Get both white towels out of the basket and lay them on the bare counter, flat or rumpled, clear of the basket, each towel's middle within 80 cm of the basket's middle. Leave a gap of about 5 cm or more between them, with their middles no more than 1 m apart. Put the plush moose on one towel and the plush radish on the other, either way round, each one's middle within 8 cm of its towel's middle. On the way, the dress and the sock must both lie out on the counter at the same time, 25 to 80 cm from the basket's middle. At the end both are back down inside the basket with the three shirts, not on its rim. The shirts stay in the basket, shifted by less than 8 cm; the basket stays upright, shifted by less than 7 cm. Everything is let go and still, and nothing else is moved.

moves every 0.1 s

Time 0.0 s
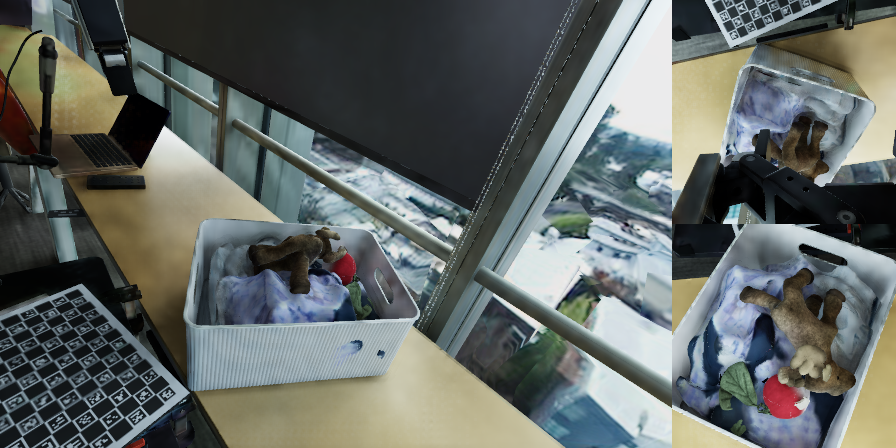C529 R444526349520597513443501582088e346463258

R510508506499496501500
R521515512498492501500
R531522518497487502500
R539526522497485502500
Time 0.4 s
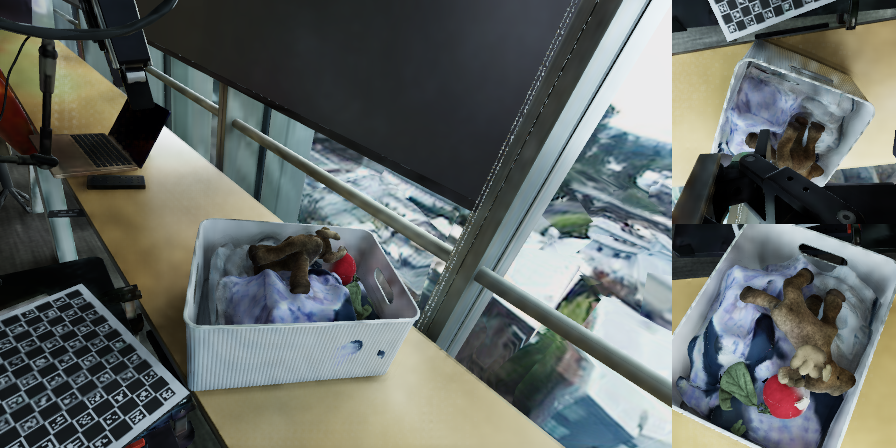C529 R448530352518598513437501578088e351460261

R543526524496484502500
R545525525496484502500
R546524525496484502500
R546524525496484502500
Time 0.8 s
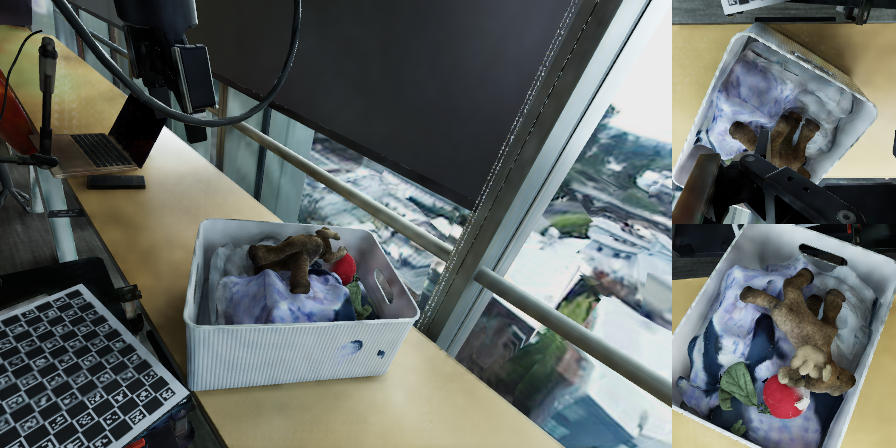C529 R458539358513598512426501567088e364452270

R546524525495483501500
R546524526495483501500
R546524526496483501500
R547525526496484501500
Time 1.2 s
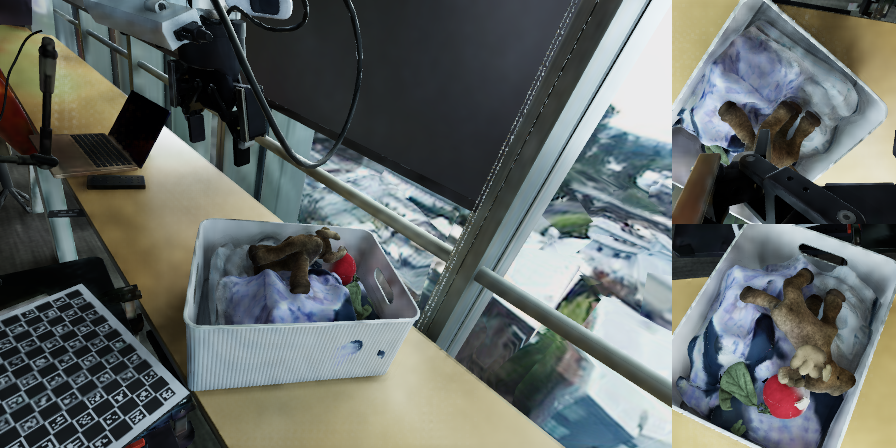C529 R468546365509599510416501555088e378448281

R547525525496484501500
R547525525496484501500
R547525526496483501500
R547525527496483501500
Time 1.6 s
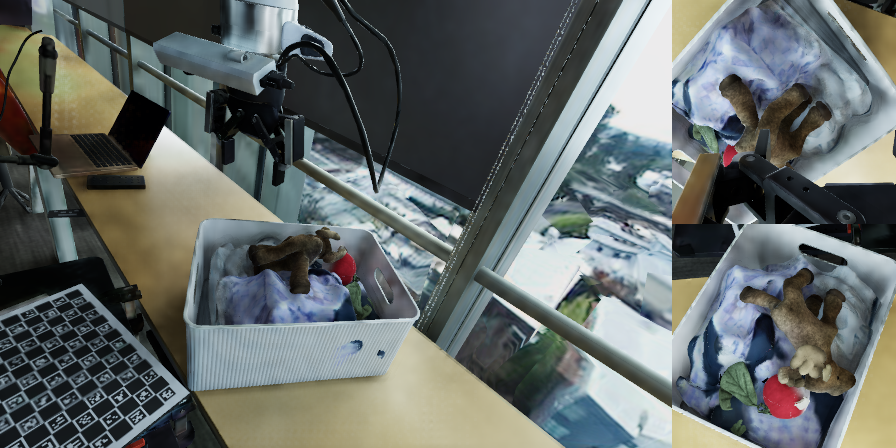C529 R477553370505600508410502543088e390448291

R547526527497483501500
R547526528497484501500
R546526527497484501500
R542524526498486501500
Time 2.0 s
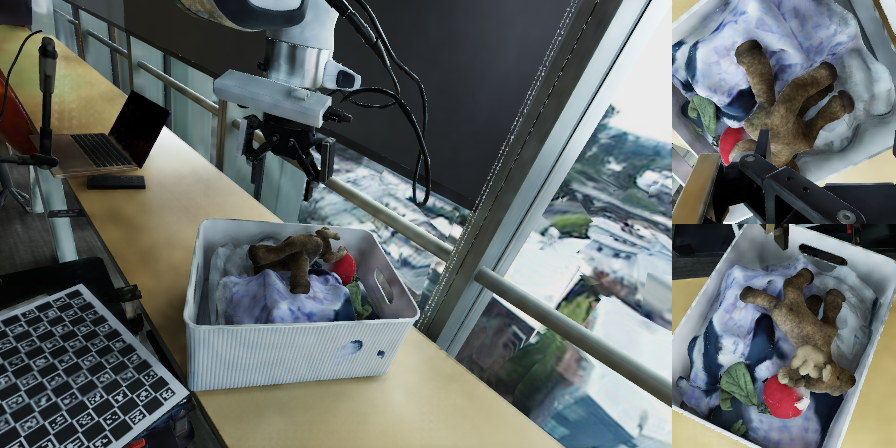C529 R490562377503600504404502526088e403451303

R535519522499488501500
R530515519499490501500
R526511516499492501500
R522508513500493501500
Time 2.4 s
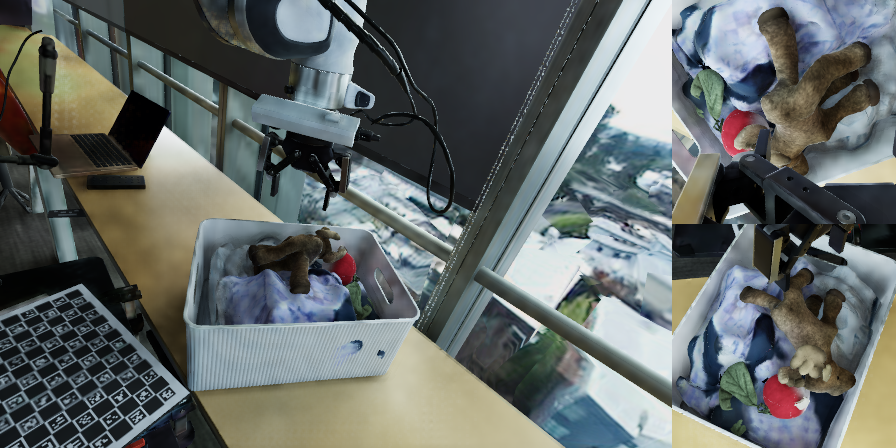C529 R497567382503600502401502517088e411455311

R519507510500494502500
R516505507500495502500
R513504506500496502500
R510503505500497502500
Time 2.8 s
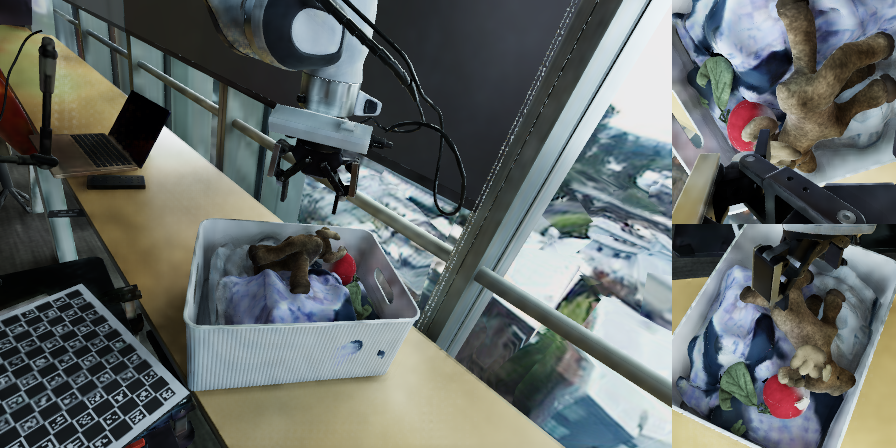C529 R501569384503600502401502512088e414458314

R509502505500497503500
R509502505499496503500
R509502505500496503500
R507502504500497502500
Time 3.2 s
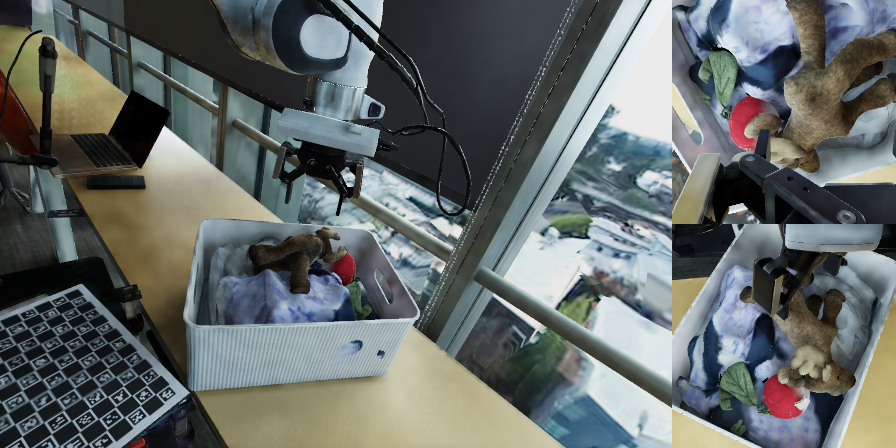C529 R502570385502600501400502510088e416459315

R505501503
R503500502
R502498501
R502498501
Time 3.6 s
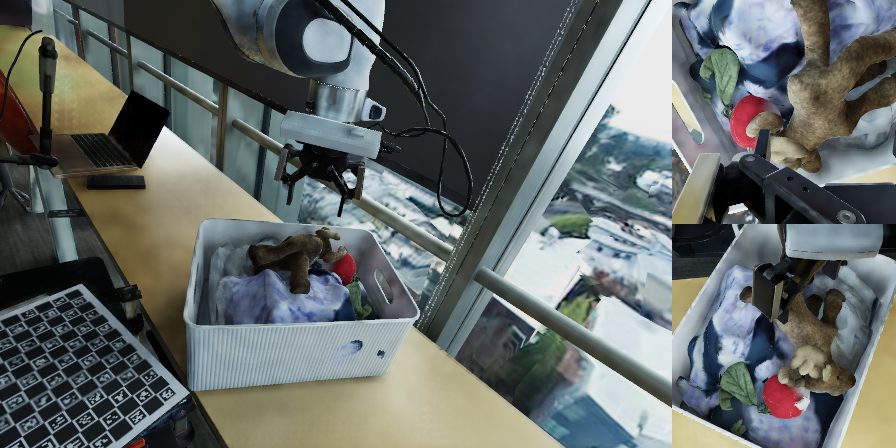C529 R503571386502600501400502509088e417460316

R501498501
R501498501
hold
hold
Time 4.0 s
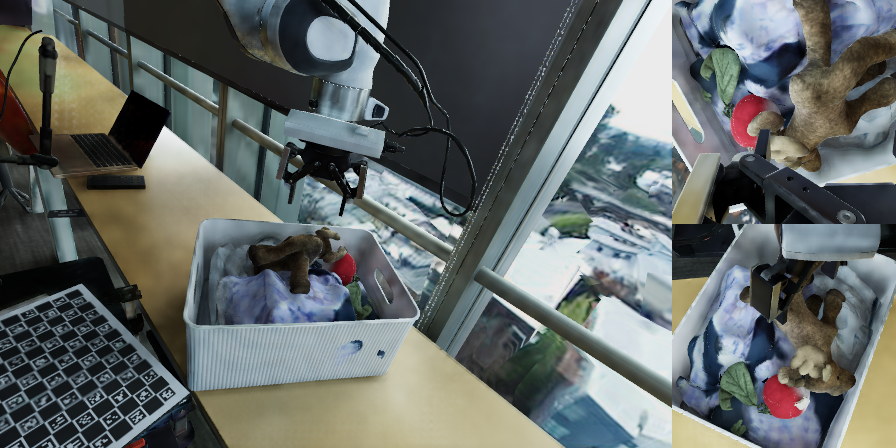C529 R504570386501600501400501508088e417460316

hold
hold
hold
hold
R499514499
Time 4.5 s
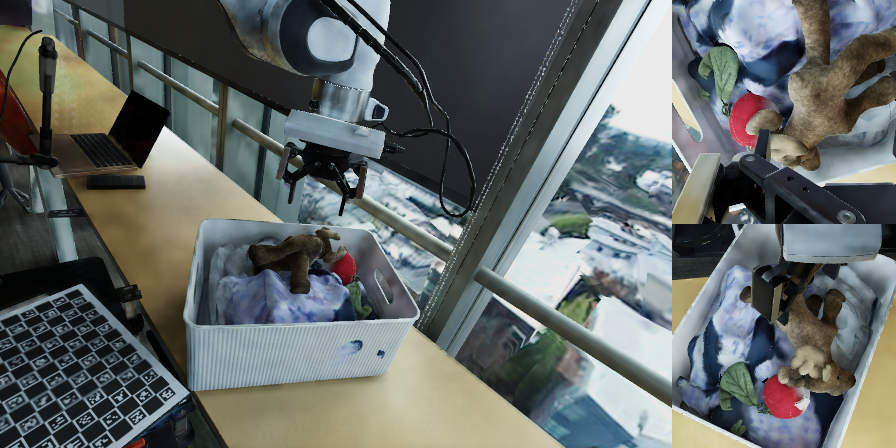C529 R504571386500600501400500508088e418461317

R499528498
R498540498
R499545499
R500539499
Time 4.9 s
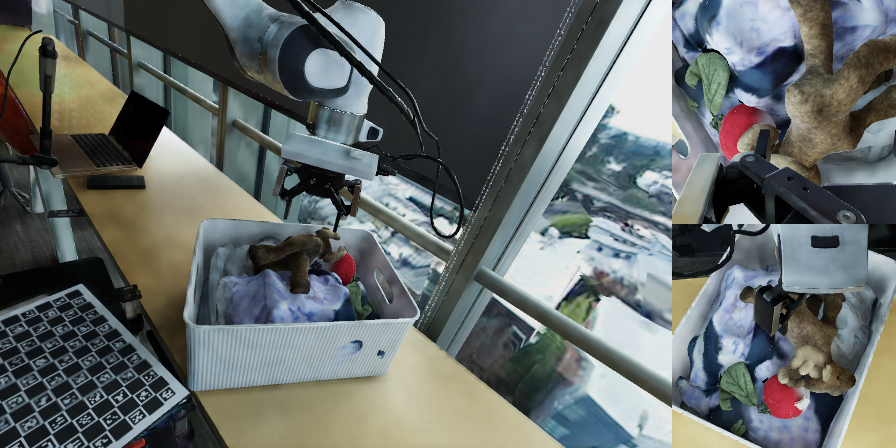C529 R503580386498600500400498508088e420463319

R500532500
R501525500
R501520500502500498500
R501517500502500498500
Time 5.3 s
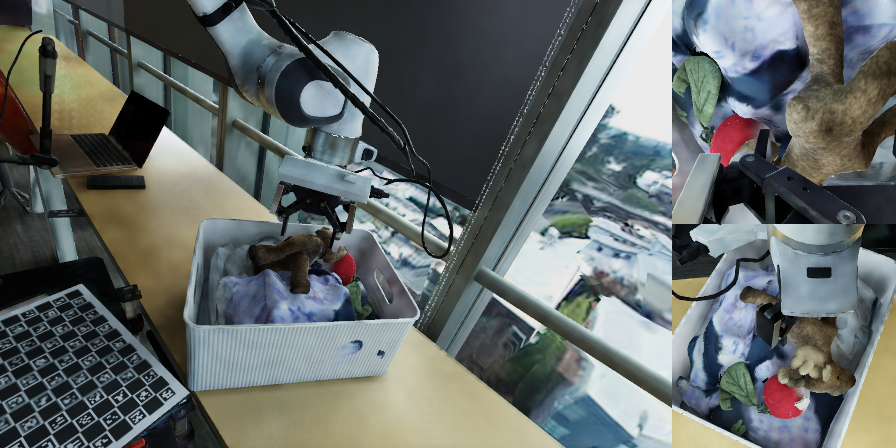C529 R503588385498600500400498508088e423466321

R501514500502500497500
R501513501502500497500
R500510501502500497500
R499510500502500497500
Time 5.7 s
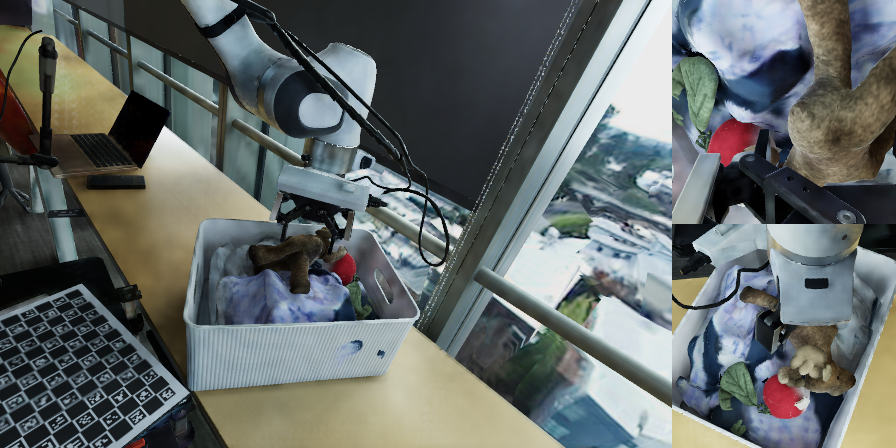C529 R503592386498600500400498508088e424467322

R500510500502500498500
R500510500
R500508500
R500505500502500497500
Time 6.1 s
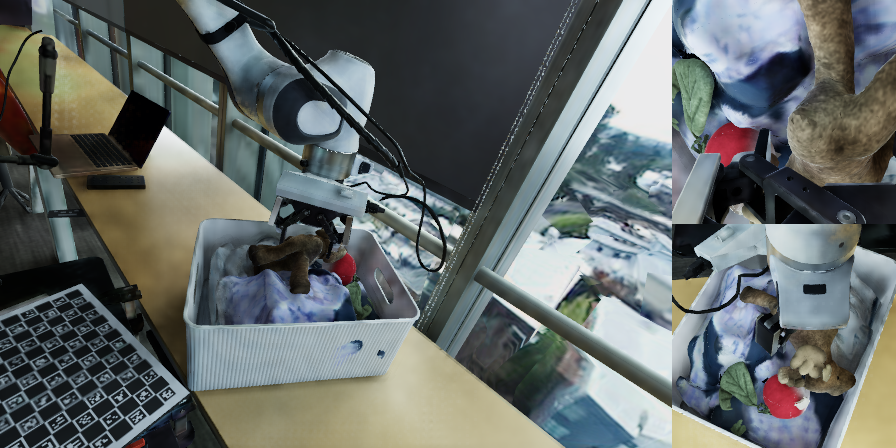C529 R503594385498600500400498508088e425468322

R500503501502500497500
R500502501502500497500
R500502500501500497500
R500502500501500497500
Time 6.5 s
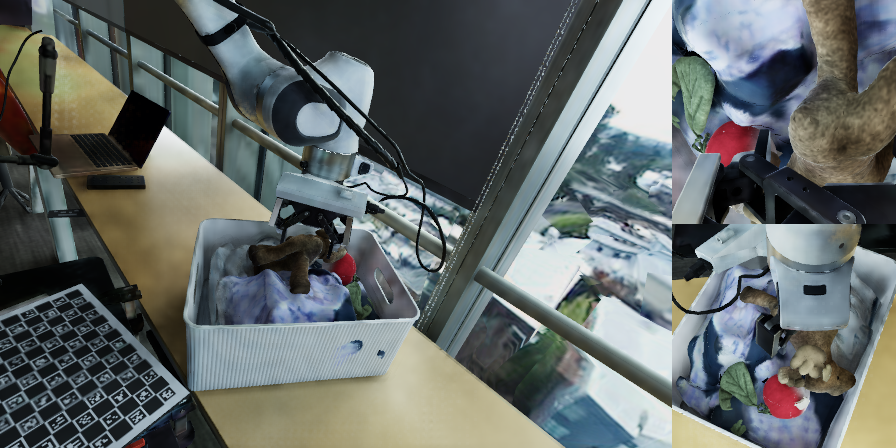C529 R503594386499600501400499508088e425468323

hold
hold
R498499498
R498498498
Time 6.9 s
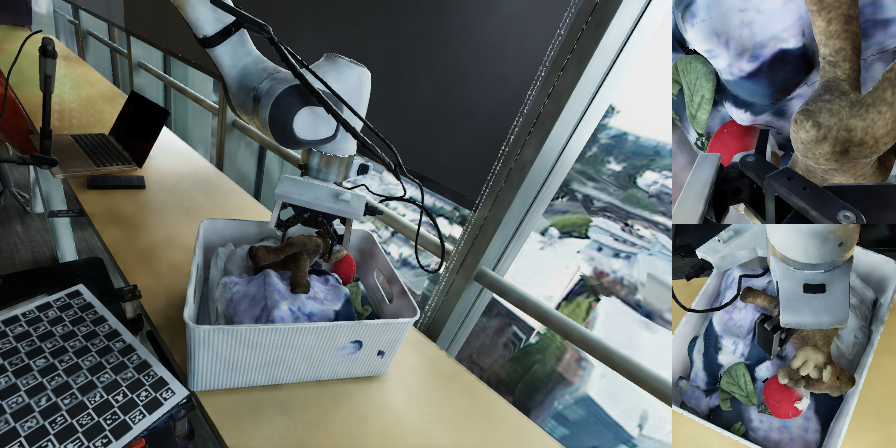C529 R504595386500600502400500508088e425468323

R498498498
R498499499
R499499499
R501498499
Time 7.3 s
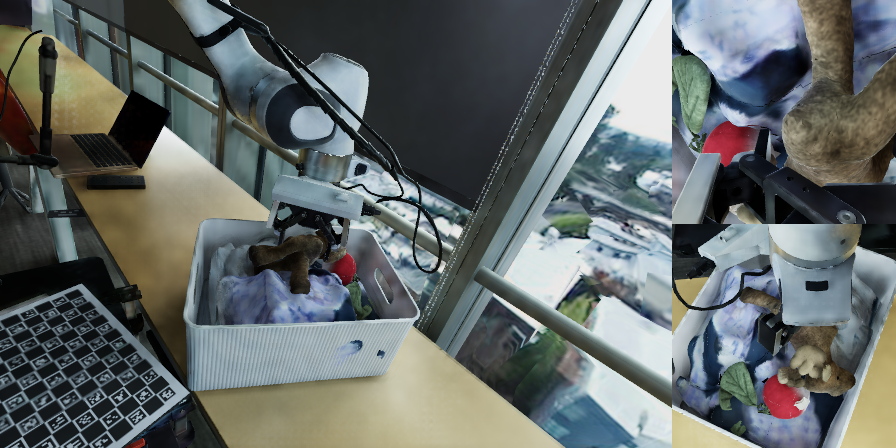C529 R503595386500600502400500508088e424467322

R502498499
R502498499
R502498498
R502499499
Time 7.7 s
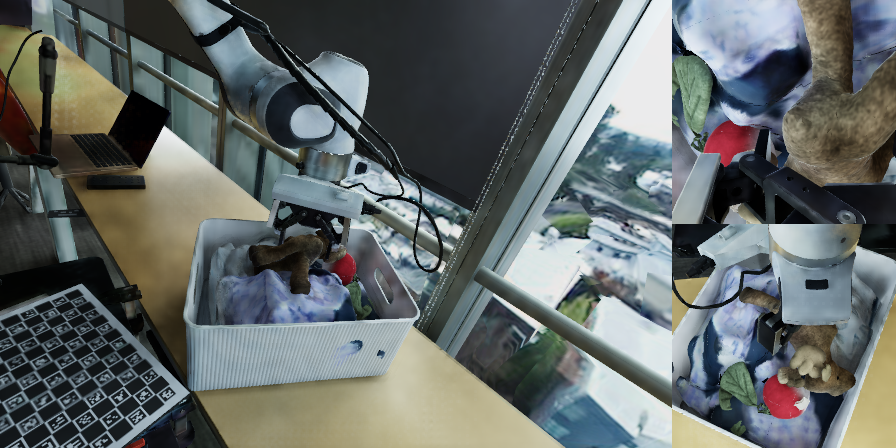C529 R503594386500600502400500508088e424467322

hold
hold
R500500500500500500460
R500500500500500500460
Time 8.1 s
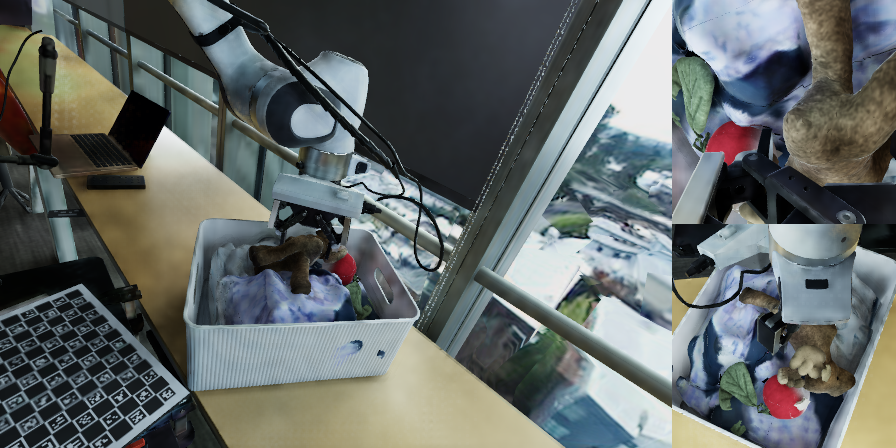C529 R503594386501600501400501508081e424467322

R500500500500500501460
R500501499500500501460
R499503498500500501460
R498506498499500501460
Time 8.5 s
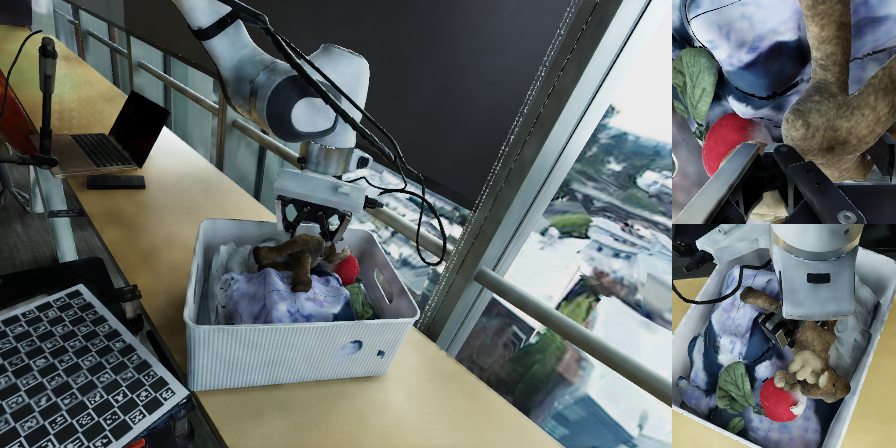C529 R504592386502600502400501508054e423466322

R498509497499500502460
R498509497499500502460
R498509497499500502460
R498509497499500502460
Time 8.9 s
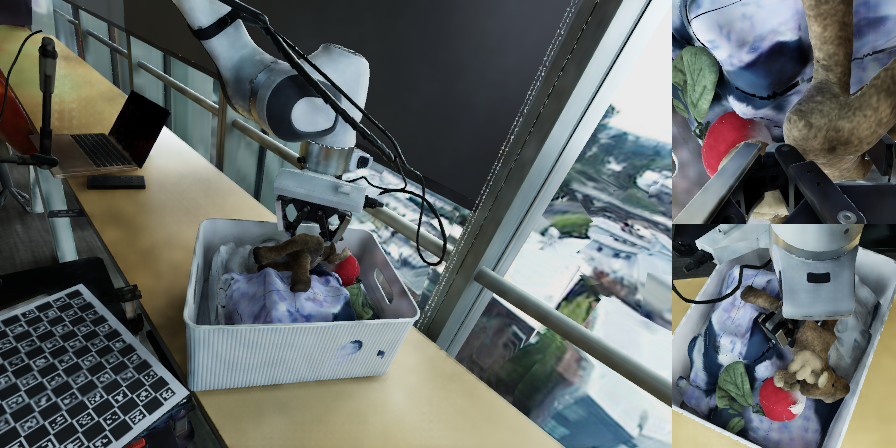C529 R504592386502600502400501508053e423466322

R498509497
R498509497
R498491497
R498473497
R494454502
R492438507499500501460
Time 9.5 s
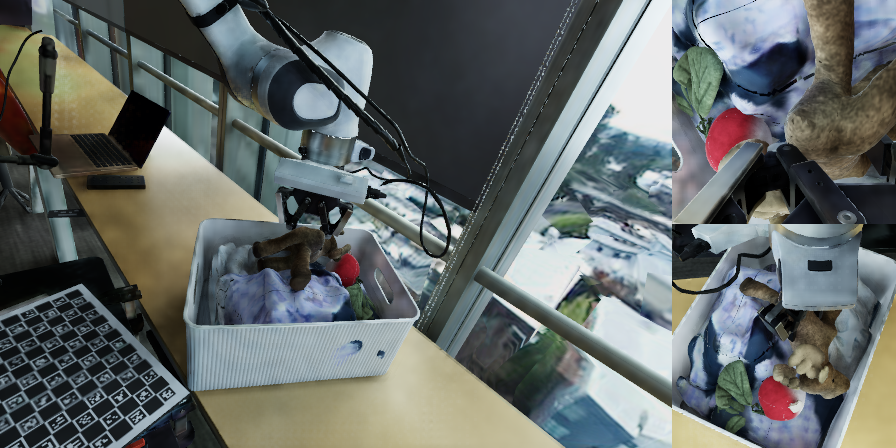C529 R503586386501600502400501509051e421464320

R485439516500503501460
R479447524500506501460
R473465531499508502490
R470480535499510502490
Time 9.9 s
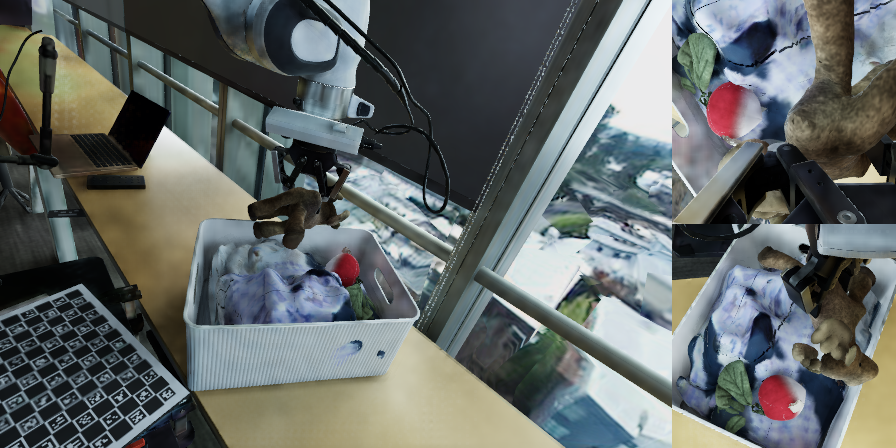C529 R497571392502600502401501515051e415460317

R470491538499510502490
R470496539499511501490
R471497539499511501490
R472497540499511501490
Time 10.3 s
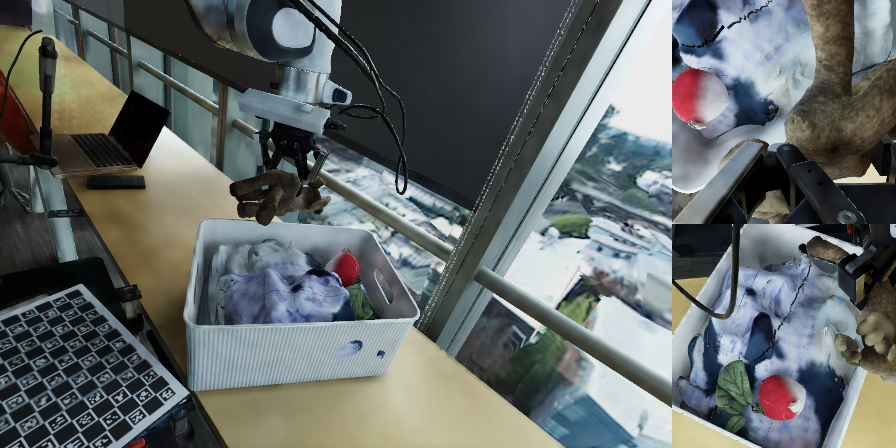C529 R486570403502600502403501526051e412460320

R473497541499511502490
R474498541499511502490
R475499542499511502490
R475500542499511502490
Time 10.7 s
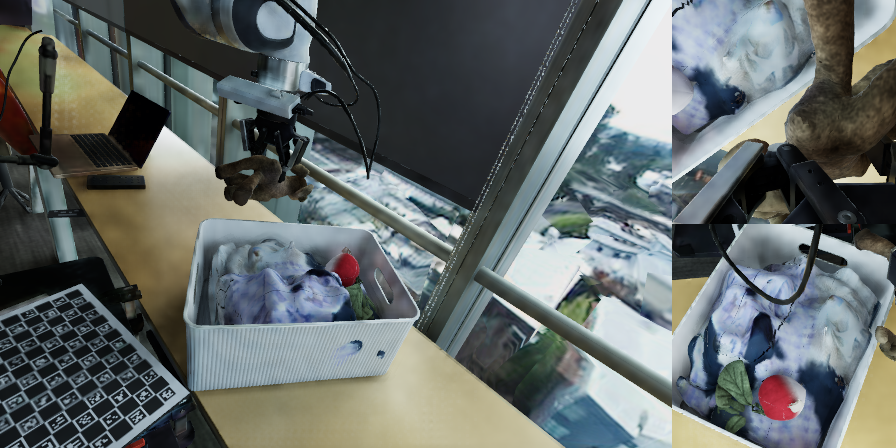C529 R477569414502600503407501537051e410460323

R474500543499511502490
R474500543498510501490
R474501543498510501490
R474503543498511501490
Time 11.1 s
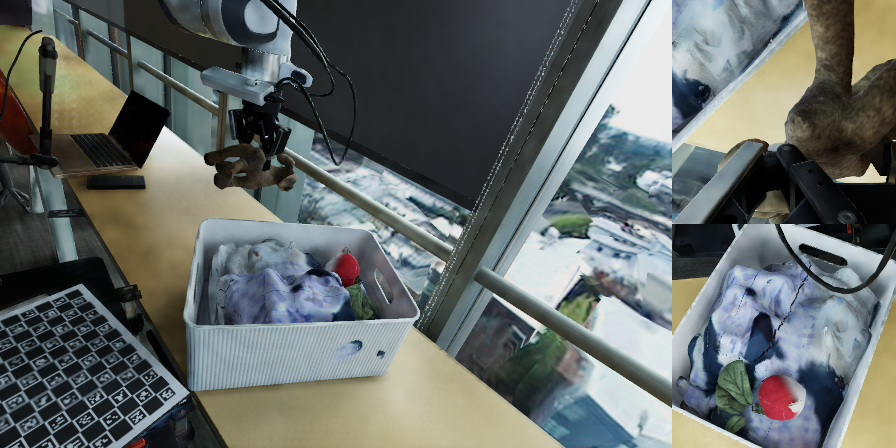C529 R467569425502600502412501547051e409463328

R474506543499511502490
R475509543499511502490
R476514542499511502490
R476517542498511502490
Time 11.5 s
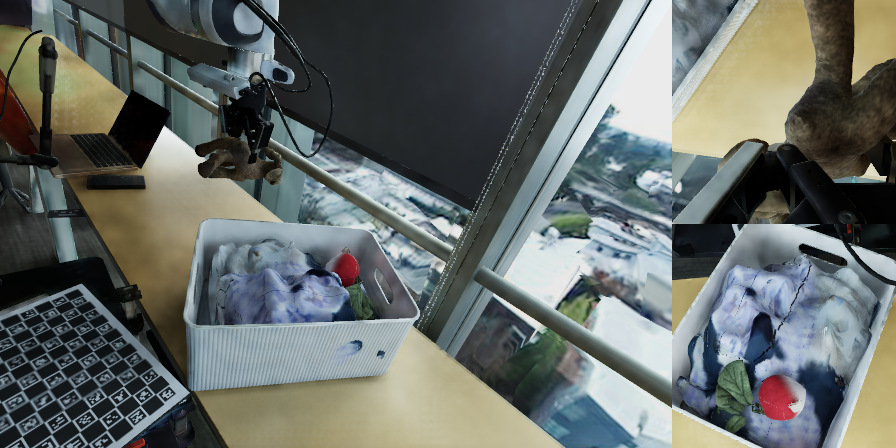C529 R458572436502600503418500557051e408466333

R476521541498511502490
R477524540498511502490
R478527539498511501490
R479529538499511501490
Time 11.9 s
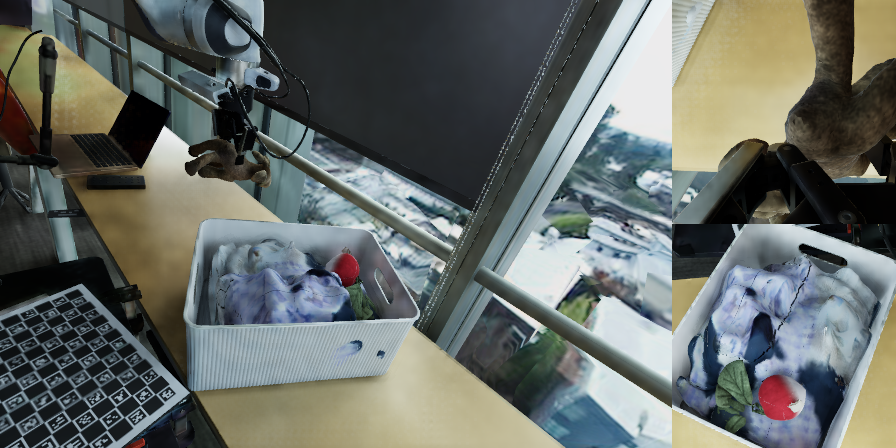C529 R450578445502600502424500565051e407471340

R479531538499511501490
R480531539499511501490
R480531540500511501490
R481532540500511501490
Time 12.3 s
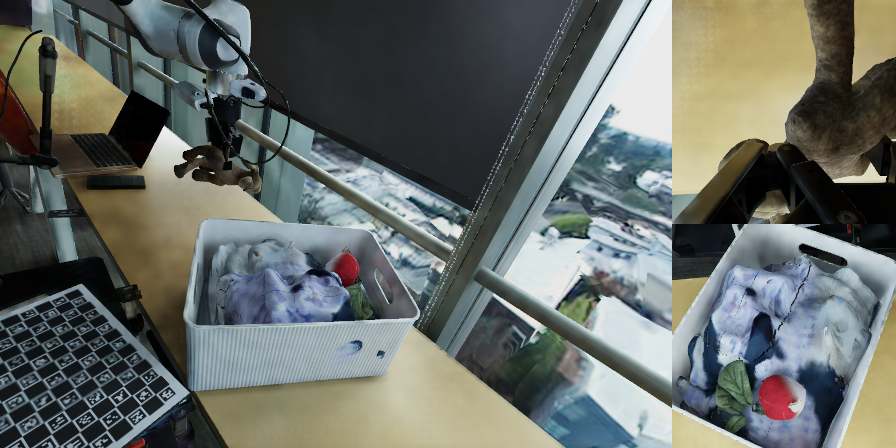C529 R441587454502600500433501574051e406479348

R481532540500511501490
R481533541500511501490
R481534540500511501490
R480534540500511501490
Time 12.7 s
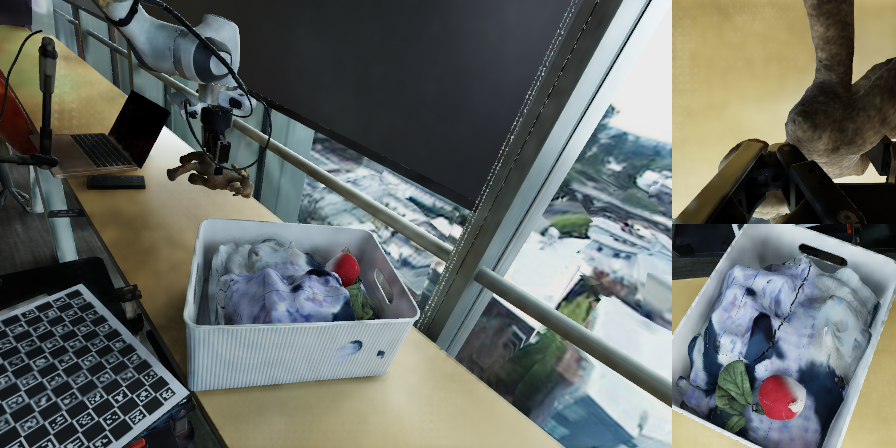C529 R434596463502600501442501581051e404488355

R481537537500510501490
R482537534500509501490
R488529526500506501490
R492527521500504502490
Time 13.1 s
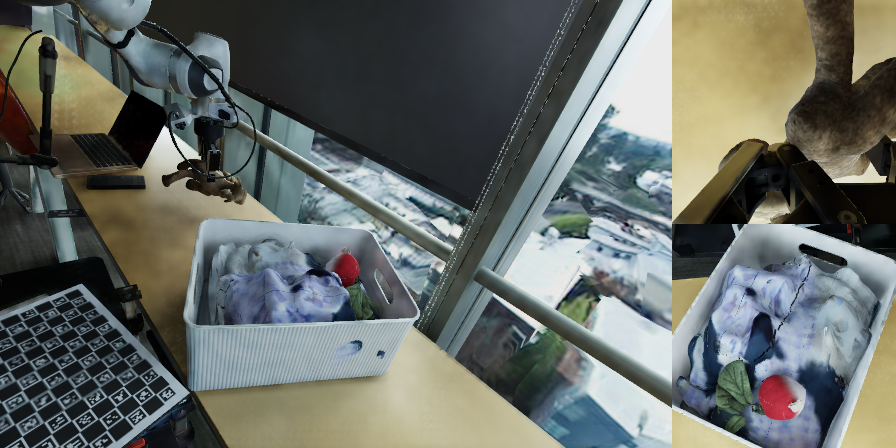C529 R428606471503600501448501586051e402498361

R495525518
R496523515
R495522513
R495517511
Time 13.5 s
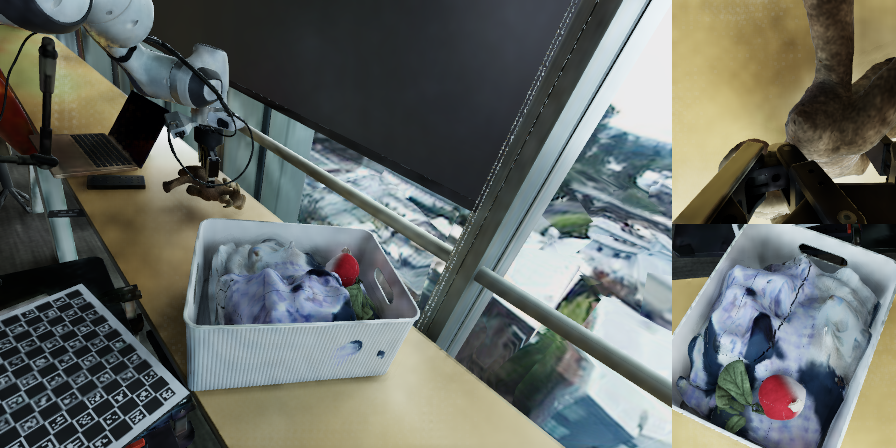C529 R427612474503600501449501586051e402504363

R495515509
R496513507
R496513506
R497513505
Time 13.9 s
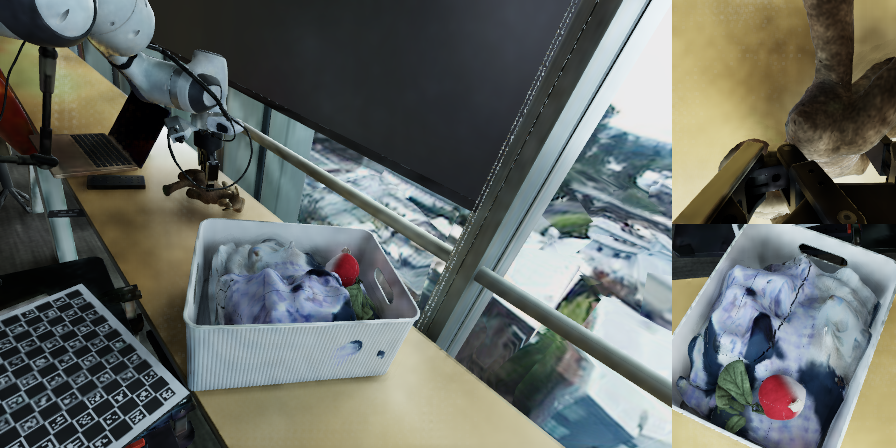C529 R427615475503600501449501586050e402507364

R497513505
R496513505
R496513504
R496513503
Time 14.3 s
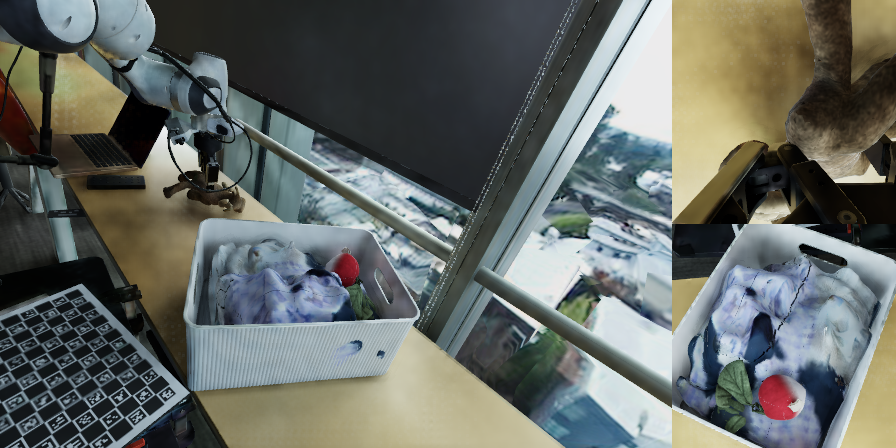C529 R427616475503600502450500586050e402509364

R497512502
R497511502
R497510501
R497510501
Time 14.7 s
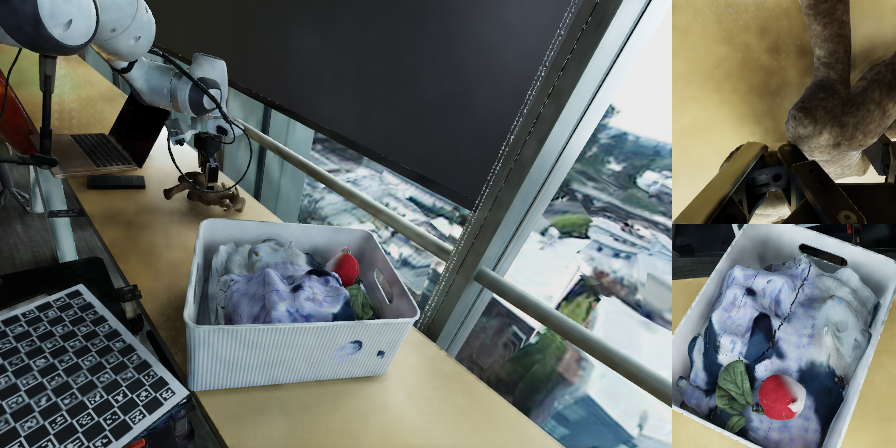C529 R427616476503600502450500586050e402509365

R497509501
R497508501
R497507501
R497504500
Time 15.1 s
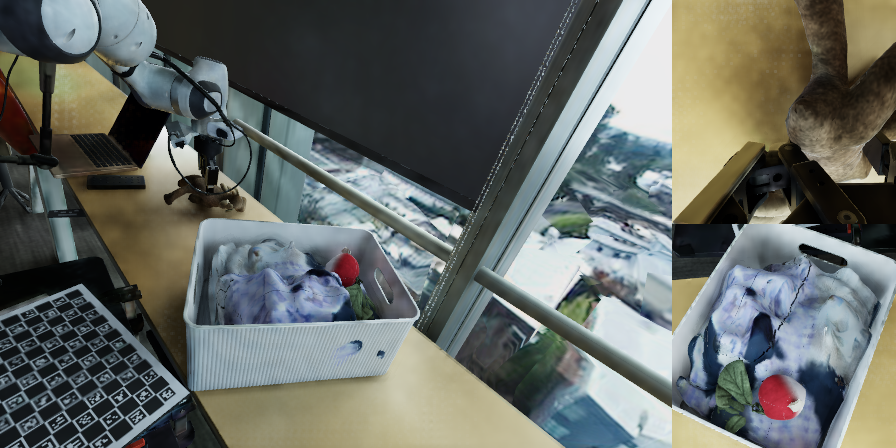C529 R426618476502600501450500587049e402512365

R498501500
hold
R500498500
R500497500
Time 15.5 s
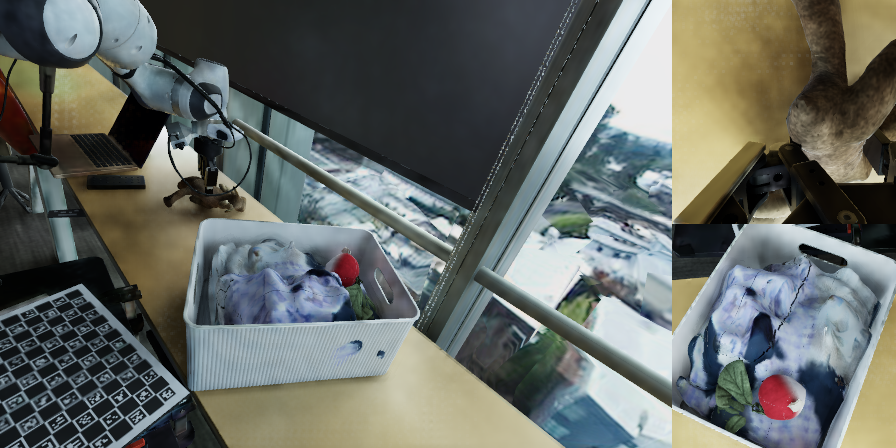C529 R426619476501600501450500587049e402513365

R500497499
R500498499
R500498499
R500498499
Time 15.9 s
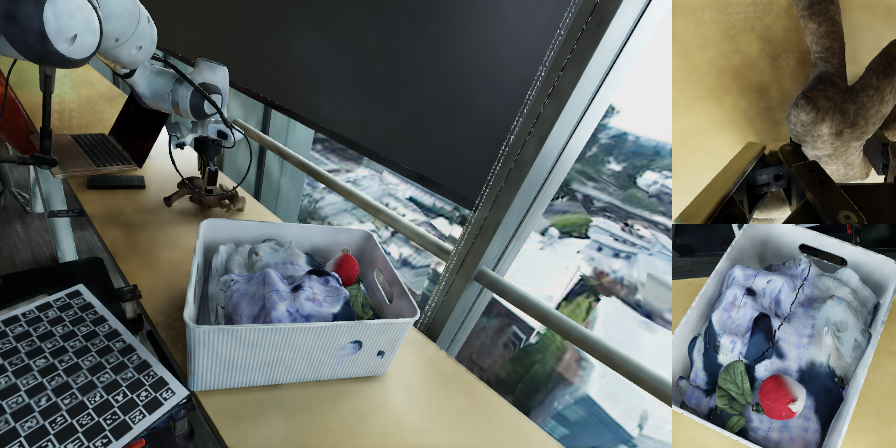C529 R426619476501600501450500587049e402513365

R500498499
R500498499
R500498499
R500498499
R500498499
R500498499
R500498499
R500498499
R500498499499500500540
R499498499499500500540
R499499499499500500540
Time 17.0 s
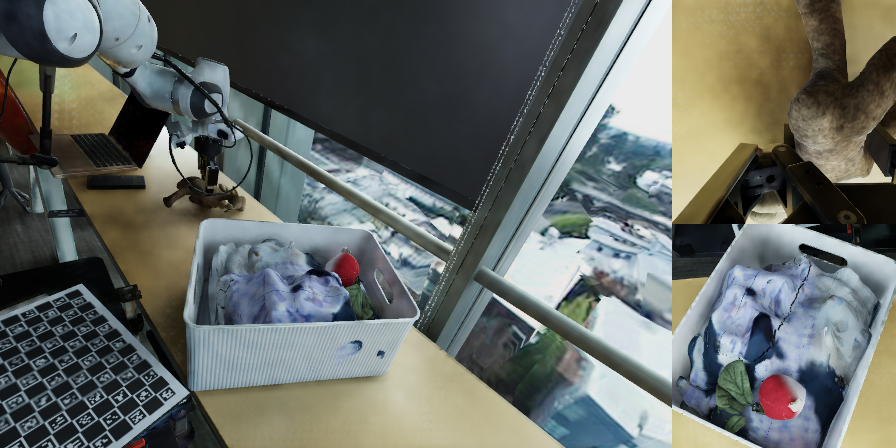C529 R426619476501600501450500587056e402513365

R500499500500500500532
R500483498500500500524
R501466497500500500515
R504452488499500500507
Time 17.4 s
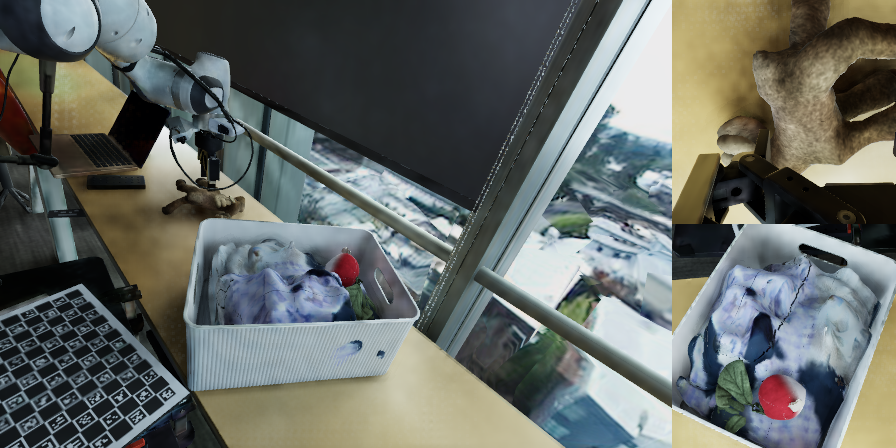C529 R426615477501600501450500587089e402511365

R507444479
R511450469498501499500
R513459461498502499500
R515470454497503499500
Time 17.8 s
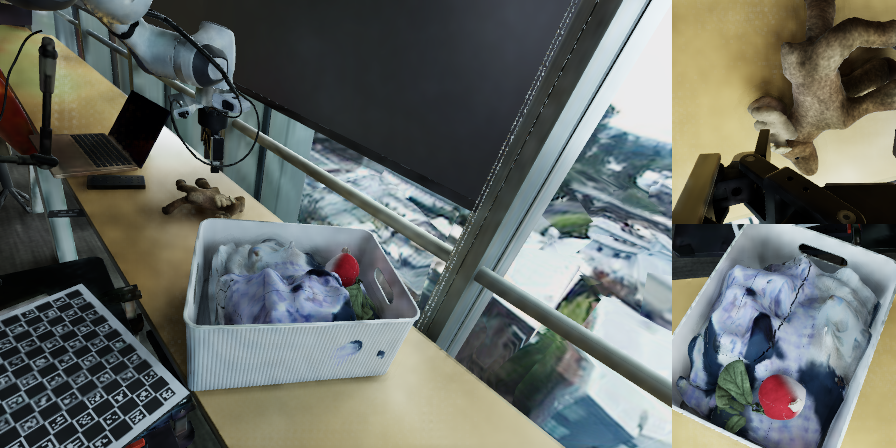C529 R429599473501600501451500587088e402498361

R516478450497503499500
R518483449497502499500
R519485450498502498500
R519486451500502498500
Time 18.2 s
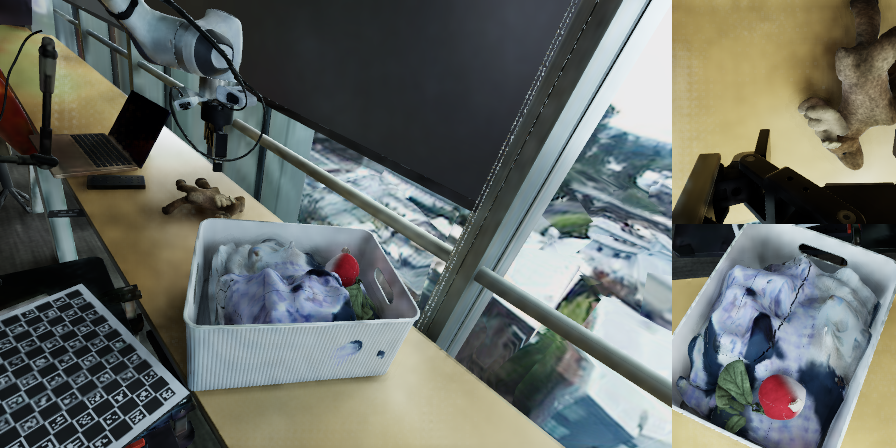C529 R435592459501600496454504589088e403486354

R519486453501502498500
R519487453501502497500
R520487454501502497500
R520488454501502497500
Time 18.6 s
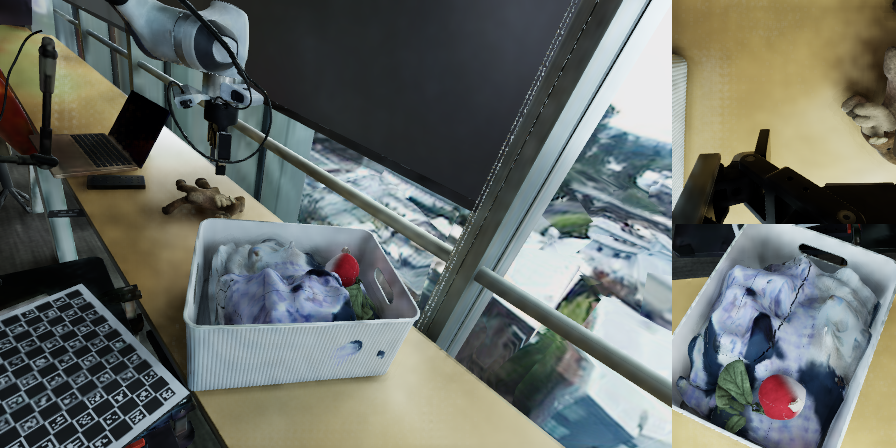C529 R442588445501600494457506590088e404475345

R521488455501502497500
R522489455501502497500
R522490456501502497500
R523492456501502496500
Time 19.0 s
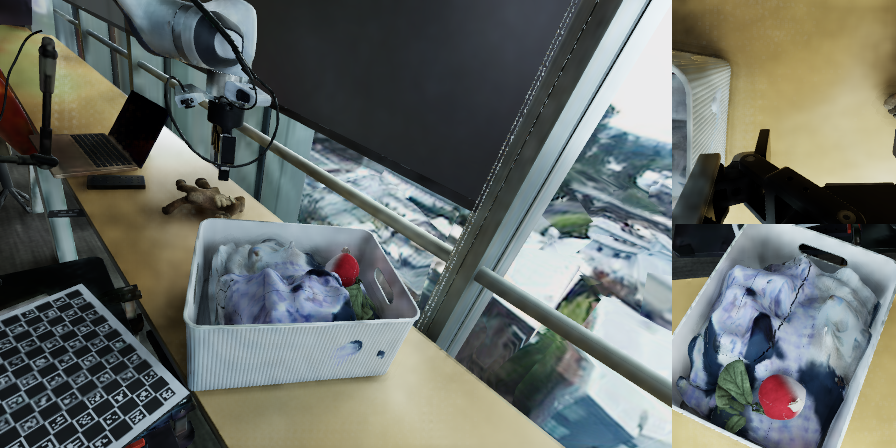C529 R448584431500600492460508591088e404468337

R523493456501502496500
R524494456501501496500
R525494457501501495500
R526494457501501495500
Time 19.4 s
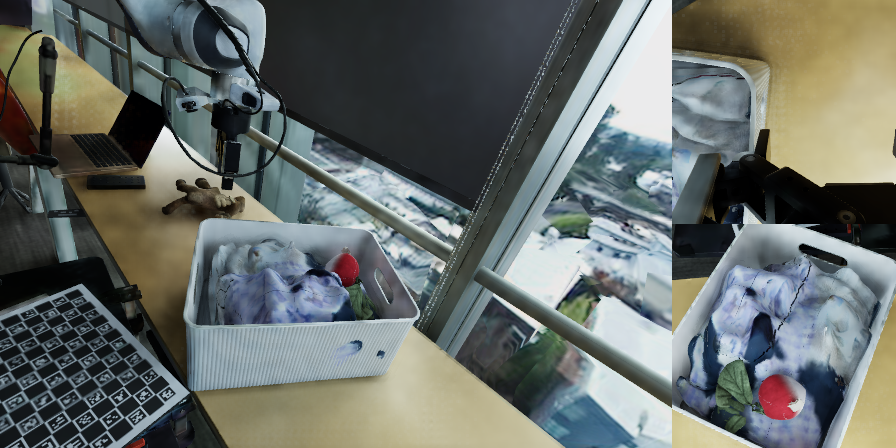C529 R454583418500600490463509592088e404463330

R526494457501501495500
R526494457501501495500
R526494458501501495500
R527494458501501495500
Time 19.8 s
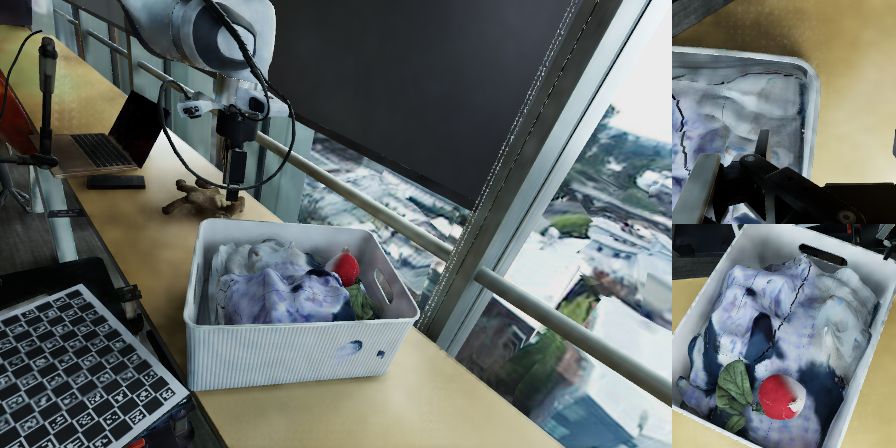C529 R461582404500599489466511593088e404459324

R527494458501501495500
R527494458501501494500
R528494458500501494500
R527493459500500494500
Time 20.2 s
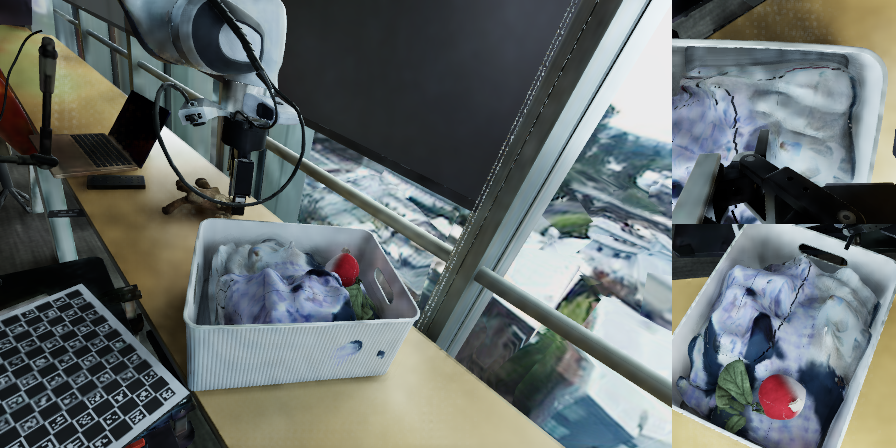C529 R467581391501599487468513594088e404456317

R527493459500500495500
R528493460501501495500
R529493459501501495500
R529493461501501494500
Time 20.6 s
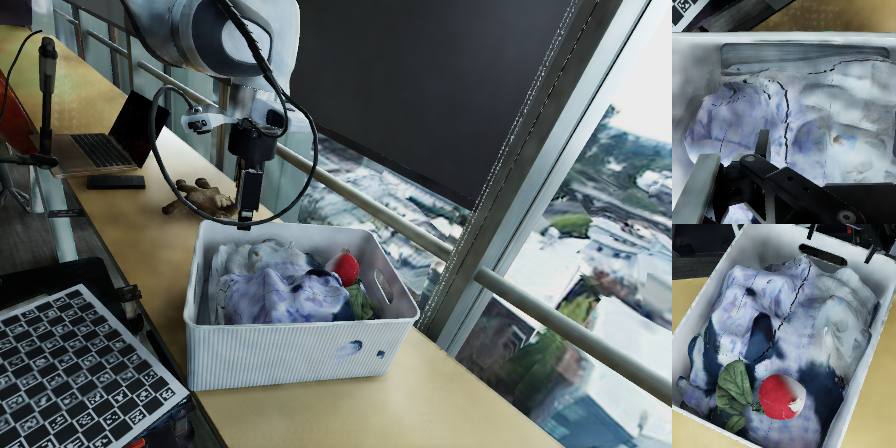C529 R474579378500599486471514595088e404454312

R527493465500500494500
R523494472500500494500
R520495478501499495500
R519495483501499495500
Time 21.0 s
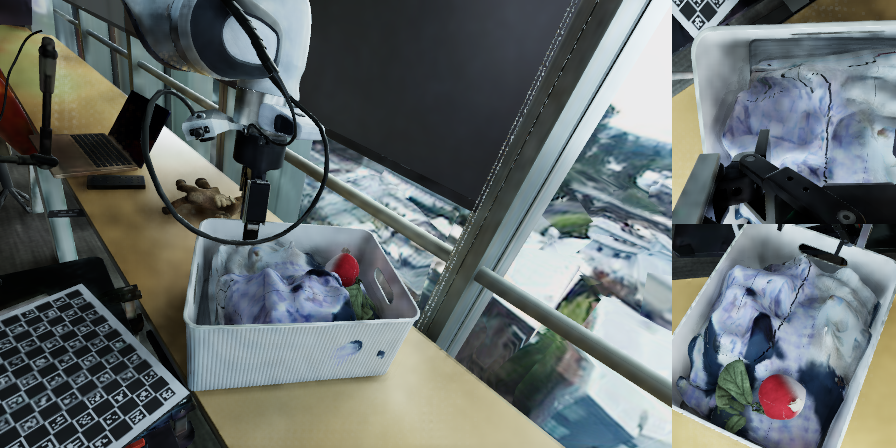C529 R478578368501599485473515595088e404452308

R518496486501499495500
R518496488501499494500
R517496490501499494500
R517496492501498494500
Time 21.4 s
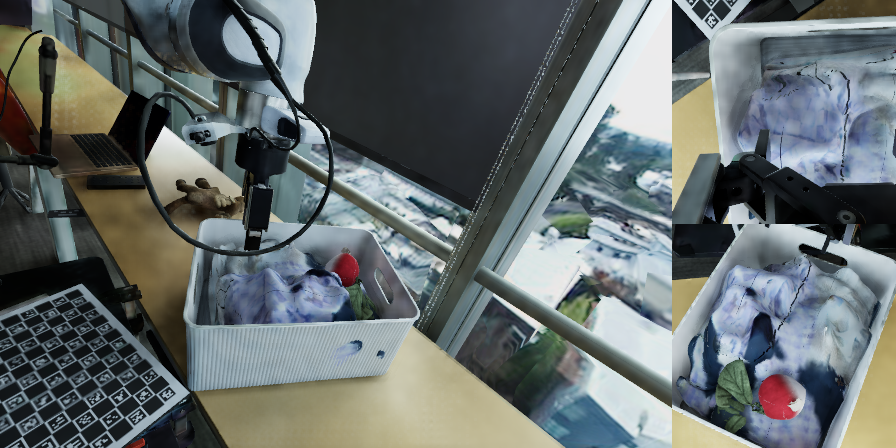C529 R480578364501599485474515595088e403452306

R517496492500498495500
R516496495501498495500
R515496495501499495500
R515496495500499495500
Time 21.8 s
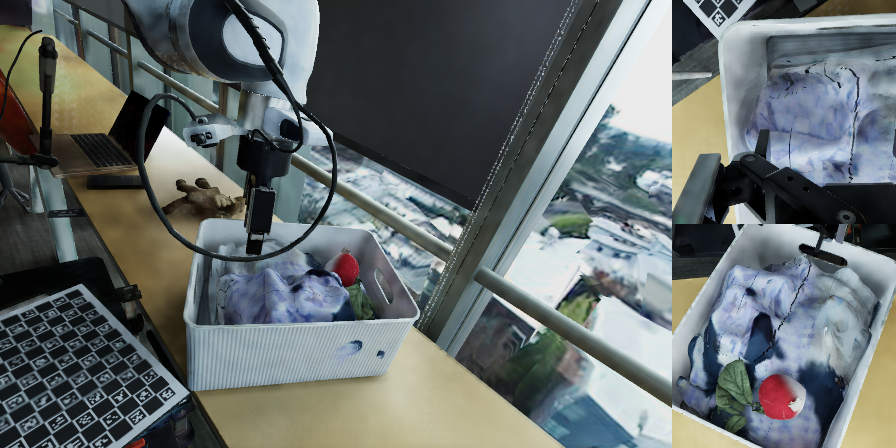C529 R481578362501599485474515595088e403452305

R514496496500499495500
R514497498500498495500
R513497499501498495500
R513497500501498495500
R513497500501498495500
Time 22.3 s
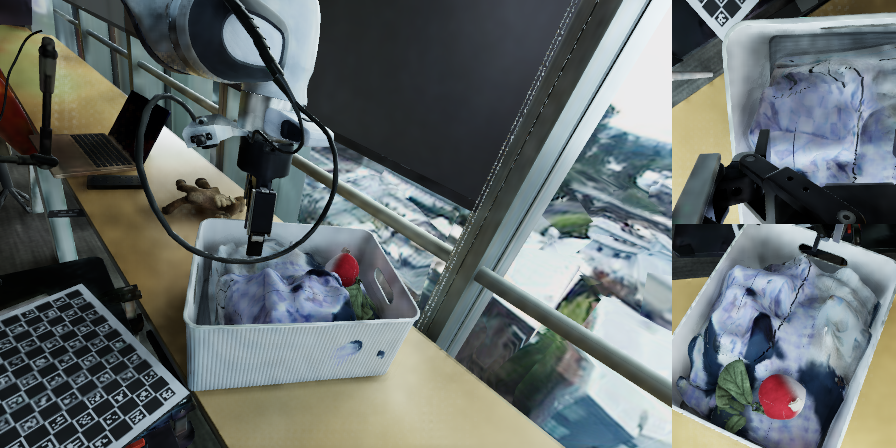C529 R482578361501599484474515595088e403452305

R513496500501498495500
R511497500500499496500
R507498500
R503499501
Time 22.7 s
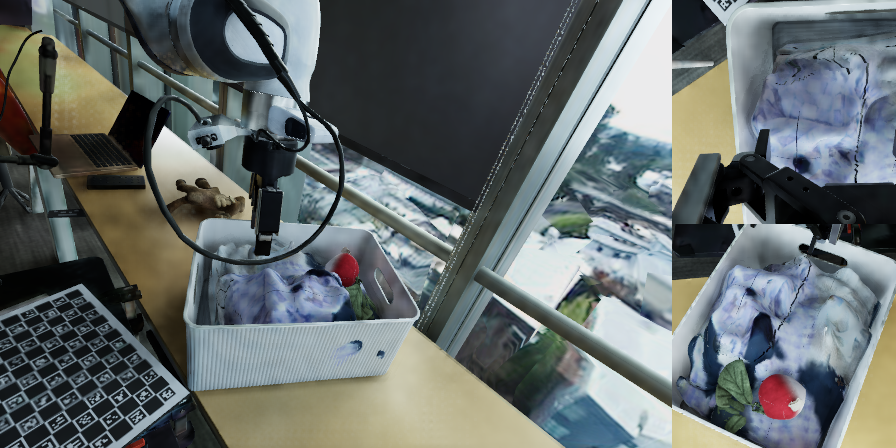C529 R484577361505599485473516595088e403452305

hold
hold
hold
hold
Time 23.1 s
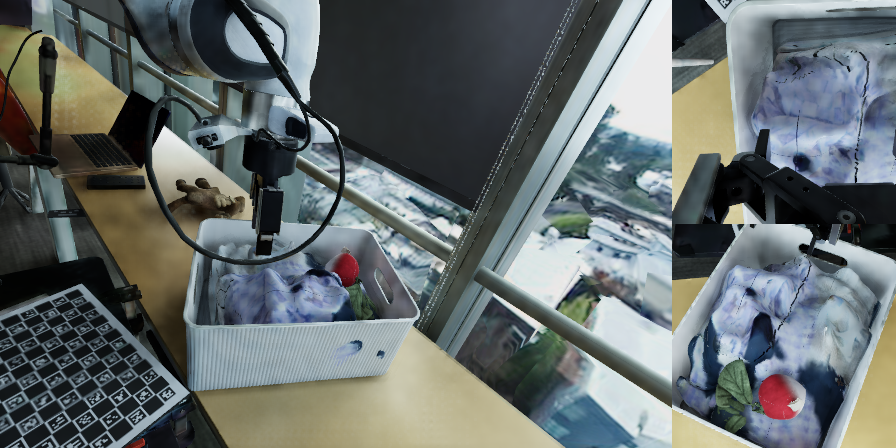C529 R485577361505599485473516595088e403452305

R499515500
R498529499
R498540499
R499544499
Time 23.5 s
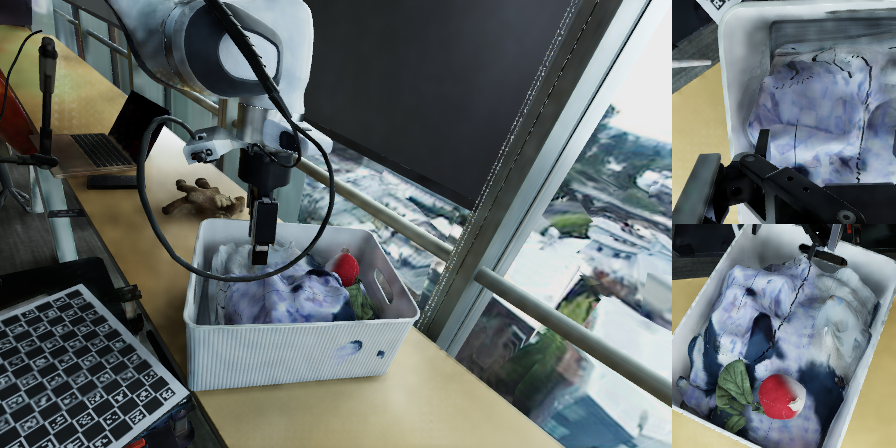C529 R484581361506599486474516595088e404452306

R501540499
R502528500
R503522501
R503519502
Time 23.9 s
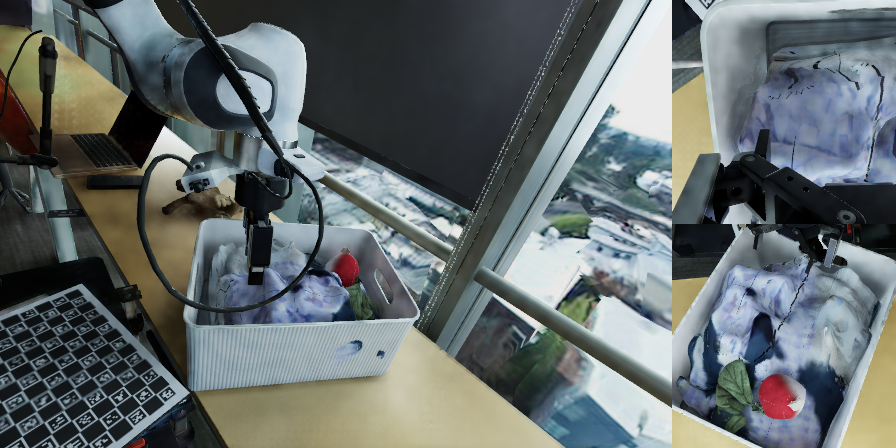C529 R483590360506599485473516595088e407454310

R503518502
R502518501
R501517501
R501516502
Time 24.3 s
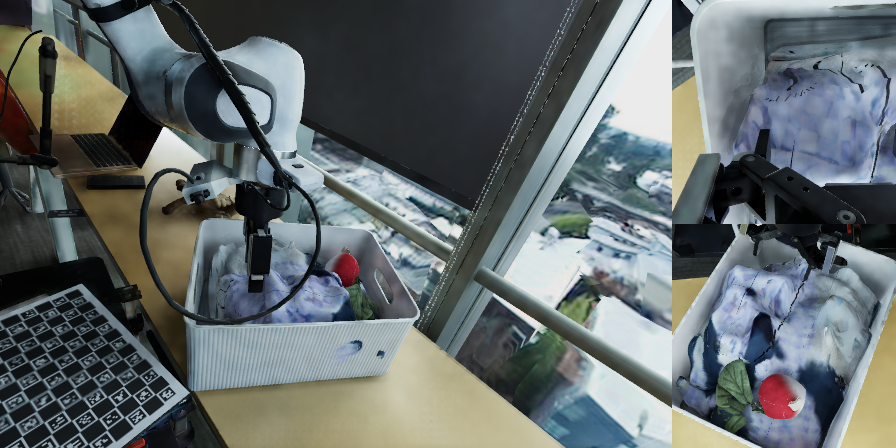C529 R484594360506599484473517595088e409456313

R501516502
R501515502
R501513502
R501510502
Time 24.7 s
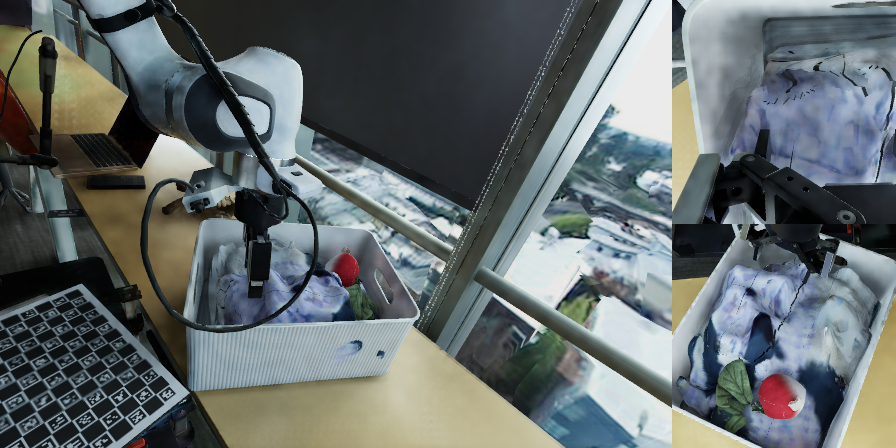C529 R484597360507599484473517595088e410456314

R500508503
R500506503
R500506503
R501505503
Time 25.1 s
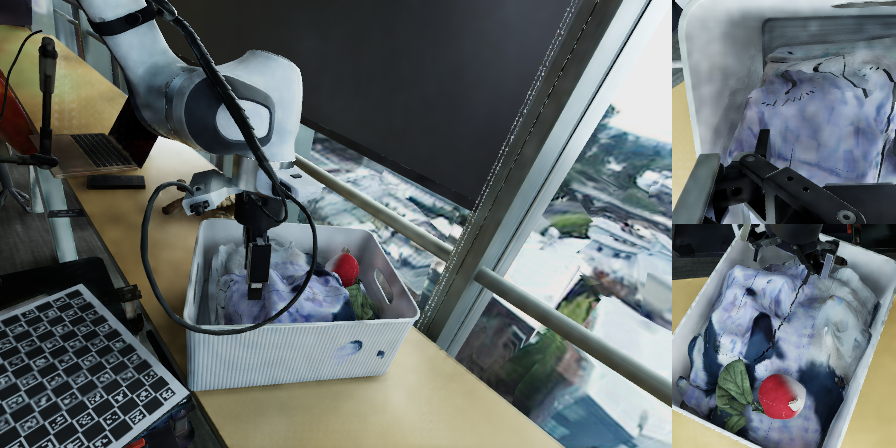C529 R484598360506599484473517595088e410457314

R501504502
R501502502
R501501502
R501501502
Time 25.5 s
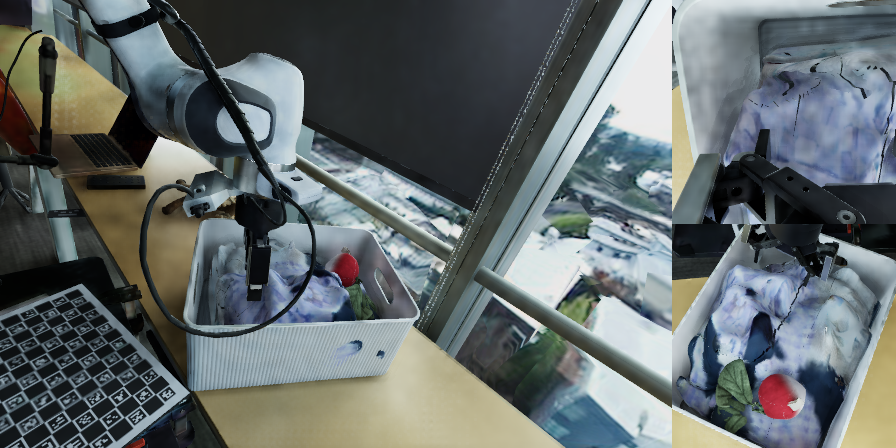C529 R484599361506599485474516595088e411457315

hold
hold
hold
R499501499500499500460
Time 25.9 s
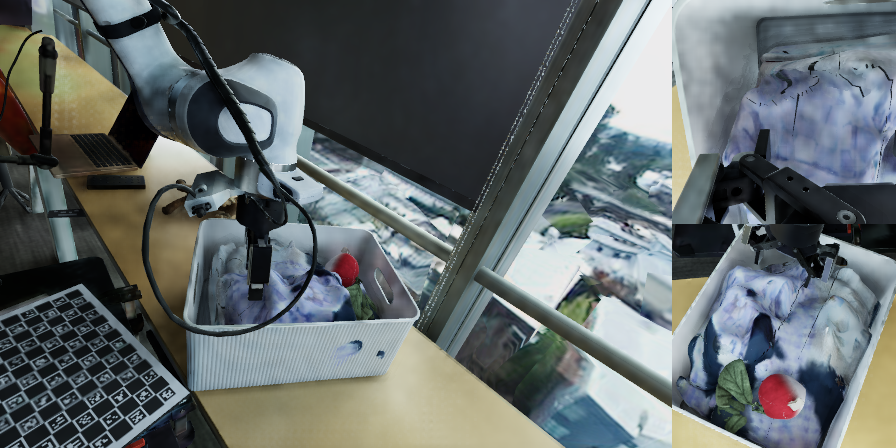C529 R484599361506599485474516595088e411457315

R499500499500499500460
R499500499500499500460
R498501499500499500460
R496502499500499501460
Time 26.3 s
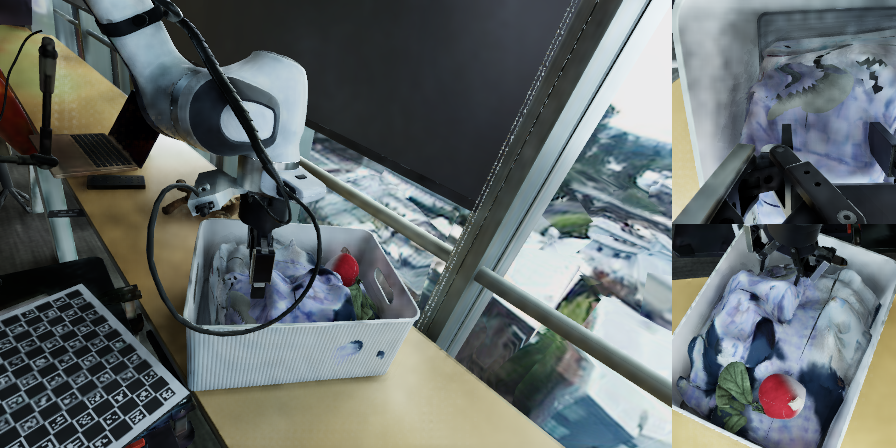C529 R485598361506599486474516595059e411457315

R494503499499499501460
R494505497499500501460
R494505496499500501460
R494505496499500501460
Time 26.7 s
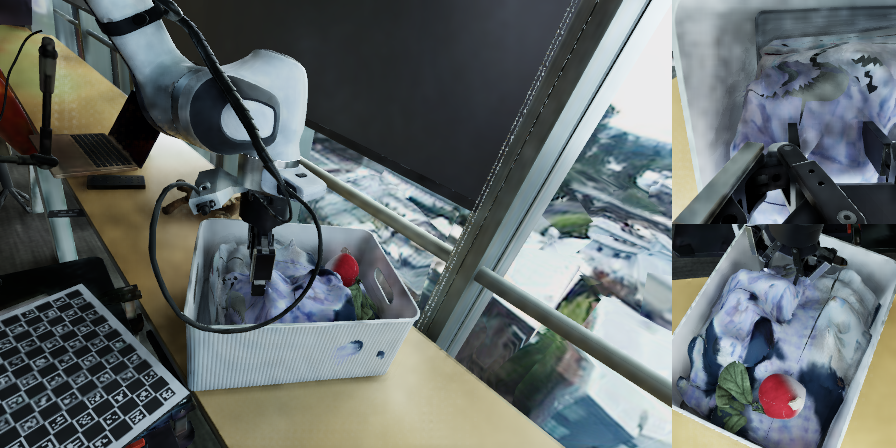C529 R485597362506599486474515595050e411457315

R494505496
R494505496
R494505496
R494505496
R494505496
R494487496
R494469496
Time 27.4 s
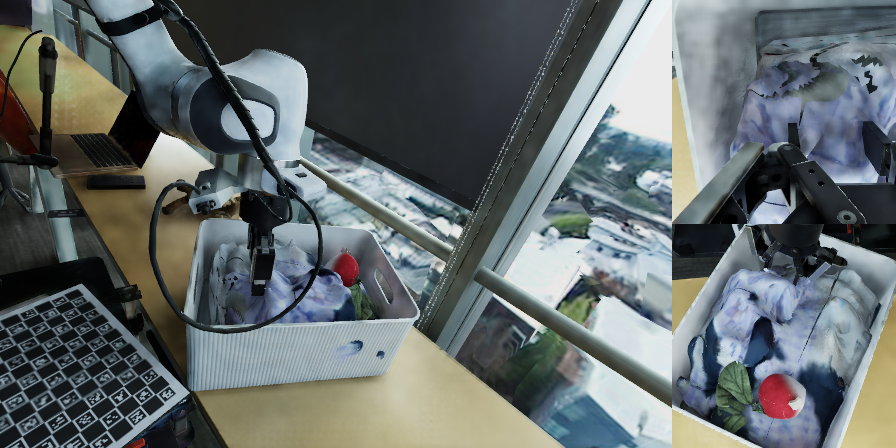C529 R485597362506599486474515595050e411457314

R494445496
R493424496
R493410496
R492428494
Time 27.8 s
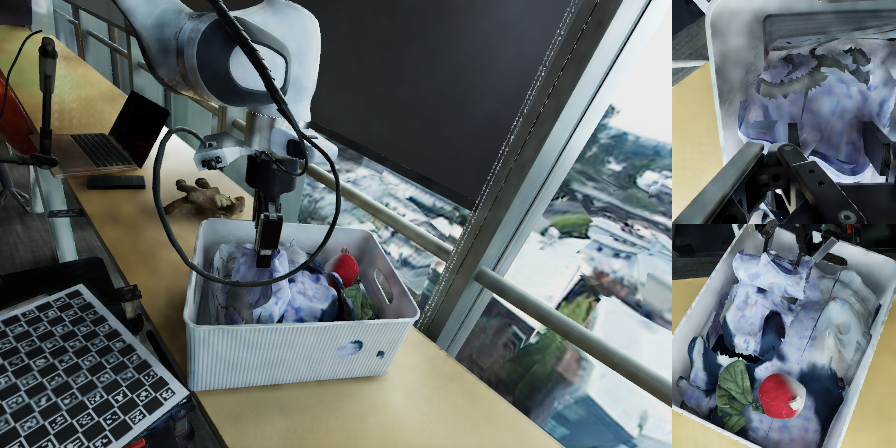C529 R486583363505599486474515595050e407454309

R492429493
R488434497498498500490
R487432504498496499490
R483438513498494499490
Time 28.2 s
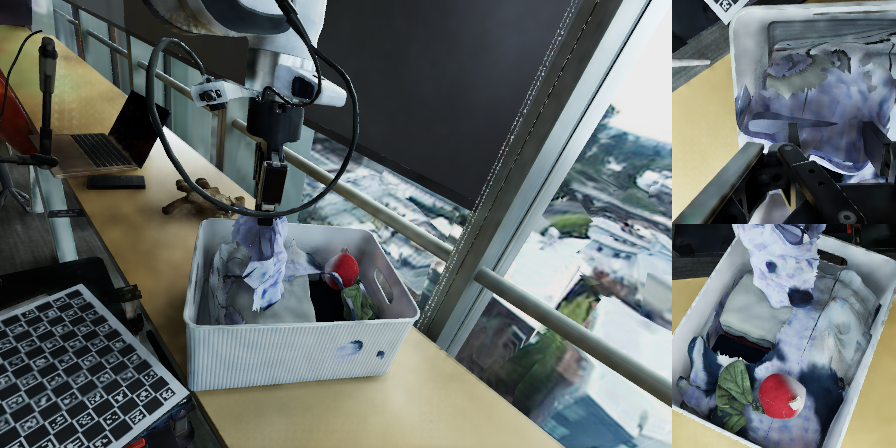C529 R484565364504599487473514595050e400450301

R480447519498493499490
R477461525497493499490
R476472528497493499490
R475481531497493499490
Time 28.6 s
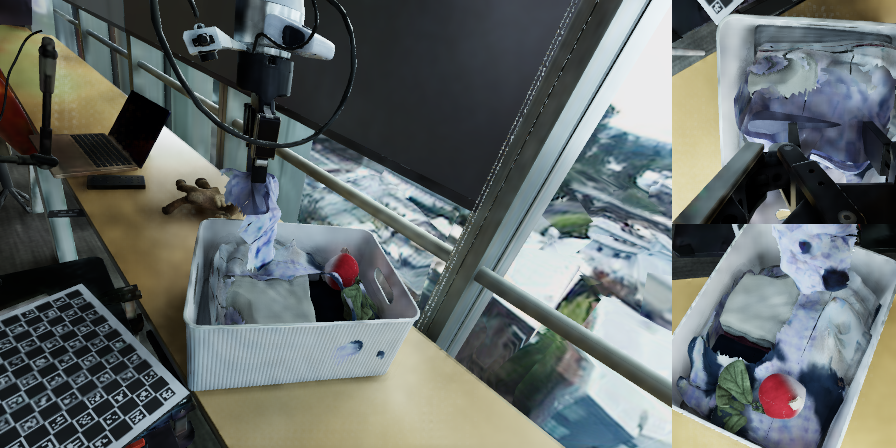C529 R478553373506599488466513593050e397449299

R475487533497494499490
R476490534498495499490
R477493536498496499490
R477493536498496499490
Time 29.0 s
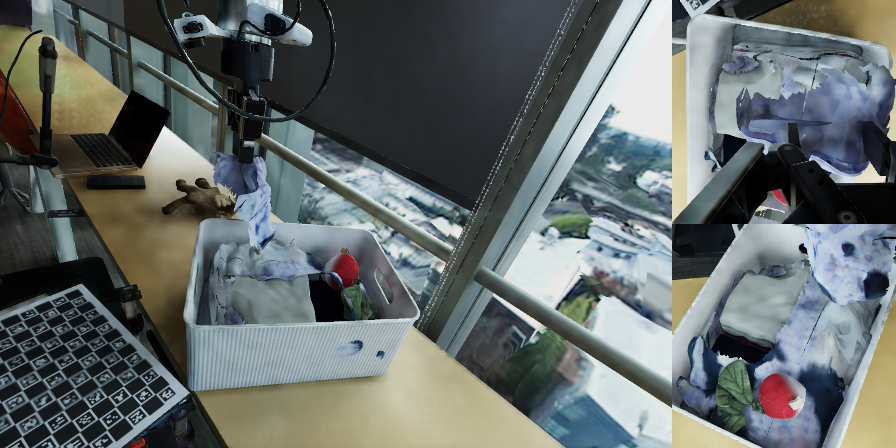C529 R469552386508599488457514589050e396450302

R477493537498497500490
R476493537498497500490
R477493538498497500490
R477493538498496499490
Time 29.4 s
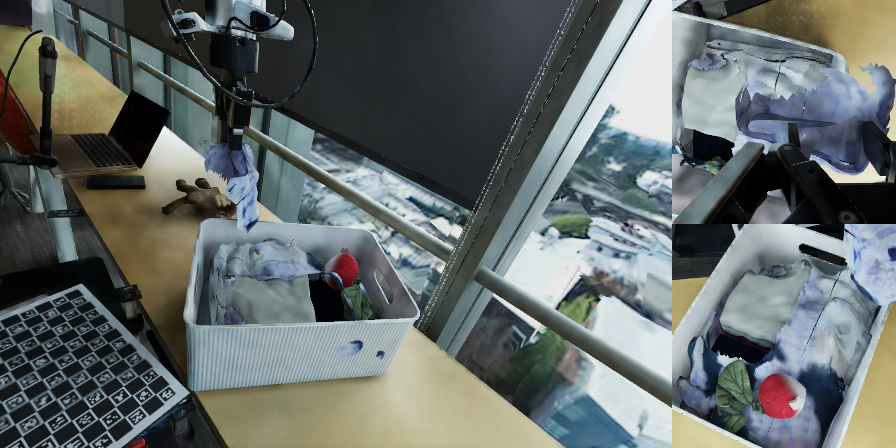C529 R461552399508599489451514586050e397451308

R478492538498496499490
R478492538497496499490
R478492538497497499490
R478493539498497499490
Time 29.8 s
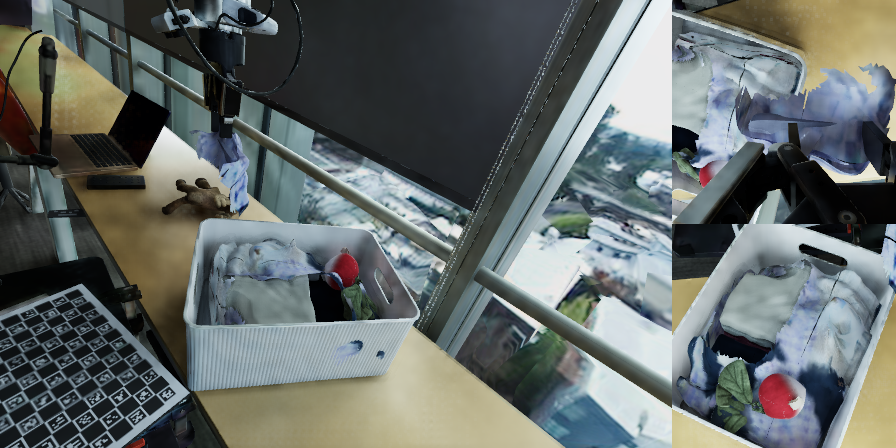C529 R452552411509599490445514582050e398453314

R479494539498497499490
R480499538498496499490
R480503537498496499490
R483512533497496499490
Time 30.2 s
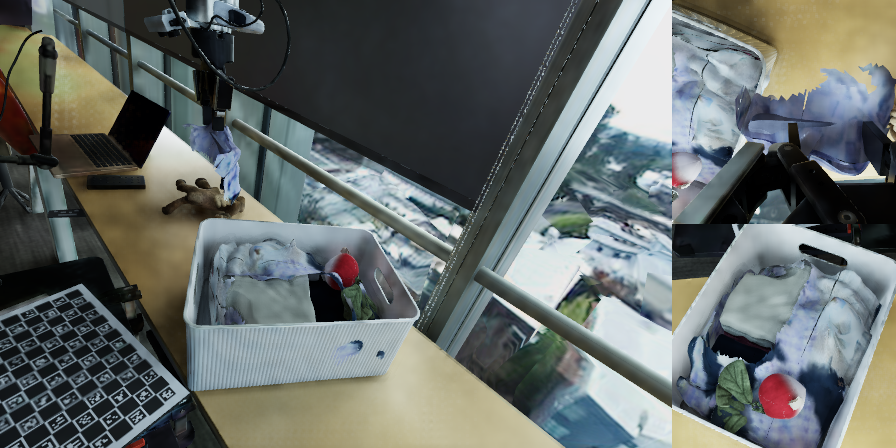C529 R445553422509599491439513578050e398456320

R485520530497496498490
R490528523498496498490
R494534518498496497490
R500538512499496496490
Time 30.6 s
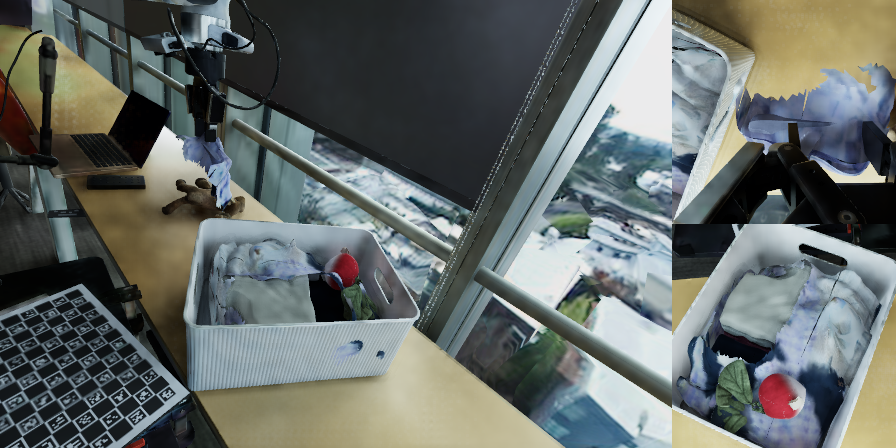C529 R439563429508599489435513575050e400460328

R504539508500495496490
R507540504500493495490
R508540500500492495490
R507541497500492495490
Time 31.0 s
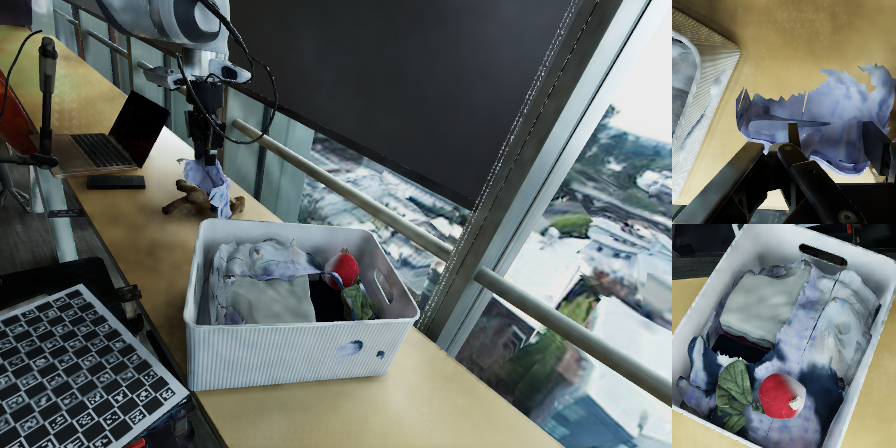C529 R438579432508599489431513571050e402465335

R506541495500492495490
R505541494500492495490
R505540492500493495490
R502538490500494495490
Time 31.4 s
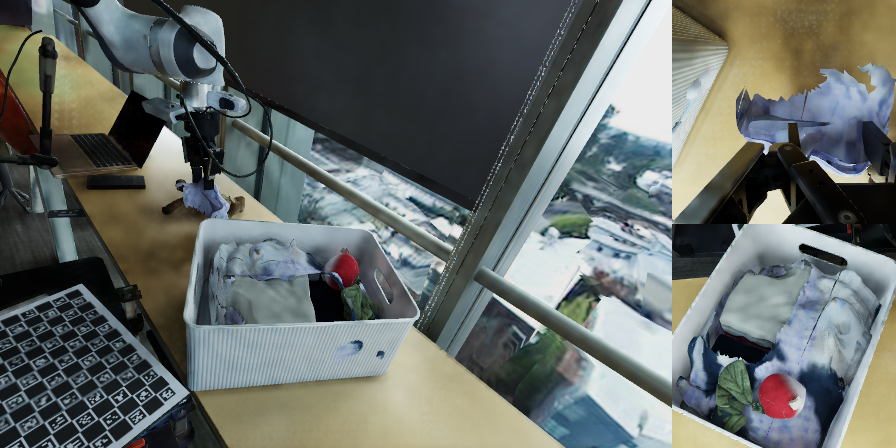C529 R438594432508599490427513567050e404469339

R500537488500496495490
R498529486500497495490
R497521485500498495490
R495512483501499495490
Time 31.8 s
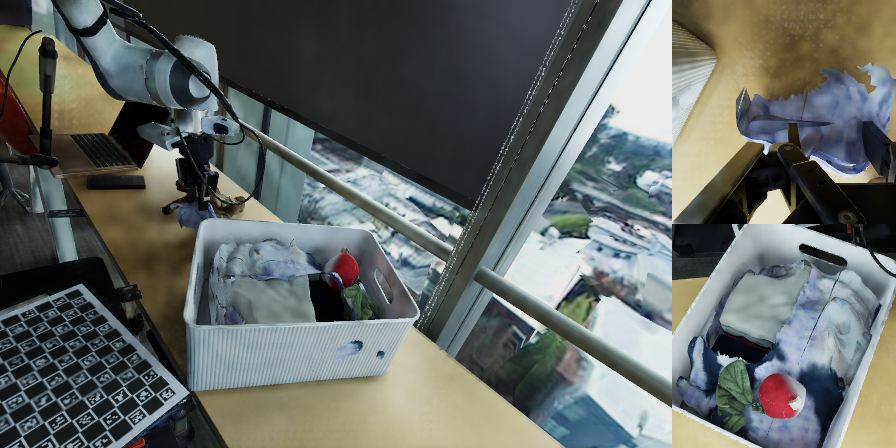C529 R436606429508599490425513565050e405472342

R492507482501499495490
R490504480501500495490
R488504477500500495490
R486504474500500494490
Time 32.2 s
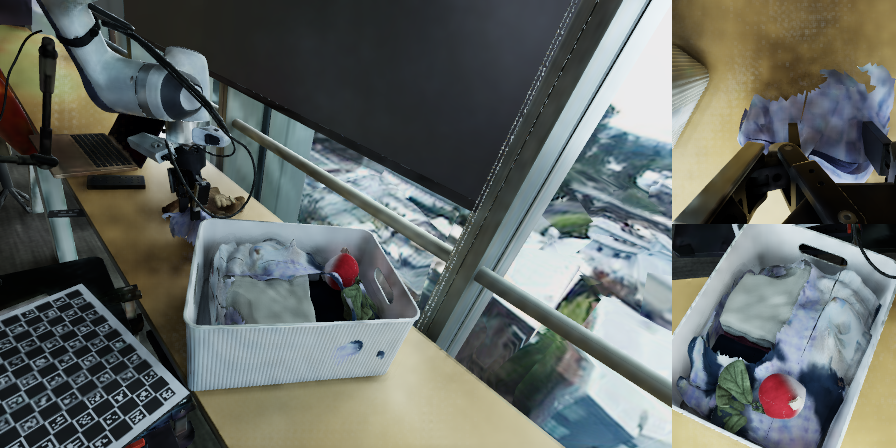C529 R432611425508599490425513565050e405472342

R484505472500500494490
R483509470501500495490
R483512470501500495490
R488508473501499495490
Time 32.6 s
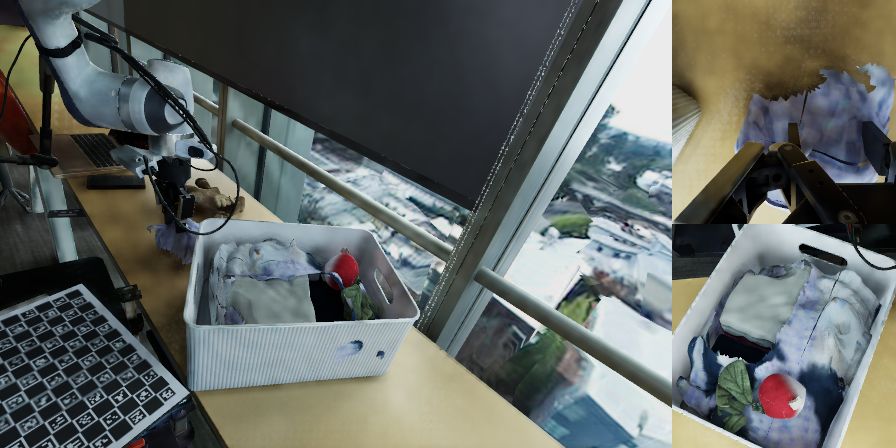C529 R426618419508599490425513565050e403472343

R492507477501499495490
R495505481501500495490
R498504484501500495490
R499504486501500495490
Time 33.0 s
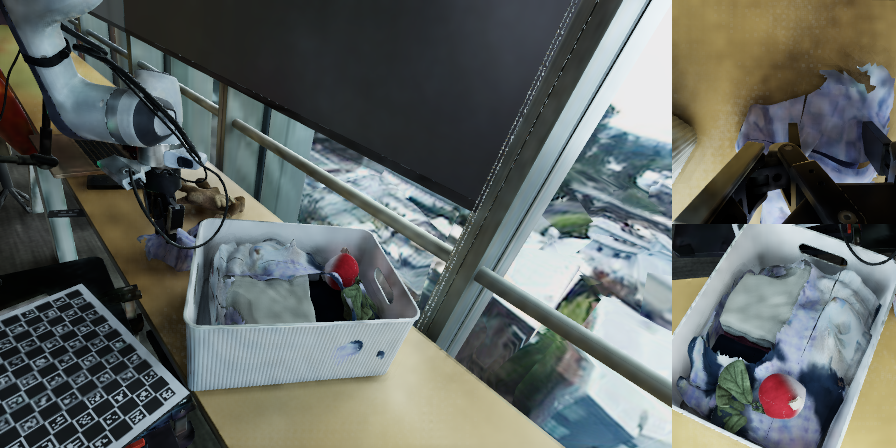C529 R423622415508599490425513565050e403472343

R499504488500499495490
R500503490500499495490
R501501492500499495490
R502500493501500495490
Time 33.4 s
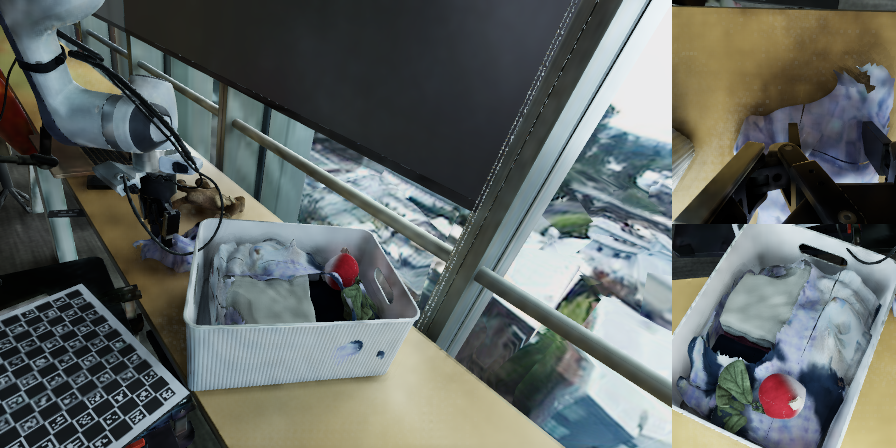C529 R422624413509599490425513565050e403473344

R502501493501500495490
R502502492501500495490
R502501492501499496490
R502499493500499496490
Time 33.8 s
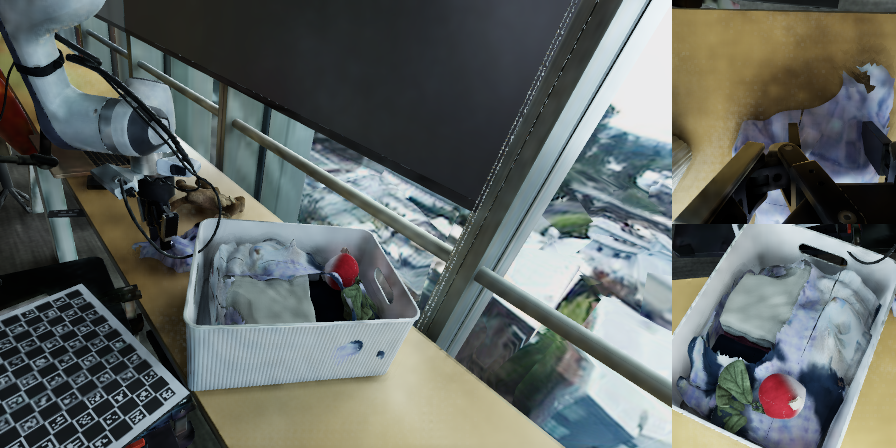C529 R421626413509599490425514565049e402473344

R503499493500499496490
R503498493500499496490
R503498493500500496490
R503498493500500496490
R503498493500500497490
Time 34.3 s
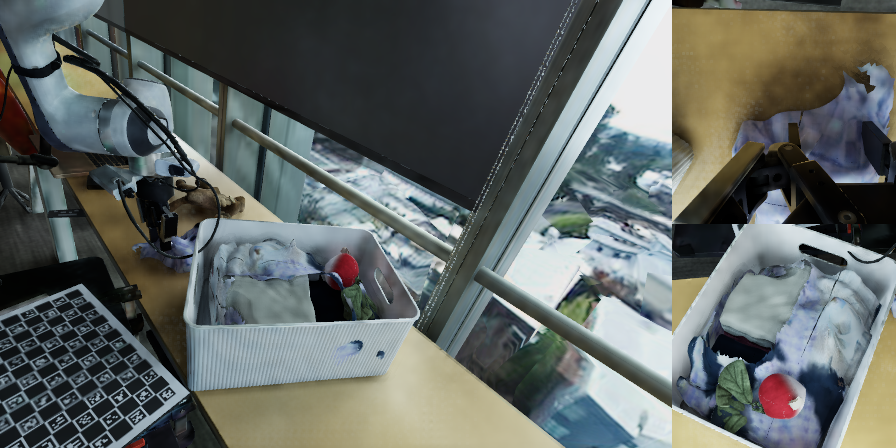C529 R422626412511599490425515565049e402473344

R502497494
R502497494
R501497496
R500497498
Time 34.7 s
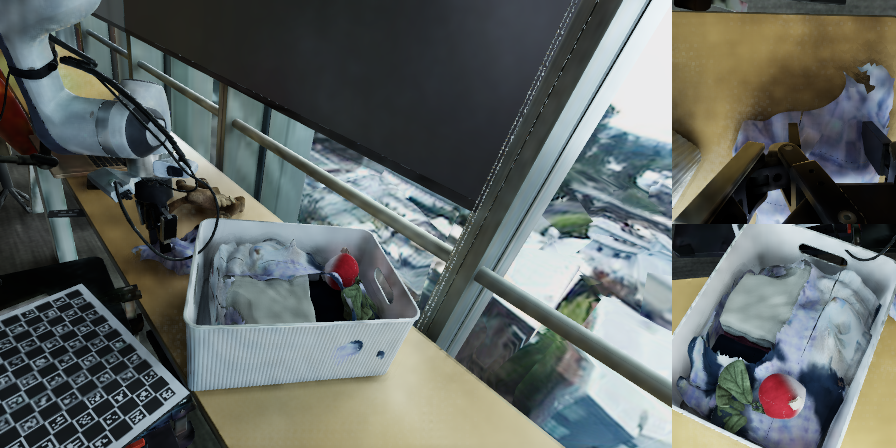C529 R422626410513599490426516565049e401473344

R500497500
R499497502
R500497503
R500497503
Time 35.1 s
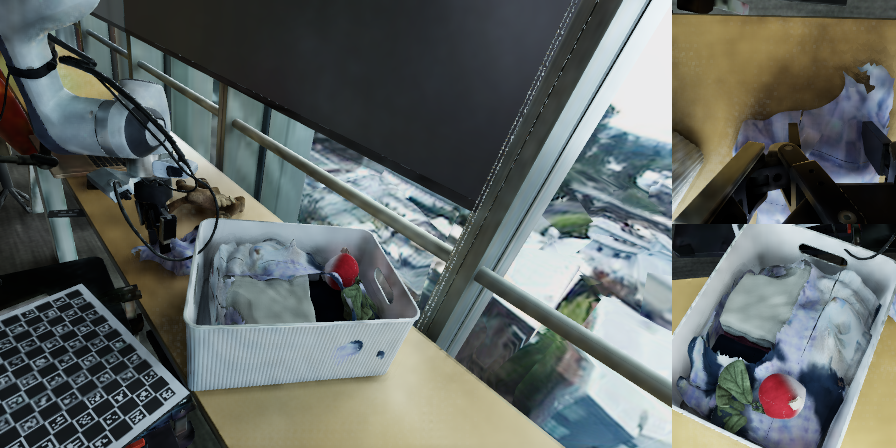C529 R422626410513599490426516565049e401472344

R500497503
R499498502
R499499502
hold
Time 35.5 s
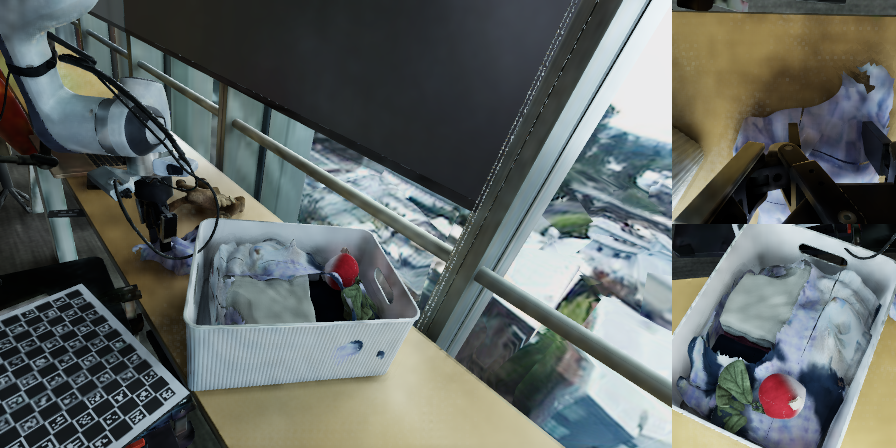C529 R422625411513599491426516565049e401472343

hold
hold
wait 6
R501501500500500500539
R501500500500500500539
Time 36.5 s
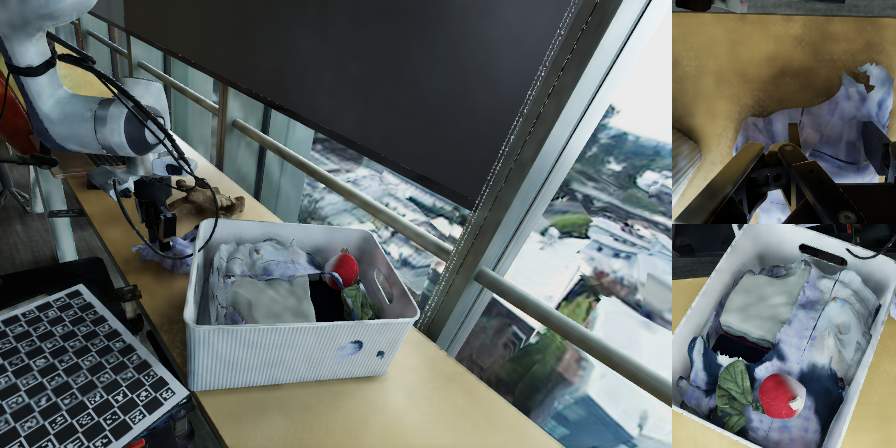C529 R422625411513599491425516565053e401472343

R501500500500500500539
R501500500500500500532
R501483500500500500523
R501465500500500500515
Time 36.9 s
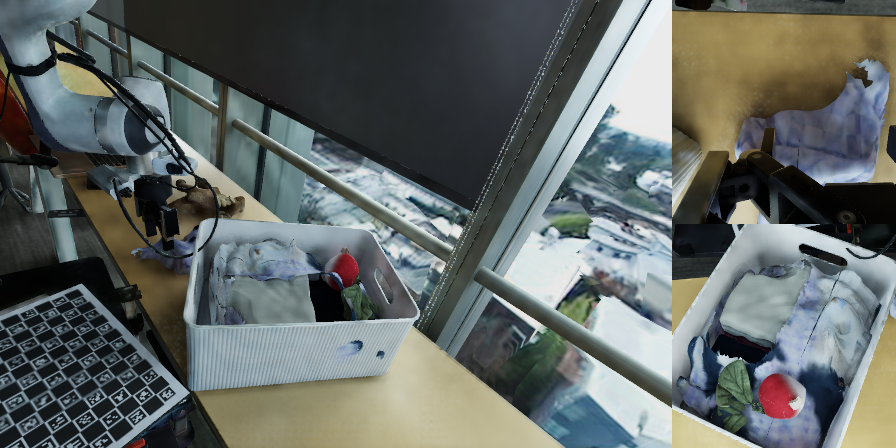C529 R422624411513599491425516565085e401471342

R500447499500505500507
R499435496499510500500
R497433493499518501500
R495436491499523502500
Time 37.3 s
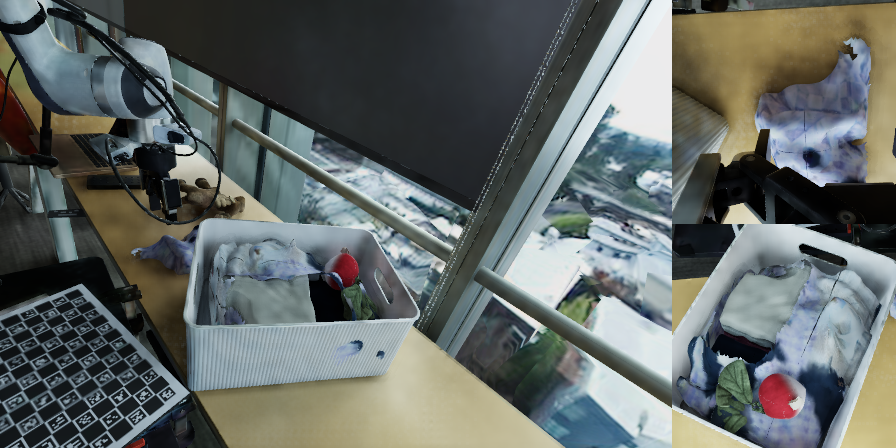C529 R424607413514599490433517572088e398464334

R498442487499527502500
R501446485500528502500
R509454482500528502500
R516460478500528503500
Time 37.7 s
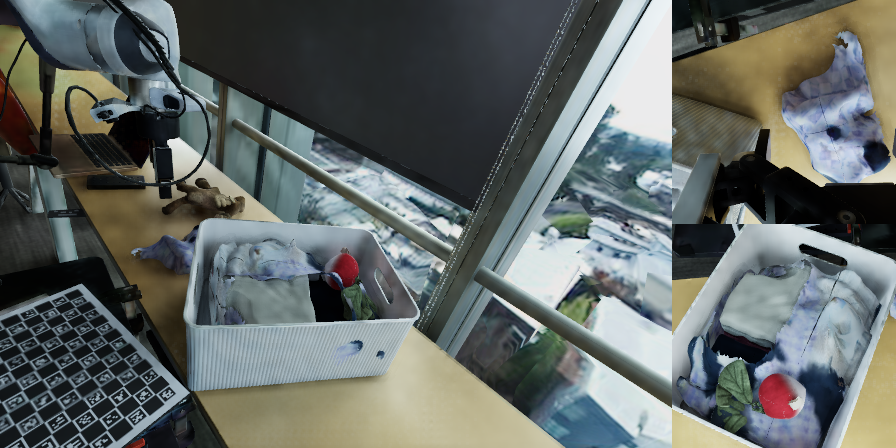C529 R425592411511599488451516586088e396458325

R524471474500527503500
R529479471500527503500
R532489469500527503500
R532496467500527503500
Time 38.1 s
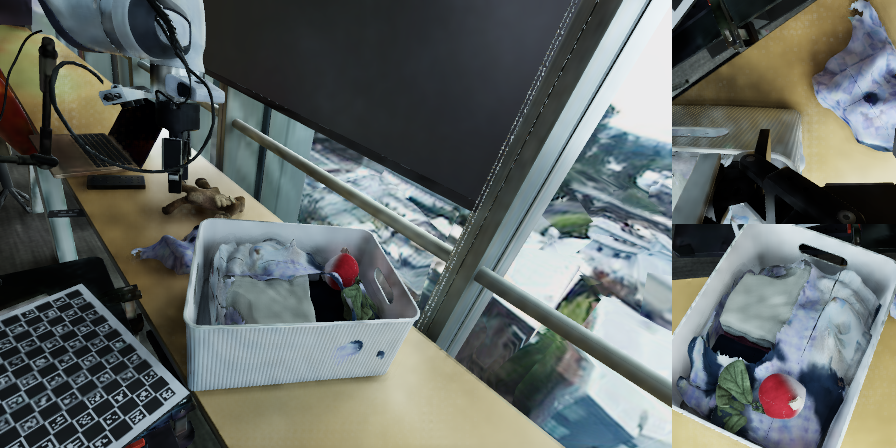C529 R437583404507599485479516596088e397455319

R531499467500527503500
R530500467500527503500
R529500468500527503500
R529500469500527503500
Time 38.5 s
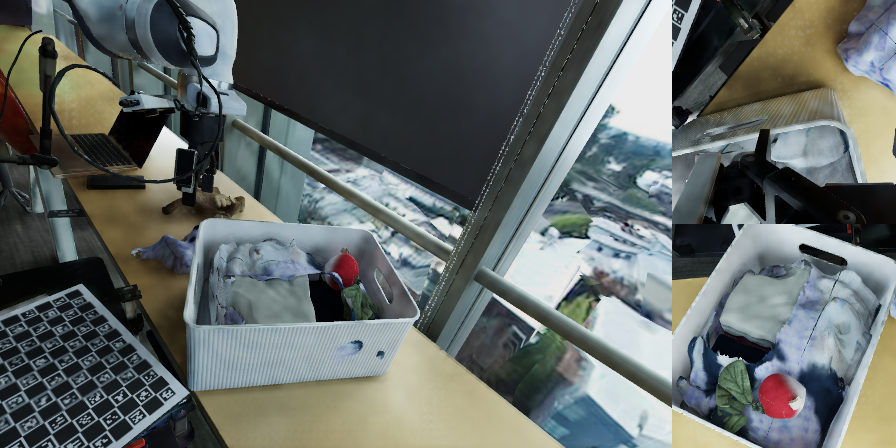C529 R450583395503599484505516599088e400454316

R530499470501527502500
R530499470501527502500
R530499471501527502500
R530499471501527503500
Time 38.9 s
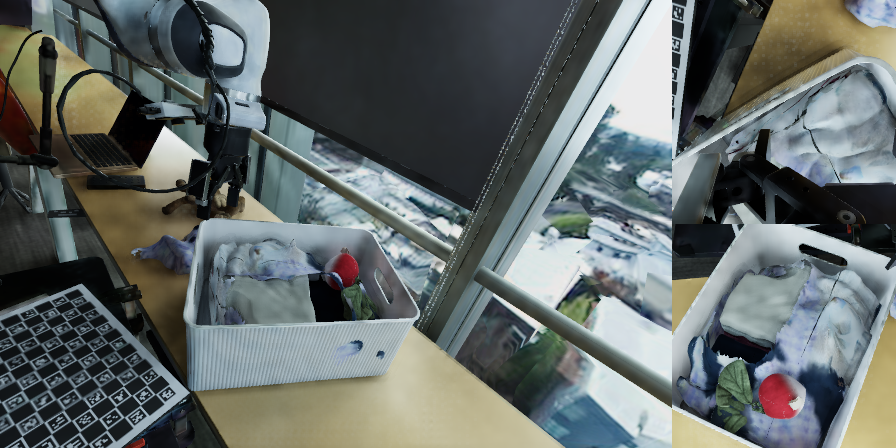C529 R460583387500599484527516595088e402454315

R531499472501527503500
R532499473501527503500
R533498475501527503500
R534499477501527503500
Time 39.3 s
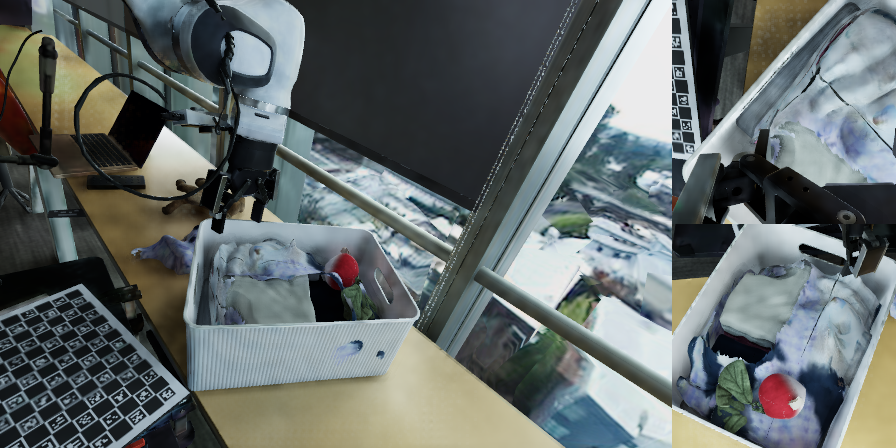C529 R473582377495599486554515583088e405454313

R536501478501527503500
R537503478501527503500
R538504479500526502500
R538504479500526502500
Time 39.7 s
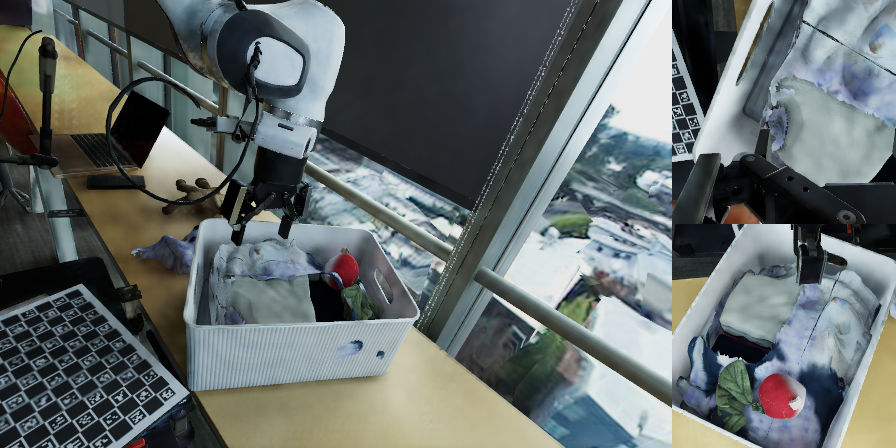C529 R485582369492599488573514566088e409455312

R538504479500527503500
R536504481501525503500
R528504488501519503500
R524504491501517502500
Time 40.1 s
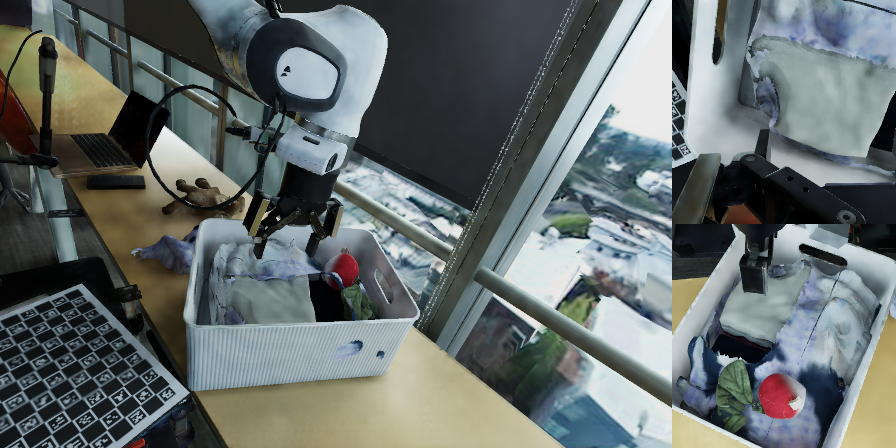C529 R495581362489599491585514550088e413457313

R520504494500515502500
R518504495500514502500
R517504495501512503500
R515504497501510503500
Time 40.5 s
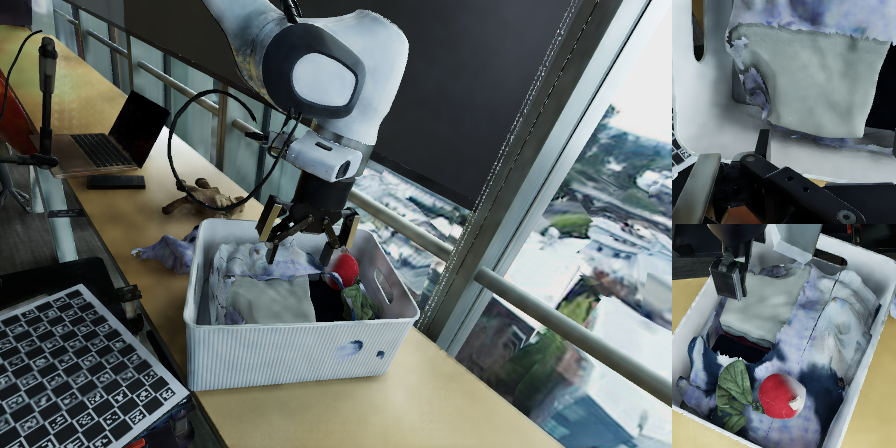C529 R501582358488599492592514538088e415458313

R513504498501509503500
R511504499501508502500
R510504500501507502500
R509503499501507502500
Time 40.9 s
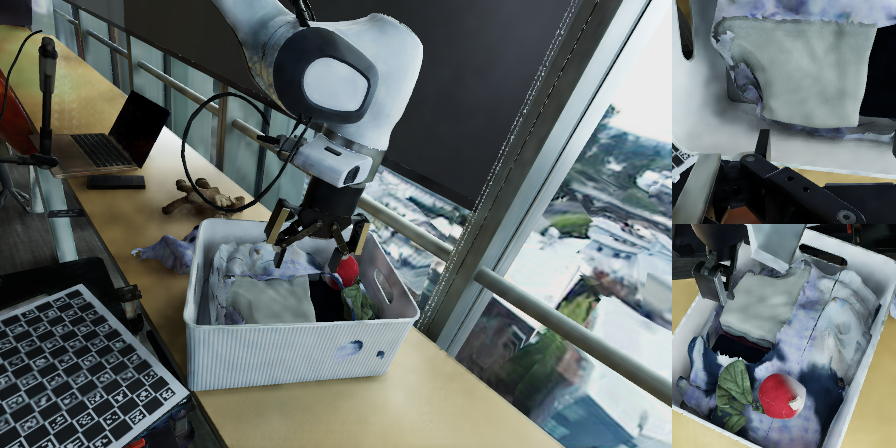C529 R503582357487599492594514532088e417459314

R509503499501507502500
R507503501501505502500
R504503503501504502500
R502504504502503503500
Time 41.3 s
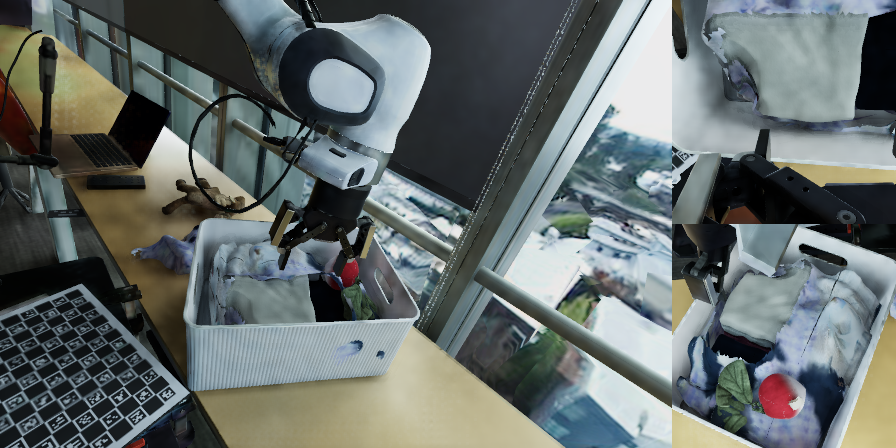C529 R505582356488599493595514529088e418460314

R501504504502502503500
R501504504502502502500
R502503504
R502503503
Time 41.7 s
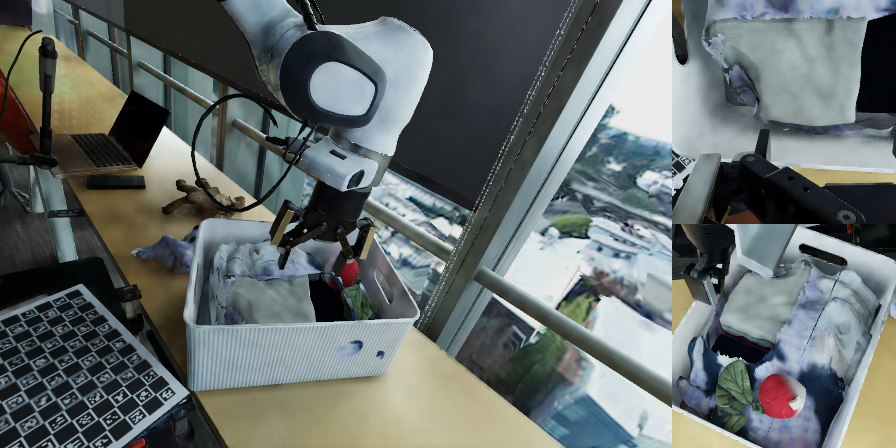C529 R505582356486599494595515527088e418460314

R502502502
R501501501
hold
hold
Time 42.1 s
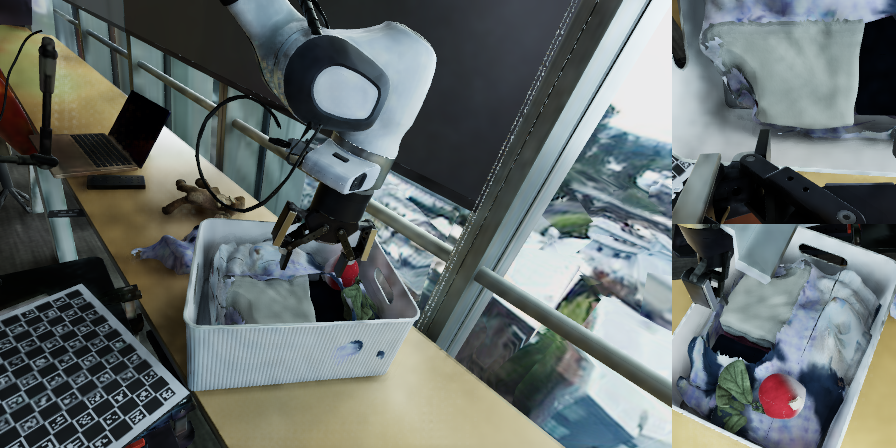C529 R506583357485599495595516526088e419461315

R499513499
R499528499
R499541499
R501548499
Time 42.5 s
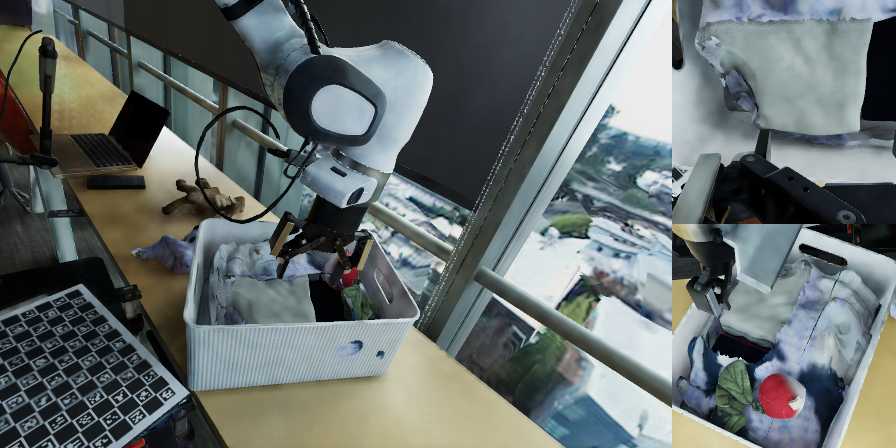C529 R505589357483598494595518527088e421463317

R502540499
R501535500
R501528501
R501524502
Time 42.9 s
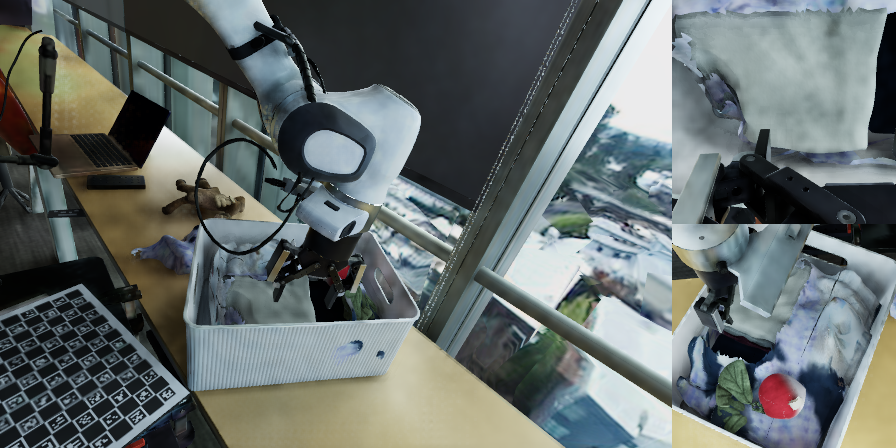C529 R505598356483598493595518527088e425467321

R501522502
R501517502
R500515502
R501512502
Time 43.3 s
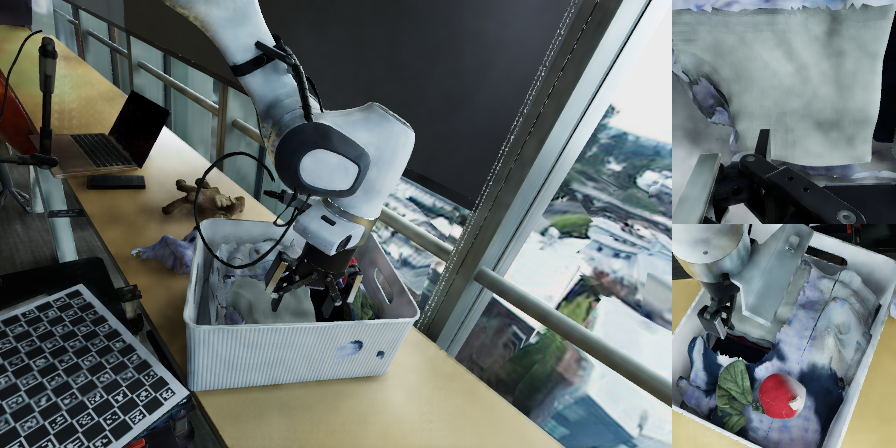C529 R505604356483598493595518527088e427469323

R501512502
R501512502
R501512502
R501511502
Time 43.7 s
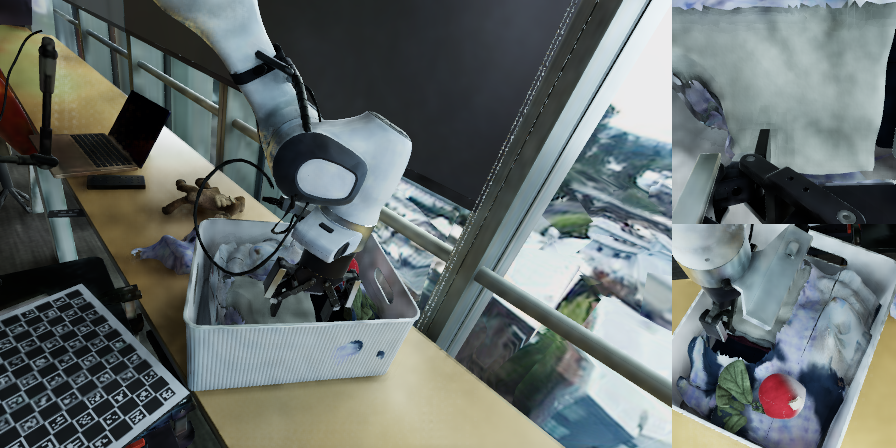C529 R505607356483598493595518527088e428470324

R501508502
R501505502
R501503503
R501502503
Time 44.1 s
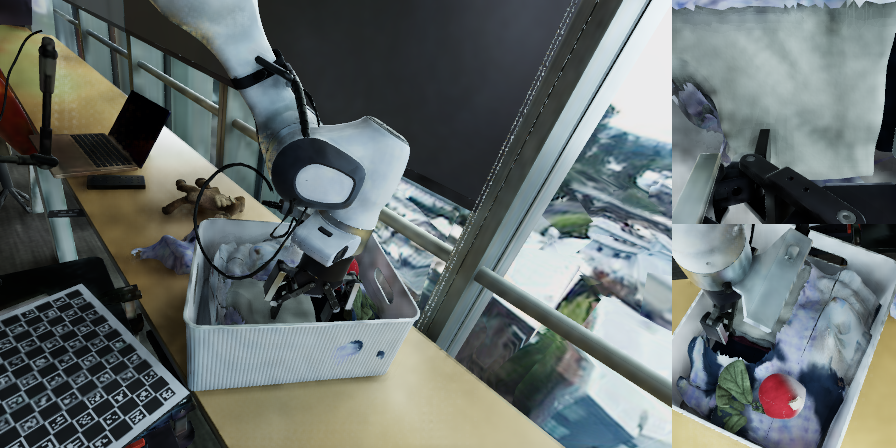C529 R506608356484598494595518527088e428471324

R500502501
R498501500
R498500499
R497500499
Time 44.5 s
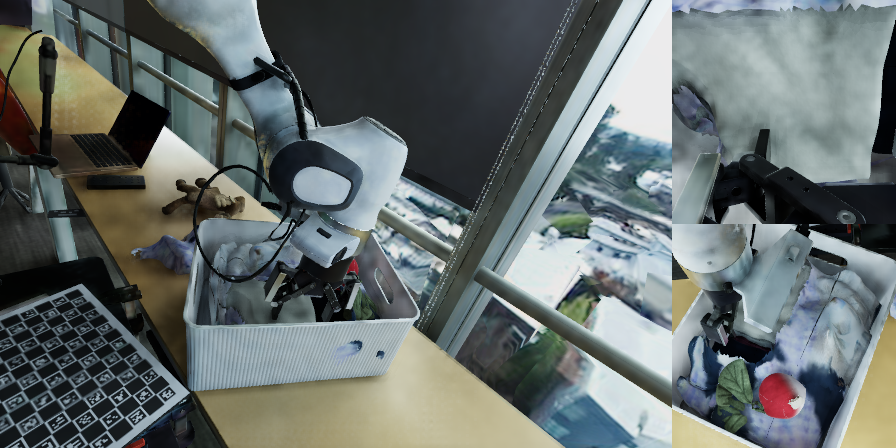C529 R506609357485599495595516527088e428471324

R497500499500500500460
R497500499499500500460
R498500499499500501460
R498503499499500501460
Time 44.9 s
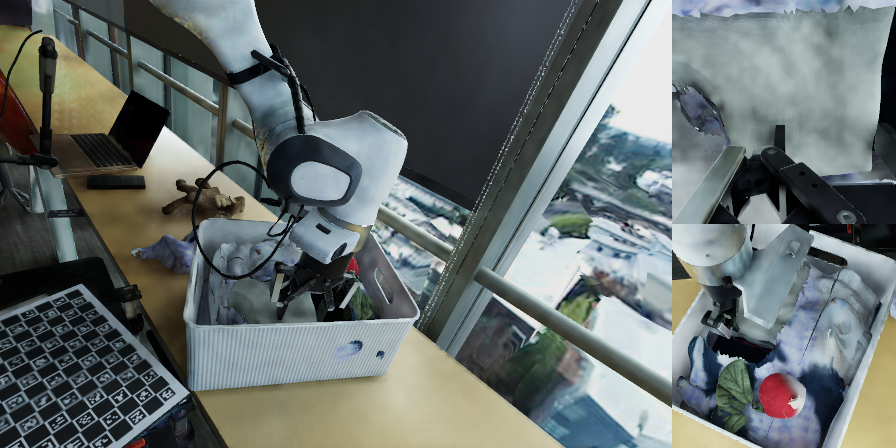C529 R506607357486599496595515527068e427470323

R497506498498500501460
R496509498498499502460
R496509498498499502460
R496509498498499502460
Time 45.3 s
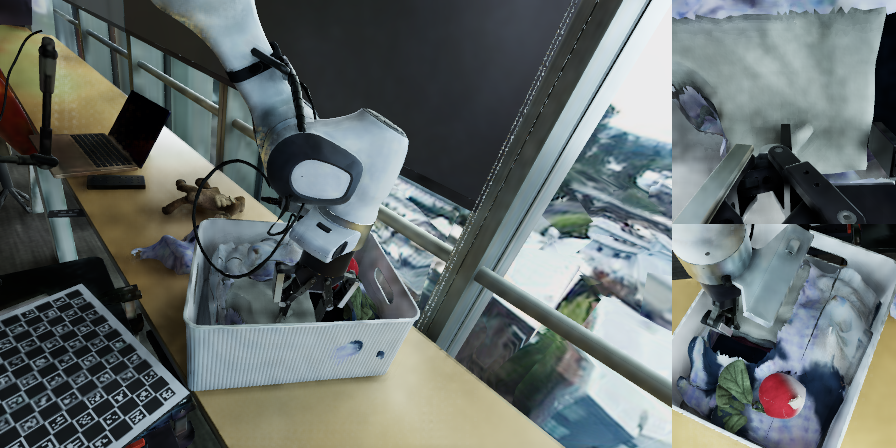C529 R506606357486599496595514527060e427469322

R497509498
R497509498
R497509498
R497508498
R497508498
R497508498
R497496498
R497483498
R497470497
R496458497
R497448497
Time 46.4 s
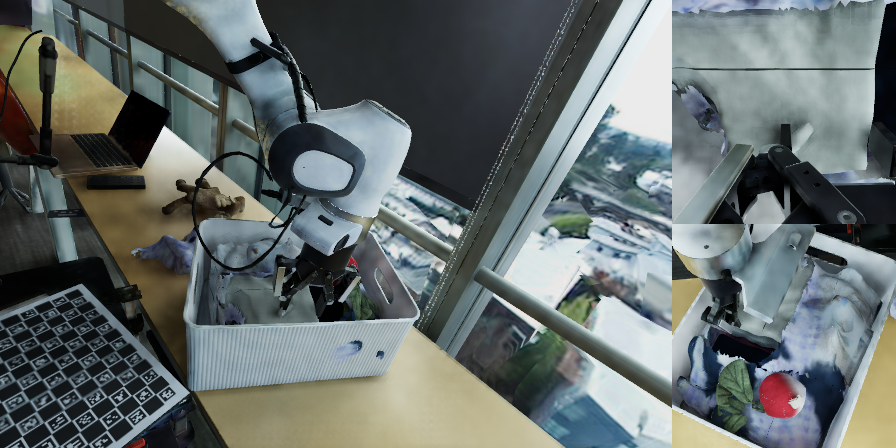C529 R506604358486599497595515527060e426468321

R498442495
R498441494497501501490
R498442494496501501490
R498438494496501501490
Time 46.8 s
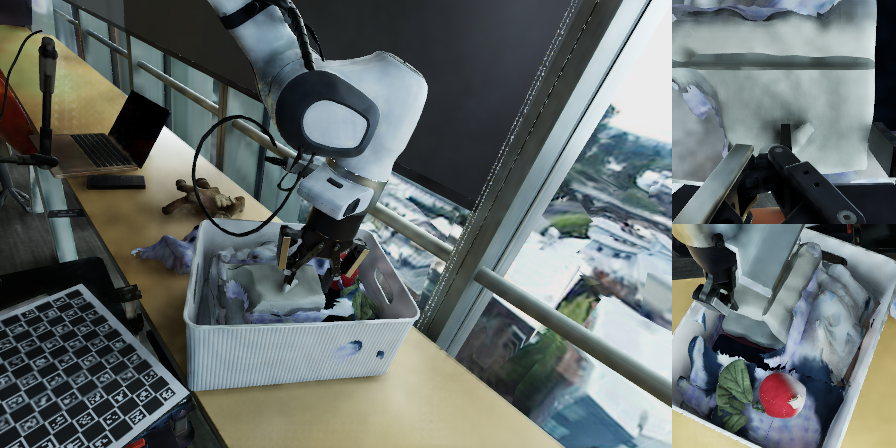C529 R506588358485599498595515528060e421462316

R499433494496501501490
R500423494496501501490
R500415494496501500490
R501413490495499500490
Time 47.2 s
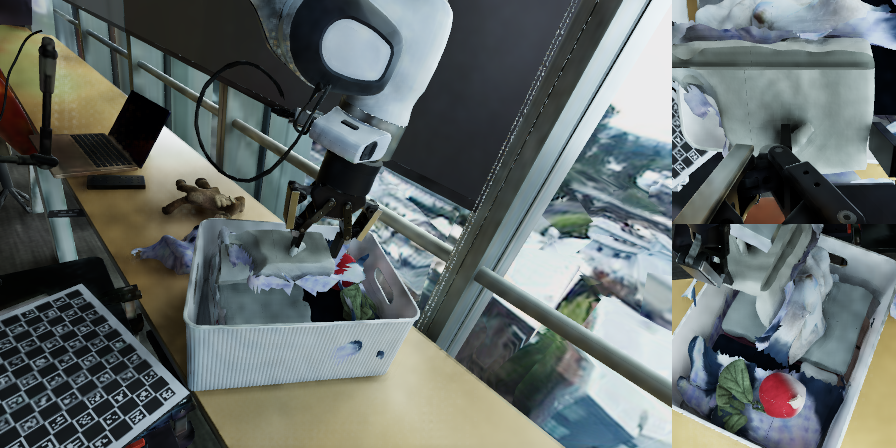C529 R506572358485599498595515529060e416458311

R503415486495496500490
R507428478495488500490
R511441471496481500490
R516457463496476501490
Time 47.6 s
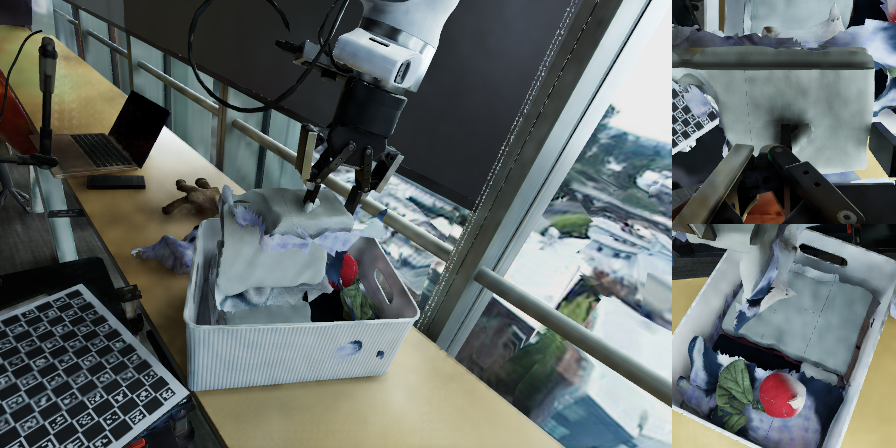C529 R508550355487599496590513541060e411454305

R520468457495474501490
R524477452495473501490
R525483450495472501490
R526487450495472501490
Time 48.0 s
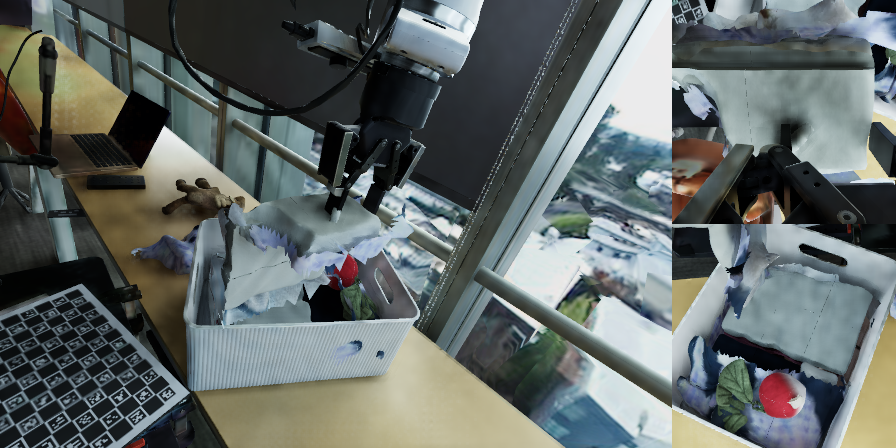C529 R514546343490599493575513565060e412454303

R526489450495472501490
R527491451495472501490
R528492452496472500490
R529497453496472500490
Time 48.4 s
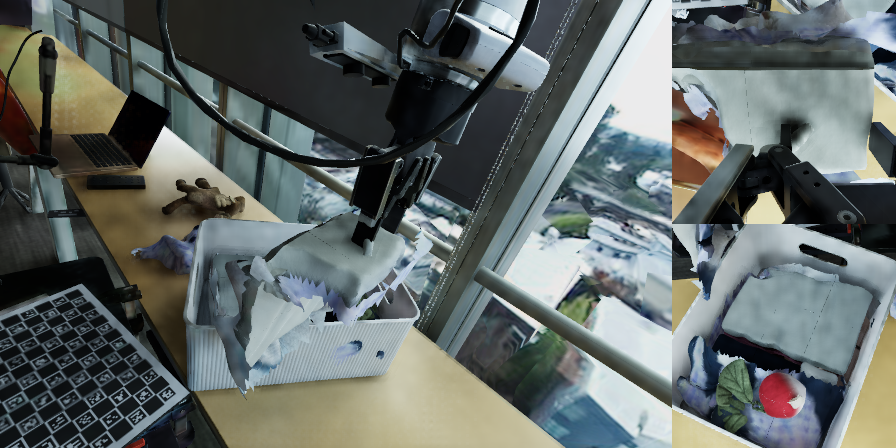C529 R520546332491599490556513582060e414455302

R531501454496472499490
R529512458496472498490
R527520462495472498490
R521530471495471499490
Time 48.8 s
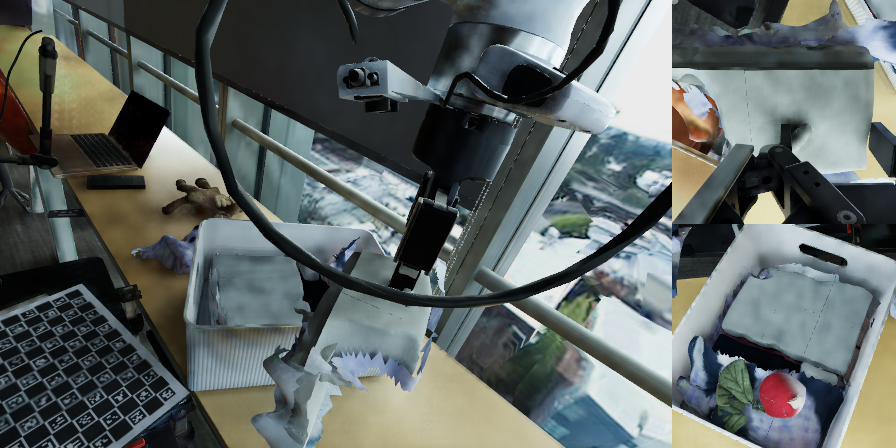C529 R528551320496599488528512595060e417456301

R515536477495471499490
R510539484496471499490
R507540489496471499490
R505540492497471499490
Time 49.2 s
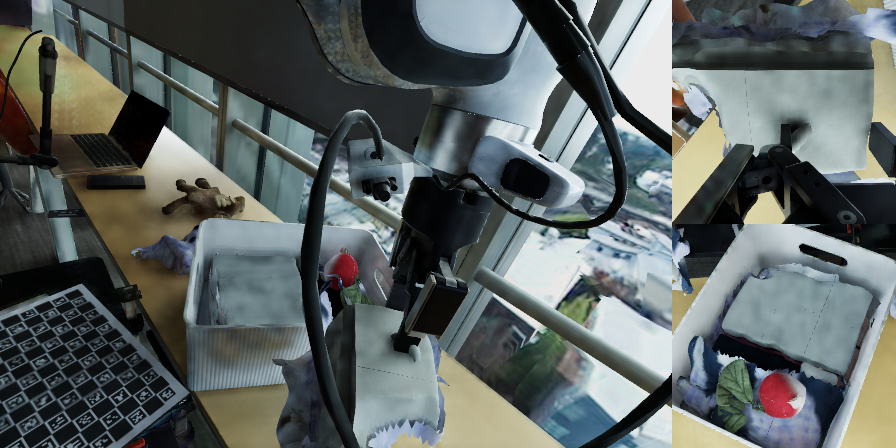C529 R530565317500599487499513599060e421458303

R505539493497471498490
R509539494497474498490
R512539494497476498490
R516534495497483499490
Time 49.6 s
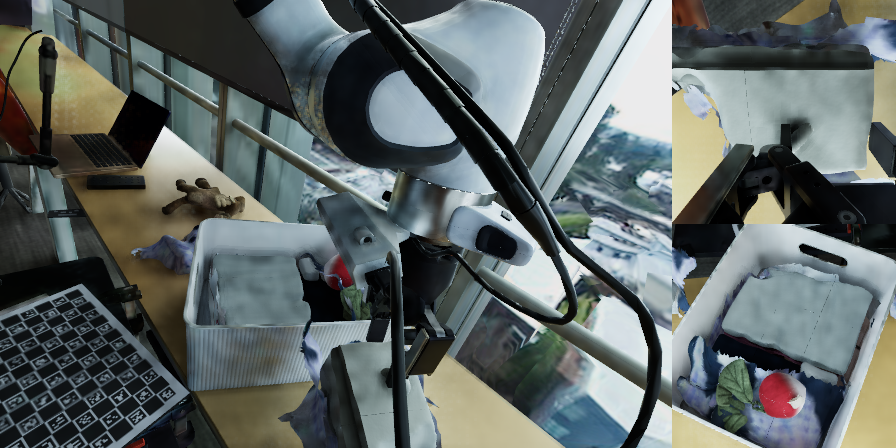C529 R530577317504599488476513596060e424460304

R519529497497490499490
R522521499497495499490
R525515501498498499490
R529509502
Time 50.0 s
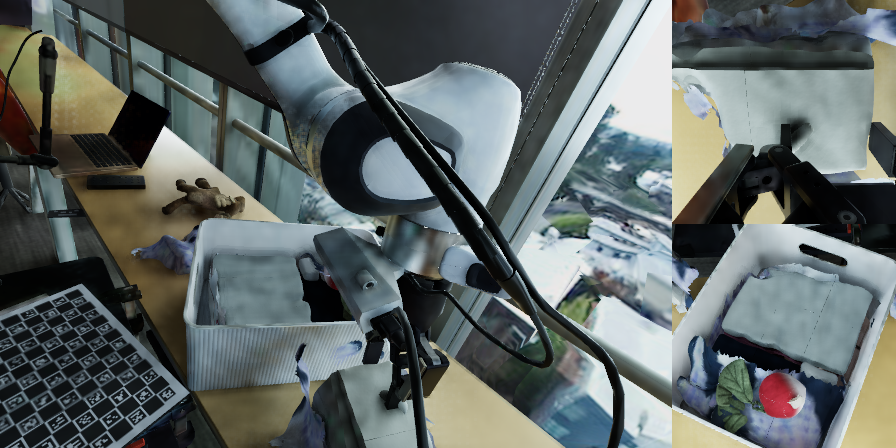C529 R533588317505599487468514594060e429464307

R532506503
R534505504
R534505505
R533506505
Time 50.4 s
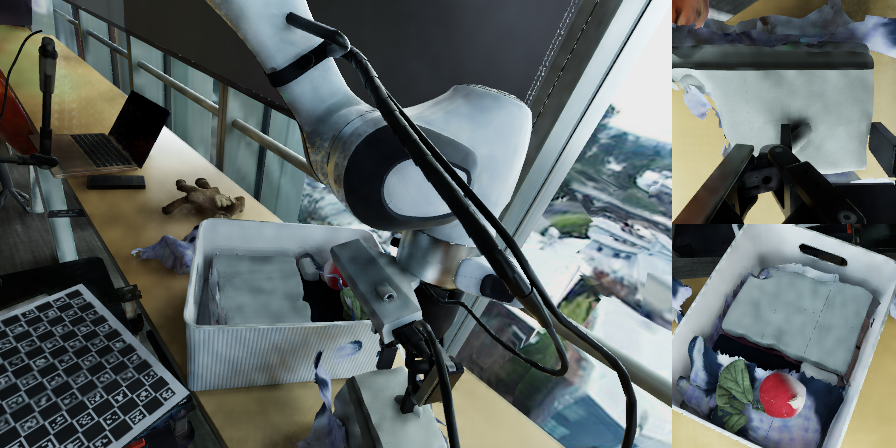C529 R539591319506599487468515594060e434468309

R532506505
R531507505
R530508505
R534512507
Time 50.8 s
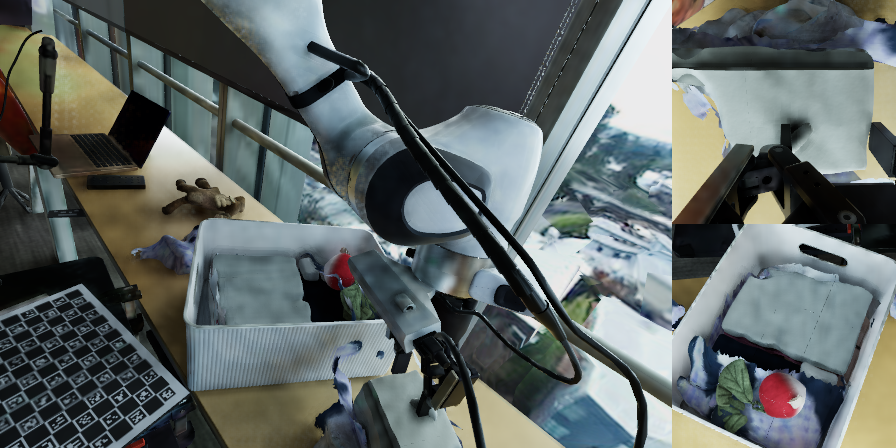C529 R546594321508599487468515594060e439474311

R539517509
R543523510
R545527511
R544531510
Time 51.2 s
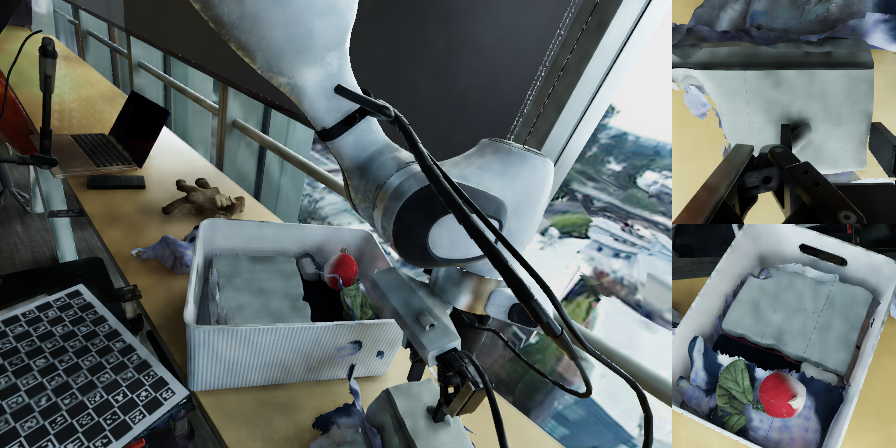C529 R554601323508599487468515594060e445481312

R543533510
R542535510
R541535510
R530525508
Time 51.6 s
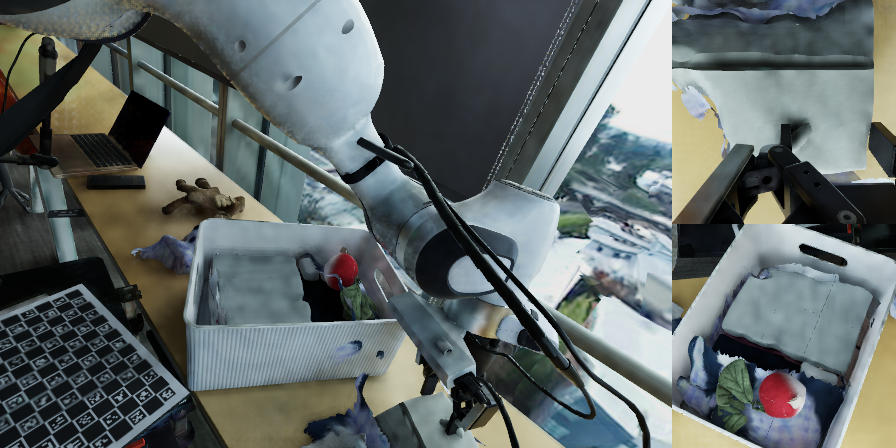C529 R564613327507599487468515594060e454497314

R527525507
R524521507
R524518508
R519512507
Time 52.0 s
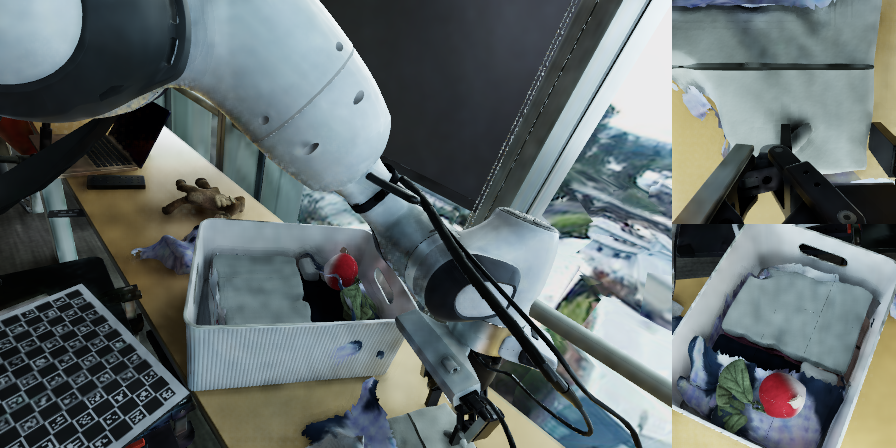C529 R569621328507599487468515594060e458508314

R517510506
R515508506
R514507506
R513506506
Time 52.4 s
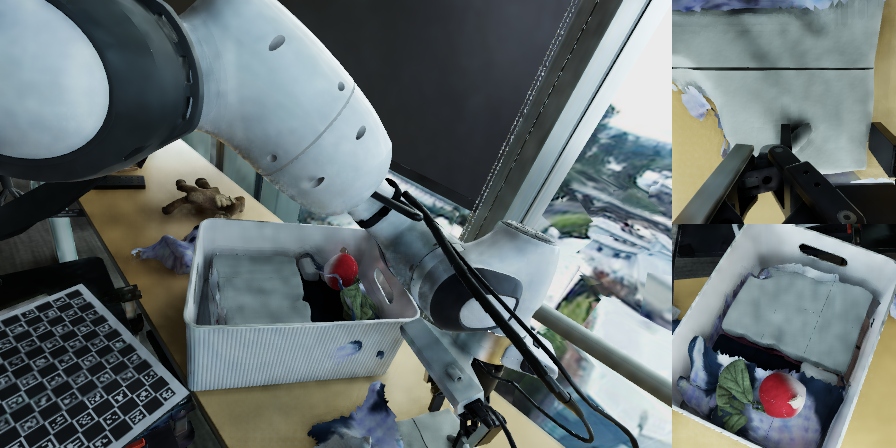C529 R572625329507599487468514594060e460515313

R511505506
R510505506
R509504506
R509504506
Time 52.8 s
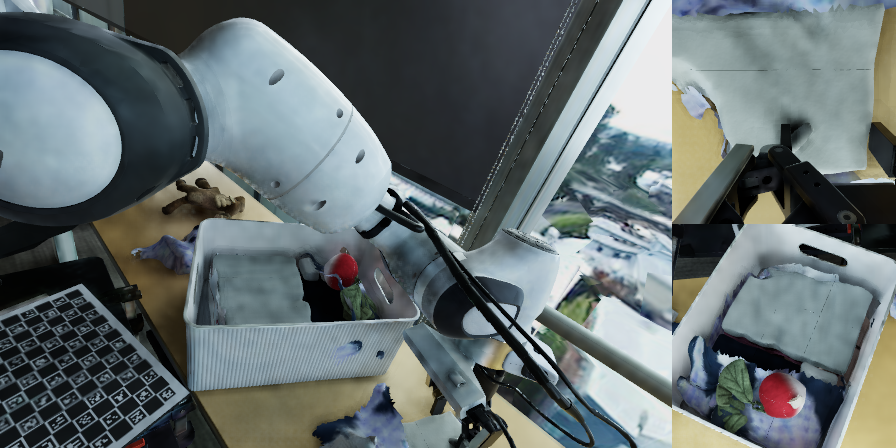C529 R574627329507599487467514593060e461521313

R507501505
R506499505
R503499505
R502499505
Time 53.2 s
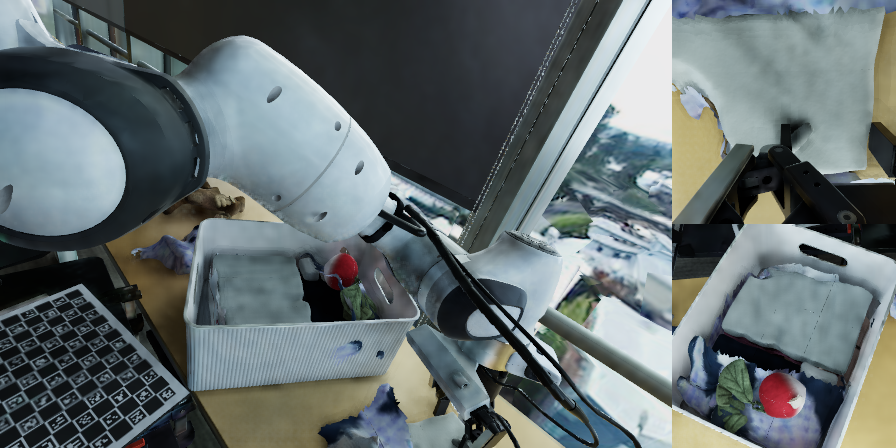C529 R576628329507599487467515593060e462524312

R501499505
R500499504
R500499504
R500499504
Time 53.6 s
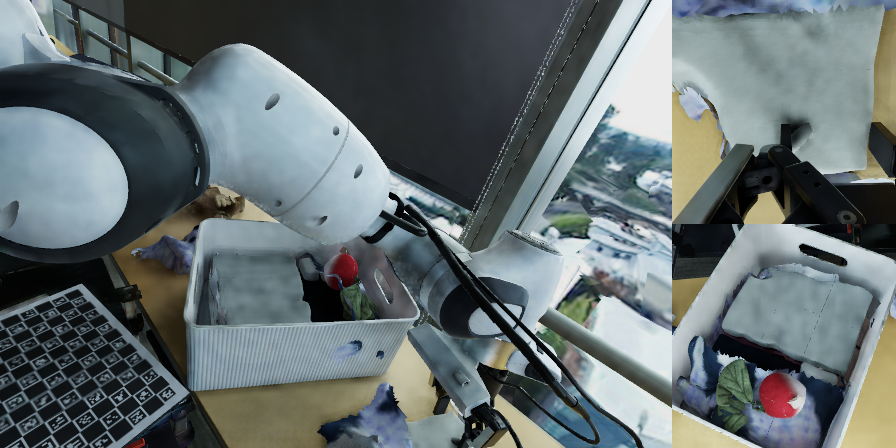C529 R576628330506599487468515594060e462526312

R501499503
R501499502
hold
hold
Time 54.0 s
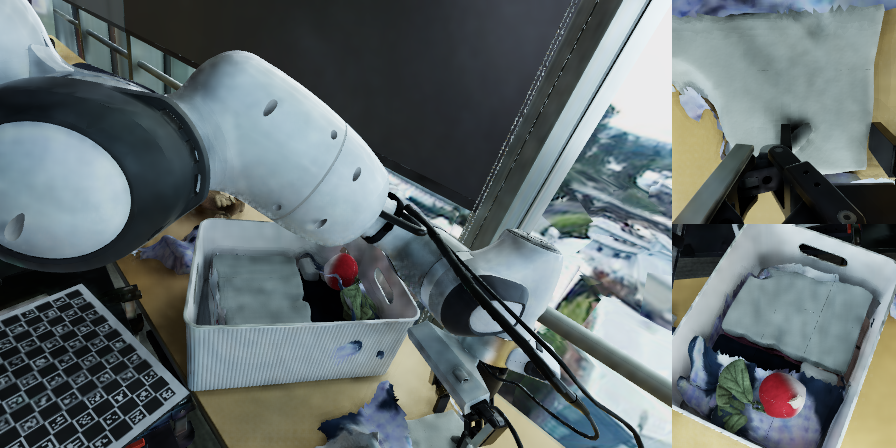C529 R576628331506599486468515594060e462527312

R500498500499499499528
R500498500499499499528
R500480499499499499529
R501462498499500499522
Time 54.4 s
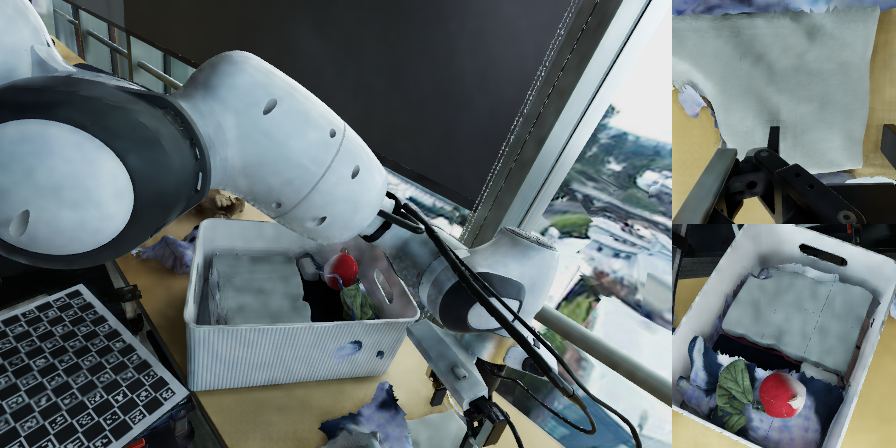C529 R576627331506599486468516593079e461526313

R500439497500500500513
R497422496501499501505
R491412496
R487410497501497503500
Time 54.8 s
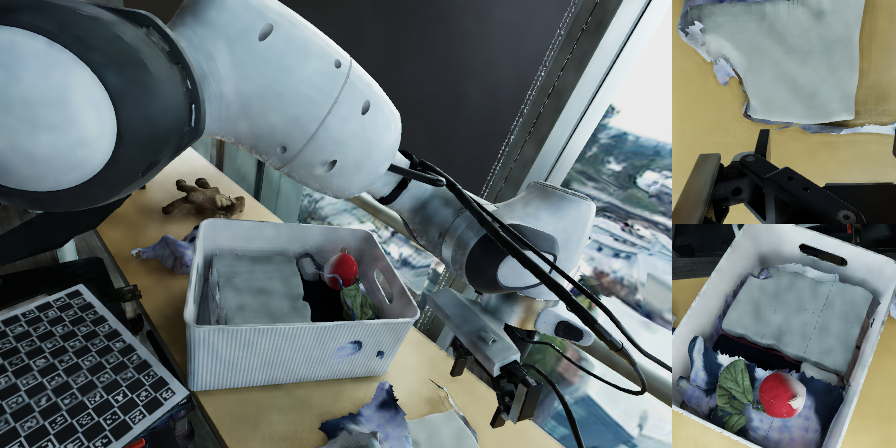C529 R579607332508599487468515594088e460517313

R478421503500497503500
R472434509500496504500
R463453516500496504500
R458466520500496503500
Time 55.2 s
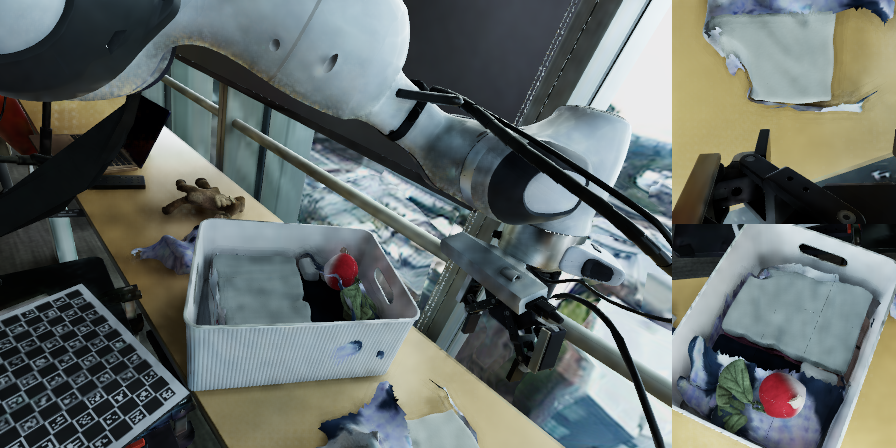C529 R575588337508599489467513593088e456503314

R454479523499496503500
R453486525499497502500
R454490527499497501500
R455493526
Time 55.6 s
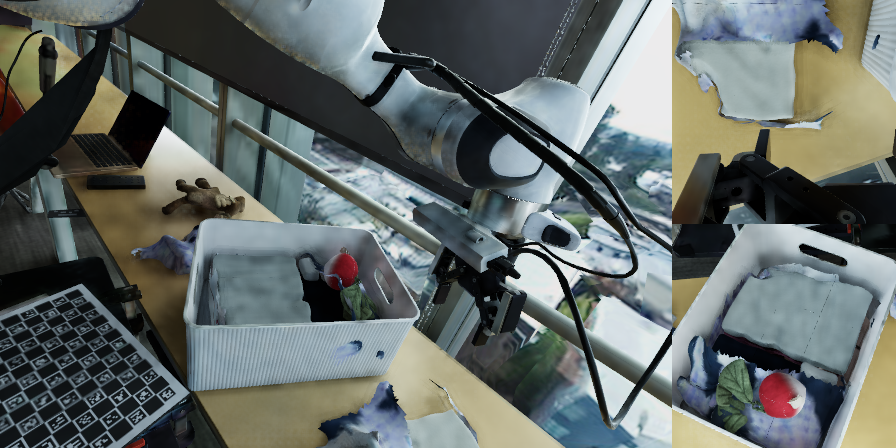C529 R564586347504599489464511593088e450493318

R456493526500497499500
R456493525500497499500
R456492526500497499500
R456492526500497498500
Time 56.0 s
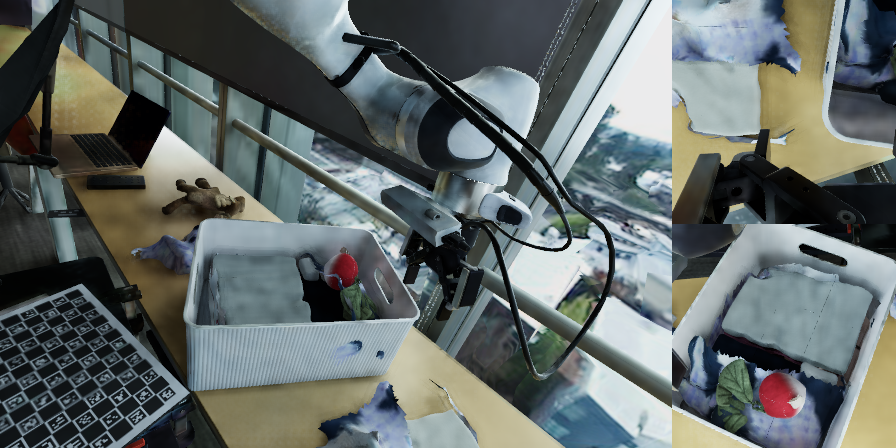C529 R554586355503599490463510592088e445487321

R456492527500497498500
R456492527500497498500
R457492527500497498500
R458492527500497498500
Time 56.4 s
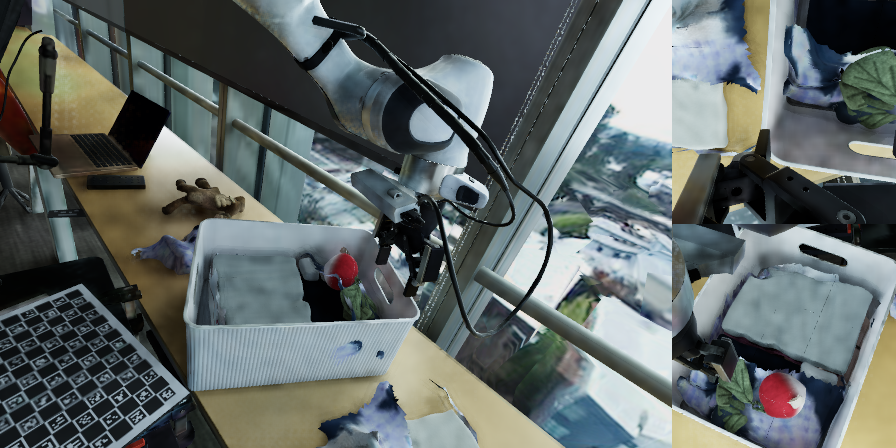C529 R543586366503600491462509592088e439481323

R459492527500497498500
R459492526500497497500
R460492526500497497500
R459492526500497497500
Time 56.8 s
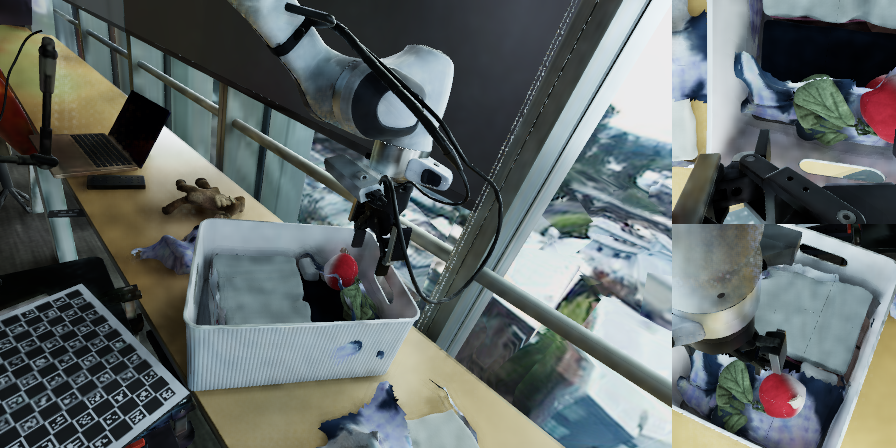C529 R530586377502600492460508591088e434476325

R460492527500496497500
R460492527500496497500
R461493527500496497500
R461493527500497497500
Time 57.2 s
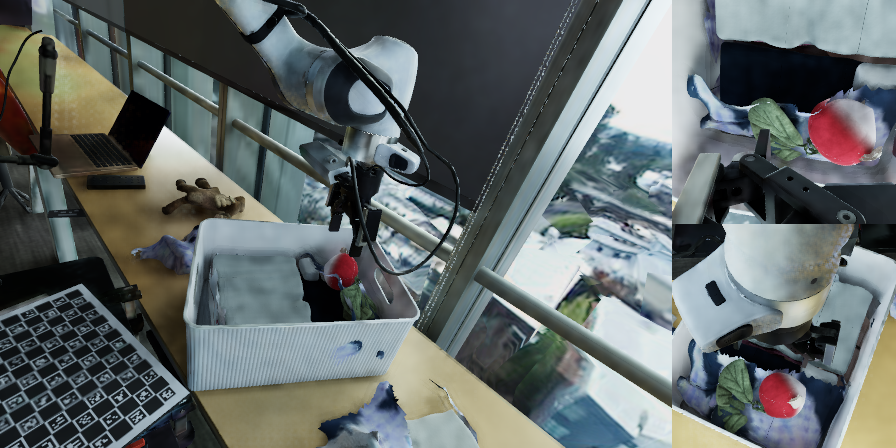C529 R519586387502600493459507591088e429474327

R462493527500497497500
R462492527500497497500
R463492527501496497500
R463492527501496497500
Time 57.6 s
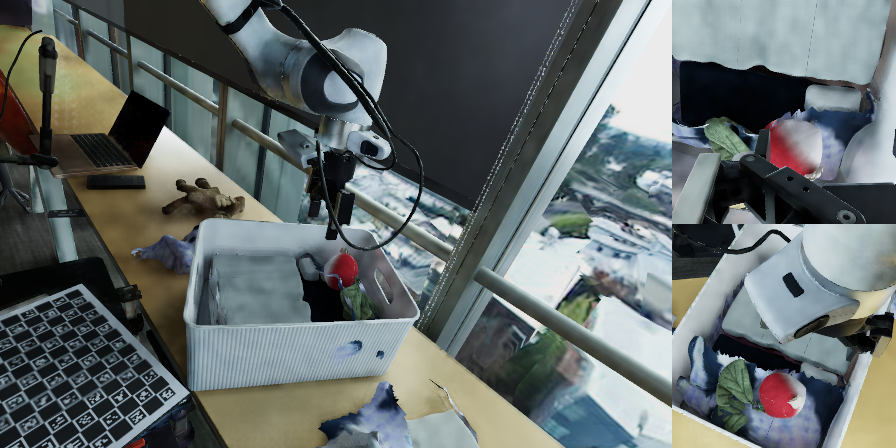C529 R507586397501600493457507590088e425472329

R464493526501497497500
R464493526501497497500
R464493527500497497500
R464493527500496497500
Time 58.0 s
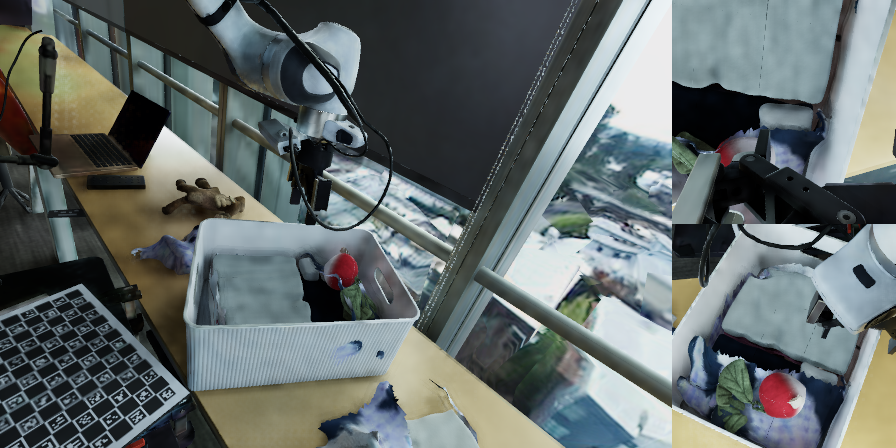C529 R498586406501600494456506590088e422472331

R464492527501496497500
R465492527501496497500
R465492527501497497500
R466492527501497497500
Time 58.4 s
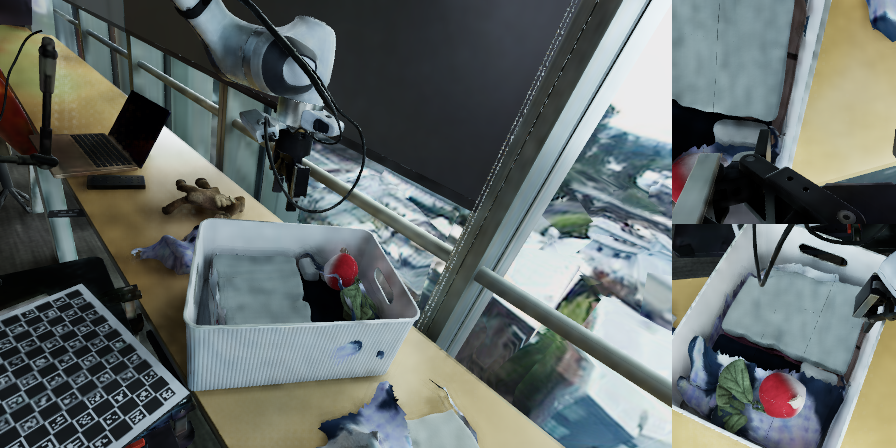C529 R487586416500600495454504589088e419472334

R466493528501497496500
R467492529501497496500
R468493530501497496500
R469493531501496497500
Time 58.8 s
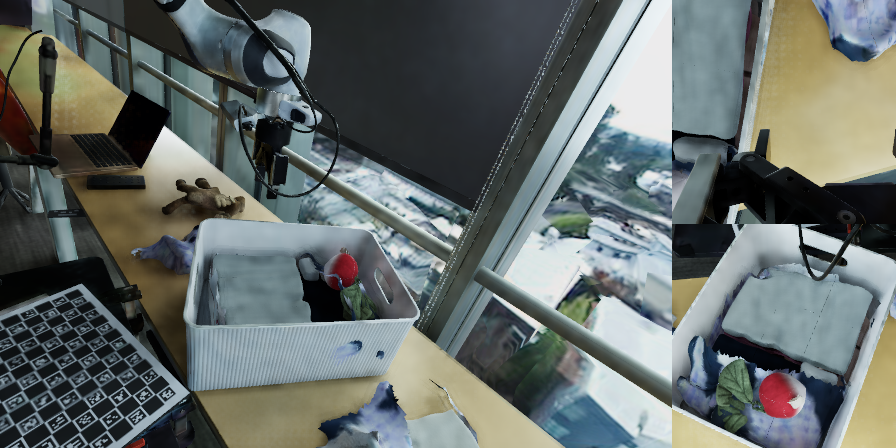C529 R473585426500600496453504588088e415472336

R471494532501496497500
R472496533501497497500
R472499534500497497500
R472502534500497497500
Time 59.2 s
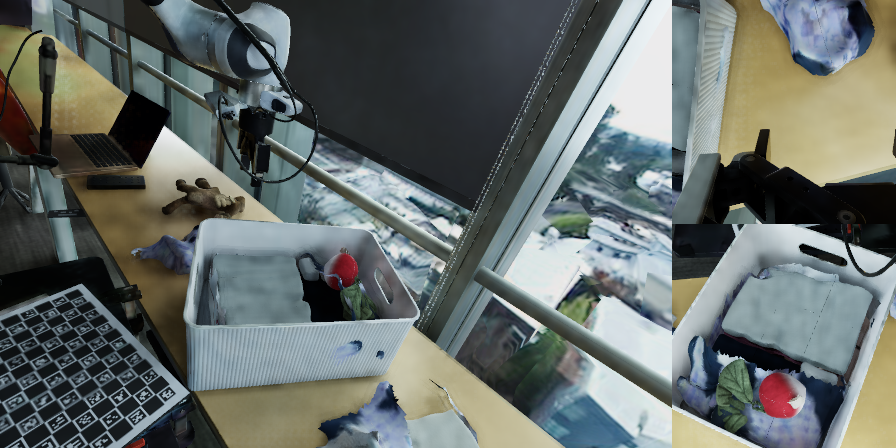C529 R462585436500600498452502587088e412473339

R472504535500497497500
R472506534500497497500
R472507534500497497500
R473508534500497498500
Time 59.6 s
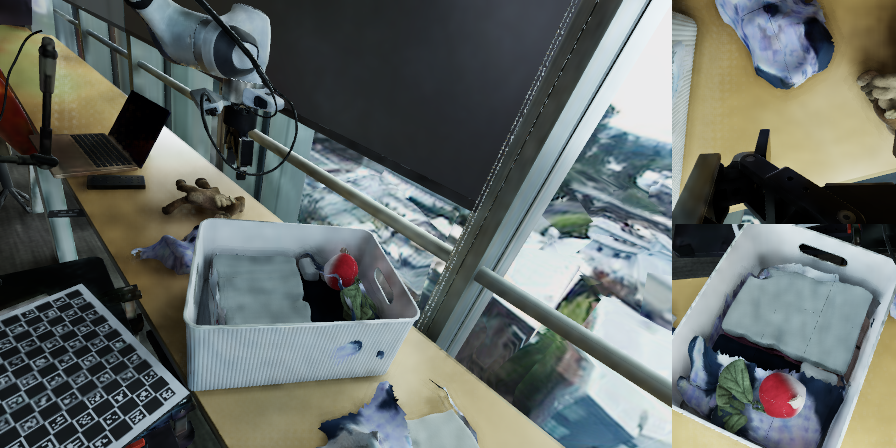C529 R451588445500600499450501587088e410476344

R473509535500497498500
R474510535500497498500
R474511534500497498500
R473512534499497497500
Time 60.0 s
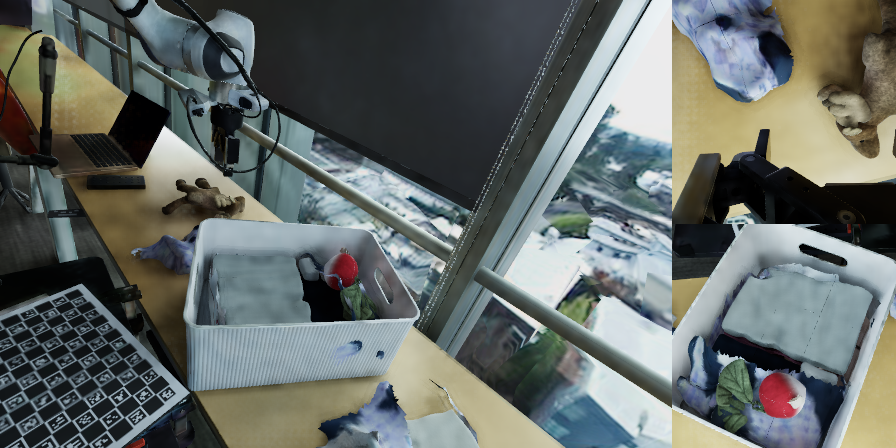C529 R441592455499600500449500586088e407482350

R473512534499497497500
R474511533499497498500
R483506525500497498500
R487505522500498498500
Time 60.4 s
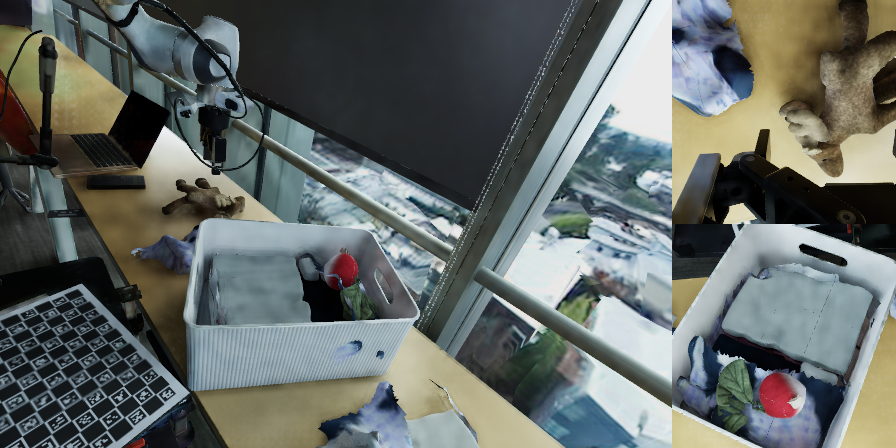C529 R432596464499600500447499585088e405488355

R491503519500498498500
R490502517499498498500
R490501516499498498500
R494500512499498497500
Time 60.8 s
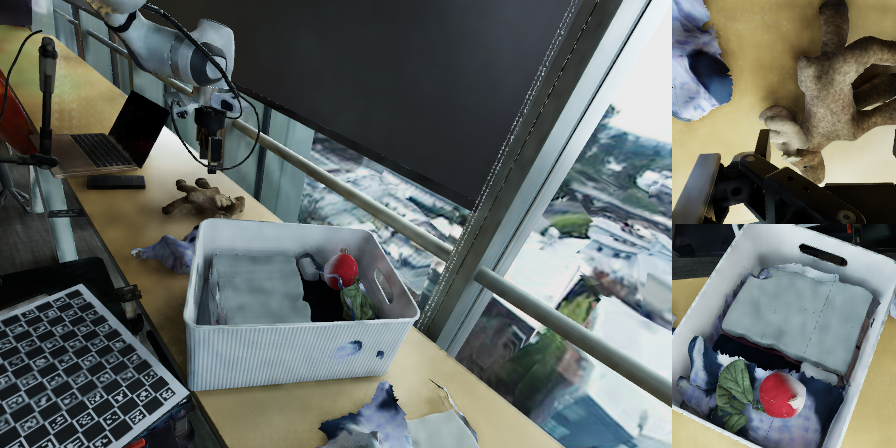C529 R428598468499600501447499585088e404492357

R496499510499498497500
R497499508499498497500
R497498507
R497498507
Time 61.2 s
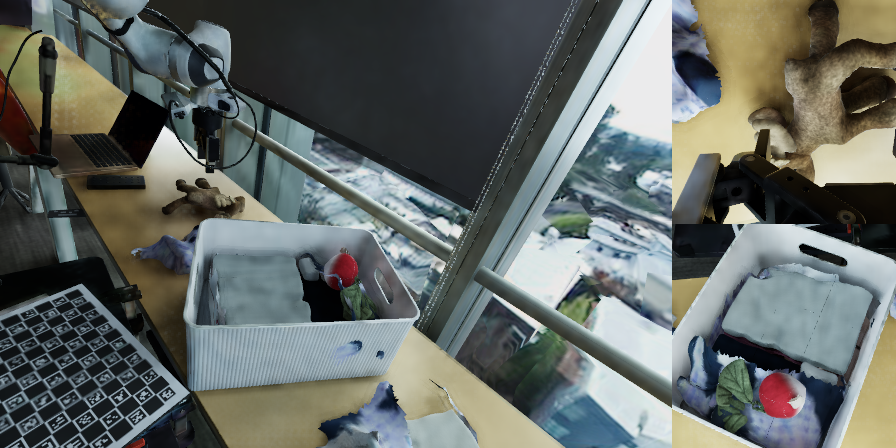C529 R426599471499600501446499584088e403495359

R496498507
R496498508
R498498506
R500497504
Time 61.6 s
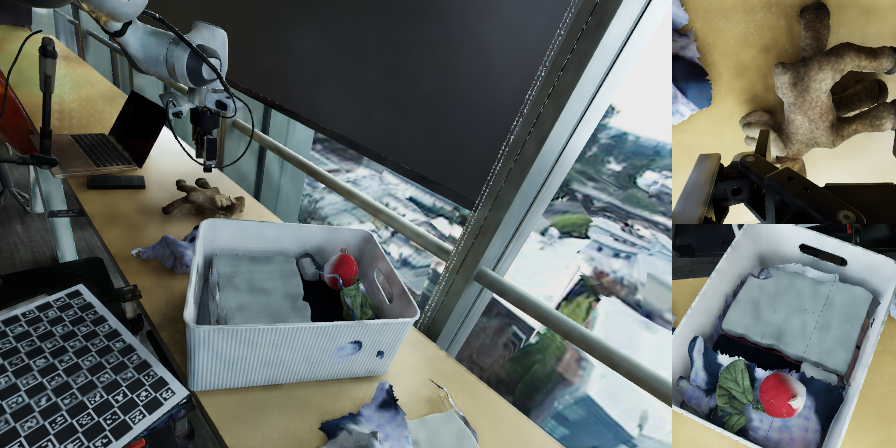C529 R424600472500600501446499584088e402497360

R502496501
R503495500
R502495500
R501497500
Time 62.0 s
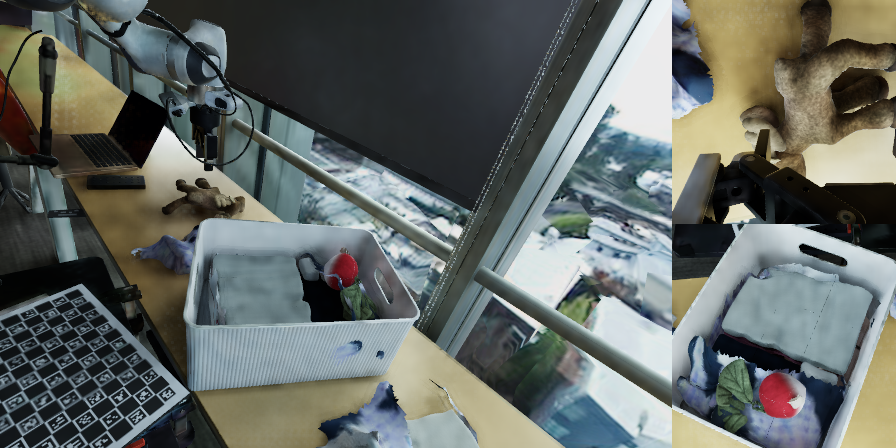C529 R424599473502600500445501584088e402497360

hold
hold
hold
hold
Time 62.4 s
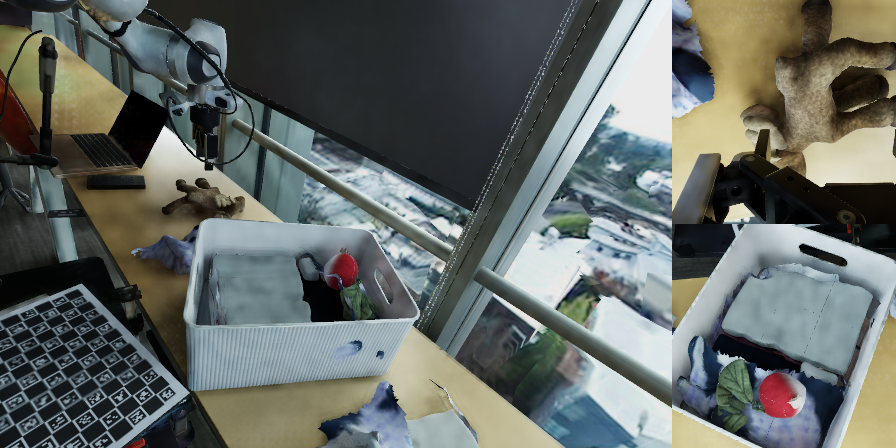C529 R424599473502600500445501584088e402497360

hold
R500514498
R500528496500499501500
R500541496
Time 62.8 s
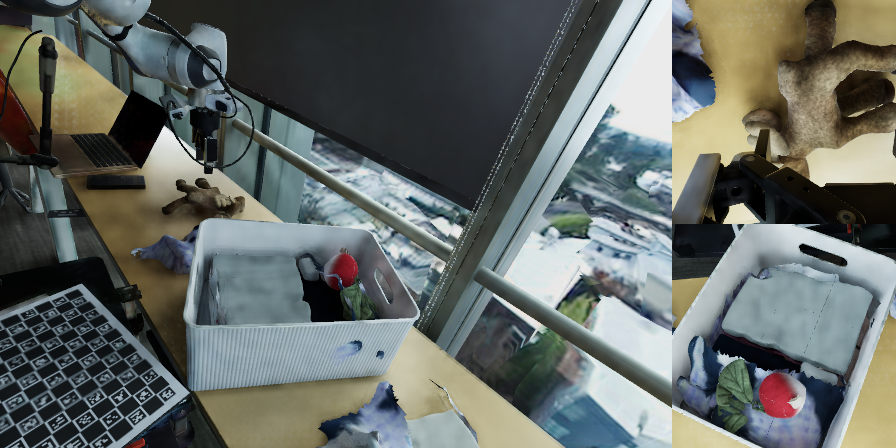C529 R424602472501600498446502584088e403499361

R501547497502498500500
R502537500503498500500
R501532501503497499500
R501525502503498499500
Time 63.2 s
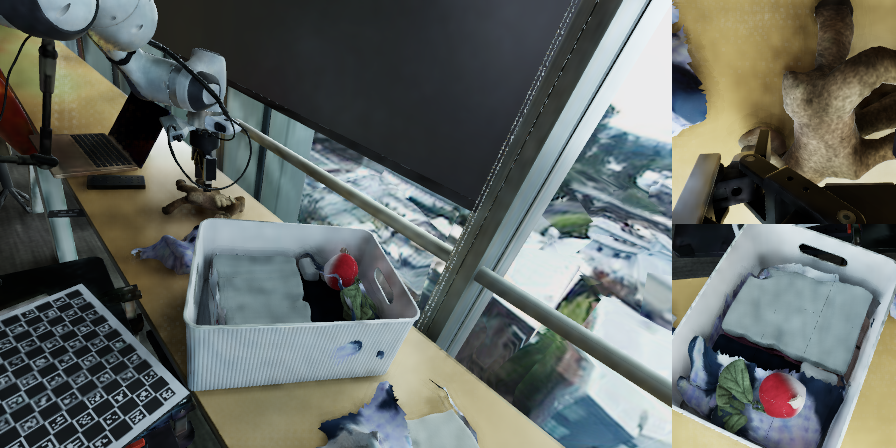C529 R425615470501600498445502584088e404504363

R501522503503498499500
R501520503503498500500
R501514503503498500500
R502512504503498499500
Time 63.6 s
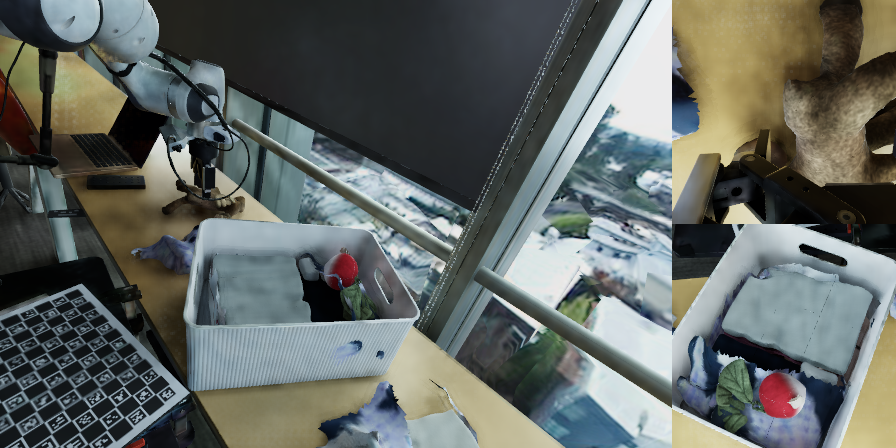C529 R424620470501600498445502584088e404507363

R502510505503498499500
R502510505503498499500
R502511505503498499500
R503511506503498499500
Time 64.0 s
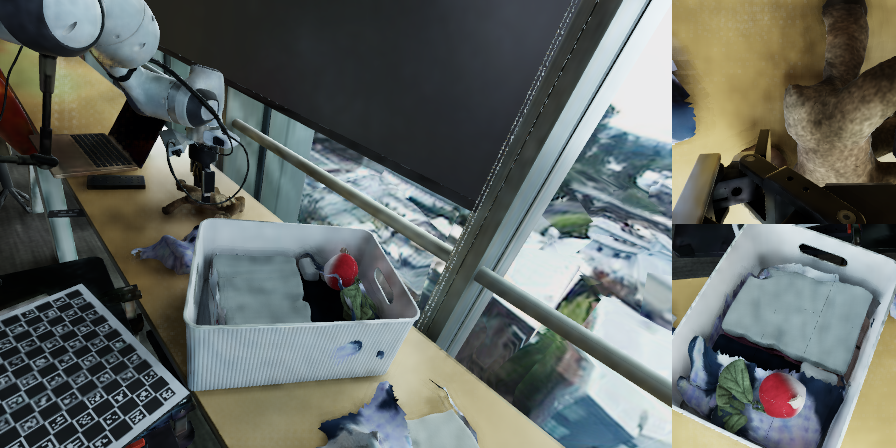C529 R424623469501600498445502584088e404508364

R503511506503498499500
R503509507503498499500
R503506507503498499500
R503503507503498499500
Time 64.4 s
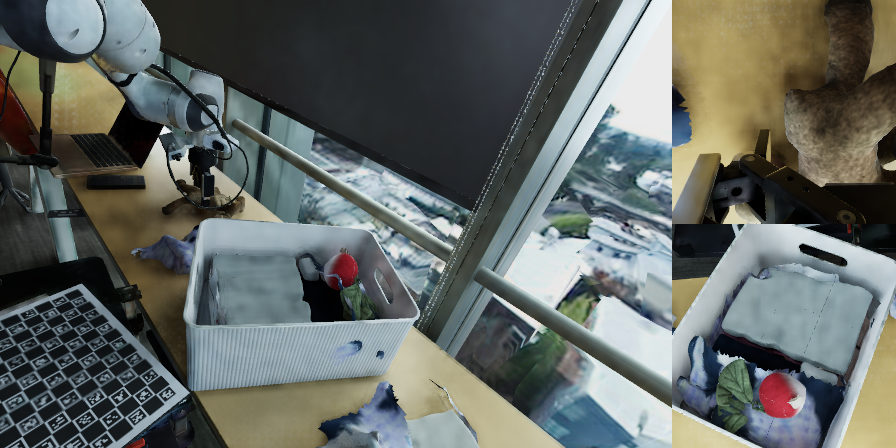C529 R424625469501600498445502584088e404510364

R503501507503498499500
R503501507503498499500
R503501505502498499500
R502502503
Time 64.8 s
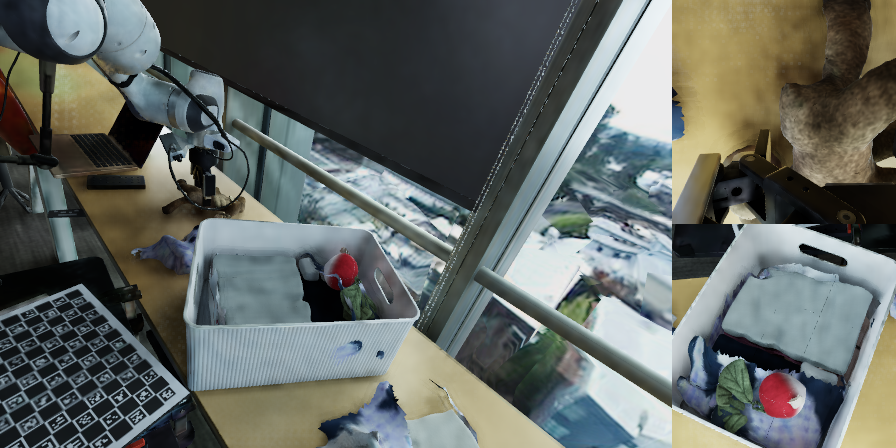C529 R424625471501600500444501583088e404510364

R502501501
hold
hold
hold
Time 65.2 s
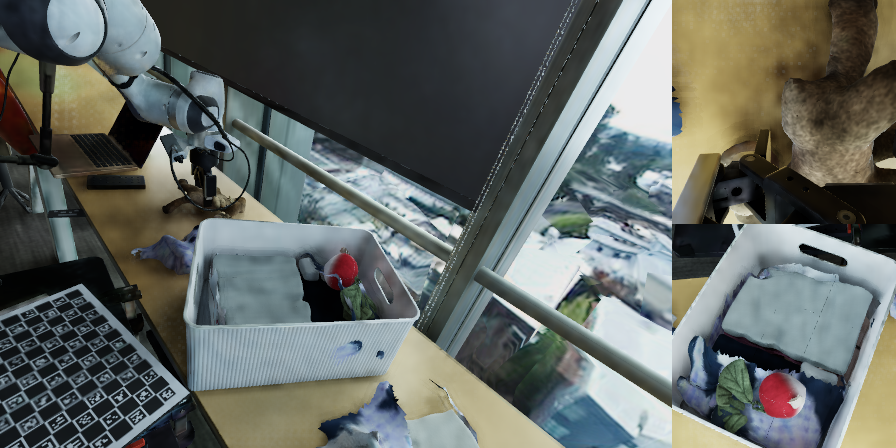C529 R425626471501600500444500583088e404510364

hold
R499500500500500500460
R499500500500500500460
R499499500500500500460
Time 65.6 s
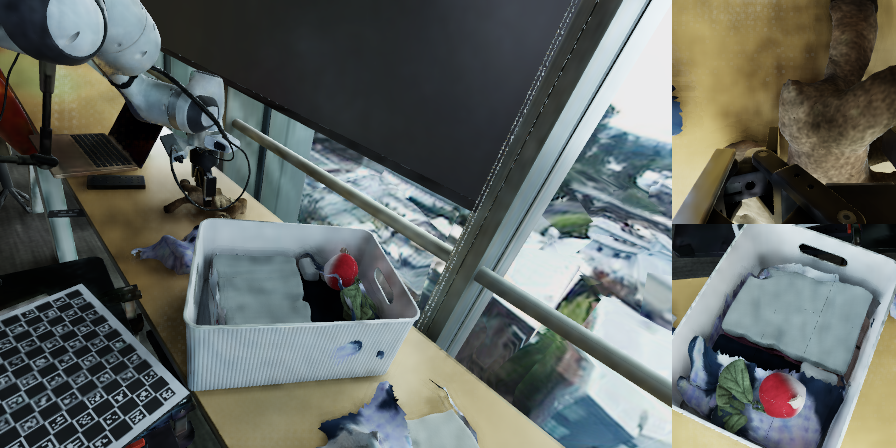C529 R425626471502600500443500582072e404510364

R499499500500500500460
R500499499500500500460
R500501498500501500460
R500501497500501501460
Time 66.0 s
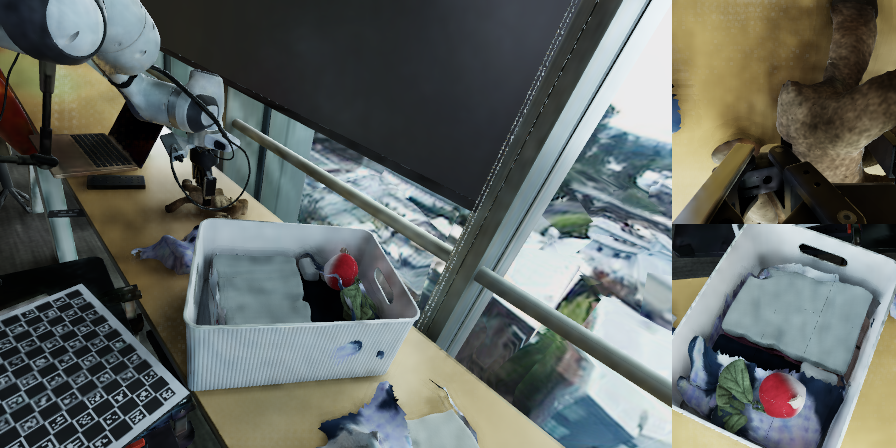C529 R425625472502600501443500582059e404510364

R499501497500501501460
R499501497500501501460
R499501497
R499501497
R499501497
R499501498
R499483497
R500465497
R503442492
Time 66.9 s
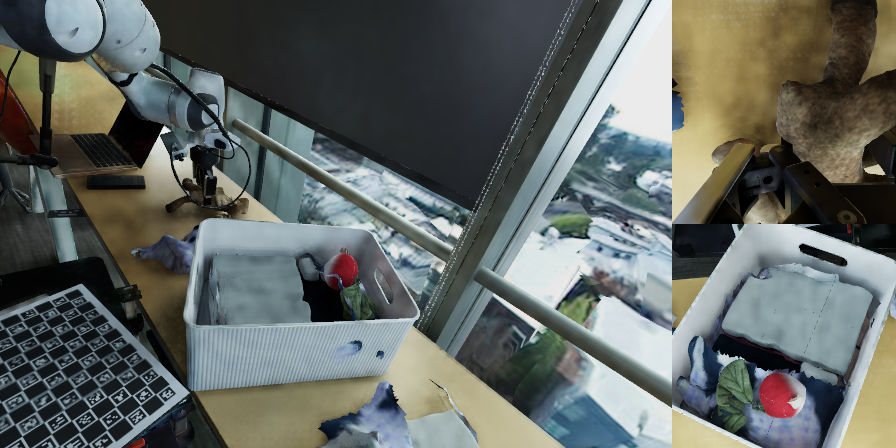C529 R425624472502600501443500582059e404509364

R506423487
R508423478
R509430471497501502490
R510443464497501502490
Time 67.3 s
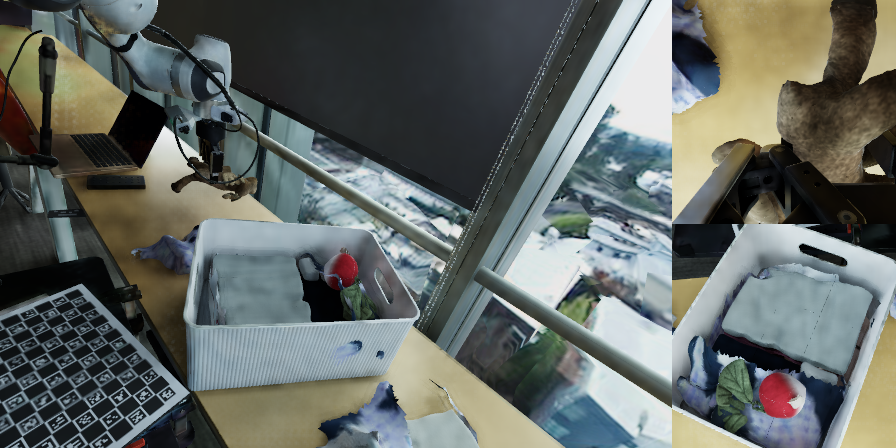C529 R430606471503600503445499584059e405497360

R511453461497501502490
R513460458497500502490
R515463457497500502490
R516464457498500503490
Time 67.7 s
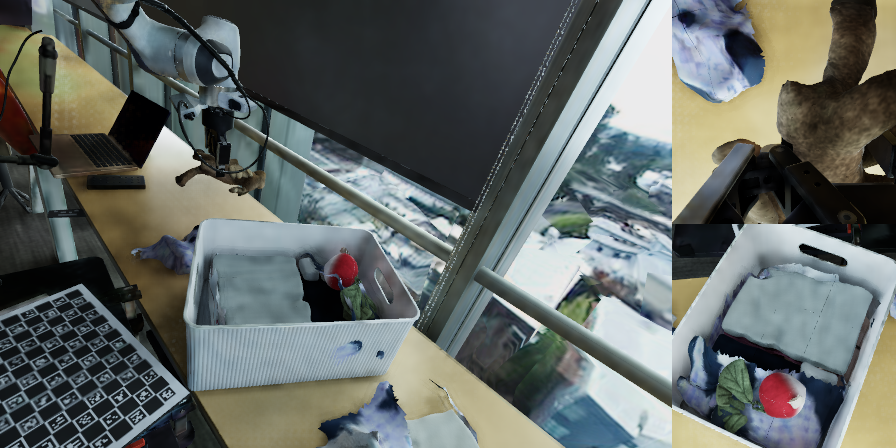C529 R438594460503600501447501585059e406485352

R516464457
R516463458499500502490
R516463459
R516465459500500502490
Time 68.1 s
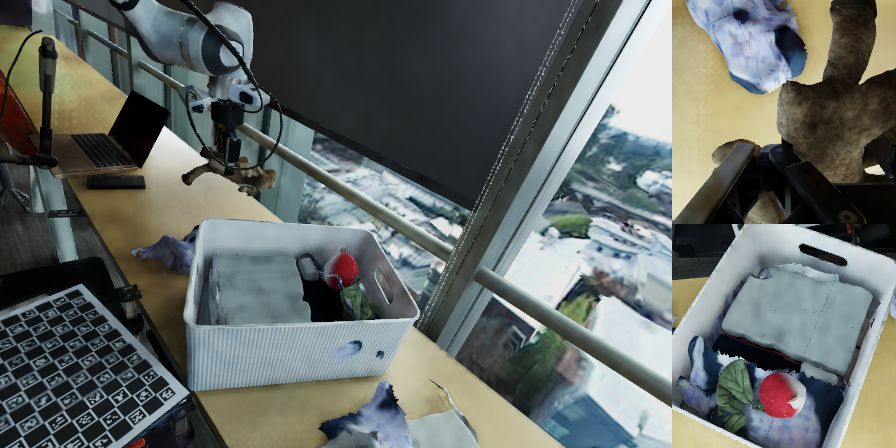C529 R446587449503600500449501586059e408476345

R516467460
R518469459500500502490
R519471460
R519474460501500501490
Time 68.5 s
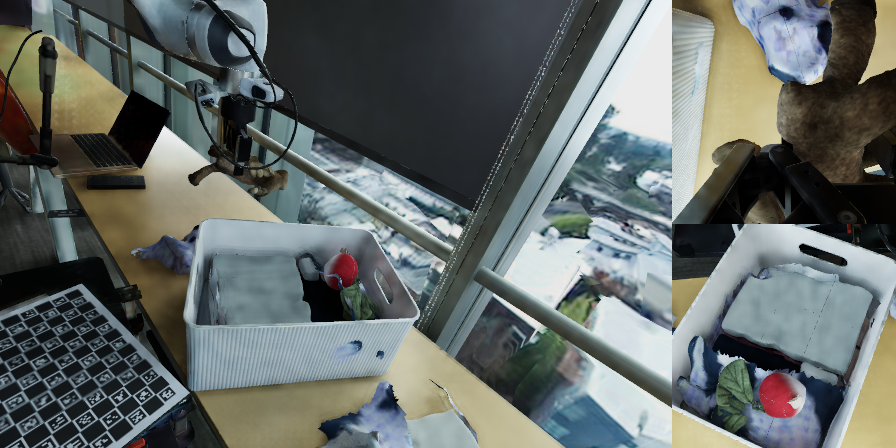C529 R455581438502600500450501587059e409469337

R519477460
R519480461501500501490
R520482462
R521485463
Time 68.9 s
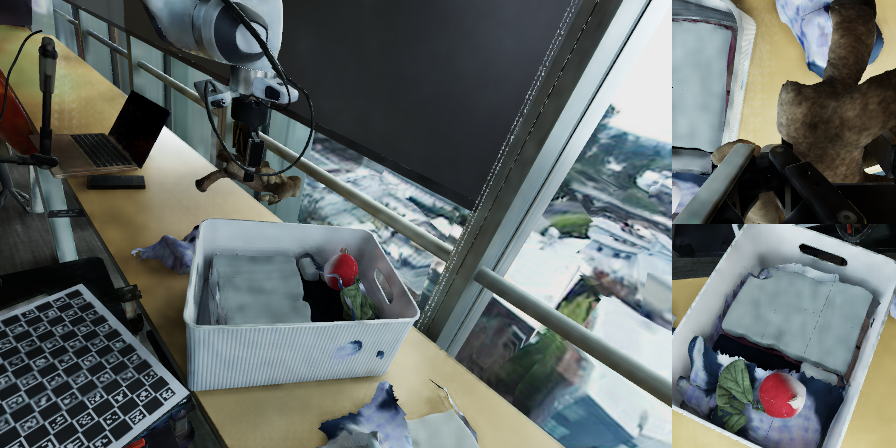C529 R462578427502600499452502587059e409465331

R522487464502500501490
R523488465
R523489465
R523489466503500500490
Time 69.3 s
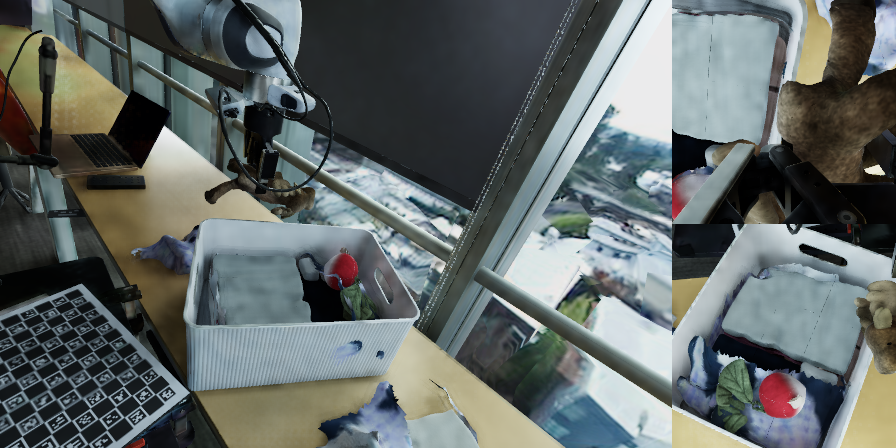C529 R472578414501600498453502588059e411462326

R523489466
R523488467
R523488467502499500490
R524488467502500500490
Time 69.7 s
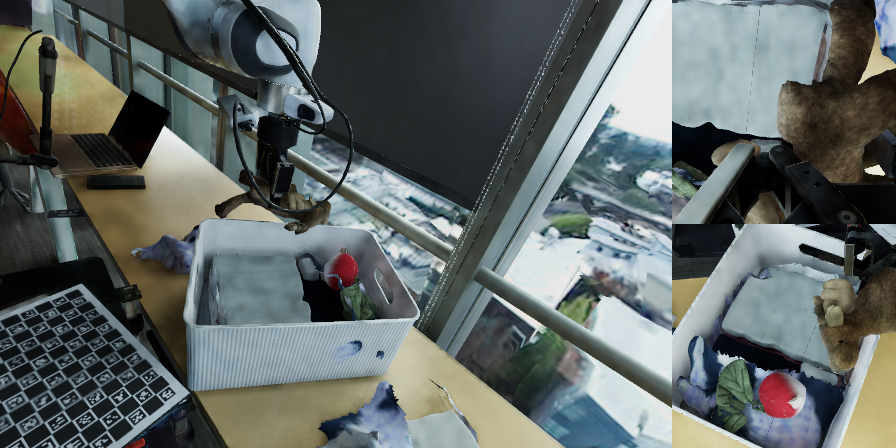C529 R481578402501600498455502589059e412460321

R524488468
R525488468
R525489469503499500490
R525489469
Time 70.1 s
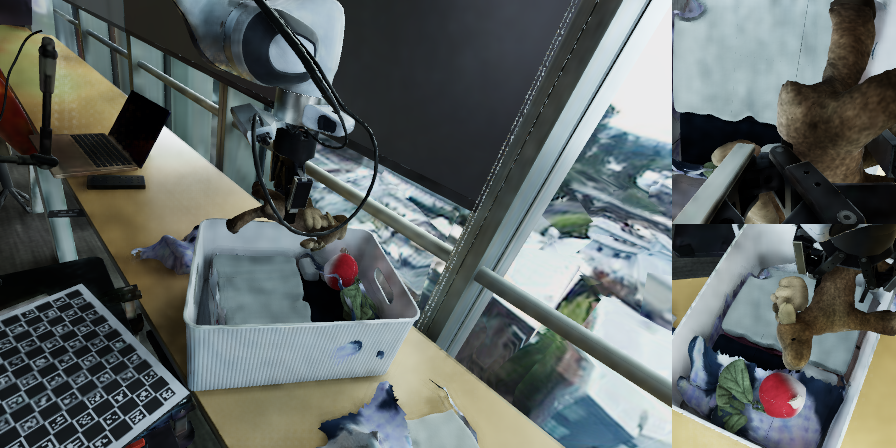C529 R489578391501600498456502590059e413459318

R526489469503500500490
R526489469
R527488470
R527488470502499499490
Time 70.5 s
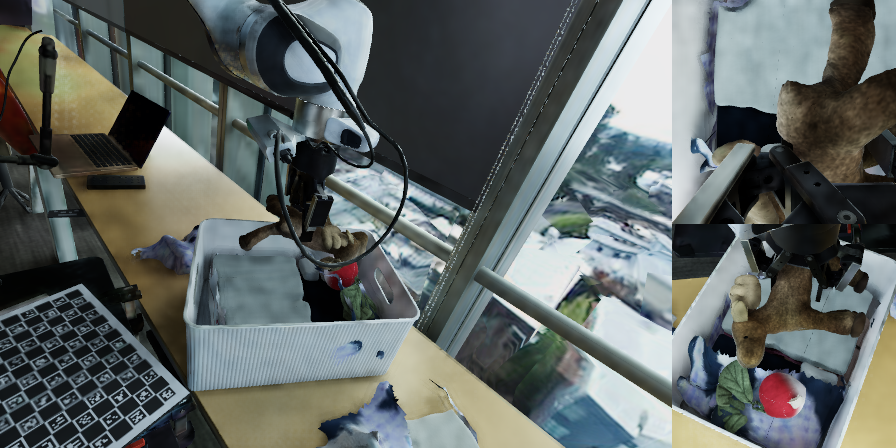C529 R500578378501600498458502591059e415459314

R527489470502500499490
R527489470
R528489471
R529489471503499499490
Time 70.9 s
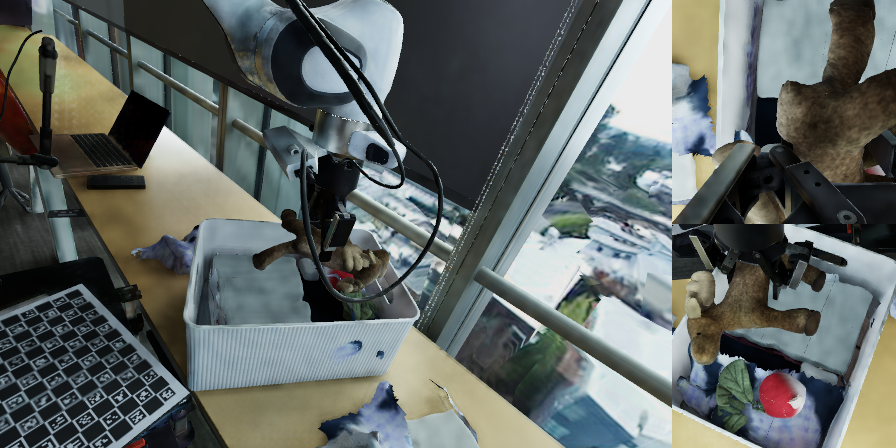C529 R508578366501600498460502591059e417459312

R530489471
R532490472502500499490
R533490472
R535490474
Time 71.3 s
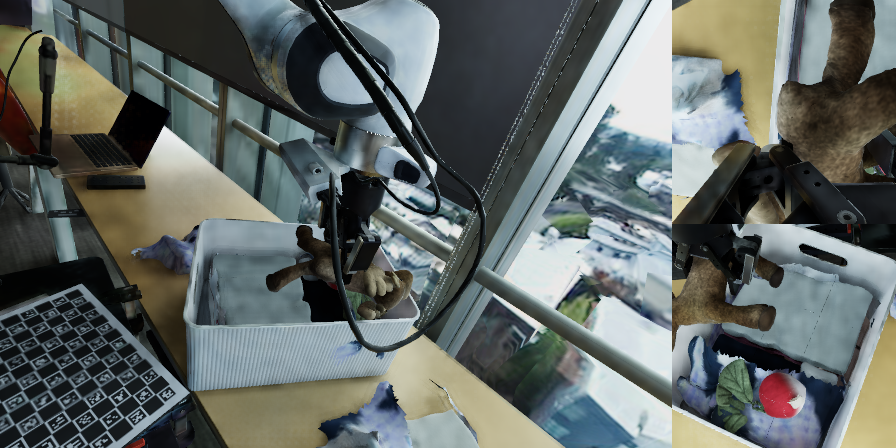C529 R515577355501600499461502592059e419459309

R537492474502499500490
R538493474
R538494473501499500490
R538494473501499501490
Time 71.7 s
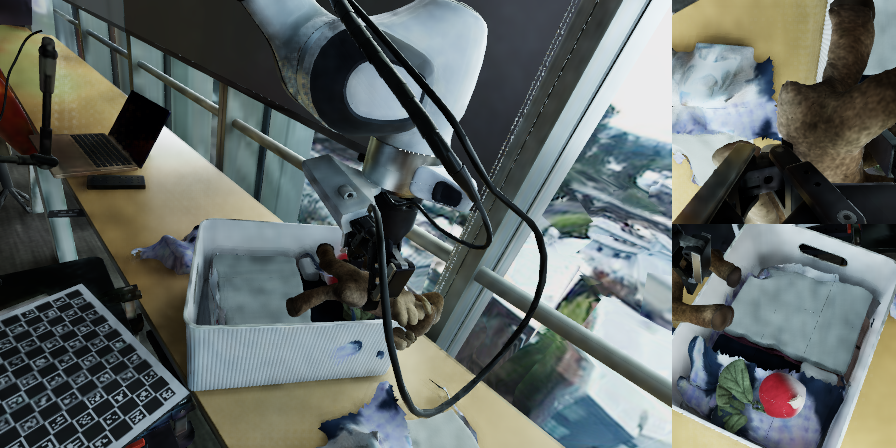C529 R525577343502600499463501593059e423460307

R537493474
R537493473501500502490
R537493473
R537495473
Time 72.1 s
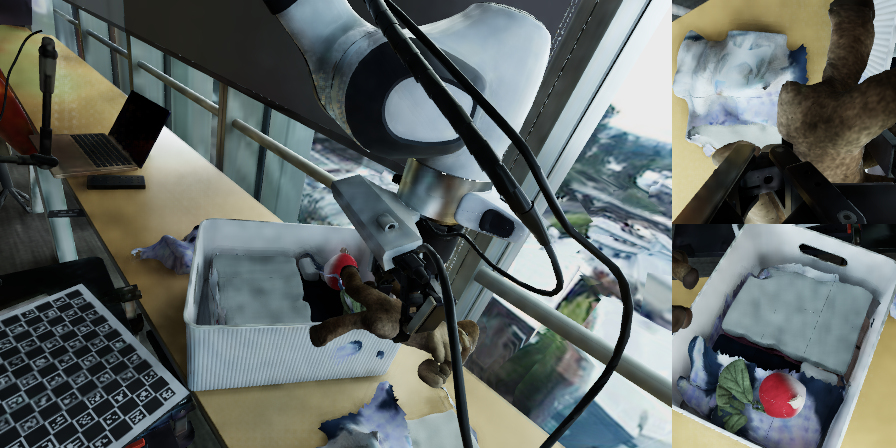C529 R534577333503600500464501593059e427462306

R537497473501499502490
R536502474
R536507474501499502490
R534515477
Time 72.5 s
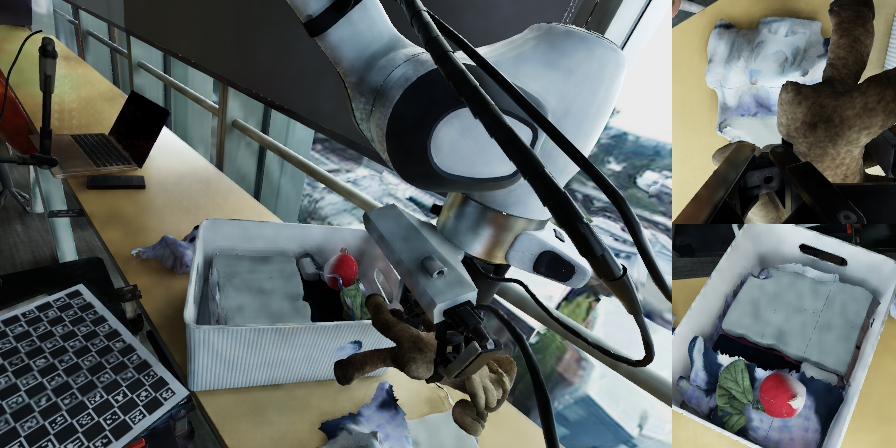C529 R543579321502600499466501594059e434467305

R532521480501499502490
R528529486
R527534490501499501490
R525538495
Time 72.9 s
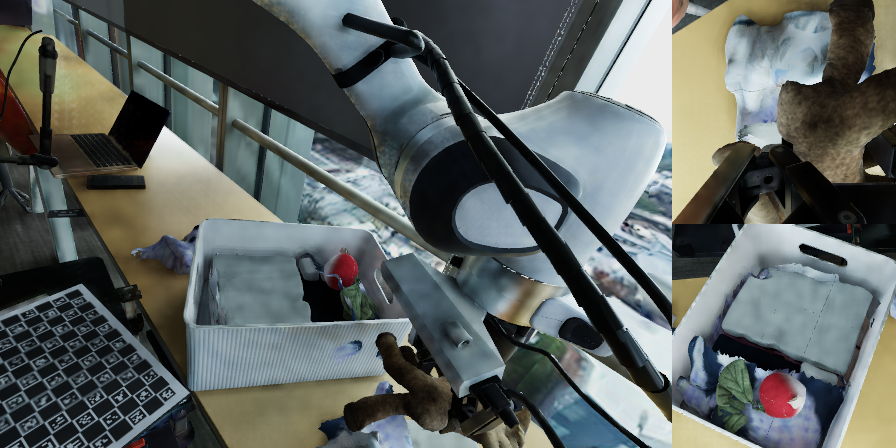C529 R548589313500600499468501595059e441473304

R525540498502499499490
R523542501
R521540503502499498490
R519528506
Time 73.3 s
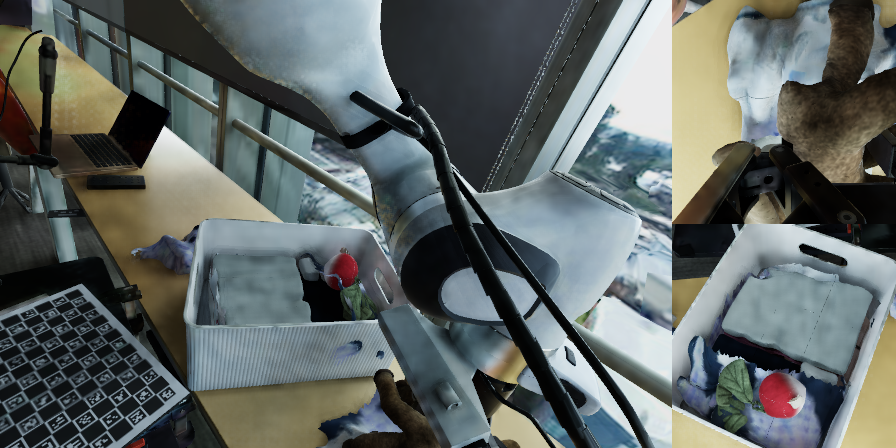C529 R551603309500600498469502595059e447480305

R517523509502498498490
R517518511503498499490
R516516511503498499490
R516514510503498499490
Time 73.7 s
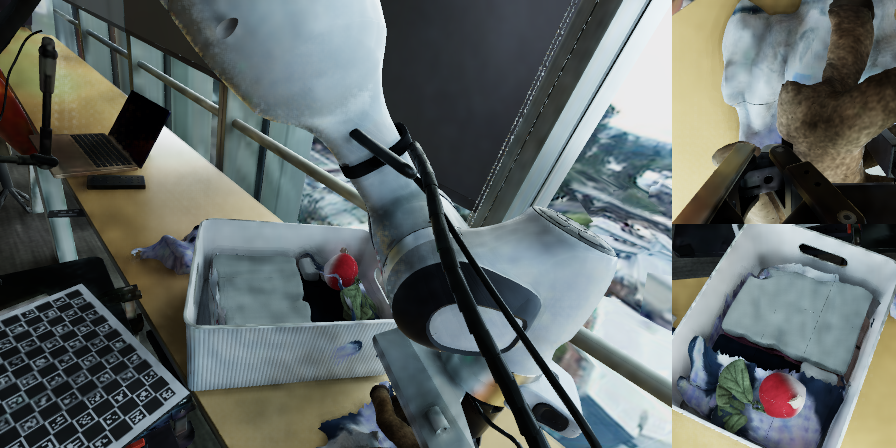C529 R552610309500600498469502595059e450485305

R515511510503498498490
R514509510503498498490
R514507511503498498490
R513506511503498499490
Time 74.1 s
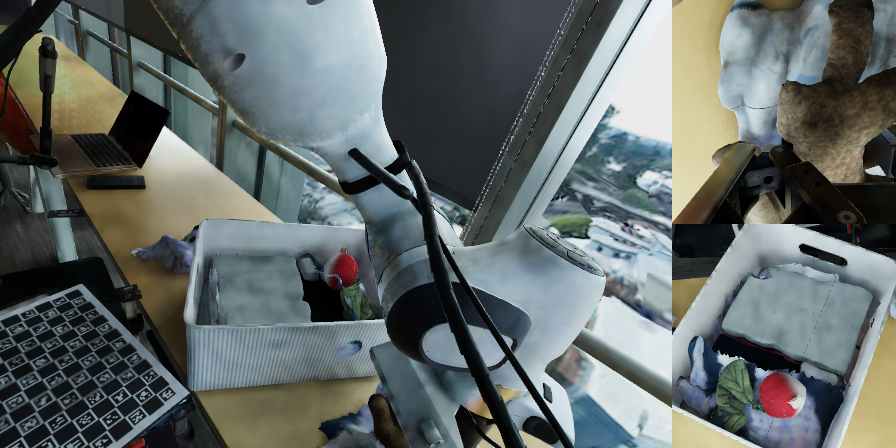C529 R552614309500600498469502595059e452487305

R513506512503497499490
R513506512503497499490
R513504512503498498490
R513501511503498498490
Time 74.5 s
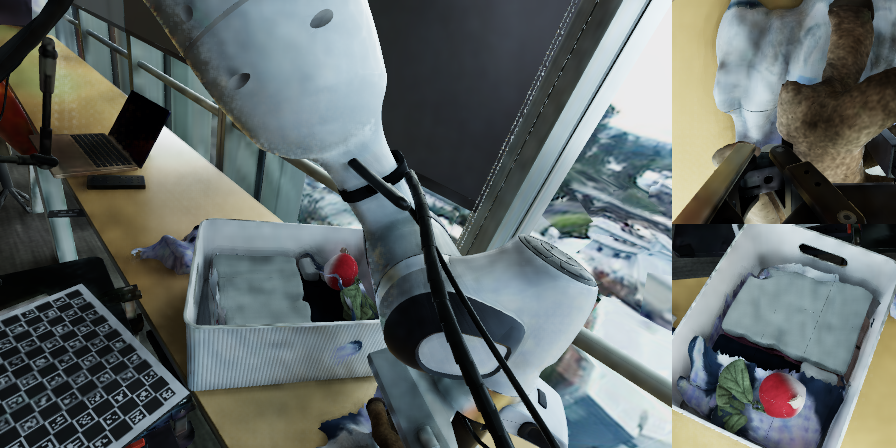C529 R552617309500600498469502595058e452488306

R513499511503498499490
R513497511503498499490
R512497511503498499490
R512497511503498499490
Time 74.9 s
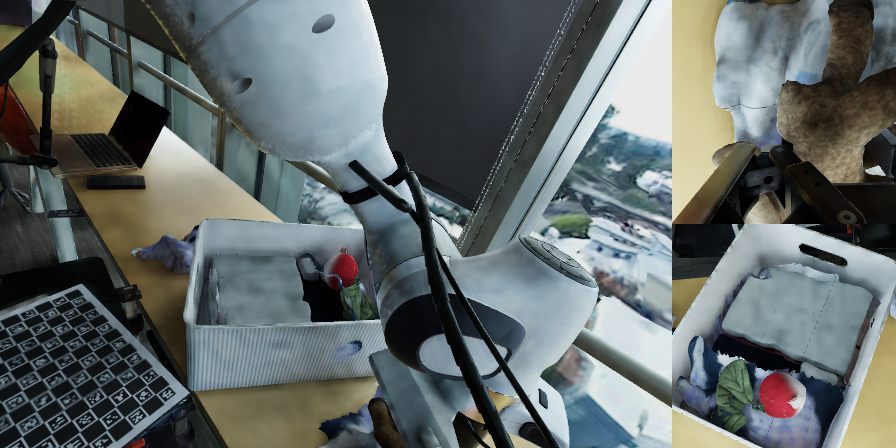C529 R553617309501600498469502595058e453489305

R510498510503498499490
R506499507
R502500503
hold
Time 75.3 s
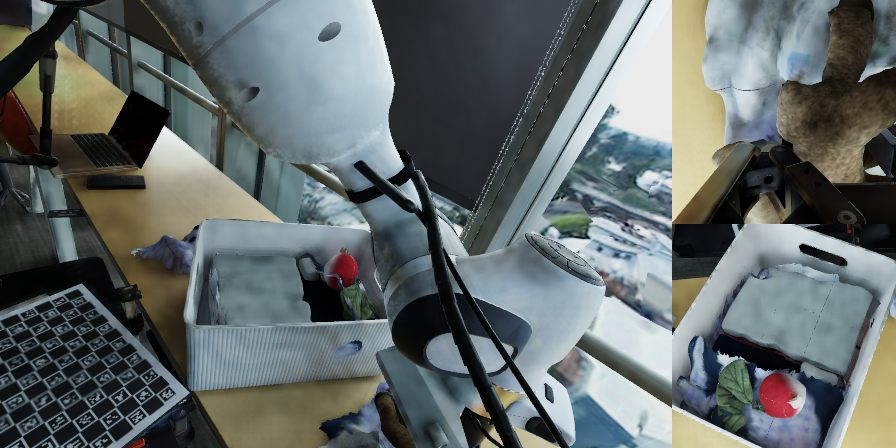C529 R556616312502600501467500594058e454490305

R498500500
R497500500
R497499500
R497499500
R498499500
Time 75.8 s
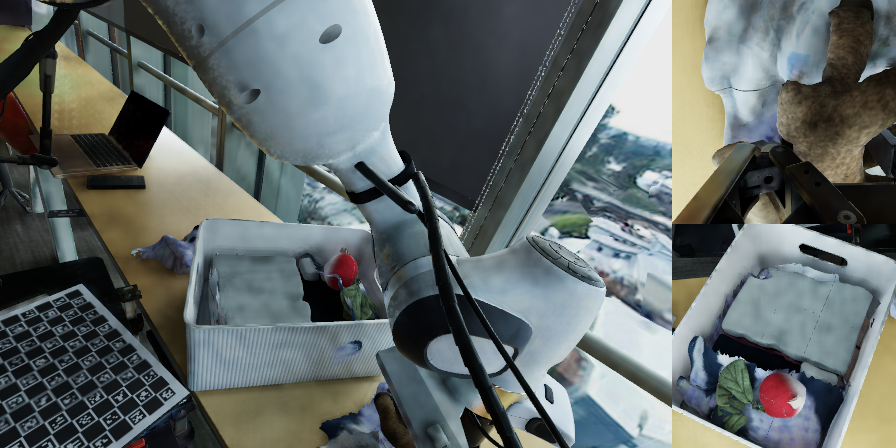C529 R556617312502600501467500594058e454490305

hold
hold
hold
R499499500499500500530
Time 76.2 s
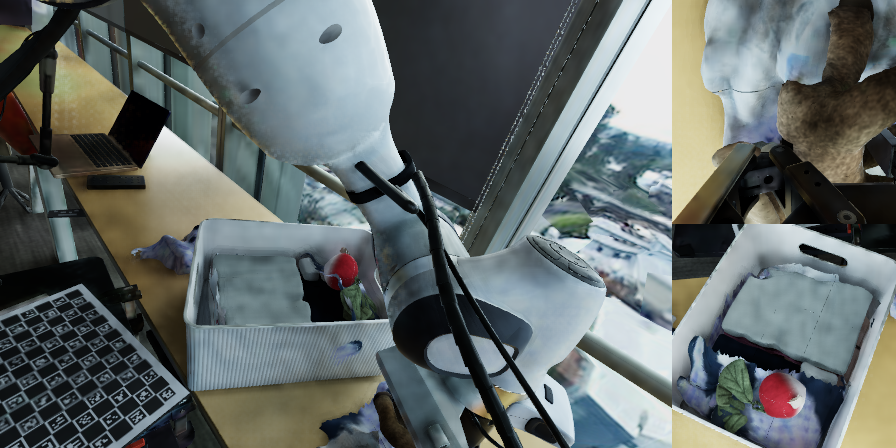C529 R555617312501600501467500594058e454490305

R499499500499500500530
R499481500499500500530
R500464500499500500522
R499446500500495501514
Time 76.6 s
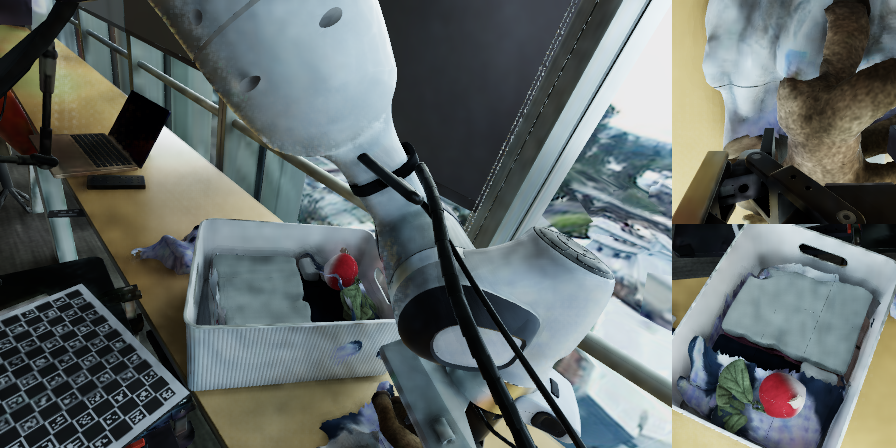C529 R556614312501600501467499594082e453489305

R497435498500490501506
R492435500499483502500
R488441501499478502500
R481452507498475502500
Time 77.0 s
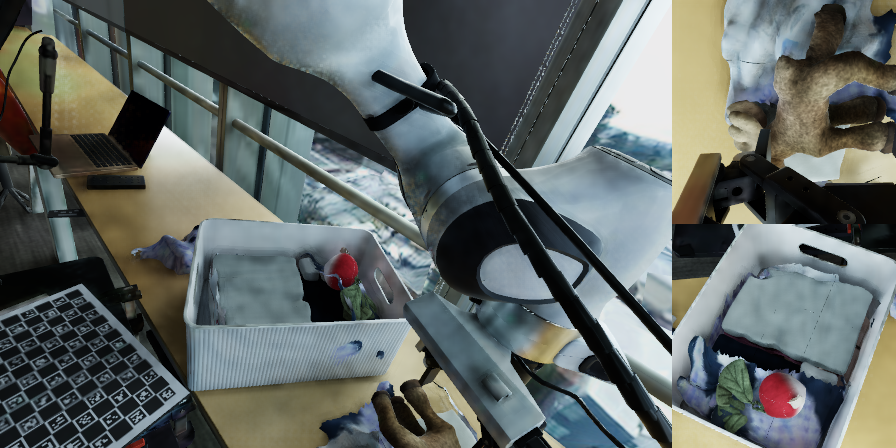C529 R555593314499600504452496588088e447480303

R475462513499473502500
R468474520499472503500
R462483524499472503500
R459491526498473502500
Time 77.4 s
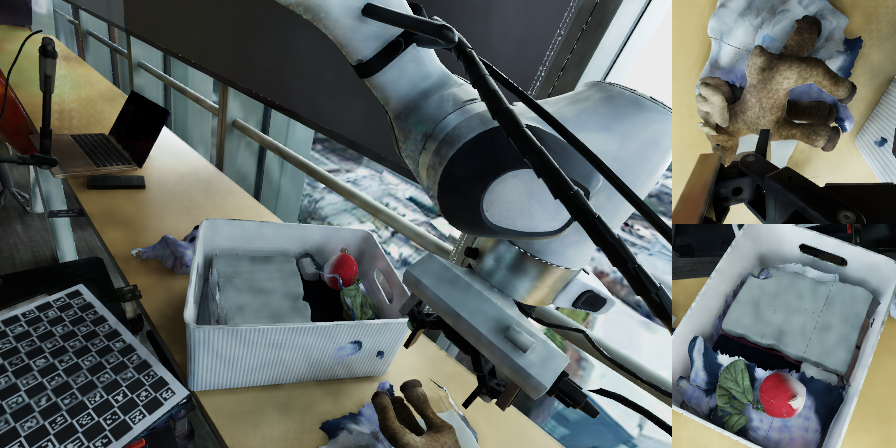C529 R549585322496600505430493571088e443474303

R457496526498473502500
R456499526498472502500
R457500526498472501500
R458499526498472501500
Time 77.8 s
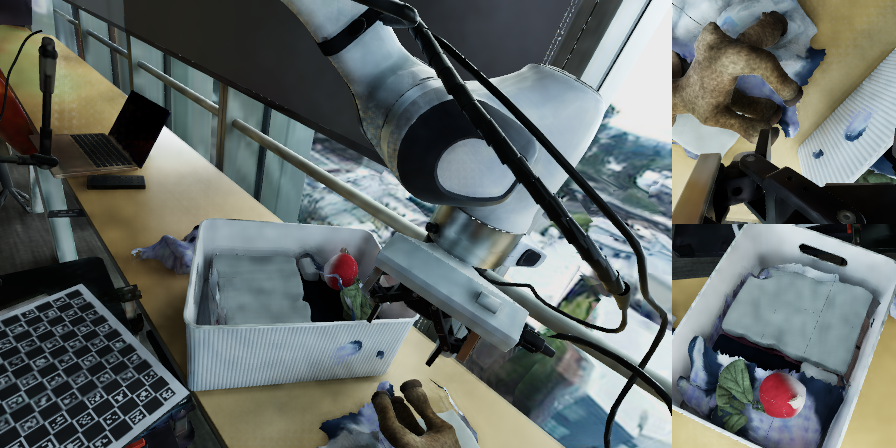C529 R537585333491599505414490549088e438470304

R459499526499473500500
R460499526499473500500
R460499525499472500500
R461500525499472499500
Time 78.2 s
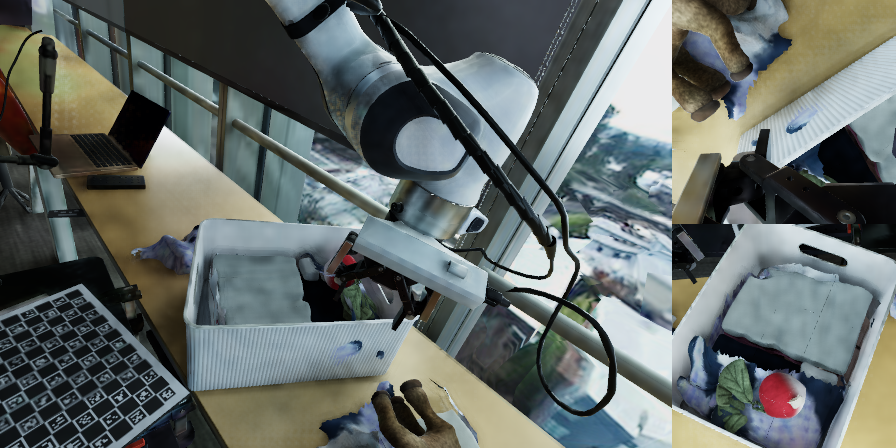C529 R526585343487599504404486524088e434467305

R462500525499472499500
R464500524499473499500
R467500521499476499500
R474500515498480498500
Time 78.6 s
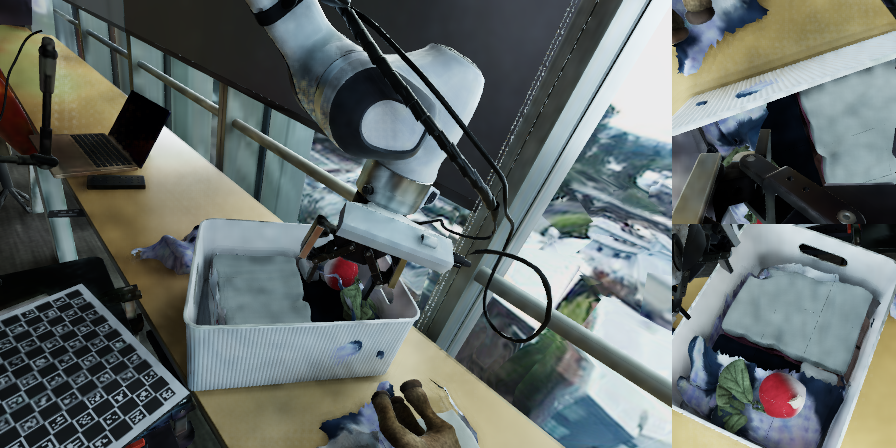C529 R516585353484599502401484498088e431465307

R479500510498483498500
R483500507498486498500
R485500505498488498500
R487500503498489497500
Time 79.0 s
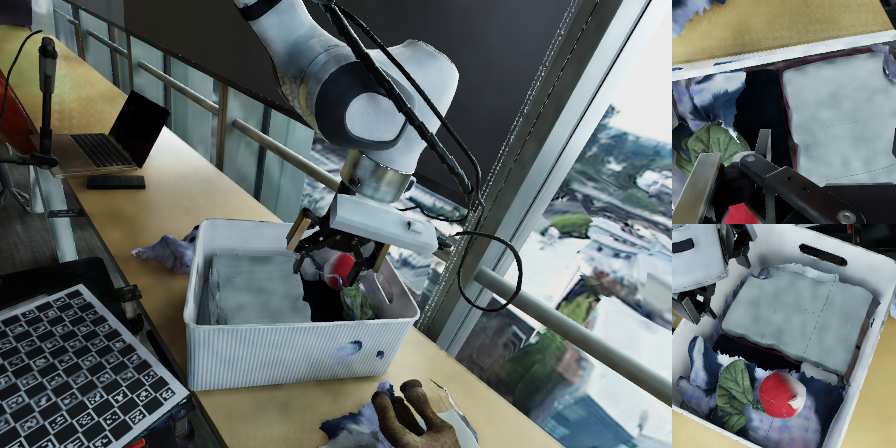C529 R511585357483598501402483486088e429464307

R489499501498491497500
R490499500498492497500
R492499499498493497500
R493499499498494497500
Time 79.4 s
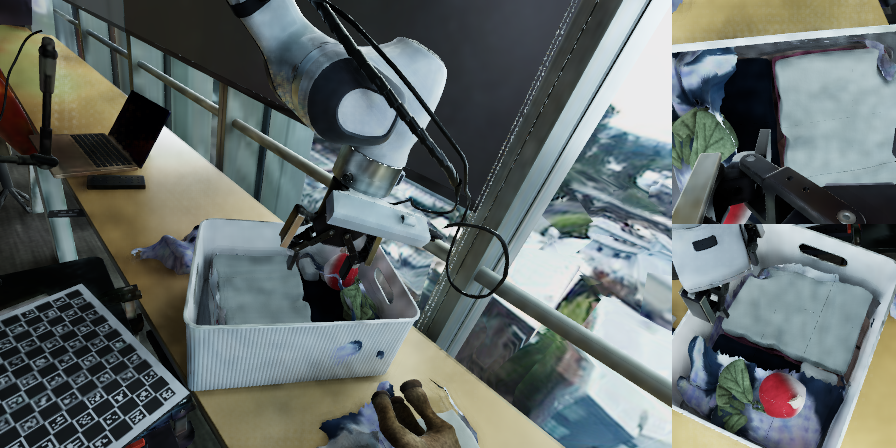C529 R508585360482598500404482478088e428463308

R492500499498494497500
R493500498498494497500
R495500496498496497500
R497499495497497497500
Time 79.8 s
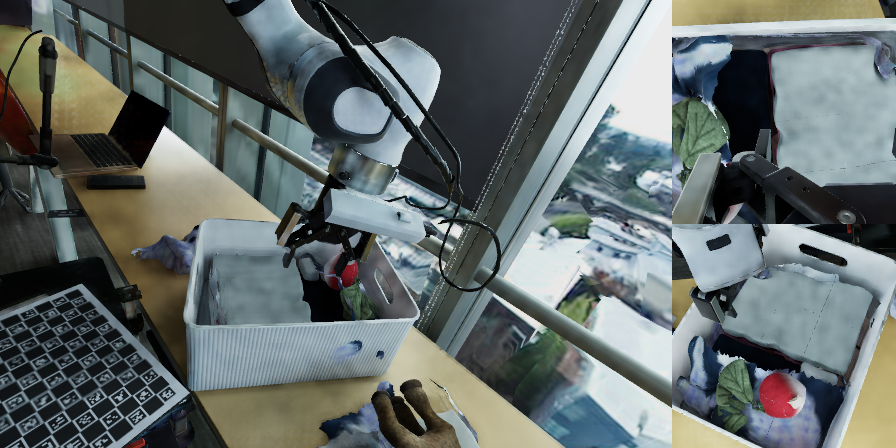C529 R506585361482598500405482474088e428463308

R499499494497498497500
R499499494497498497500
R499499494498498497500
R498499495498499497500
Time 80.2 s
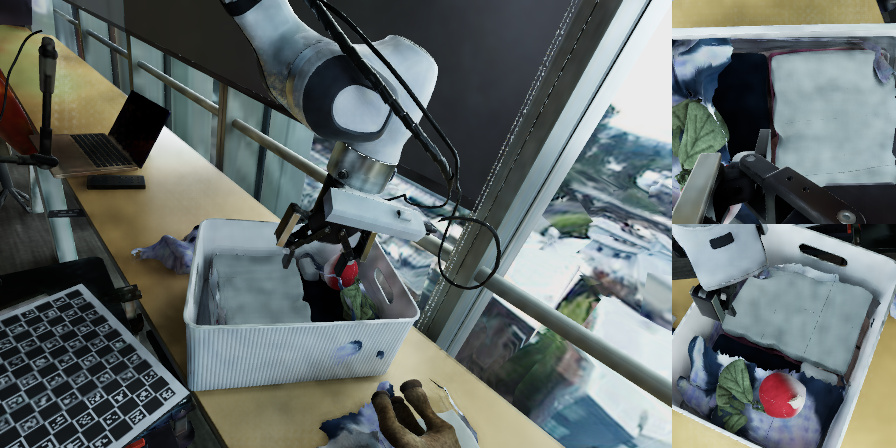C529 R506585360482598498405482473088e427463308

R499500496
hold
hold
R502501501
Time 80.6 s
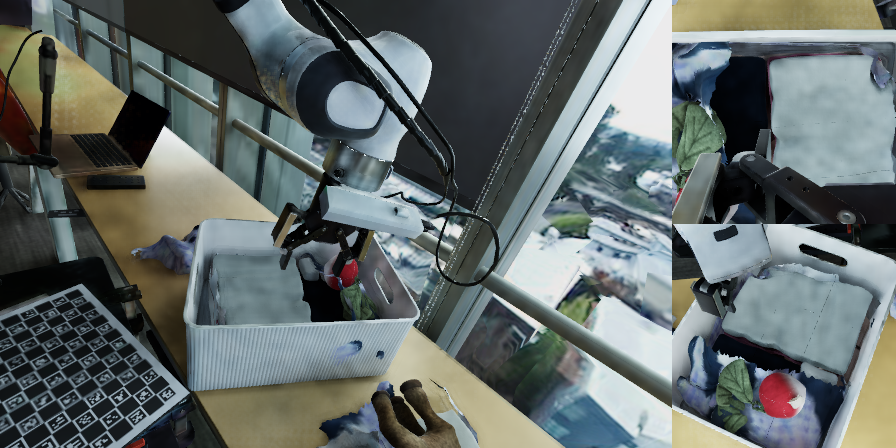C529 R505585359484599497405484472088e426462308

R502501501
R502501501
hold
hold
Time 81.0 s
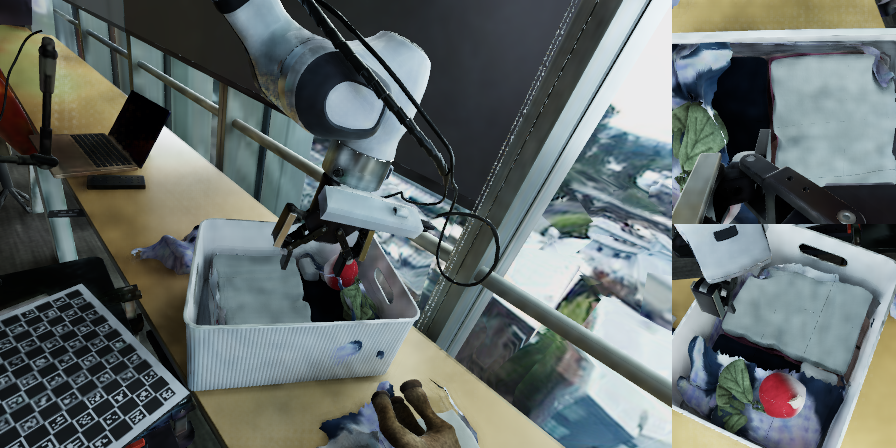C529 R506585359485599497405485473088e426462308

R501513493500499500500
R501524487500498500500
R501538487
R501548490501497501500
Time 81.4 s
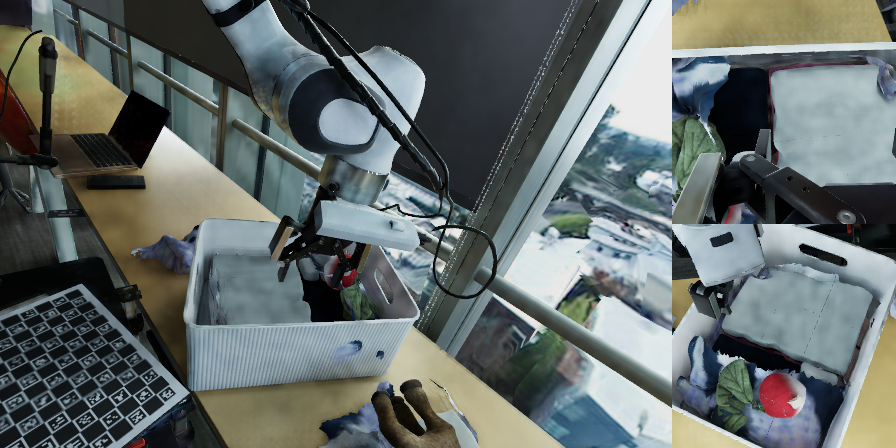C529 R506589357486599496405485473088e426462308

R501552495501497501500
R502550499501497501500
R503540500501497501500
R504533501501497501500
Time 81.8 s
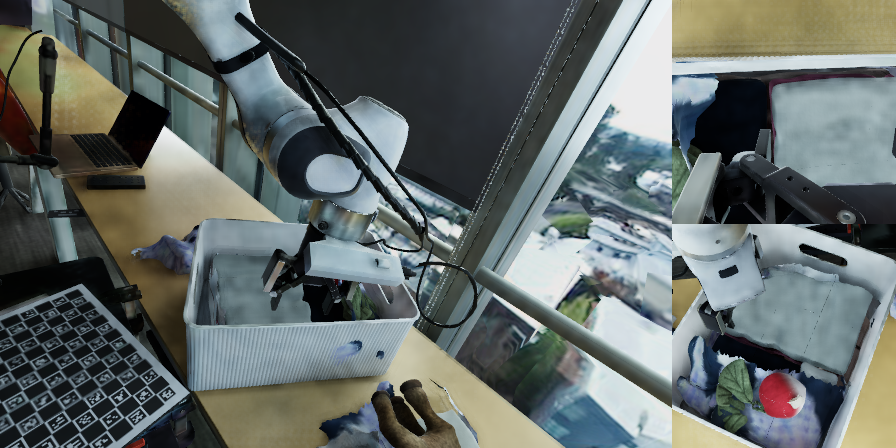C529 R505604355486599496405485473088e432467310

R504527501
R505523501
R505521501
R505519501
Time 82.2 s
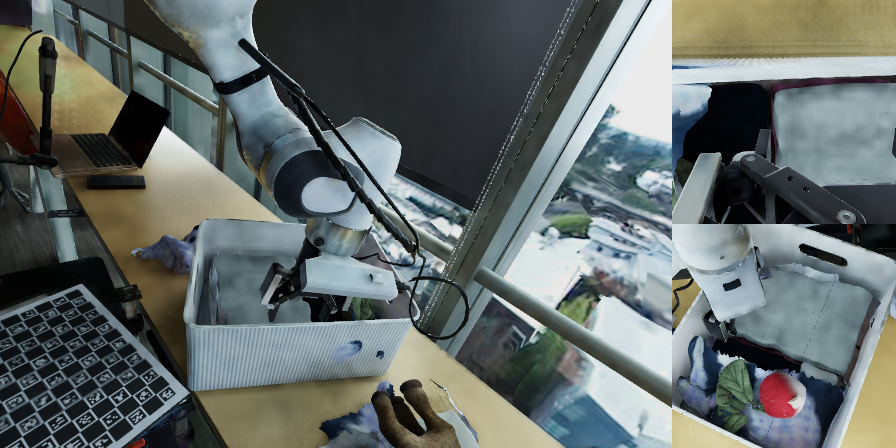C529 R505609355486599496405485472088e435470311

R505516501
R505515501
R506514502
R506515502
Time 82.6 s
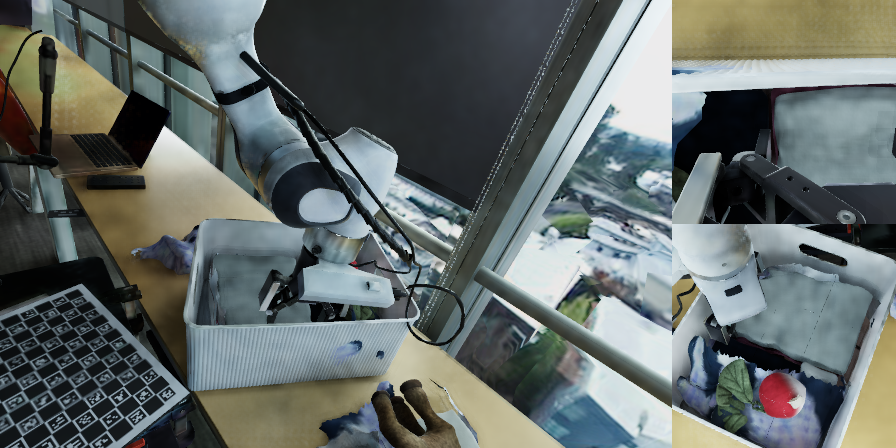C529 R505613355486599497405485472088e436471312

R506514502
R506511502
R506509502
R507506502
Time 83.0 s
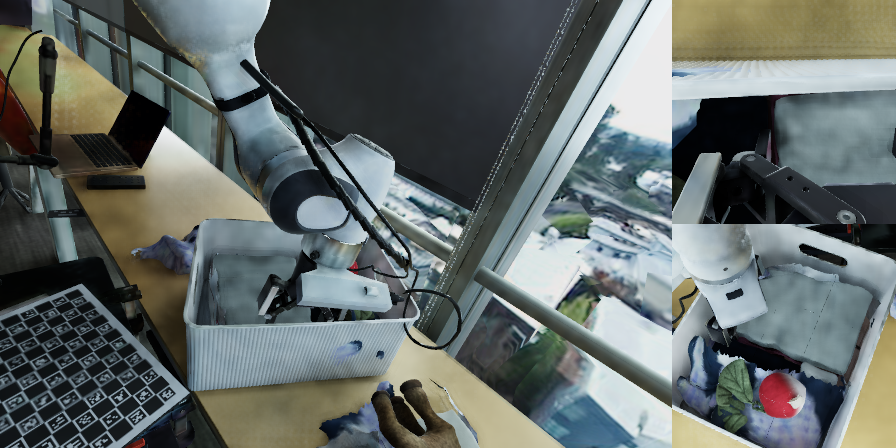C529 R504615355486599497405485472088e437472312

R507505502
R507505502
R506505502
R505505502
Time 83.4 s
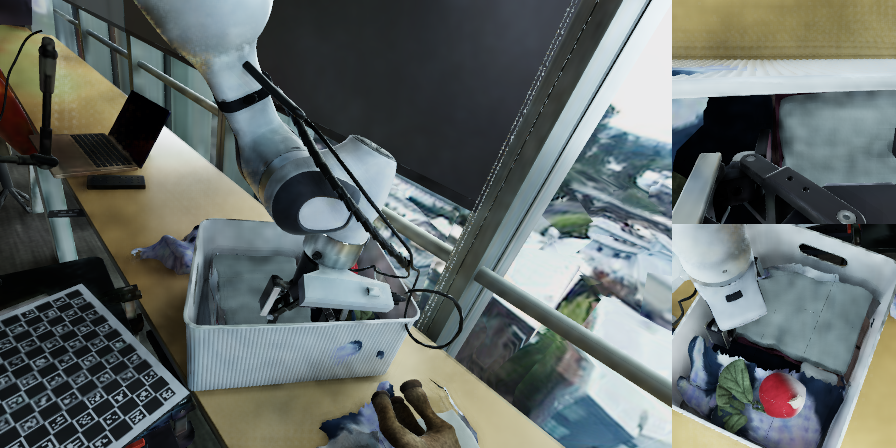C529 R505615355486599497405485471088e438473312

R503504501
R502502500
hold
hold
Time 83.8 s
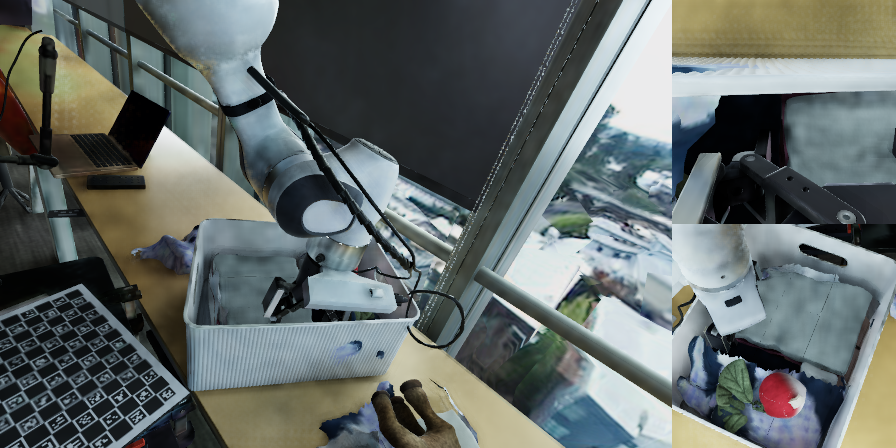C529 R507616356486599497406486470088e439474312

R498500499
R498500499
R498500499
R498500499
R498500499
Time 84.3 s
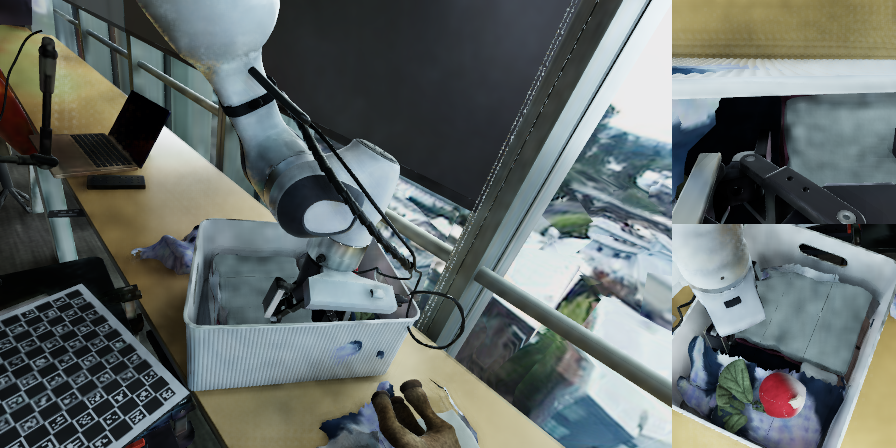C529 R507616356485599497406485470088e439474312

R498500499
R498500500
hold
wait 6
R499500500500500500460
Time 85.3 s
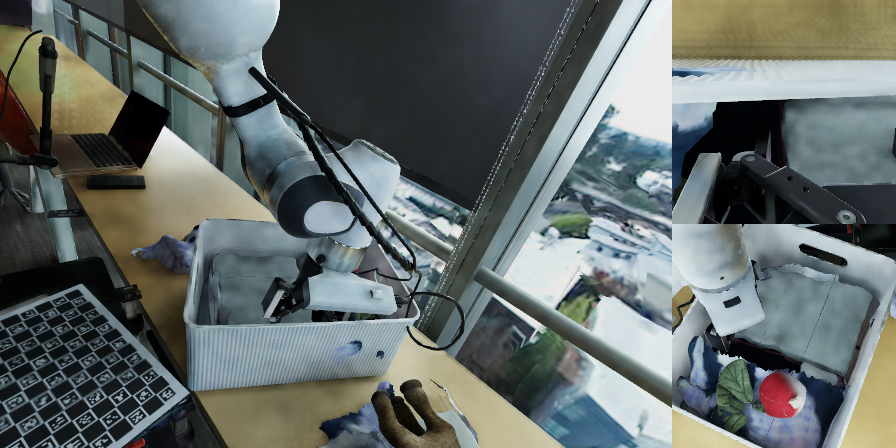C529 R506616356485599497406485470088e439474312

R499499500500500500460
R500499500500500500460
R501502500500501499460
R499506499500501500460
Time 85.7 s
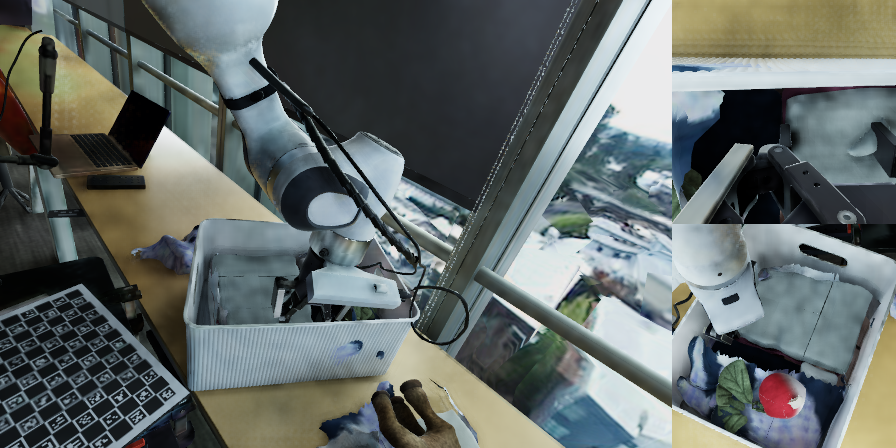C529 R507613356485599497406485470060e438473312

R496509499500501501460
R496509499500501501460
R496509499500501500460
R496509499
R496509499
R496509499
R496509499
R496509499
R496509499
R496496499
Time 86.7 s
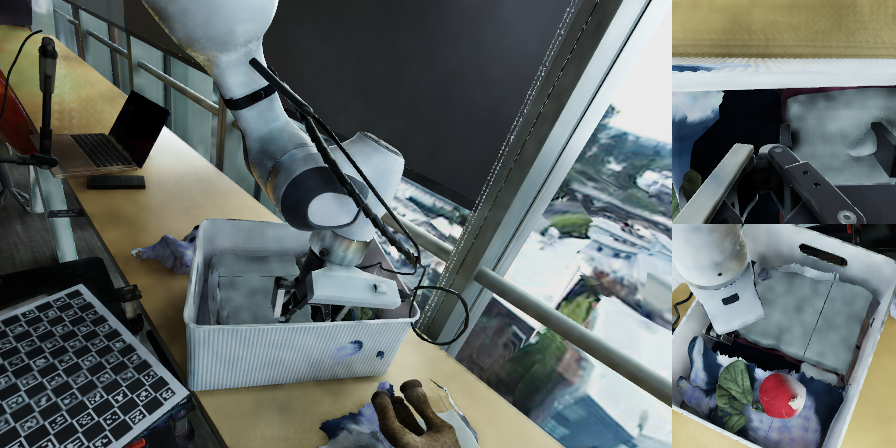C529 R507613356485599497406485470060e438473312

R496484499
R496471499
R497459499
R498449499
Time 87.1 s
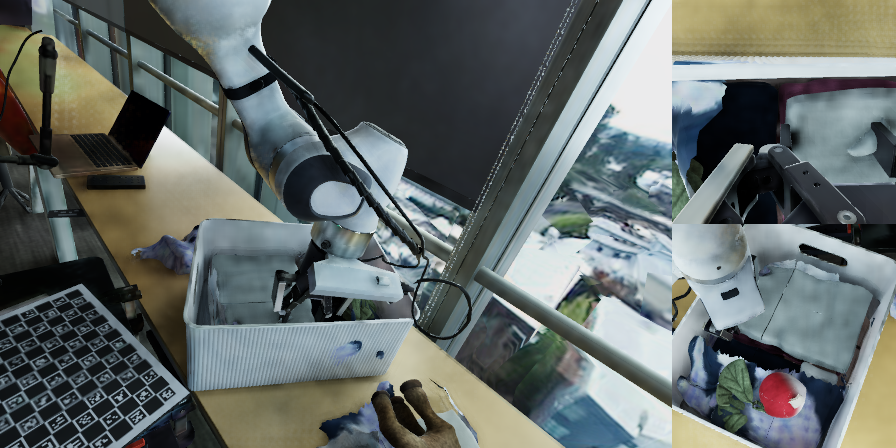C529 R507609356484599496406484470060e436471311

R498445499
R497444499
R497446499
R496442500
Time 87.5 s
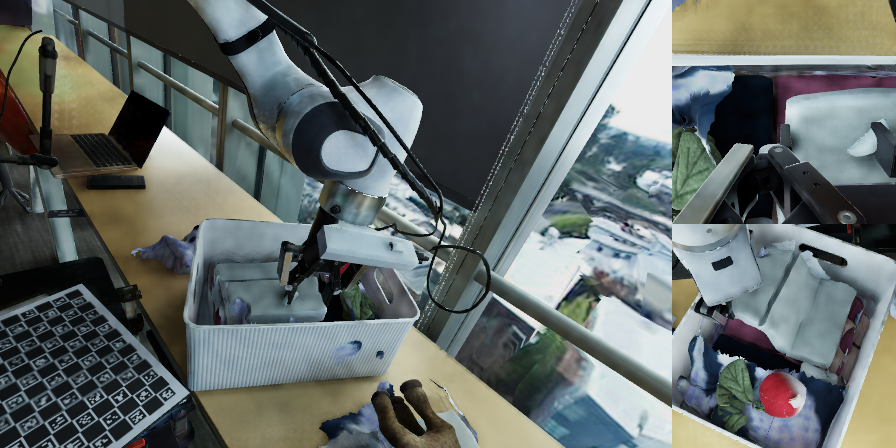C529 R507594355485599495406484470060e430465308

R496437501
R497427501
R497419502
R497413503502502500490
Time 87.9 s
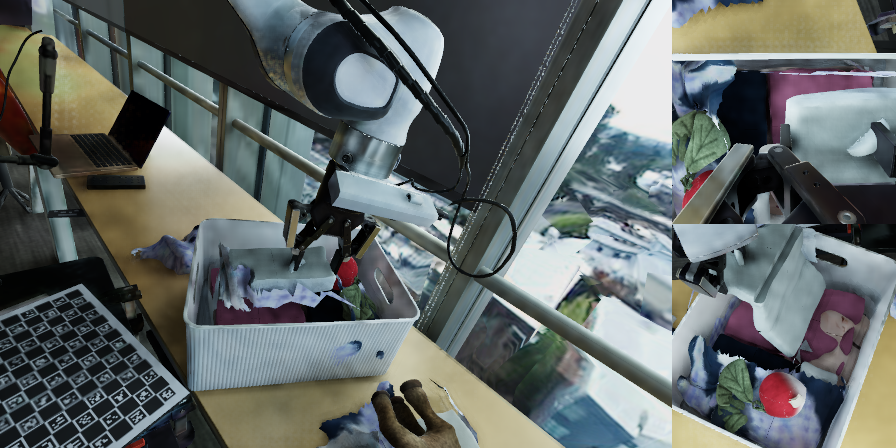C529 R507576355485599494406484471060e423459305

R496412504503503500490
R492416514503507500490
R487421523503511500490
R482441534502513500490
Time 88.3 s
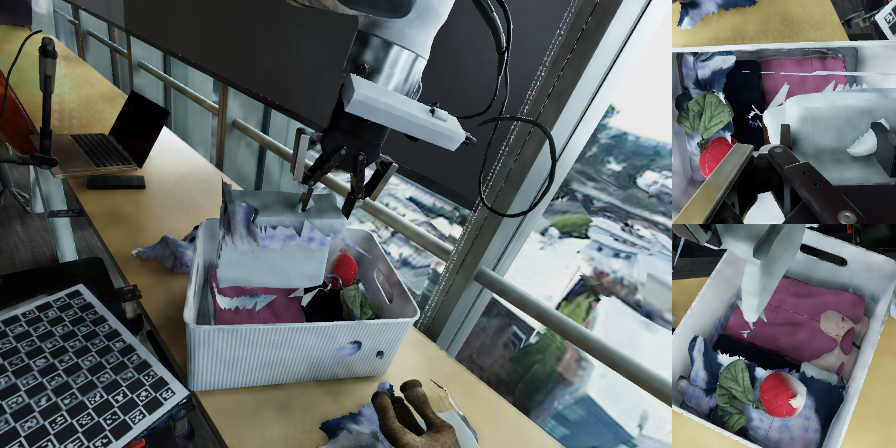C529 R506554356485599496405484474060e415455303

R478459542502513500490
R477474545502512500490
R476485547502511501490
R476489546502512501490
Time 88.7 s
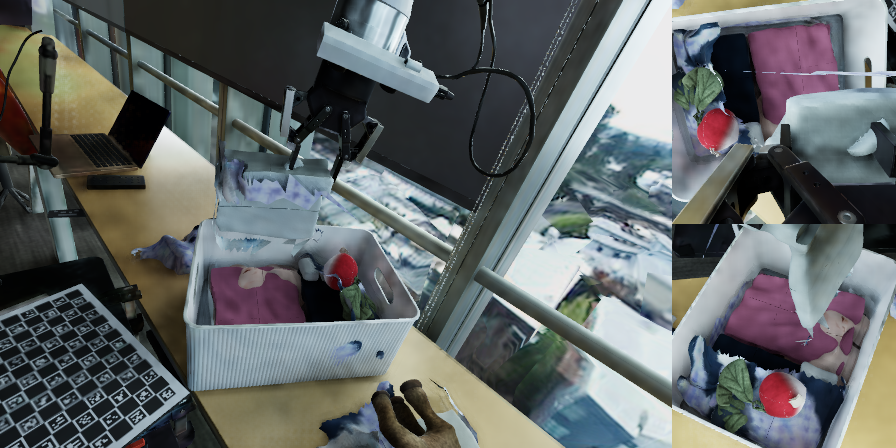C529 R498545369485599498402485484060e412454304

R477491547502512500490
R477492547502512500490
R477493549502512500490
R479494550502512500490
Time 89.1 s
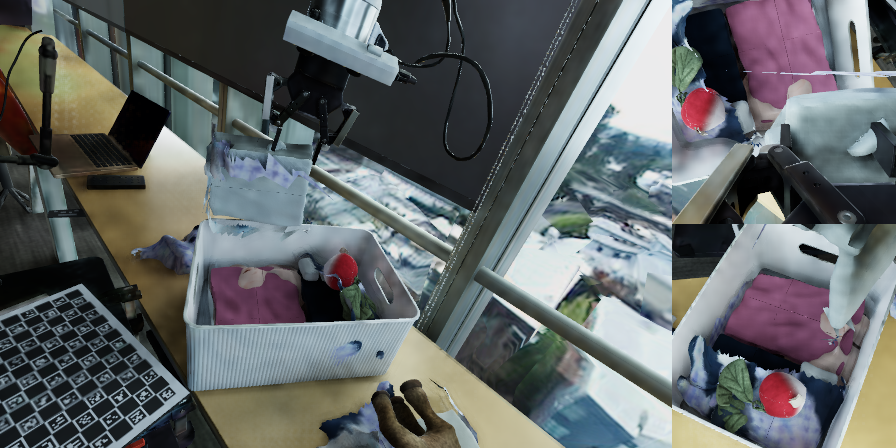C529 R489544381484599498401484493060e411454306

R480495551502512500490
R481496551502512500490
R481496552503512500490
R482496552503512500490
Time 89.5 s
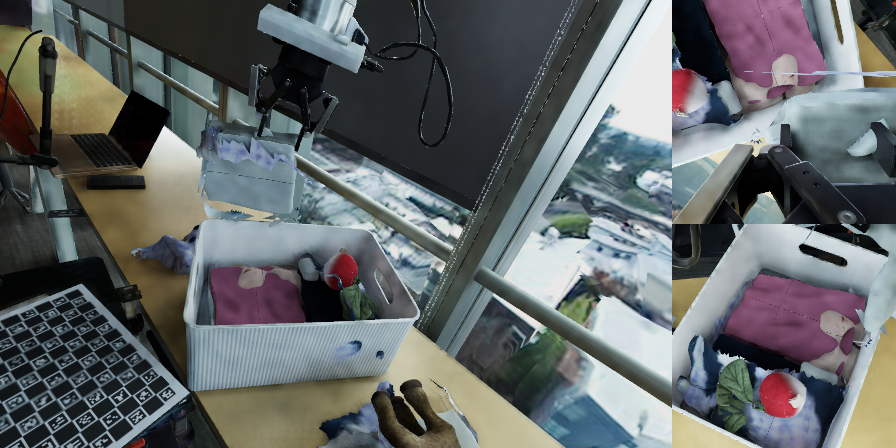C529 R481544393484599499401484502060e411455310

R482495553503512500490
R482495554503512499490
R482496555503512499490
R482496555503512499490
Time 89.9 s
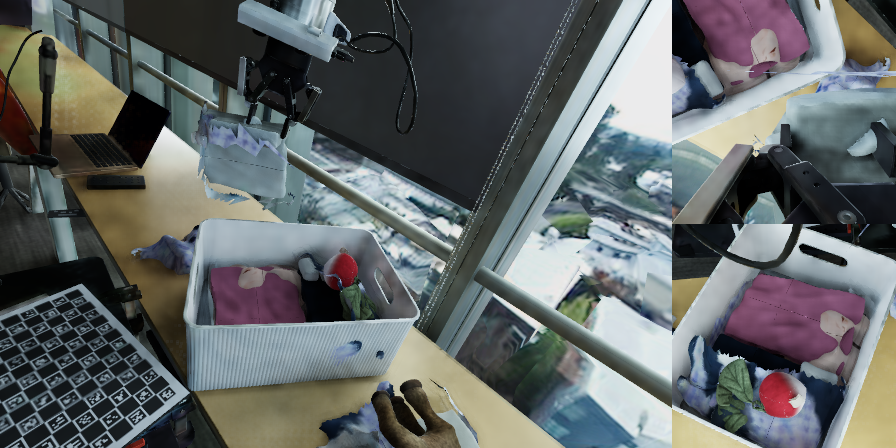C529 R474544406484599500402484511060e412457314

R483497555503512499490
R483497554503512499490
R484497555503512499490
R484497554503512499490
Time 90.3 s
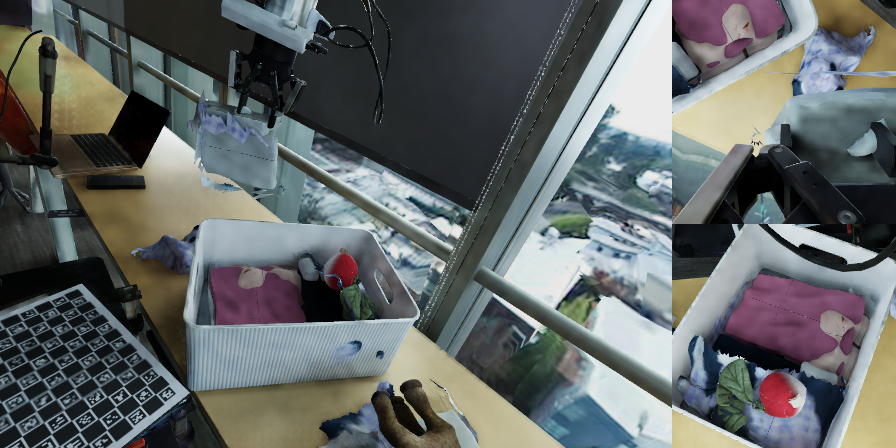C529 R467544417484599502403484519060e413459318

R484499555503512498490
R484501555503512498490
R484503554502512498490
R485507553502511498490
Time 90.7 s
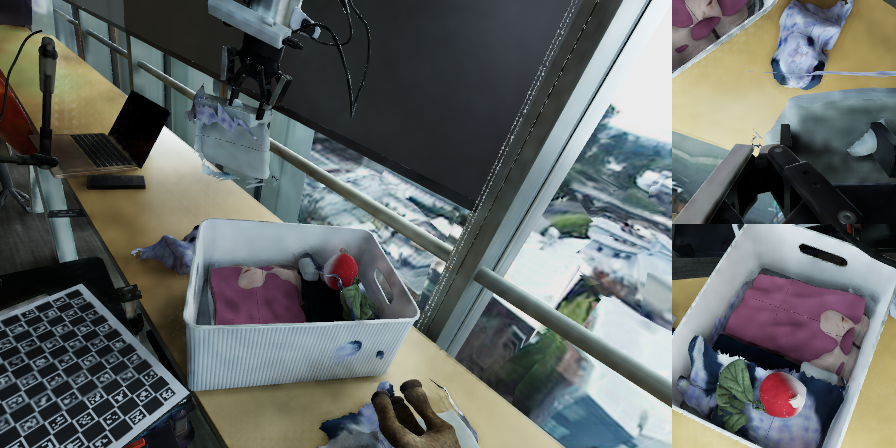C529 R459545430483598504406483529060e414462324

R486510553501511497490
R487512552501511497490
R487516552501511497490
R487518551502512497490
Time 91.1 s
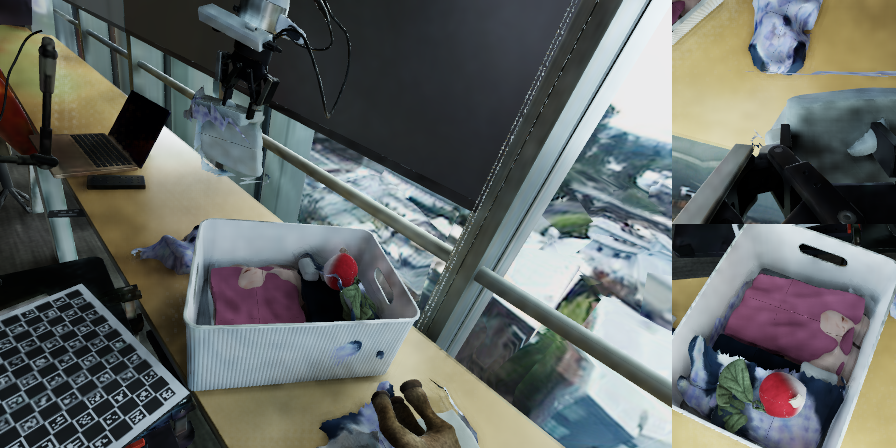C529 R452549442483598505409483537060e415467331

R488520550502512497490
R488522549502511497490
R488523549501511497490
R488523549501511496490
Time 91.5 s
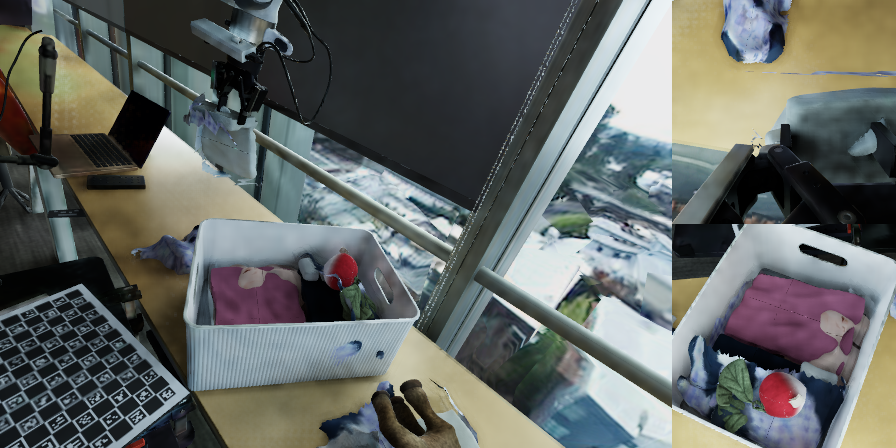C529 R444556454484598507413482546060e415474339

R488524549501511496490
R488525549502511496490
R488526548502511496490
R490530545502512496490
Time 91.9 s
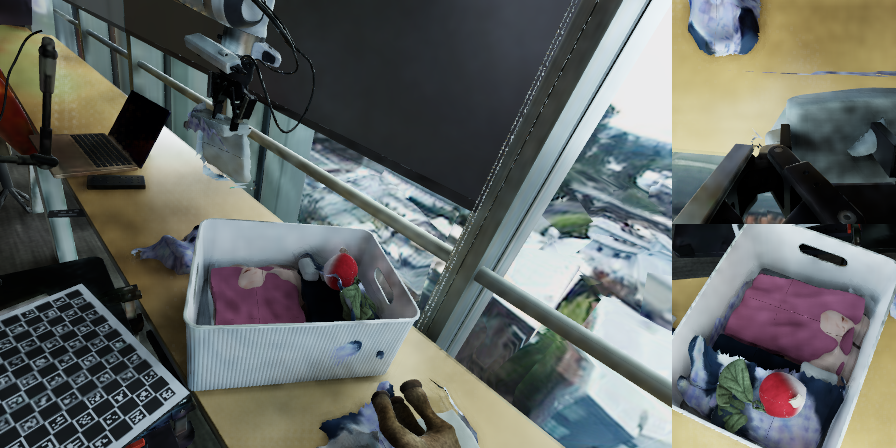C529 R438565465484598508418483554060e415482347

R492534542502512496490
R493536539502511496490
R494539528501510496490
R495542517501508496490
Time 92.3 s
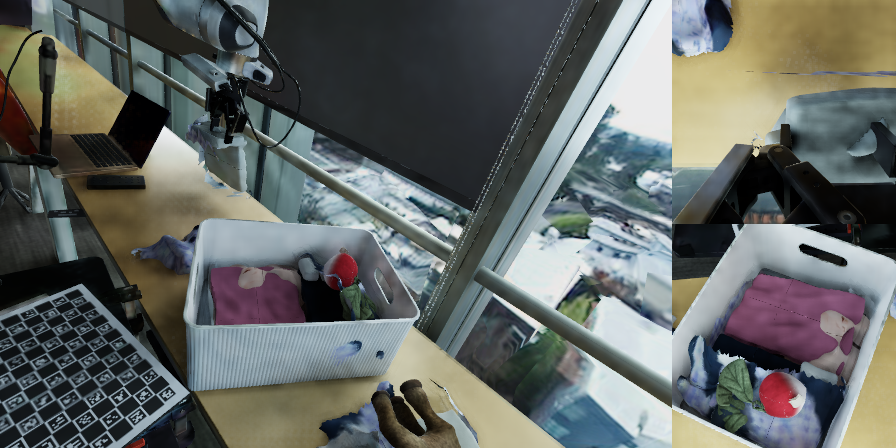C529 R434577472485598509423483561060e414490353

R497535510502506496490
R496526503502505496490
R494518497501504495490
R491512492501503495490
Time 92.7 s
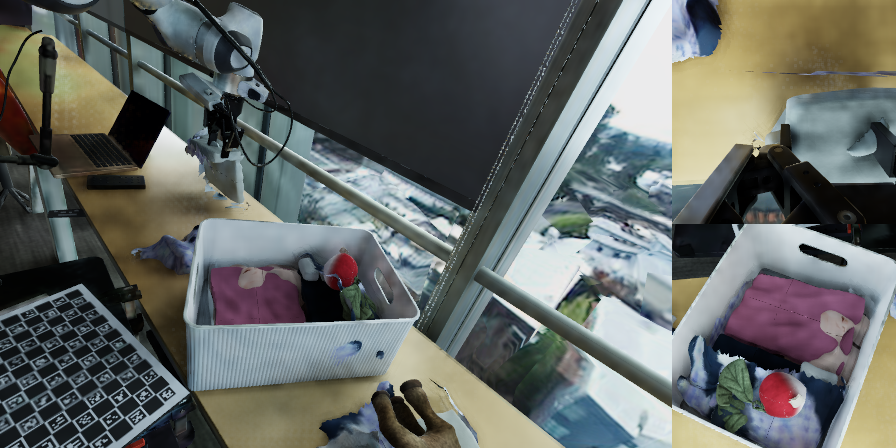C529 R432586473485598510425482564060e414493354

R488509488501502495490
R487506484501502495490
R486503481501502496490
R485502480500502496490
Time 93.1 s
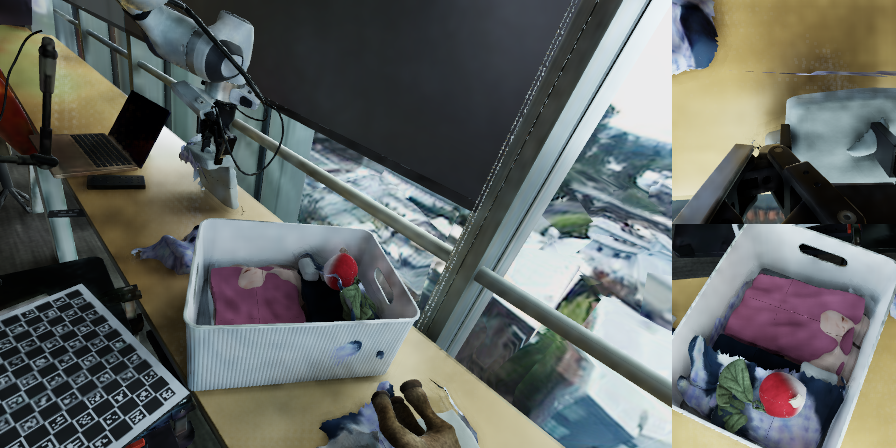C529 R429591470486598510425483564060e413490353

R485502479500502496490
R485503479501502496490
R485504479501502496490
R482508476501502497490
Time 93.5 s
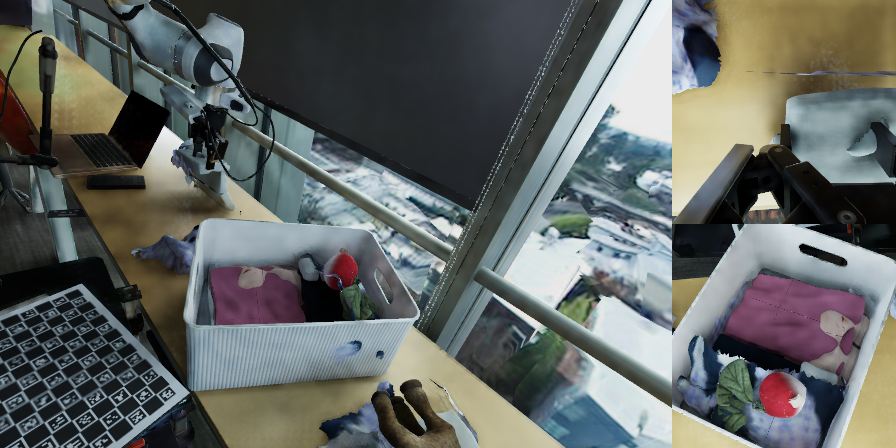C529 R426593466487599510425483564060e412486351

R479512474501502497490
R476517471501502497490
R474521469501502497490
R473523467501502497490
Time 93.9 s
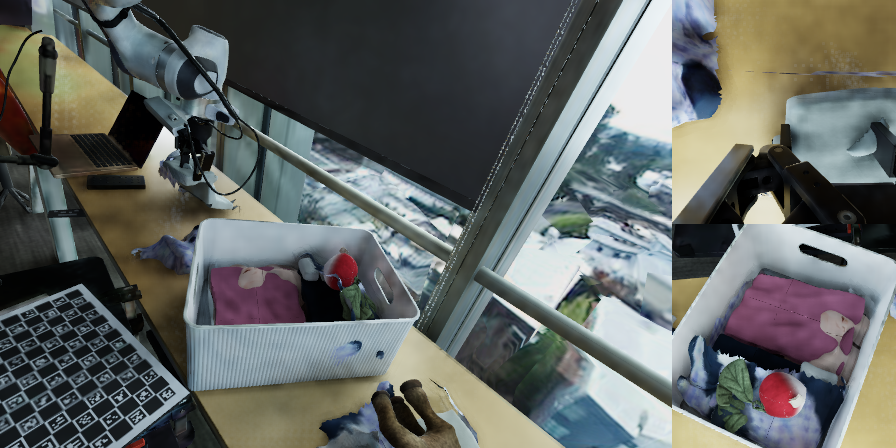C529 R419601459487599509424484563060e411482349

R474525468501502497490
R476527469502503497490
R478527471502503497490
R480529473502502497490
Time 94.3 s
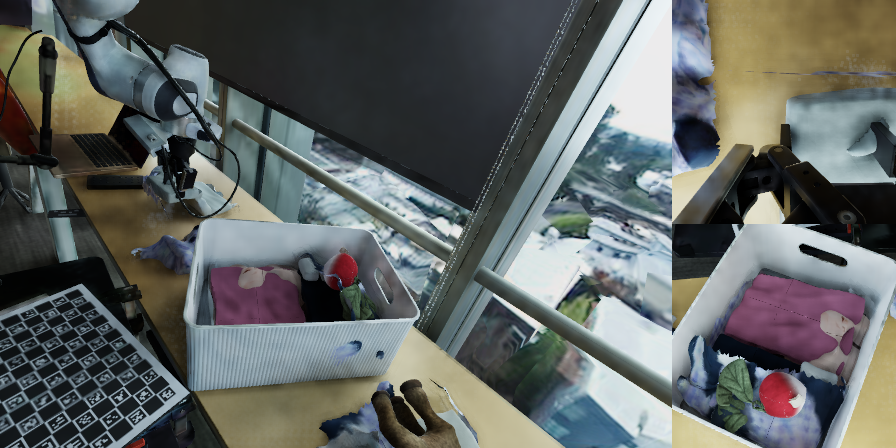C529 R411612450487599510424484563060e409481348

R483528475501502497490
R487525479501502497490
R491521484502502497490
R496515491502502497490
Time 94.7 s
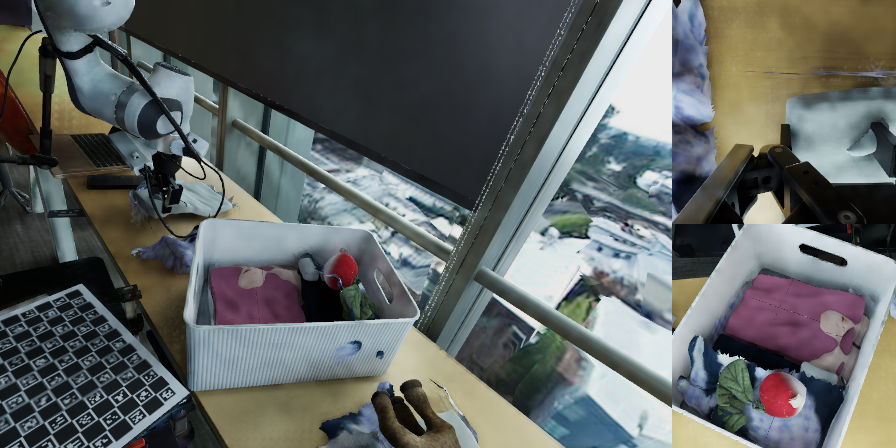C529 R406620444486599509425483563060e409481349

R498512493502502496490
R499511495502502496490
R498510496502502496490
R499510496501502496490
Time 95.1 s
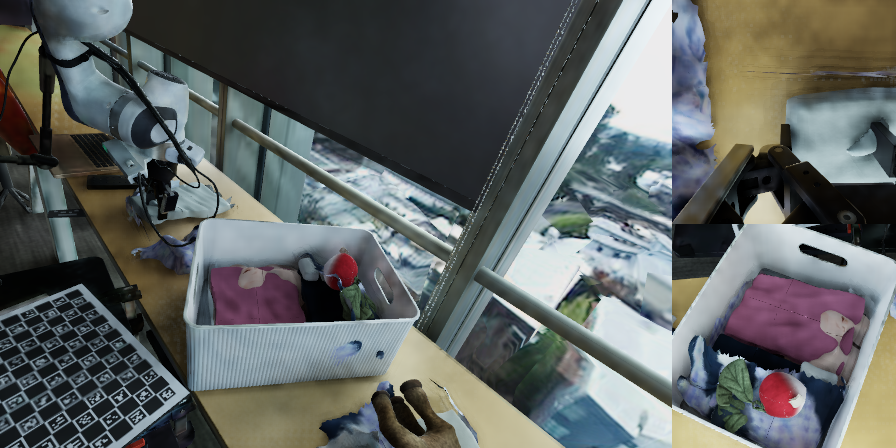C529 R405624442486599509425483564060e409482350

R499509496501502496490
R500508497502502497490
R501508497502502497490
R501507497502502497490
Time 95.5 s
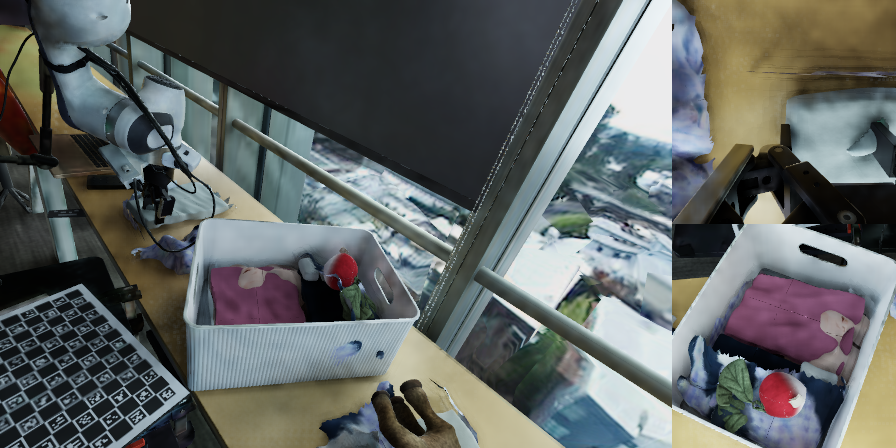C529 R404626441486599509425483564060e408483350

R502505498502502497490
R503502500502502496490
R503500501501502496490
R504499501501502496490
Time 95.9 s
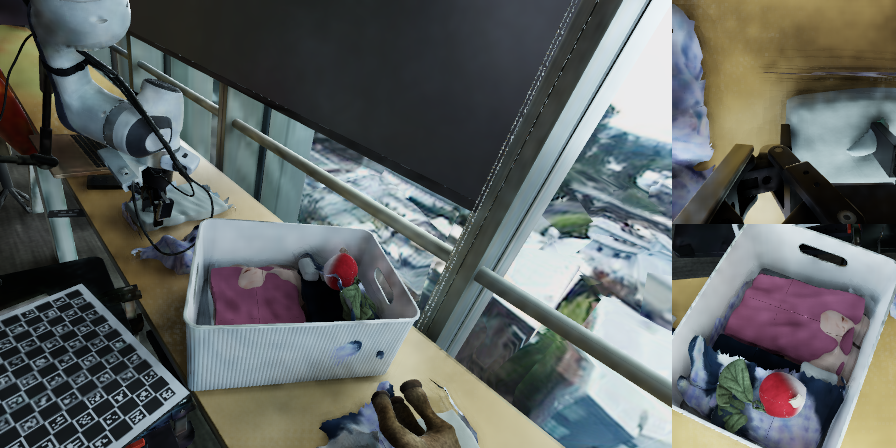C529 R403627440486599510425483564060e408483351

R504499501501501497490
R504499501502501497490
R504498501501501497490
R502499500
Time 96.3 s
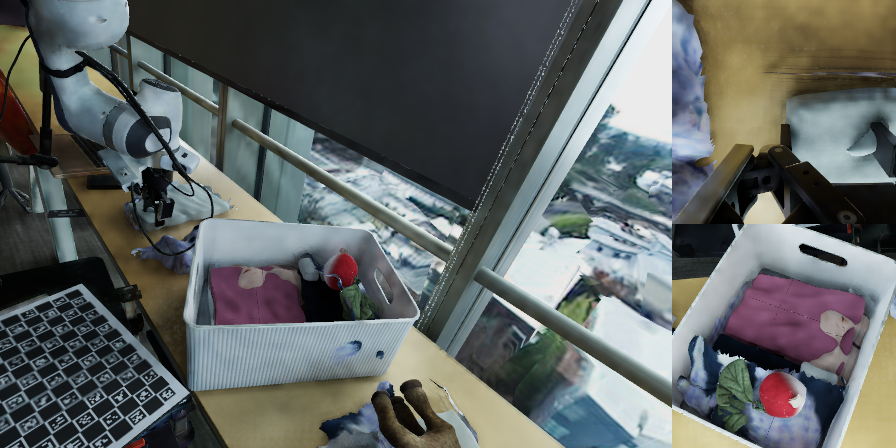C529 R404628441488599511425484564060e408484351

R501498499
R500497499
R501497498
R501497498
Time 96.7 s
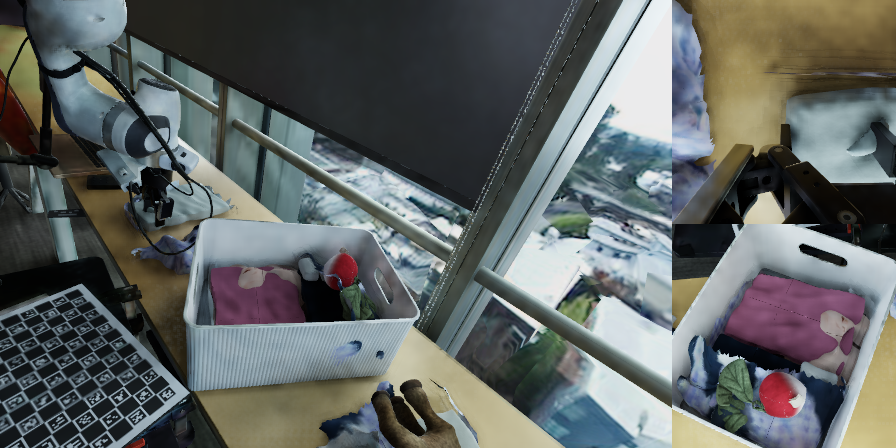C529 R404628441489599511425485565060e407483351

R500498498
R500499498
hold
hold
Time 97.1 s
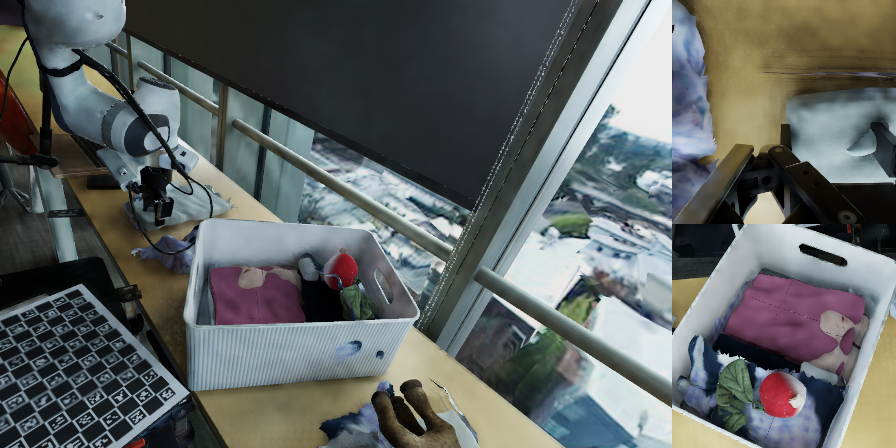C529 R404627440490599511425485565060e407483351

hold
R500500500500500500528
R500500500500500500528
R502482500500500500528
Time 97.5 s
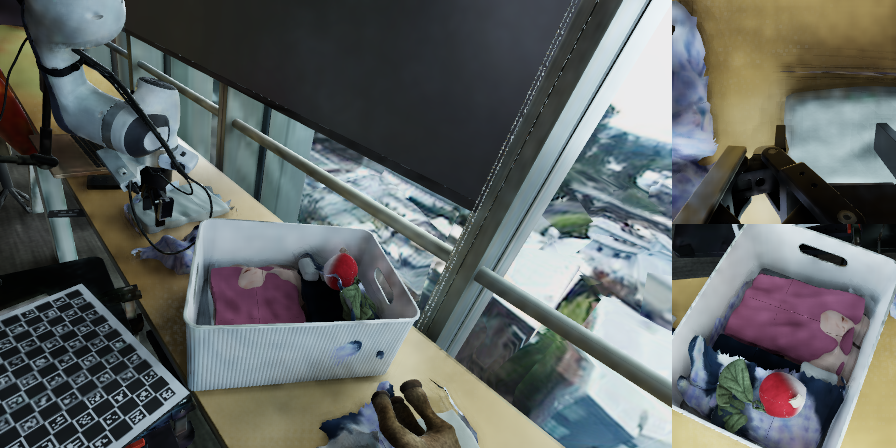C529 R404627440490599511425485565071e406482350

R503465499500500500521
R510447495500502500513
R515436489498504501505
R518438484497506502500
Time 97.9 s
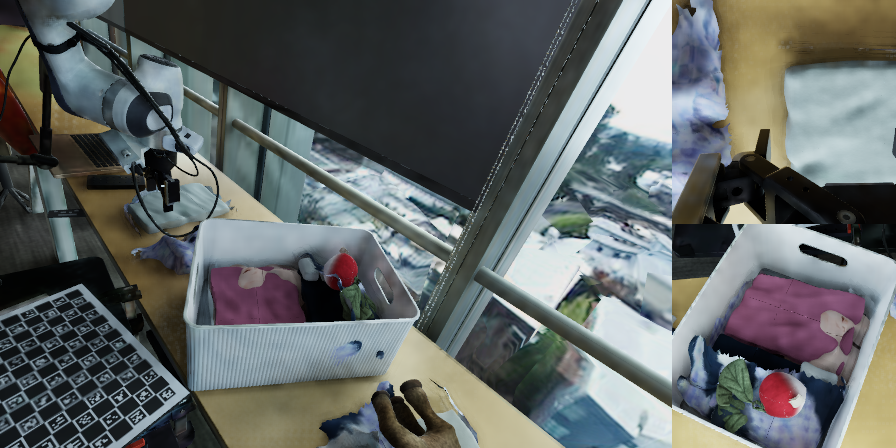C529 R409614441492599513426486566088e406475345

R519445481496508502500
R519454480496509503500
R519461480497509503500
R522465481497509503500
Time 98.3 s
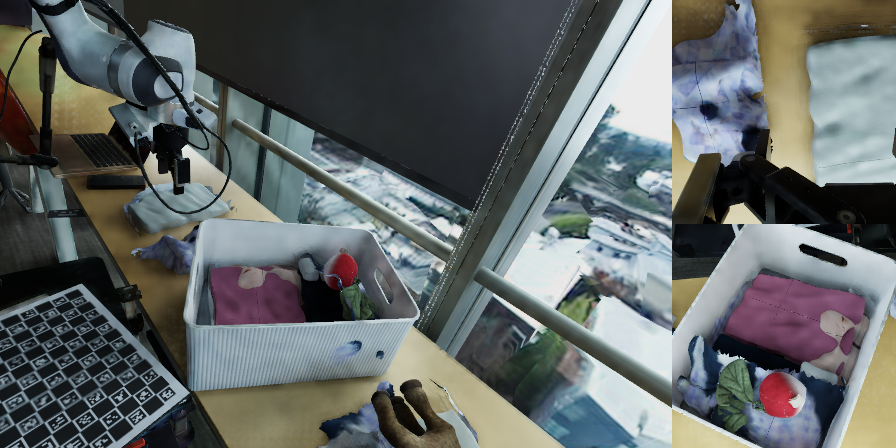C529 R418599437495599512431488571088e405467336

R524467481497509503500
R527469480497509503500
R528471481497509504500
R530474481497509504500
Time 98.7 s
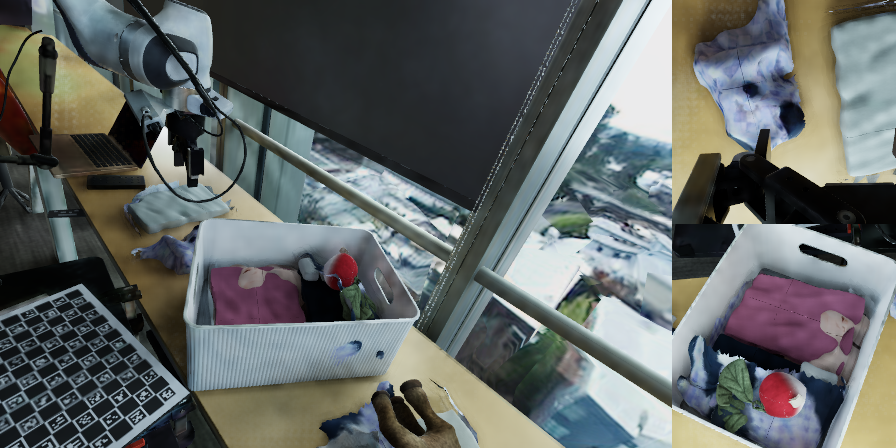C529 R429590433496599511438490577088e405463330

R531477481497509504500
R533481481498508504500
R533484482498508504500
R534489483498508504500
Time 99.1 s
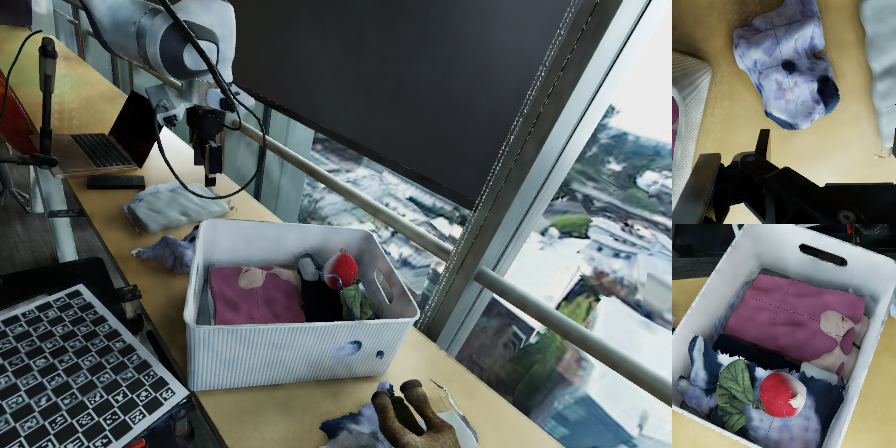C529 R440585427498600509444491582088e406460326

R535492484498508504500
R536495486498507504500
R537496487499507504500
R537497488499507504500
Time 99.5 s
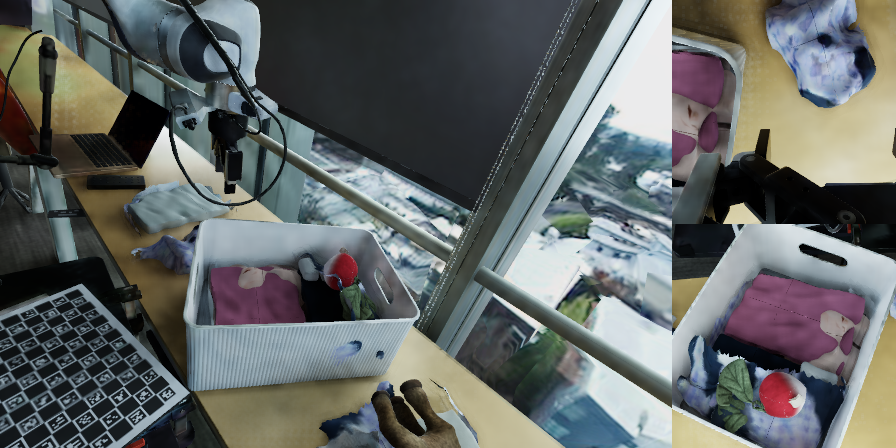C529 R453584421500600508452493587088e408460324

R538498489499507504500
R538499490499507504500
R539500491499507504500
R540501492498506504500
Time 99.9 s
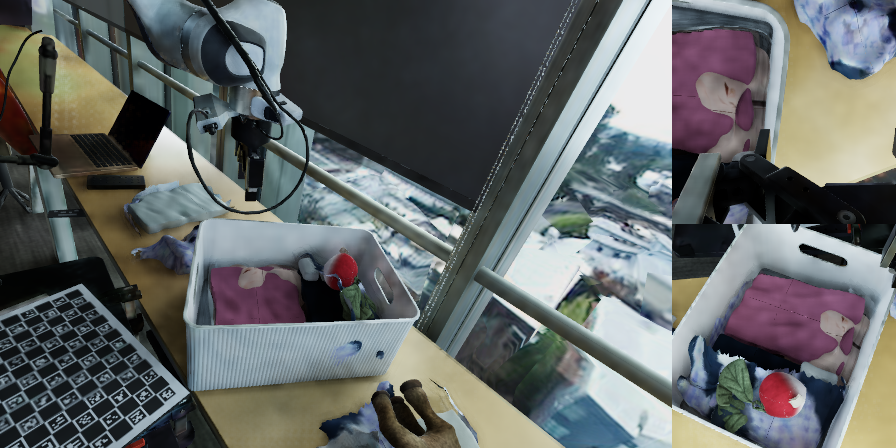C529 R466582415501600507460494591088e410460323

R541503493498506504500
R542504493499506504500
R543504493499506504500
R543505493499506504500
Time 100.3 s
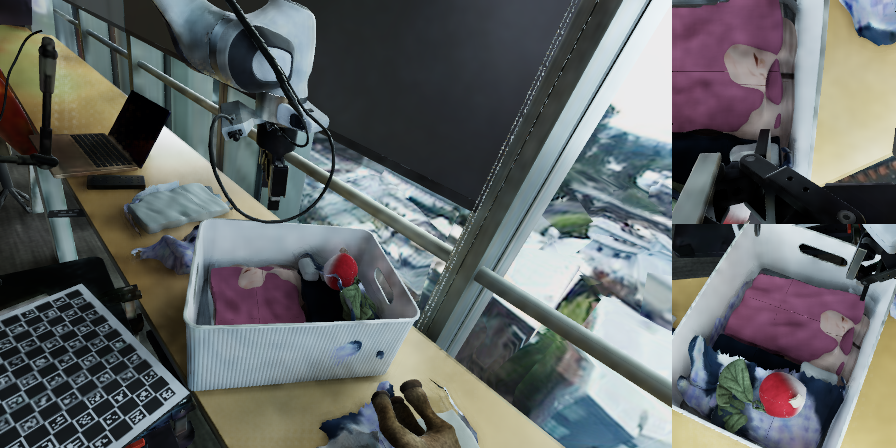C529 R482582409503600505469496595088e415462323

R543504493499506504500
R543504494499506504500
R544504494499506504500
R544505494499506504500
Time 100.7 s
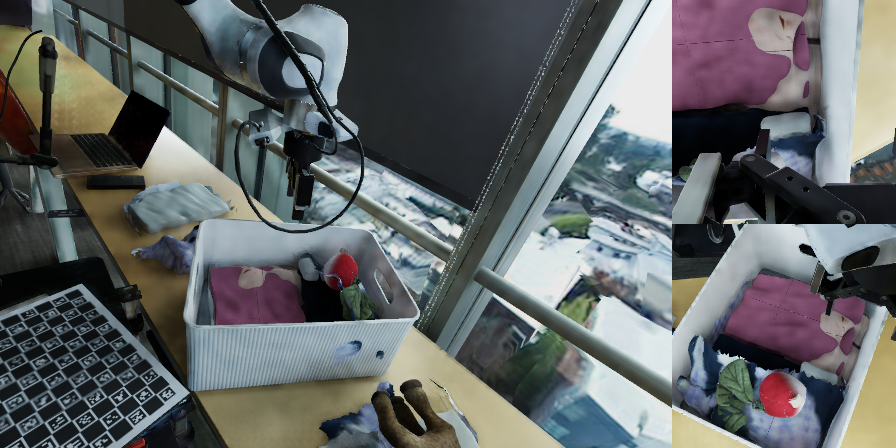C529 R495581403504600503477498597088e419465323

R544505494499506504500
R544506494499507504500
R544506495499507504500
R531506501500505504500
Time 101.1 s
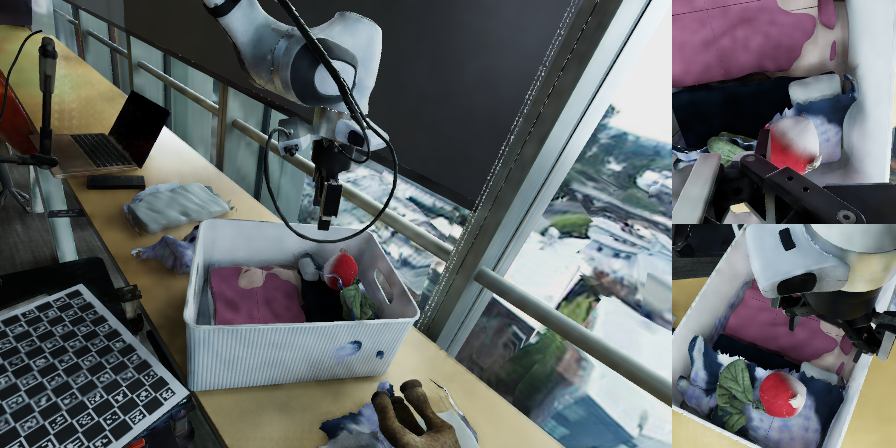C529 R509581398504600501484500599088e424468324

R528506502500504504500
R524506504500504504500
R523505503500504504500
R518506505501503504500
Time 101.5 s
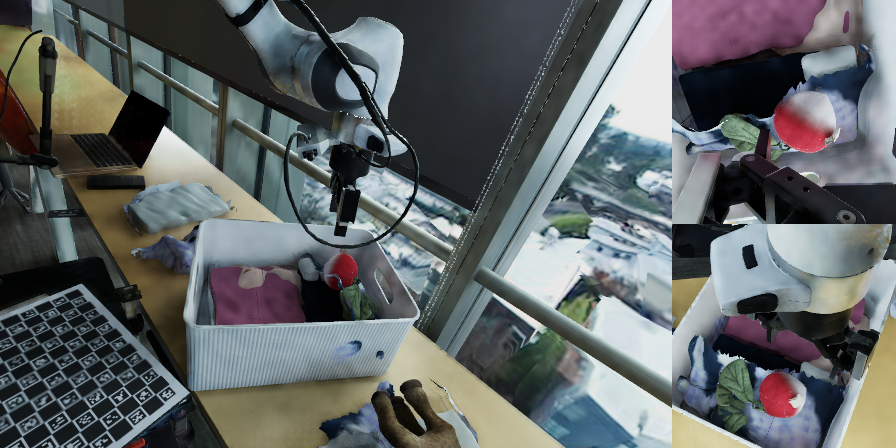C529 R516581396505600500488501599088e427471325

R516506505501503504500
R513506506501503505500
R511506507501502505500
R510506507501502505500
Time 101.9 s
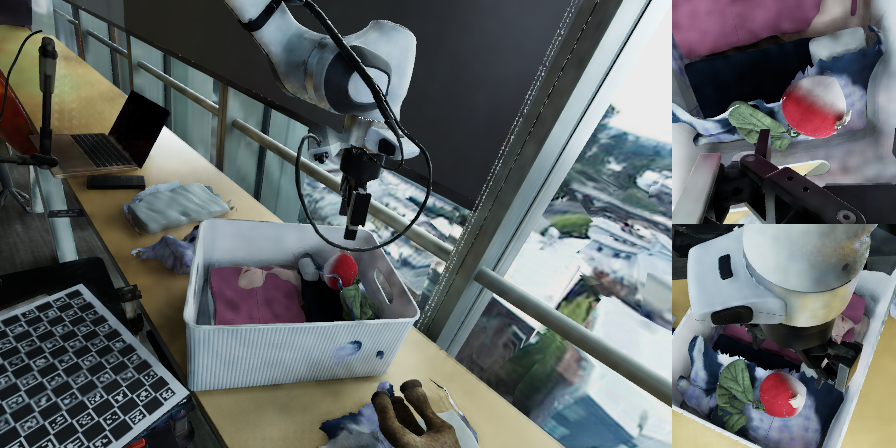C529 R521581394505600499491502600088e430473326

R509506508502502504500
R508506508502502504500
R507506508502502504500
R506506508502501505500
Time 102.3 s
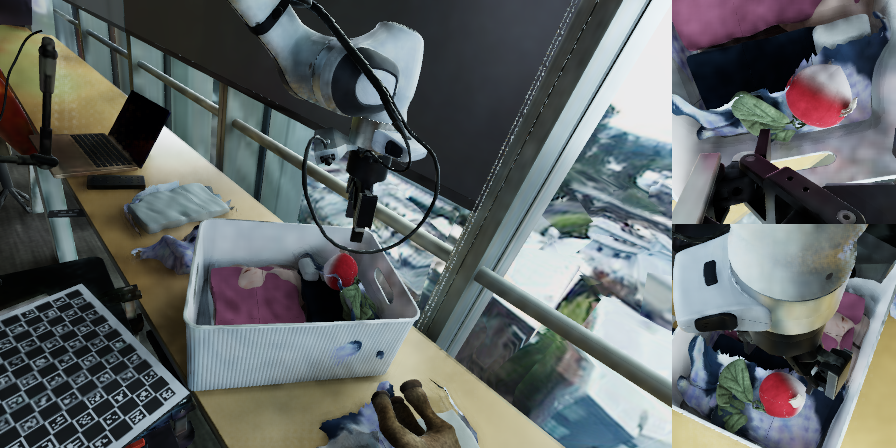C529 R524581393506600499493502600088e431475326

R503507509502501505500
R501507510502501505500
R499507511502500505500
R498506512502500505500
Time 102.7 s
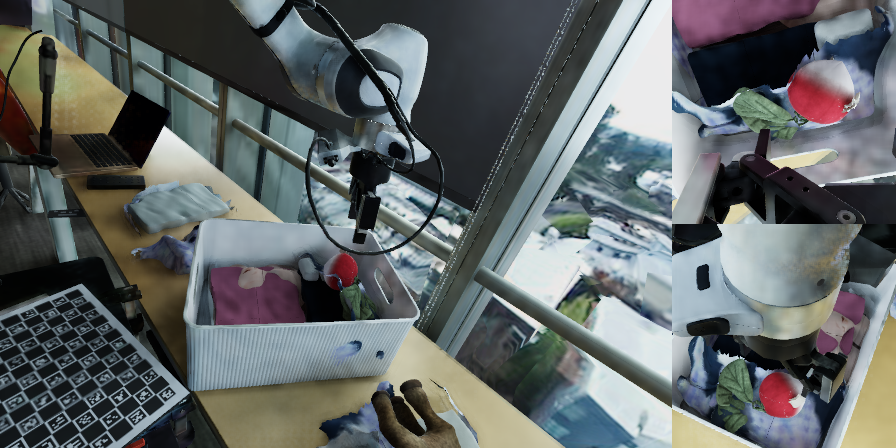C529 R525581393505600498493502600088e432476326

R498506511502500505500
R498506511502500504500
R499505510502499503500
R500503508
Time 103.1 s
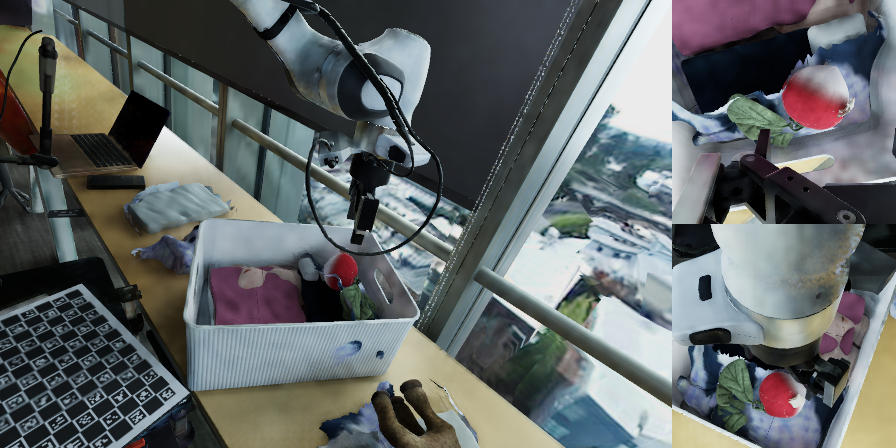C529 R525583394502600499495501600088e433477327

R500501506
R500499503
R500498501
R499498499
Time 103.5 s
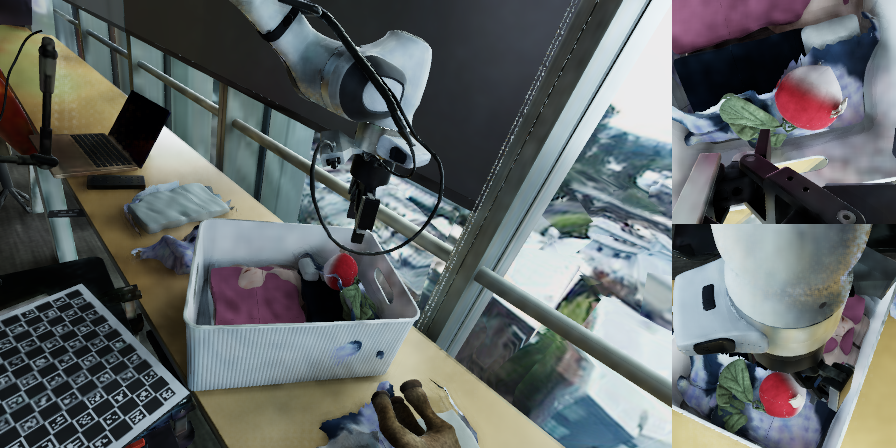C529 R525583396501600500493500600088e434478328

R499499499
R499499498
R499499498
R499499498
R499499498
R498499499
R498499499
R498499499
R498499499
R499499499
R499499499
R499499499
R499500499
R498500499
R499514497
R499528496
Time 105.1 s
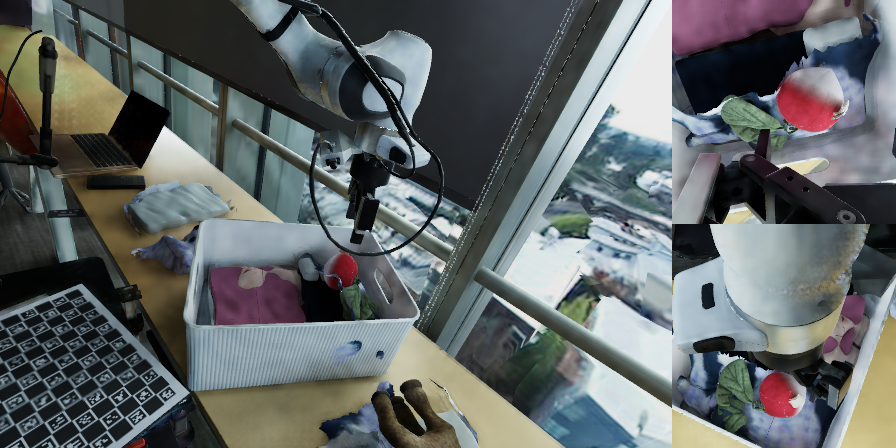C529 R524584395501600500493500600088e434478328

R501541497
R505547500
R507541502
R509537504
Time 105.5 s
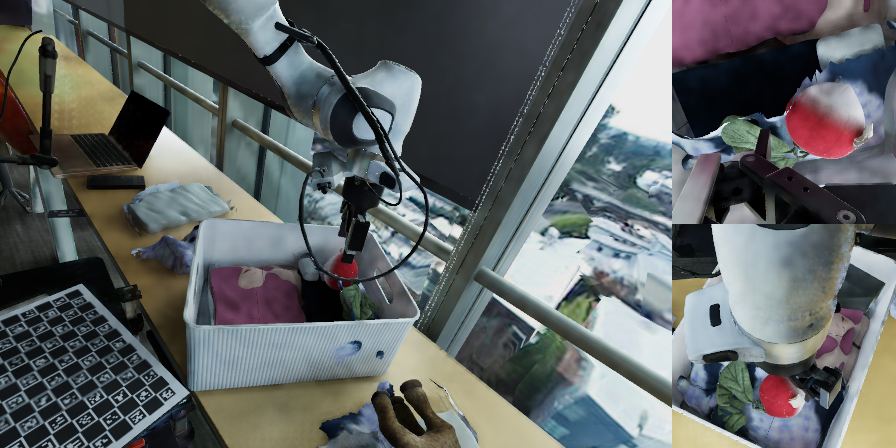C529 R522594393499600499493501600088e435481328

R509531505
R509527506
R509524506
R509522506
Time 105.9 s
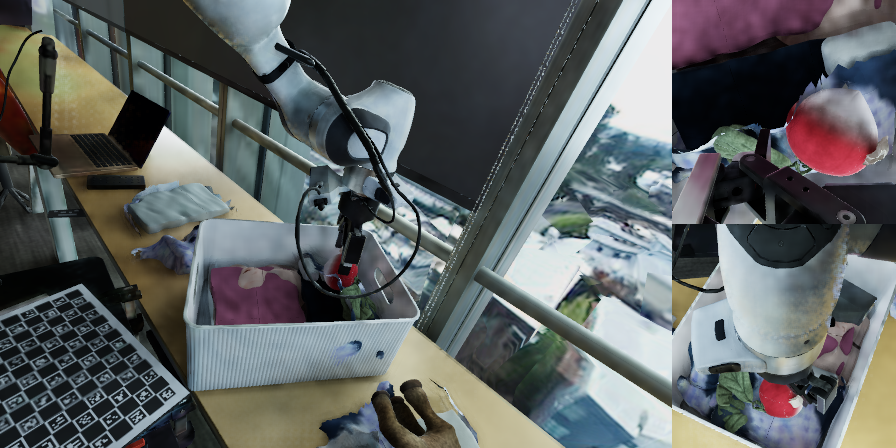C529 R523601393499600499493501600088e437483330

R509519506
R509518506
R509517506
R509517506
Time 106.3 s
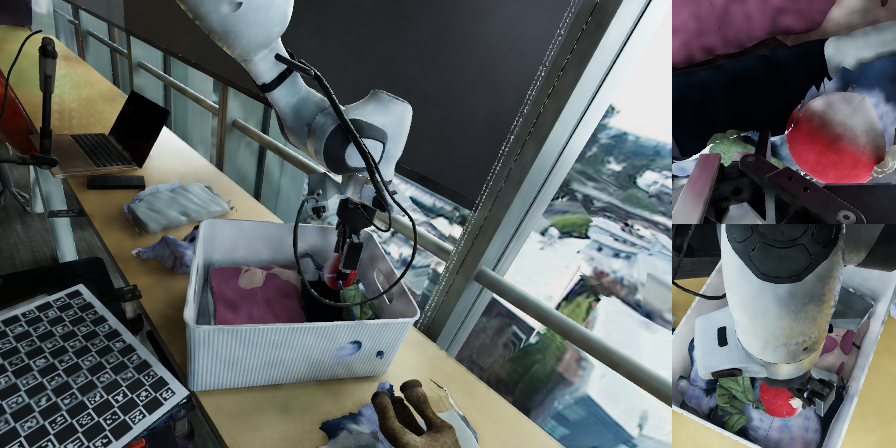C529 R523604393500600499493501600088e438485330

R509517506
R509514507
R509511507
R509508507
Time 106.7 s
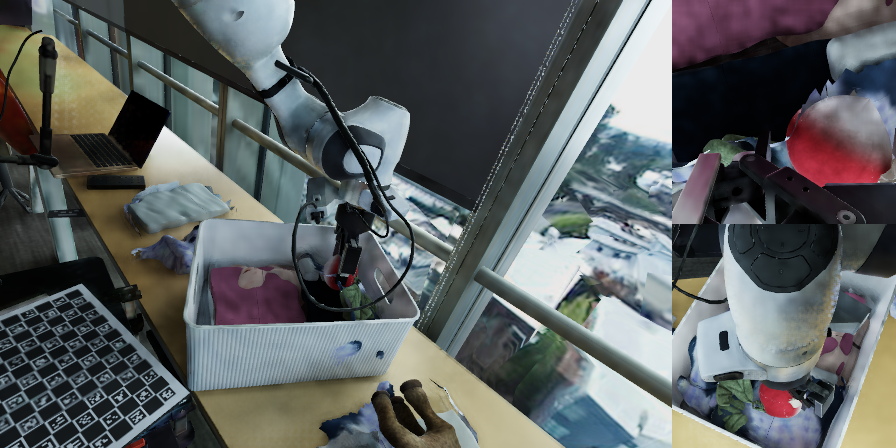C529 R522606393500600498493501600088e438486331

R509507507
R509507507
R508506506
R507505504
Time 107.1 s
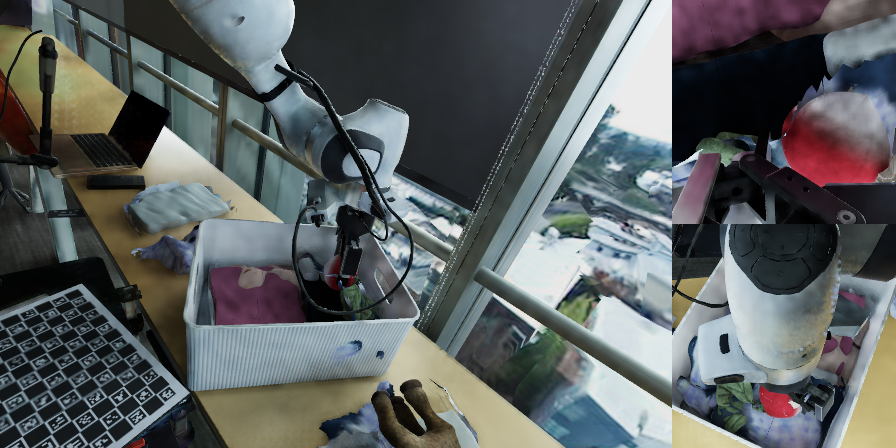C529 R524608394501600500493500600088e439487331

R505503503
R503501502
R502500501
hold
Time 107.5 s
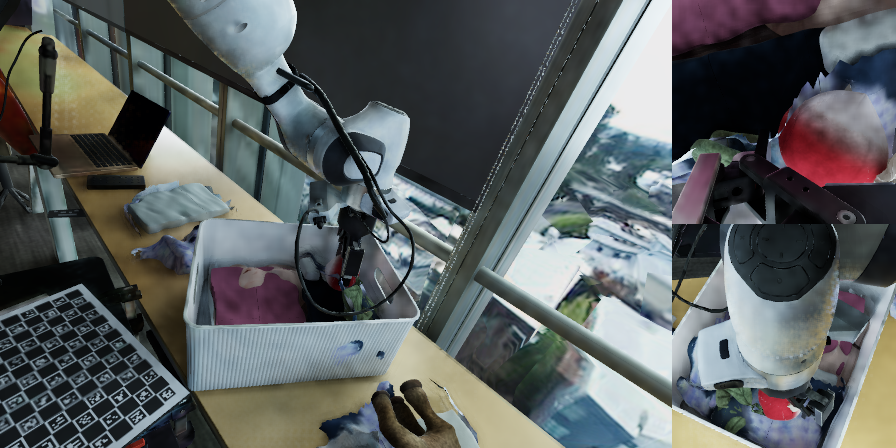C529 R525608395502600500493500600088e439488331

hold
hold
R499500499499500500460
R499500499499500500460
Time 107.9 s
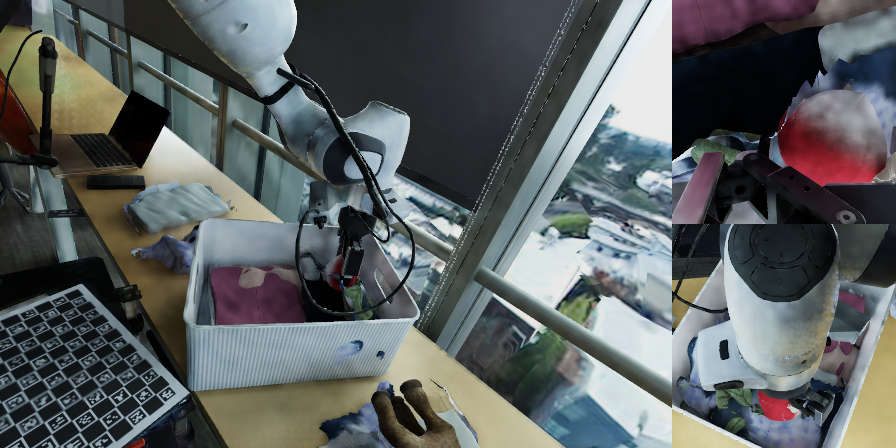C529 R525608395502600501493500600081e439488331

R499500499499500500460
R499500499499500501460
R498500498499500501460
R498501498499500501460
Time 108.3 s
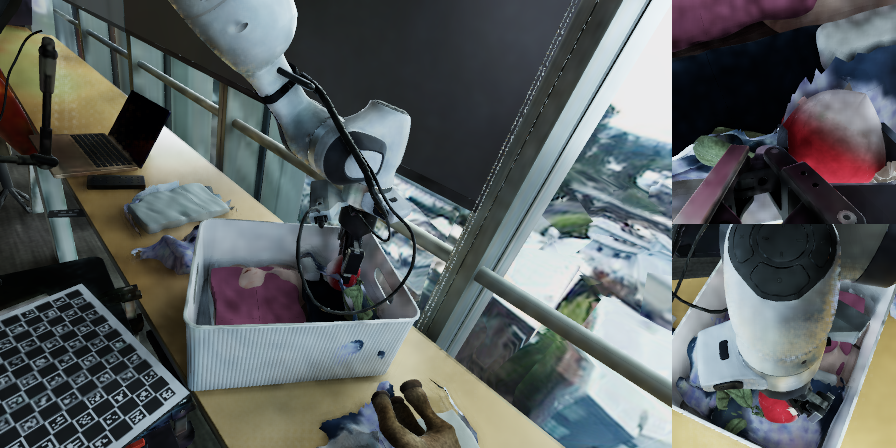C529 R525608395502600501493499600064e439488331

R498501498499500501460
R498501498499500501460
R498501498
R498501498
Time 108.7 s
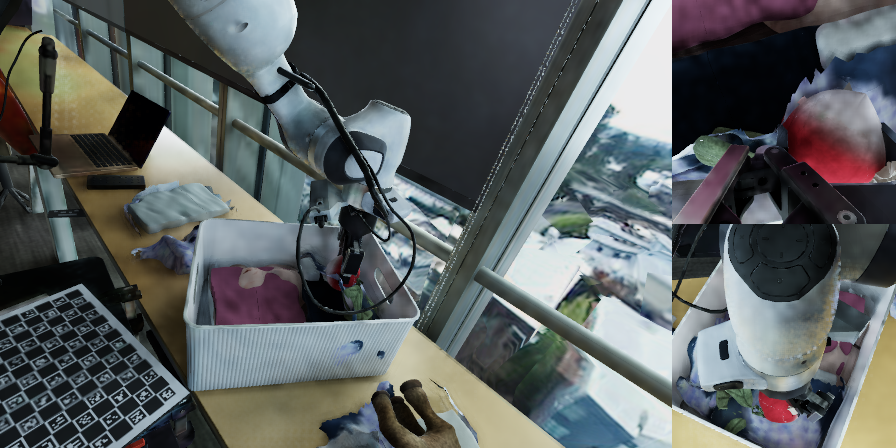C529 R525608395502600501493500600064e439488331

R498501498
R499501498
R499501499
hold
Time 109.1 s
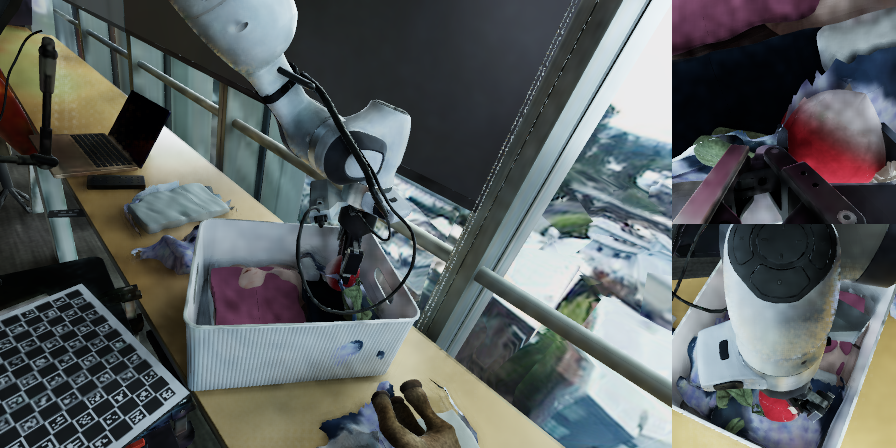C529 R525608395501600500493500600064e439488331

R500483499
R500465499
R499442500
R499421501500498499490
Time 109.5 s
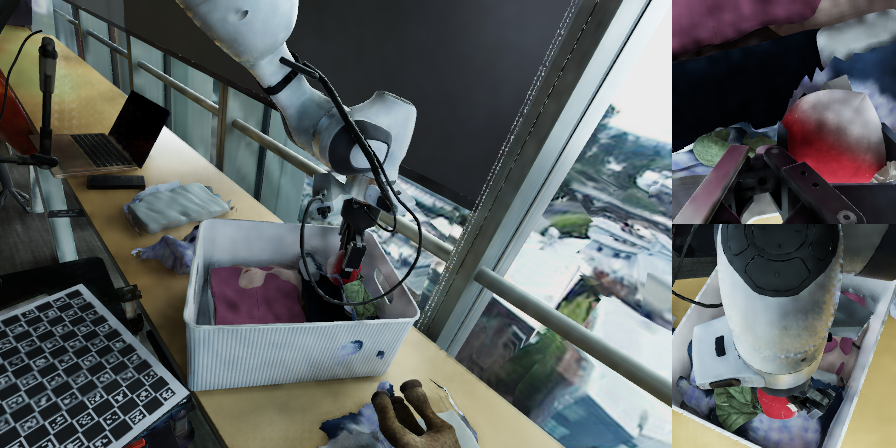C529 R525602394500600499493501600064e438486331

R492416505501495498490
R484419509501493498490
R474438514500492498490
R466454518500491498490
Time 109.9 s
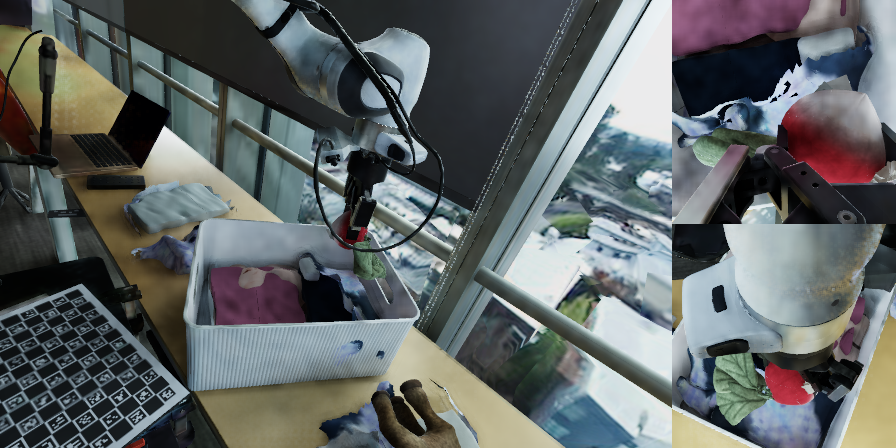C529 R521581398500600501487499599064e433478328

R459472521499491498490
R456483520499491498490
R455488519499492498490
R456490519499492497490
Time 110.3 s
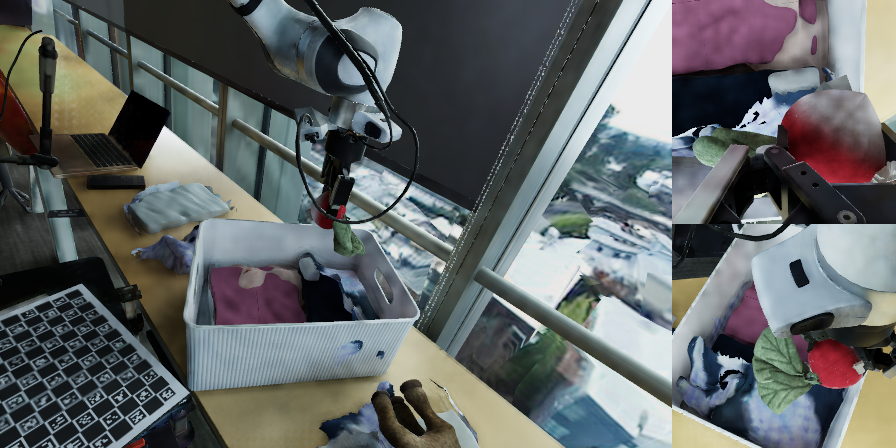C529 R509578406498600500479500598064e427474329

R458489519500492497490
R459489520500493496490
R460488521501493495490
R461489522501493495490
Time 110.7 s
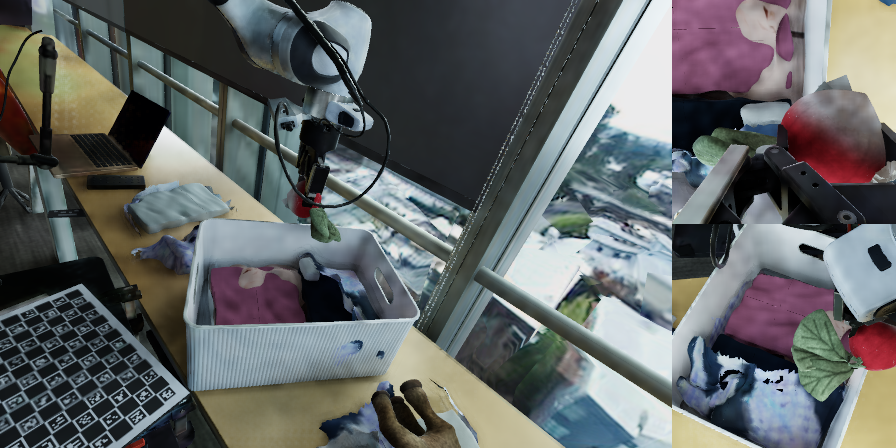C529 R497578412497600499471500596064e424472330

R461489523501494495490
R461489523502494494490
R462490524502494494490
R462490524502494494490
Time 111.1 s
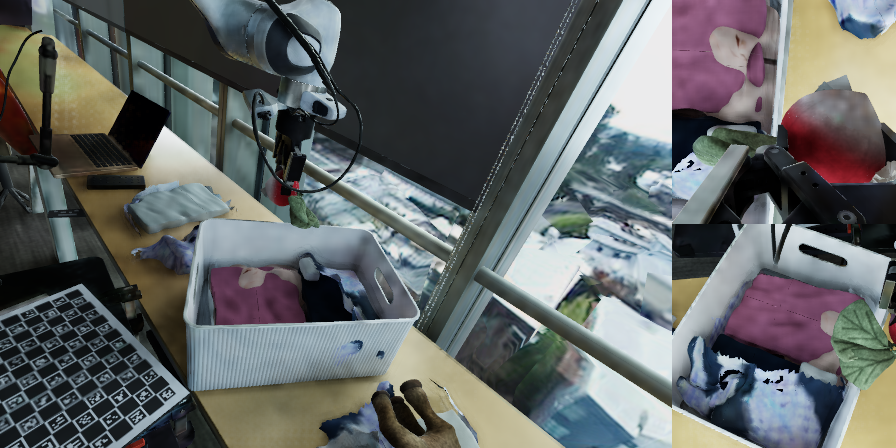C529 R482578421497600498463500593064e419470331

R462490524502494495490
R463489524502494495490
R463490524502494495490
R463491524502494494490
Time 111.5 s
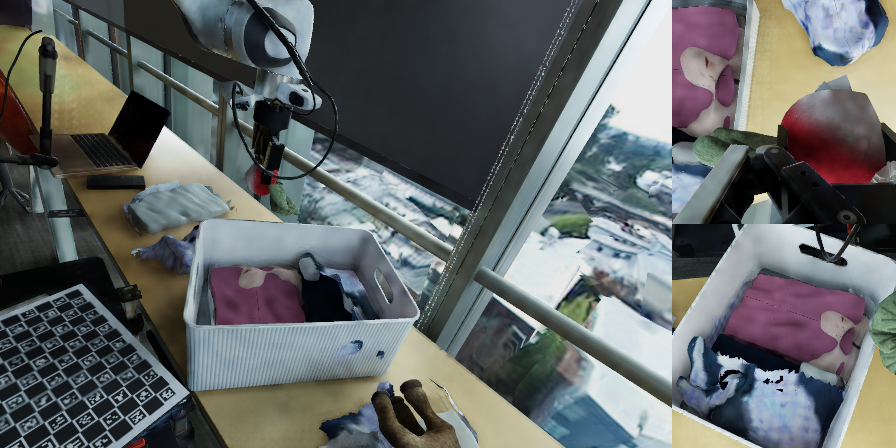C529 R471578427496600498457500590064e416469333

R463493524503493494490
R463494525503493495490
R464497525503494495490
R465500525503494495490
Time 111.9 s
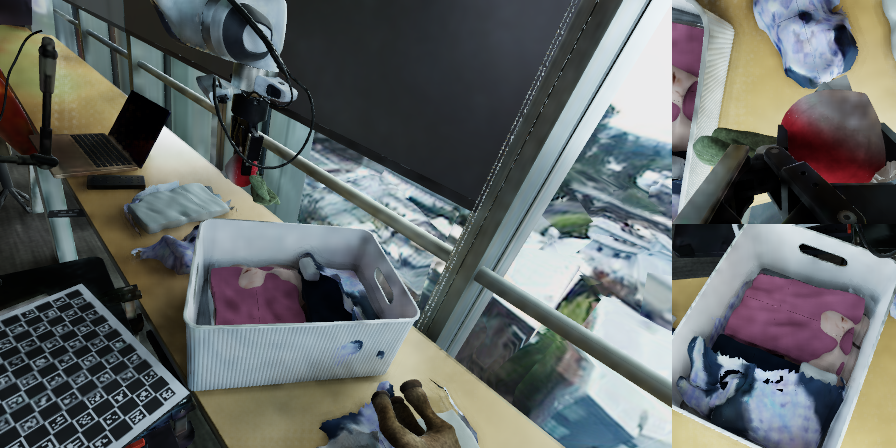C529 R458578434497600498449500586064e412469335

R466504527503494495490
R467509528503494495490
R468513529503494495490
R469515530503494495490
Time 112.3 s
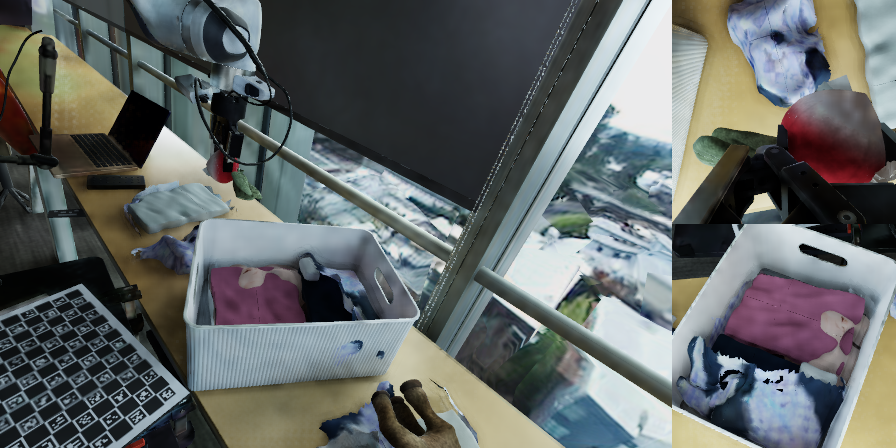C529 R446581440497600497443500582064e410470338

R470516531503494495490
R471515533504493496490
R471515535504493496490
R471515535504494496490
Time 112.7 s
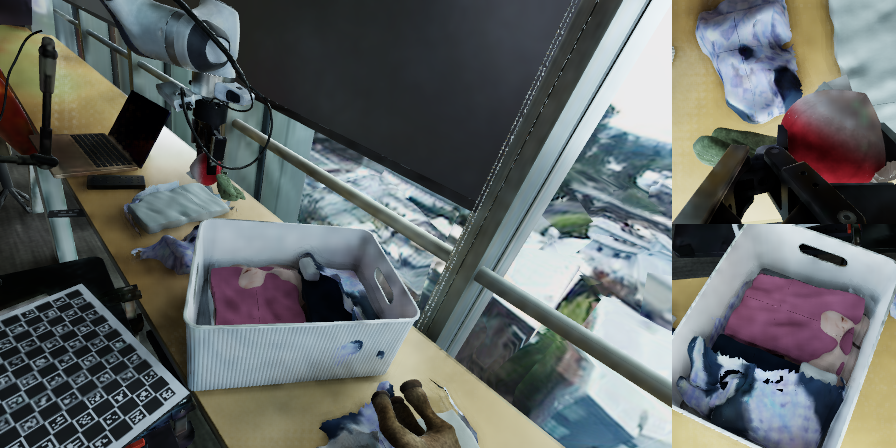C529 R433589447498600497436501577064e407474343

R471515536504494496490
R470515537504494496490
R470515538505494496490
R470515538505494496490
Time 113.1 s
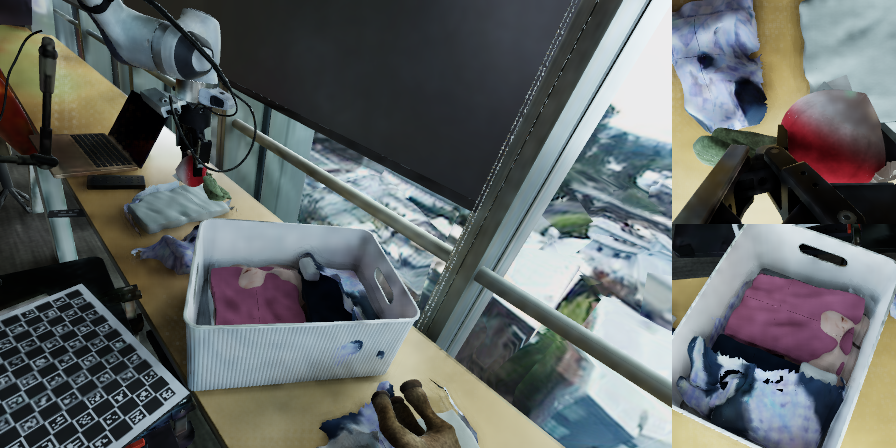C529 R423595452498600497431501572064e405479348

R471517538505493497490
R471518537504493497490
R474523536504495497490
R478524534505496497490
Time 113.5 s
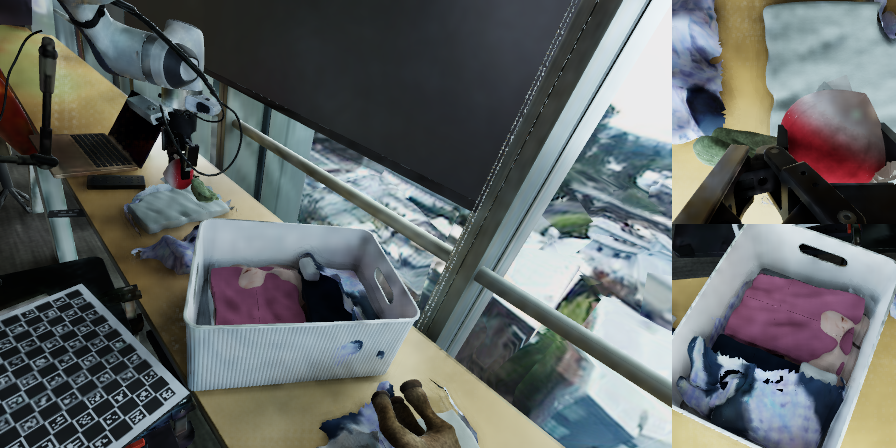C529 R412603459499600496425501566064e402486354

R486518528505498497490
R492517524505499497490
R496514521505500497490
R497512520505501497490
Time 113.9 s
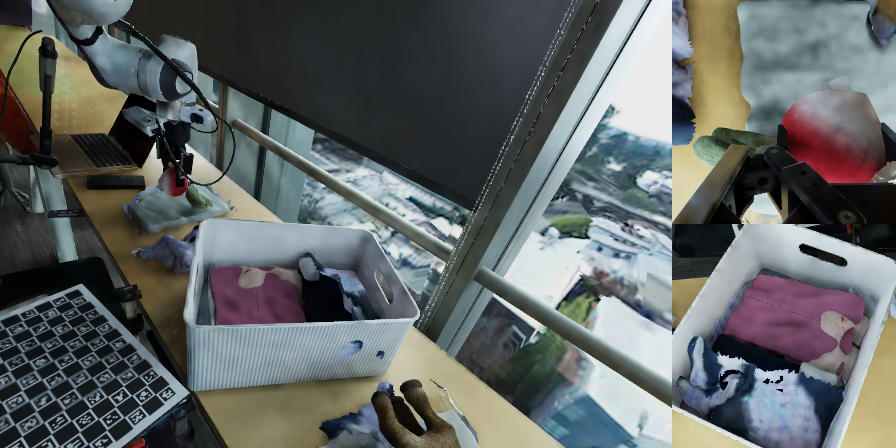C529 R408611462498600496424501565064e401492358

R498510519505501497490
R498508518505501497490
R499505517505501497490
R500504516505501496490
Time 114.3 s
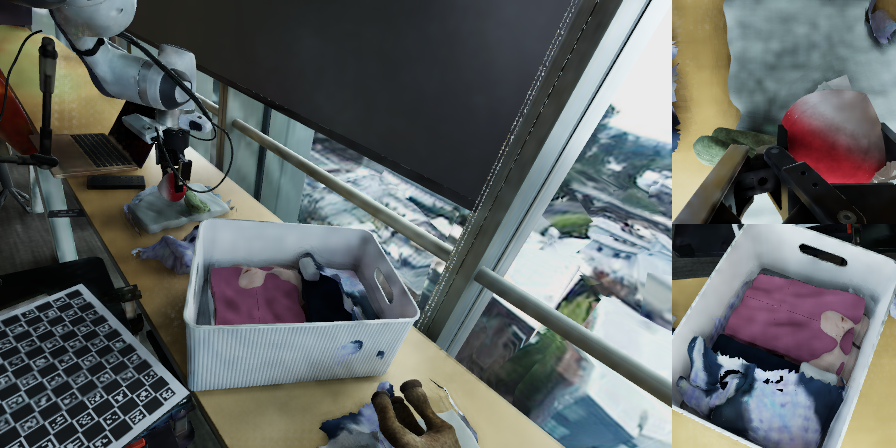C529 R406615463498600497424501565064e401495360

R501503515505501496490
R502502514505501496490
R502502514505501497490
R502500513505501497490
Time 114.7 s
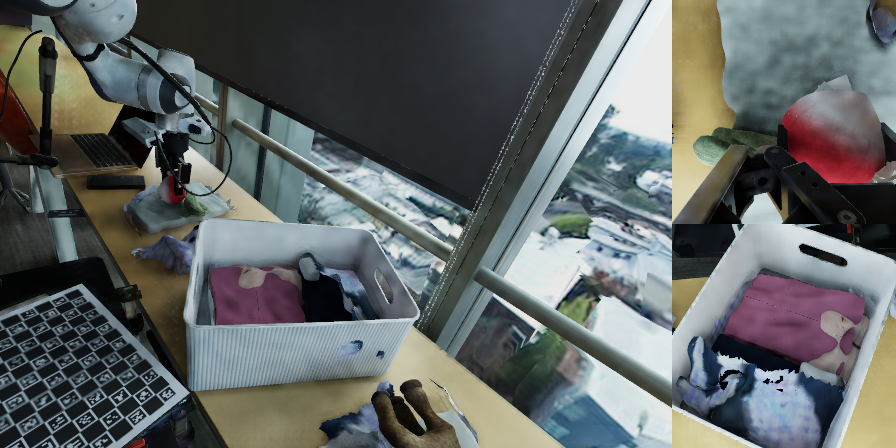C529 R406617464498600497424501565064e401497360

R502498513505501497490
R502498513505501497490
R502498513504501497490
R502498513504501497490
R502498510504501497490
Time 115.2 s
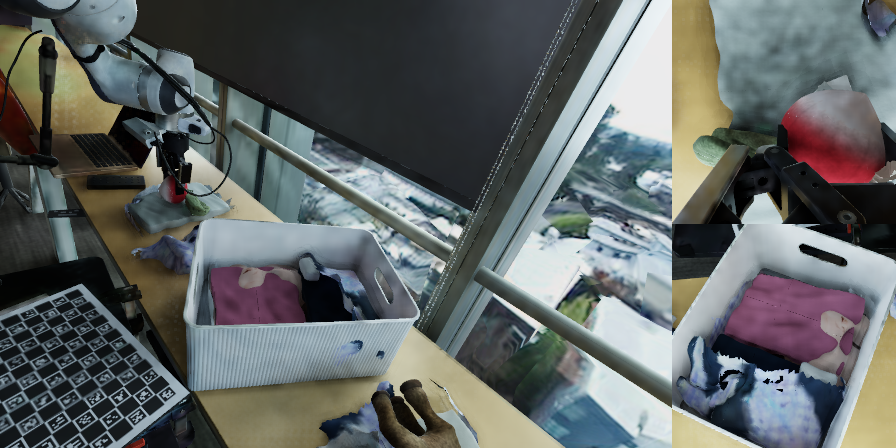C529 R406618466500600499424500565064e401498361

R501498507503500498490
R501498503
R501498500
R501498499
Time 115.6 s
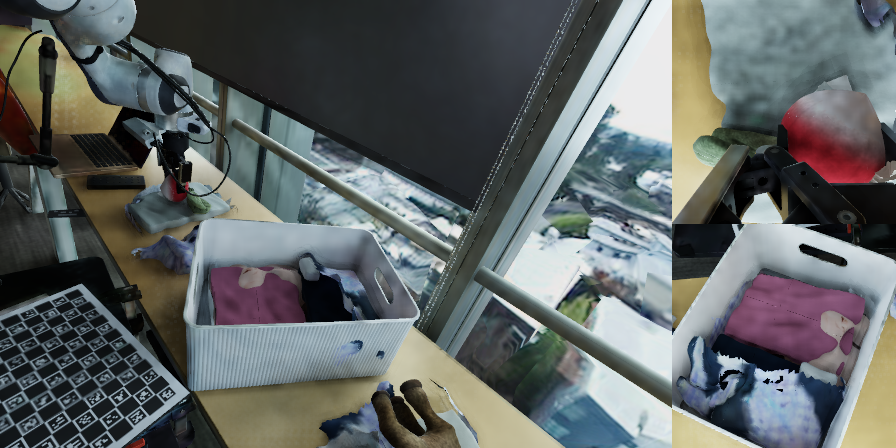C529 R406617468501600501424500565064e401498361

R501498498
R501498498
R500498498
R500498498
R500498498
R500498498
R500498498
R500498498
R500498498
R500499498
R500499498
R499499498
R499500498
R499500498
R499500498
R499500498499500500524
R500500498499500500524
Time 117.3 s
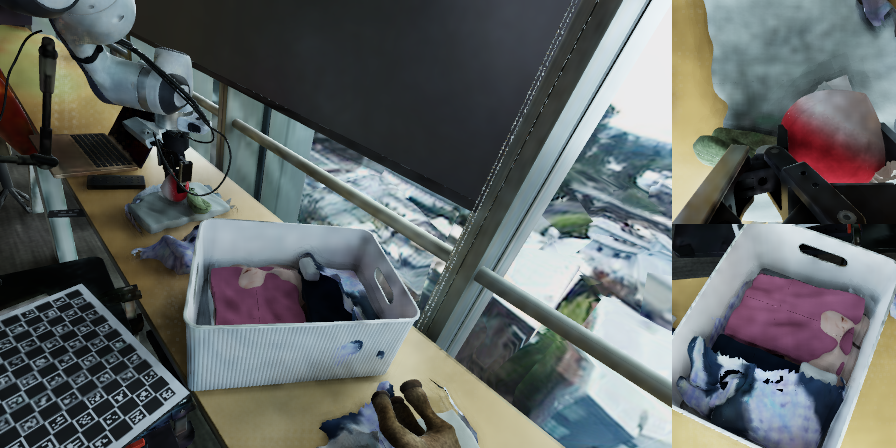C529 R406617467501600501424500565067e401497361

R500482499499500500524
R500464499499500500518
R505448495499505500509
R509438490499509500500
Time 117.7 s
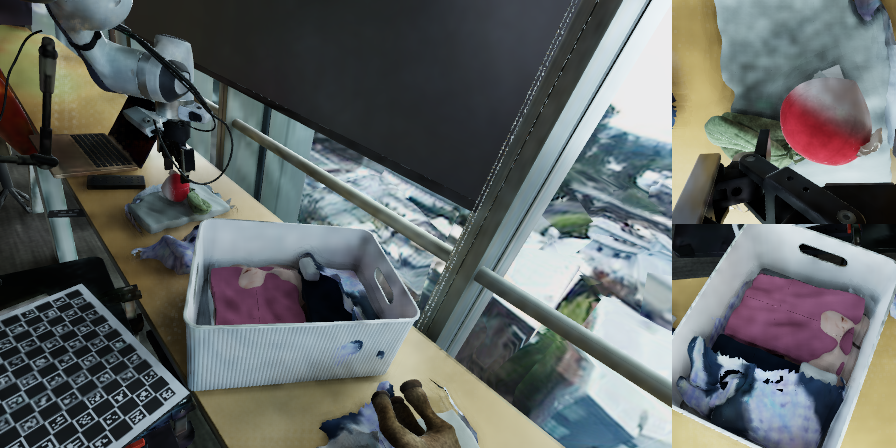C529 R407610468502600502425500566088e400494359

R515444483499516501500
R520454477499520502500
R525468472499523504500
R528478469499525504500
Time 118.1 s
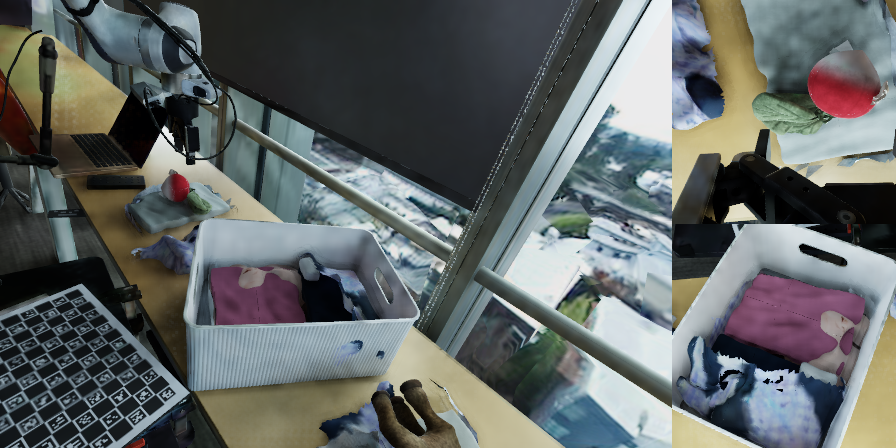C529 R416593464505600501439502579088e401483353

R530485468500525504500
R531489468500525504500
R530490470501525504500
R530491472501525504500
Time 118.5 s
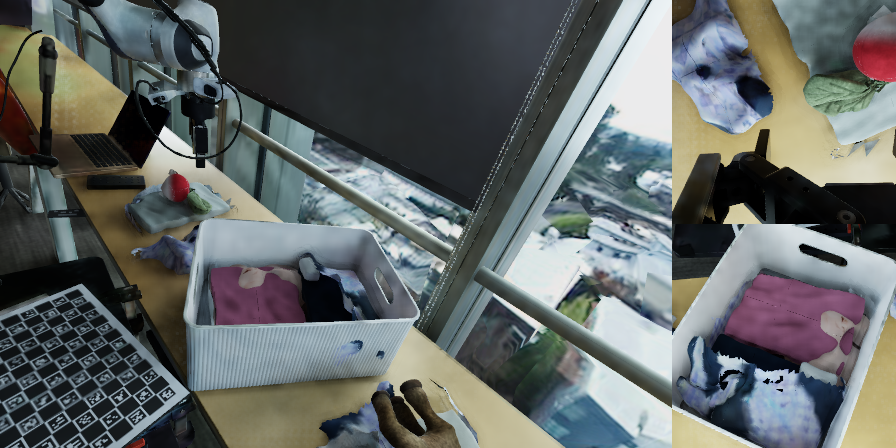C529 R428589454505600499460503592088e403477347

R530491474502525504500
R530491476503525504500
R530492477503525503500
R531492478504525503500
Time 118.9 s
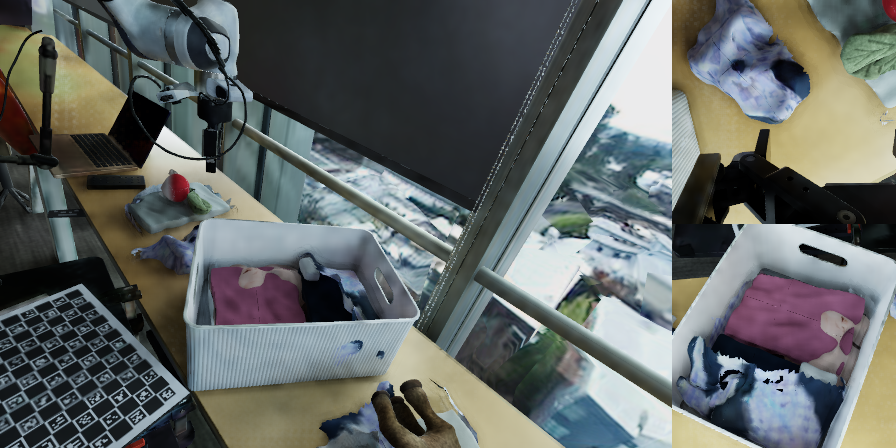C529 R441587446504600497484504599088e405473343

R531493478504525503500
R531494479504525503500
R532495479504525503500
R532496480504525502500
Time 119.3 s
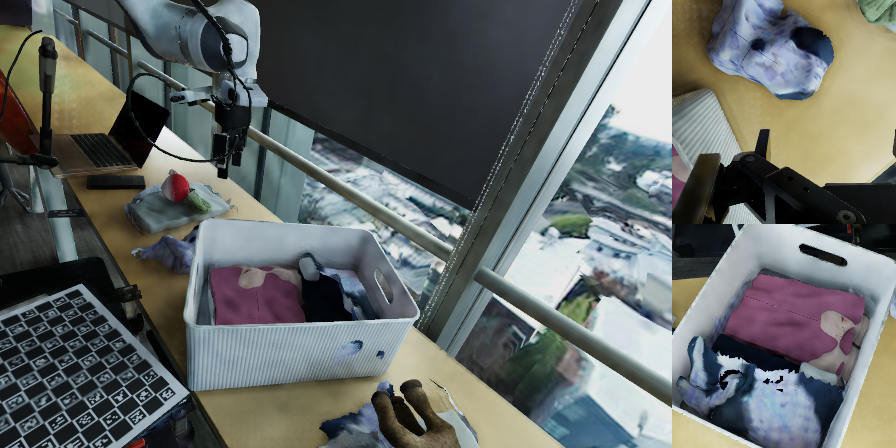C529 R453585437504600496509503600088e407470339

R532497481504524502500
R532498481504524502500
R532500482504524502500
R533501483504525502500
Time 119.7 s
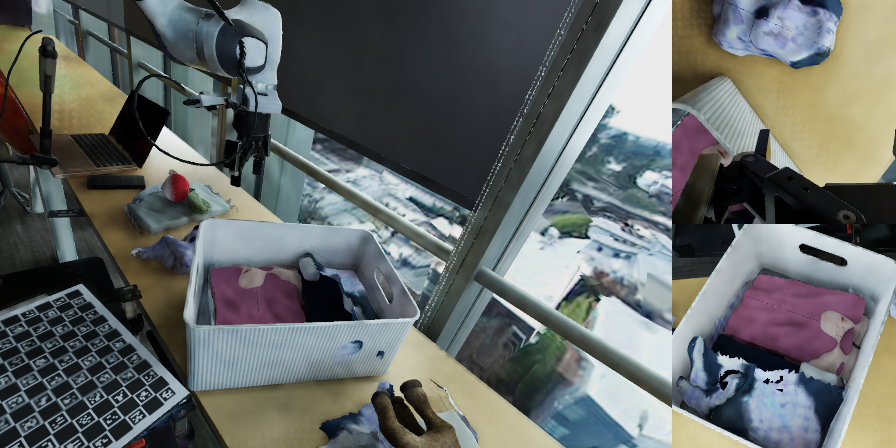C529 R465584429504600496533503594088e409469336

R534502483504525502500
R534502484505525502500
R535502484505524502500
R535502484505524502500
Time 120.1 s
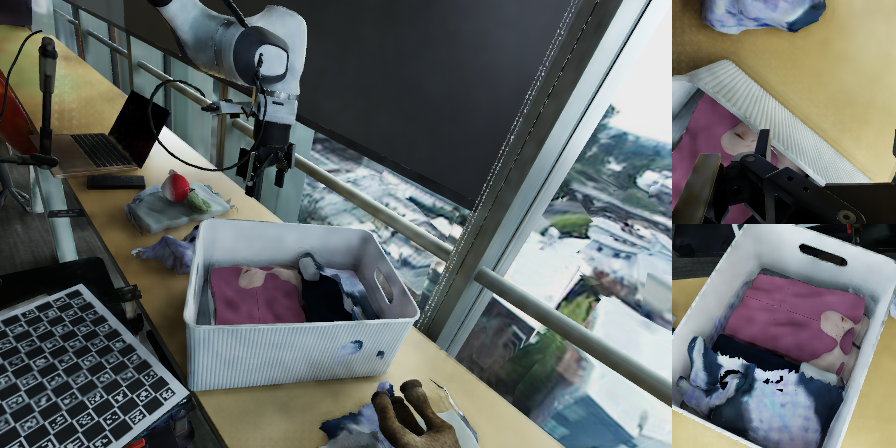C529 R477584420503600495555502583088e412468334

R535503484504524501500
R536503485504525501500
R536504486504525501500
R537505487504525501500
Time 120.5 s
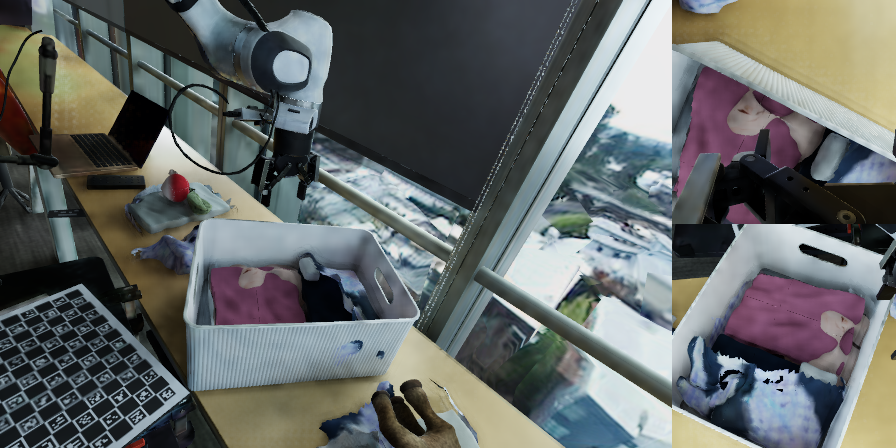C529 R487584413502600495572502570088e414468333

R538506487504524501500
R537507490504523501500
R529507498504517501500
R527507503504514501500
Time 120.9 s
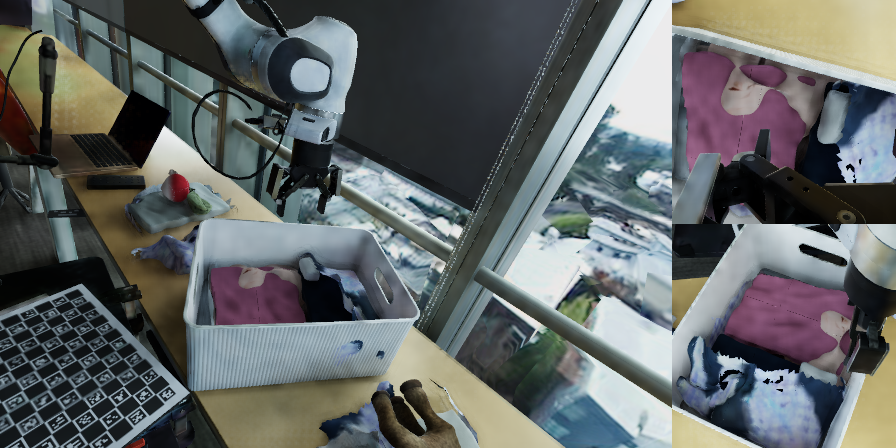C529 R498584404502600495586501551088e417469331

R524507506504513501500
R523506507504512501500
R522506508504510501500
R519506509503508501500
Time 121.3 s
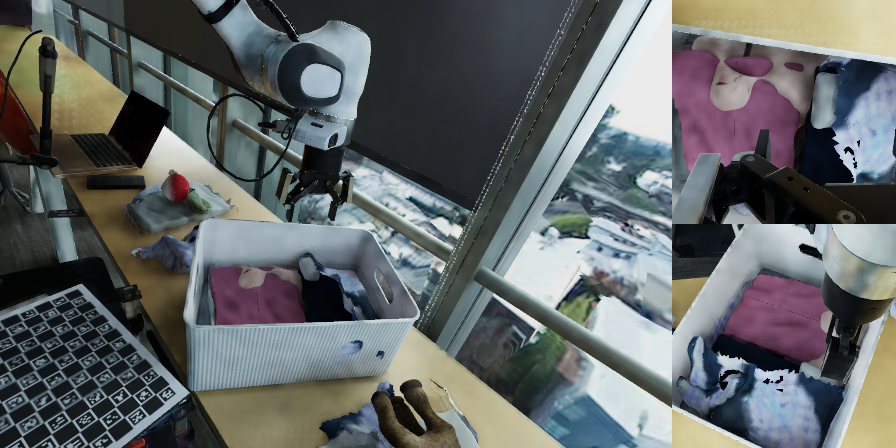C529 R504585400502600496592500540088e419470331

R517506511503507501500
R514506511503506501500
R513505511503506502500
R513505511503506502500
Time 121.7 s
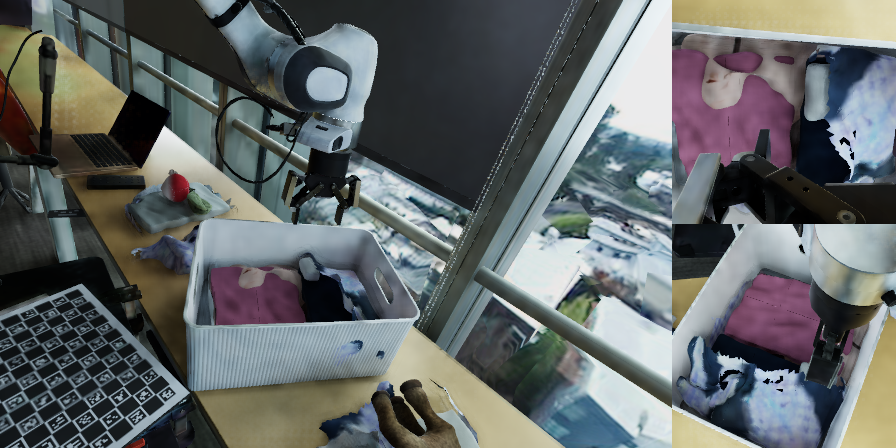C529 R507585399502600496594500535088e420471331

R514505511503506502500
R511505512503504502500
R508505513503503502500
R505505514503501502500
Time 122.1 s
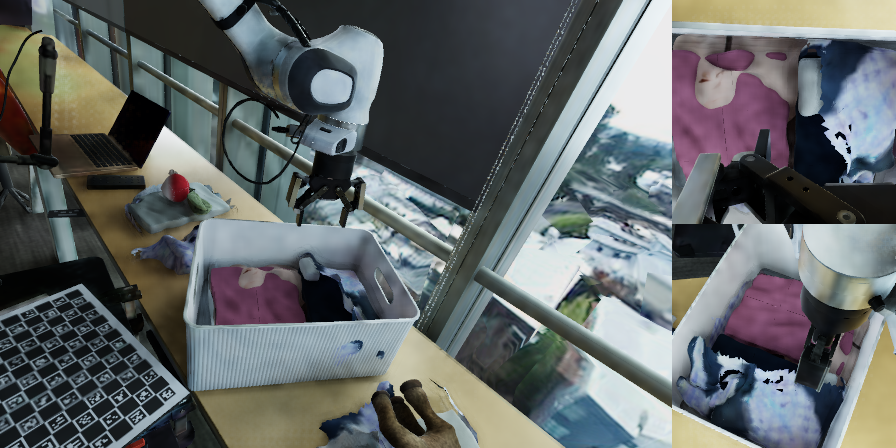C529 R509585398502600496595499531088e421471332

R504504515503501502500
R504504515503501502500
R504504515503501502500
R504504513
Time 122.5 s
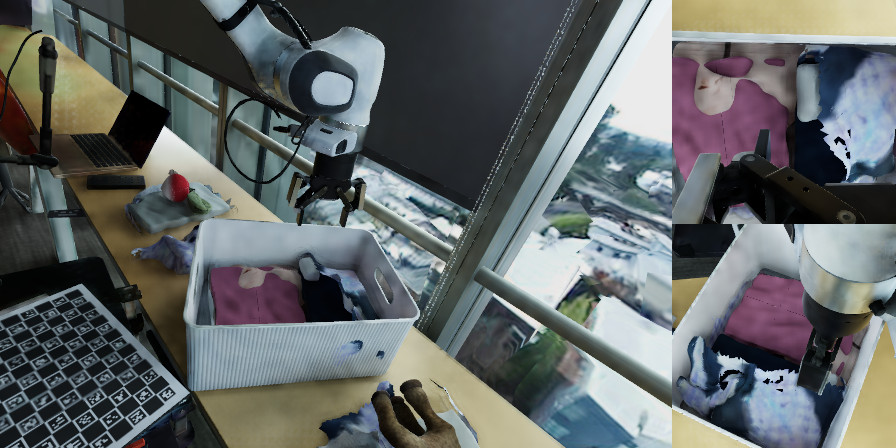C529 R509586400501600498595499530088e421472332

R504503510
R502501506
R501499503
R500498500
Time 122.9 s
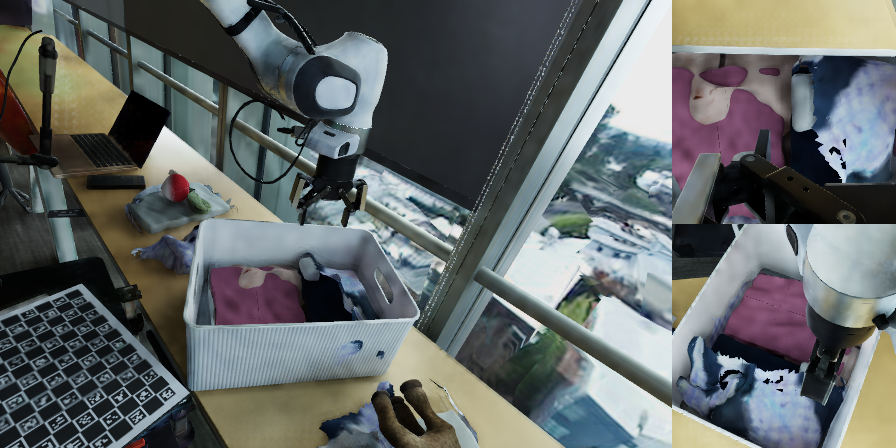C529 R510587402500600499596500530088e423474334

R499498499
R498498499
R498499499
R498499499
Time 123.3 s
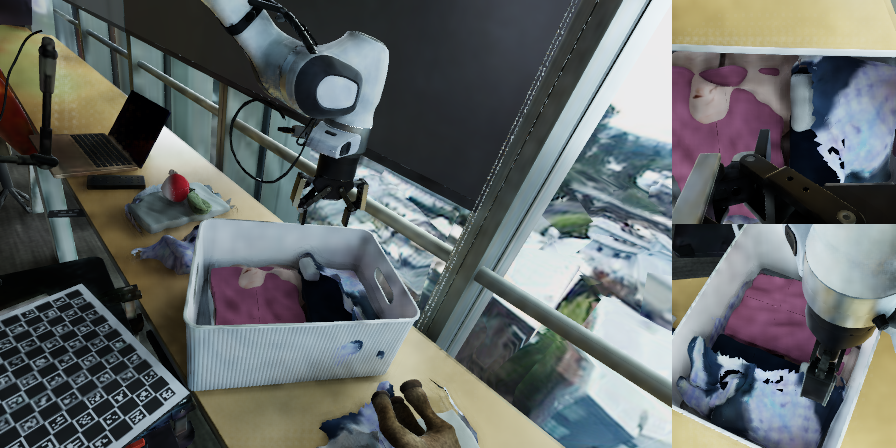C529 R510586402500600499595500530088e423474333

R498499499
R498499499
R498499499
R498499498
R498499498
R498499498
R498499498
R498499498
R498499498
hold
R498514498500498500478
R497528497500497500478
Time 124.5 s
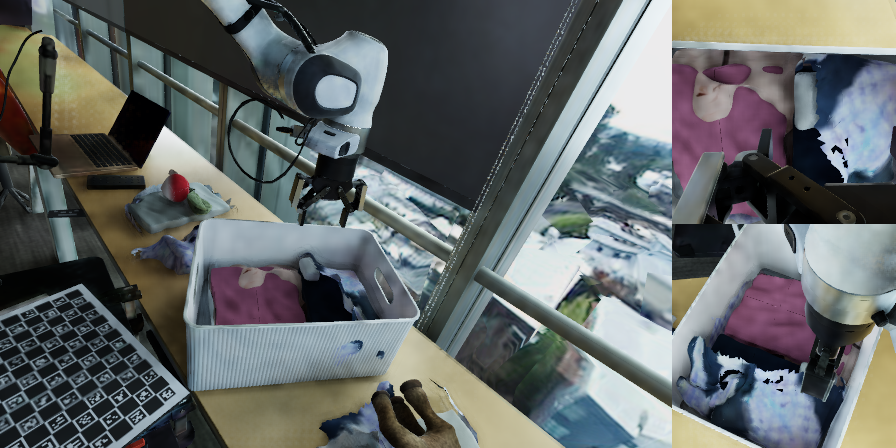C529 R509587401499600498595501531081e423474333

R498542498500496499481
R501551500501496498490
R505553502501497498500
R507549503
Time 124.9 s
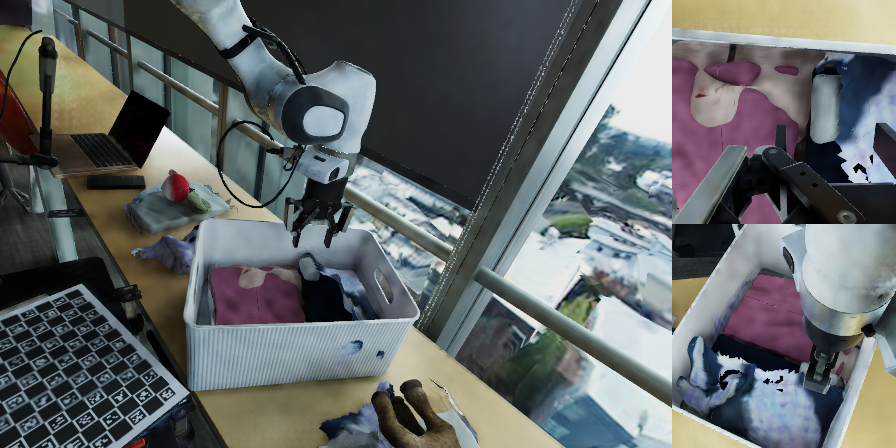C529 R506599399498600497594503535066e424476335

R509541504
R510528505501499497500
R510523506501500497500
R510520507502500497500
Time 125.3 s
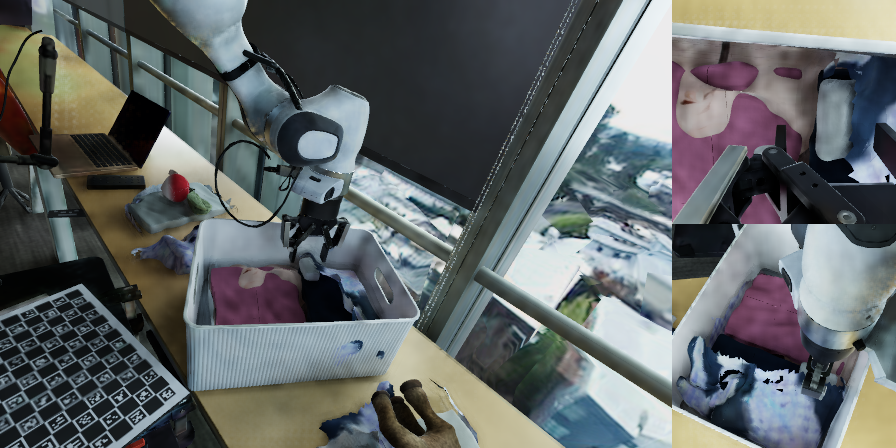C529 R506607399498600497594503535066e426480337

R510520507502500498500
R510520506
R510519506
R511518507501500497500
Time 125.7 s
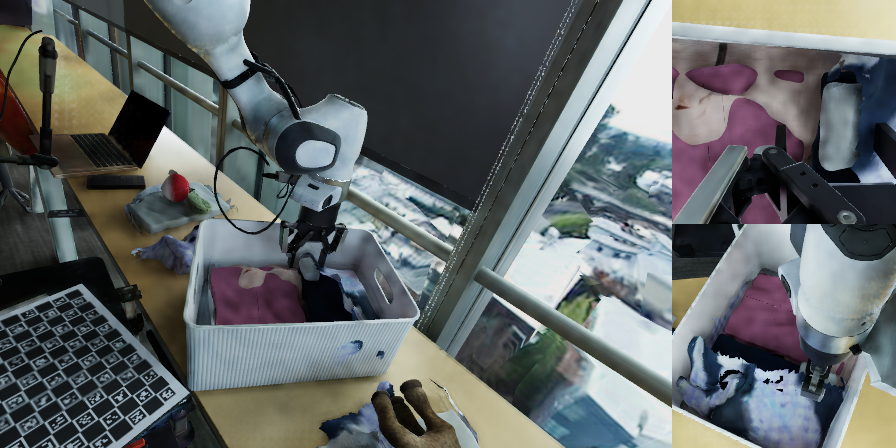C529 R506610398498600497594503535066e427481338

R511518507501500497500
R511518508502500497500
R511515508502500497500
R511512508502500497500
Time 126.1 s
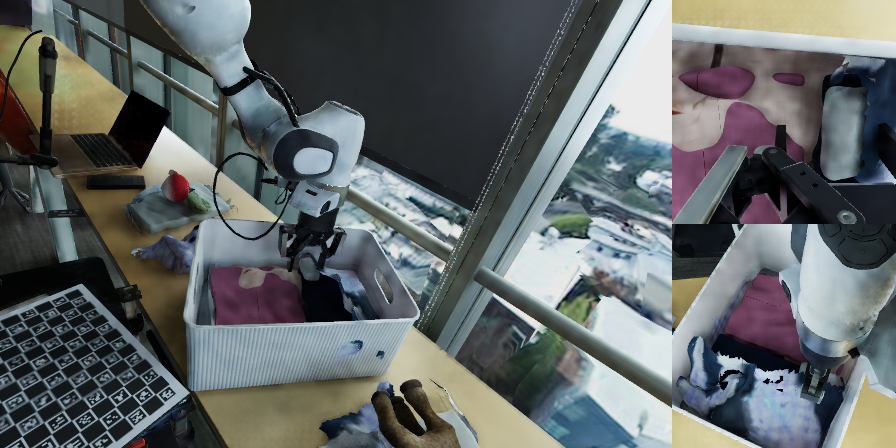C529 R506613399498600497594503535066e427483339

R511509507
R511508507
R511508507
R511508507
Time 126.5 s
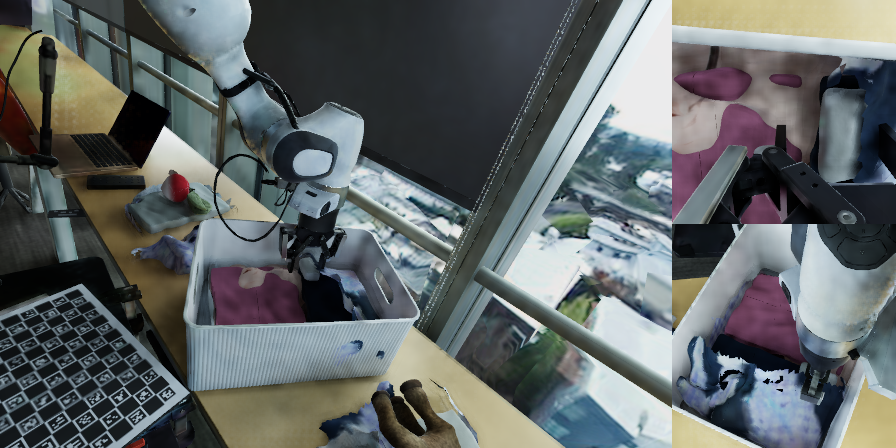C529 R506614399499600498594501535066e428483339

R509507506
R507506505
R505503503
R502501502
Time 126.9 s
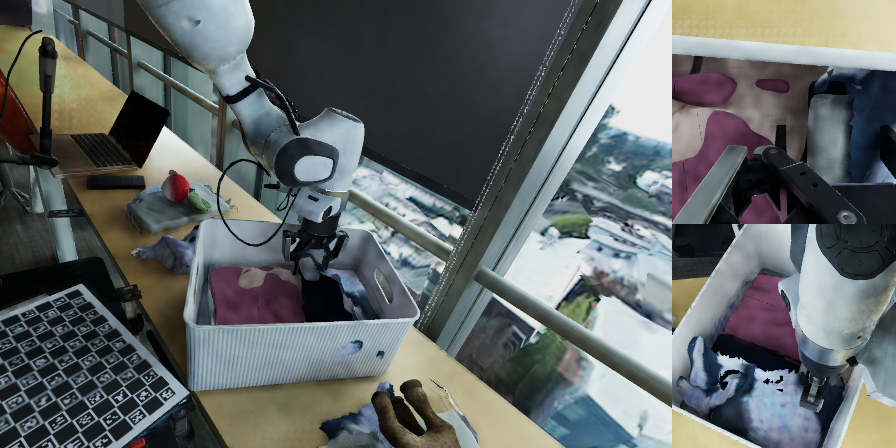C529 R508616400500600499594500535066e429485340

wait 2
R499498499
R499499499
R499499499
R499499499
R498499499
R498499499
R498499499
R498499499
R498499499
R498499499
R498499499
R498499499
R499499499
R499499499
R499499499
R499499499
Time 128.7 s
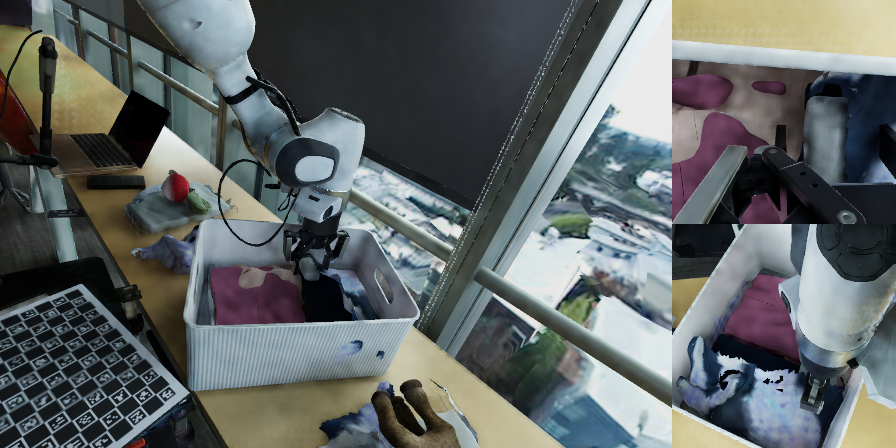C529 R509616401501600499594500535066e429486340

R499499499499500501460
R499498499499500501460
R499498499499500501460
R499498499499500501460
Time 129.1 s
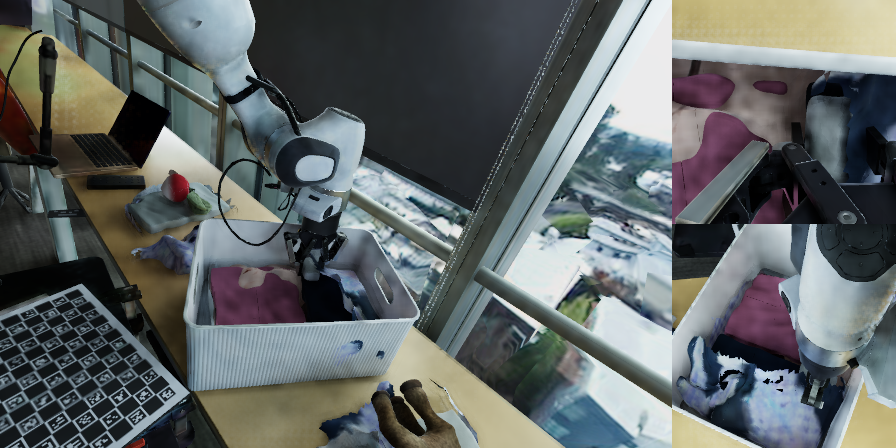C529 R508616401500600499594500535042e429485340

R499499499500500500460
R500499499500500500462
R500500499500500500462
R500500499500500500462
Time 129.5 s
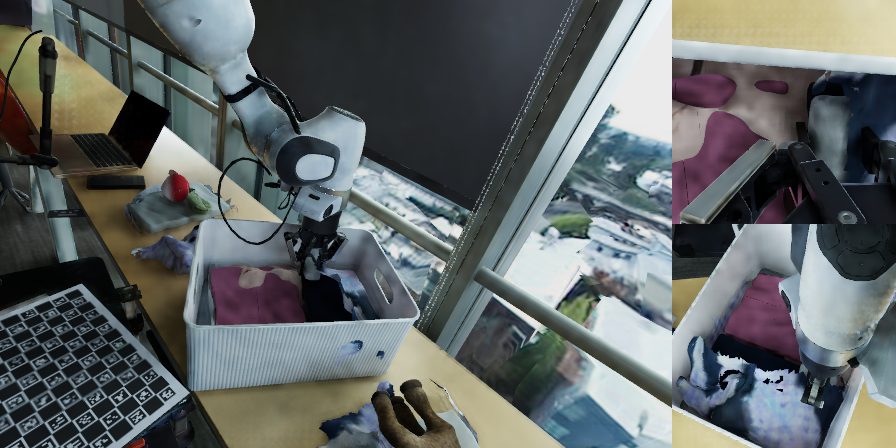C529 R508615401500600499594500535039e429485340

R500483499
R500465499
R500442500
R500427499
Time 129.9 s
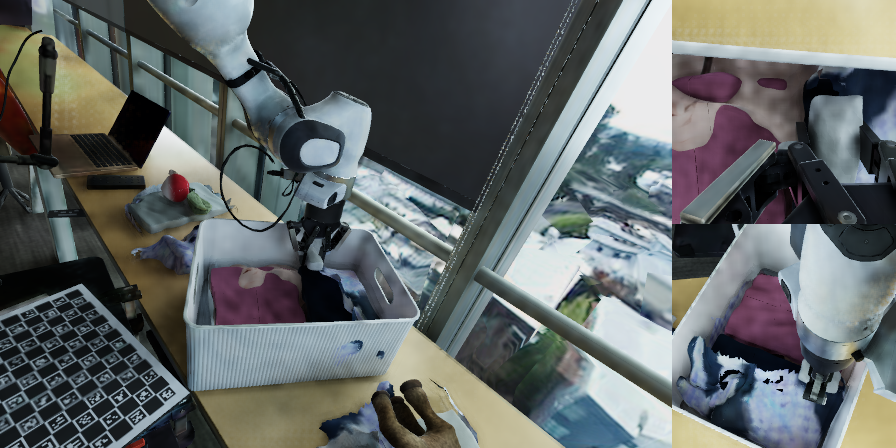C529 R508606401499600500594501535039e427481337

R494426504
R489433509498501498490
R483452518497502498490
R479468525496503498490
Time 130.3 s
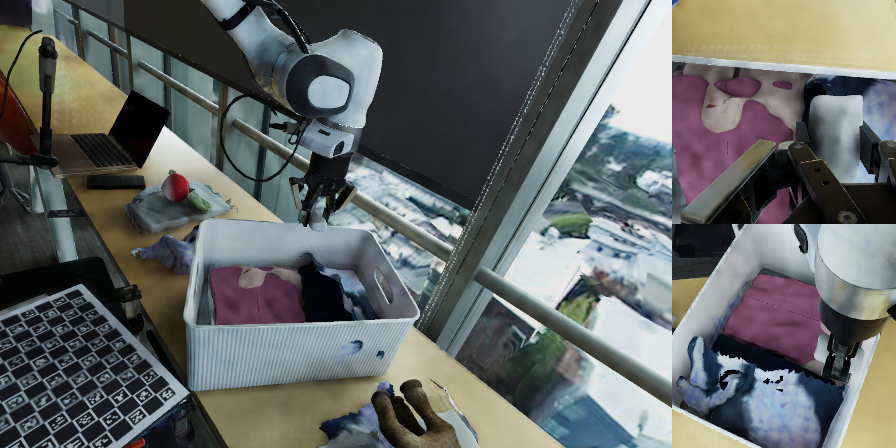C529 R506587405498600502594501535039e422473333

R478485531496503498490
R479494535496503497490
R480500537496503497490
R481502539496503497490
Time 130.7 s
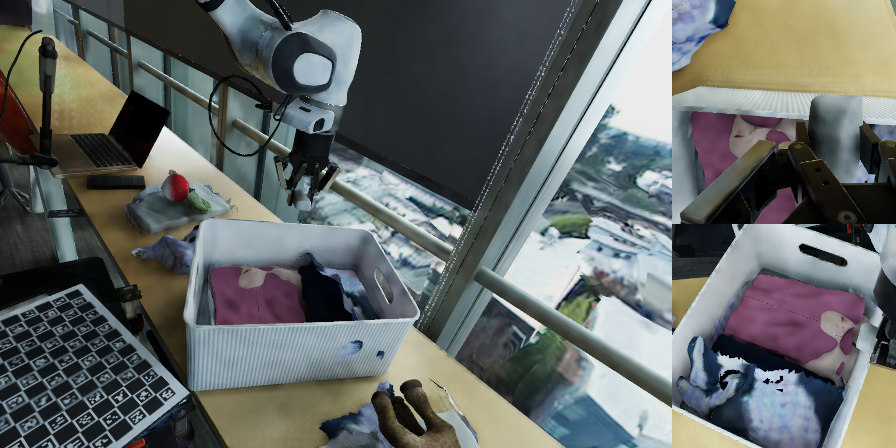C529 R494581415497600501594502534039e417471335

R483504541497503497490
R484505542497503497490
R485509542497503496490
R485513543497503496490
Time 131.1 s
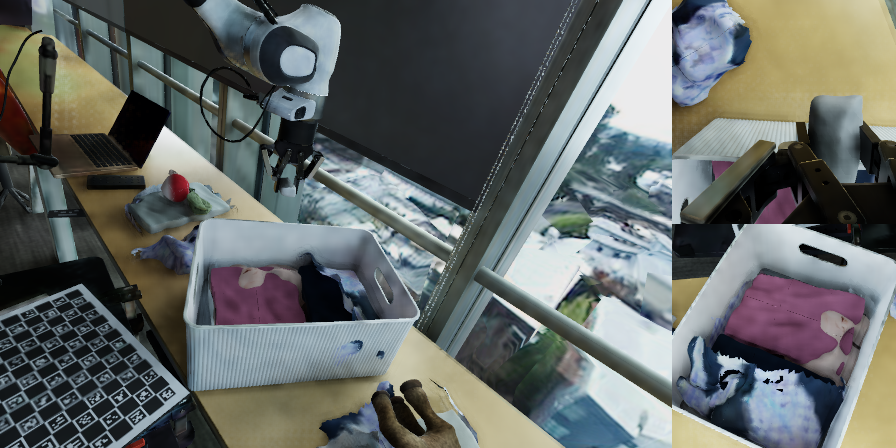C529 R486581425497600501595503532039e415473338

R487521541497503496490
R488527540497503497490
R492536535497503497490
R495543531497503497490
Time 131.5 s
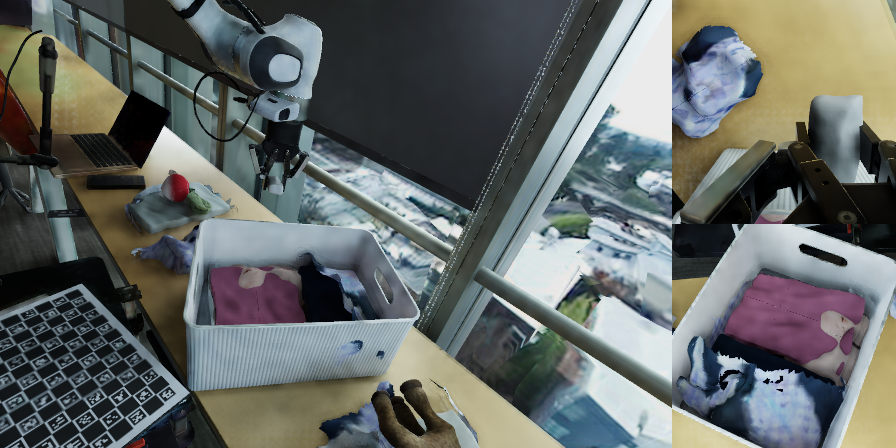C529 R478587436497600500595503531038e414478344

R499549526498503496490
R502552524499503496490
R504554523500504495490
R504555523500504495490
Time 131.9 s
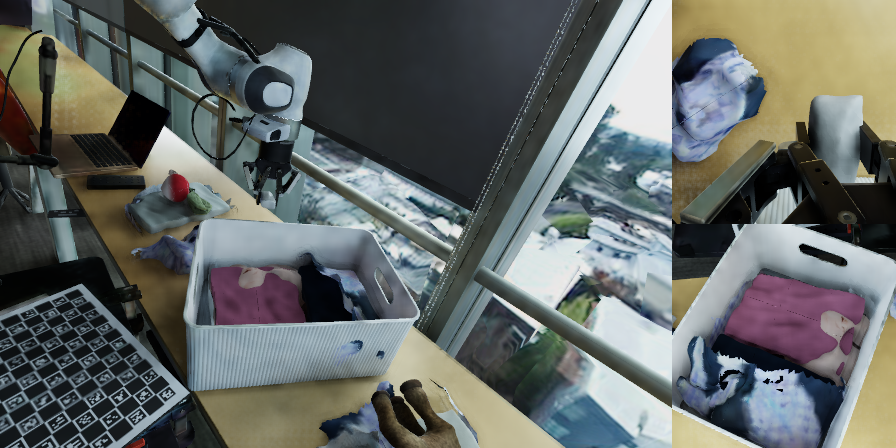C529 R475601439497600498596504529038e415486349

R504555522501504496490
R503555523501503496490
R504554522502503496490
R505549520502502496490
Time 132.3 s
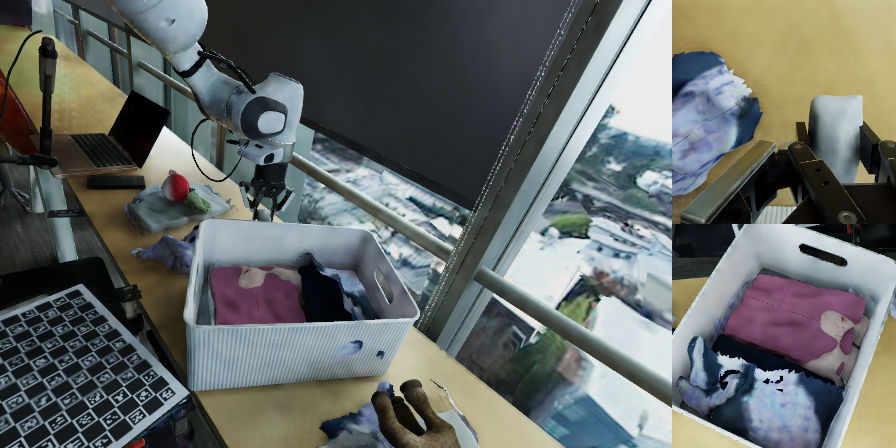C529 R474615441497600497596503528038e416494354

R505542519502502497490
R505536517502502497490
R505530517503502497490
R505526516503502497490
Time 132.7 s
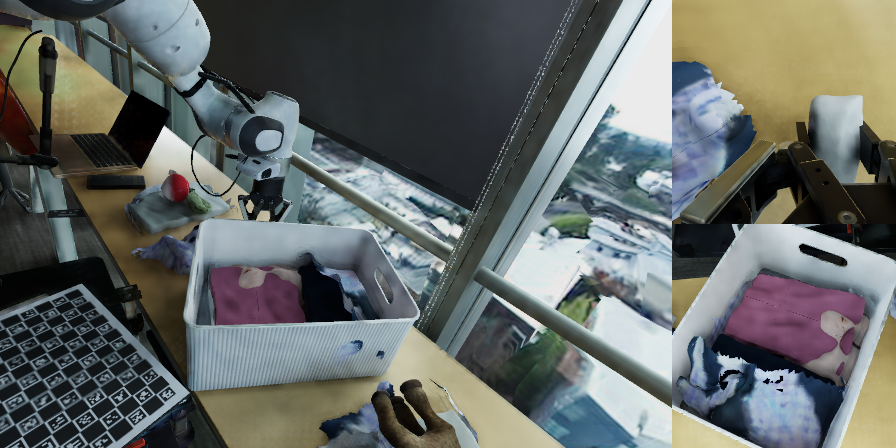C529 R473623443498600496596503528038e417500356

R505523515503503497490
R505521514503503498490
R504520514503502498490
R504520513503502498490
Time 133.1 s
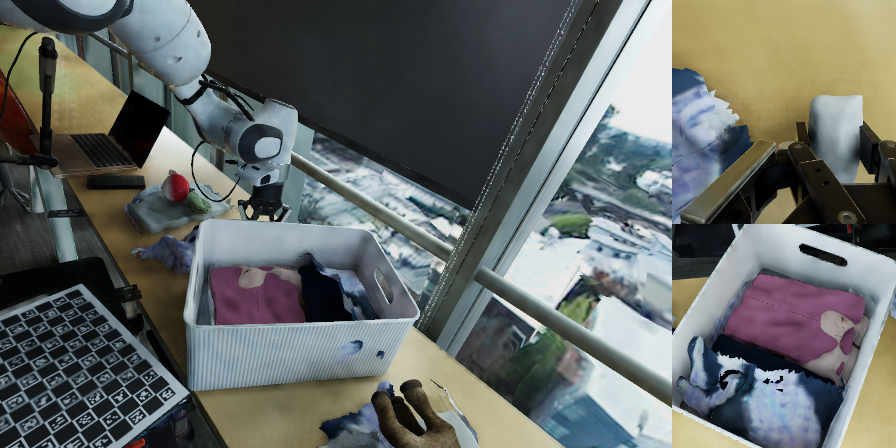C529 R473627443498600496596503528038e417503357

R504517513503502498490
R504516512503502498490
R505516512503502498490
R505514512503502498490
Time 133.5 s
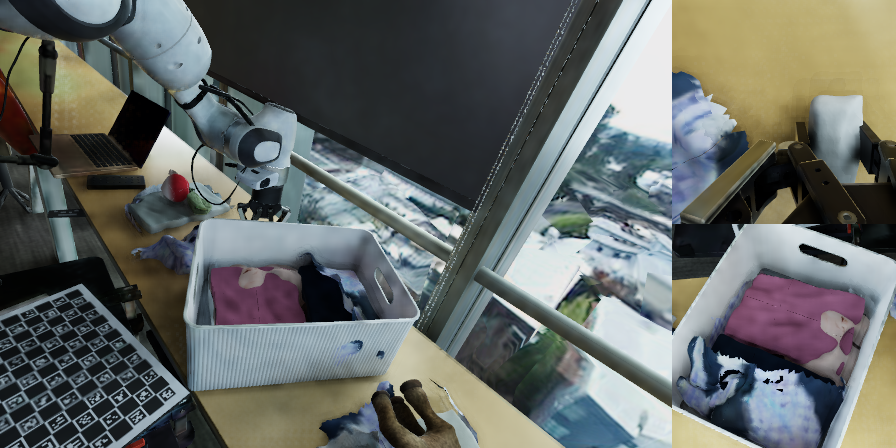C529 R473629443498600496596503528038e417504358

R505513512503502498490
R505511511503502498490
R505510511503502498490
R504510511503502498490
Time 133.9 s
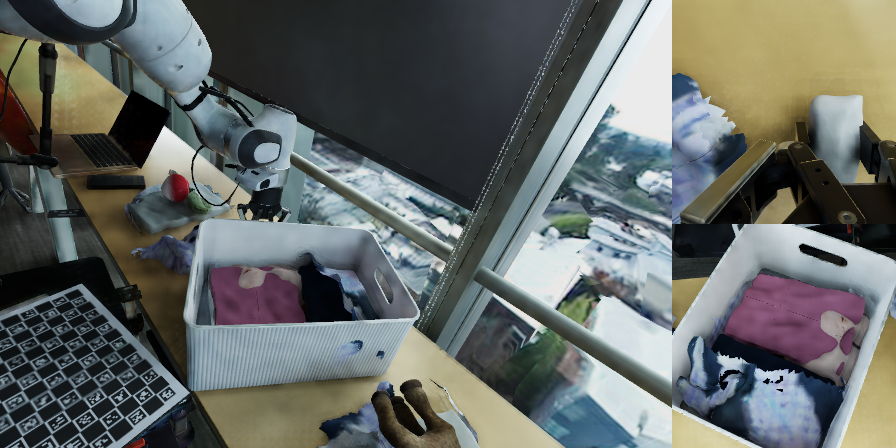C529 R474630444498600496596502528038e417506358

R504510511503502498490
R503509509502502498490
R502507506
R502504504
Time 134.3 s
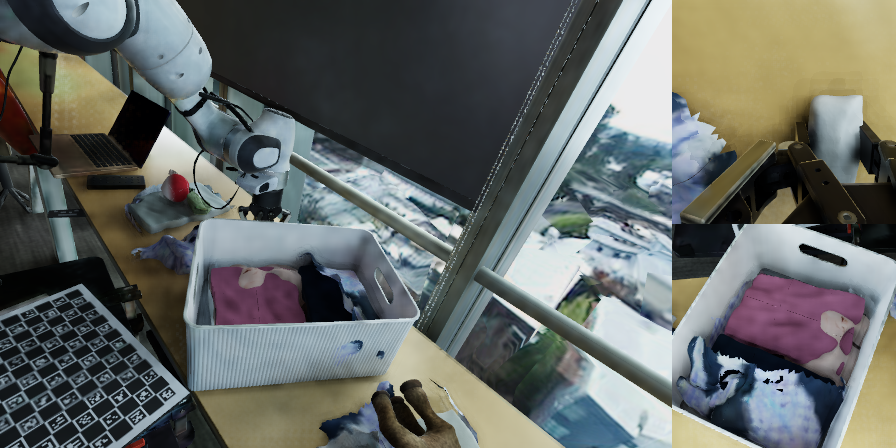C529 R474632446500600498596500526038e418508359

R501500502
hold
R500498499
R499498498
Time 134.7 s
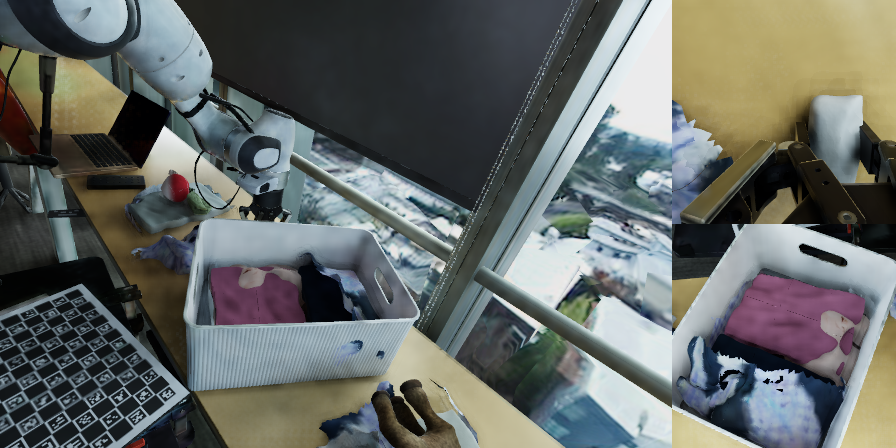C529 R475633447500600499597500526038e418509359

R499499498
R499499498
R499499497
R499499497
R499499497
R499499497
R499499497
R499499497
R499499497
R499499498
R499498498
R500498499
R500498499
R500498499
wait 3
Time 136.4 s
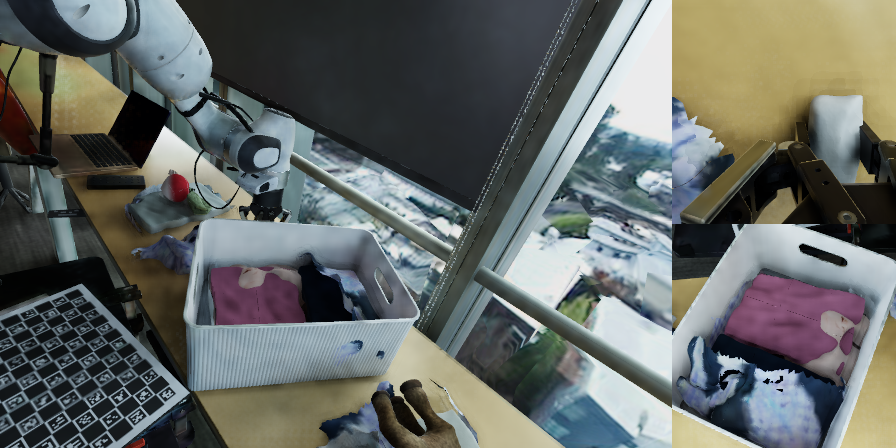C529 R475632446500600499597500526038e418508359

hold
hold
R500500500500500500540
R500500500500500500540
R500500500500500500540
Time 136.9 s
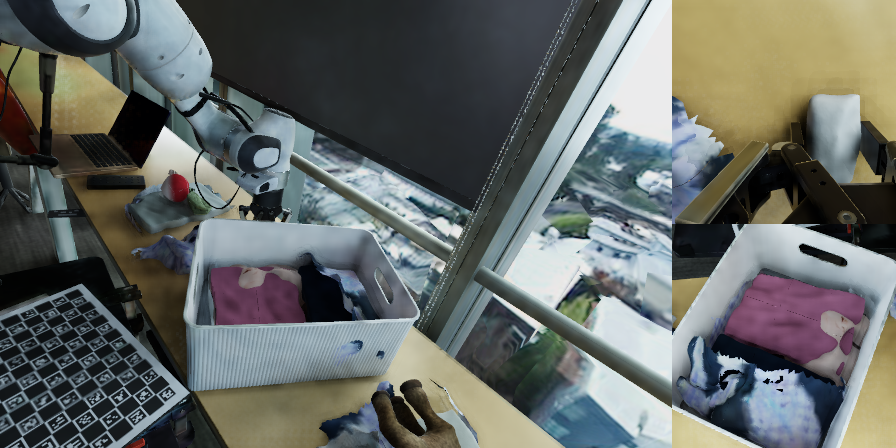C529 R475632446500600499597500526050e418508359

R499500500500500500540
R499482500500500500534
R499465500500500500525
R499449499499495500517
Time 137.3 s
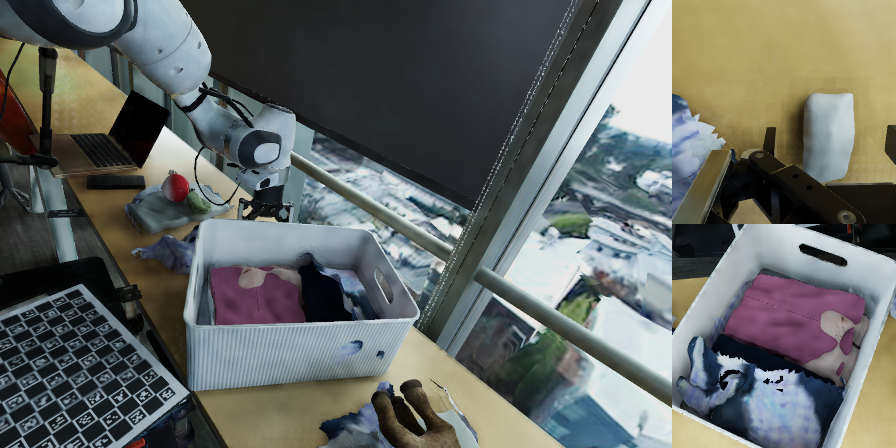C529 R475630447501600499597500526080e417507358

R498439498498490501508
R498441496497482501500
R499446494497476500500
R500453493497473500500
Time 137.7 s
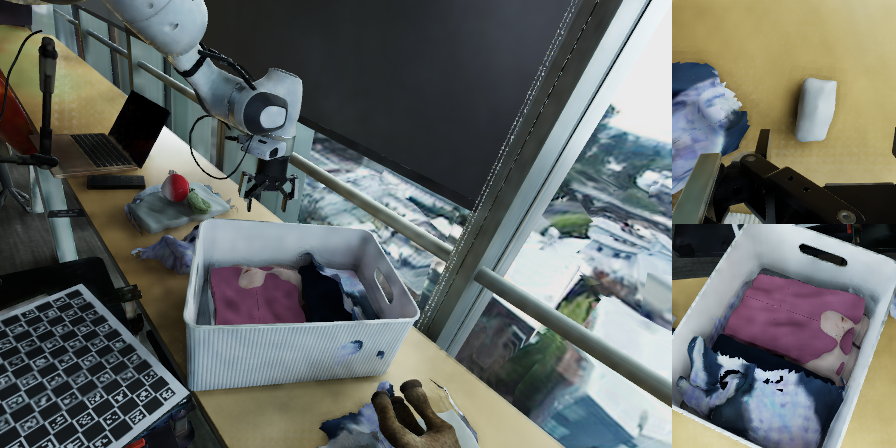C529 R474609448500600498591501542088e415496355

R499457494497471500500
R497459494497471501500
R496458494497471501500
R492459491497471501500
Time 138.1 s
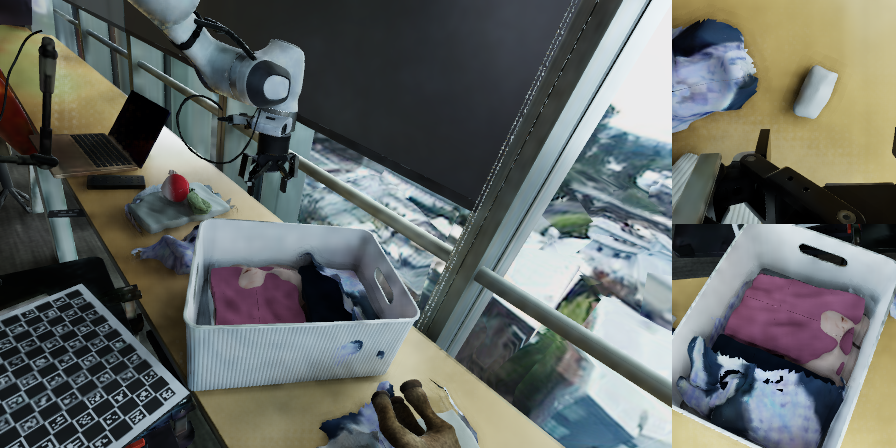C529 R473598447501600496578502563088e415490352

R488460489497470501500
R480467484497470501500
R474472479497470501500
R469481475497470501500
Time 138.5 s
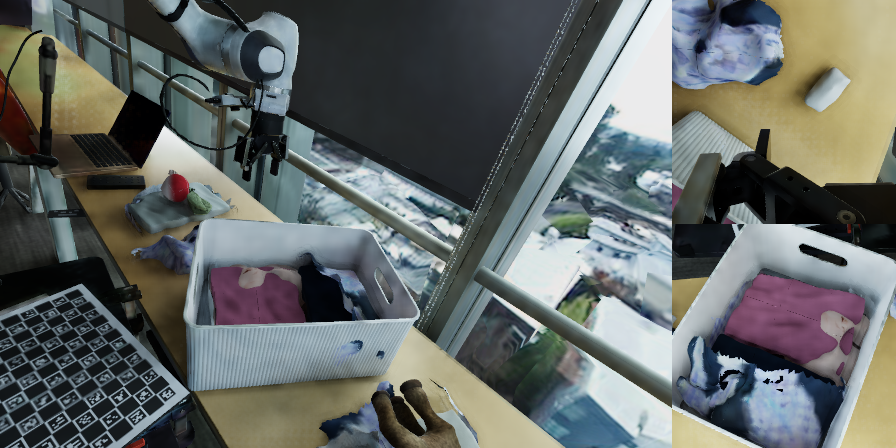C529 R467586443502600493553505584088e412481347

R465487471497470500500
R464493470497470500500
R463496471498470499500
R464498473499470499500
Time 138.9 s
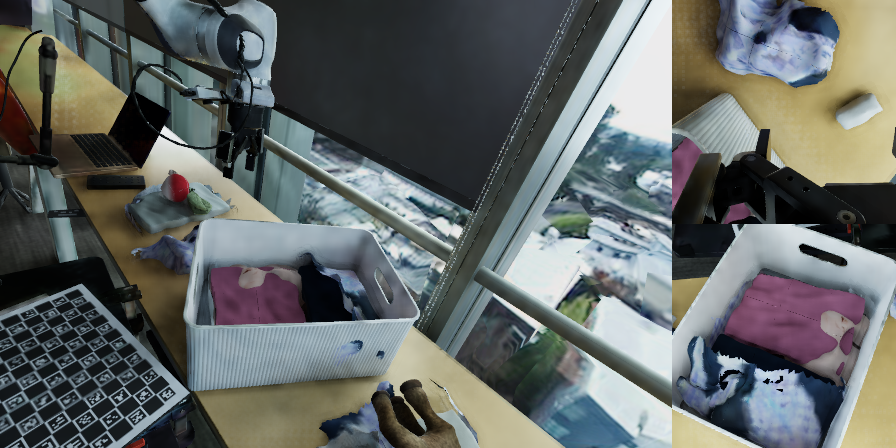C529 R456584434502599489527510596088e408472341

R465499475500470498500
R466498475501470498500
R466498476501470498500
R467497476501470498500
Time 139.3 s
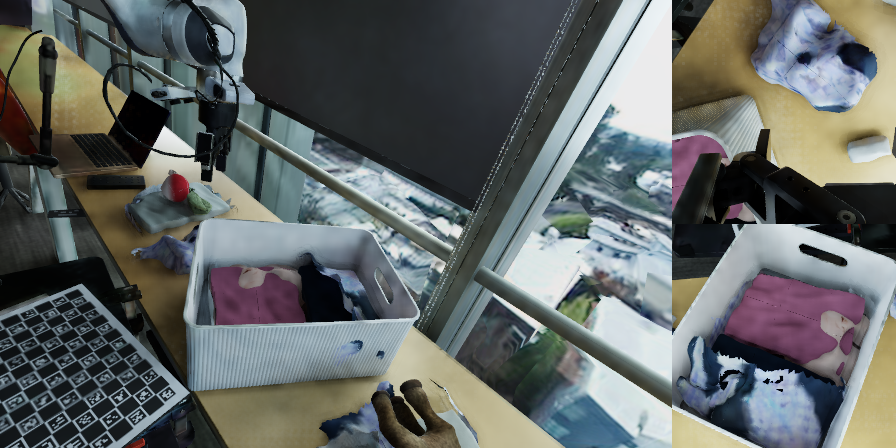C529 R444585426504599488498513599088e403465334

R467497477501470498500
R467497478501470498500
R468497479501470498500
R469502480501470498500
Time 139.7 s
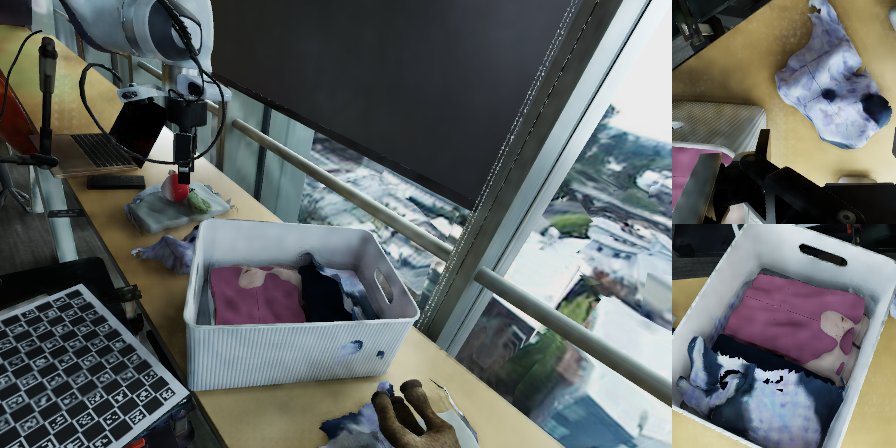C529 R432585417507599487470515594088e399460327

R470506481501470498500
R474515484501470499500
R478520488501471499500
R488516495502478499500
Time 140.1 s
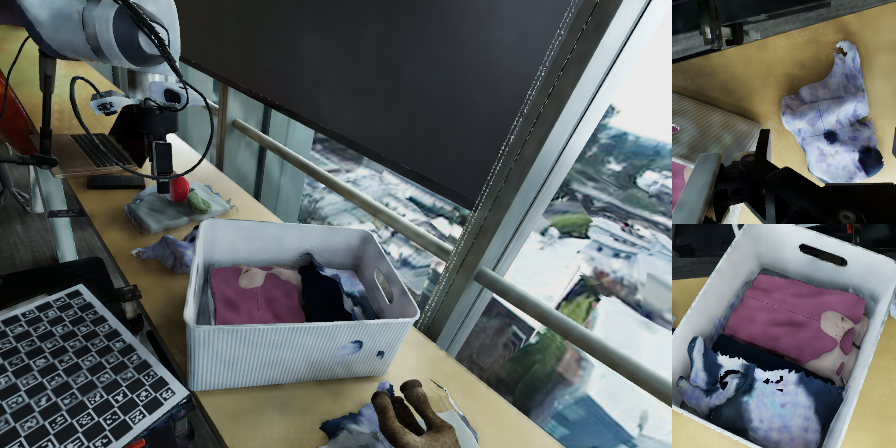C529 R423590410509599487445516582088e396457323

R495518501502480498500
R500517505503482498500
R502517508503483499500
R501517510503485499500
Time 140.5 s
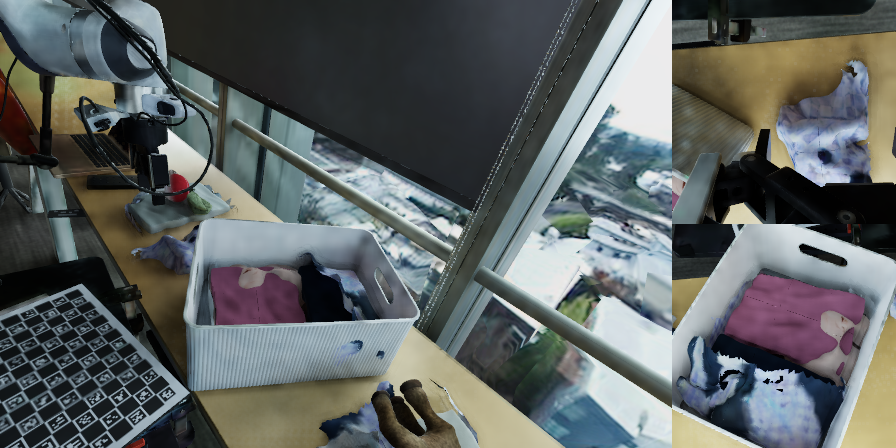C529 R421595406511599488432516572088e396457324

R503513512503489499500
R504512514503490499500
R505511515503491499500
R505512515503491499500
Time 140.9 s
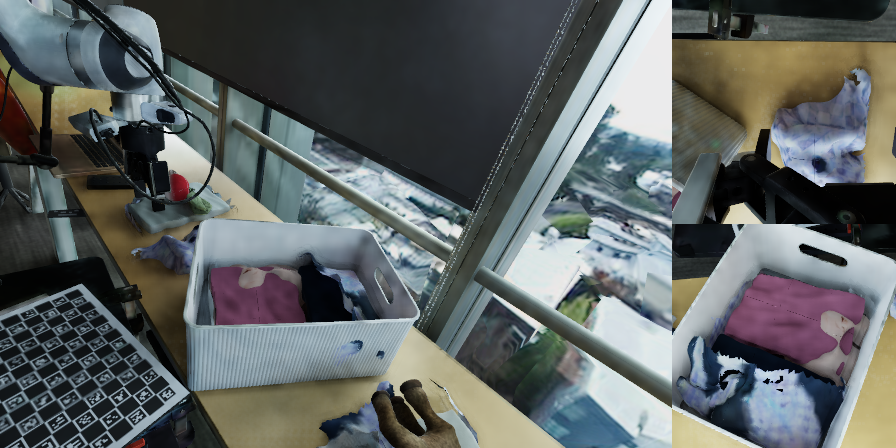C529 R420598406512599488427517566088e396457325

R505512515502492499500
R505513515502492499500
R506512516503492499500
R506509517503493499500
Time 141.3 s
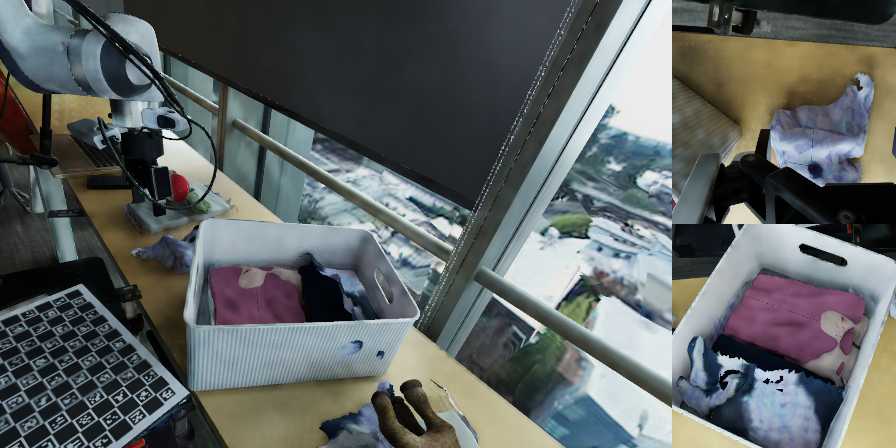C529 R420601405512599488423517562088e397458326

R506506517503495499500
R506503516503497499500
R506502517503497499500
R506502517504497499500
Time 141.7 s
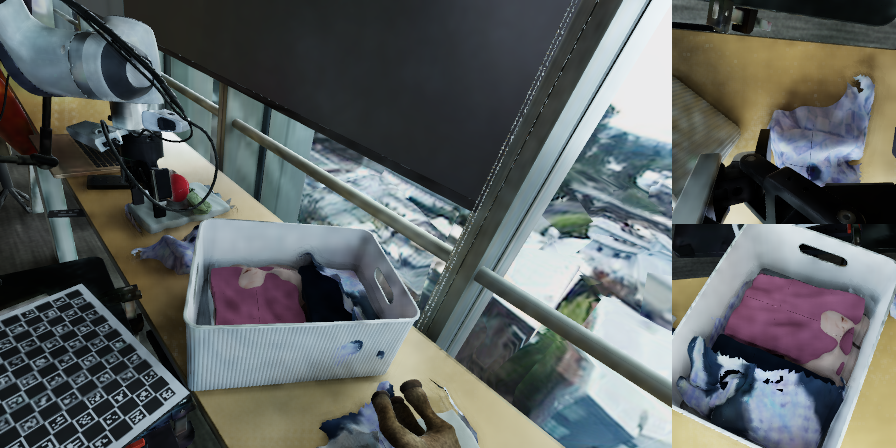C529 R420602406513599489422517560088e397459327

R506502517504497499500
R506502514503498499500
R505502510
R504502507
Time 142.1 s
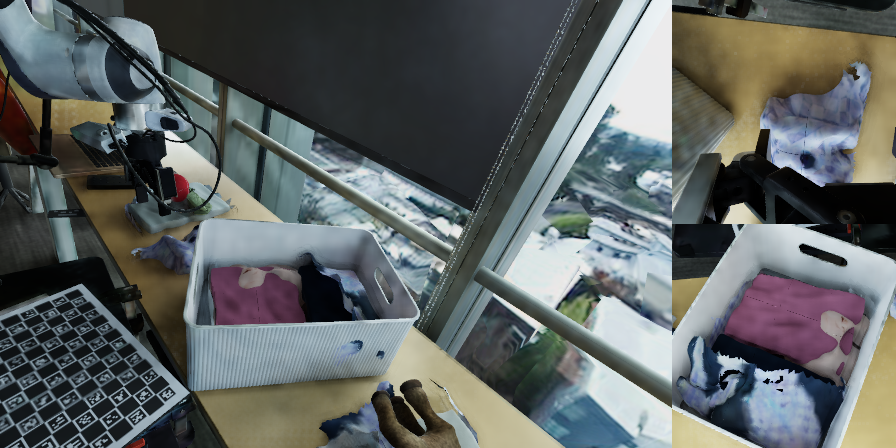C529 R421602409514599492421516559088e398459328

R502501504
hold
hold
hold
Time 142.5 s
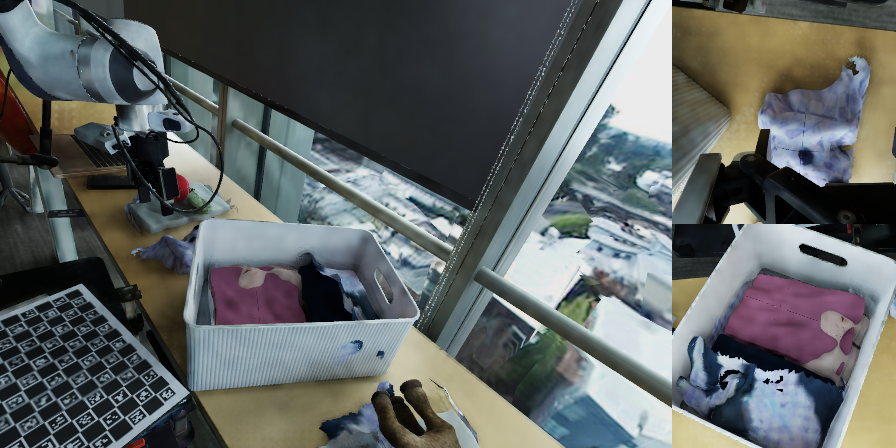C529 R421603410514599492421516559088e398460329

R499499498
R500499498
R500499498
R500499498
R500499498
R500499498
R500499498
R500499498
R500499498
R500499498
R500499498
R500499498
R501513500500502500500
R502527502500503500500
R502541503500505500500
R503549505500505500500
R502542507500504500500
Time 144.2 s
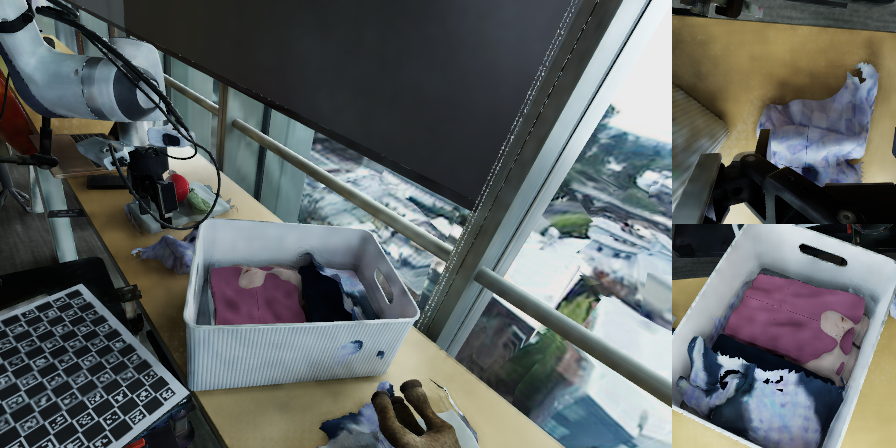C529 R422611408513599491423516562088e400463333

R502538509
R502532511
R502528512
R502526511
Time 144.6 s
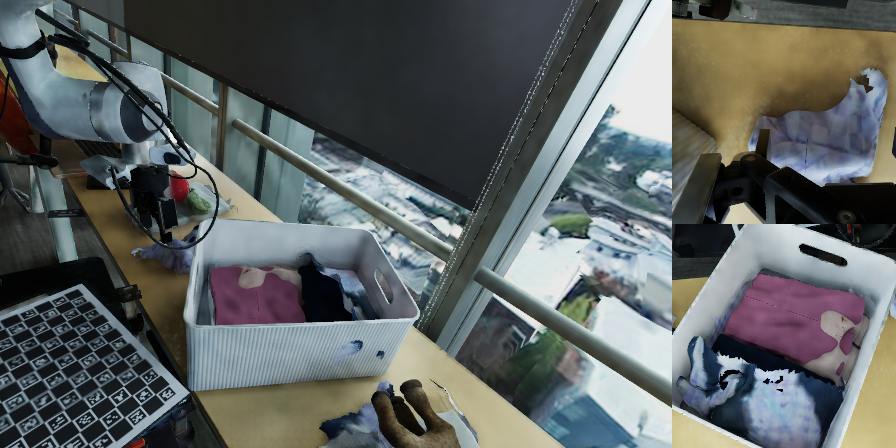C529 R422619408512599491424515563088e402468338

R503522510
R503520510
R503518509
R502517509
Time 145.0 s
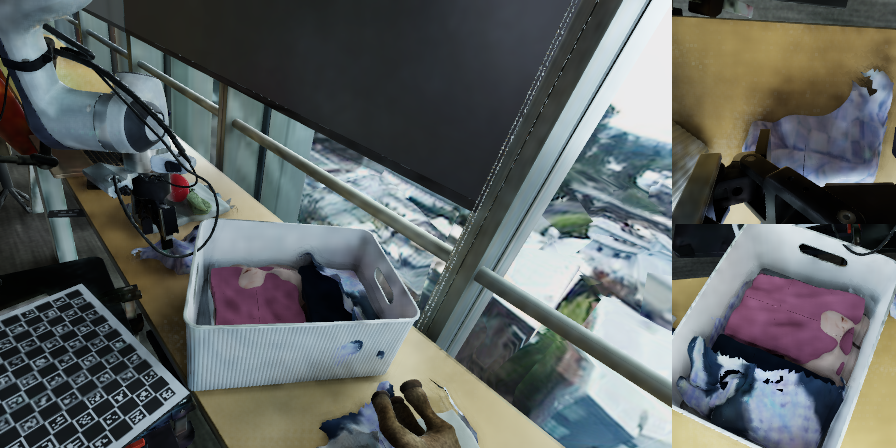C529 R422623409512599491424515563088e403470341

R502517509
R502517508
R502514508
R502512508
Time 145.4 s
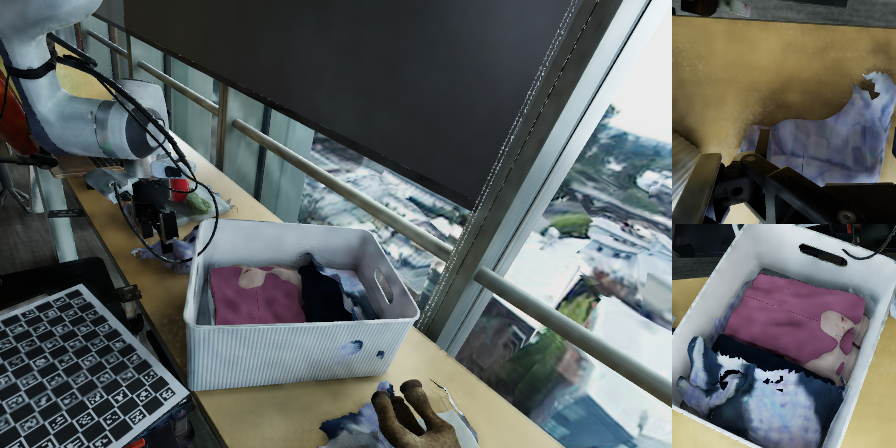C529 R422626409512599491424515563088e403472342

R502509508
R502507508
R502507508
R502507508
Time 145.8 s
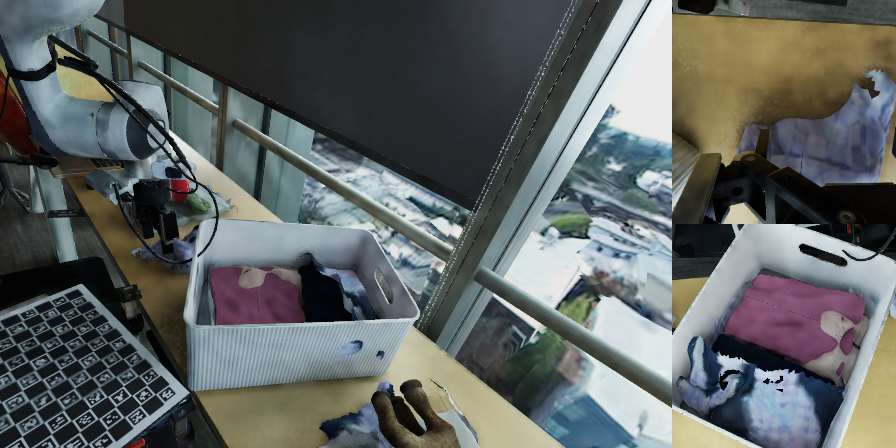C529 R422626409512599491424515563088e403472343

R502506506
R501505504
R501503502
hold
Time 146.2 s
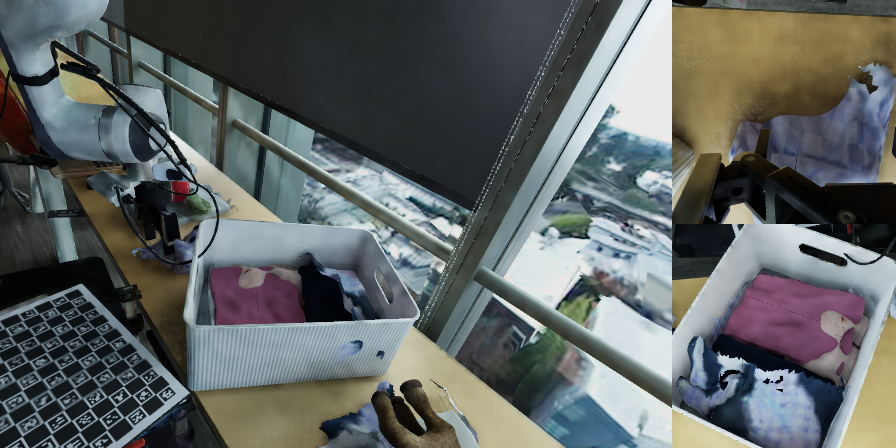C529 R422628411513599491424516563088e403474345

hold
hold
hold
hold
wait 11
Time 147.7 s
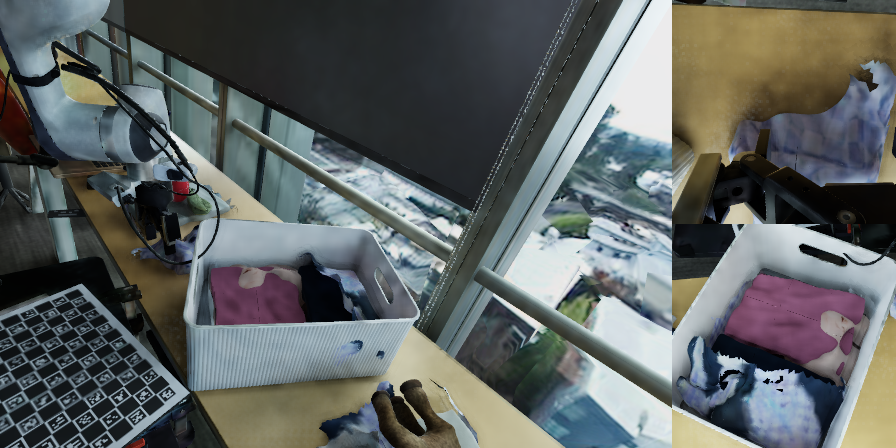C529 R422628411513599491424516563088e403474345

hold
R499499499500500500460
R499499499500500500460
R499499499500500500460
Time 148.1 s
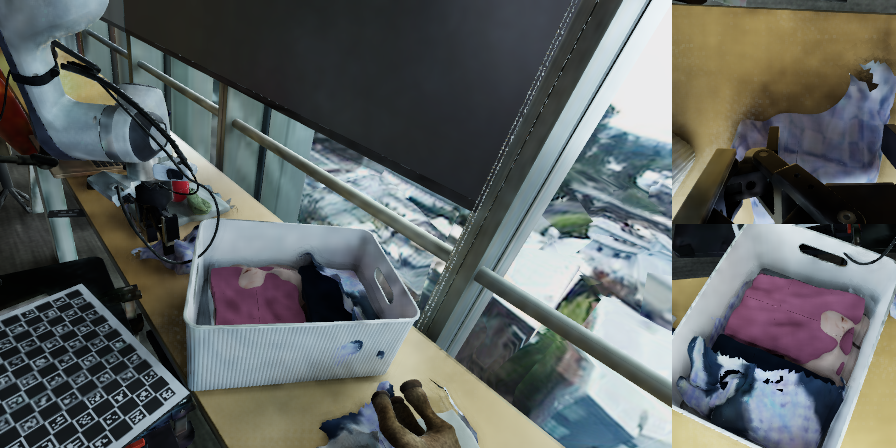C529 R422628411514599491424516563071e403474344

R500500499500500501460
R499502499499500501460
R498504499499500501460
R499507497499501501460
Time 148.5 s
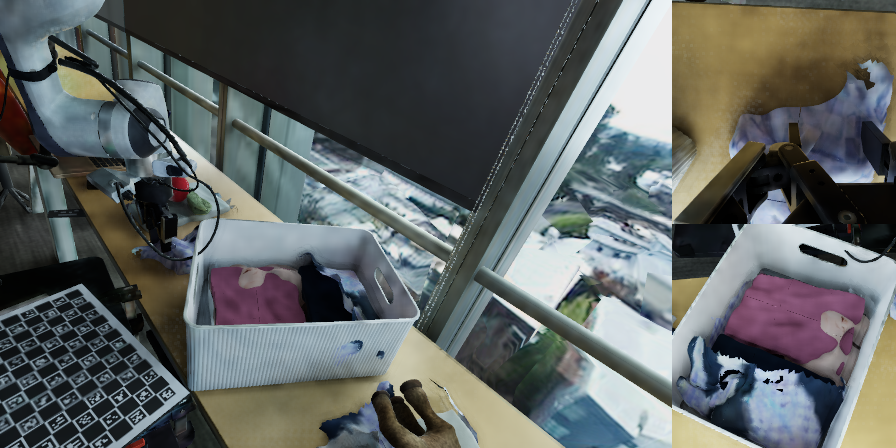C529 R422626412514599492424516563049e402473344

R500507497499501501460
R500507497499501501460
R500506497
R500506497
R500506497
R500506497
R500506497
R500488497
R500470497
R500446497
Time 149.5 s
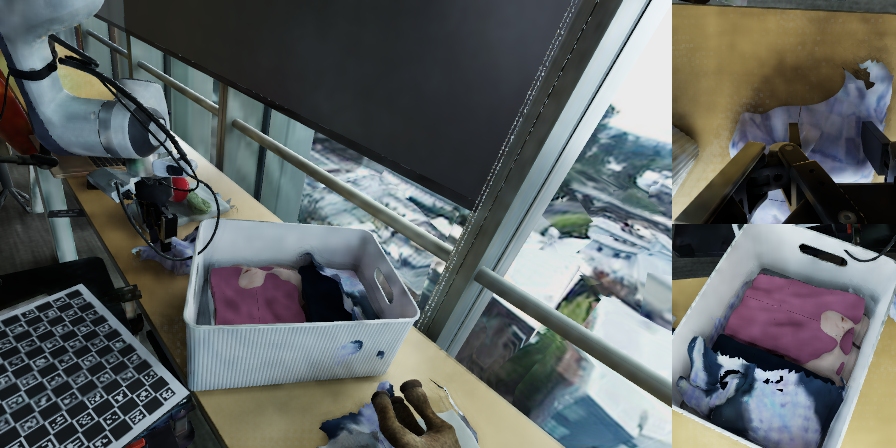C529 R423625411514599492424516564049e402471342

R499424498
R498409498
R496427497
R495427494
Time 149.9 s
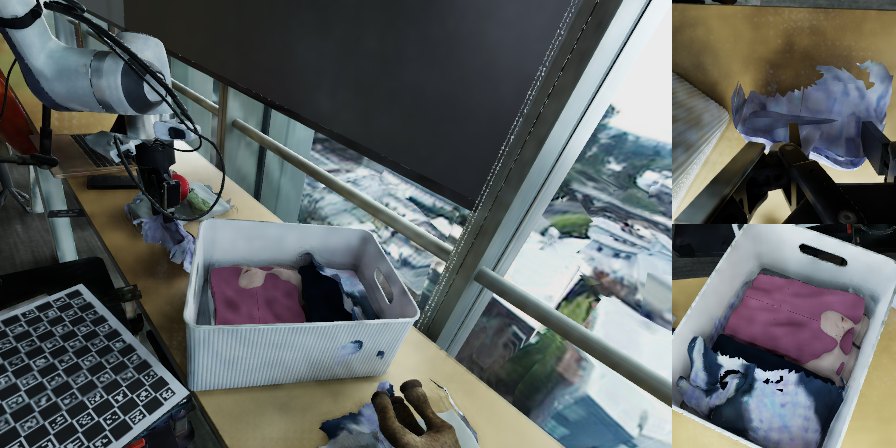C529 R424607413514599492425516564049e400463333

R494427493499501502490
R494420495499503502490
R495412497500505502490
R495407499500506502490
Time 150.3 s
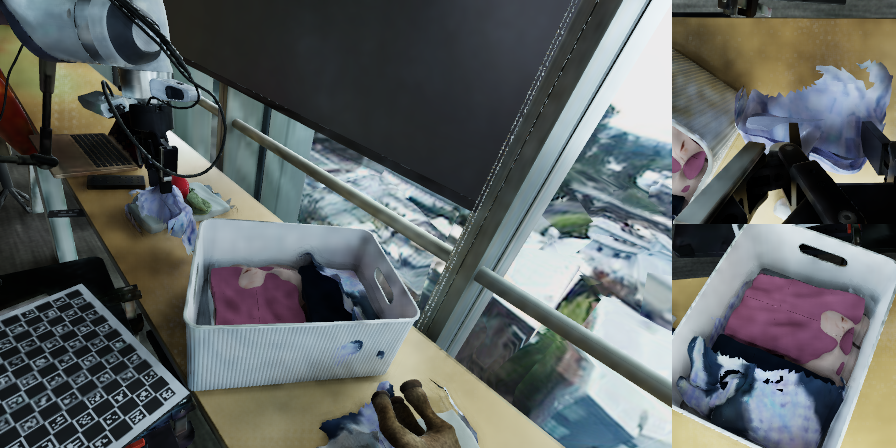C529 R424585411514598490428517567049e395456321

R495430500501505502490
R498431499501505502490
R501431497500506502490
R509434495500507503490
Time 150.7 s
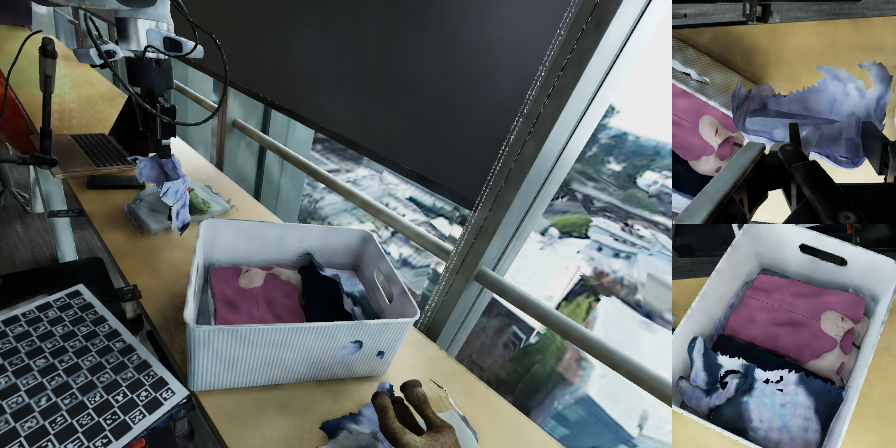C529 R425567409514598489432518571049e392451311

R515437494501507503490
R523450490501506503490
R529461487501505503490
R533472484501505503490
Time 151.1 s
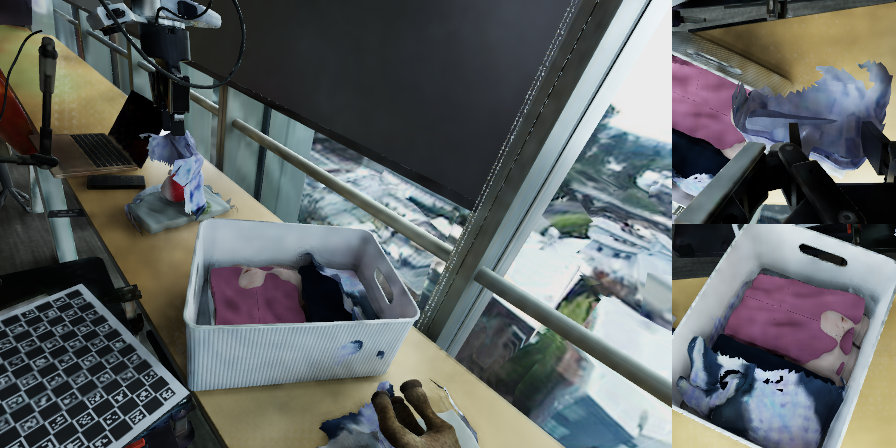C529 R434554406514598488438518576049e391450306

R535479484501505504490
R535484484501505504490
R536486484501505504490
R536487485501504503490
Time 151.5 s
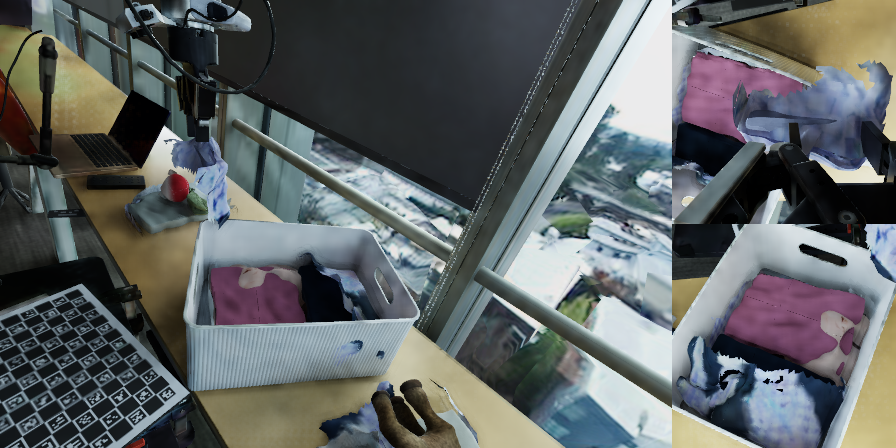C529 R448553399513598487443518580049e393450305

R536487486501504503490
R537488487501504503490
R538488487501504503490
R540489488501504503490
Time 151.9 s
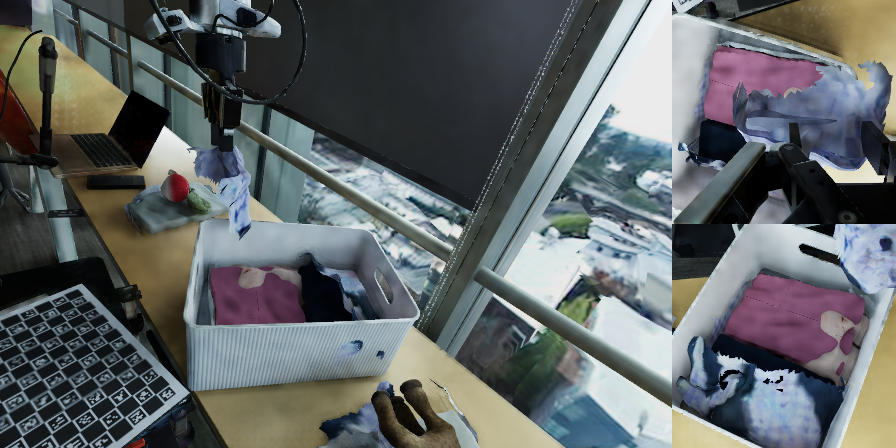C529 R460552393512598486448518584049e395450304

R541490489501504503490
R541491489501505503490
R541491490501505503490
R541491490501504502490
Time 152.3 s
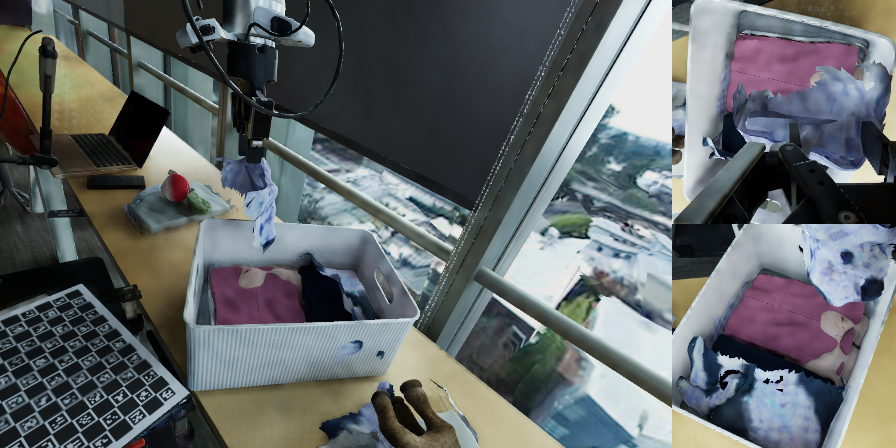C529 R472552387511598486453518586049e398450305

R542491491501504502490
R542491491501504502490
R543491491501504502490
R544494491501504503490
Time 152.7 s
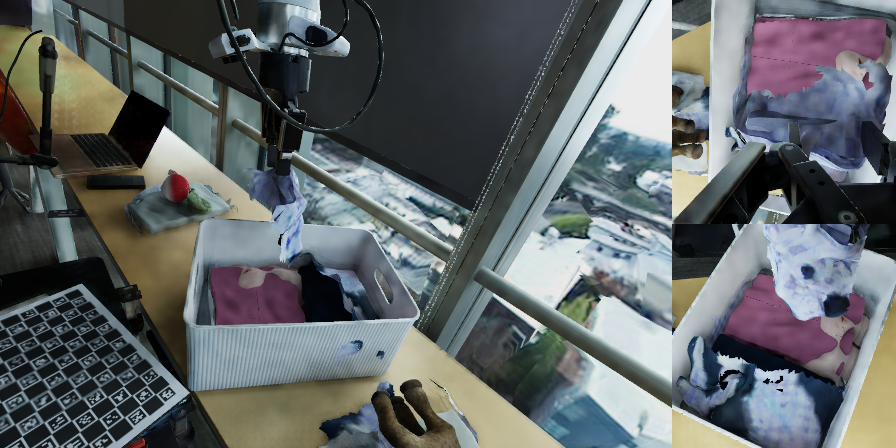C529 R487552381510598485459518589049e402452307

R544496491501504503490
R542503492502505503490
R539509494502505503490
R533519497502505503490
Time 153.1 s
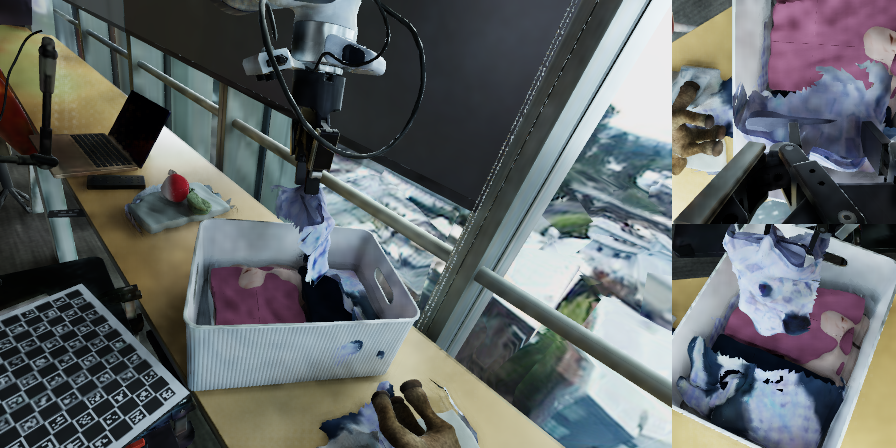C529 R499555374508598483465518592049e408454310

R529527502502504502490
R523534507503504501490
R517539511504504500490
R511541513504505500490
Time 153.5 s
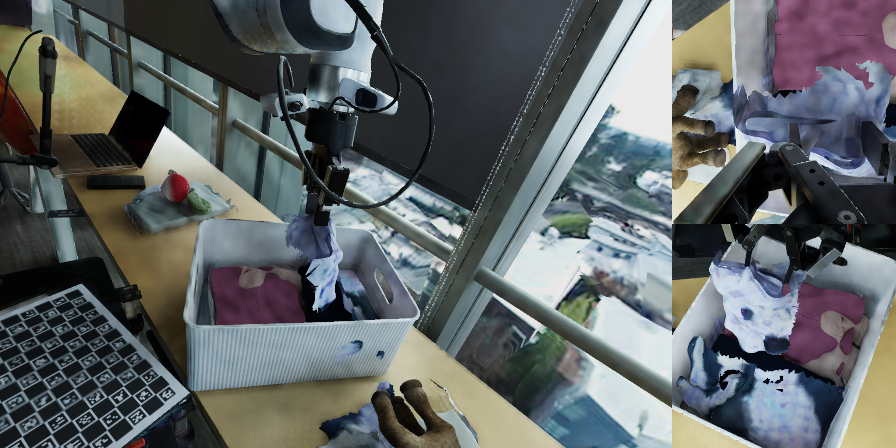C529 R505567372506598482468519593049e414458314

R505542513504506500490
R499542511504505500490
R496541510504503500490
R492535508503502499490
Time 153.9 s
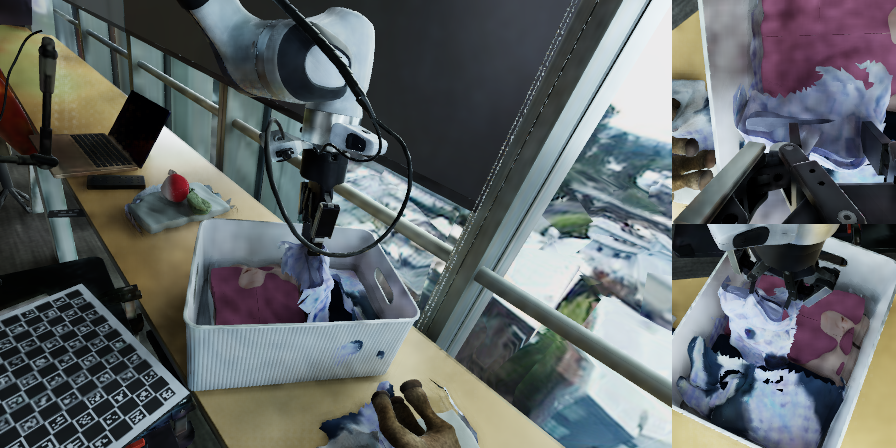C529 R504582372505598482472519594049e418462319

R489528507503502499490
R486519507503502499490
R483513507503501499490
R480508507503500499490
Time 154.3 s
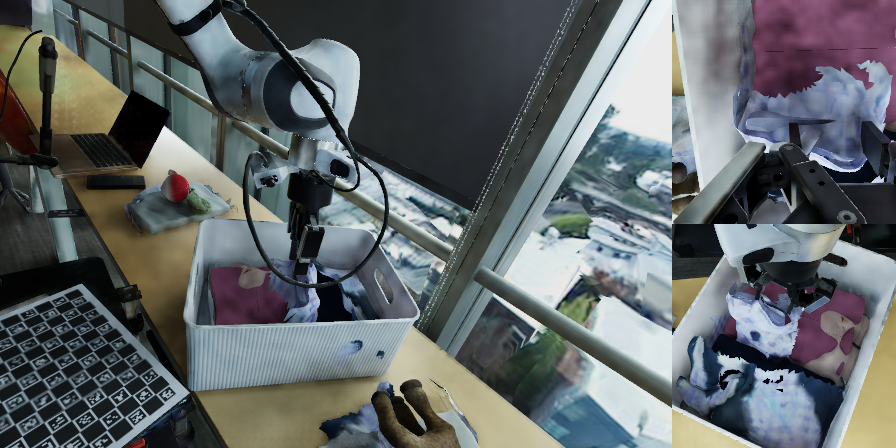C529 R500591371504598482473518594049e419463320

R478506506503500498490
R476505504503500498490
R475509503503500498490
R471515501503500498490
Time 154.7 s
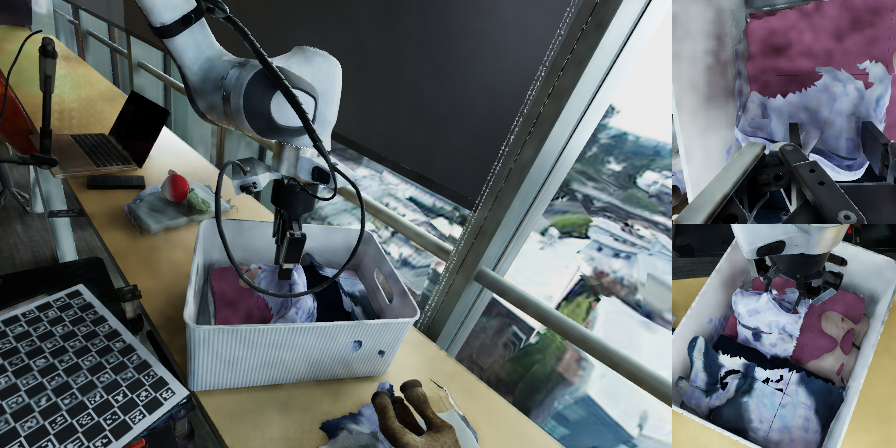C529 R494595370504598483473518595049e417462319

R470518501503500498490
R476511502502500498490
R479510502502500498490
R484508502502499497490
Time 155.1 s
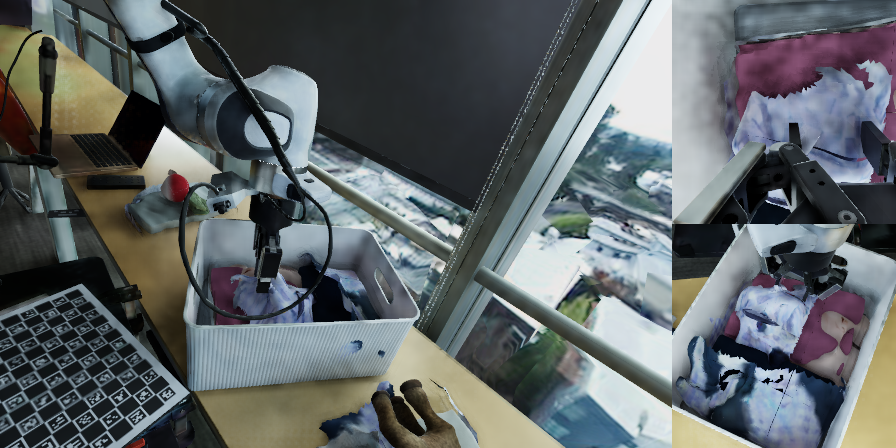C529 R486602369503599483473517595049e417462320

R486508502502499497490
R488506503502499497490
R491505504502500497490
R494503505502500497490
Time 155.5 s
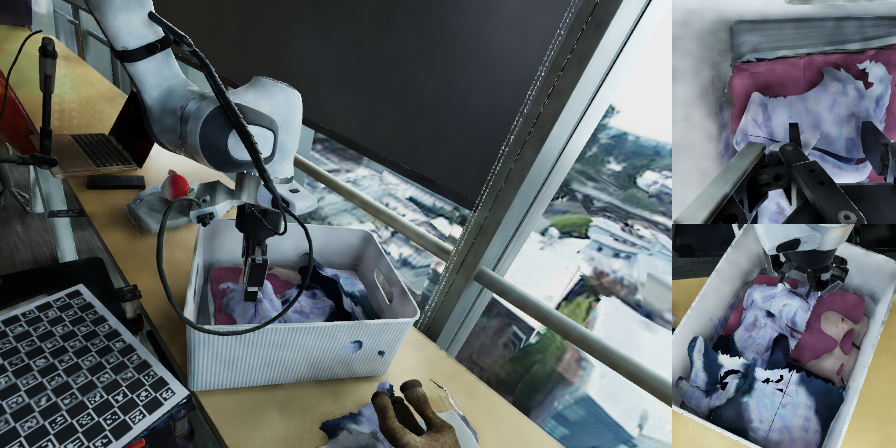C529 R482606367503599484473516595048e416462320

R497502506501500497490
R498502506
R498503507
R498504507
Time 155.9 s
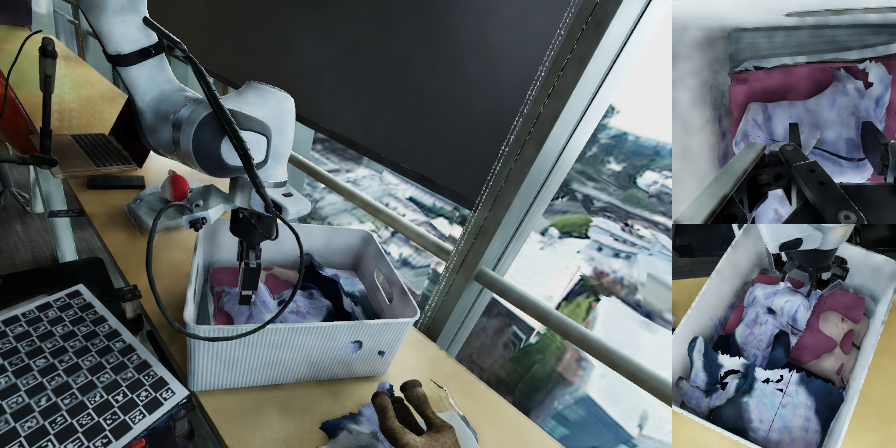C529 R480609366504599484473517595048e416462321

R499504507
R501501507
R502499507
R503497507
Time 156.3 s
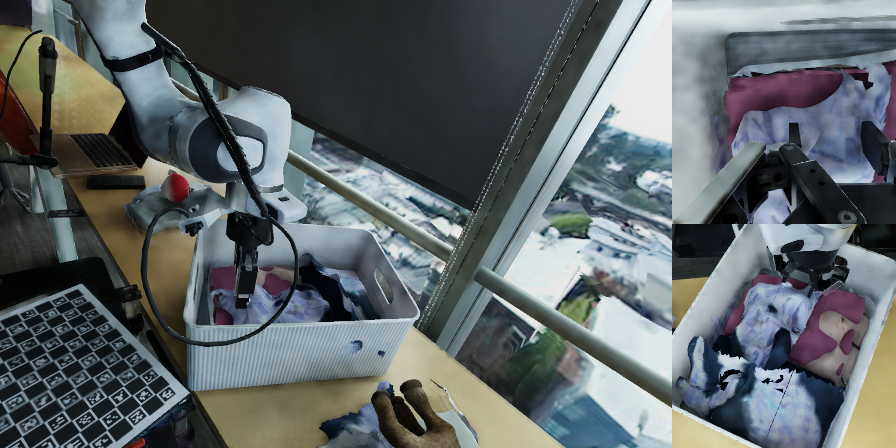C529 R479610366504599484473517595048e417462321

R504496508
R504496508
R504496508
R503496507
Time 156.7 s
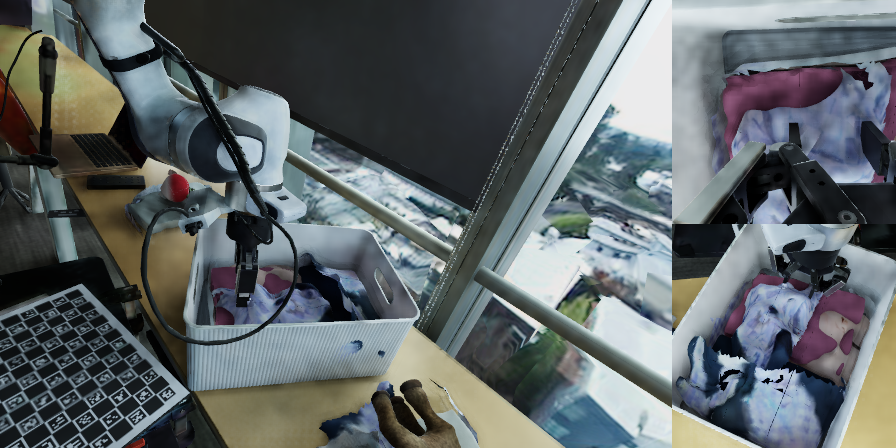C529 R479610367505599484473516595048e416462321

R503496505
R503496502
R503497500
R503497500
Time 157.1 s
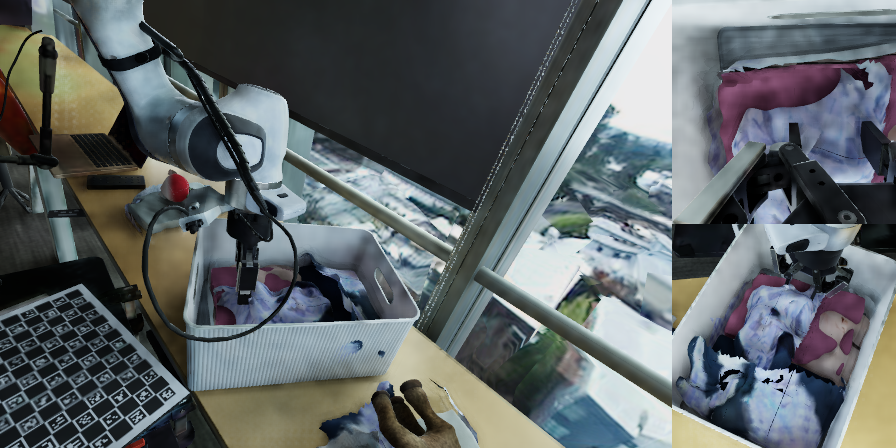C529 R479610368506599485473516595048e416462322

R502498499
R501498499
hold
hold
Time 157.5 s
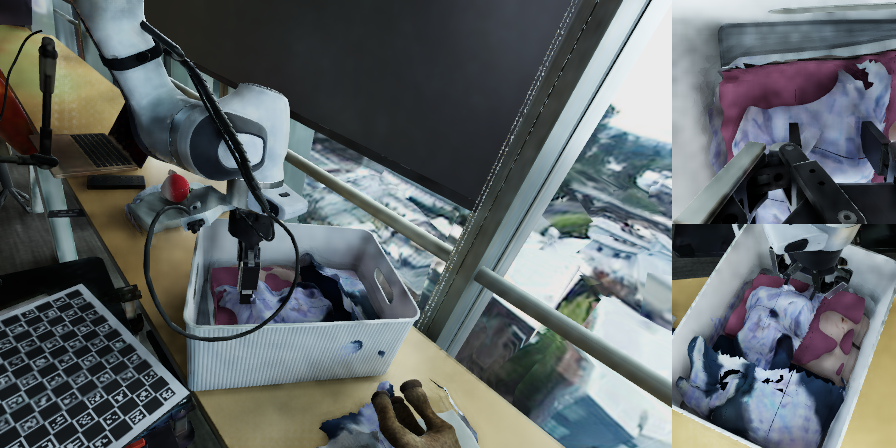C529 R480609368506599485474516595048e416462321

hold
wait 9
R498500499500499501540
R498500499500499501540
R498499499500499501540
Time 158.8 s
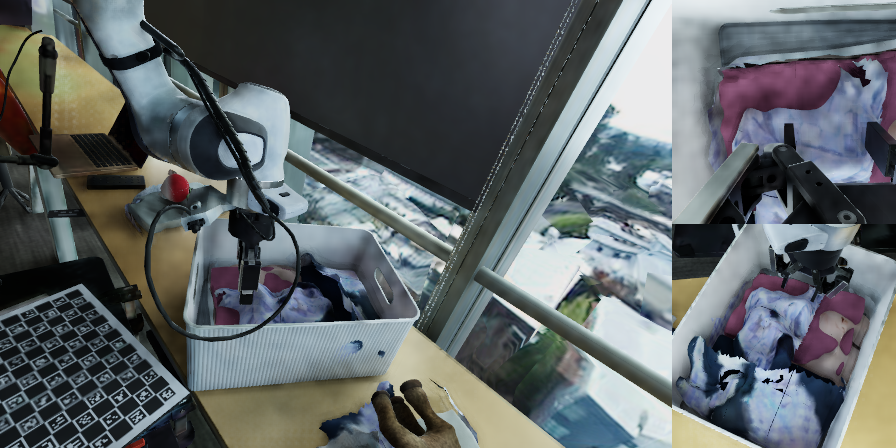C529 R480609368506599485473516595060e416462321

R499499499500500501533
R499482500500500500524
R499466500500500500516
R499448505501505500507
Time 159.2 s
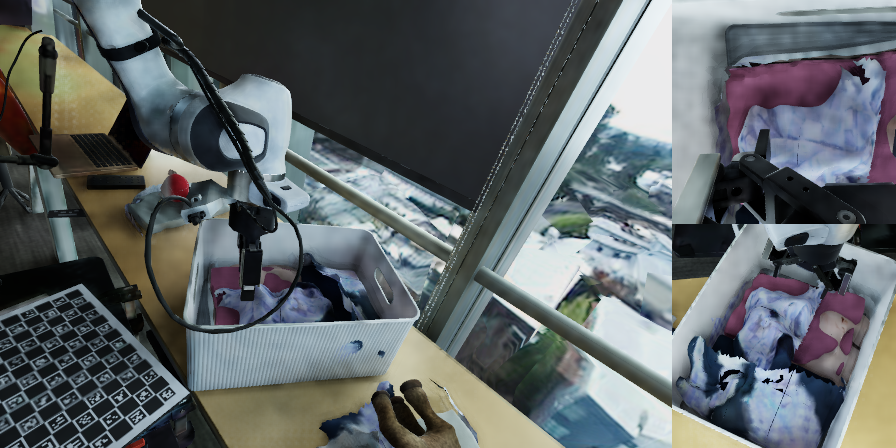C529 R480605368506599484473517595088e414460319

R499437510502510500500
R498442521503516499500
R496452531503521499500
R495469542504524499500
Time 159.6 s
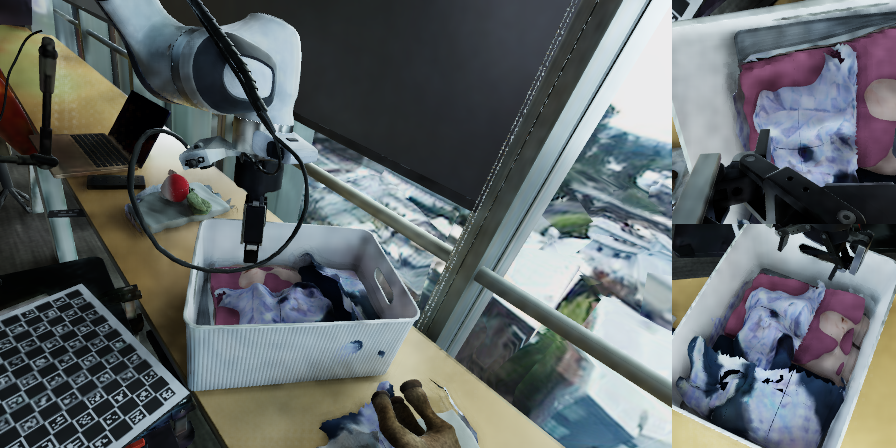C529 R480588370506599485483516597088e408455312

R495482549503525500500
R497494554503526500500
R499501557503526501500
R501507560503526501500
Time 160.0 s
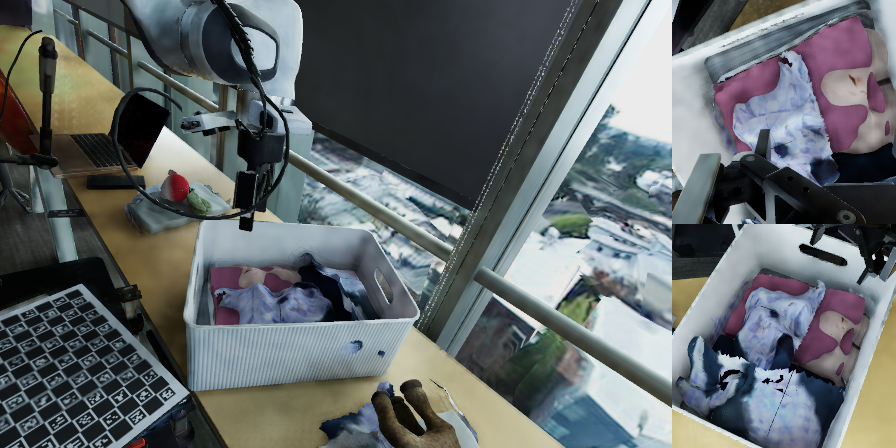C529 R477581384505599487509513599088e407456315

R503511561503526501500
R503512561503527501500
R503512562503527501500
R502511562503526501500
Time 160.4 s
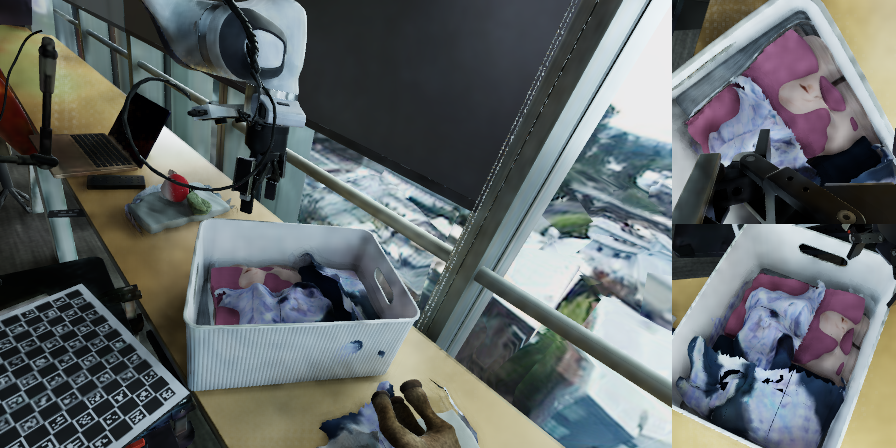C529 R477581399503599489532509594088e409460323

R502511562503526501500
R502511562503526501500
R501511562503526501500
R501511562503526501500
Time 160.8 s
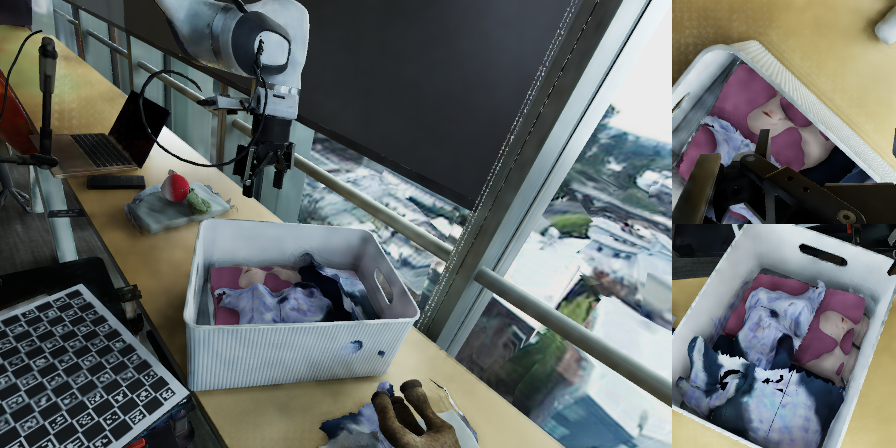C529 R476581414502600491554506584088e411465330

R501512563503527501500
R501513562503527501500
R502515562503526501500
R502522560503526501500
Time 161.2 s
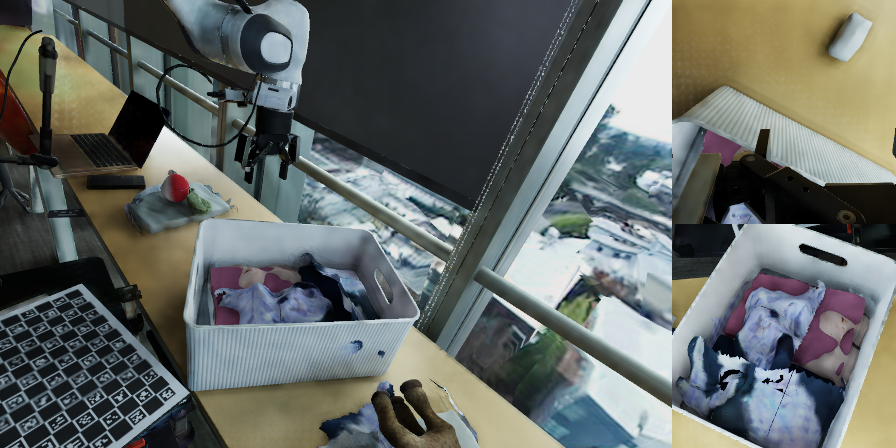C529 R475581429502600494572503569088e412472338

R502529559503526501500
R502540552503526501500
R502546544502525501500
R503541533502519501500
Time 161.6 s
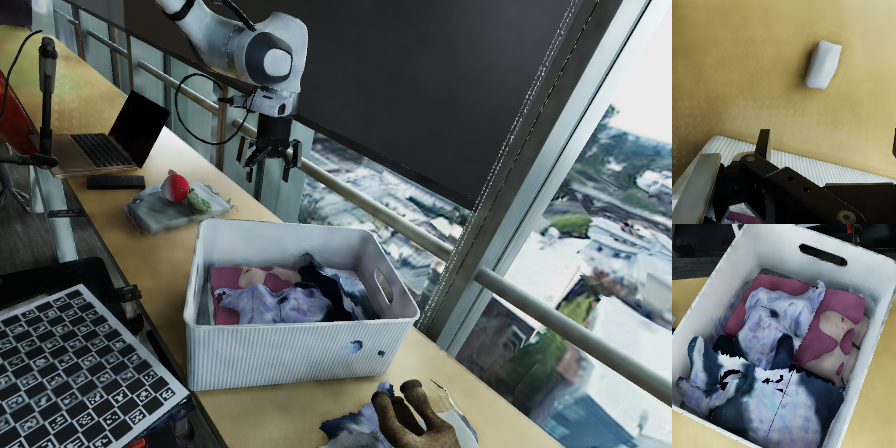C529 R474586439501600495585502553088e413480345

R504539526503517501500
R504535521503515501500
R503533518504515500500
R503531518504513500500
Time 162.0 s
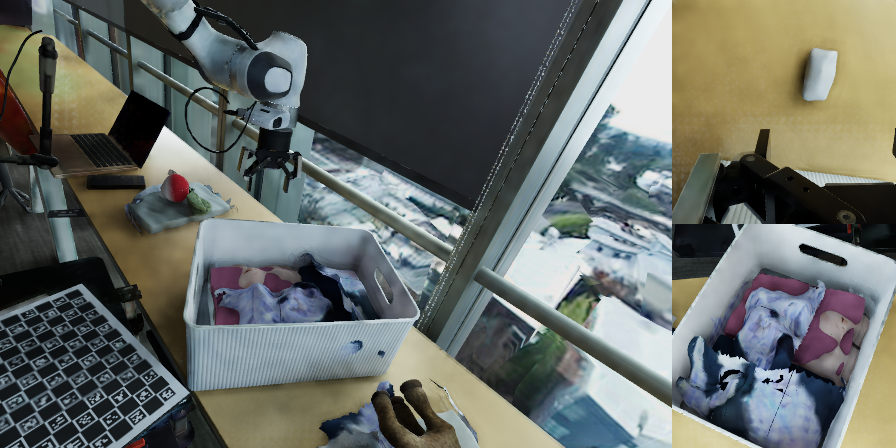C529 R474595442500600494592502540088e415486350

R502528517504511500500
R501526516504510500500
R502524515504509500500
R502523514504508500500
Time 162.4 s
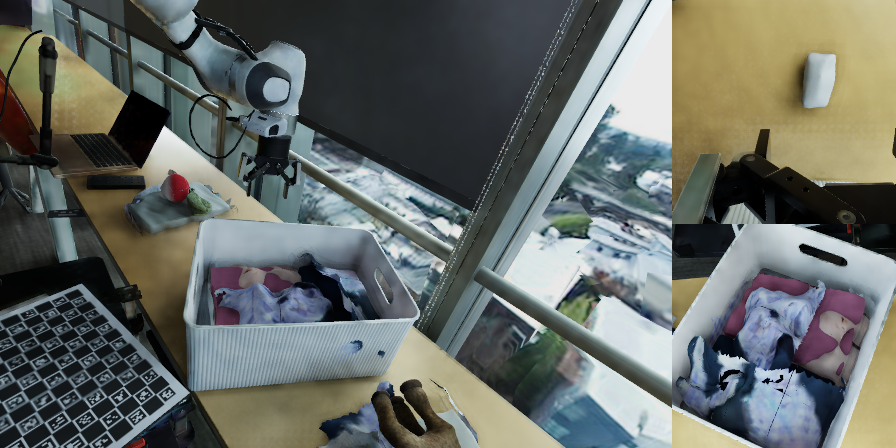C529 R474599443500600495594502533088e415488351

R502523513504508500500
R501523513504508500500
R501521513504507500500
R501518512504505500500
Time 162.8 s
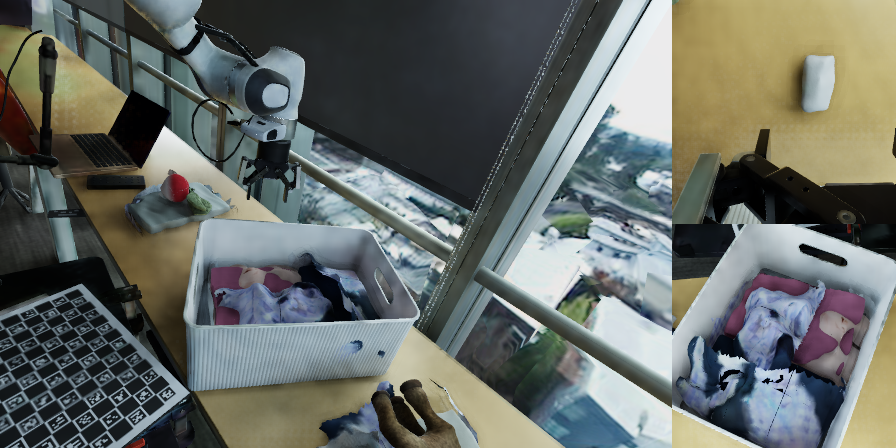C529 R474601443500600495596501530088e415489352

R501516512504504500500
R501514512504504500500
R500514511503504500500
R500514511503504500500
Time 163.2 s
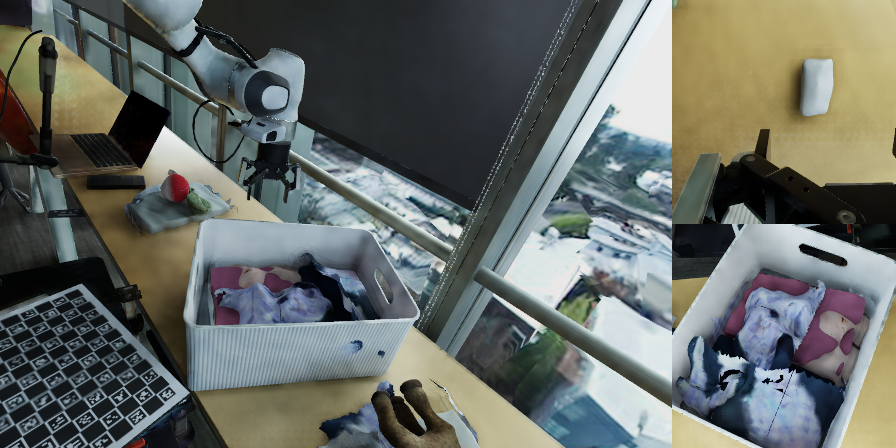C529 R474602444500600496596501529088e415489352

R500513509503503500500
R501509507
R501504504
R501500502
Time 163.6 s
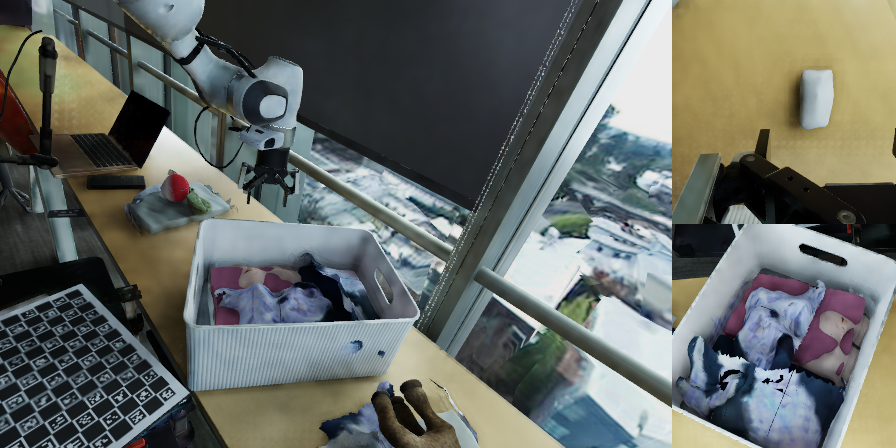C529 R474606446500600499597500526088e415492353

R501497501
R500497500
hold
R499500498
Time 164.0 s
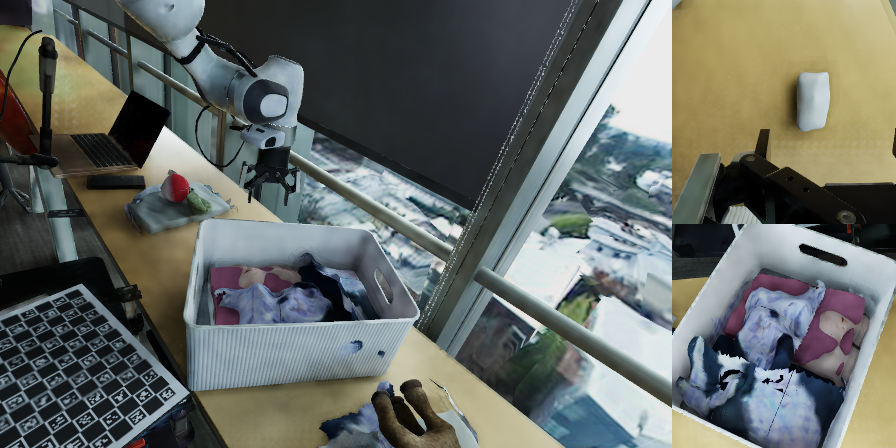C529 R475605447501600499597500526088e415492353

R499500498
R499500498
R499500498
R499500498
R498500498
R498500498
R499500498
R499500498
R498500498
R498500498
R499500498
R499513498499500501478
R499527499499501500478
R500541500500501500481
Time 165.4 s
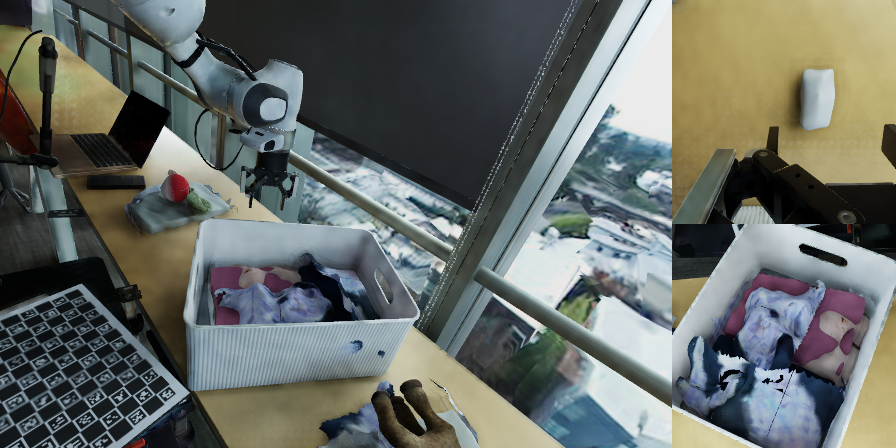C529 R474607446500600498597501526076e415493353

R502548502500502500490
R504538506
R505534509503501499500
R506528512503501498500
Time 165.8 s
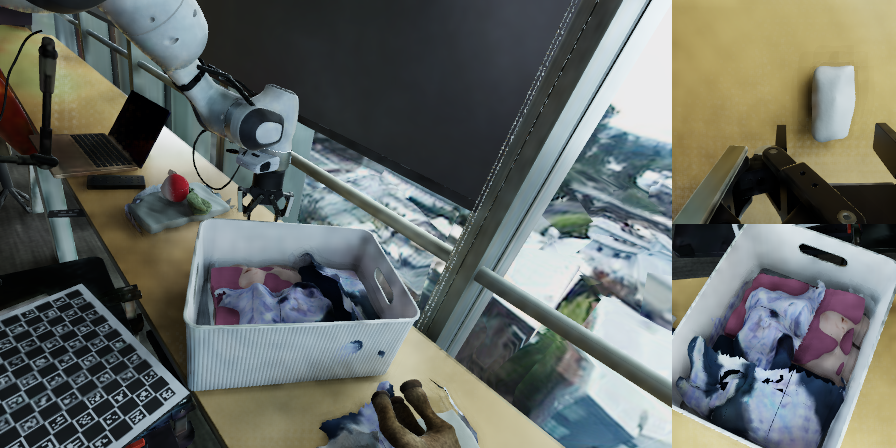C529 R473620443499600495597502525066e416499356

R506525513504501498500
R506522513504501499500
R506520513504501499500
R506517512503501499500
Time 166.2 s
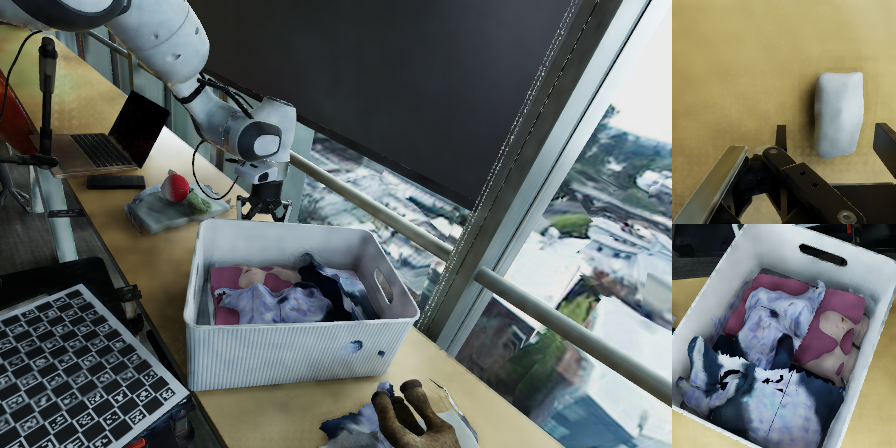C529 R473627443499600495597502525066e417503357

R507514512503500499500
R506513512504500499500
R506513512504500499500
R506513512504501499500
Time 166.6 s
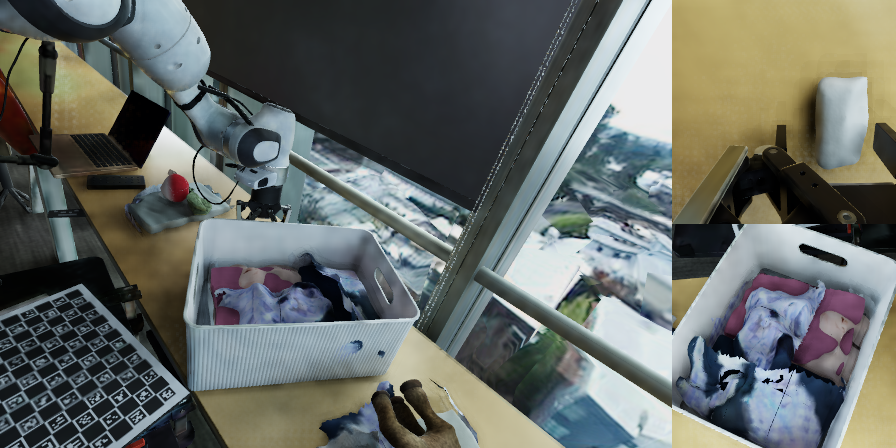C529 R473630444499600495597502525066e417505358

R506512511503500499500
R506509511503500499500
R506506511504500499500
R506504511504500499500
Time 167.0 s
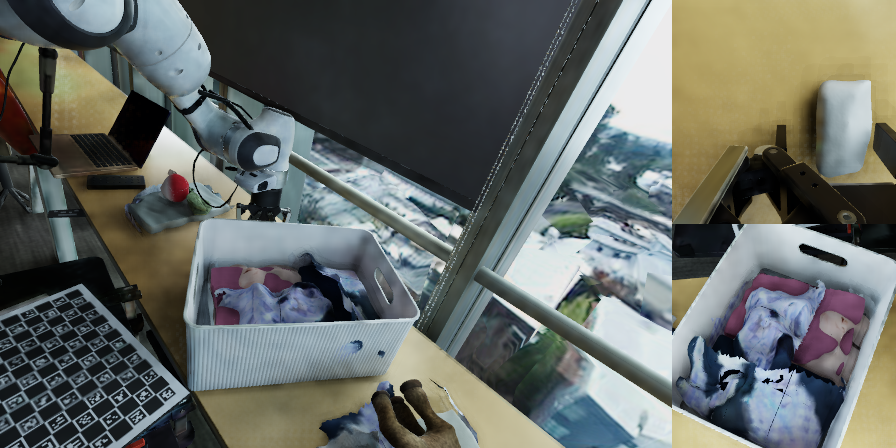C529 R473632444499600495597502525066e417507358

R506503511504501499500
R505502511503500499500
R505502510503500499500
R504503509
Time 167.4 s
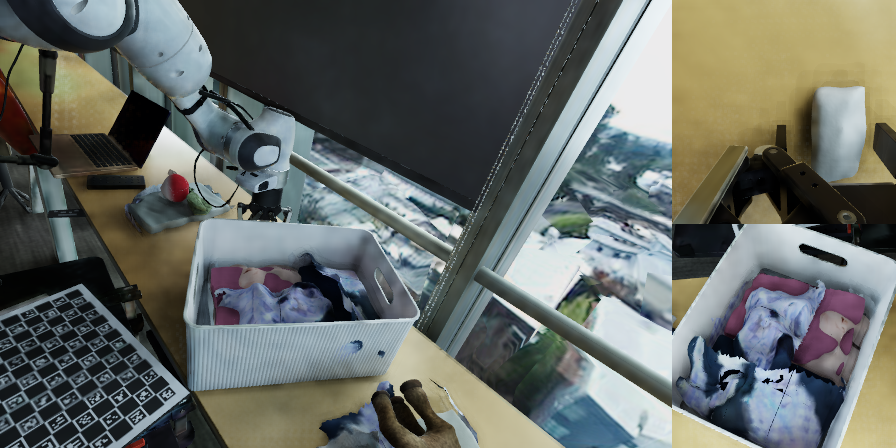C529 R474632445500600497597501525066e418507358

R503503506
R502502503
hold
hold
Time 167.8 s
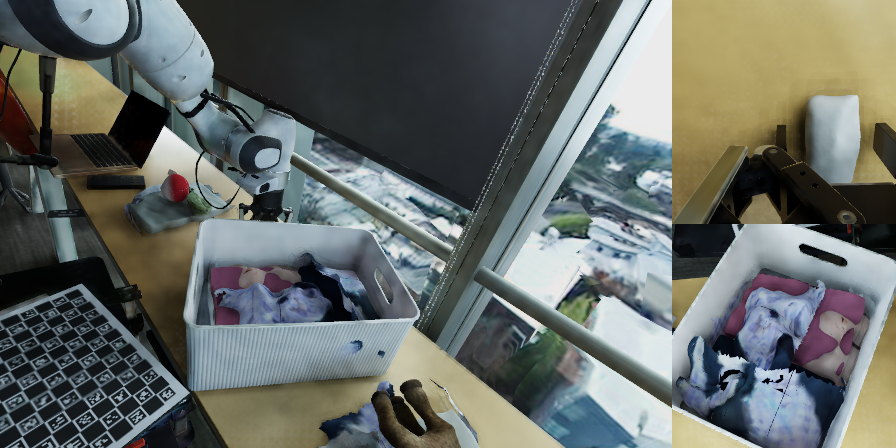C529 R475633447500600498597500524066e418509359

hold
R500499499500500500460
R500499499500500500460
R500499498500500500460
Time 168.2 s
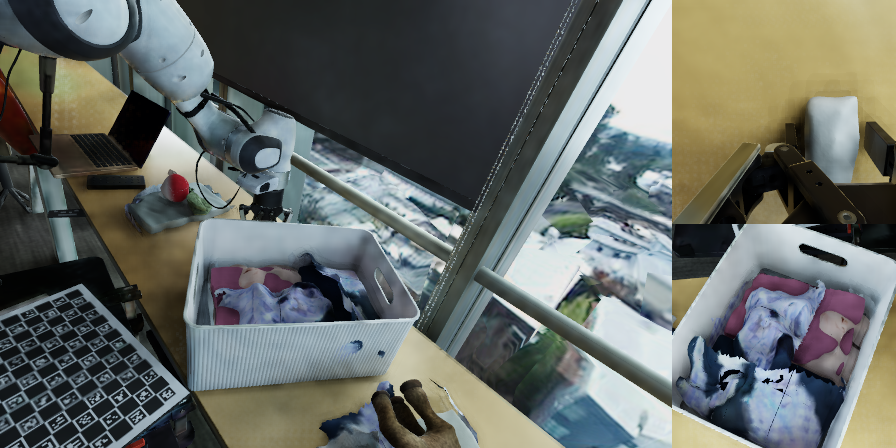C529 R475632447500600499597500524049e418509359

R499499498500500500460
R499499499500500500460
R499499498500500500462
R499499498500500500462
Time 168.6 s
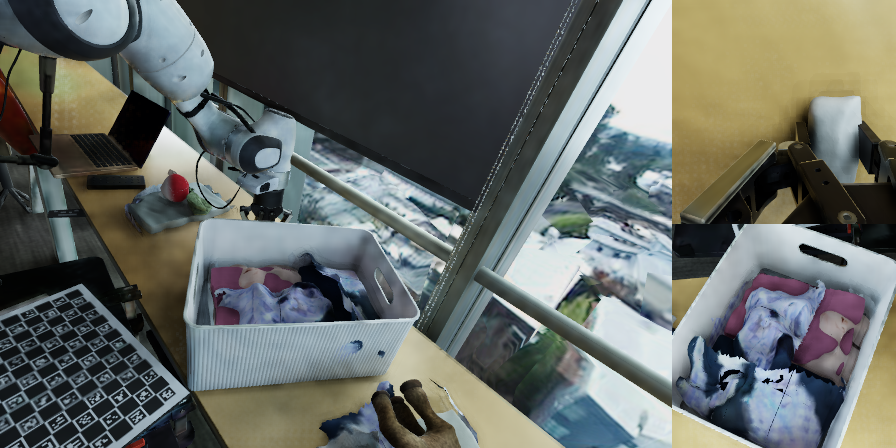C529 R475632447500600499597500524038e418509359

R499499498500500500462
R499499498
R499499498
R499499498
R499499498
R499499498
R499499498
R499499498
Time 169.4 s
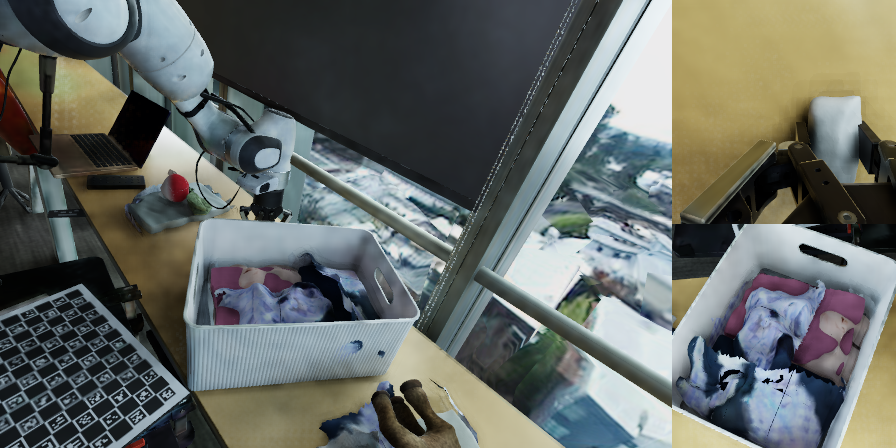C529 R475632447500600499597500524038e418508359

hold
hold
hold
hold
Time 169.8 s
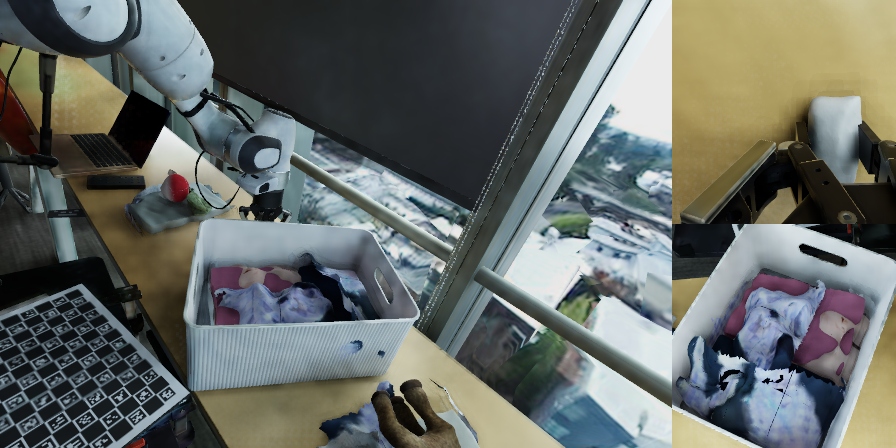C529 R475632446500600499597500524038e418508358

hold
R500482500
R500464499
R501443495
R500427489
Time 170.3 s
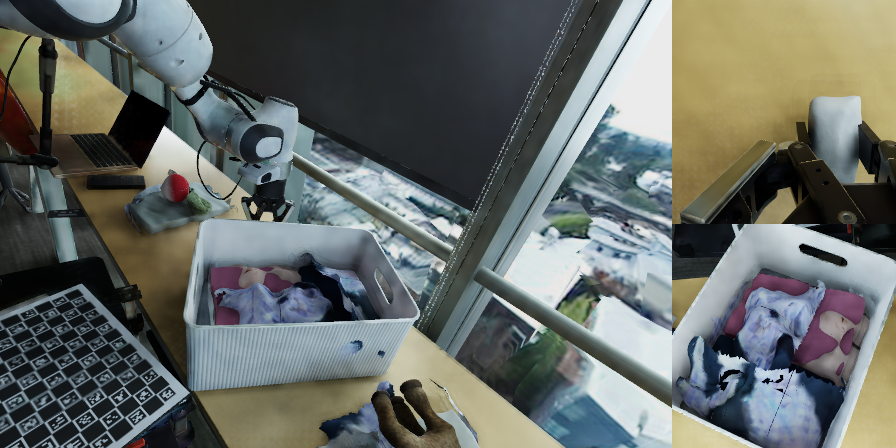C529 R475626448501600501597499524038e418504357

R499420481497499501490
R498418474496498501490
R499424469496498500490
R499430465496498500490
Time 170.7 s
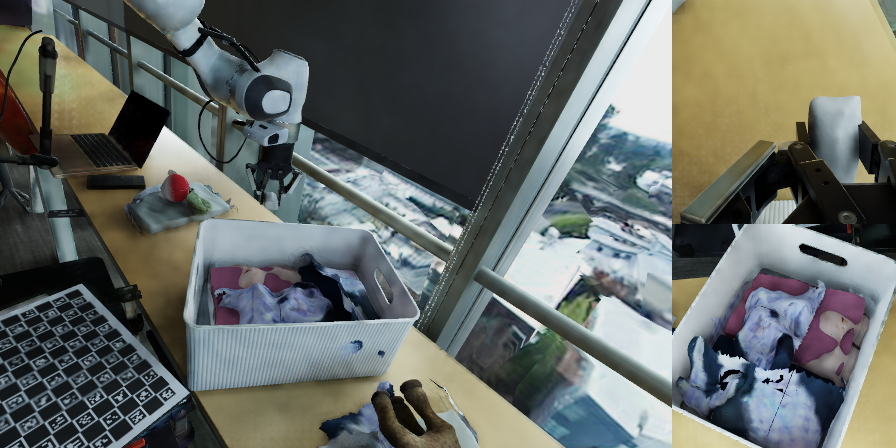C529 R476599445500600503597500524038e415487350

R500445460495498500490
R501456456495498500490
R503469451495498499490
R505478447496498499490
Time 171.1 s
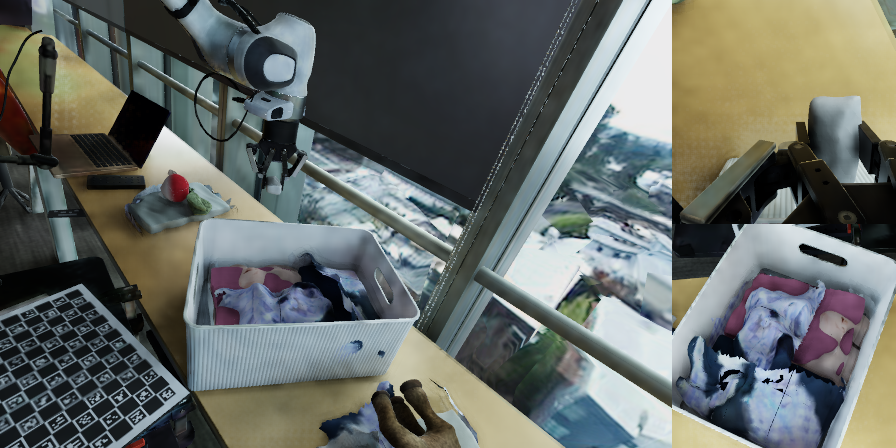C529 R478586436499600502597500524038e413477343

R506487444496498499490
R507492443497498499490
R509495444
R510496445
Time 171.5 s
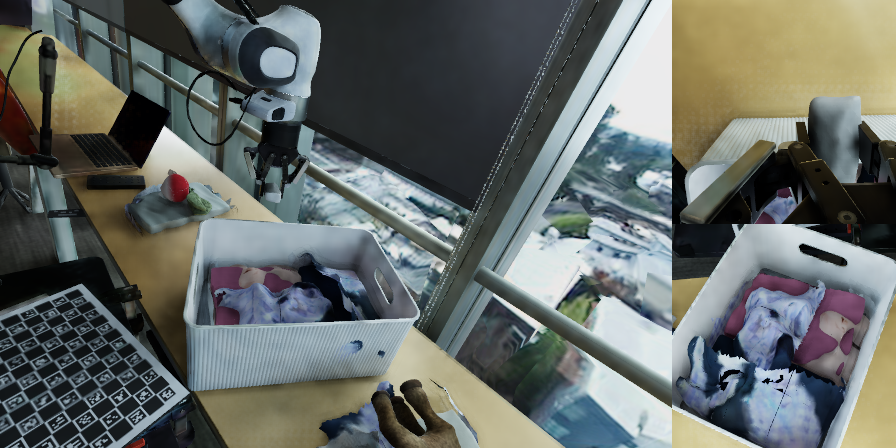C529 R480583419498600499597502525038e411468334

R510497446
R511498447
R511503449
R511508451
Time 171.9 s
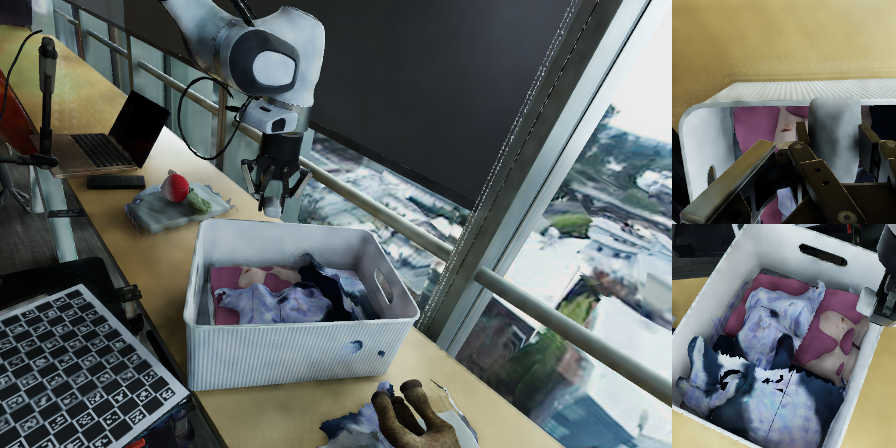C529 R482585404498600499597502525038e410463328

R510519458500498498490
R510528465500498498490
R509536476
R508542486
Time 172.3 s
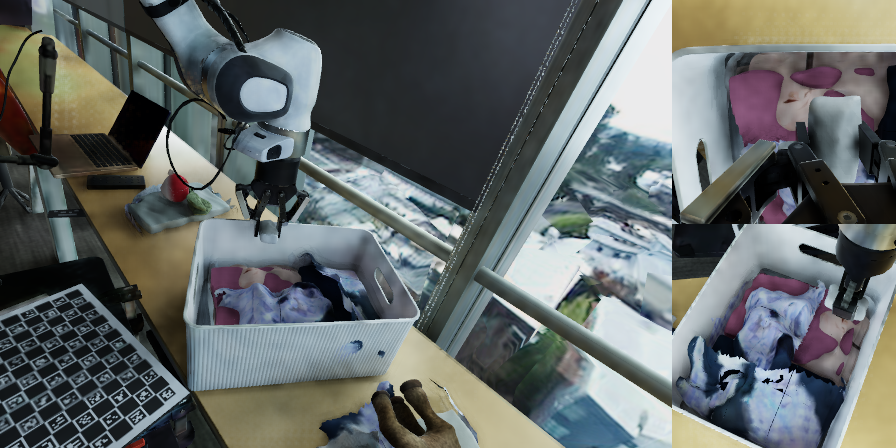C529 R483593393499600498596501527038e411462325

R509545496
R509545503
R510537506
R511532507
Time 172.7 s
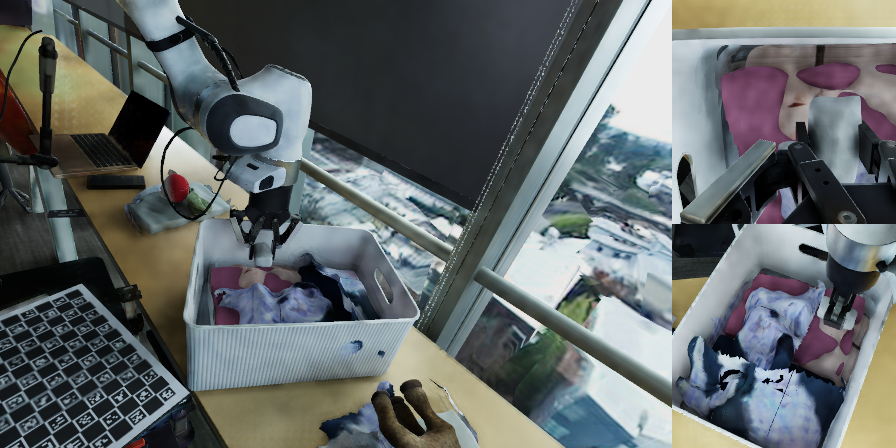C529 R482605391500600498596501527038e414466329

R512526507
R513523507
R513520508
R513517508
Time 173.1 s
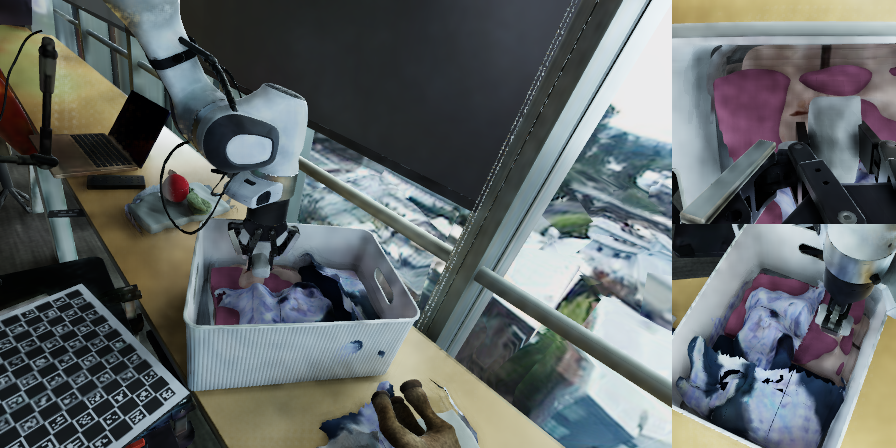C529 R482611391500600498596501527038e416469332

R513515509
R513513509
R514513509
R514513509
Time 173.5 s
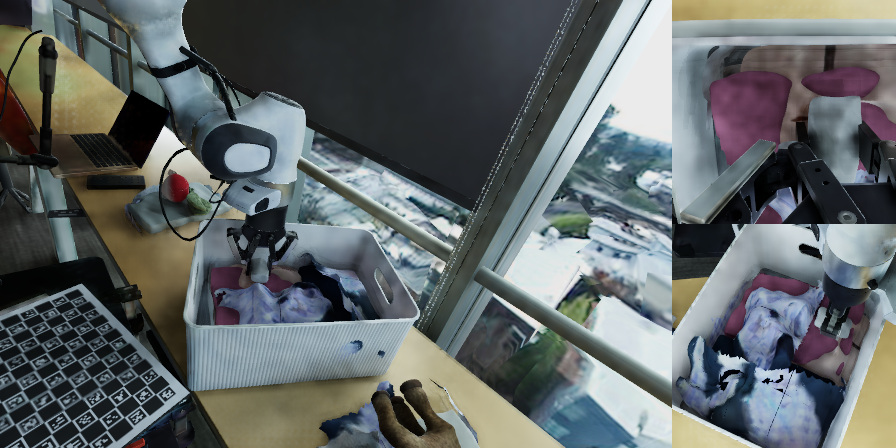C529 R482614391500600498596501527038e417470333

R514512509
R514510509
R514507509
R514505509
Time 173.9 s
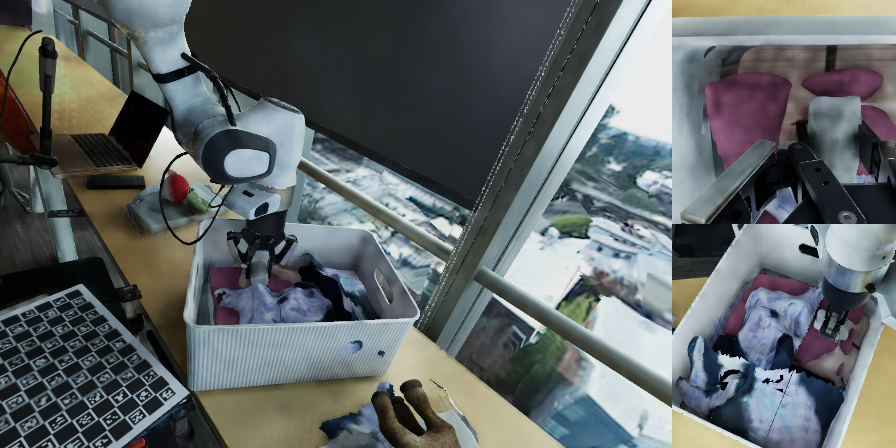C529 R482616391500600498596501527038e417471334

R514504509
R513504509
R512504508
R508504506
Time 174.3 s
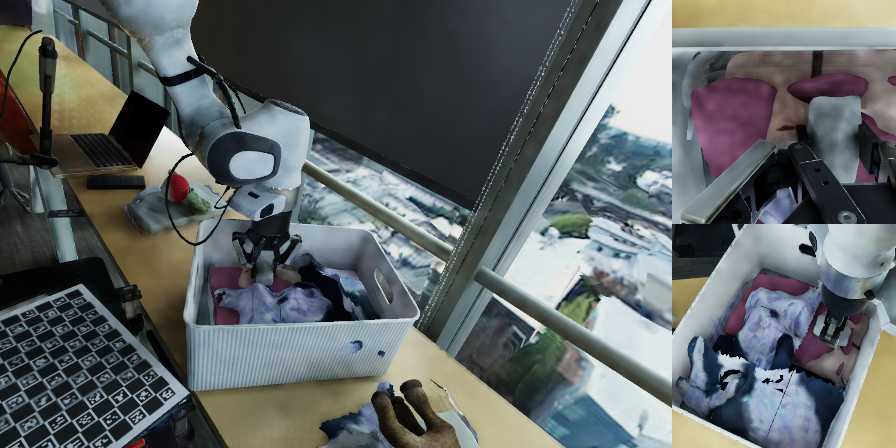C529 R485617392500600499596500527038e419473335

R504502504
hold
hold
R497500498
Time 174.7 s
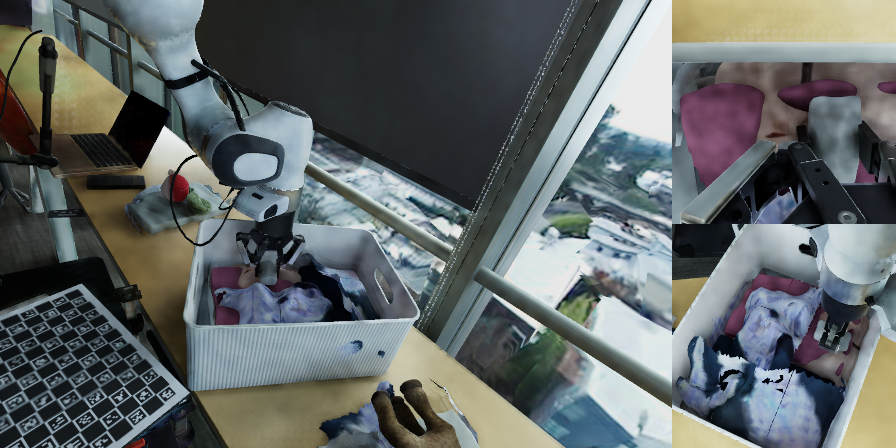C529 R486617394501600499596500527039e419474336

R497500498
R497500498
R497500498
R497500498
R497500498
R497499498
R497499498
R498499498
R498499498
R498499498499500500540
R499499499499500500540
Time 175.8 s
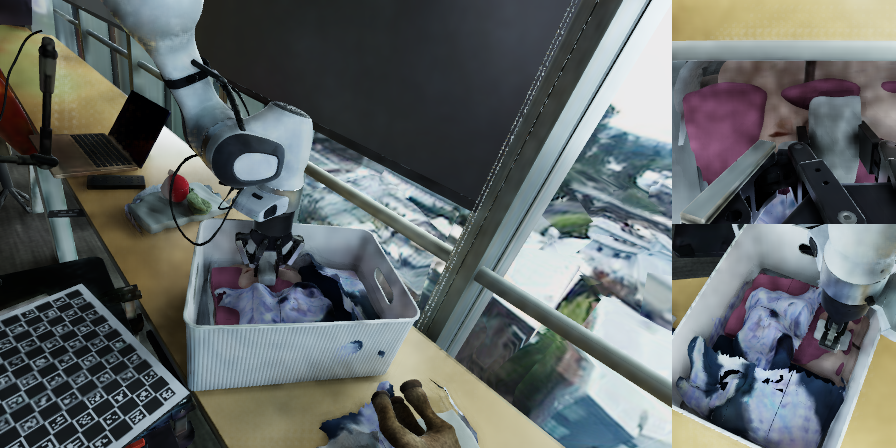C529 R486617393500600499596500527039e419474336

R499499499499500500540
R501498500500500499540
R502480501500500499534
R502463501500500499525
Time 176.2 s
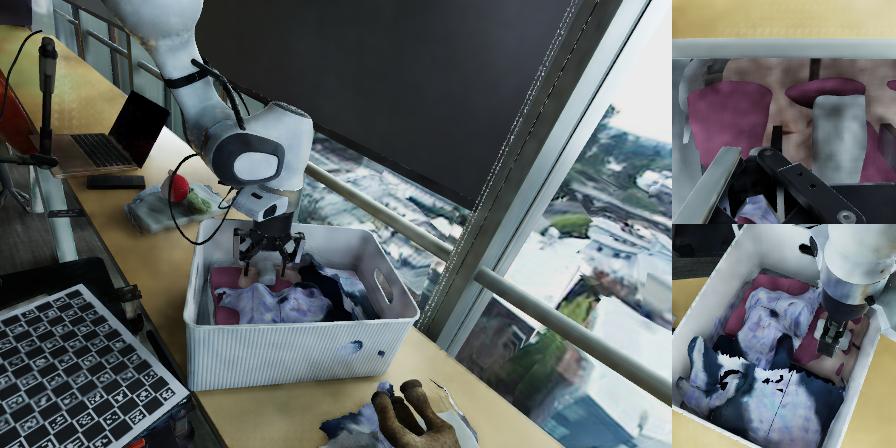C529 R485616393499600498596502527075e419473335

R502440500500500499517
R502423499500500498508
R501424497500493498500
R500433495499486498500
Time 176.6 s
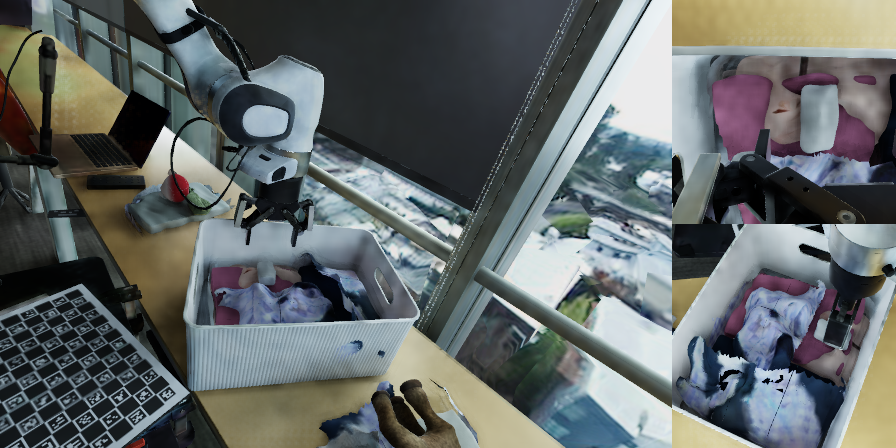C529 R486600395499600500596501529088e414466329

R498446493499479498500
R499456491498474498500
R500460491498472498500
R500461491498471498500
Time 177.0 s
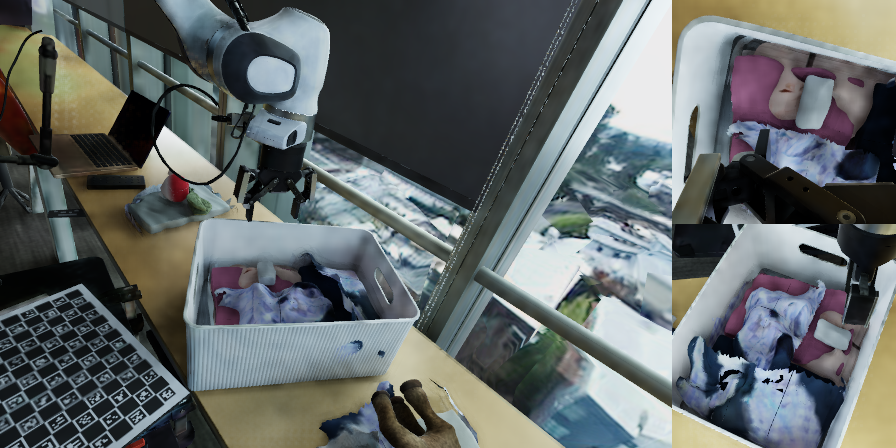C529 R484583395499600500585501553088e410460321

R501459492499471498500
R502458493499471498500
R502457493499471498500
R502456493499471497500
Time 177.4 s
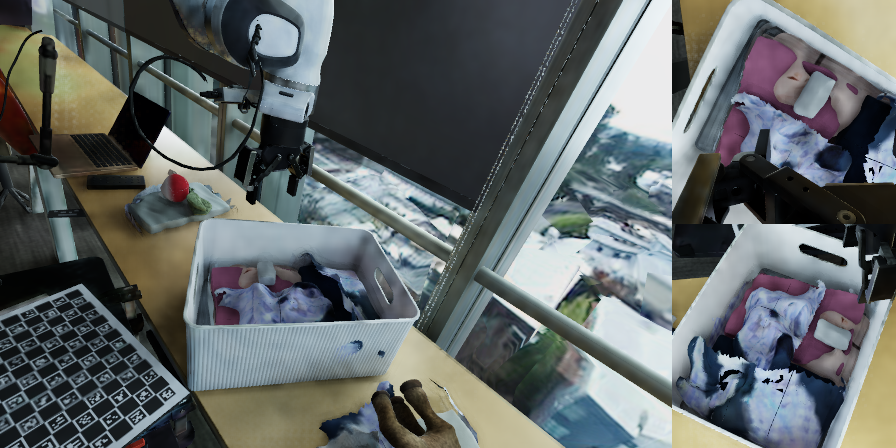C529 R483572393499600500566501575088e407456316

R502457494499471497500
R502457493499471497500
R502458493499471497500
R503458493498471497500
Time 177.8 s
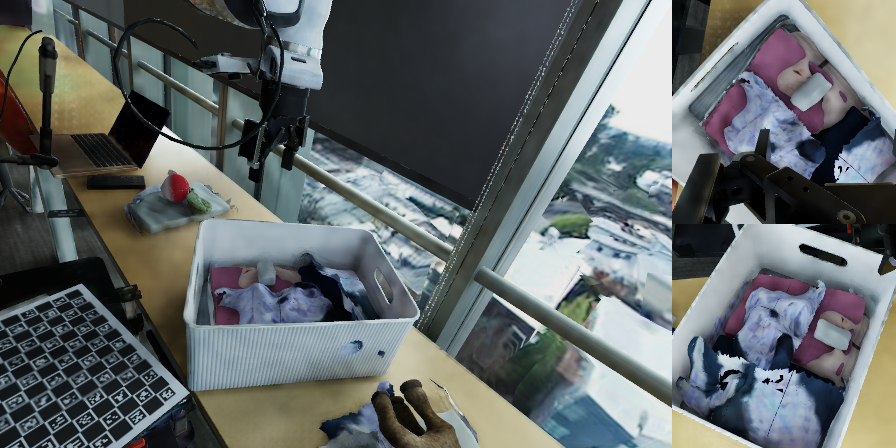C529 R481562393499600501545500589088e404453311

R502458492498471497500
R502458492498471497500
R502458492498472497500
R502458492498472497500
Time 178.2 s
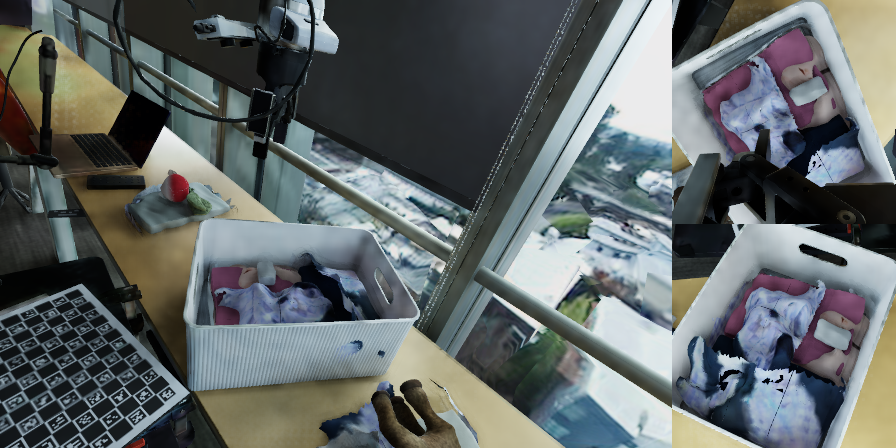C529 R479550391499600501517499599088e401451306

R502459491499472497500
R501459491499471497500
R501459490498471497500
R501459490498471496500
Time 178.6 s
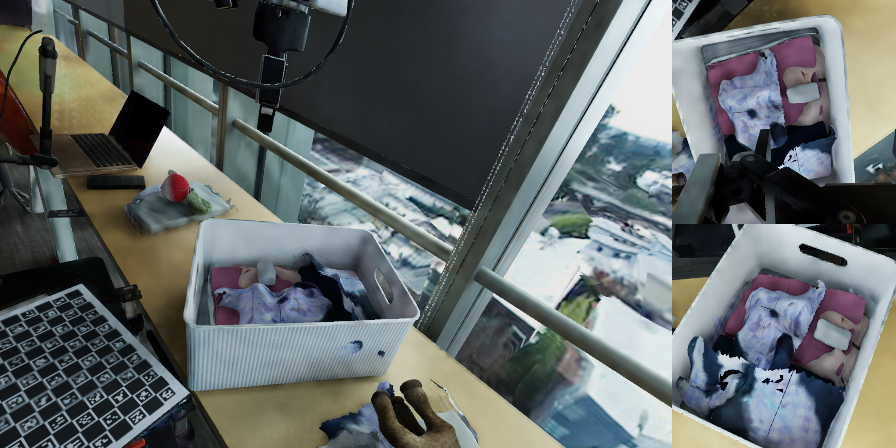C529 R476537389498600502484498599088e398450301

R501459491498472496500
R501460491498472496500
R501460490498472496500
R501460490499472496500
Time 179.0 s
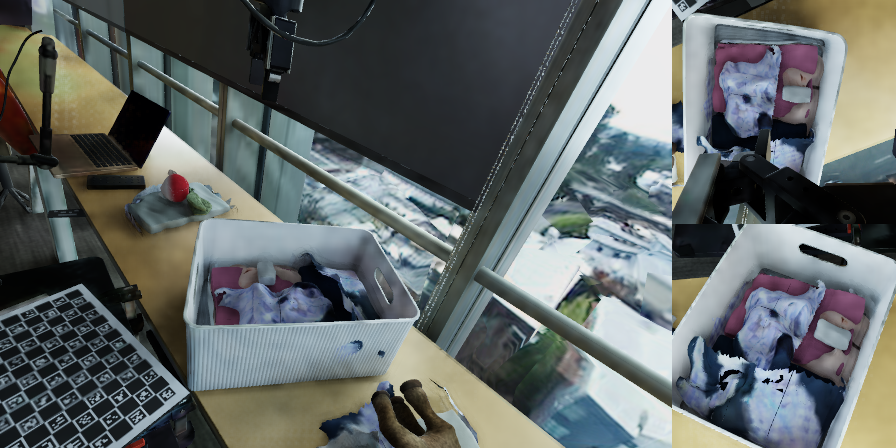C529 R474525387498600502456497590088e395449298

R502464491499475496500
R503468492498478496500
R506479494498486496500
R508488497498492496500
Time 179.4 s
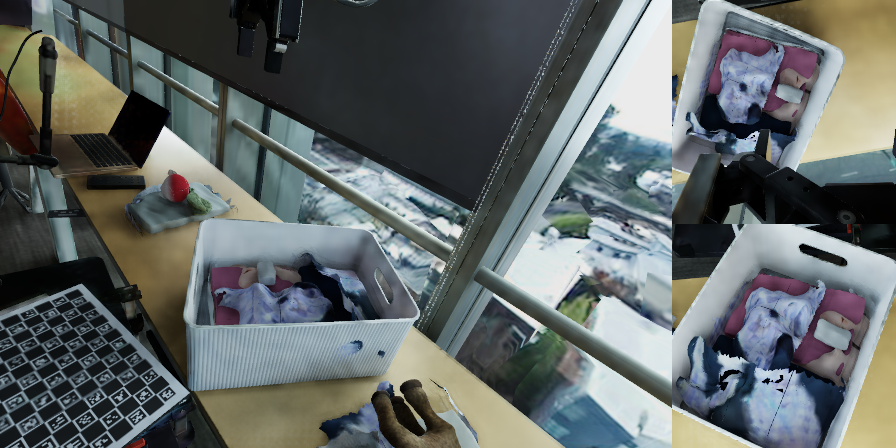C529 R472517385498600503439496579088e394448295

R510495498497497496500
R510498498497499496500
R511498498497499496500
R511498499498499496500
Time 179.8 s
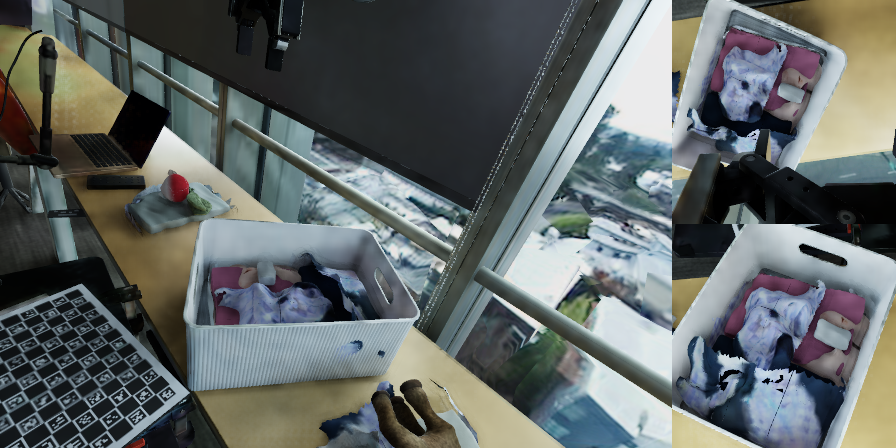C529 R472517385499600502437497578088e393448295

R510498500498500497500
R507499501
R505500502
R503501502
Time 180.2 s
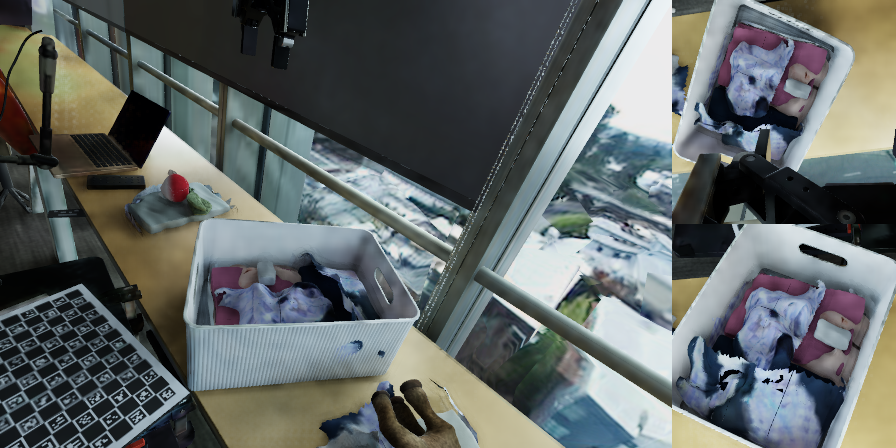C529 R474516385501600501436500577088e394448295

R502501501
hold
hold
hold
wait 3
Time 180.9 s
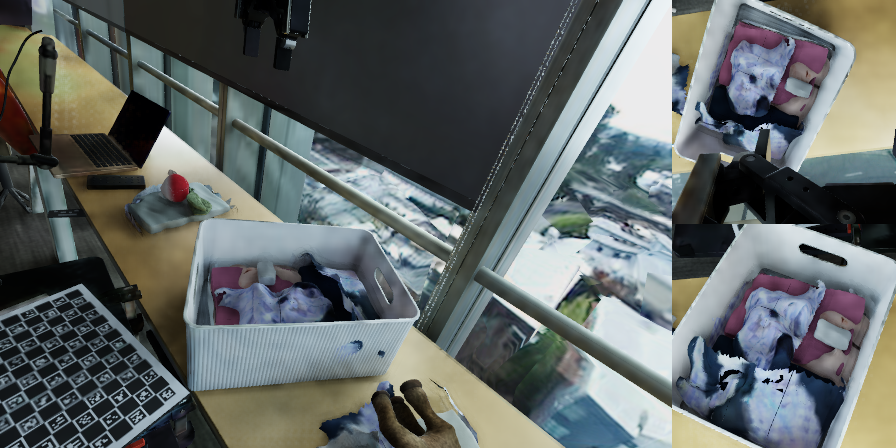C529 R474516385501600500437501578088e394449296

hold
hold
hold
hold
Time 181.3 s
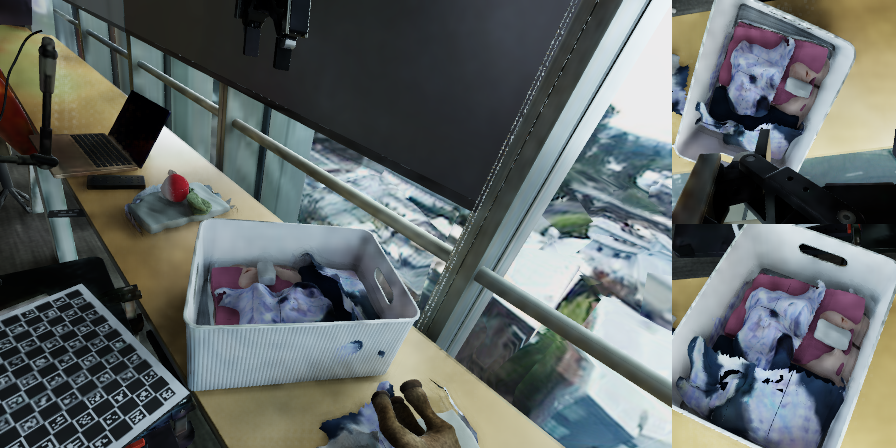C529 R474516385501600500437501578088e394449296

hold
hold
hold
hold
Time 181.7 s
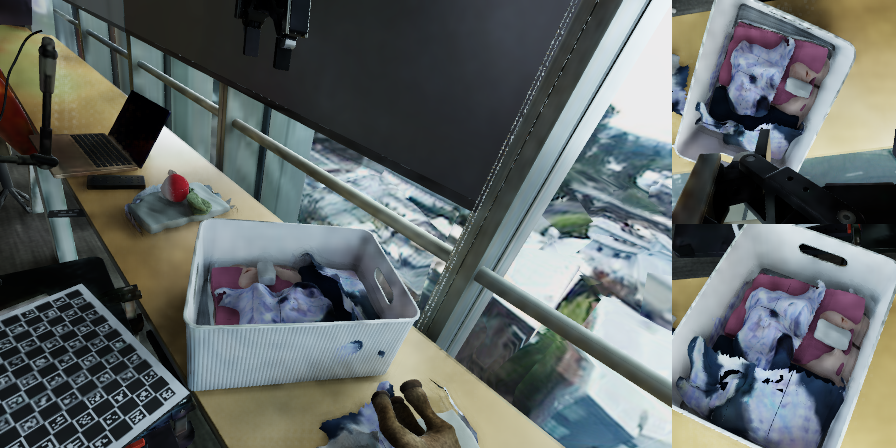C529 R474516385501600500437501578088e394449296

hold
hold
hold
hold
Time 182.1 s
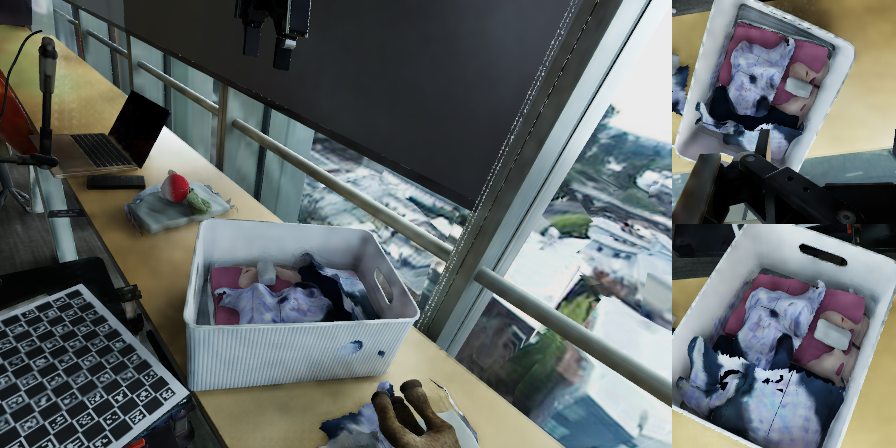C529 R474516385501600500437501578088e394449296

done
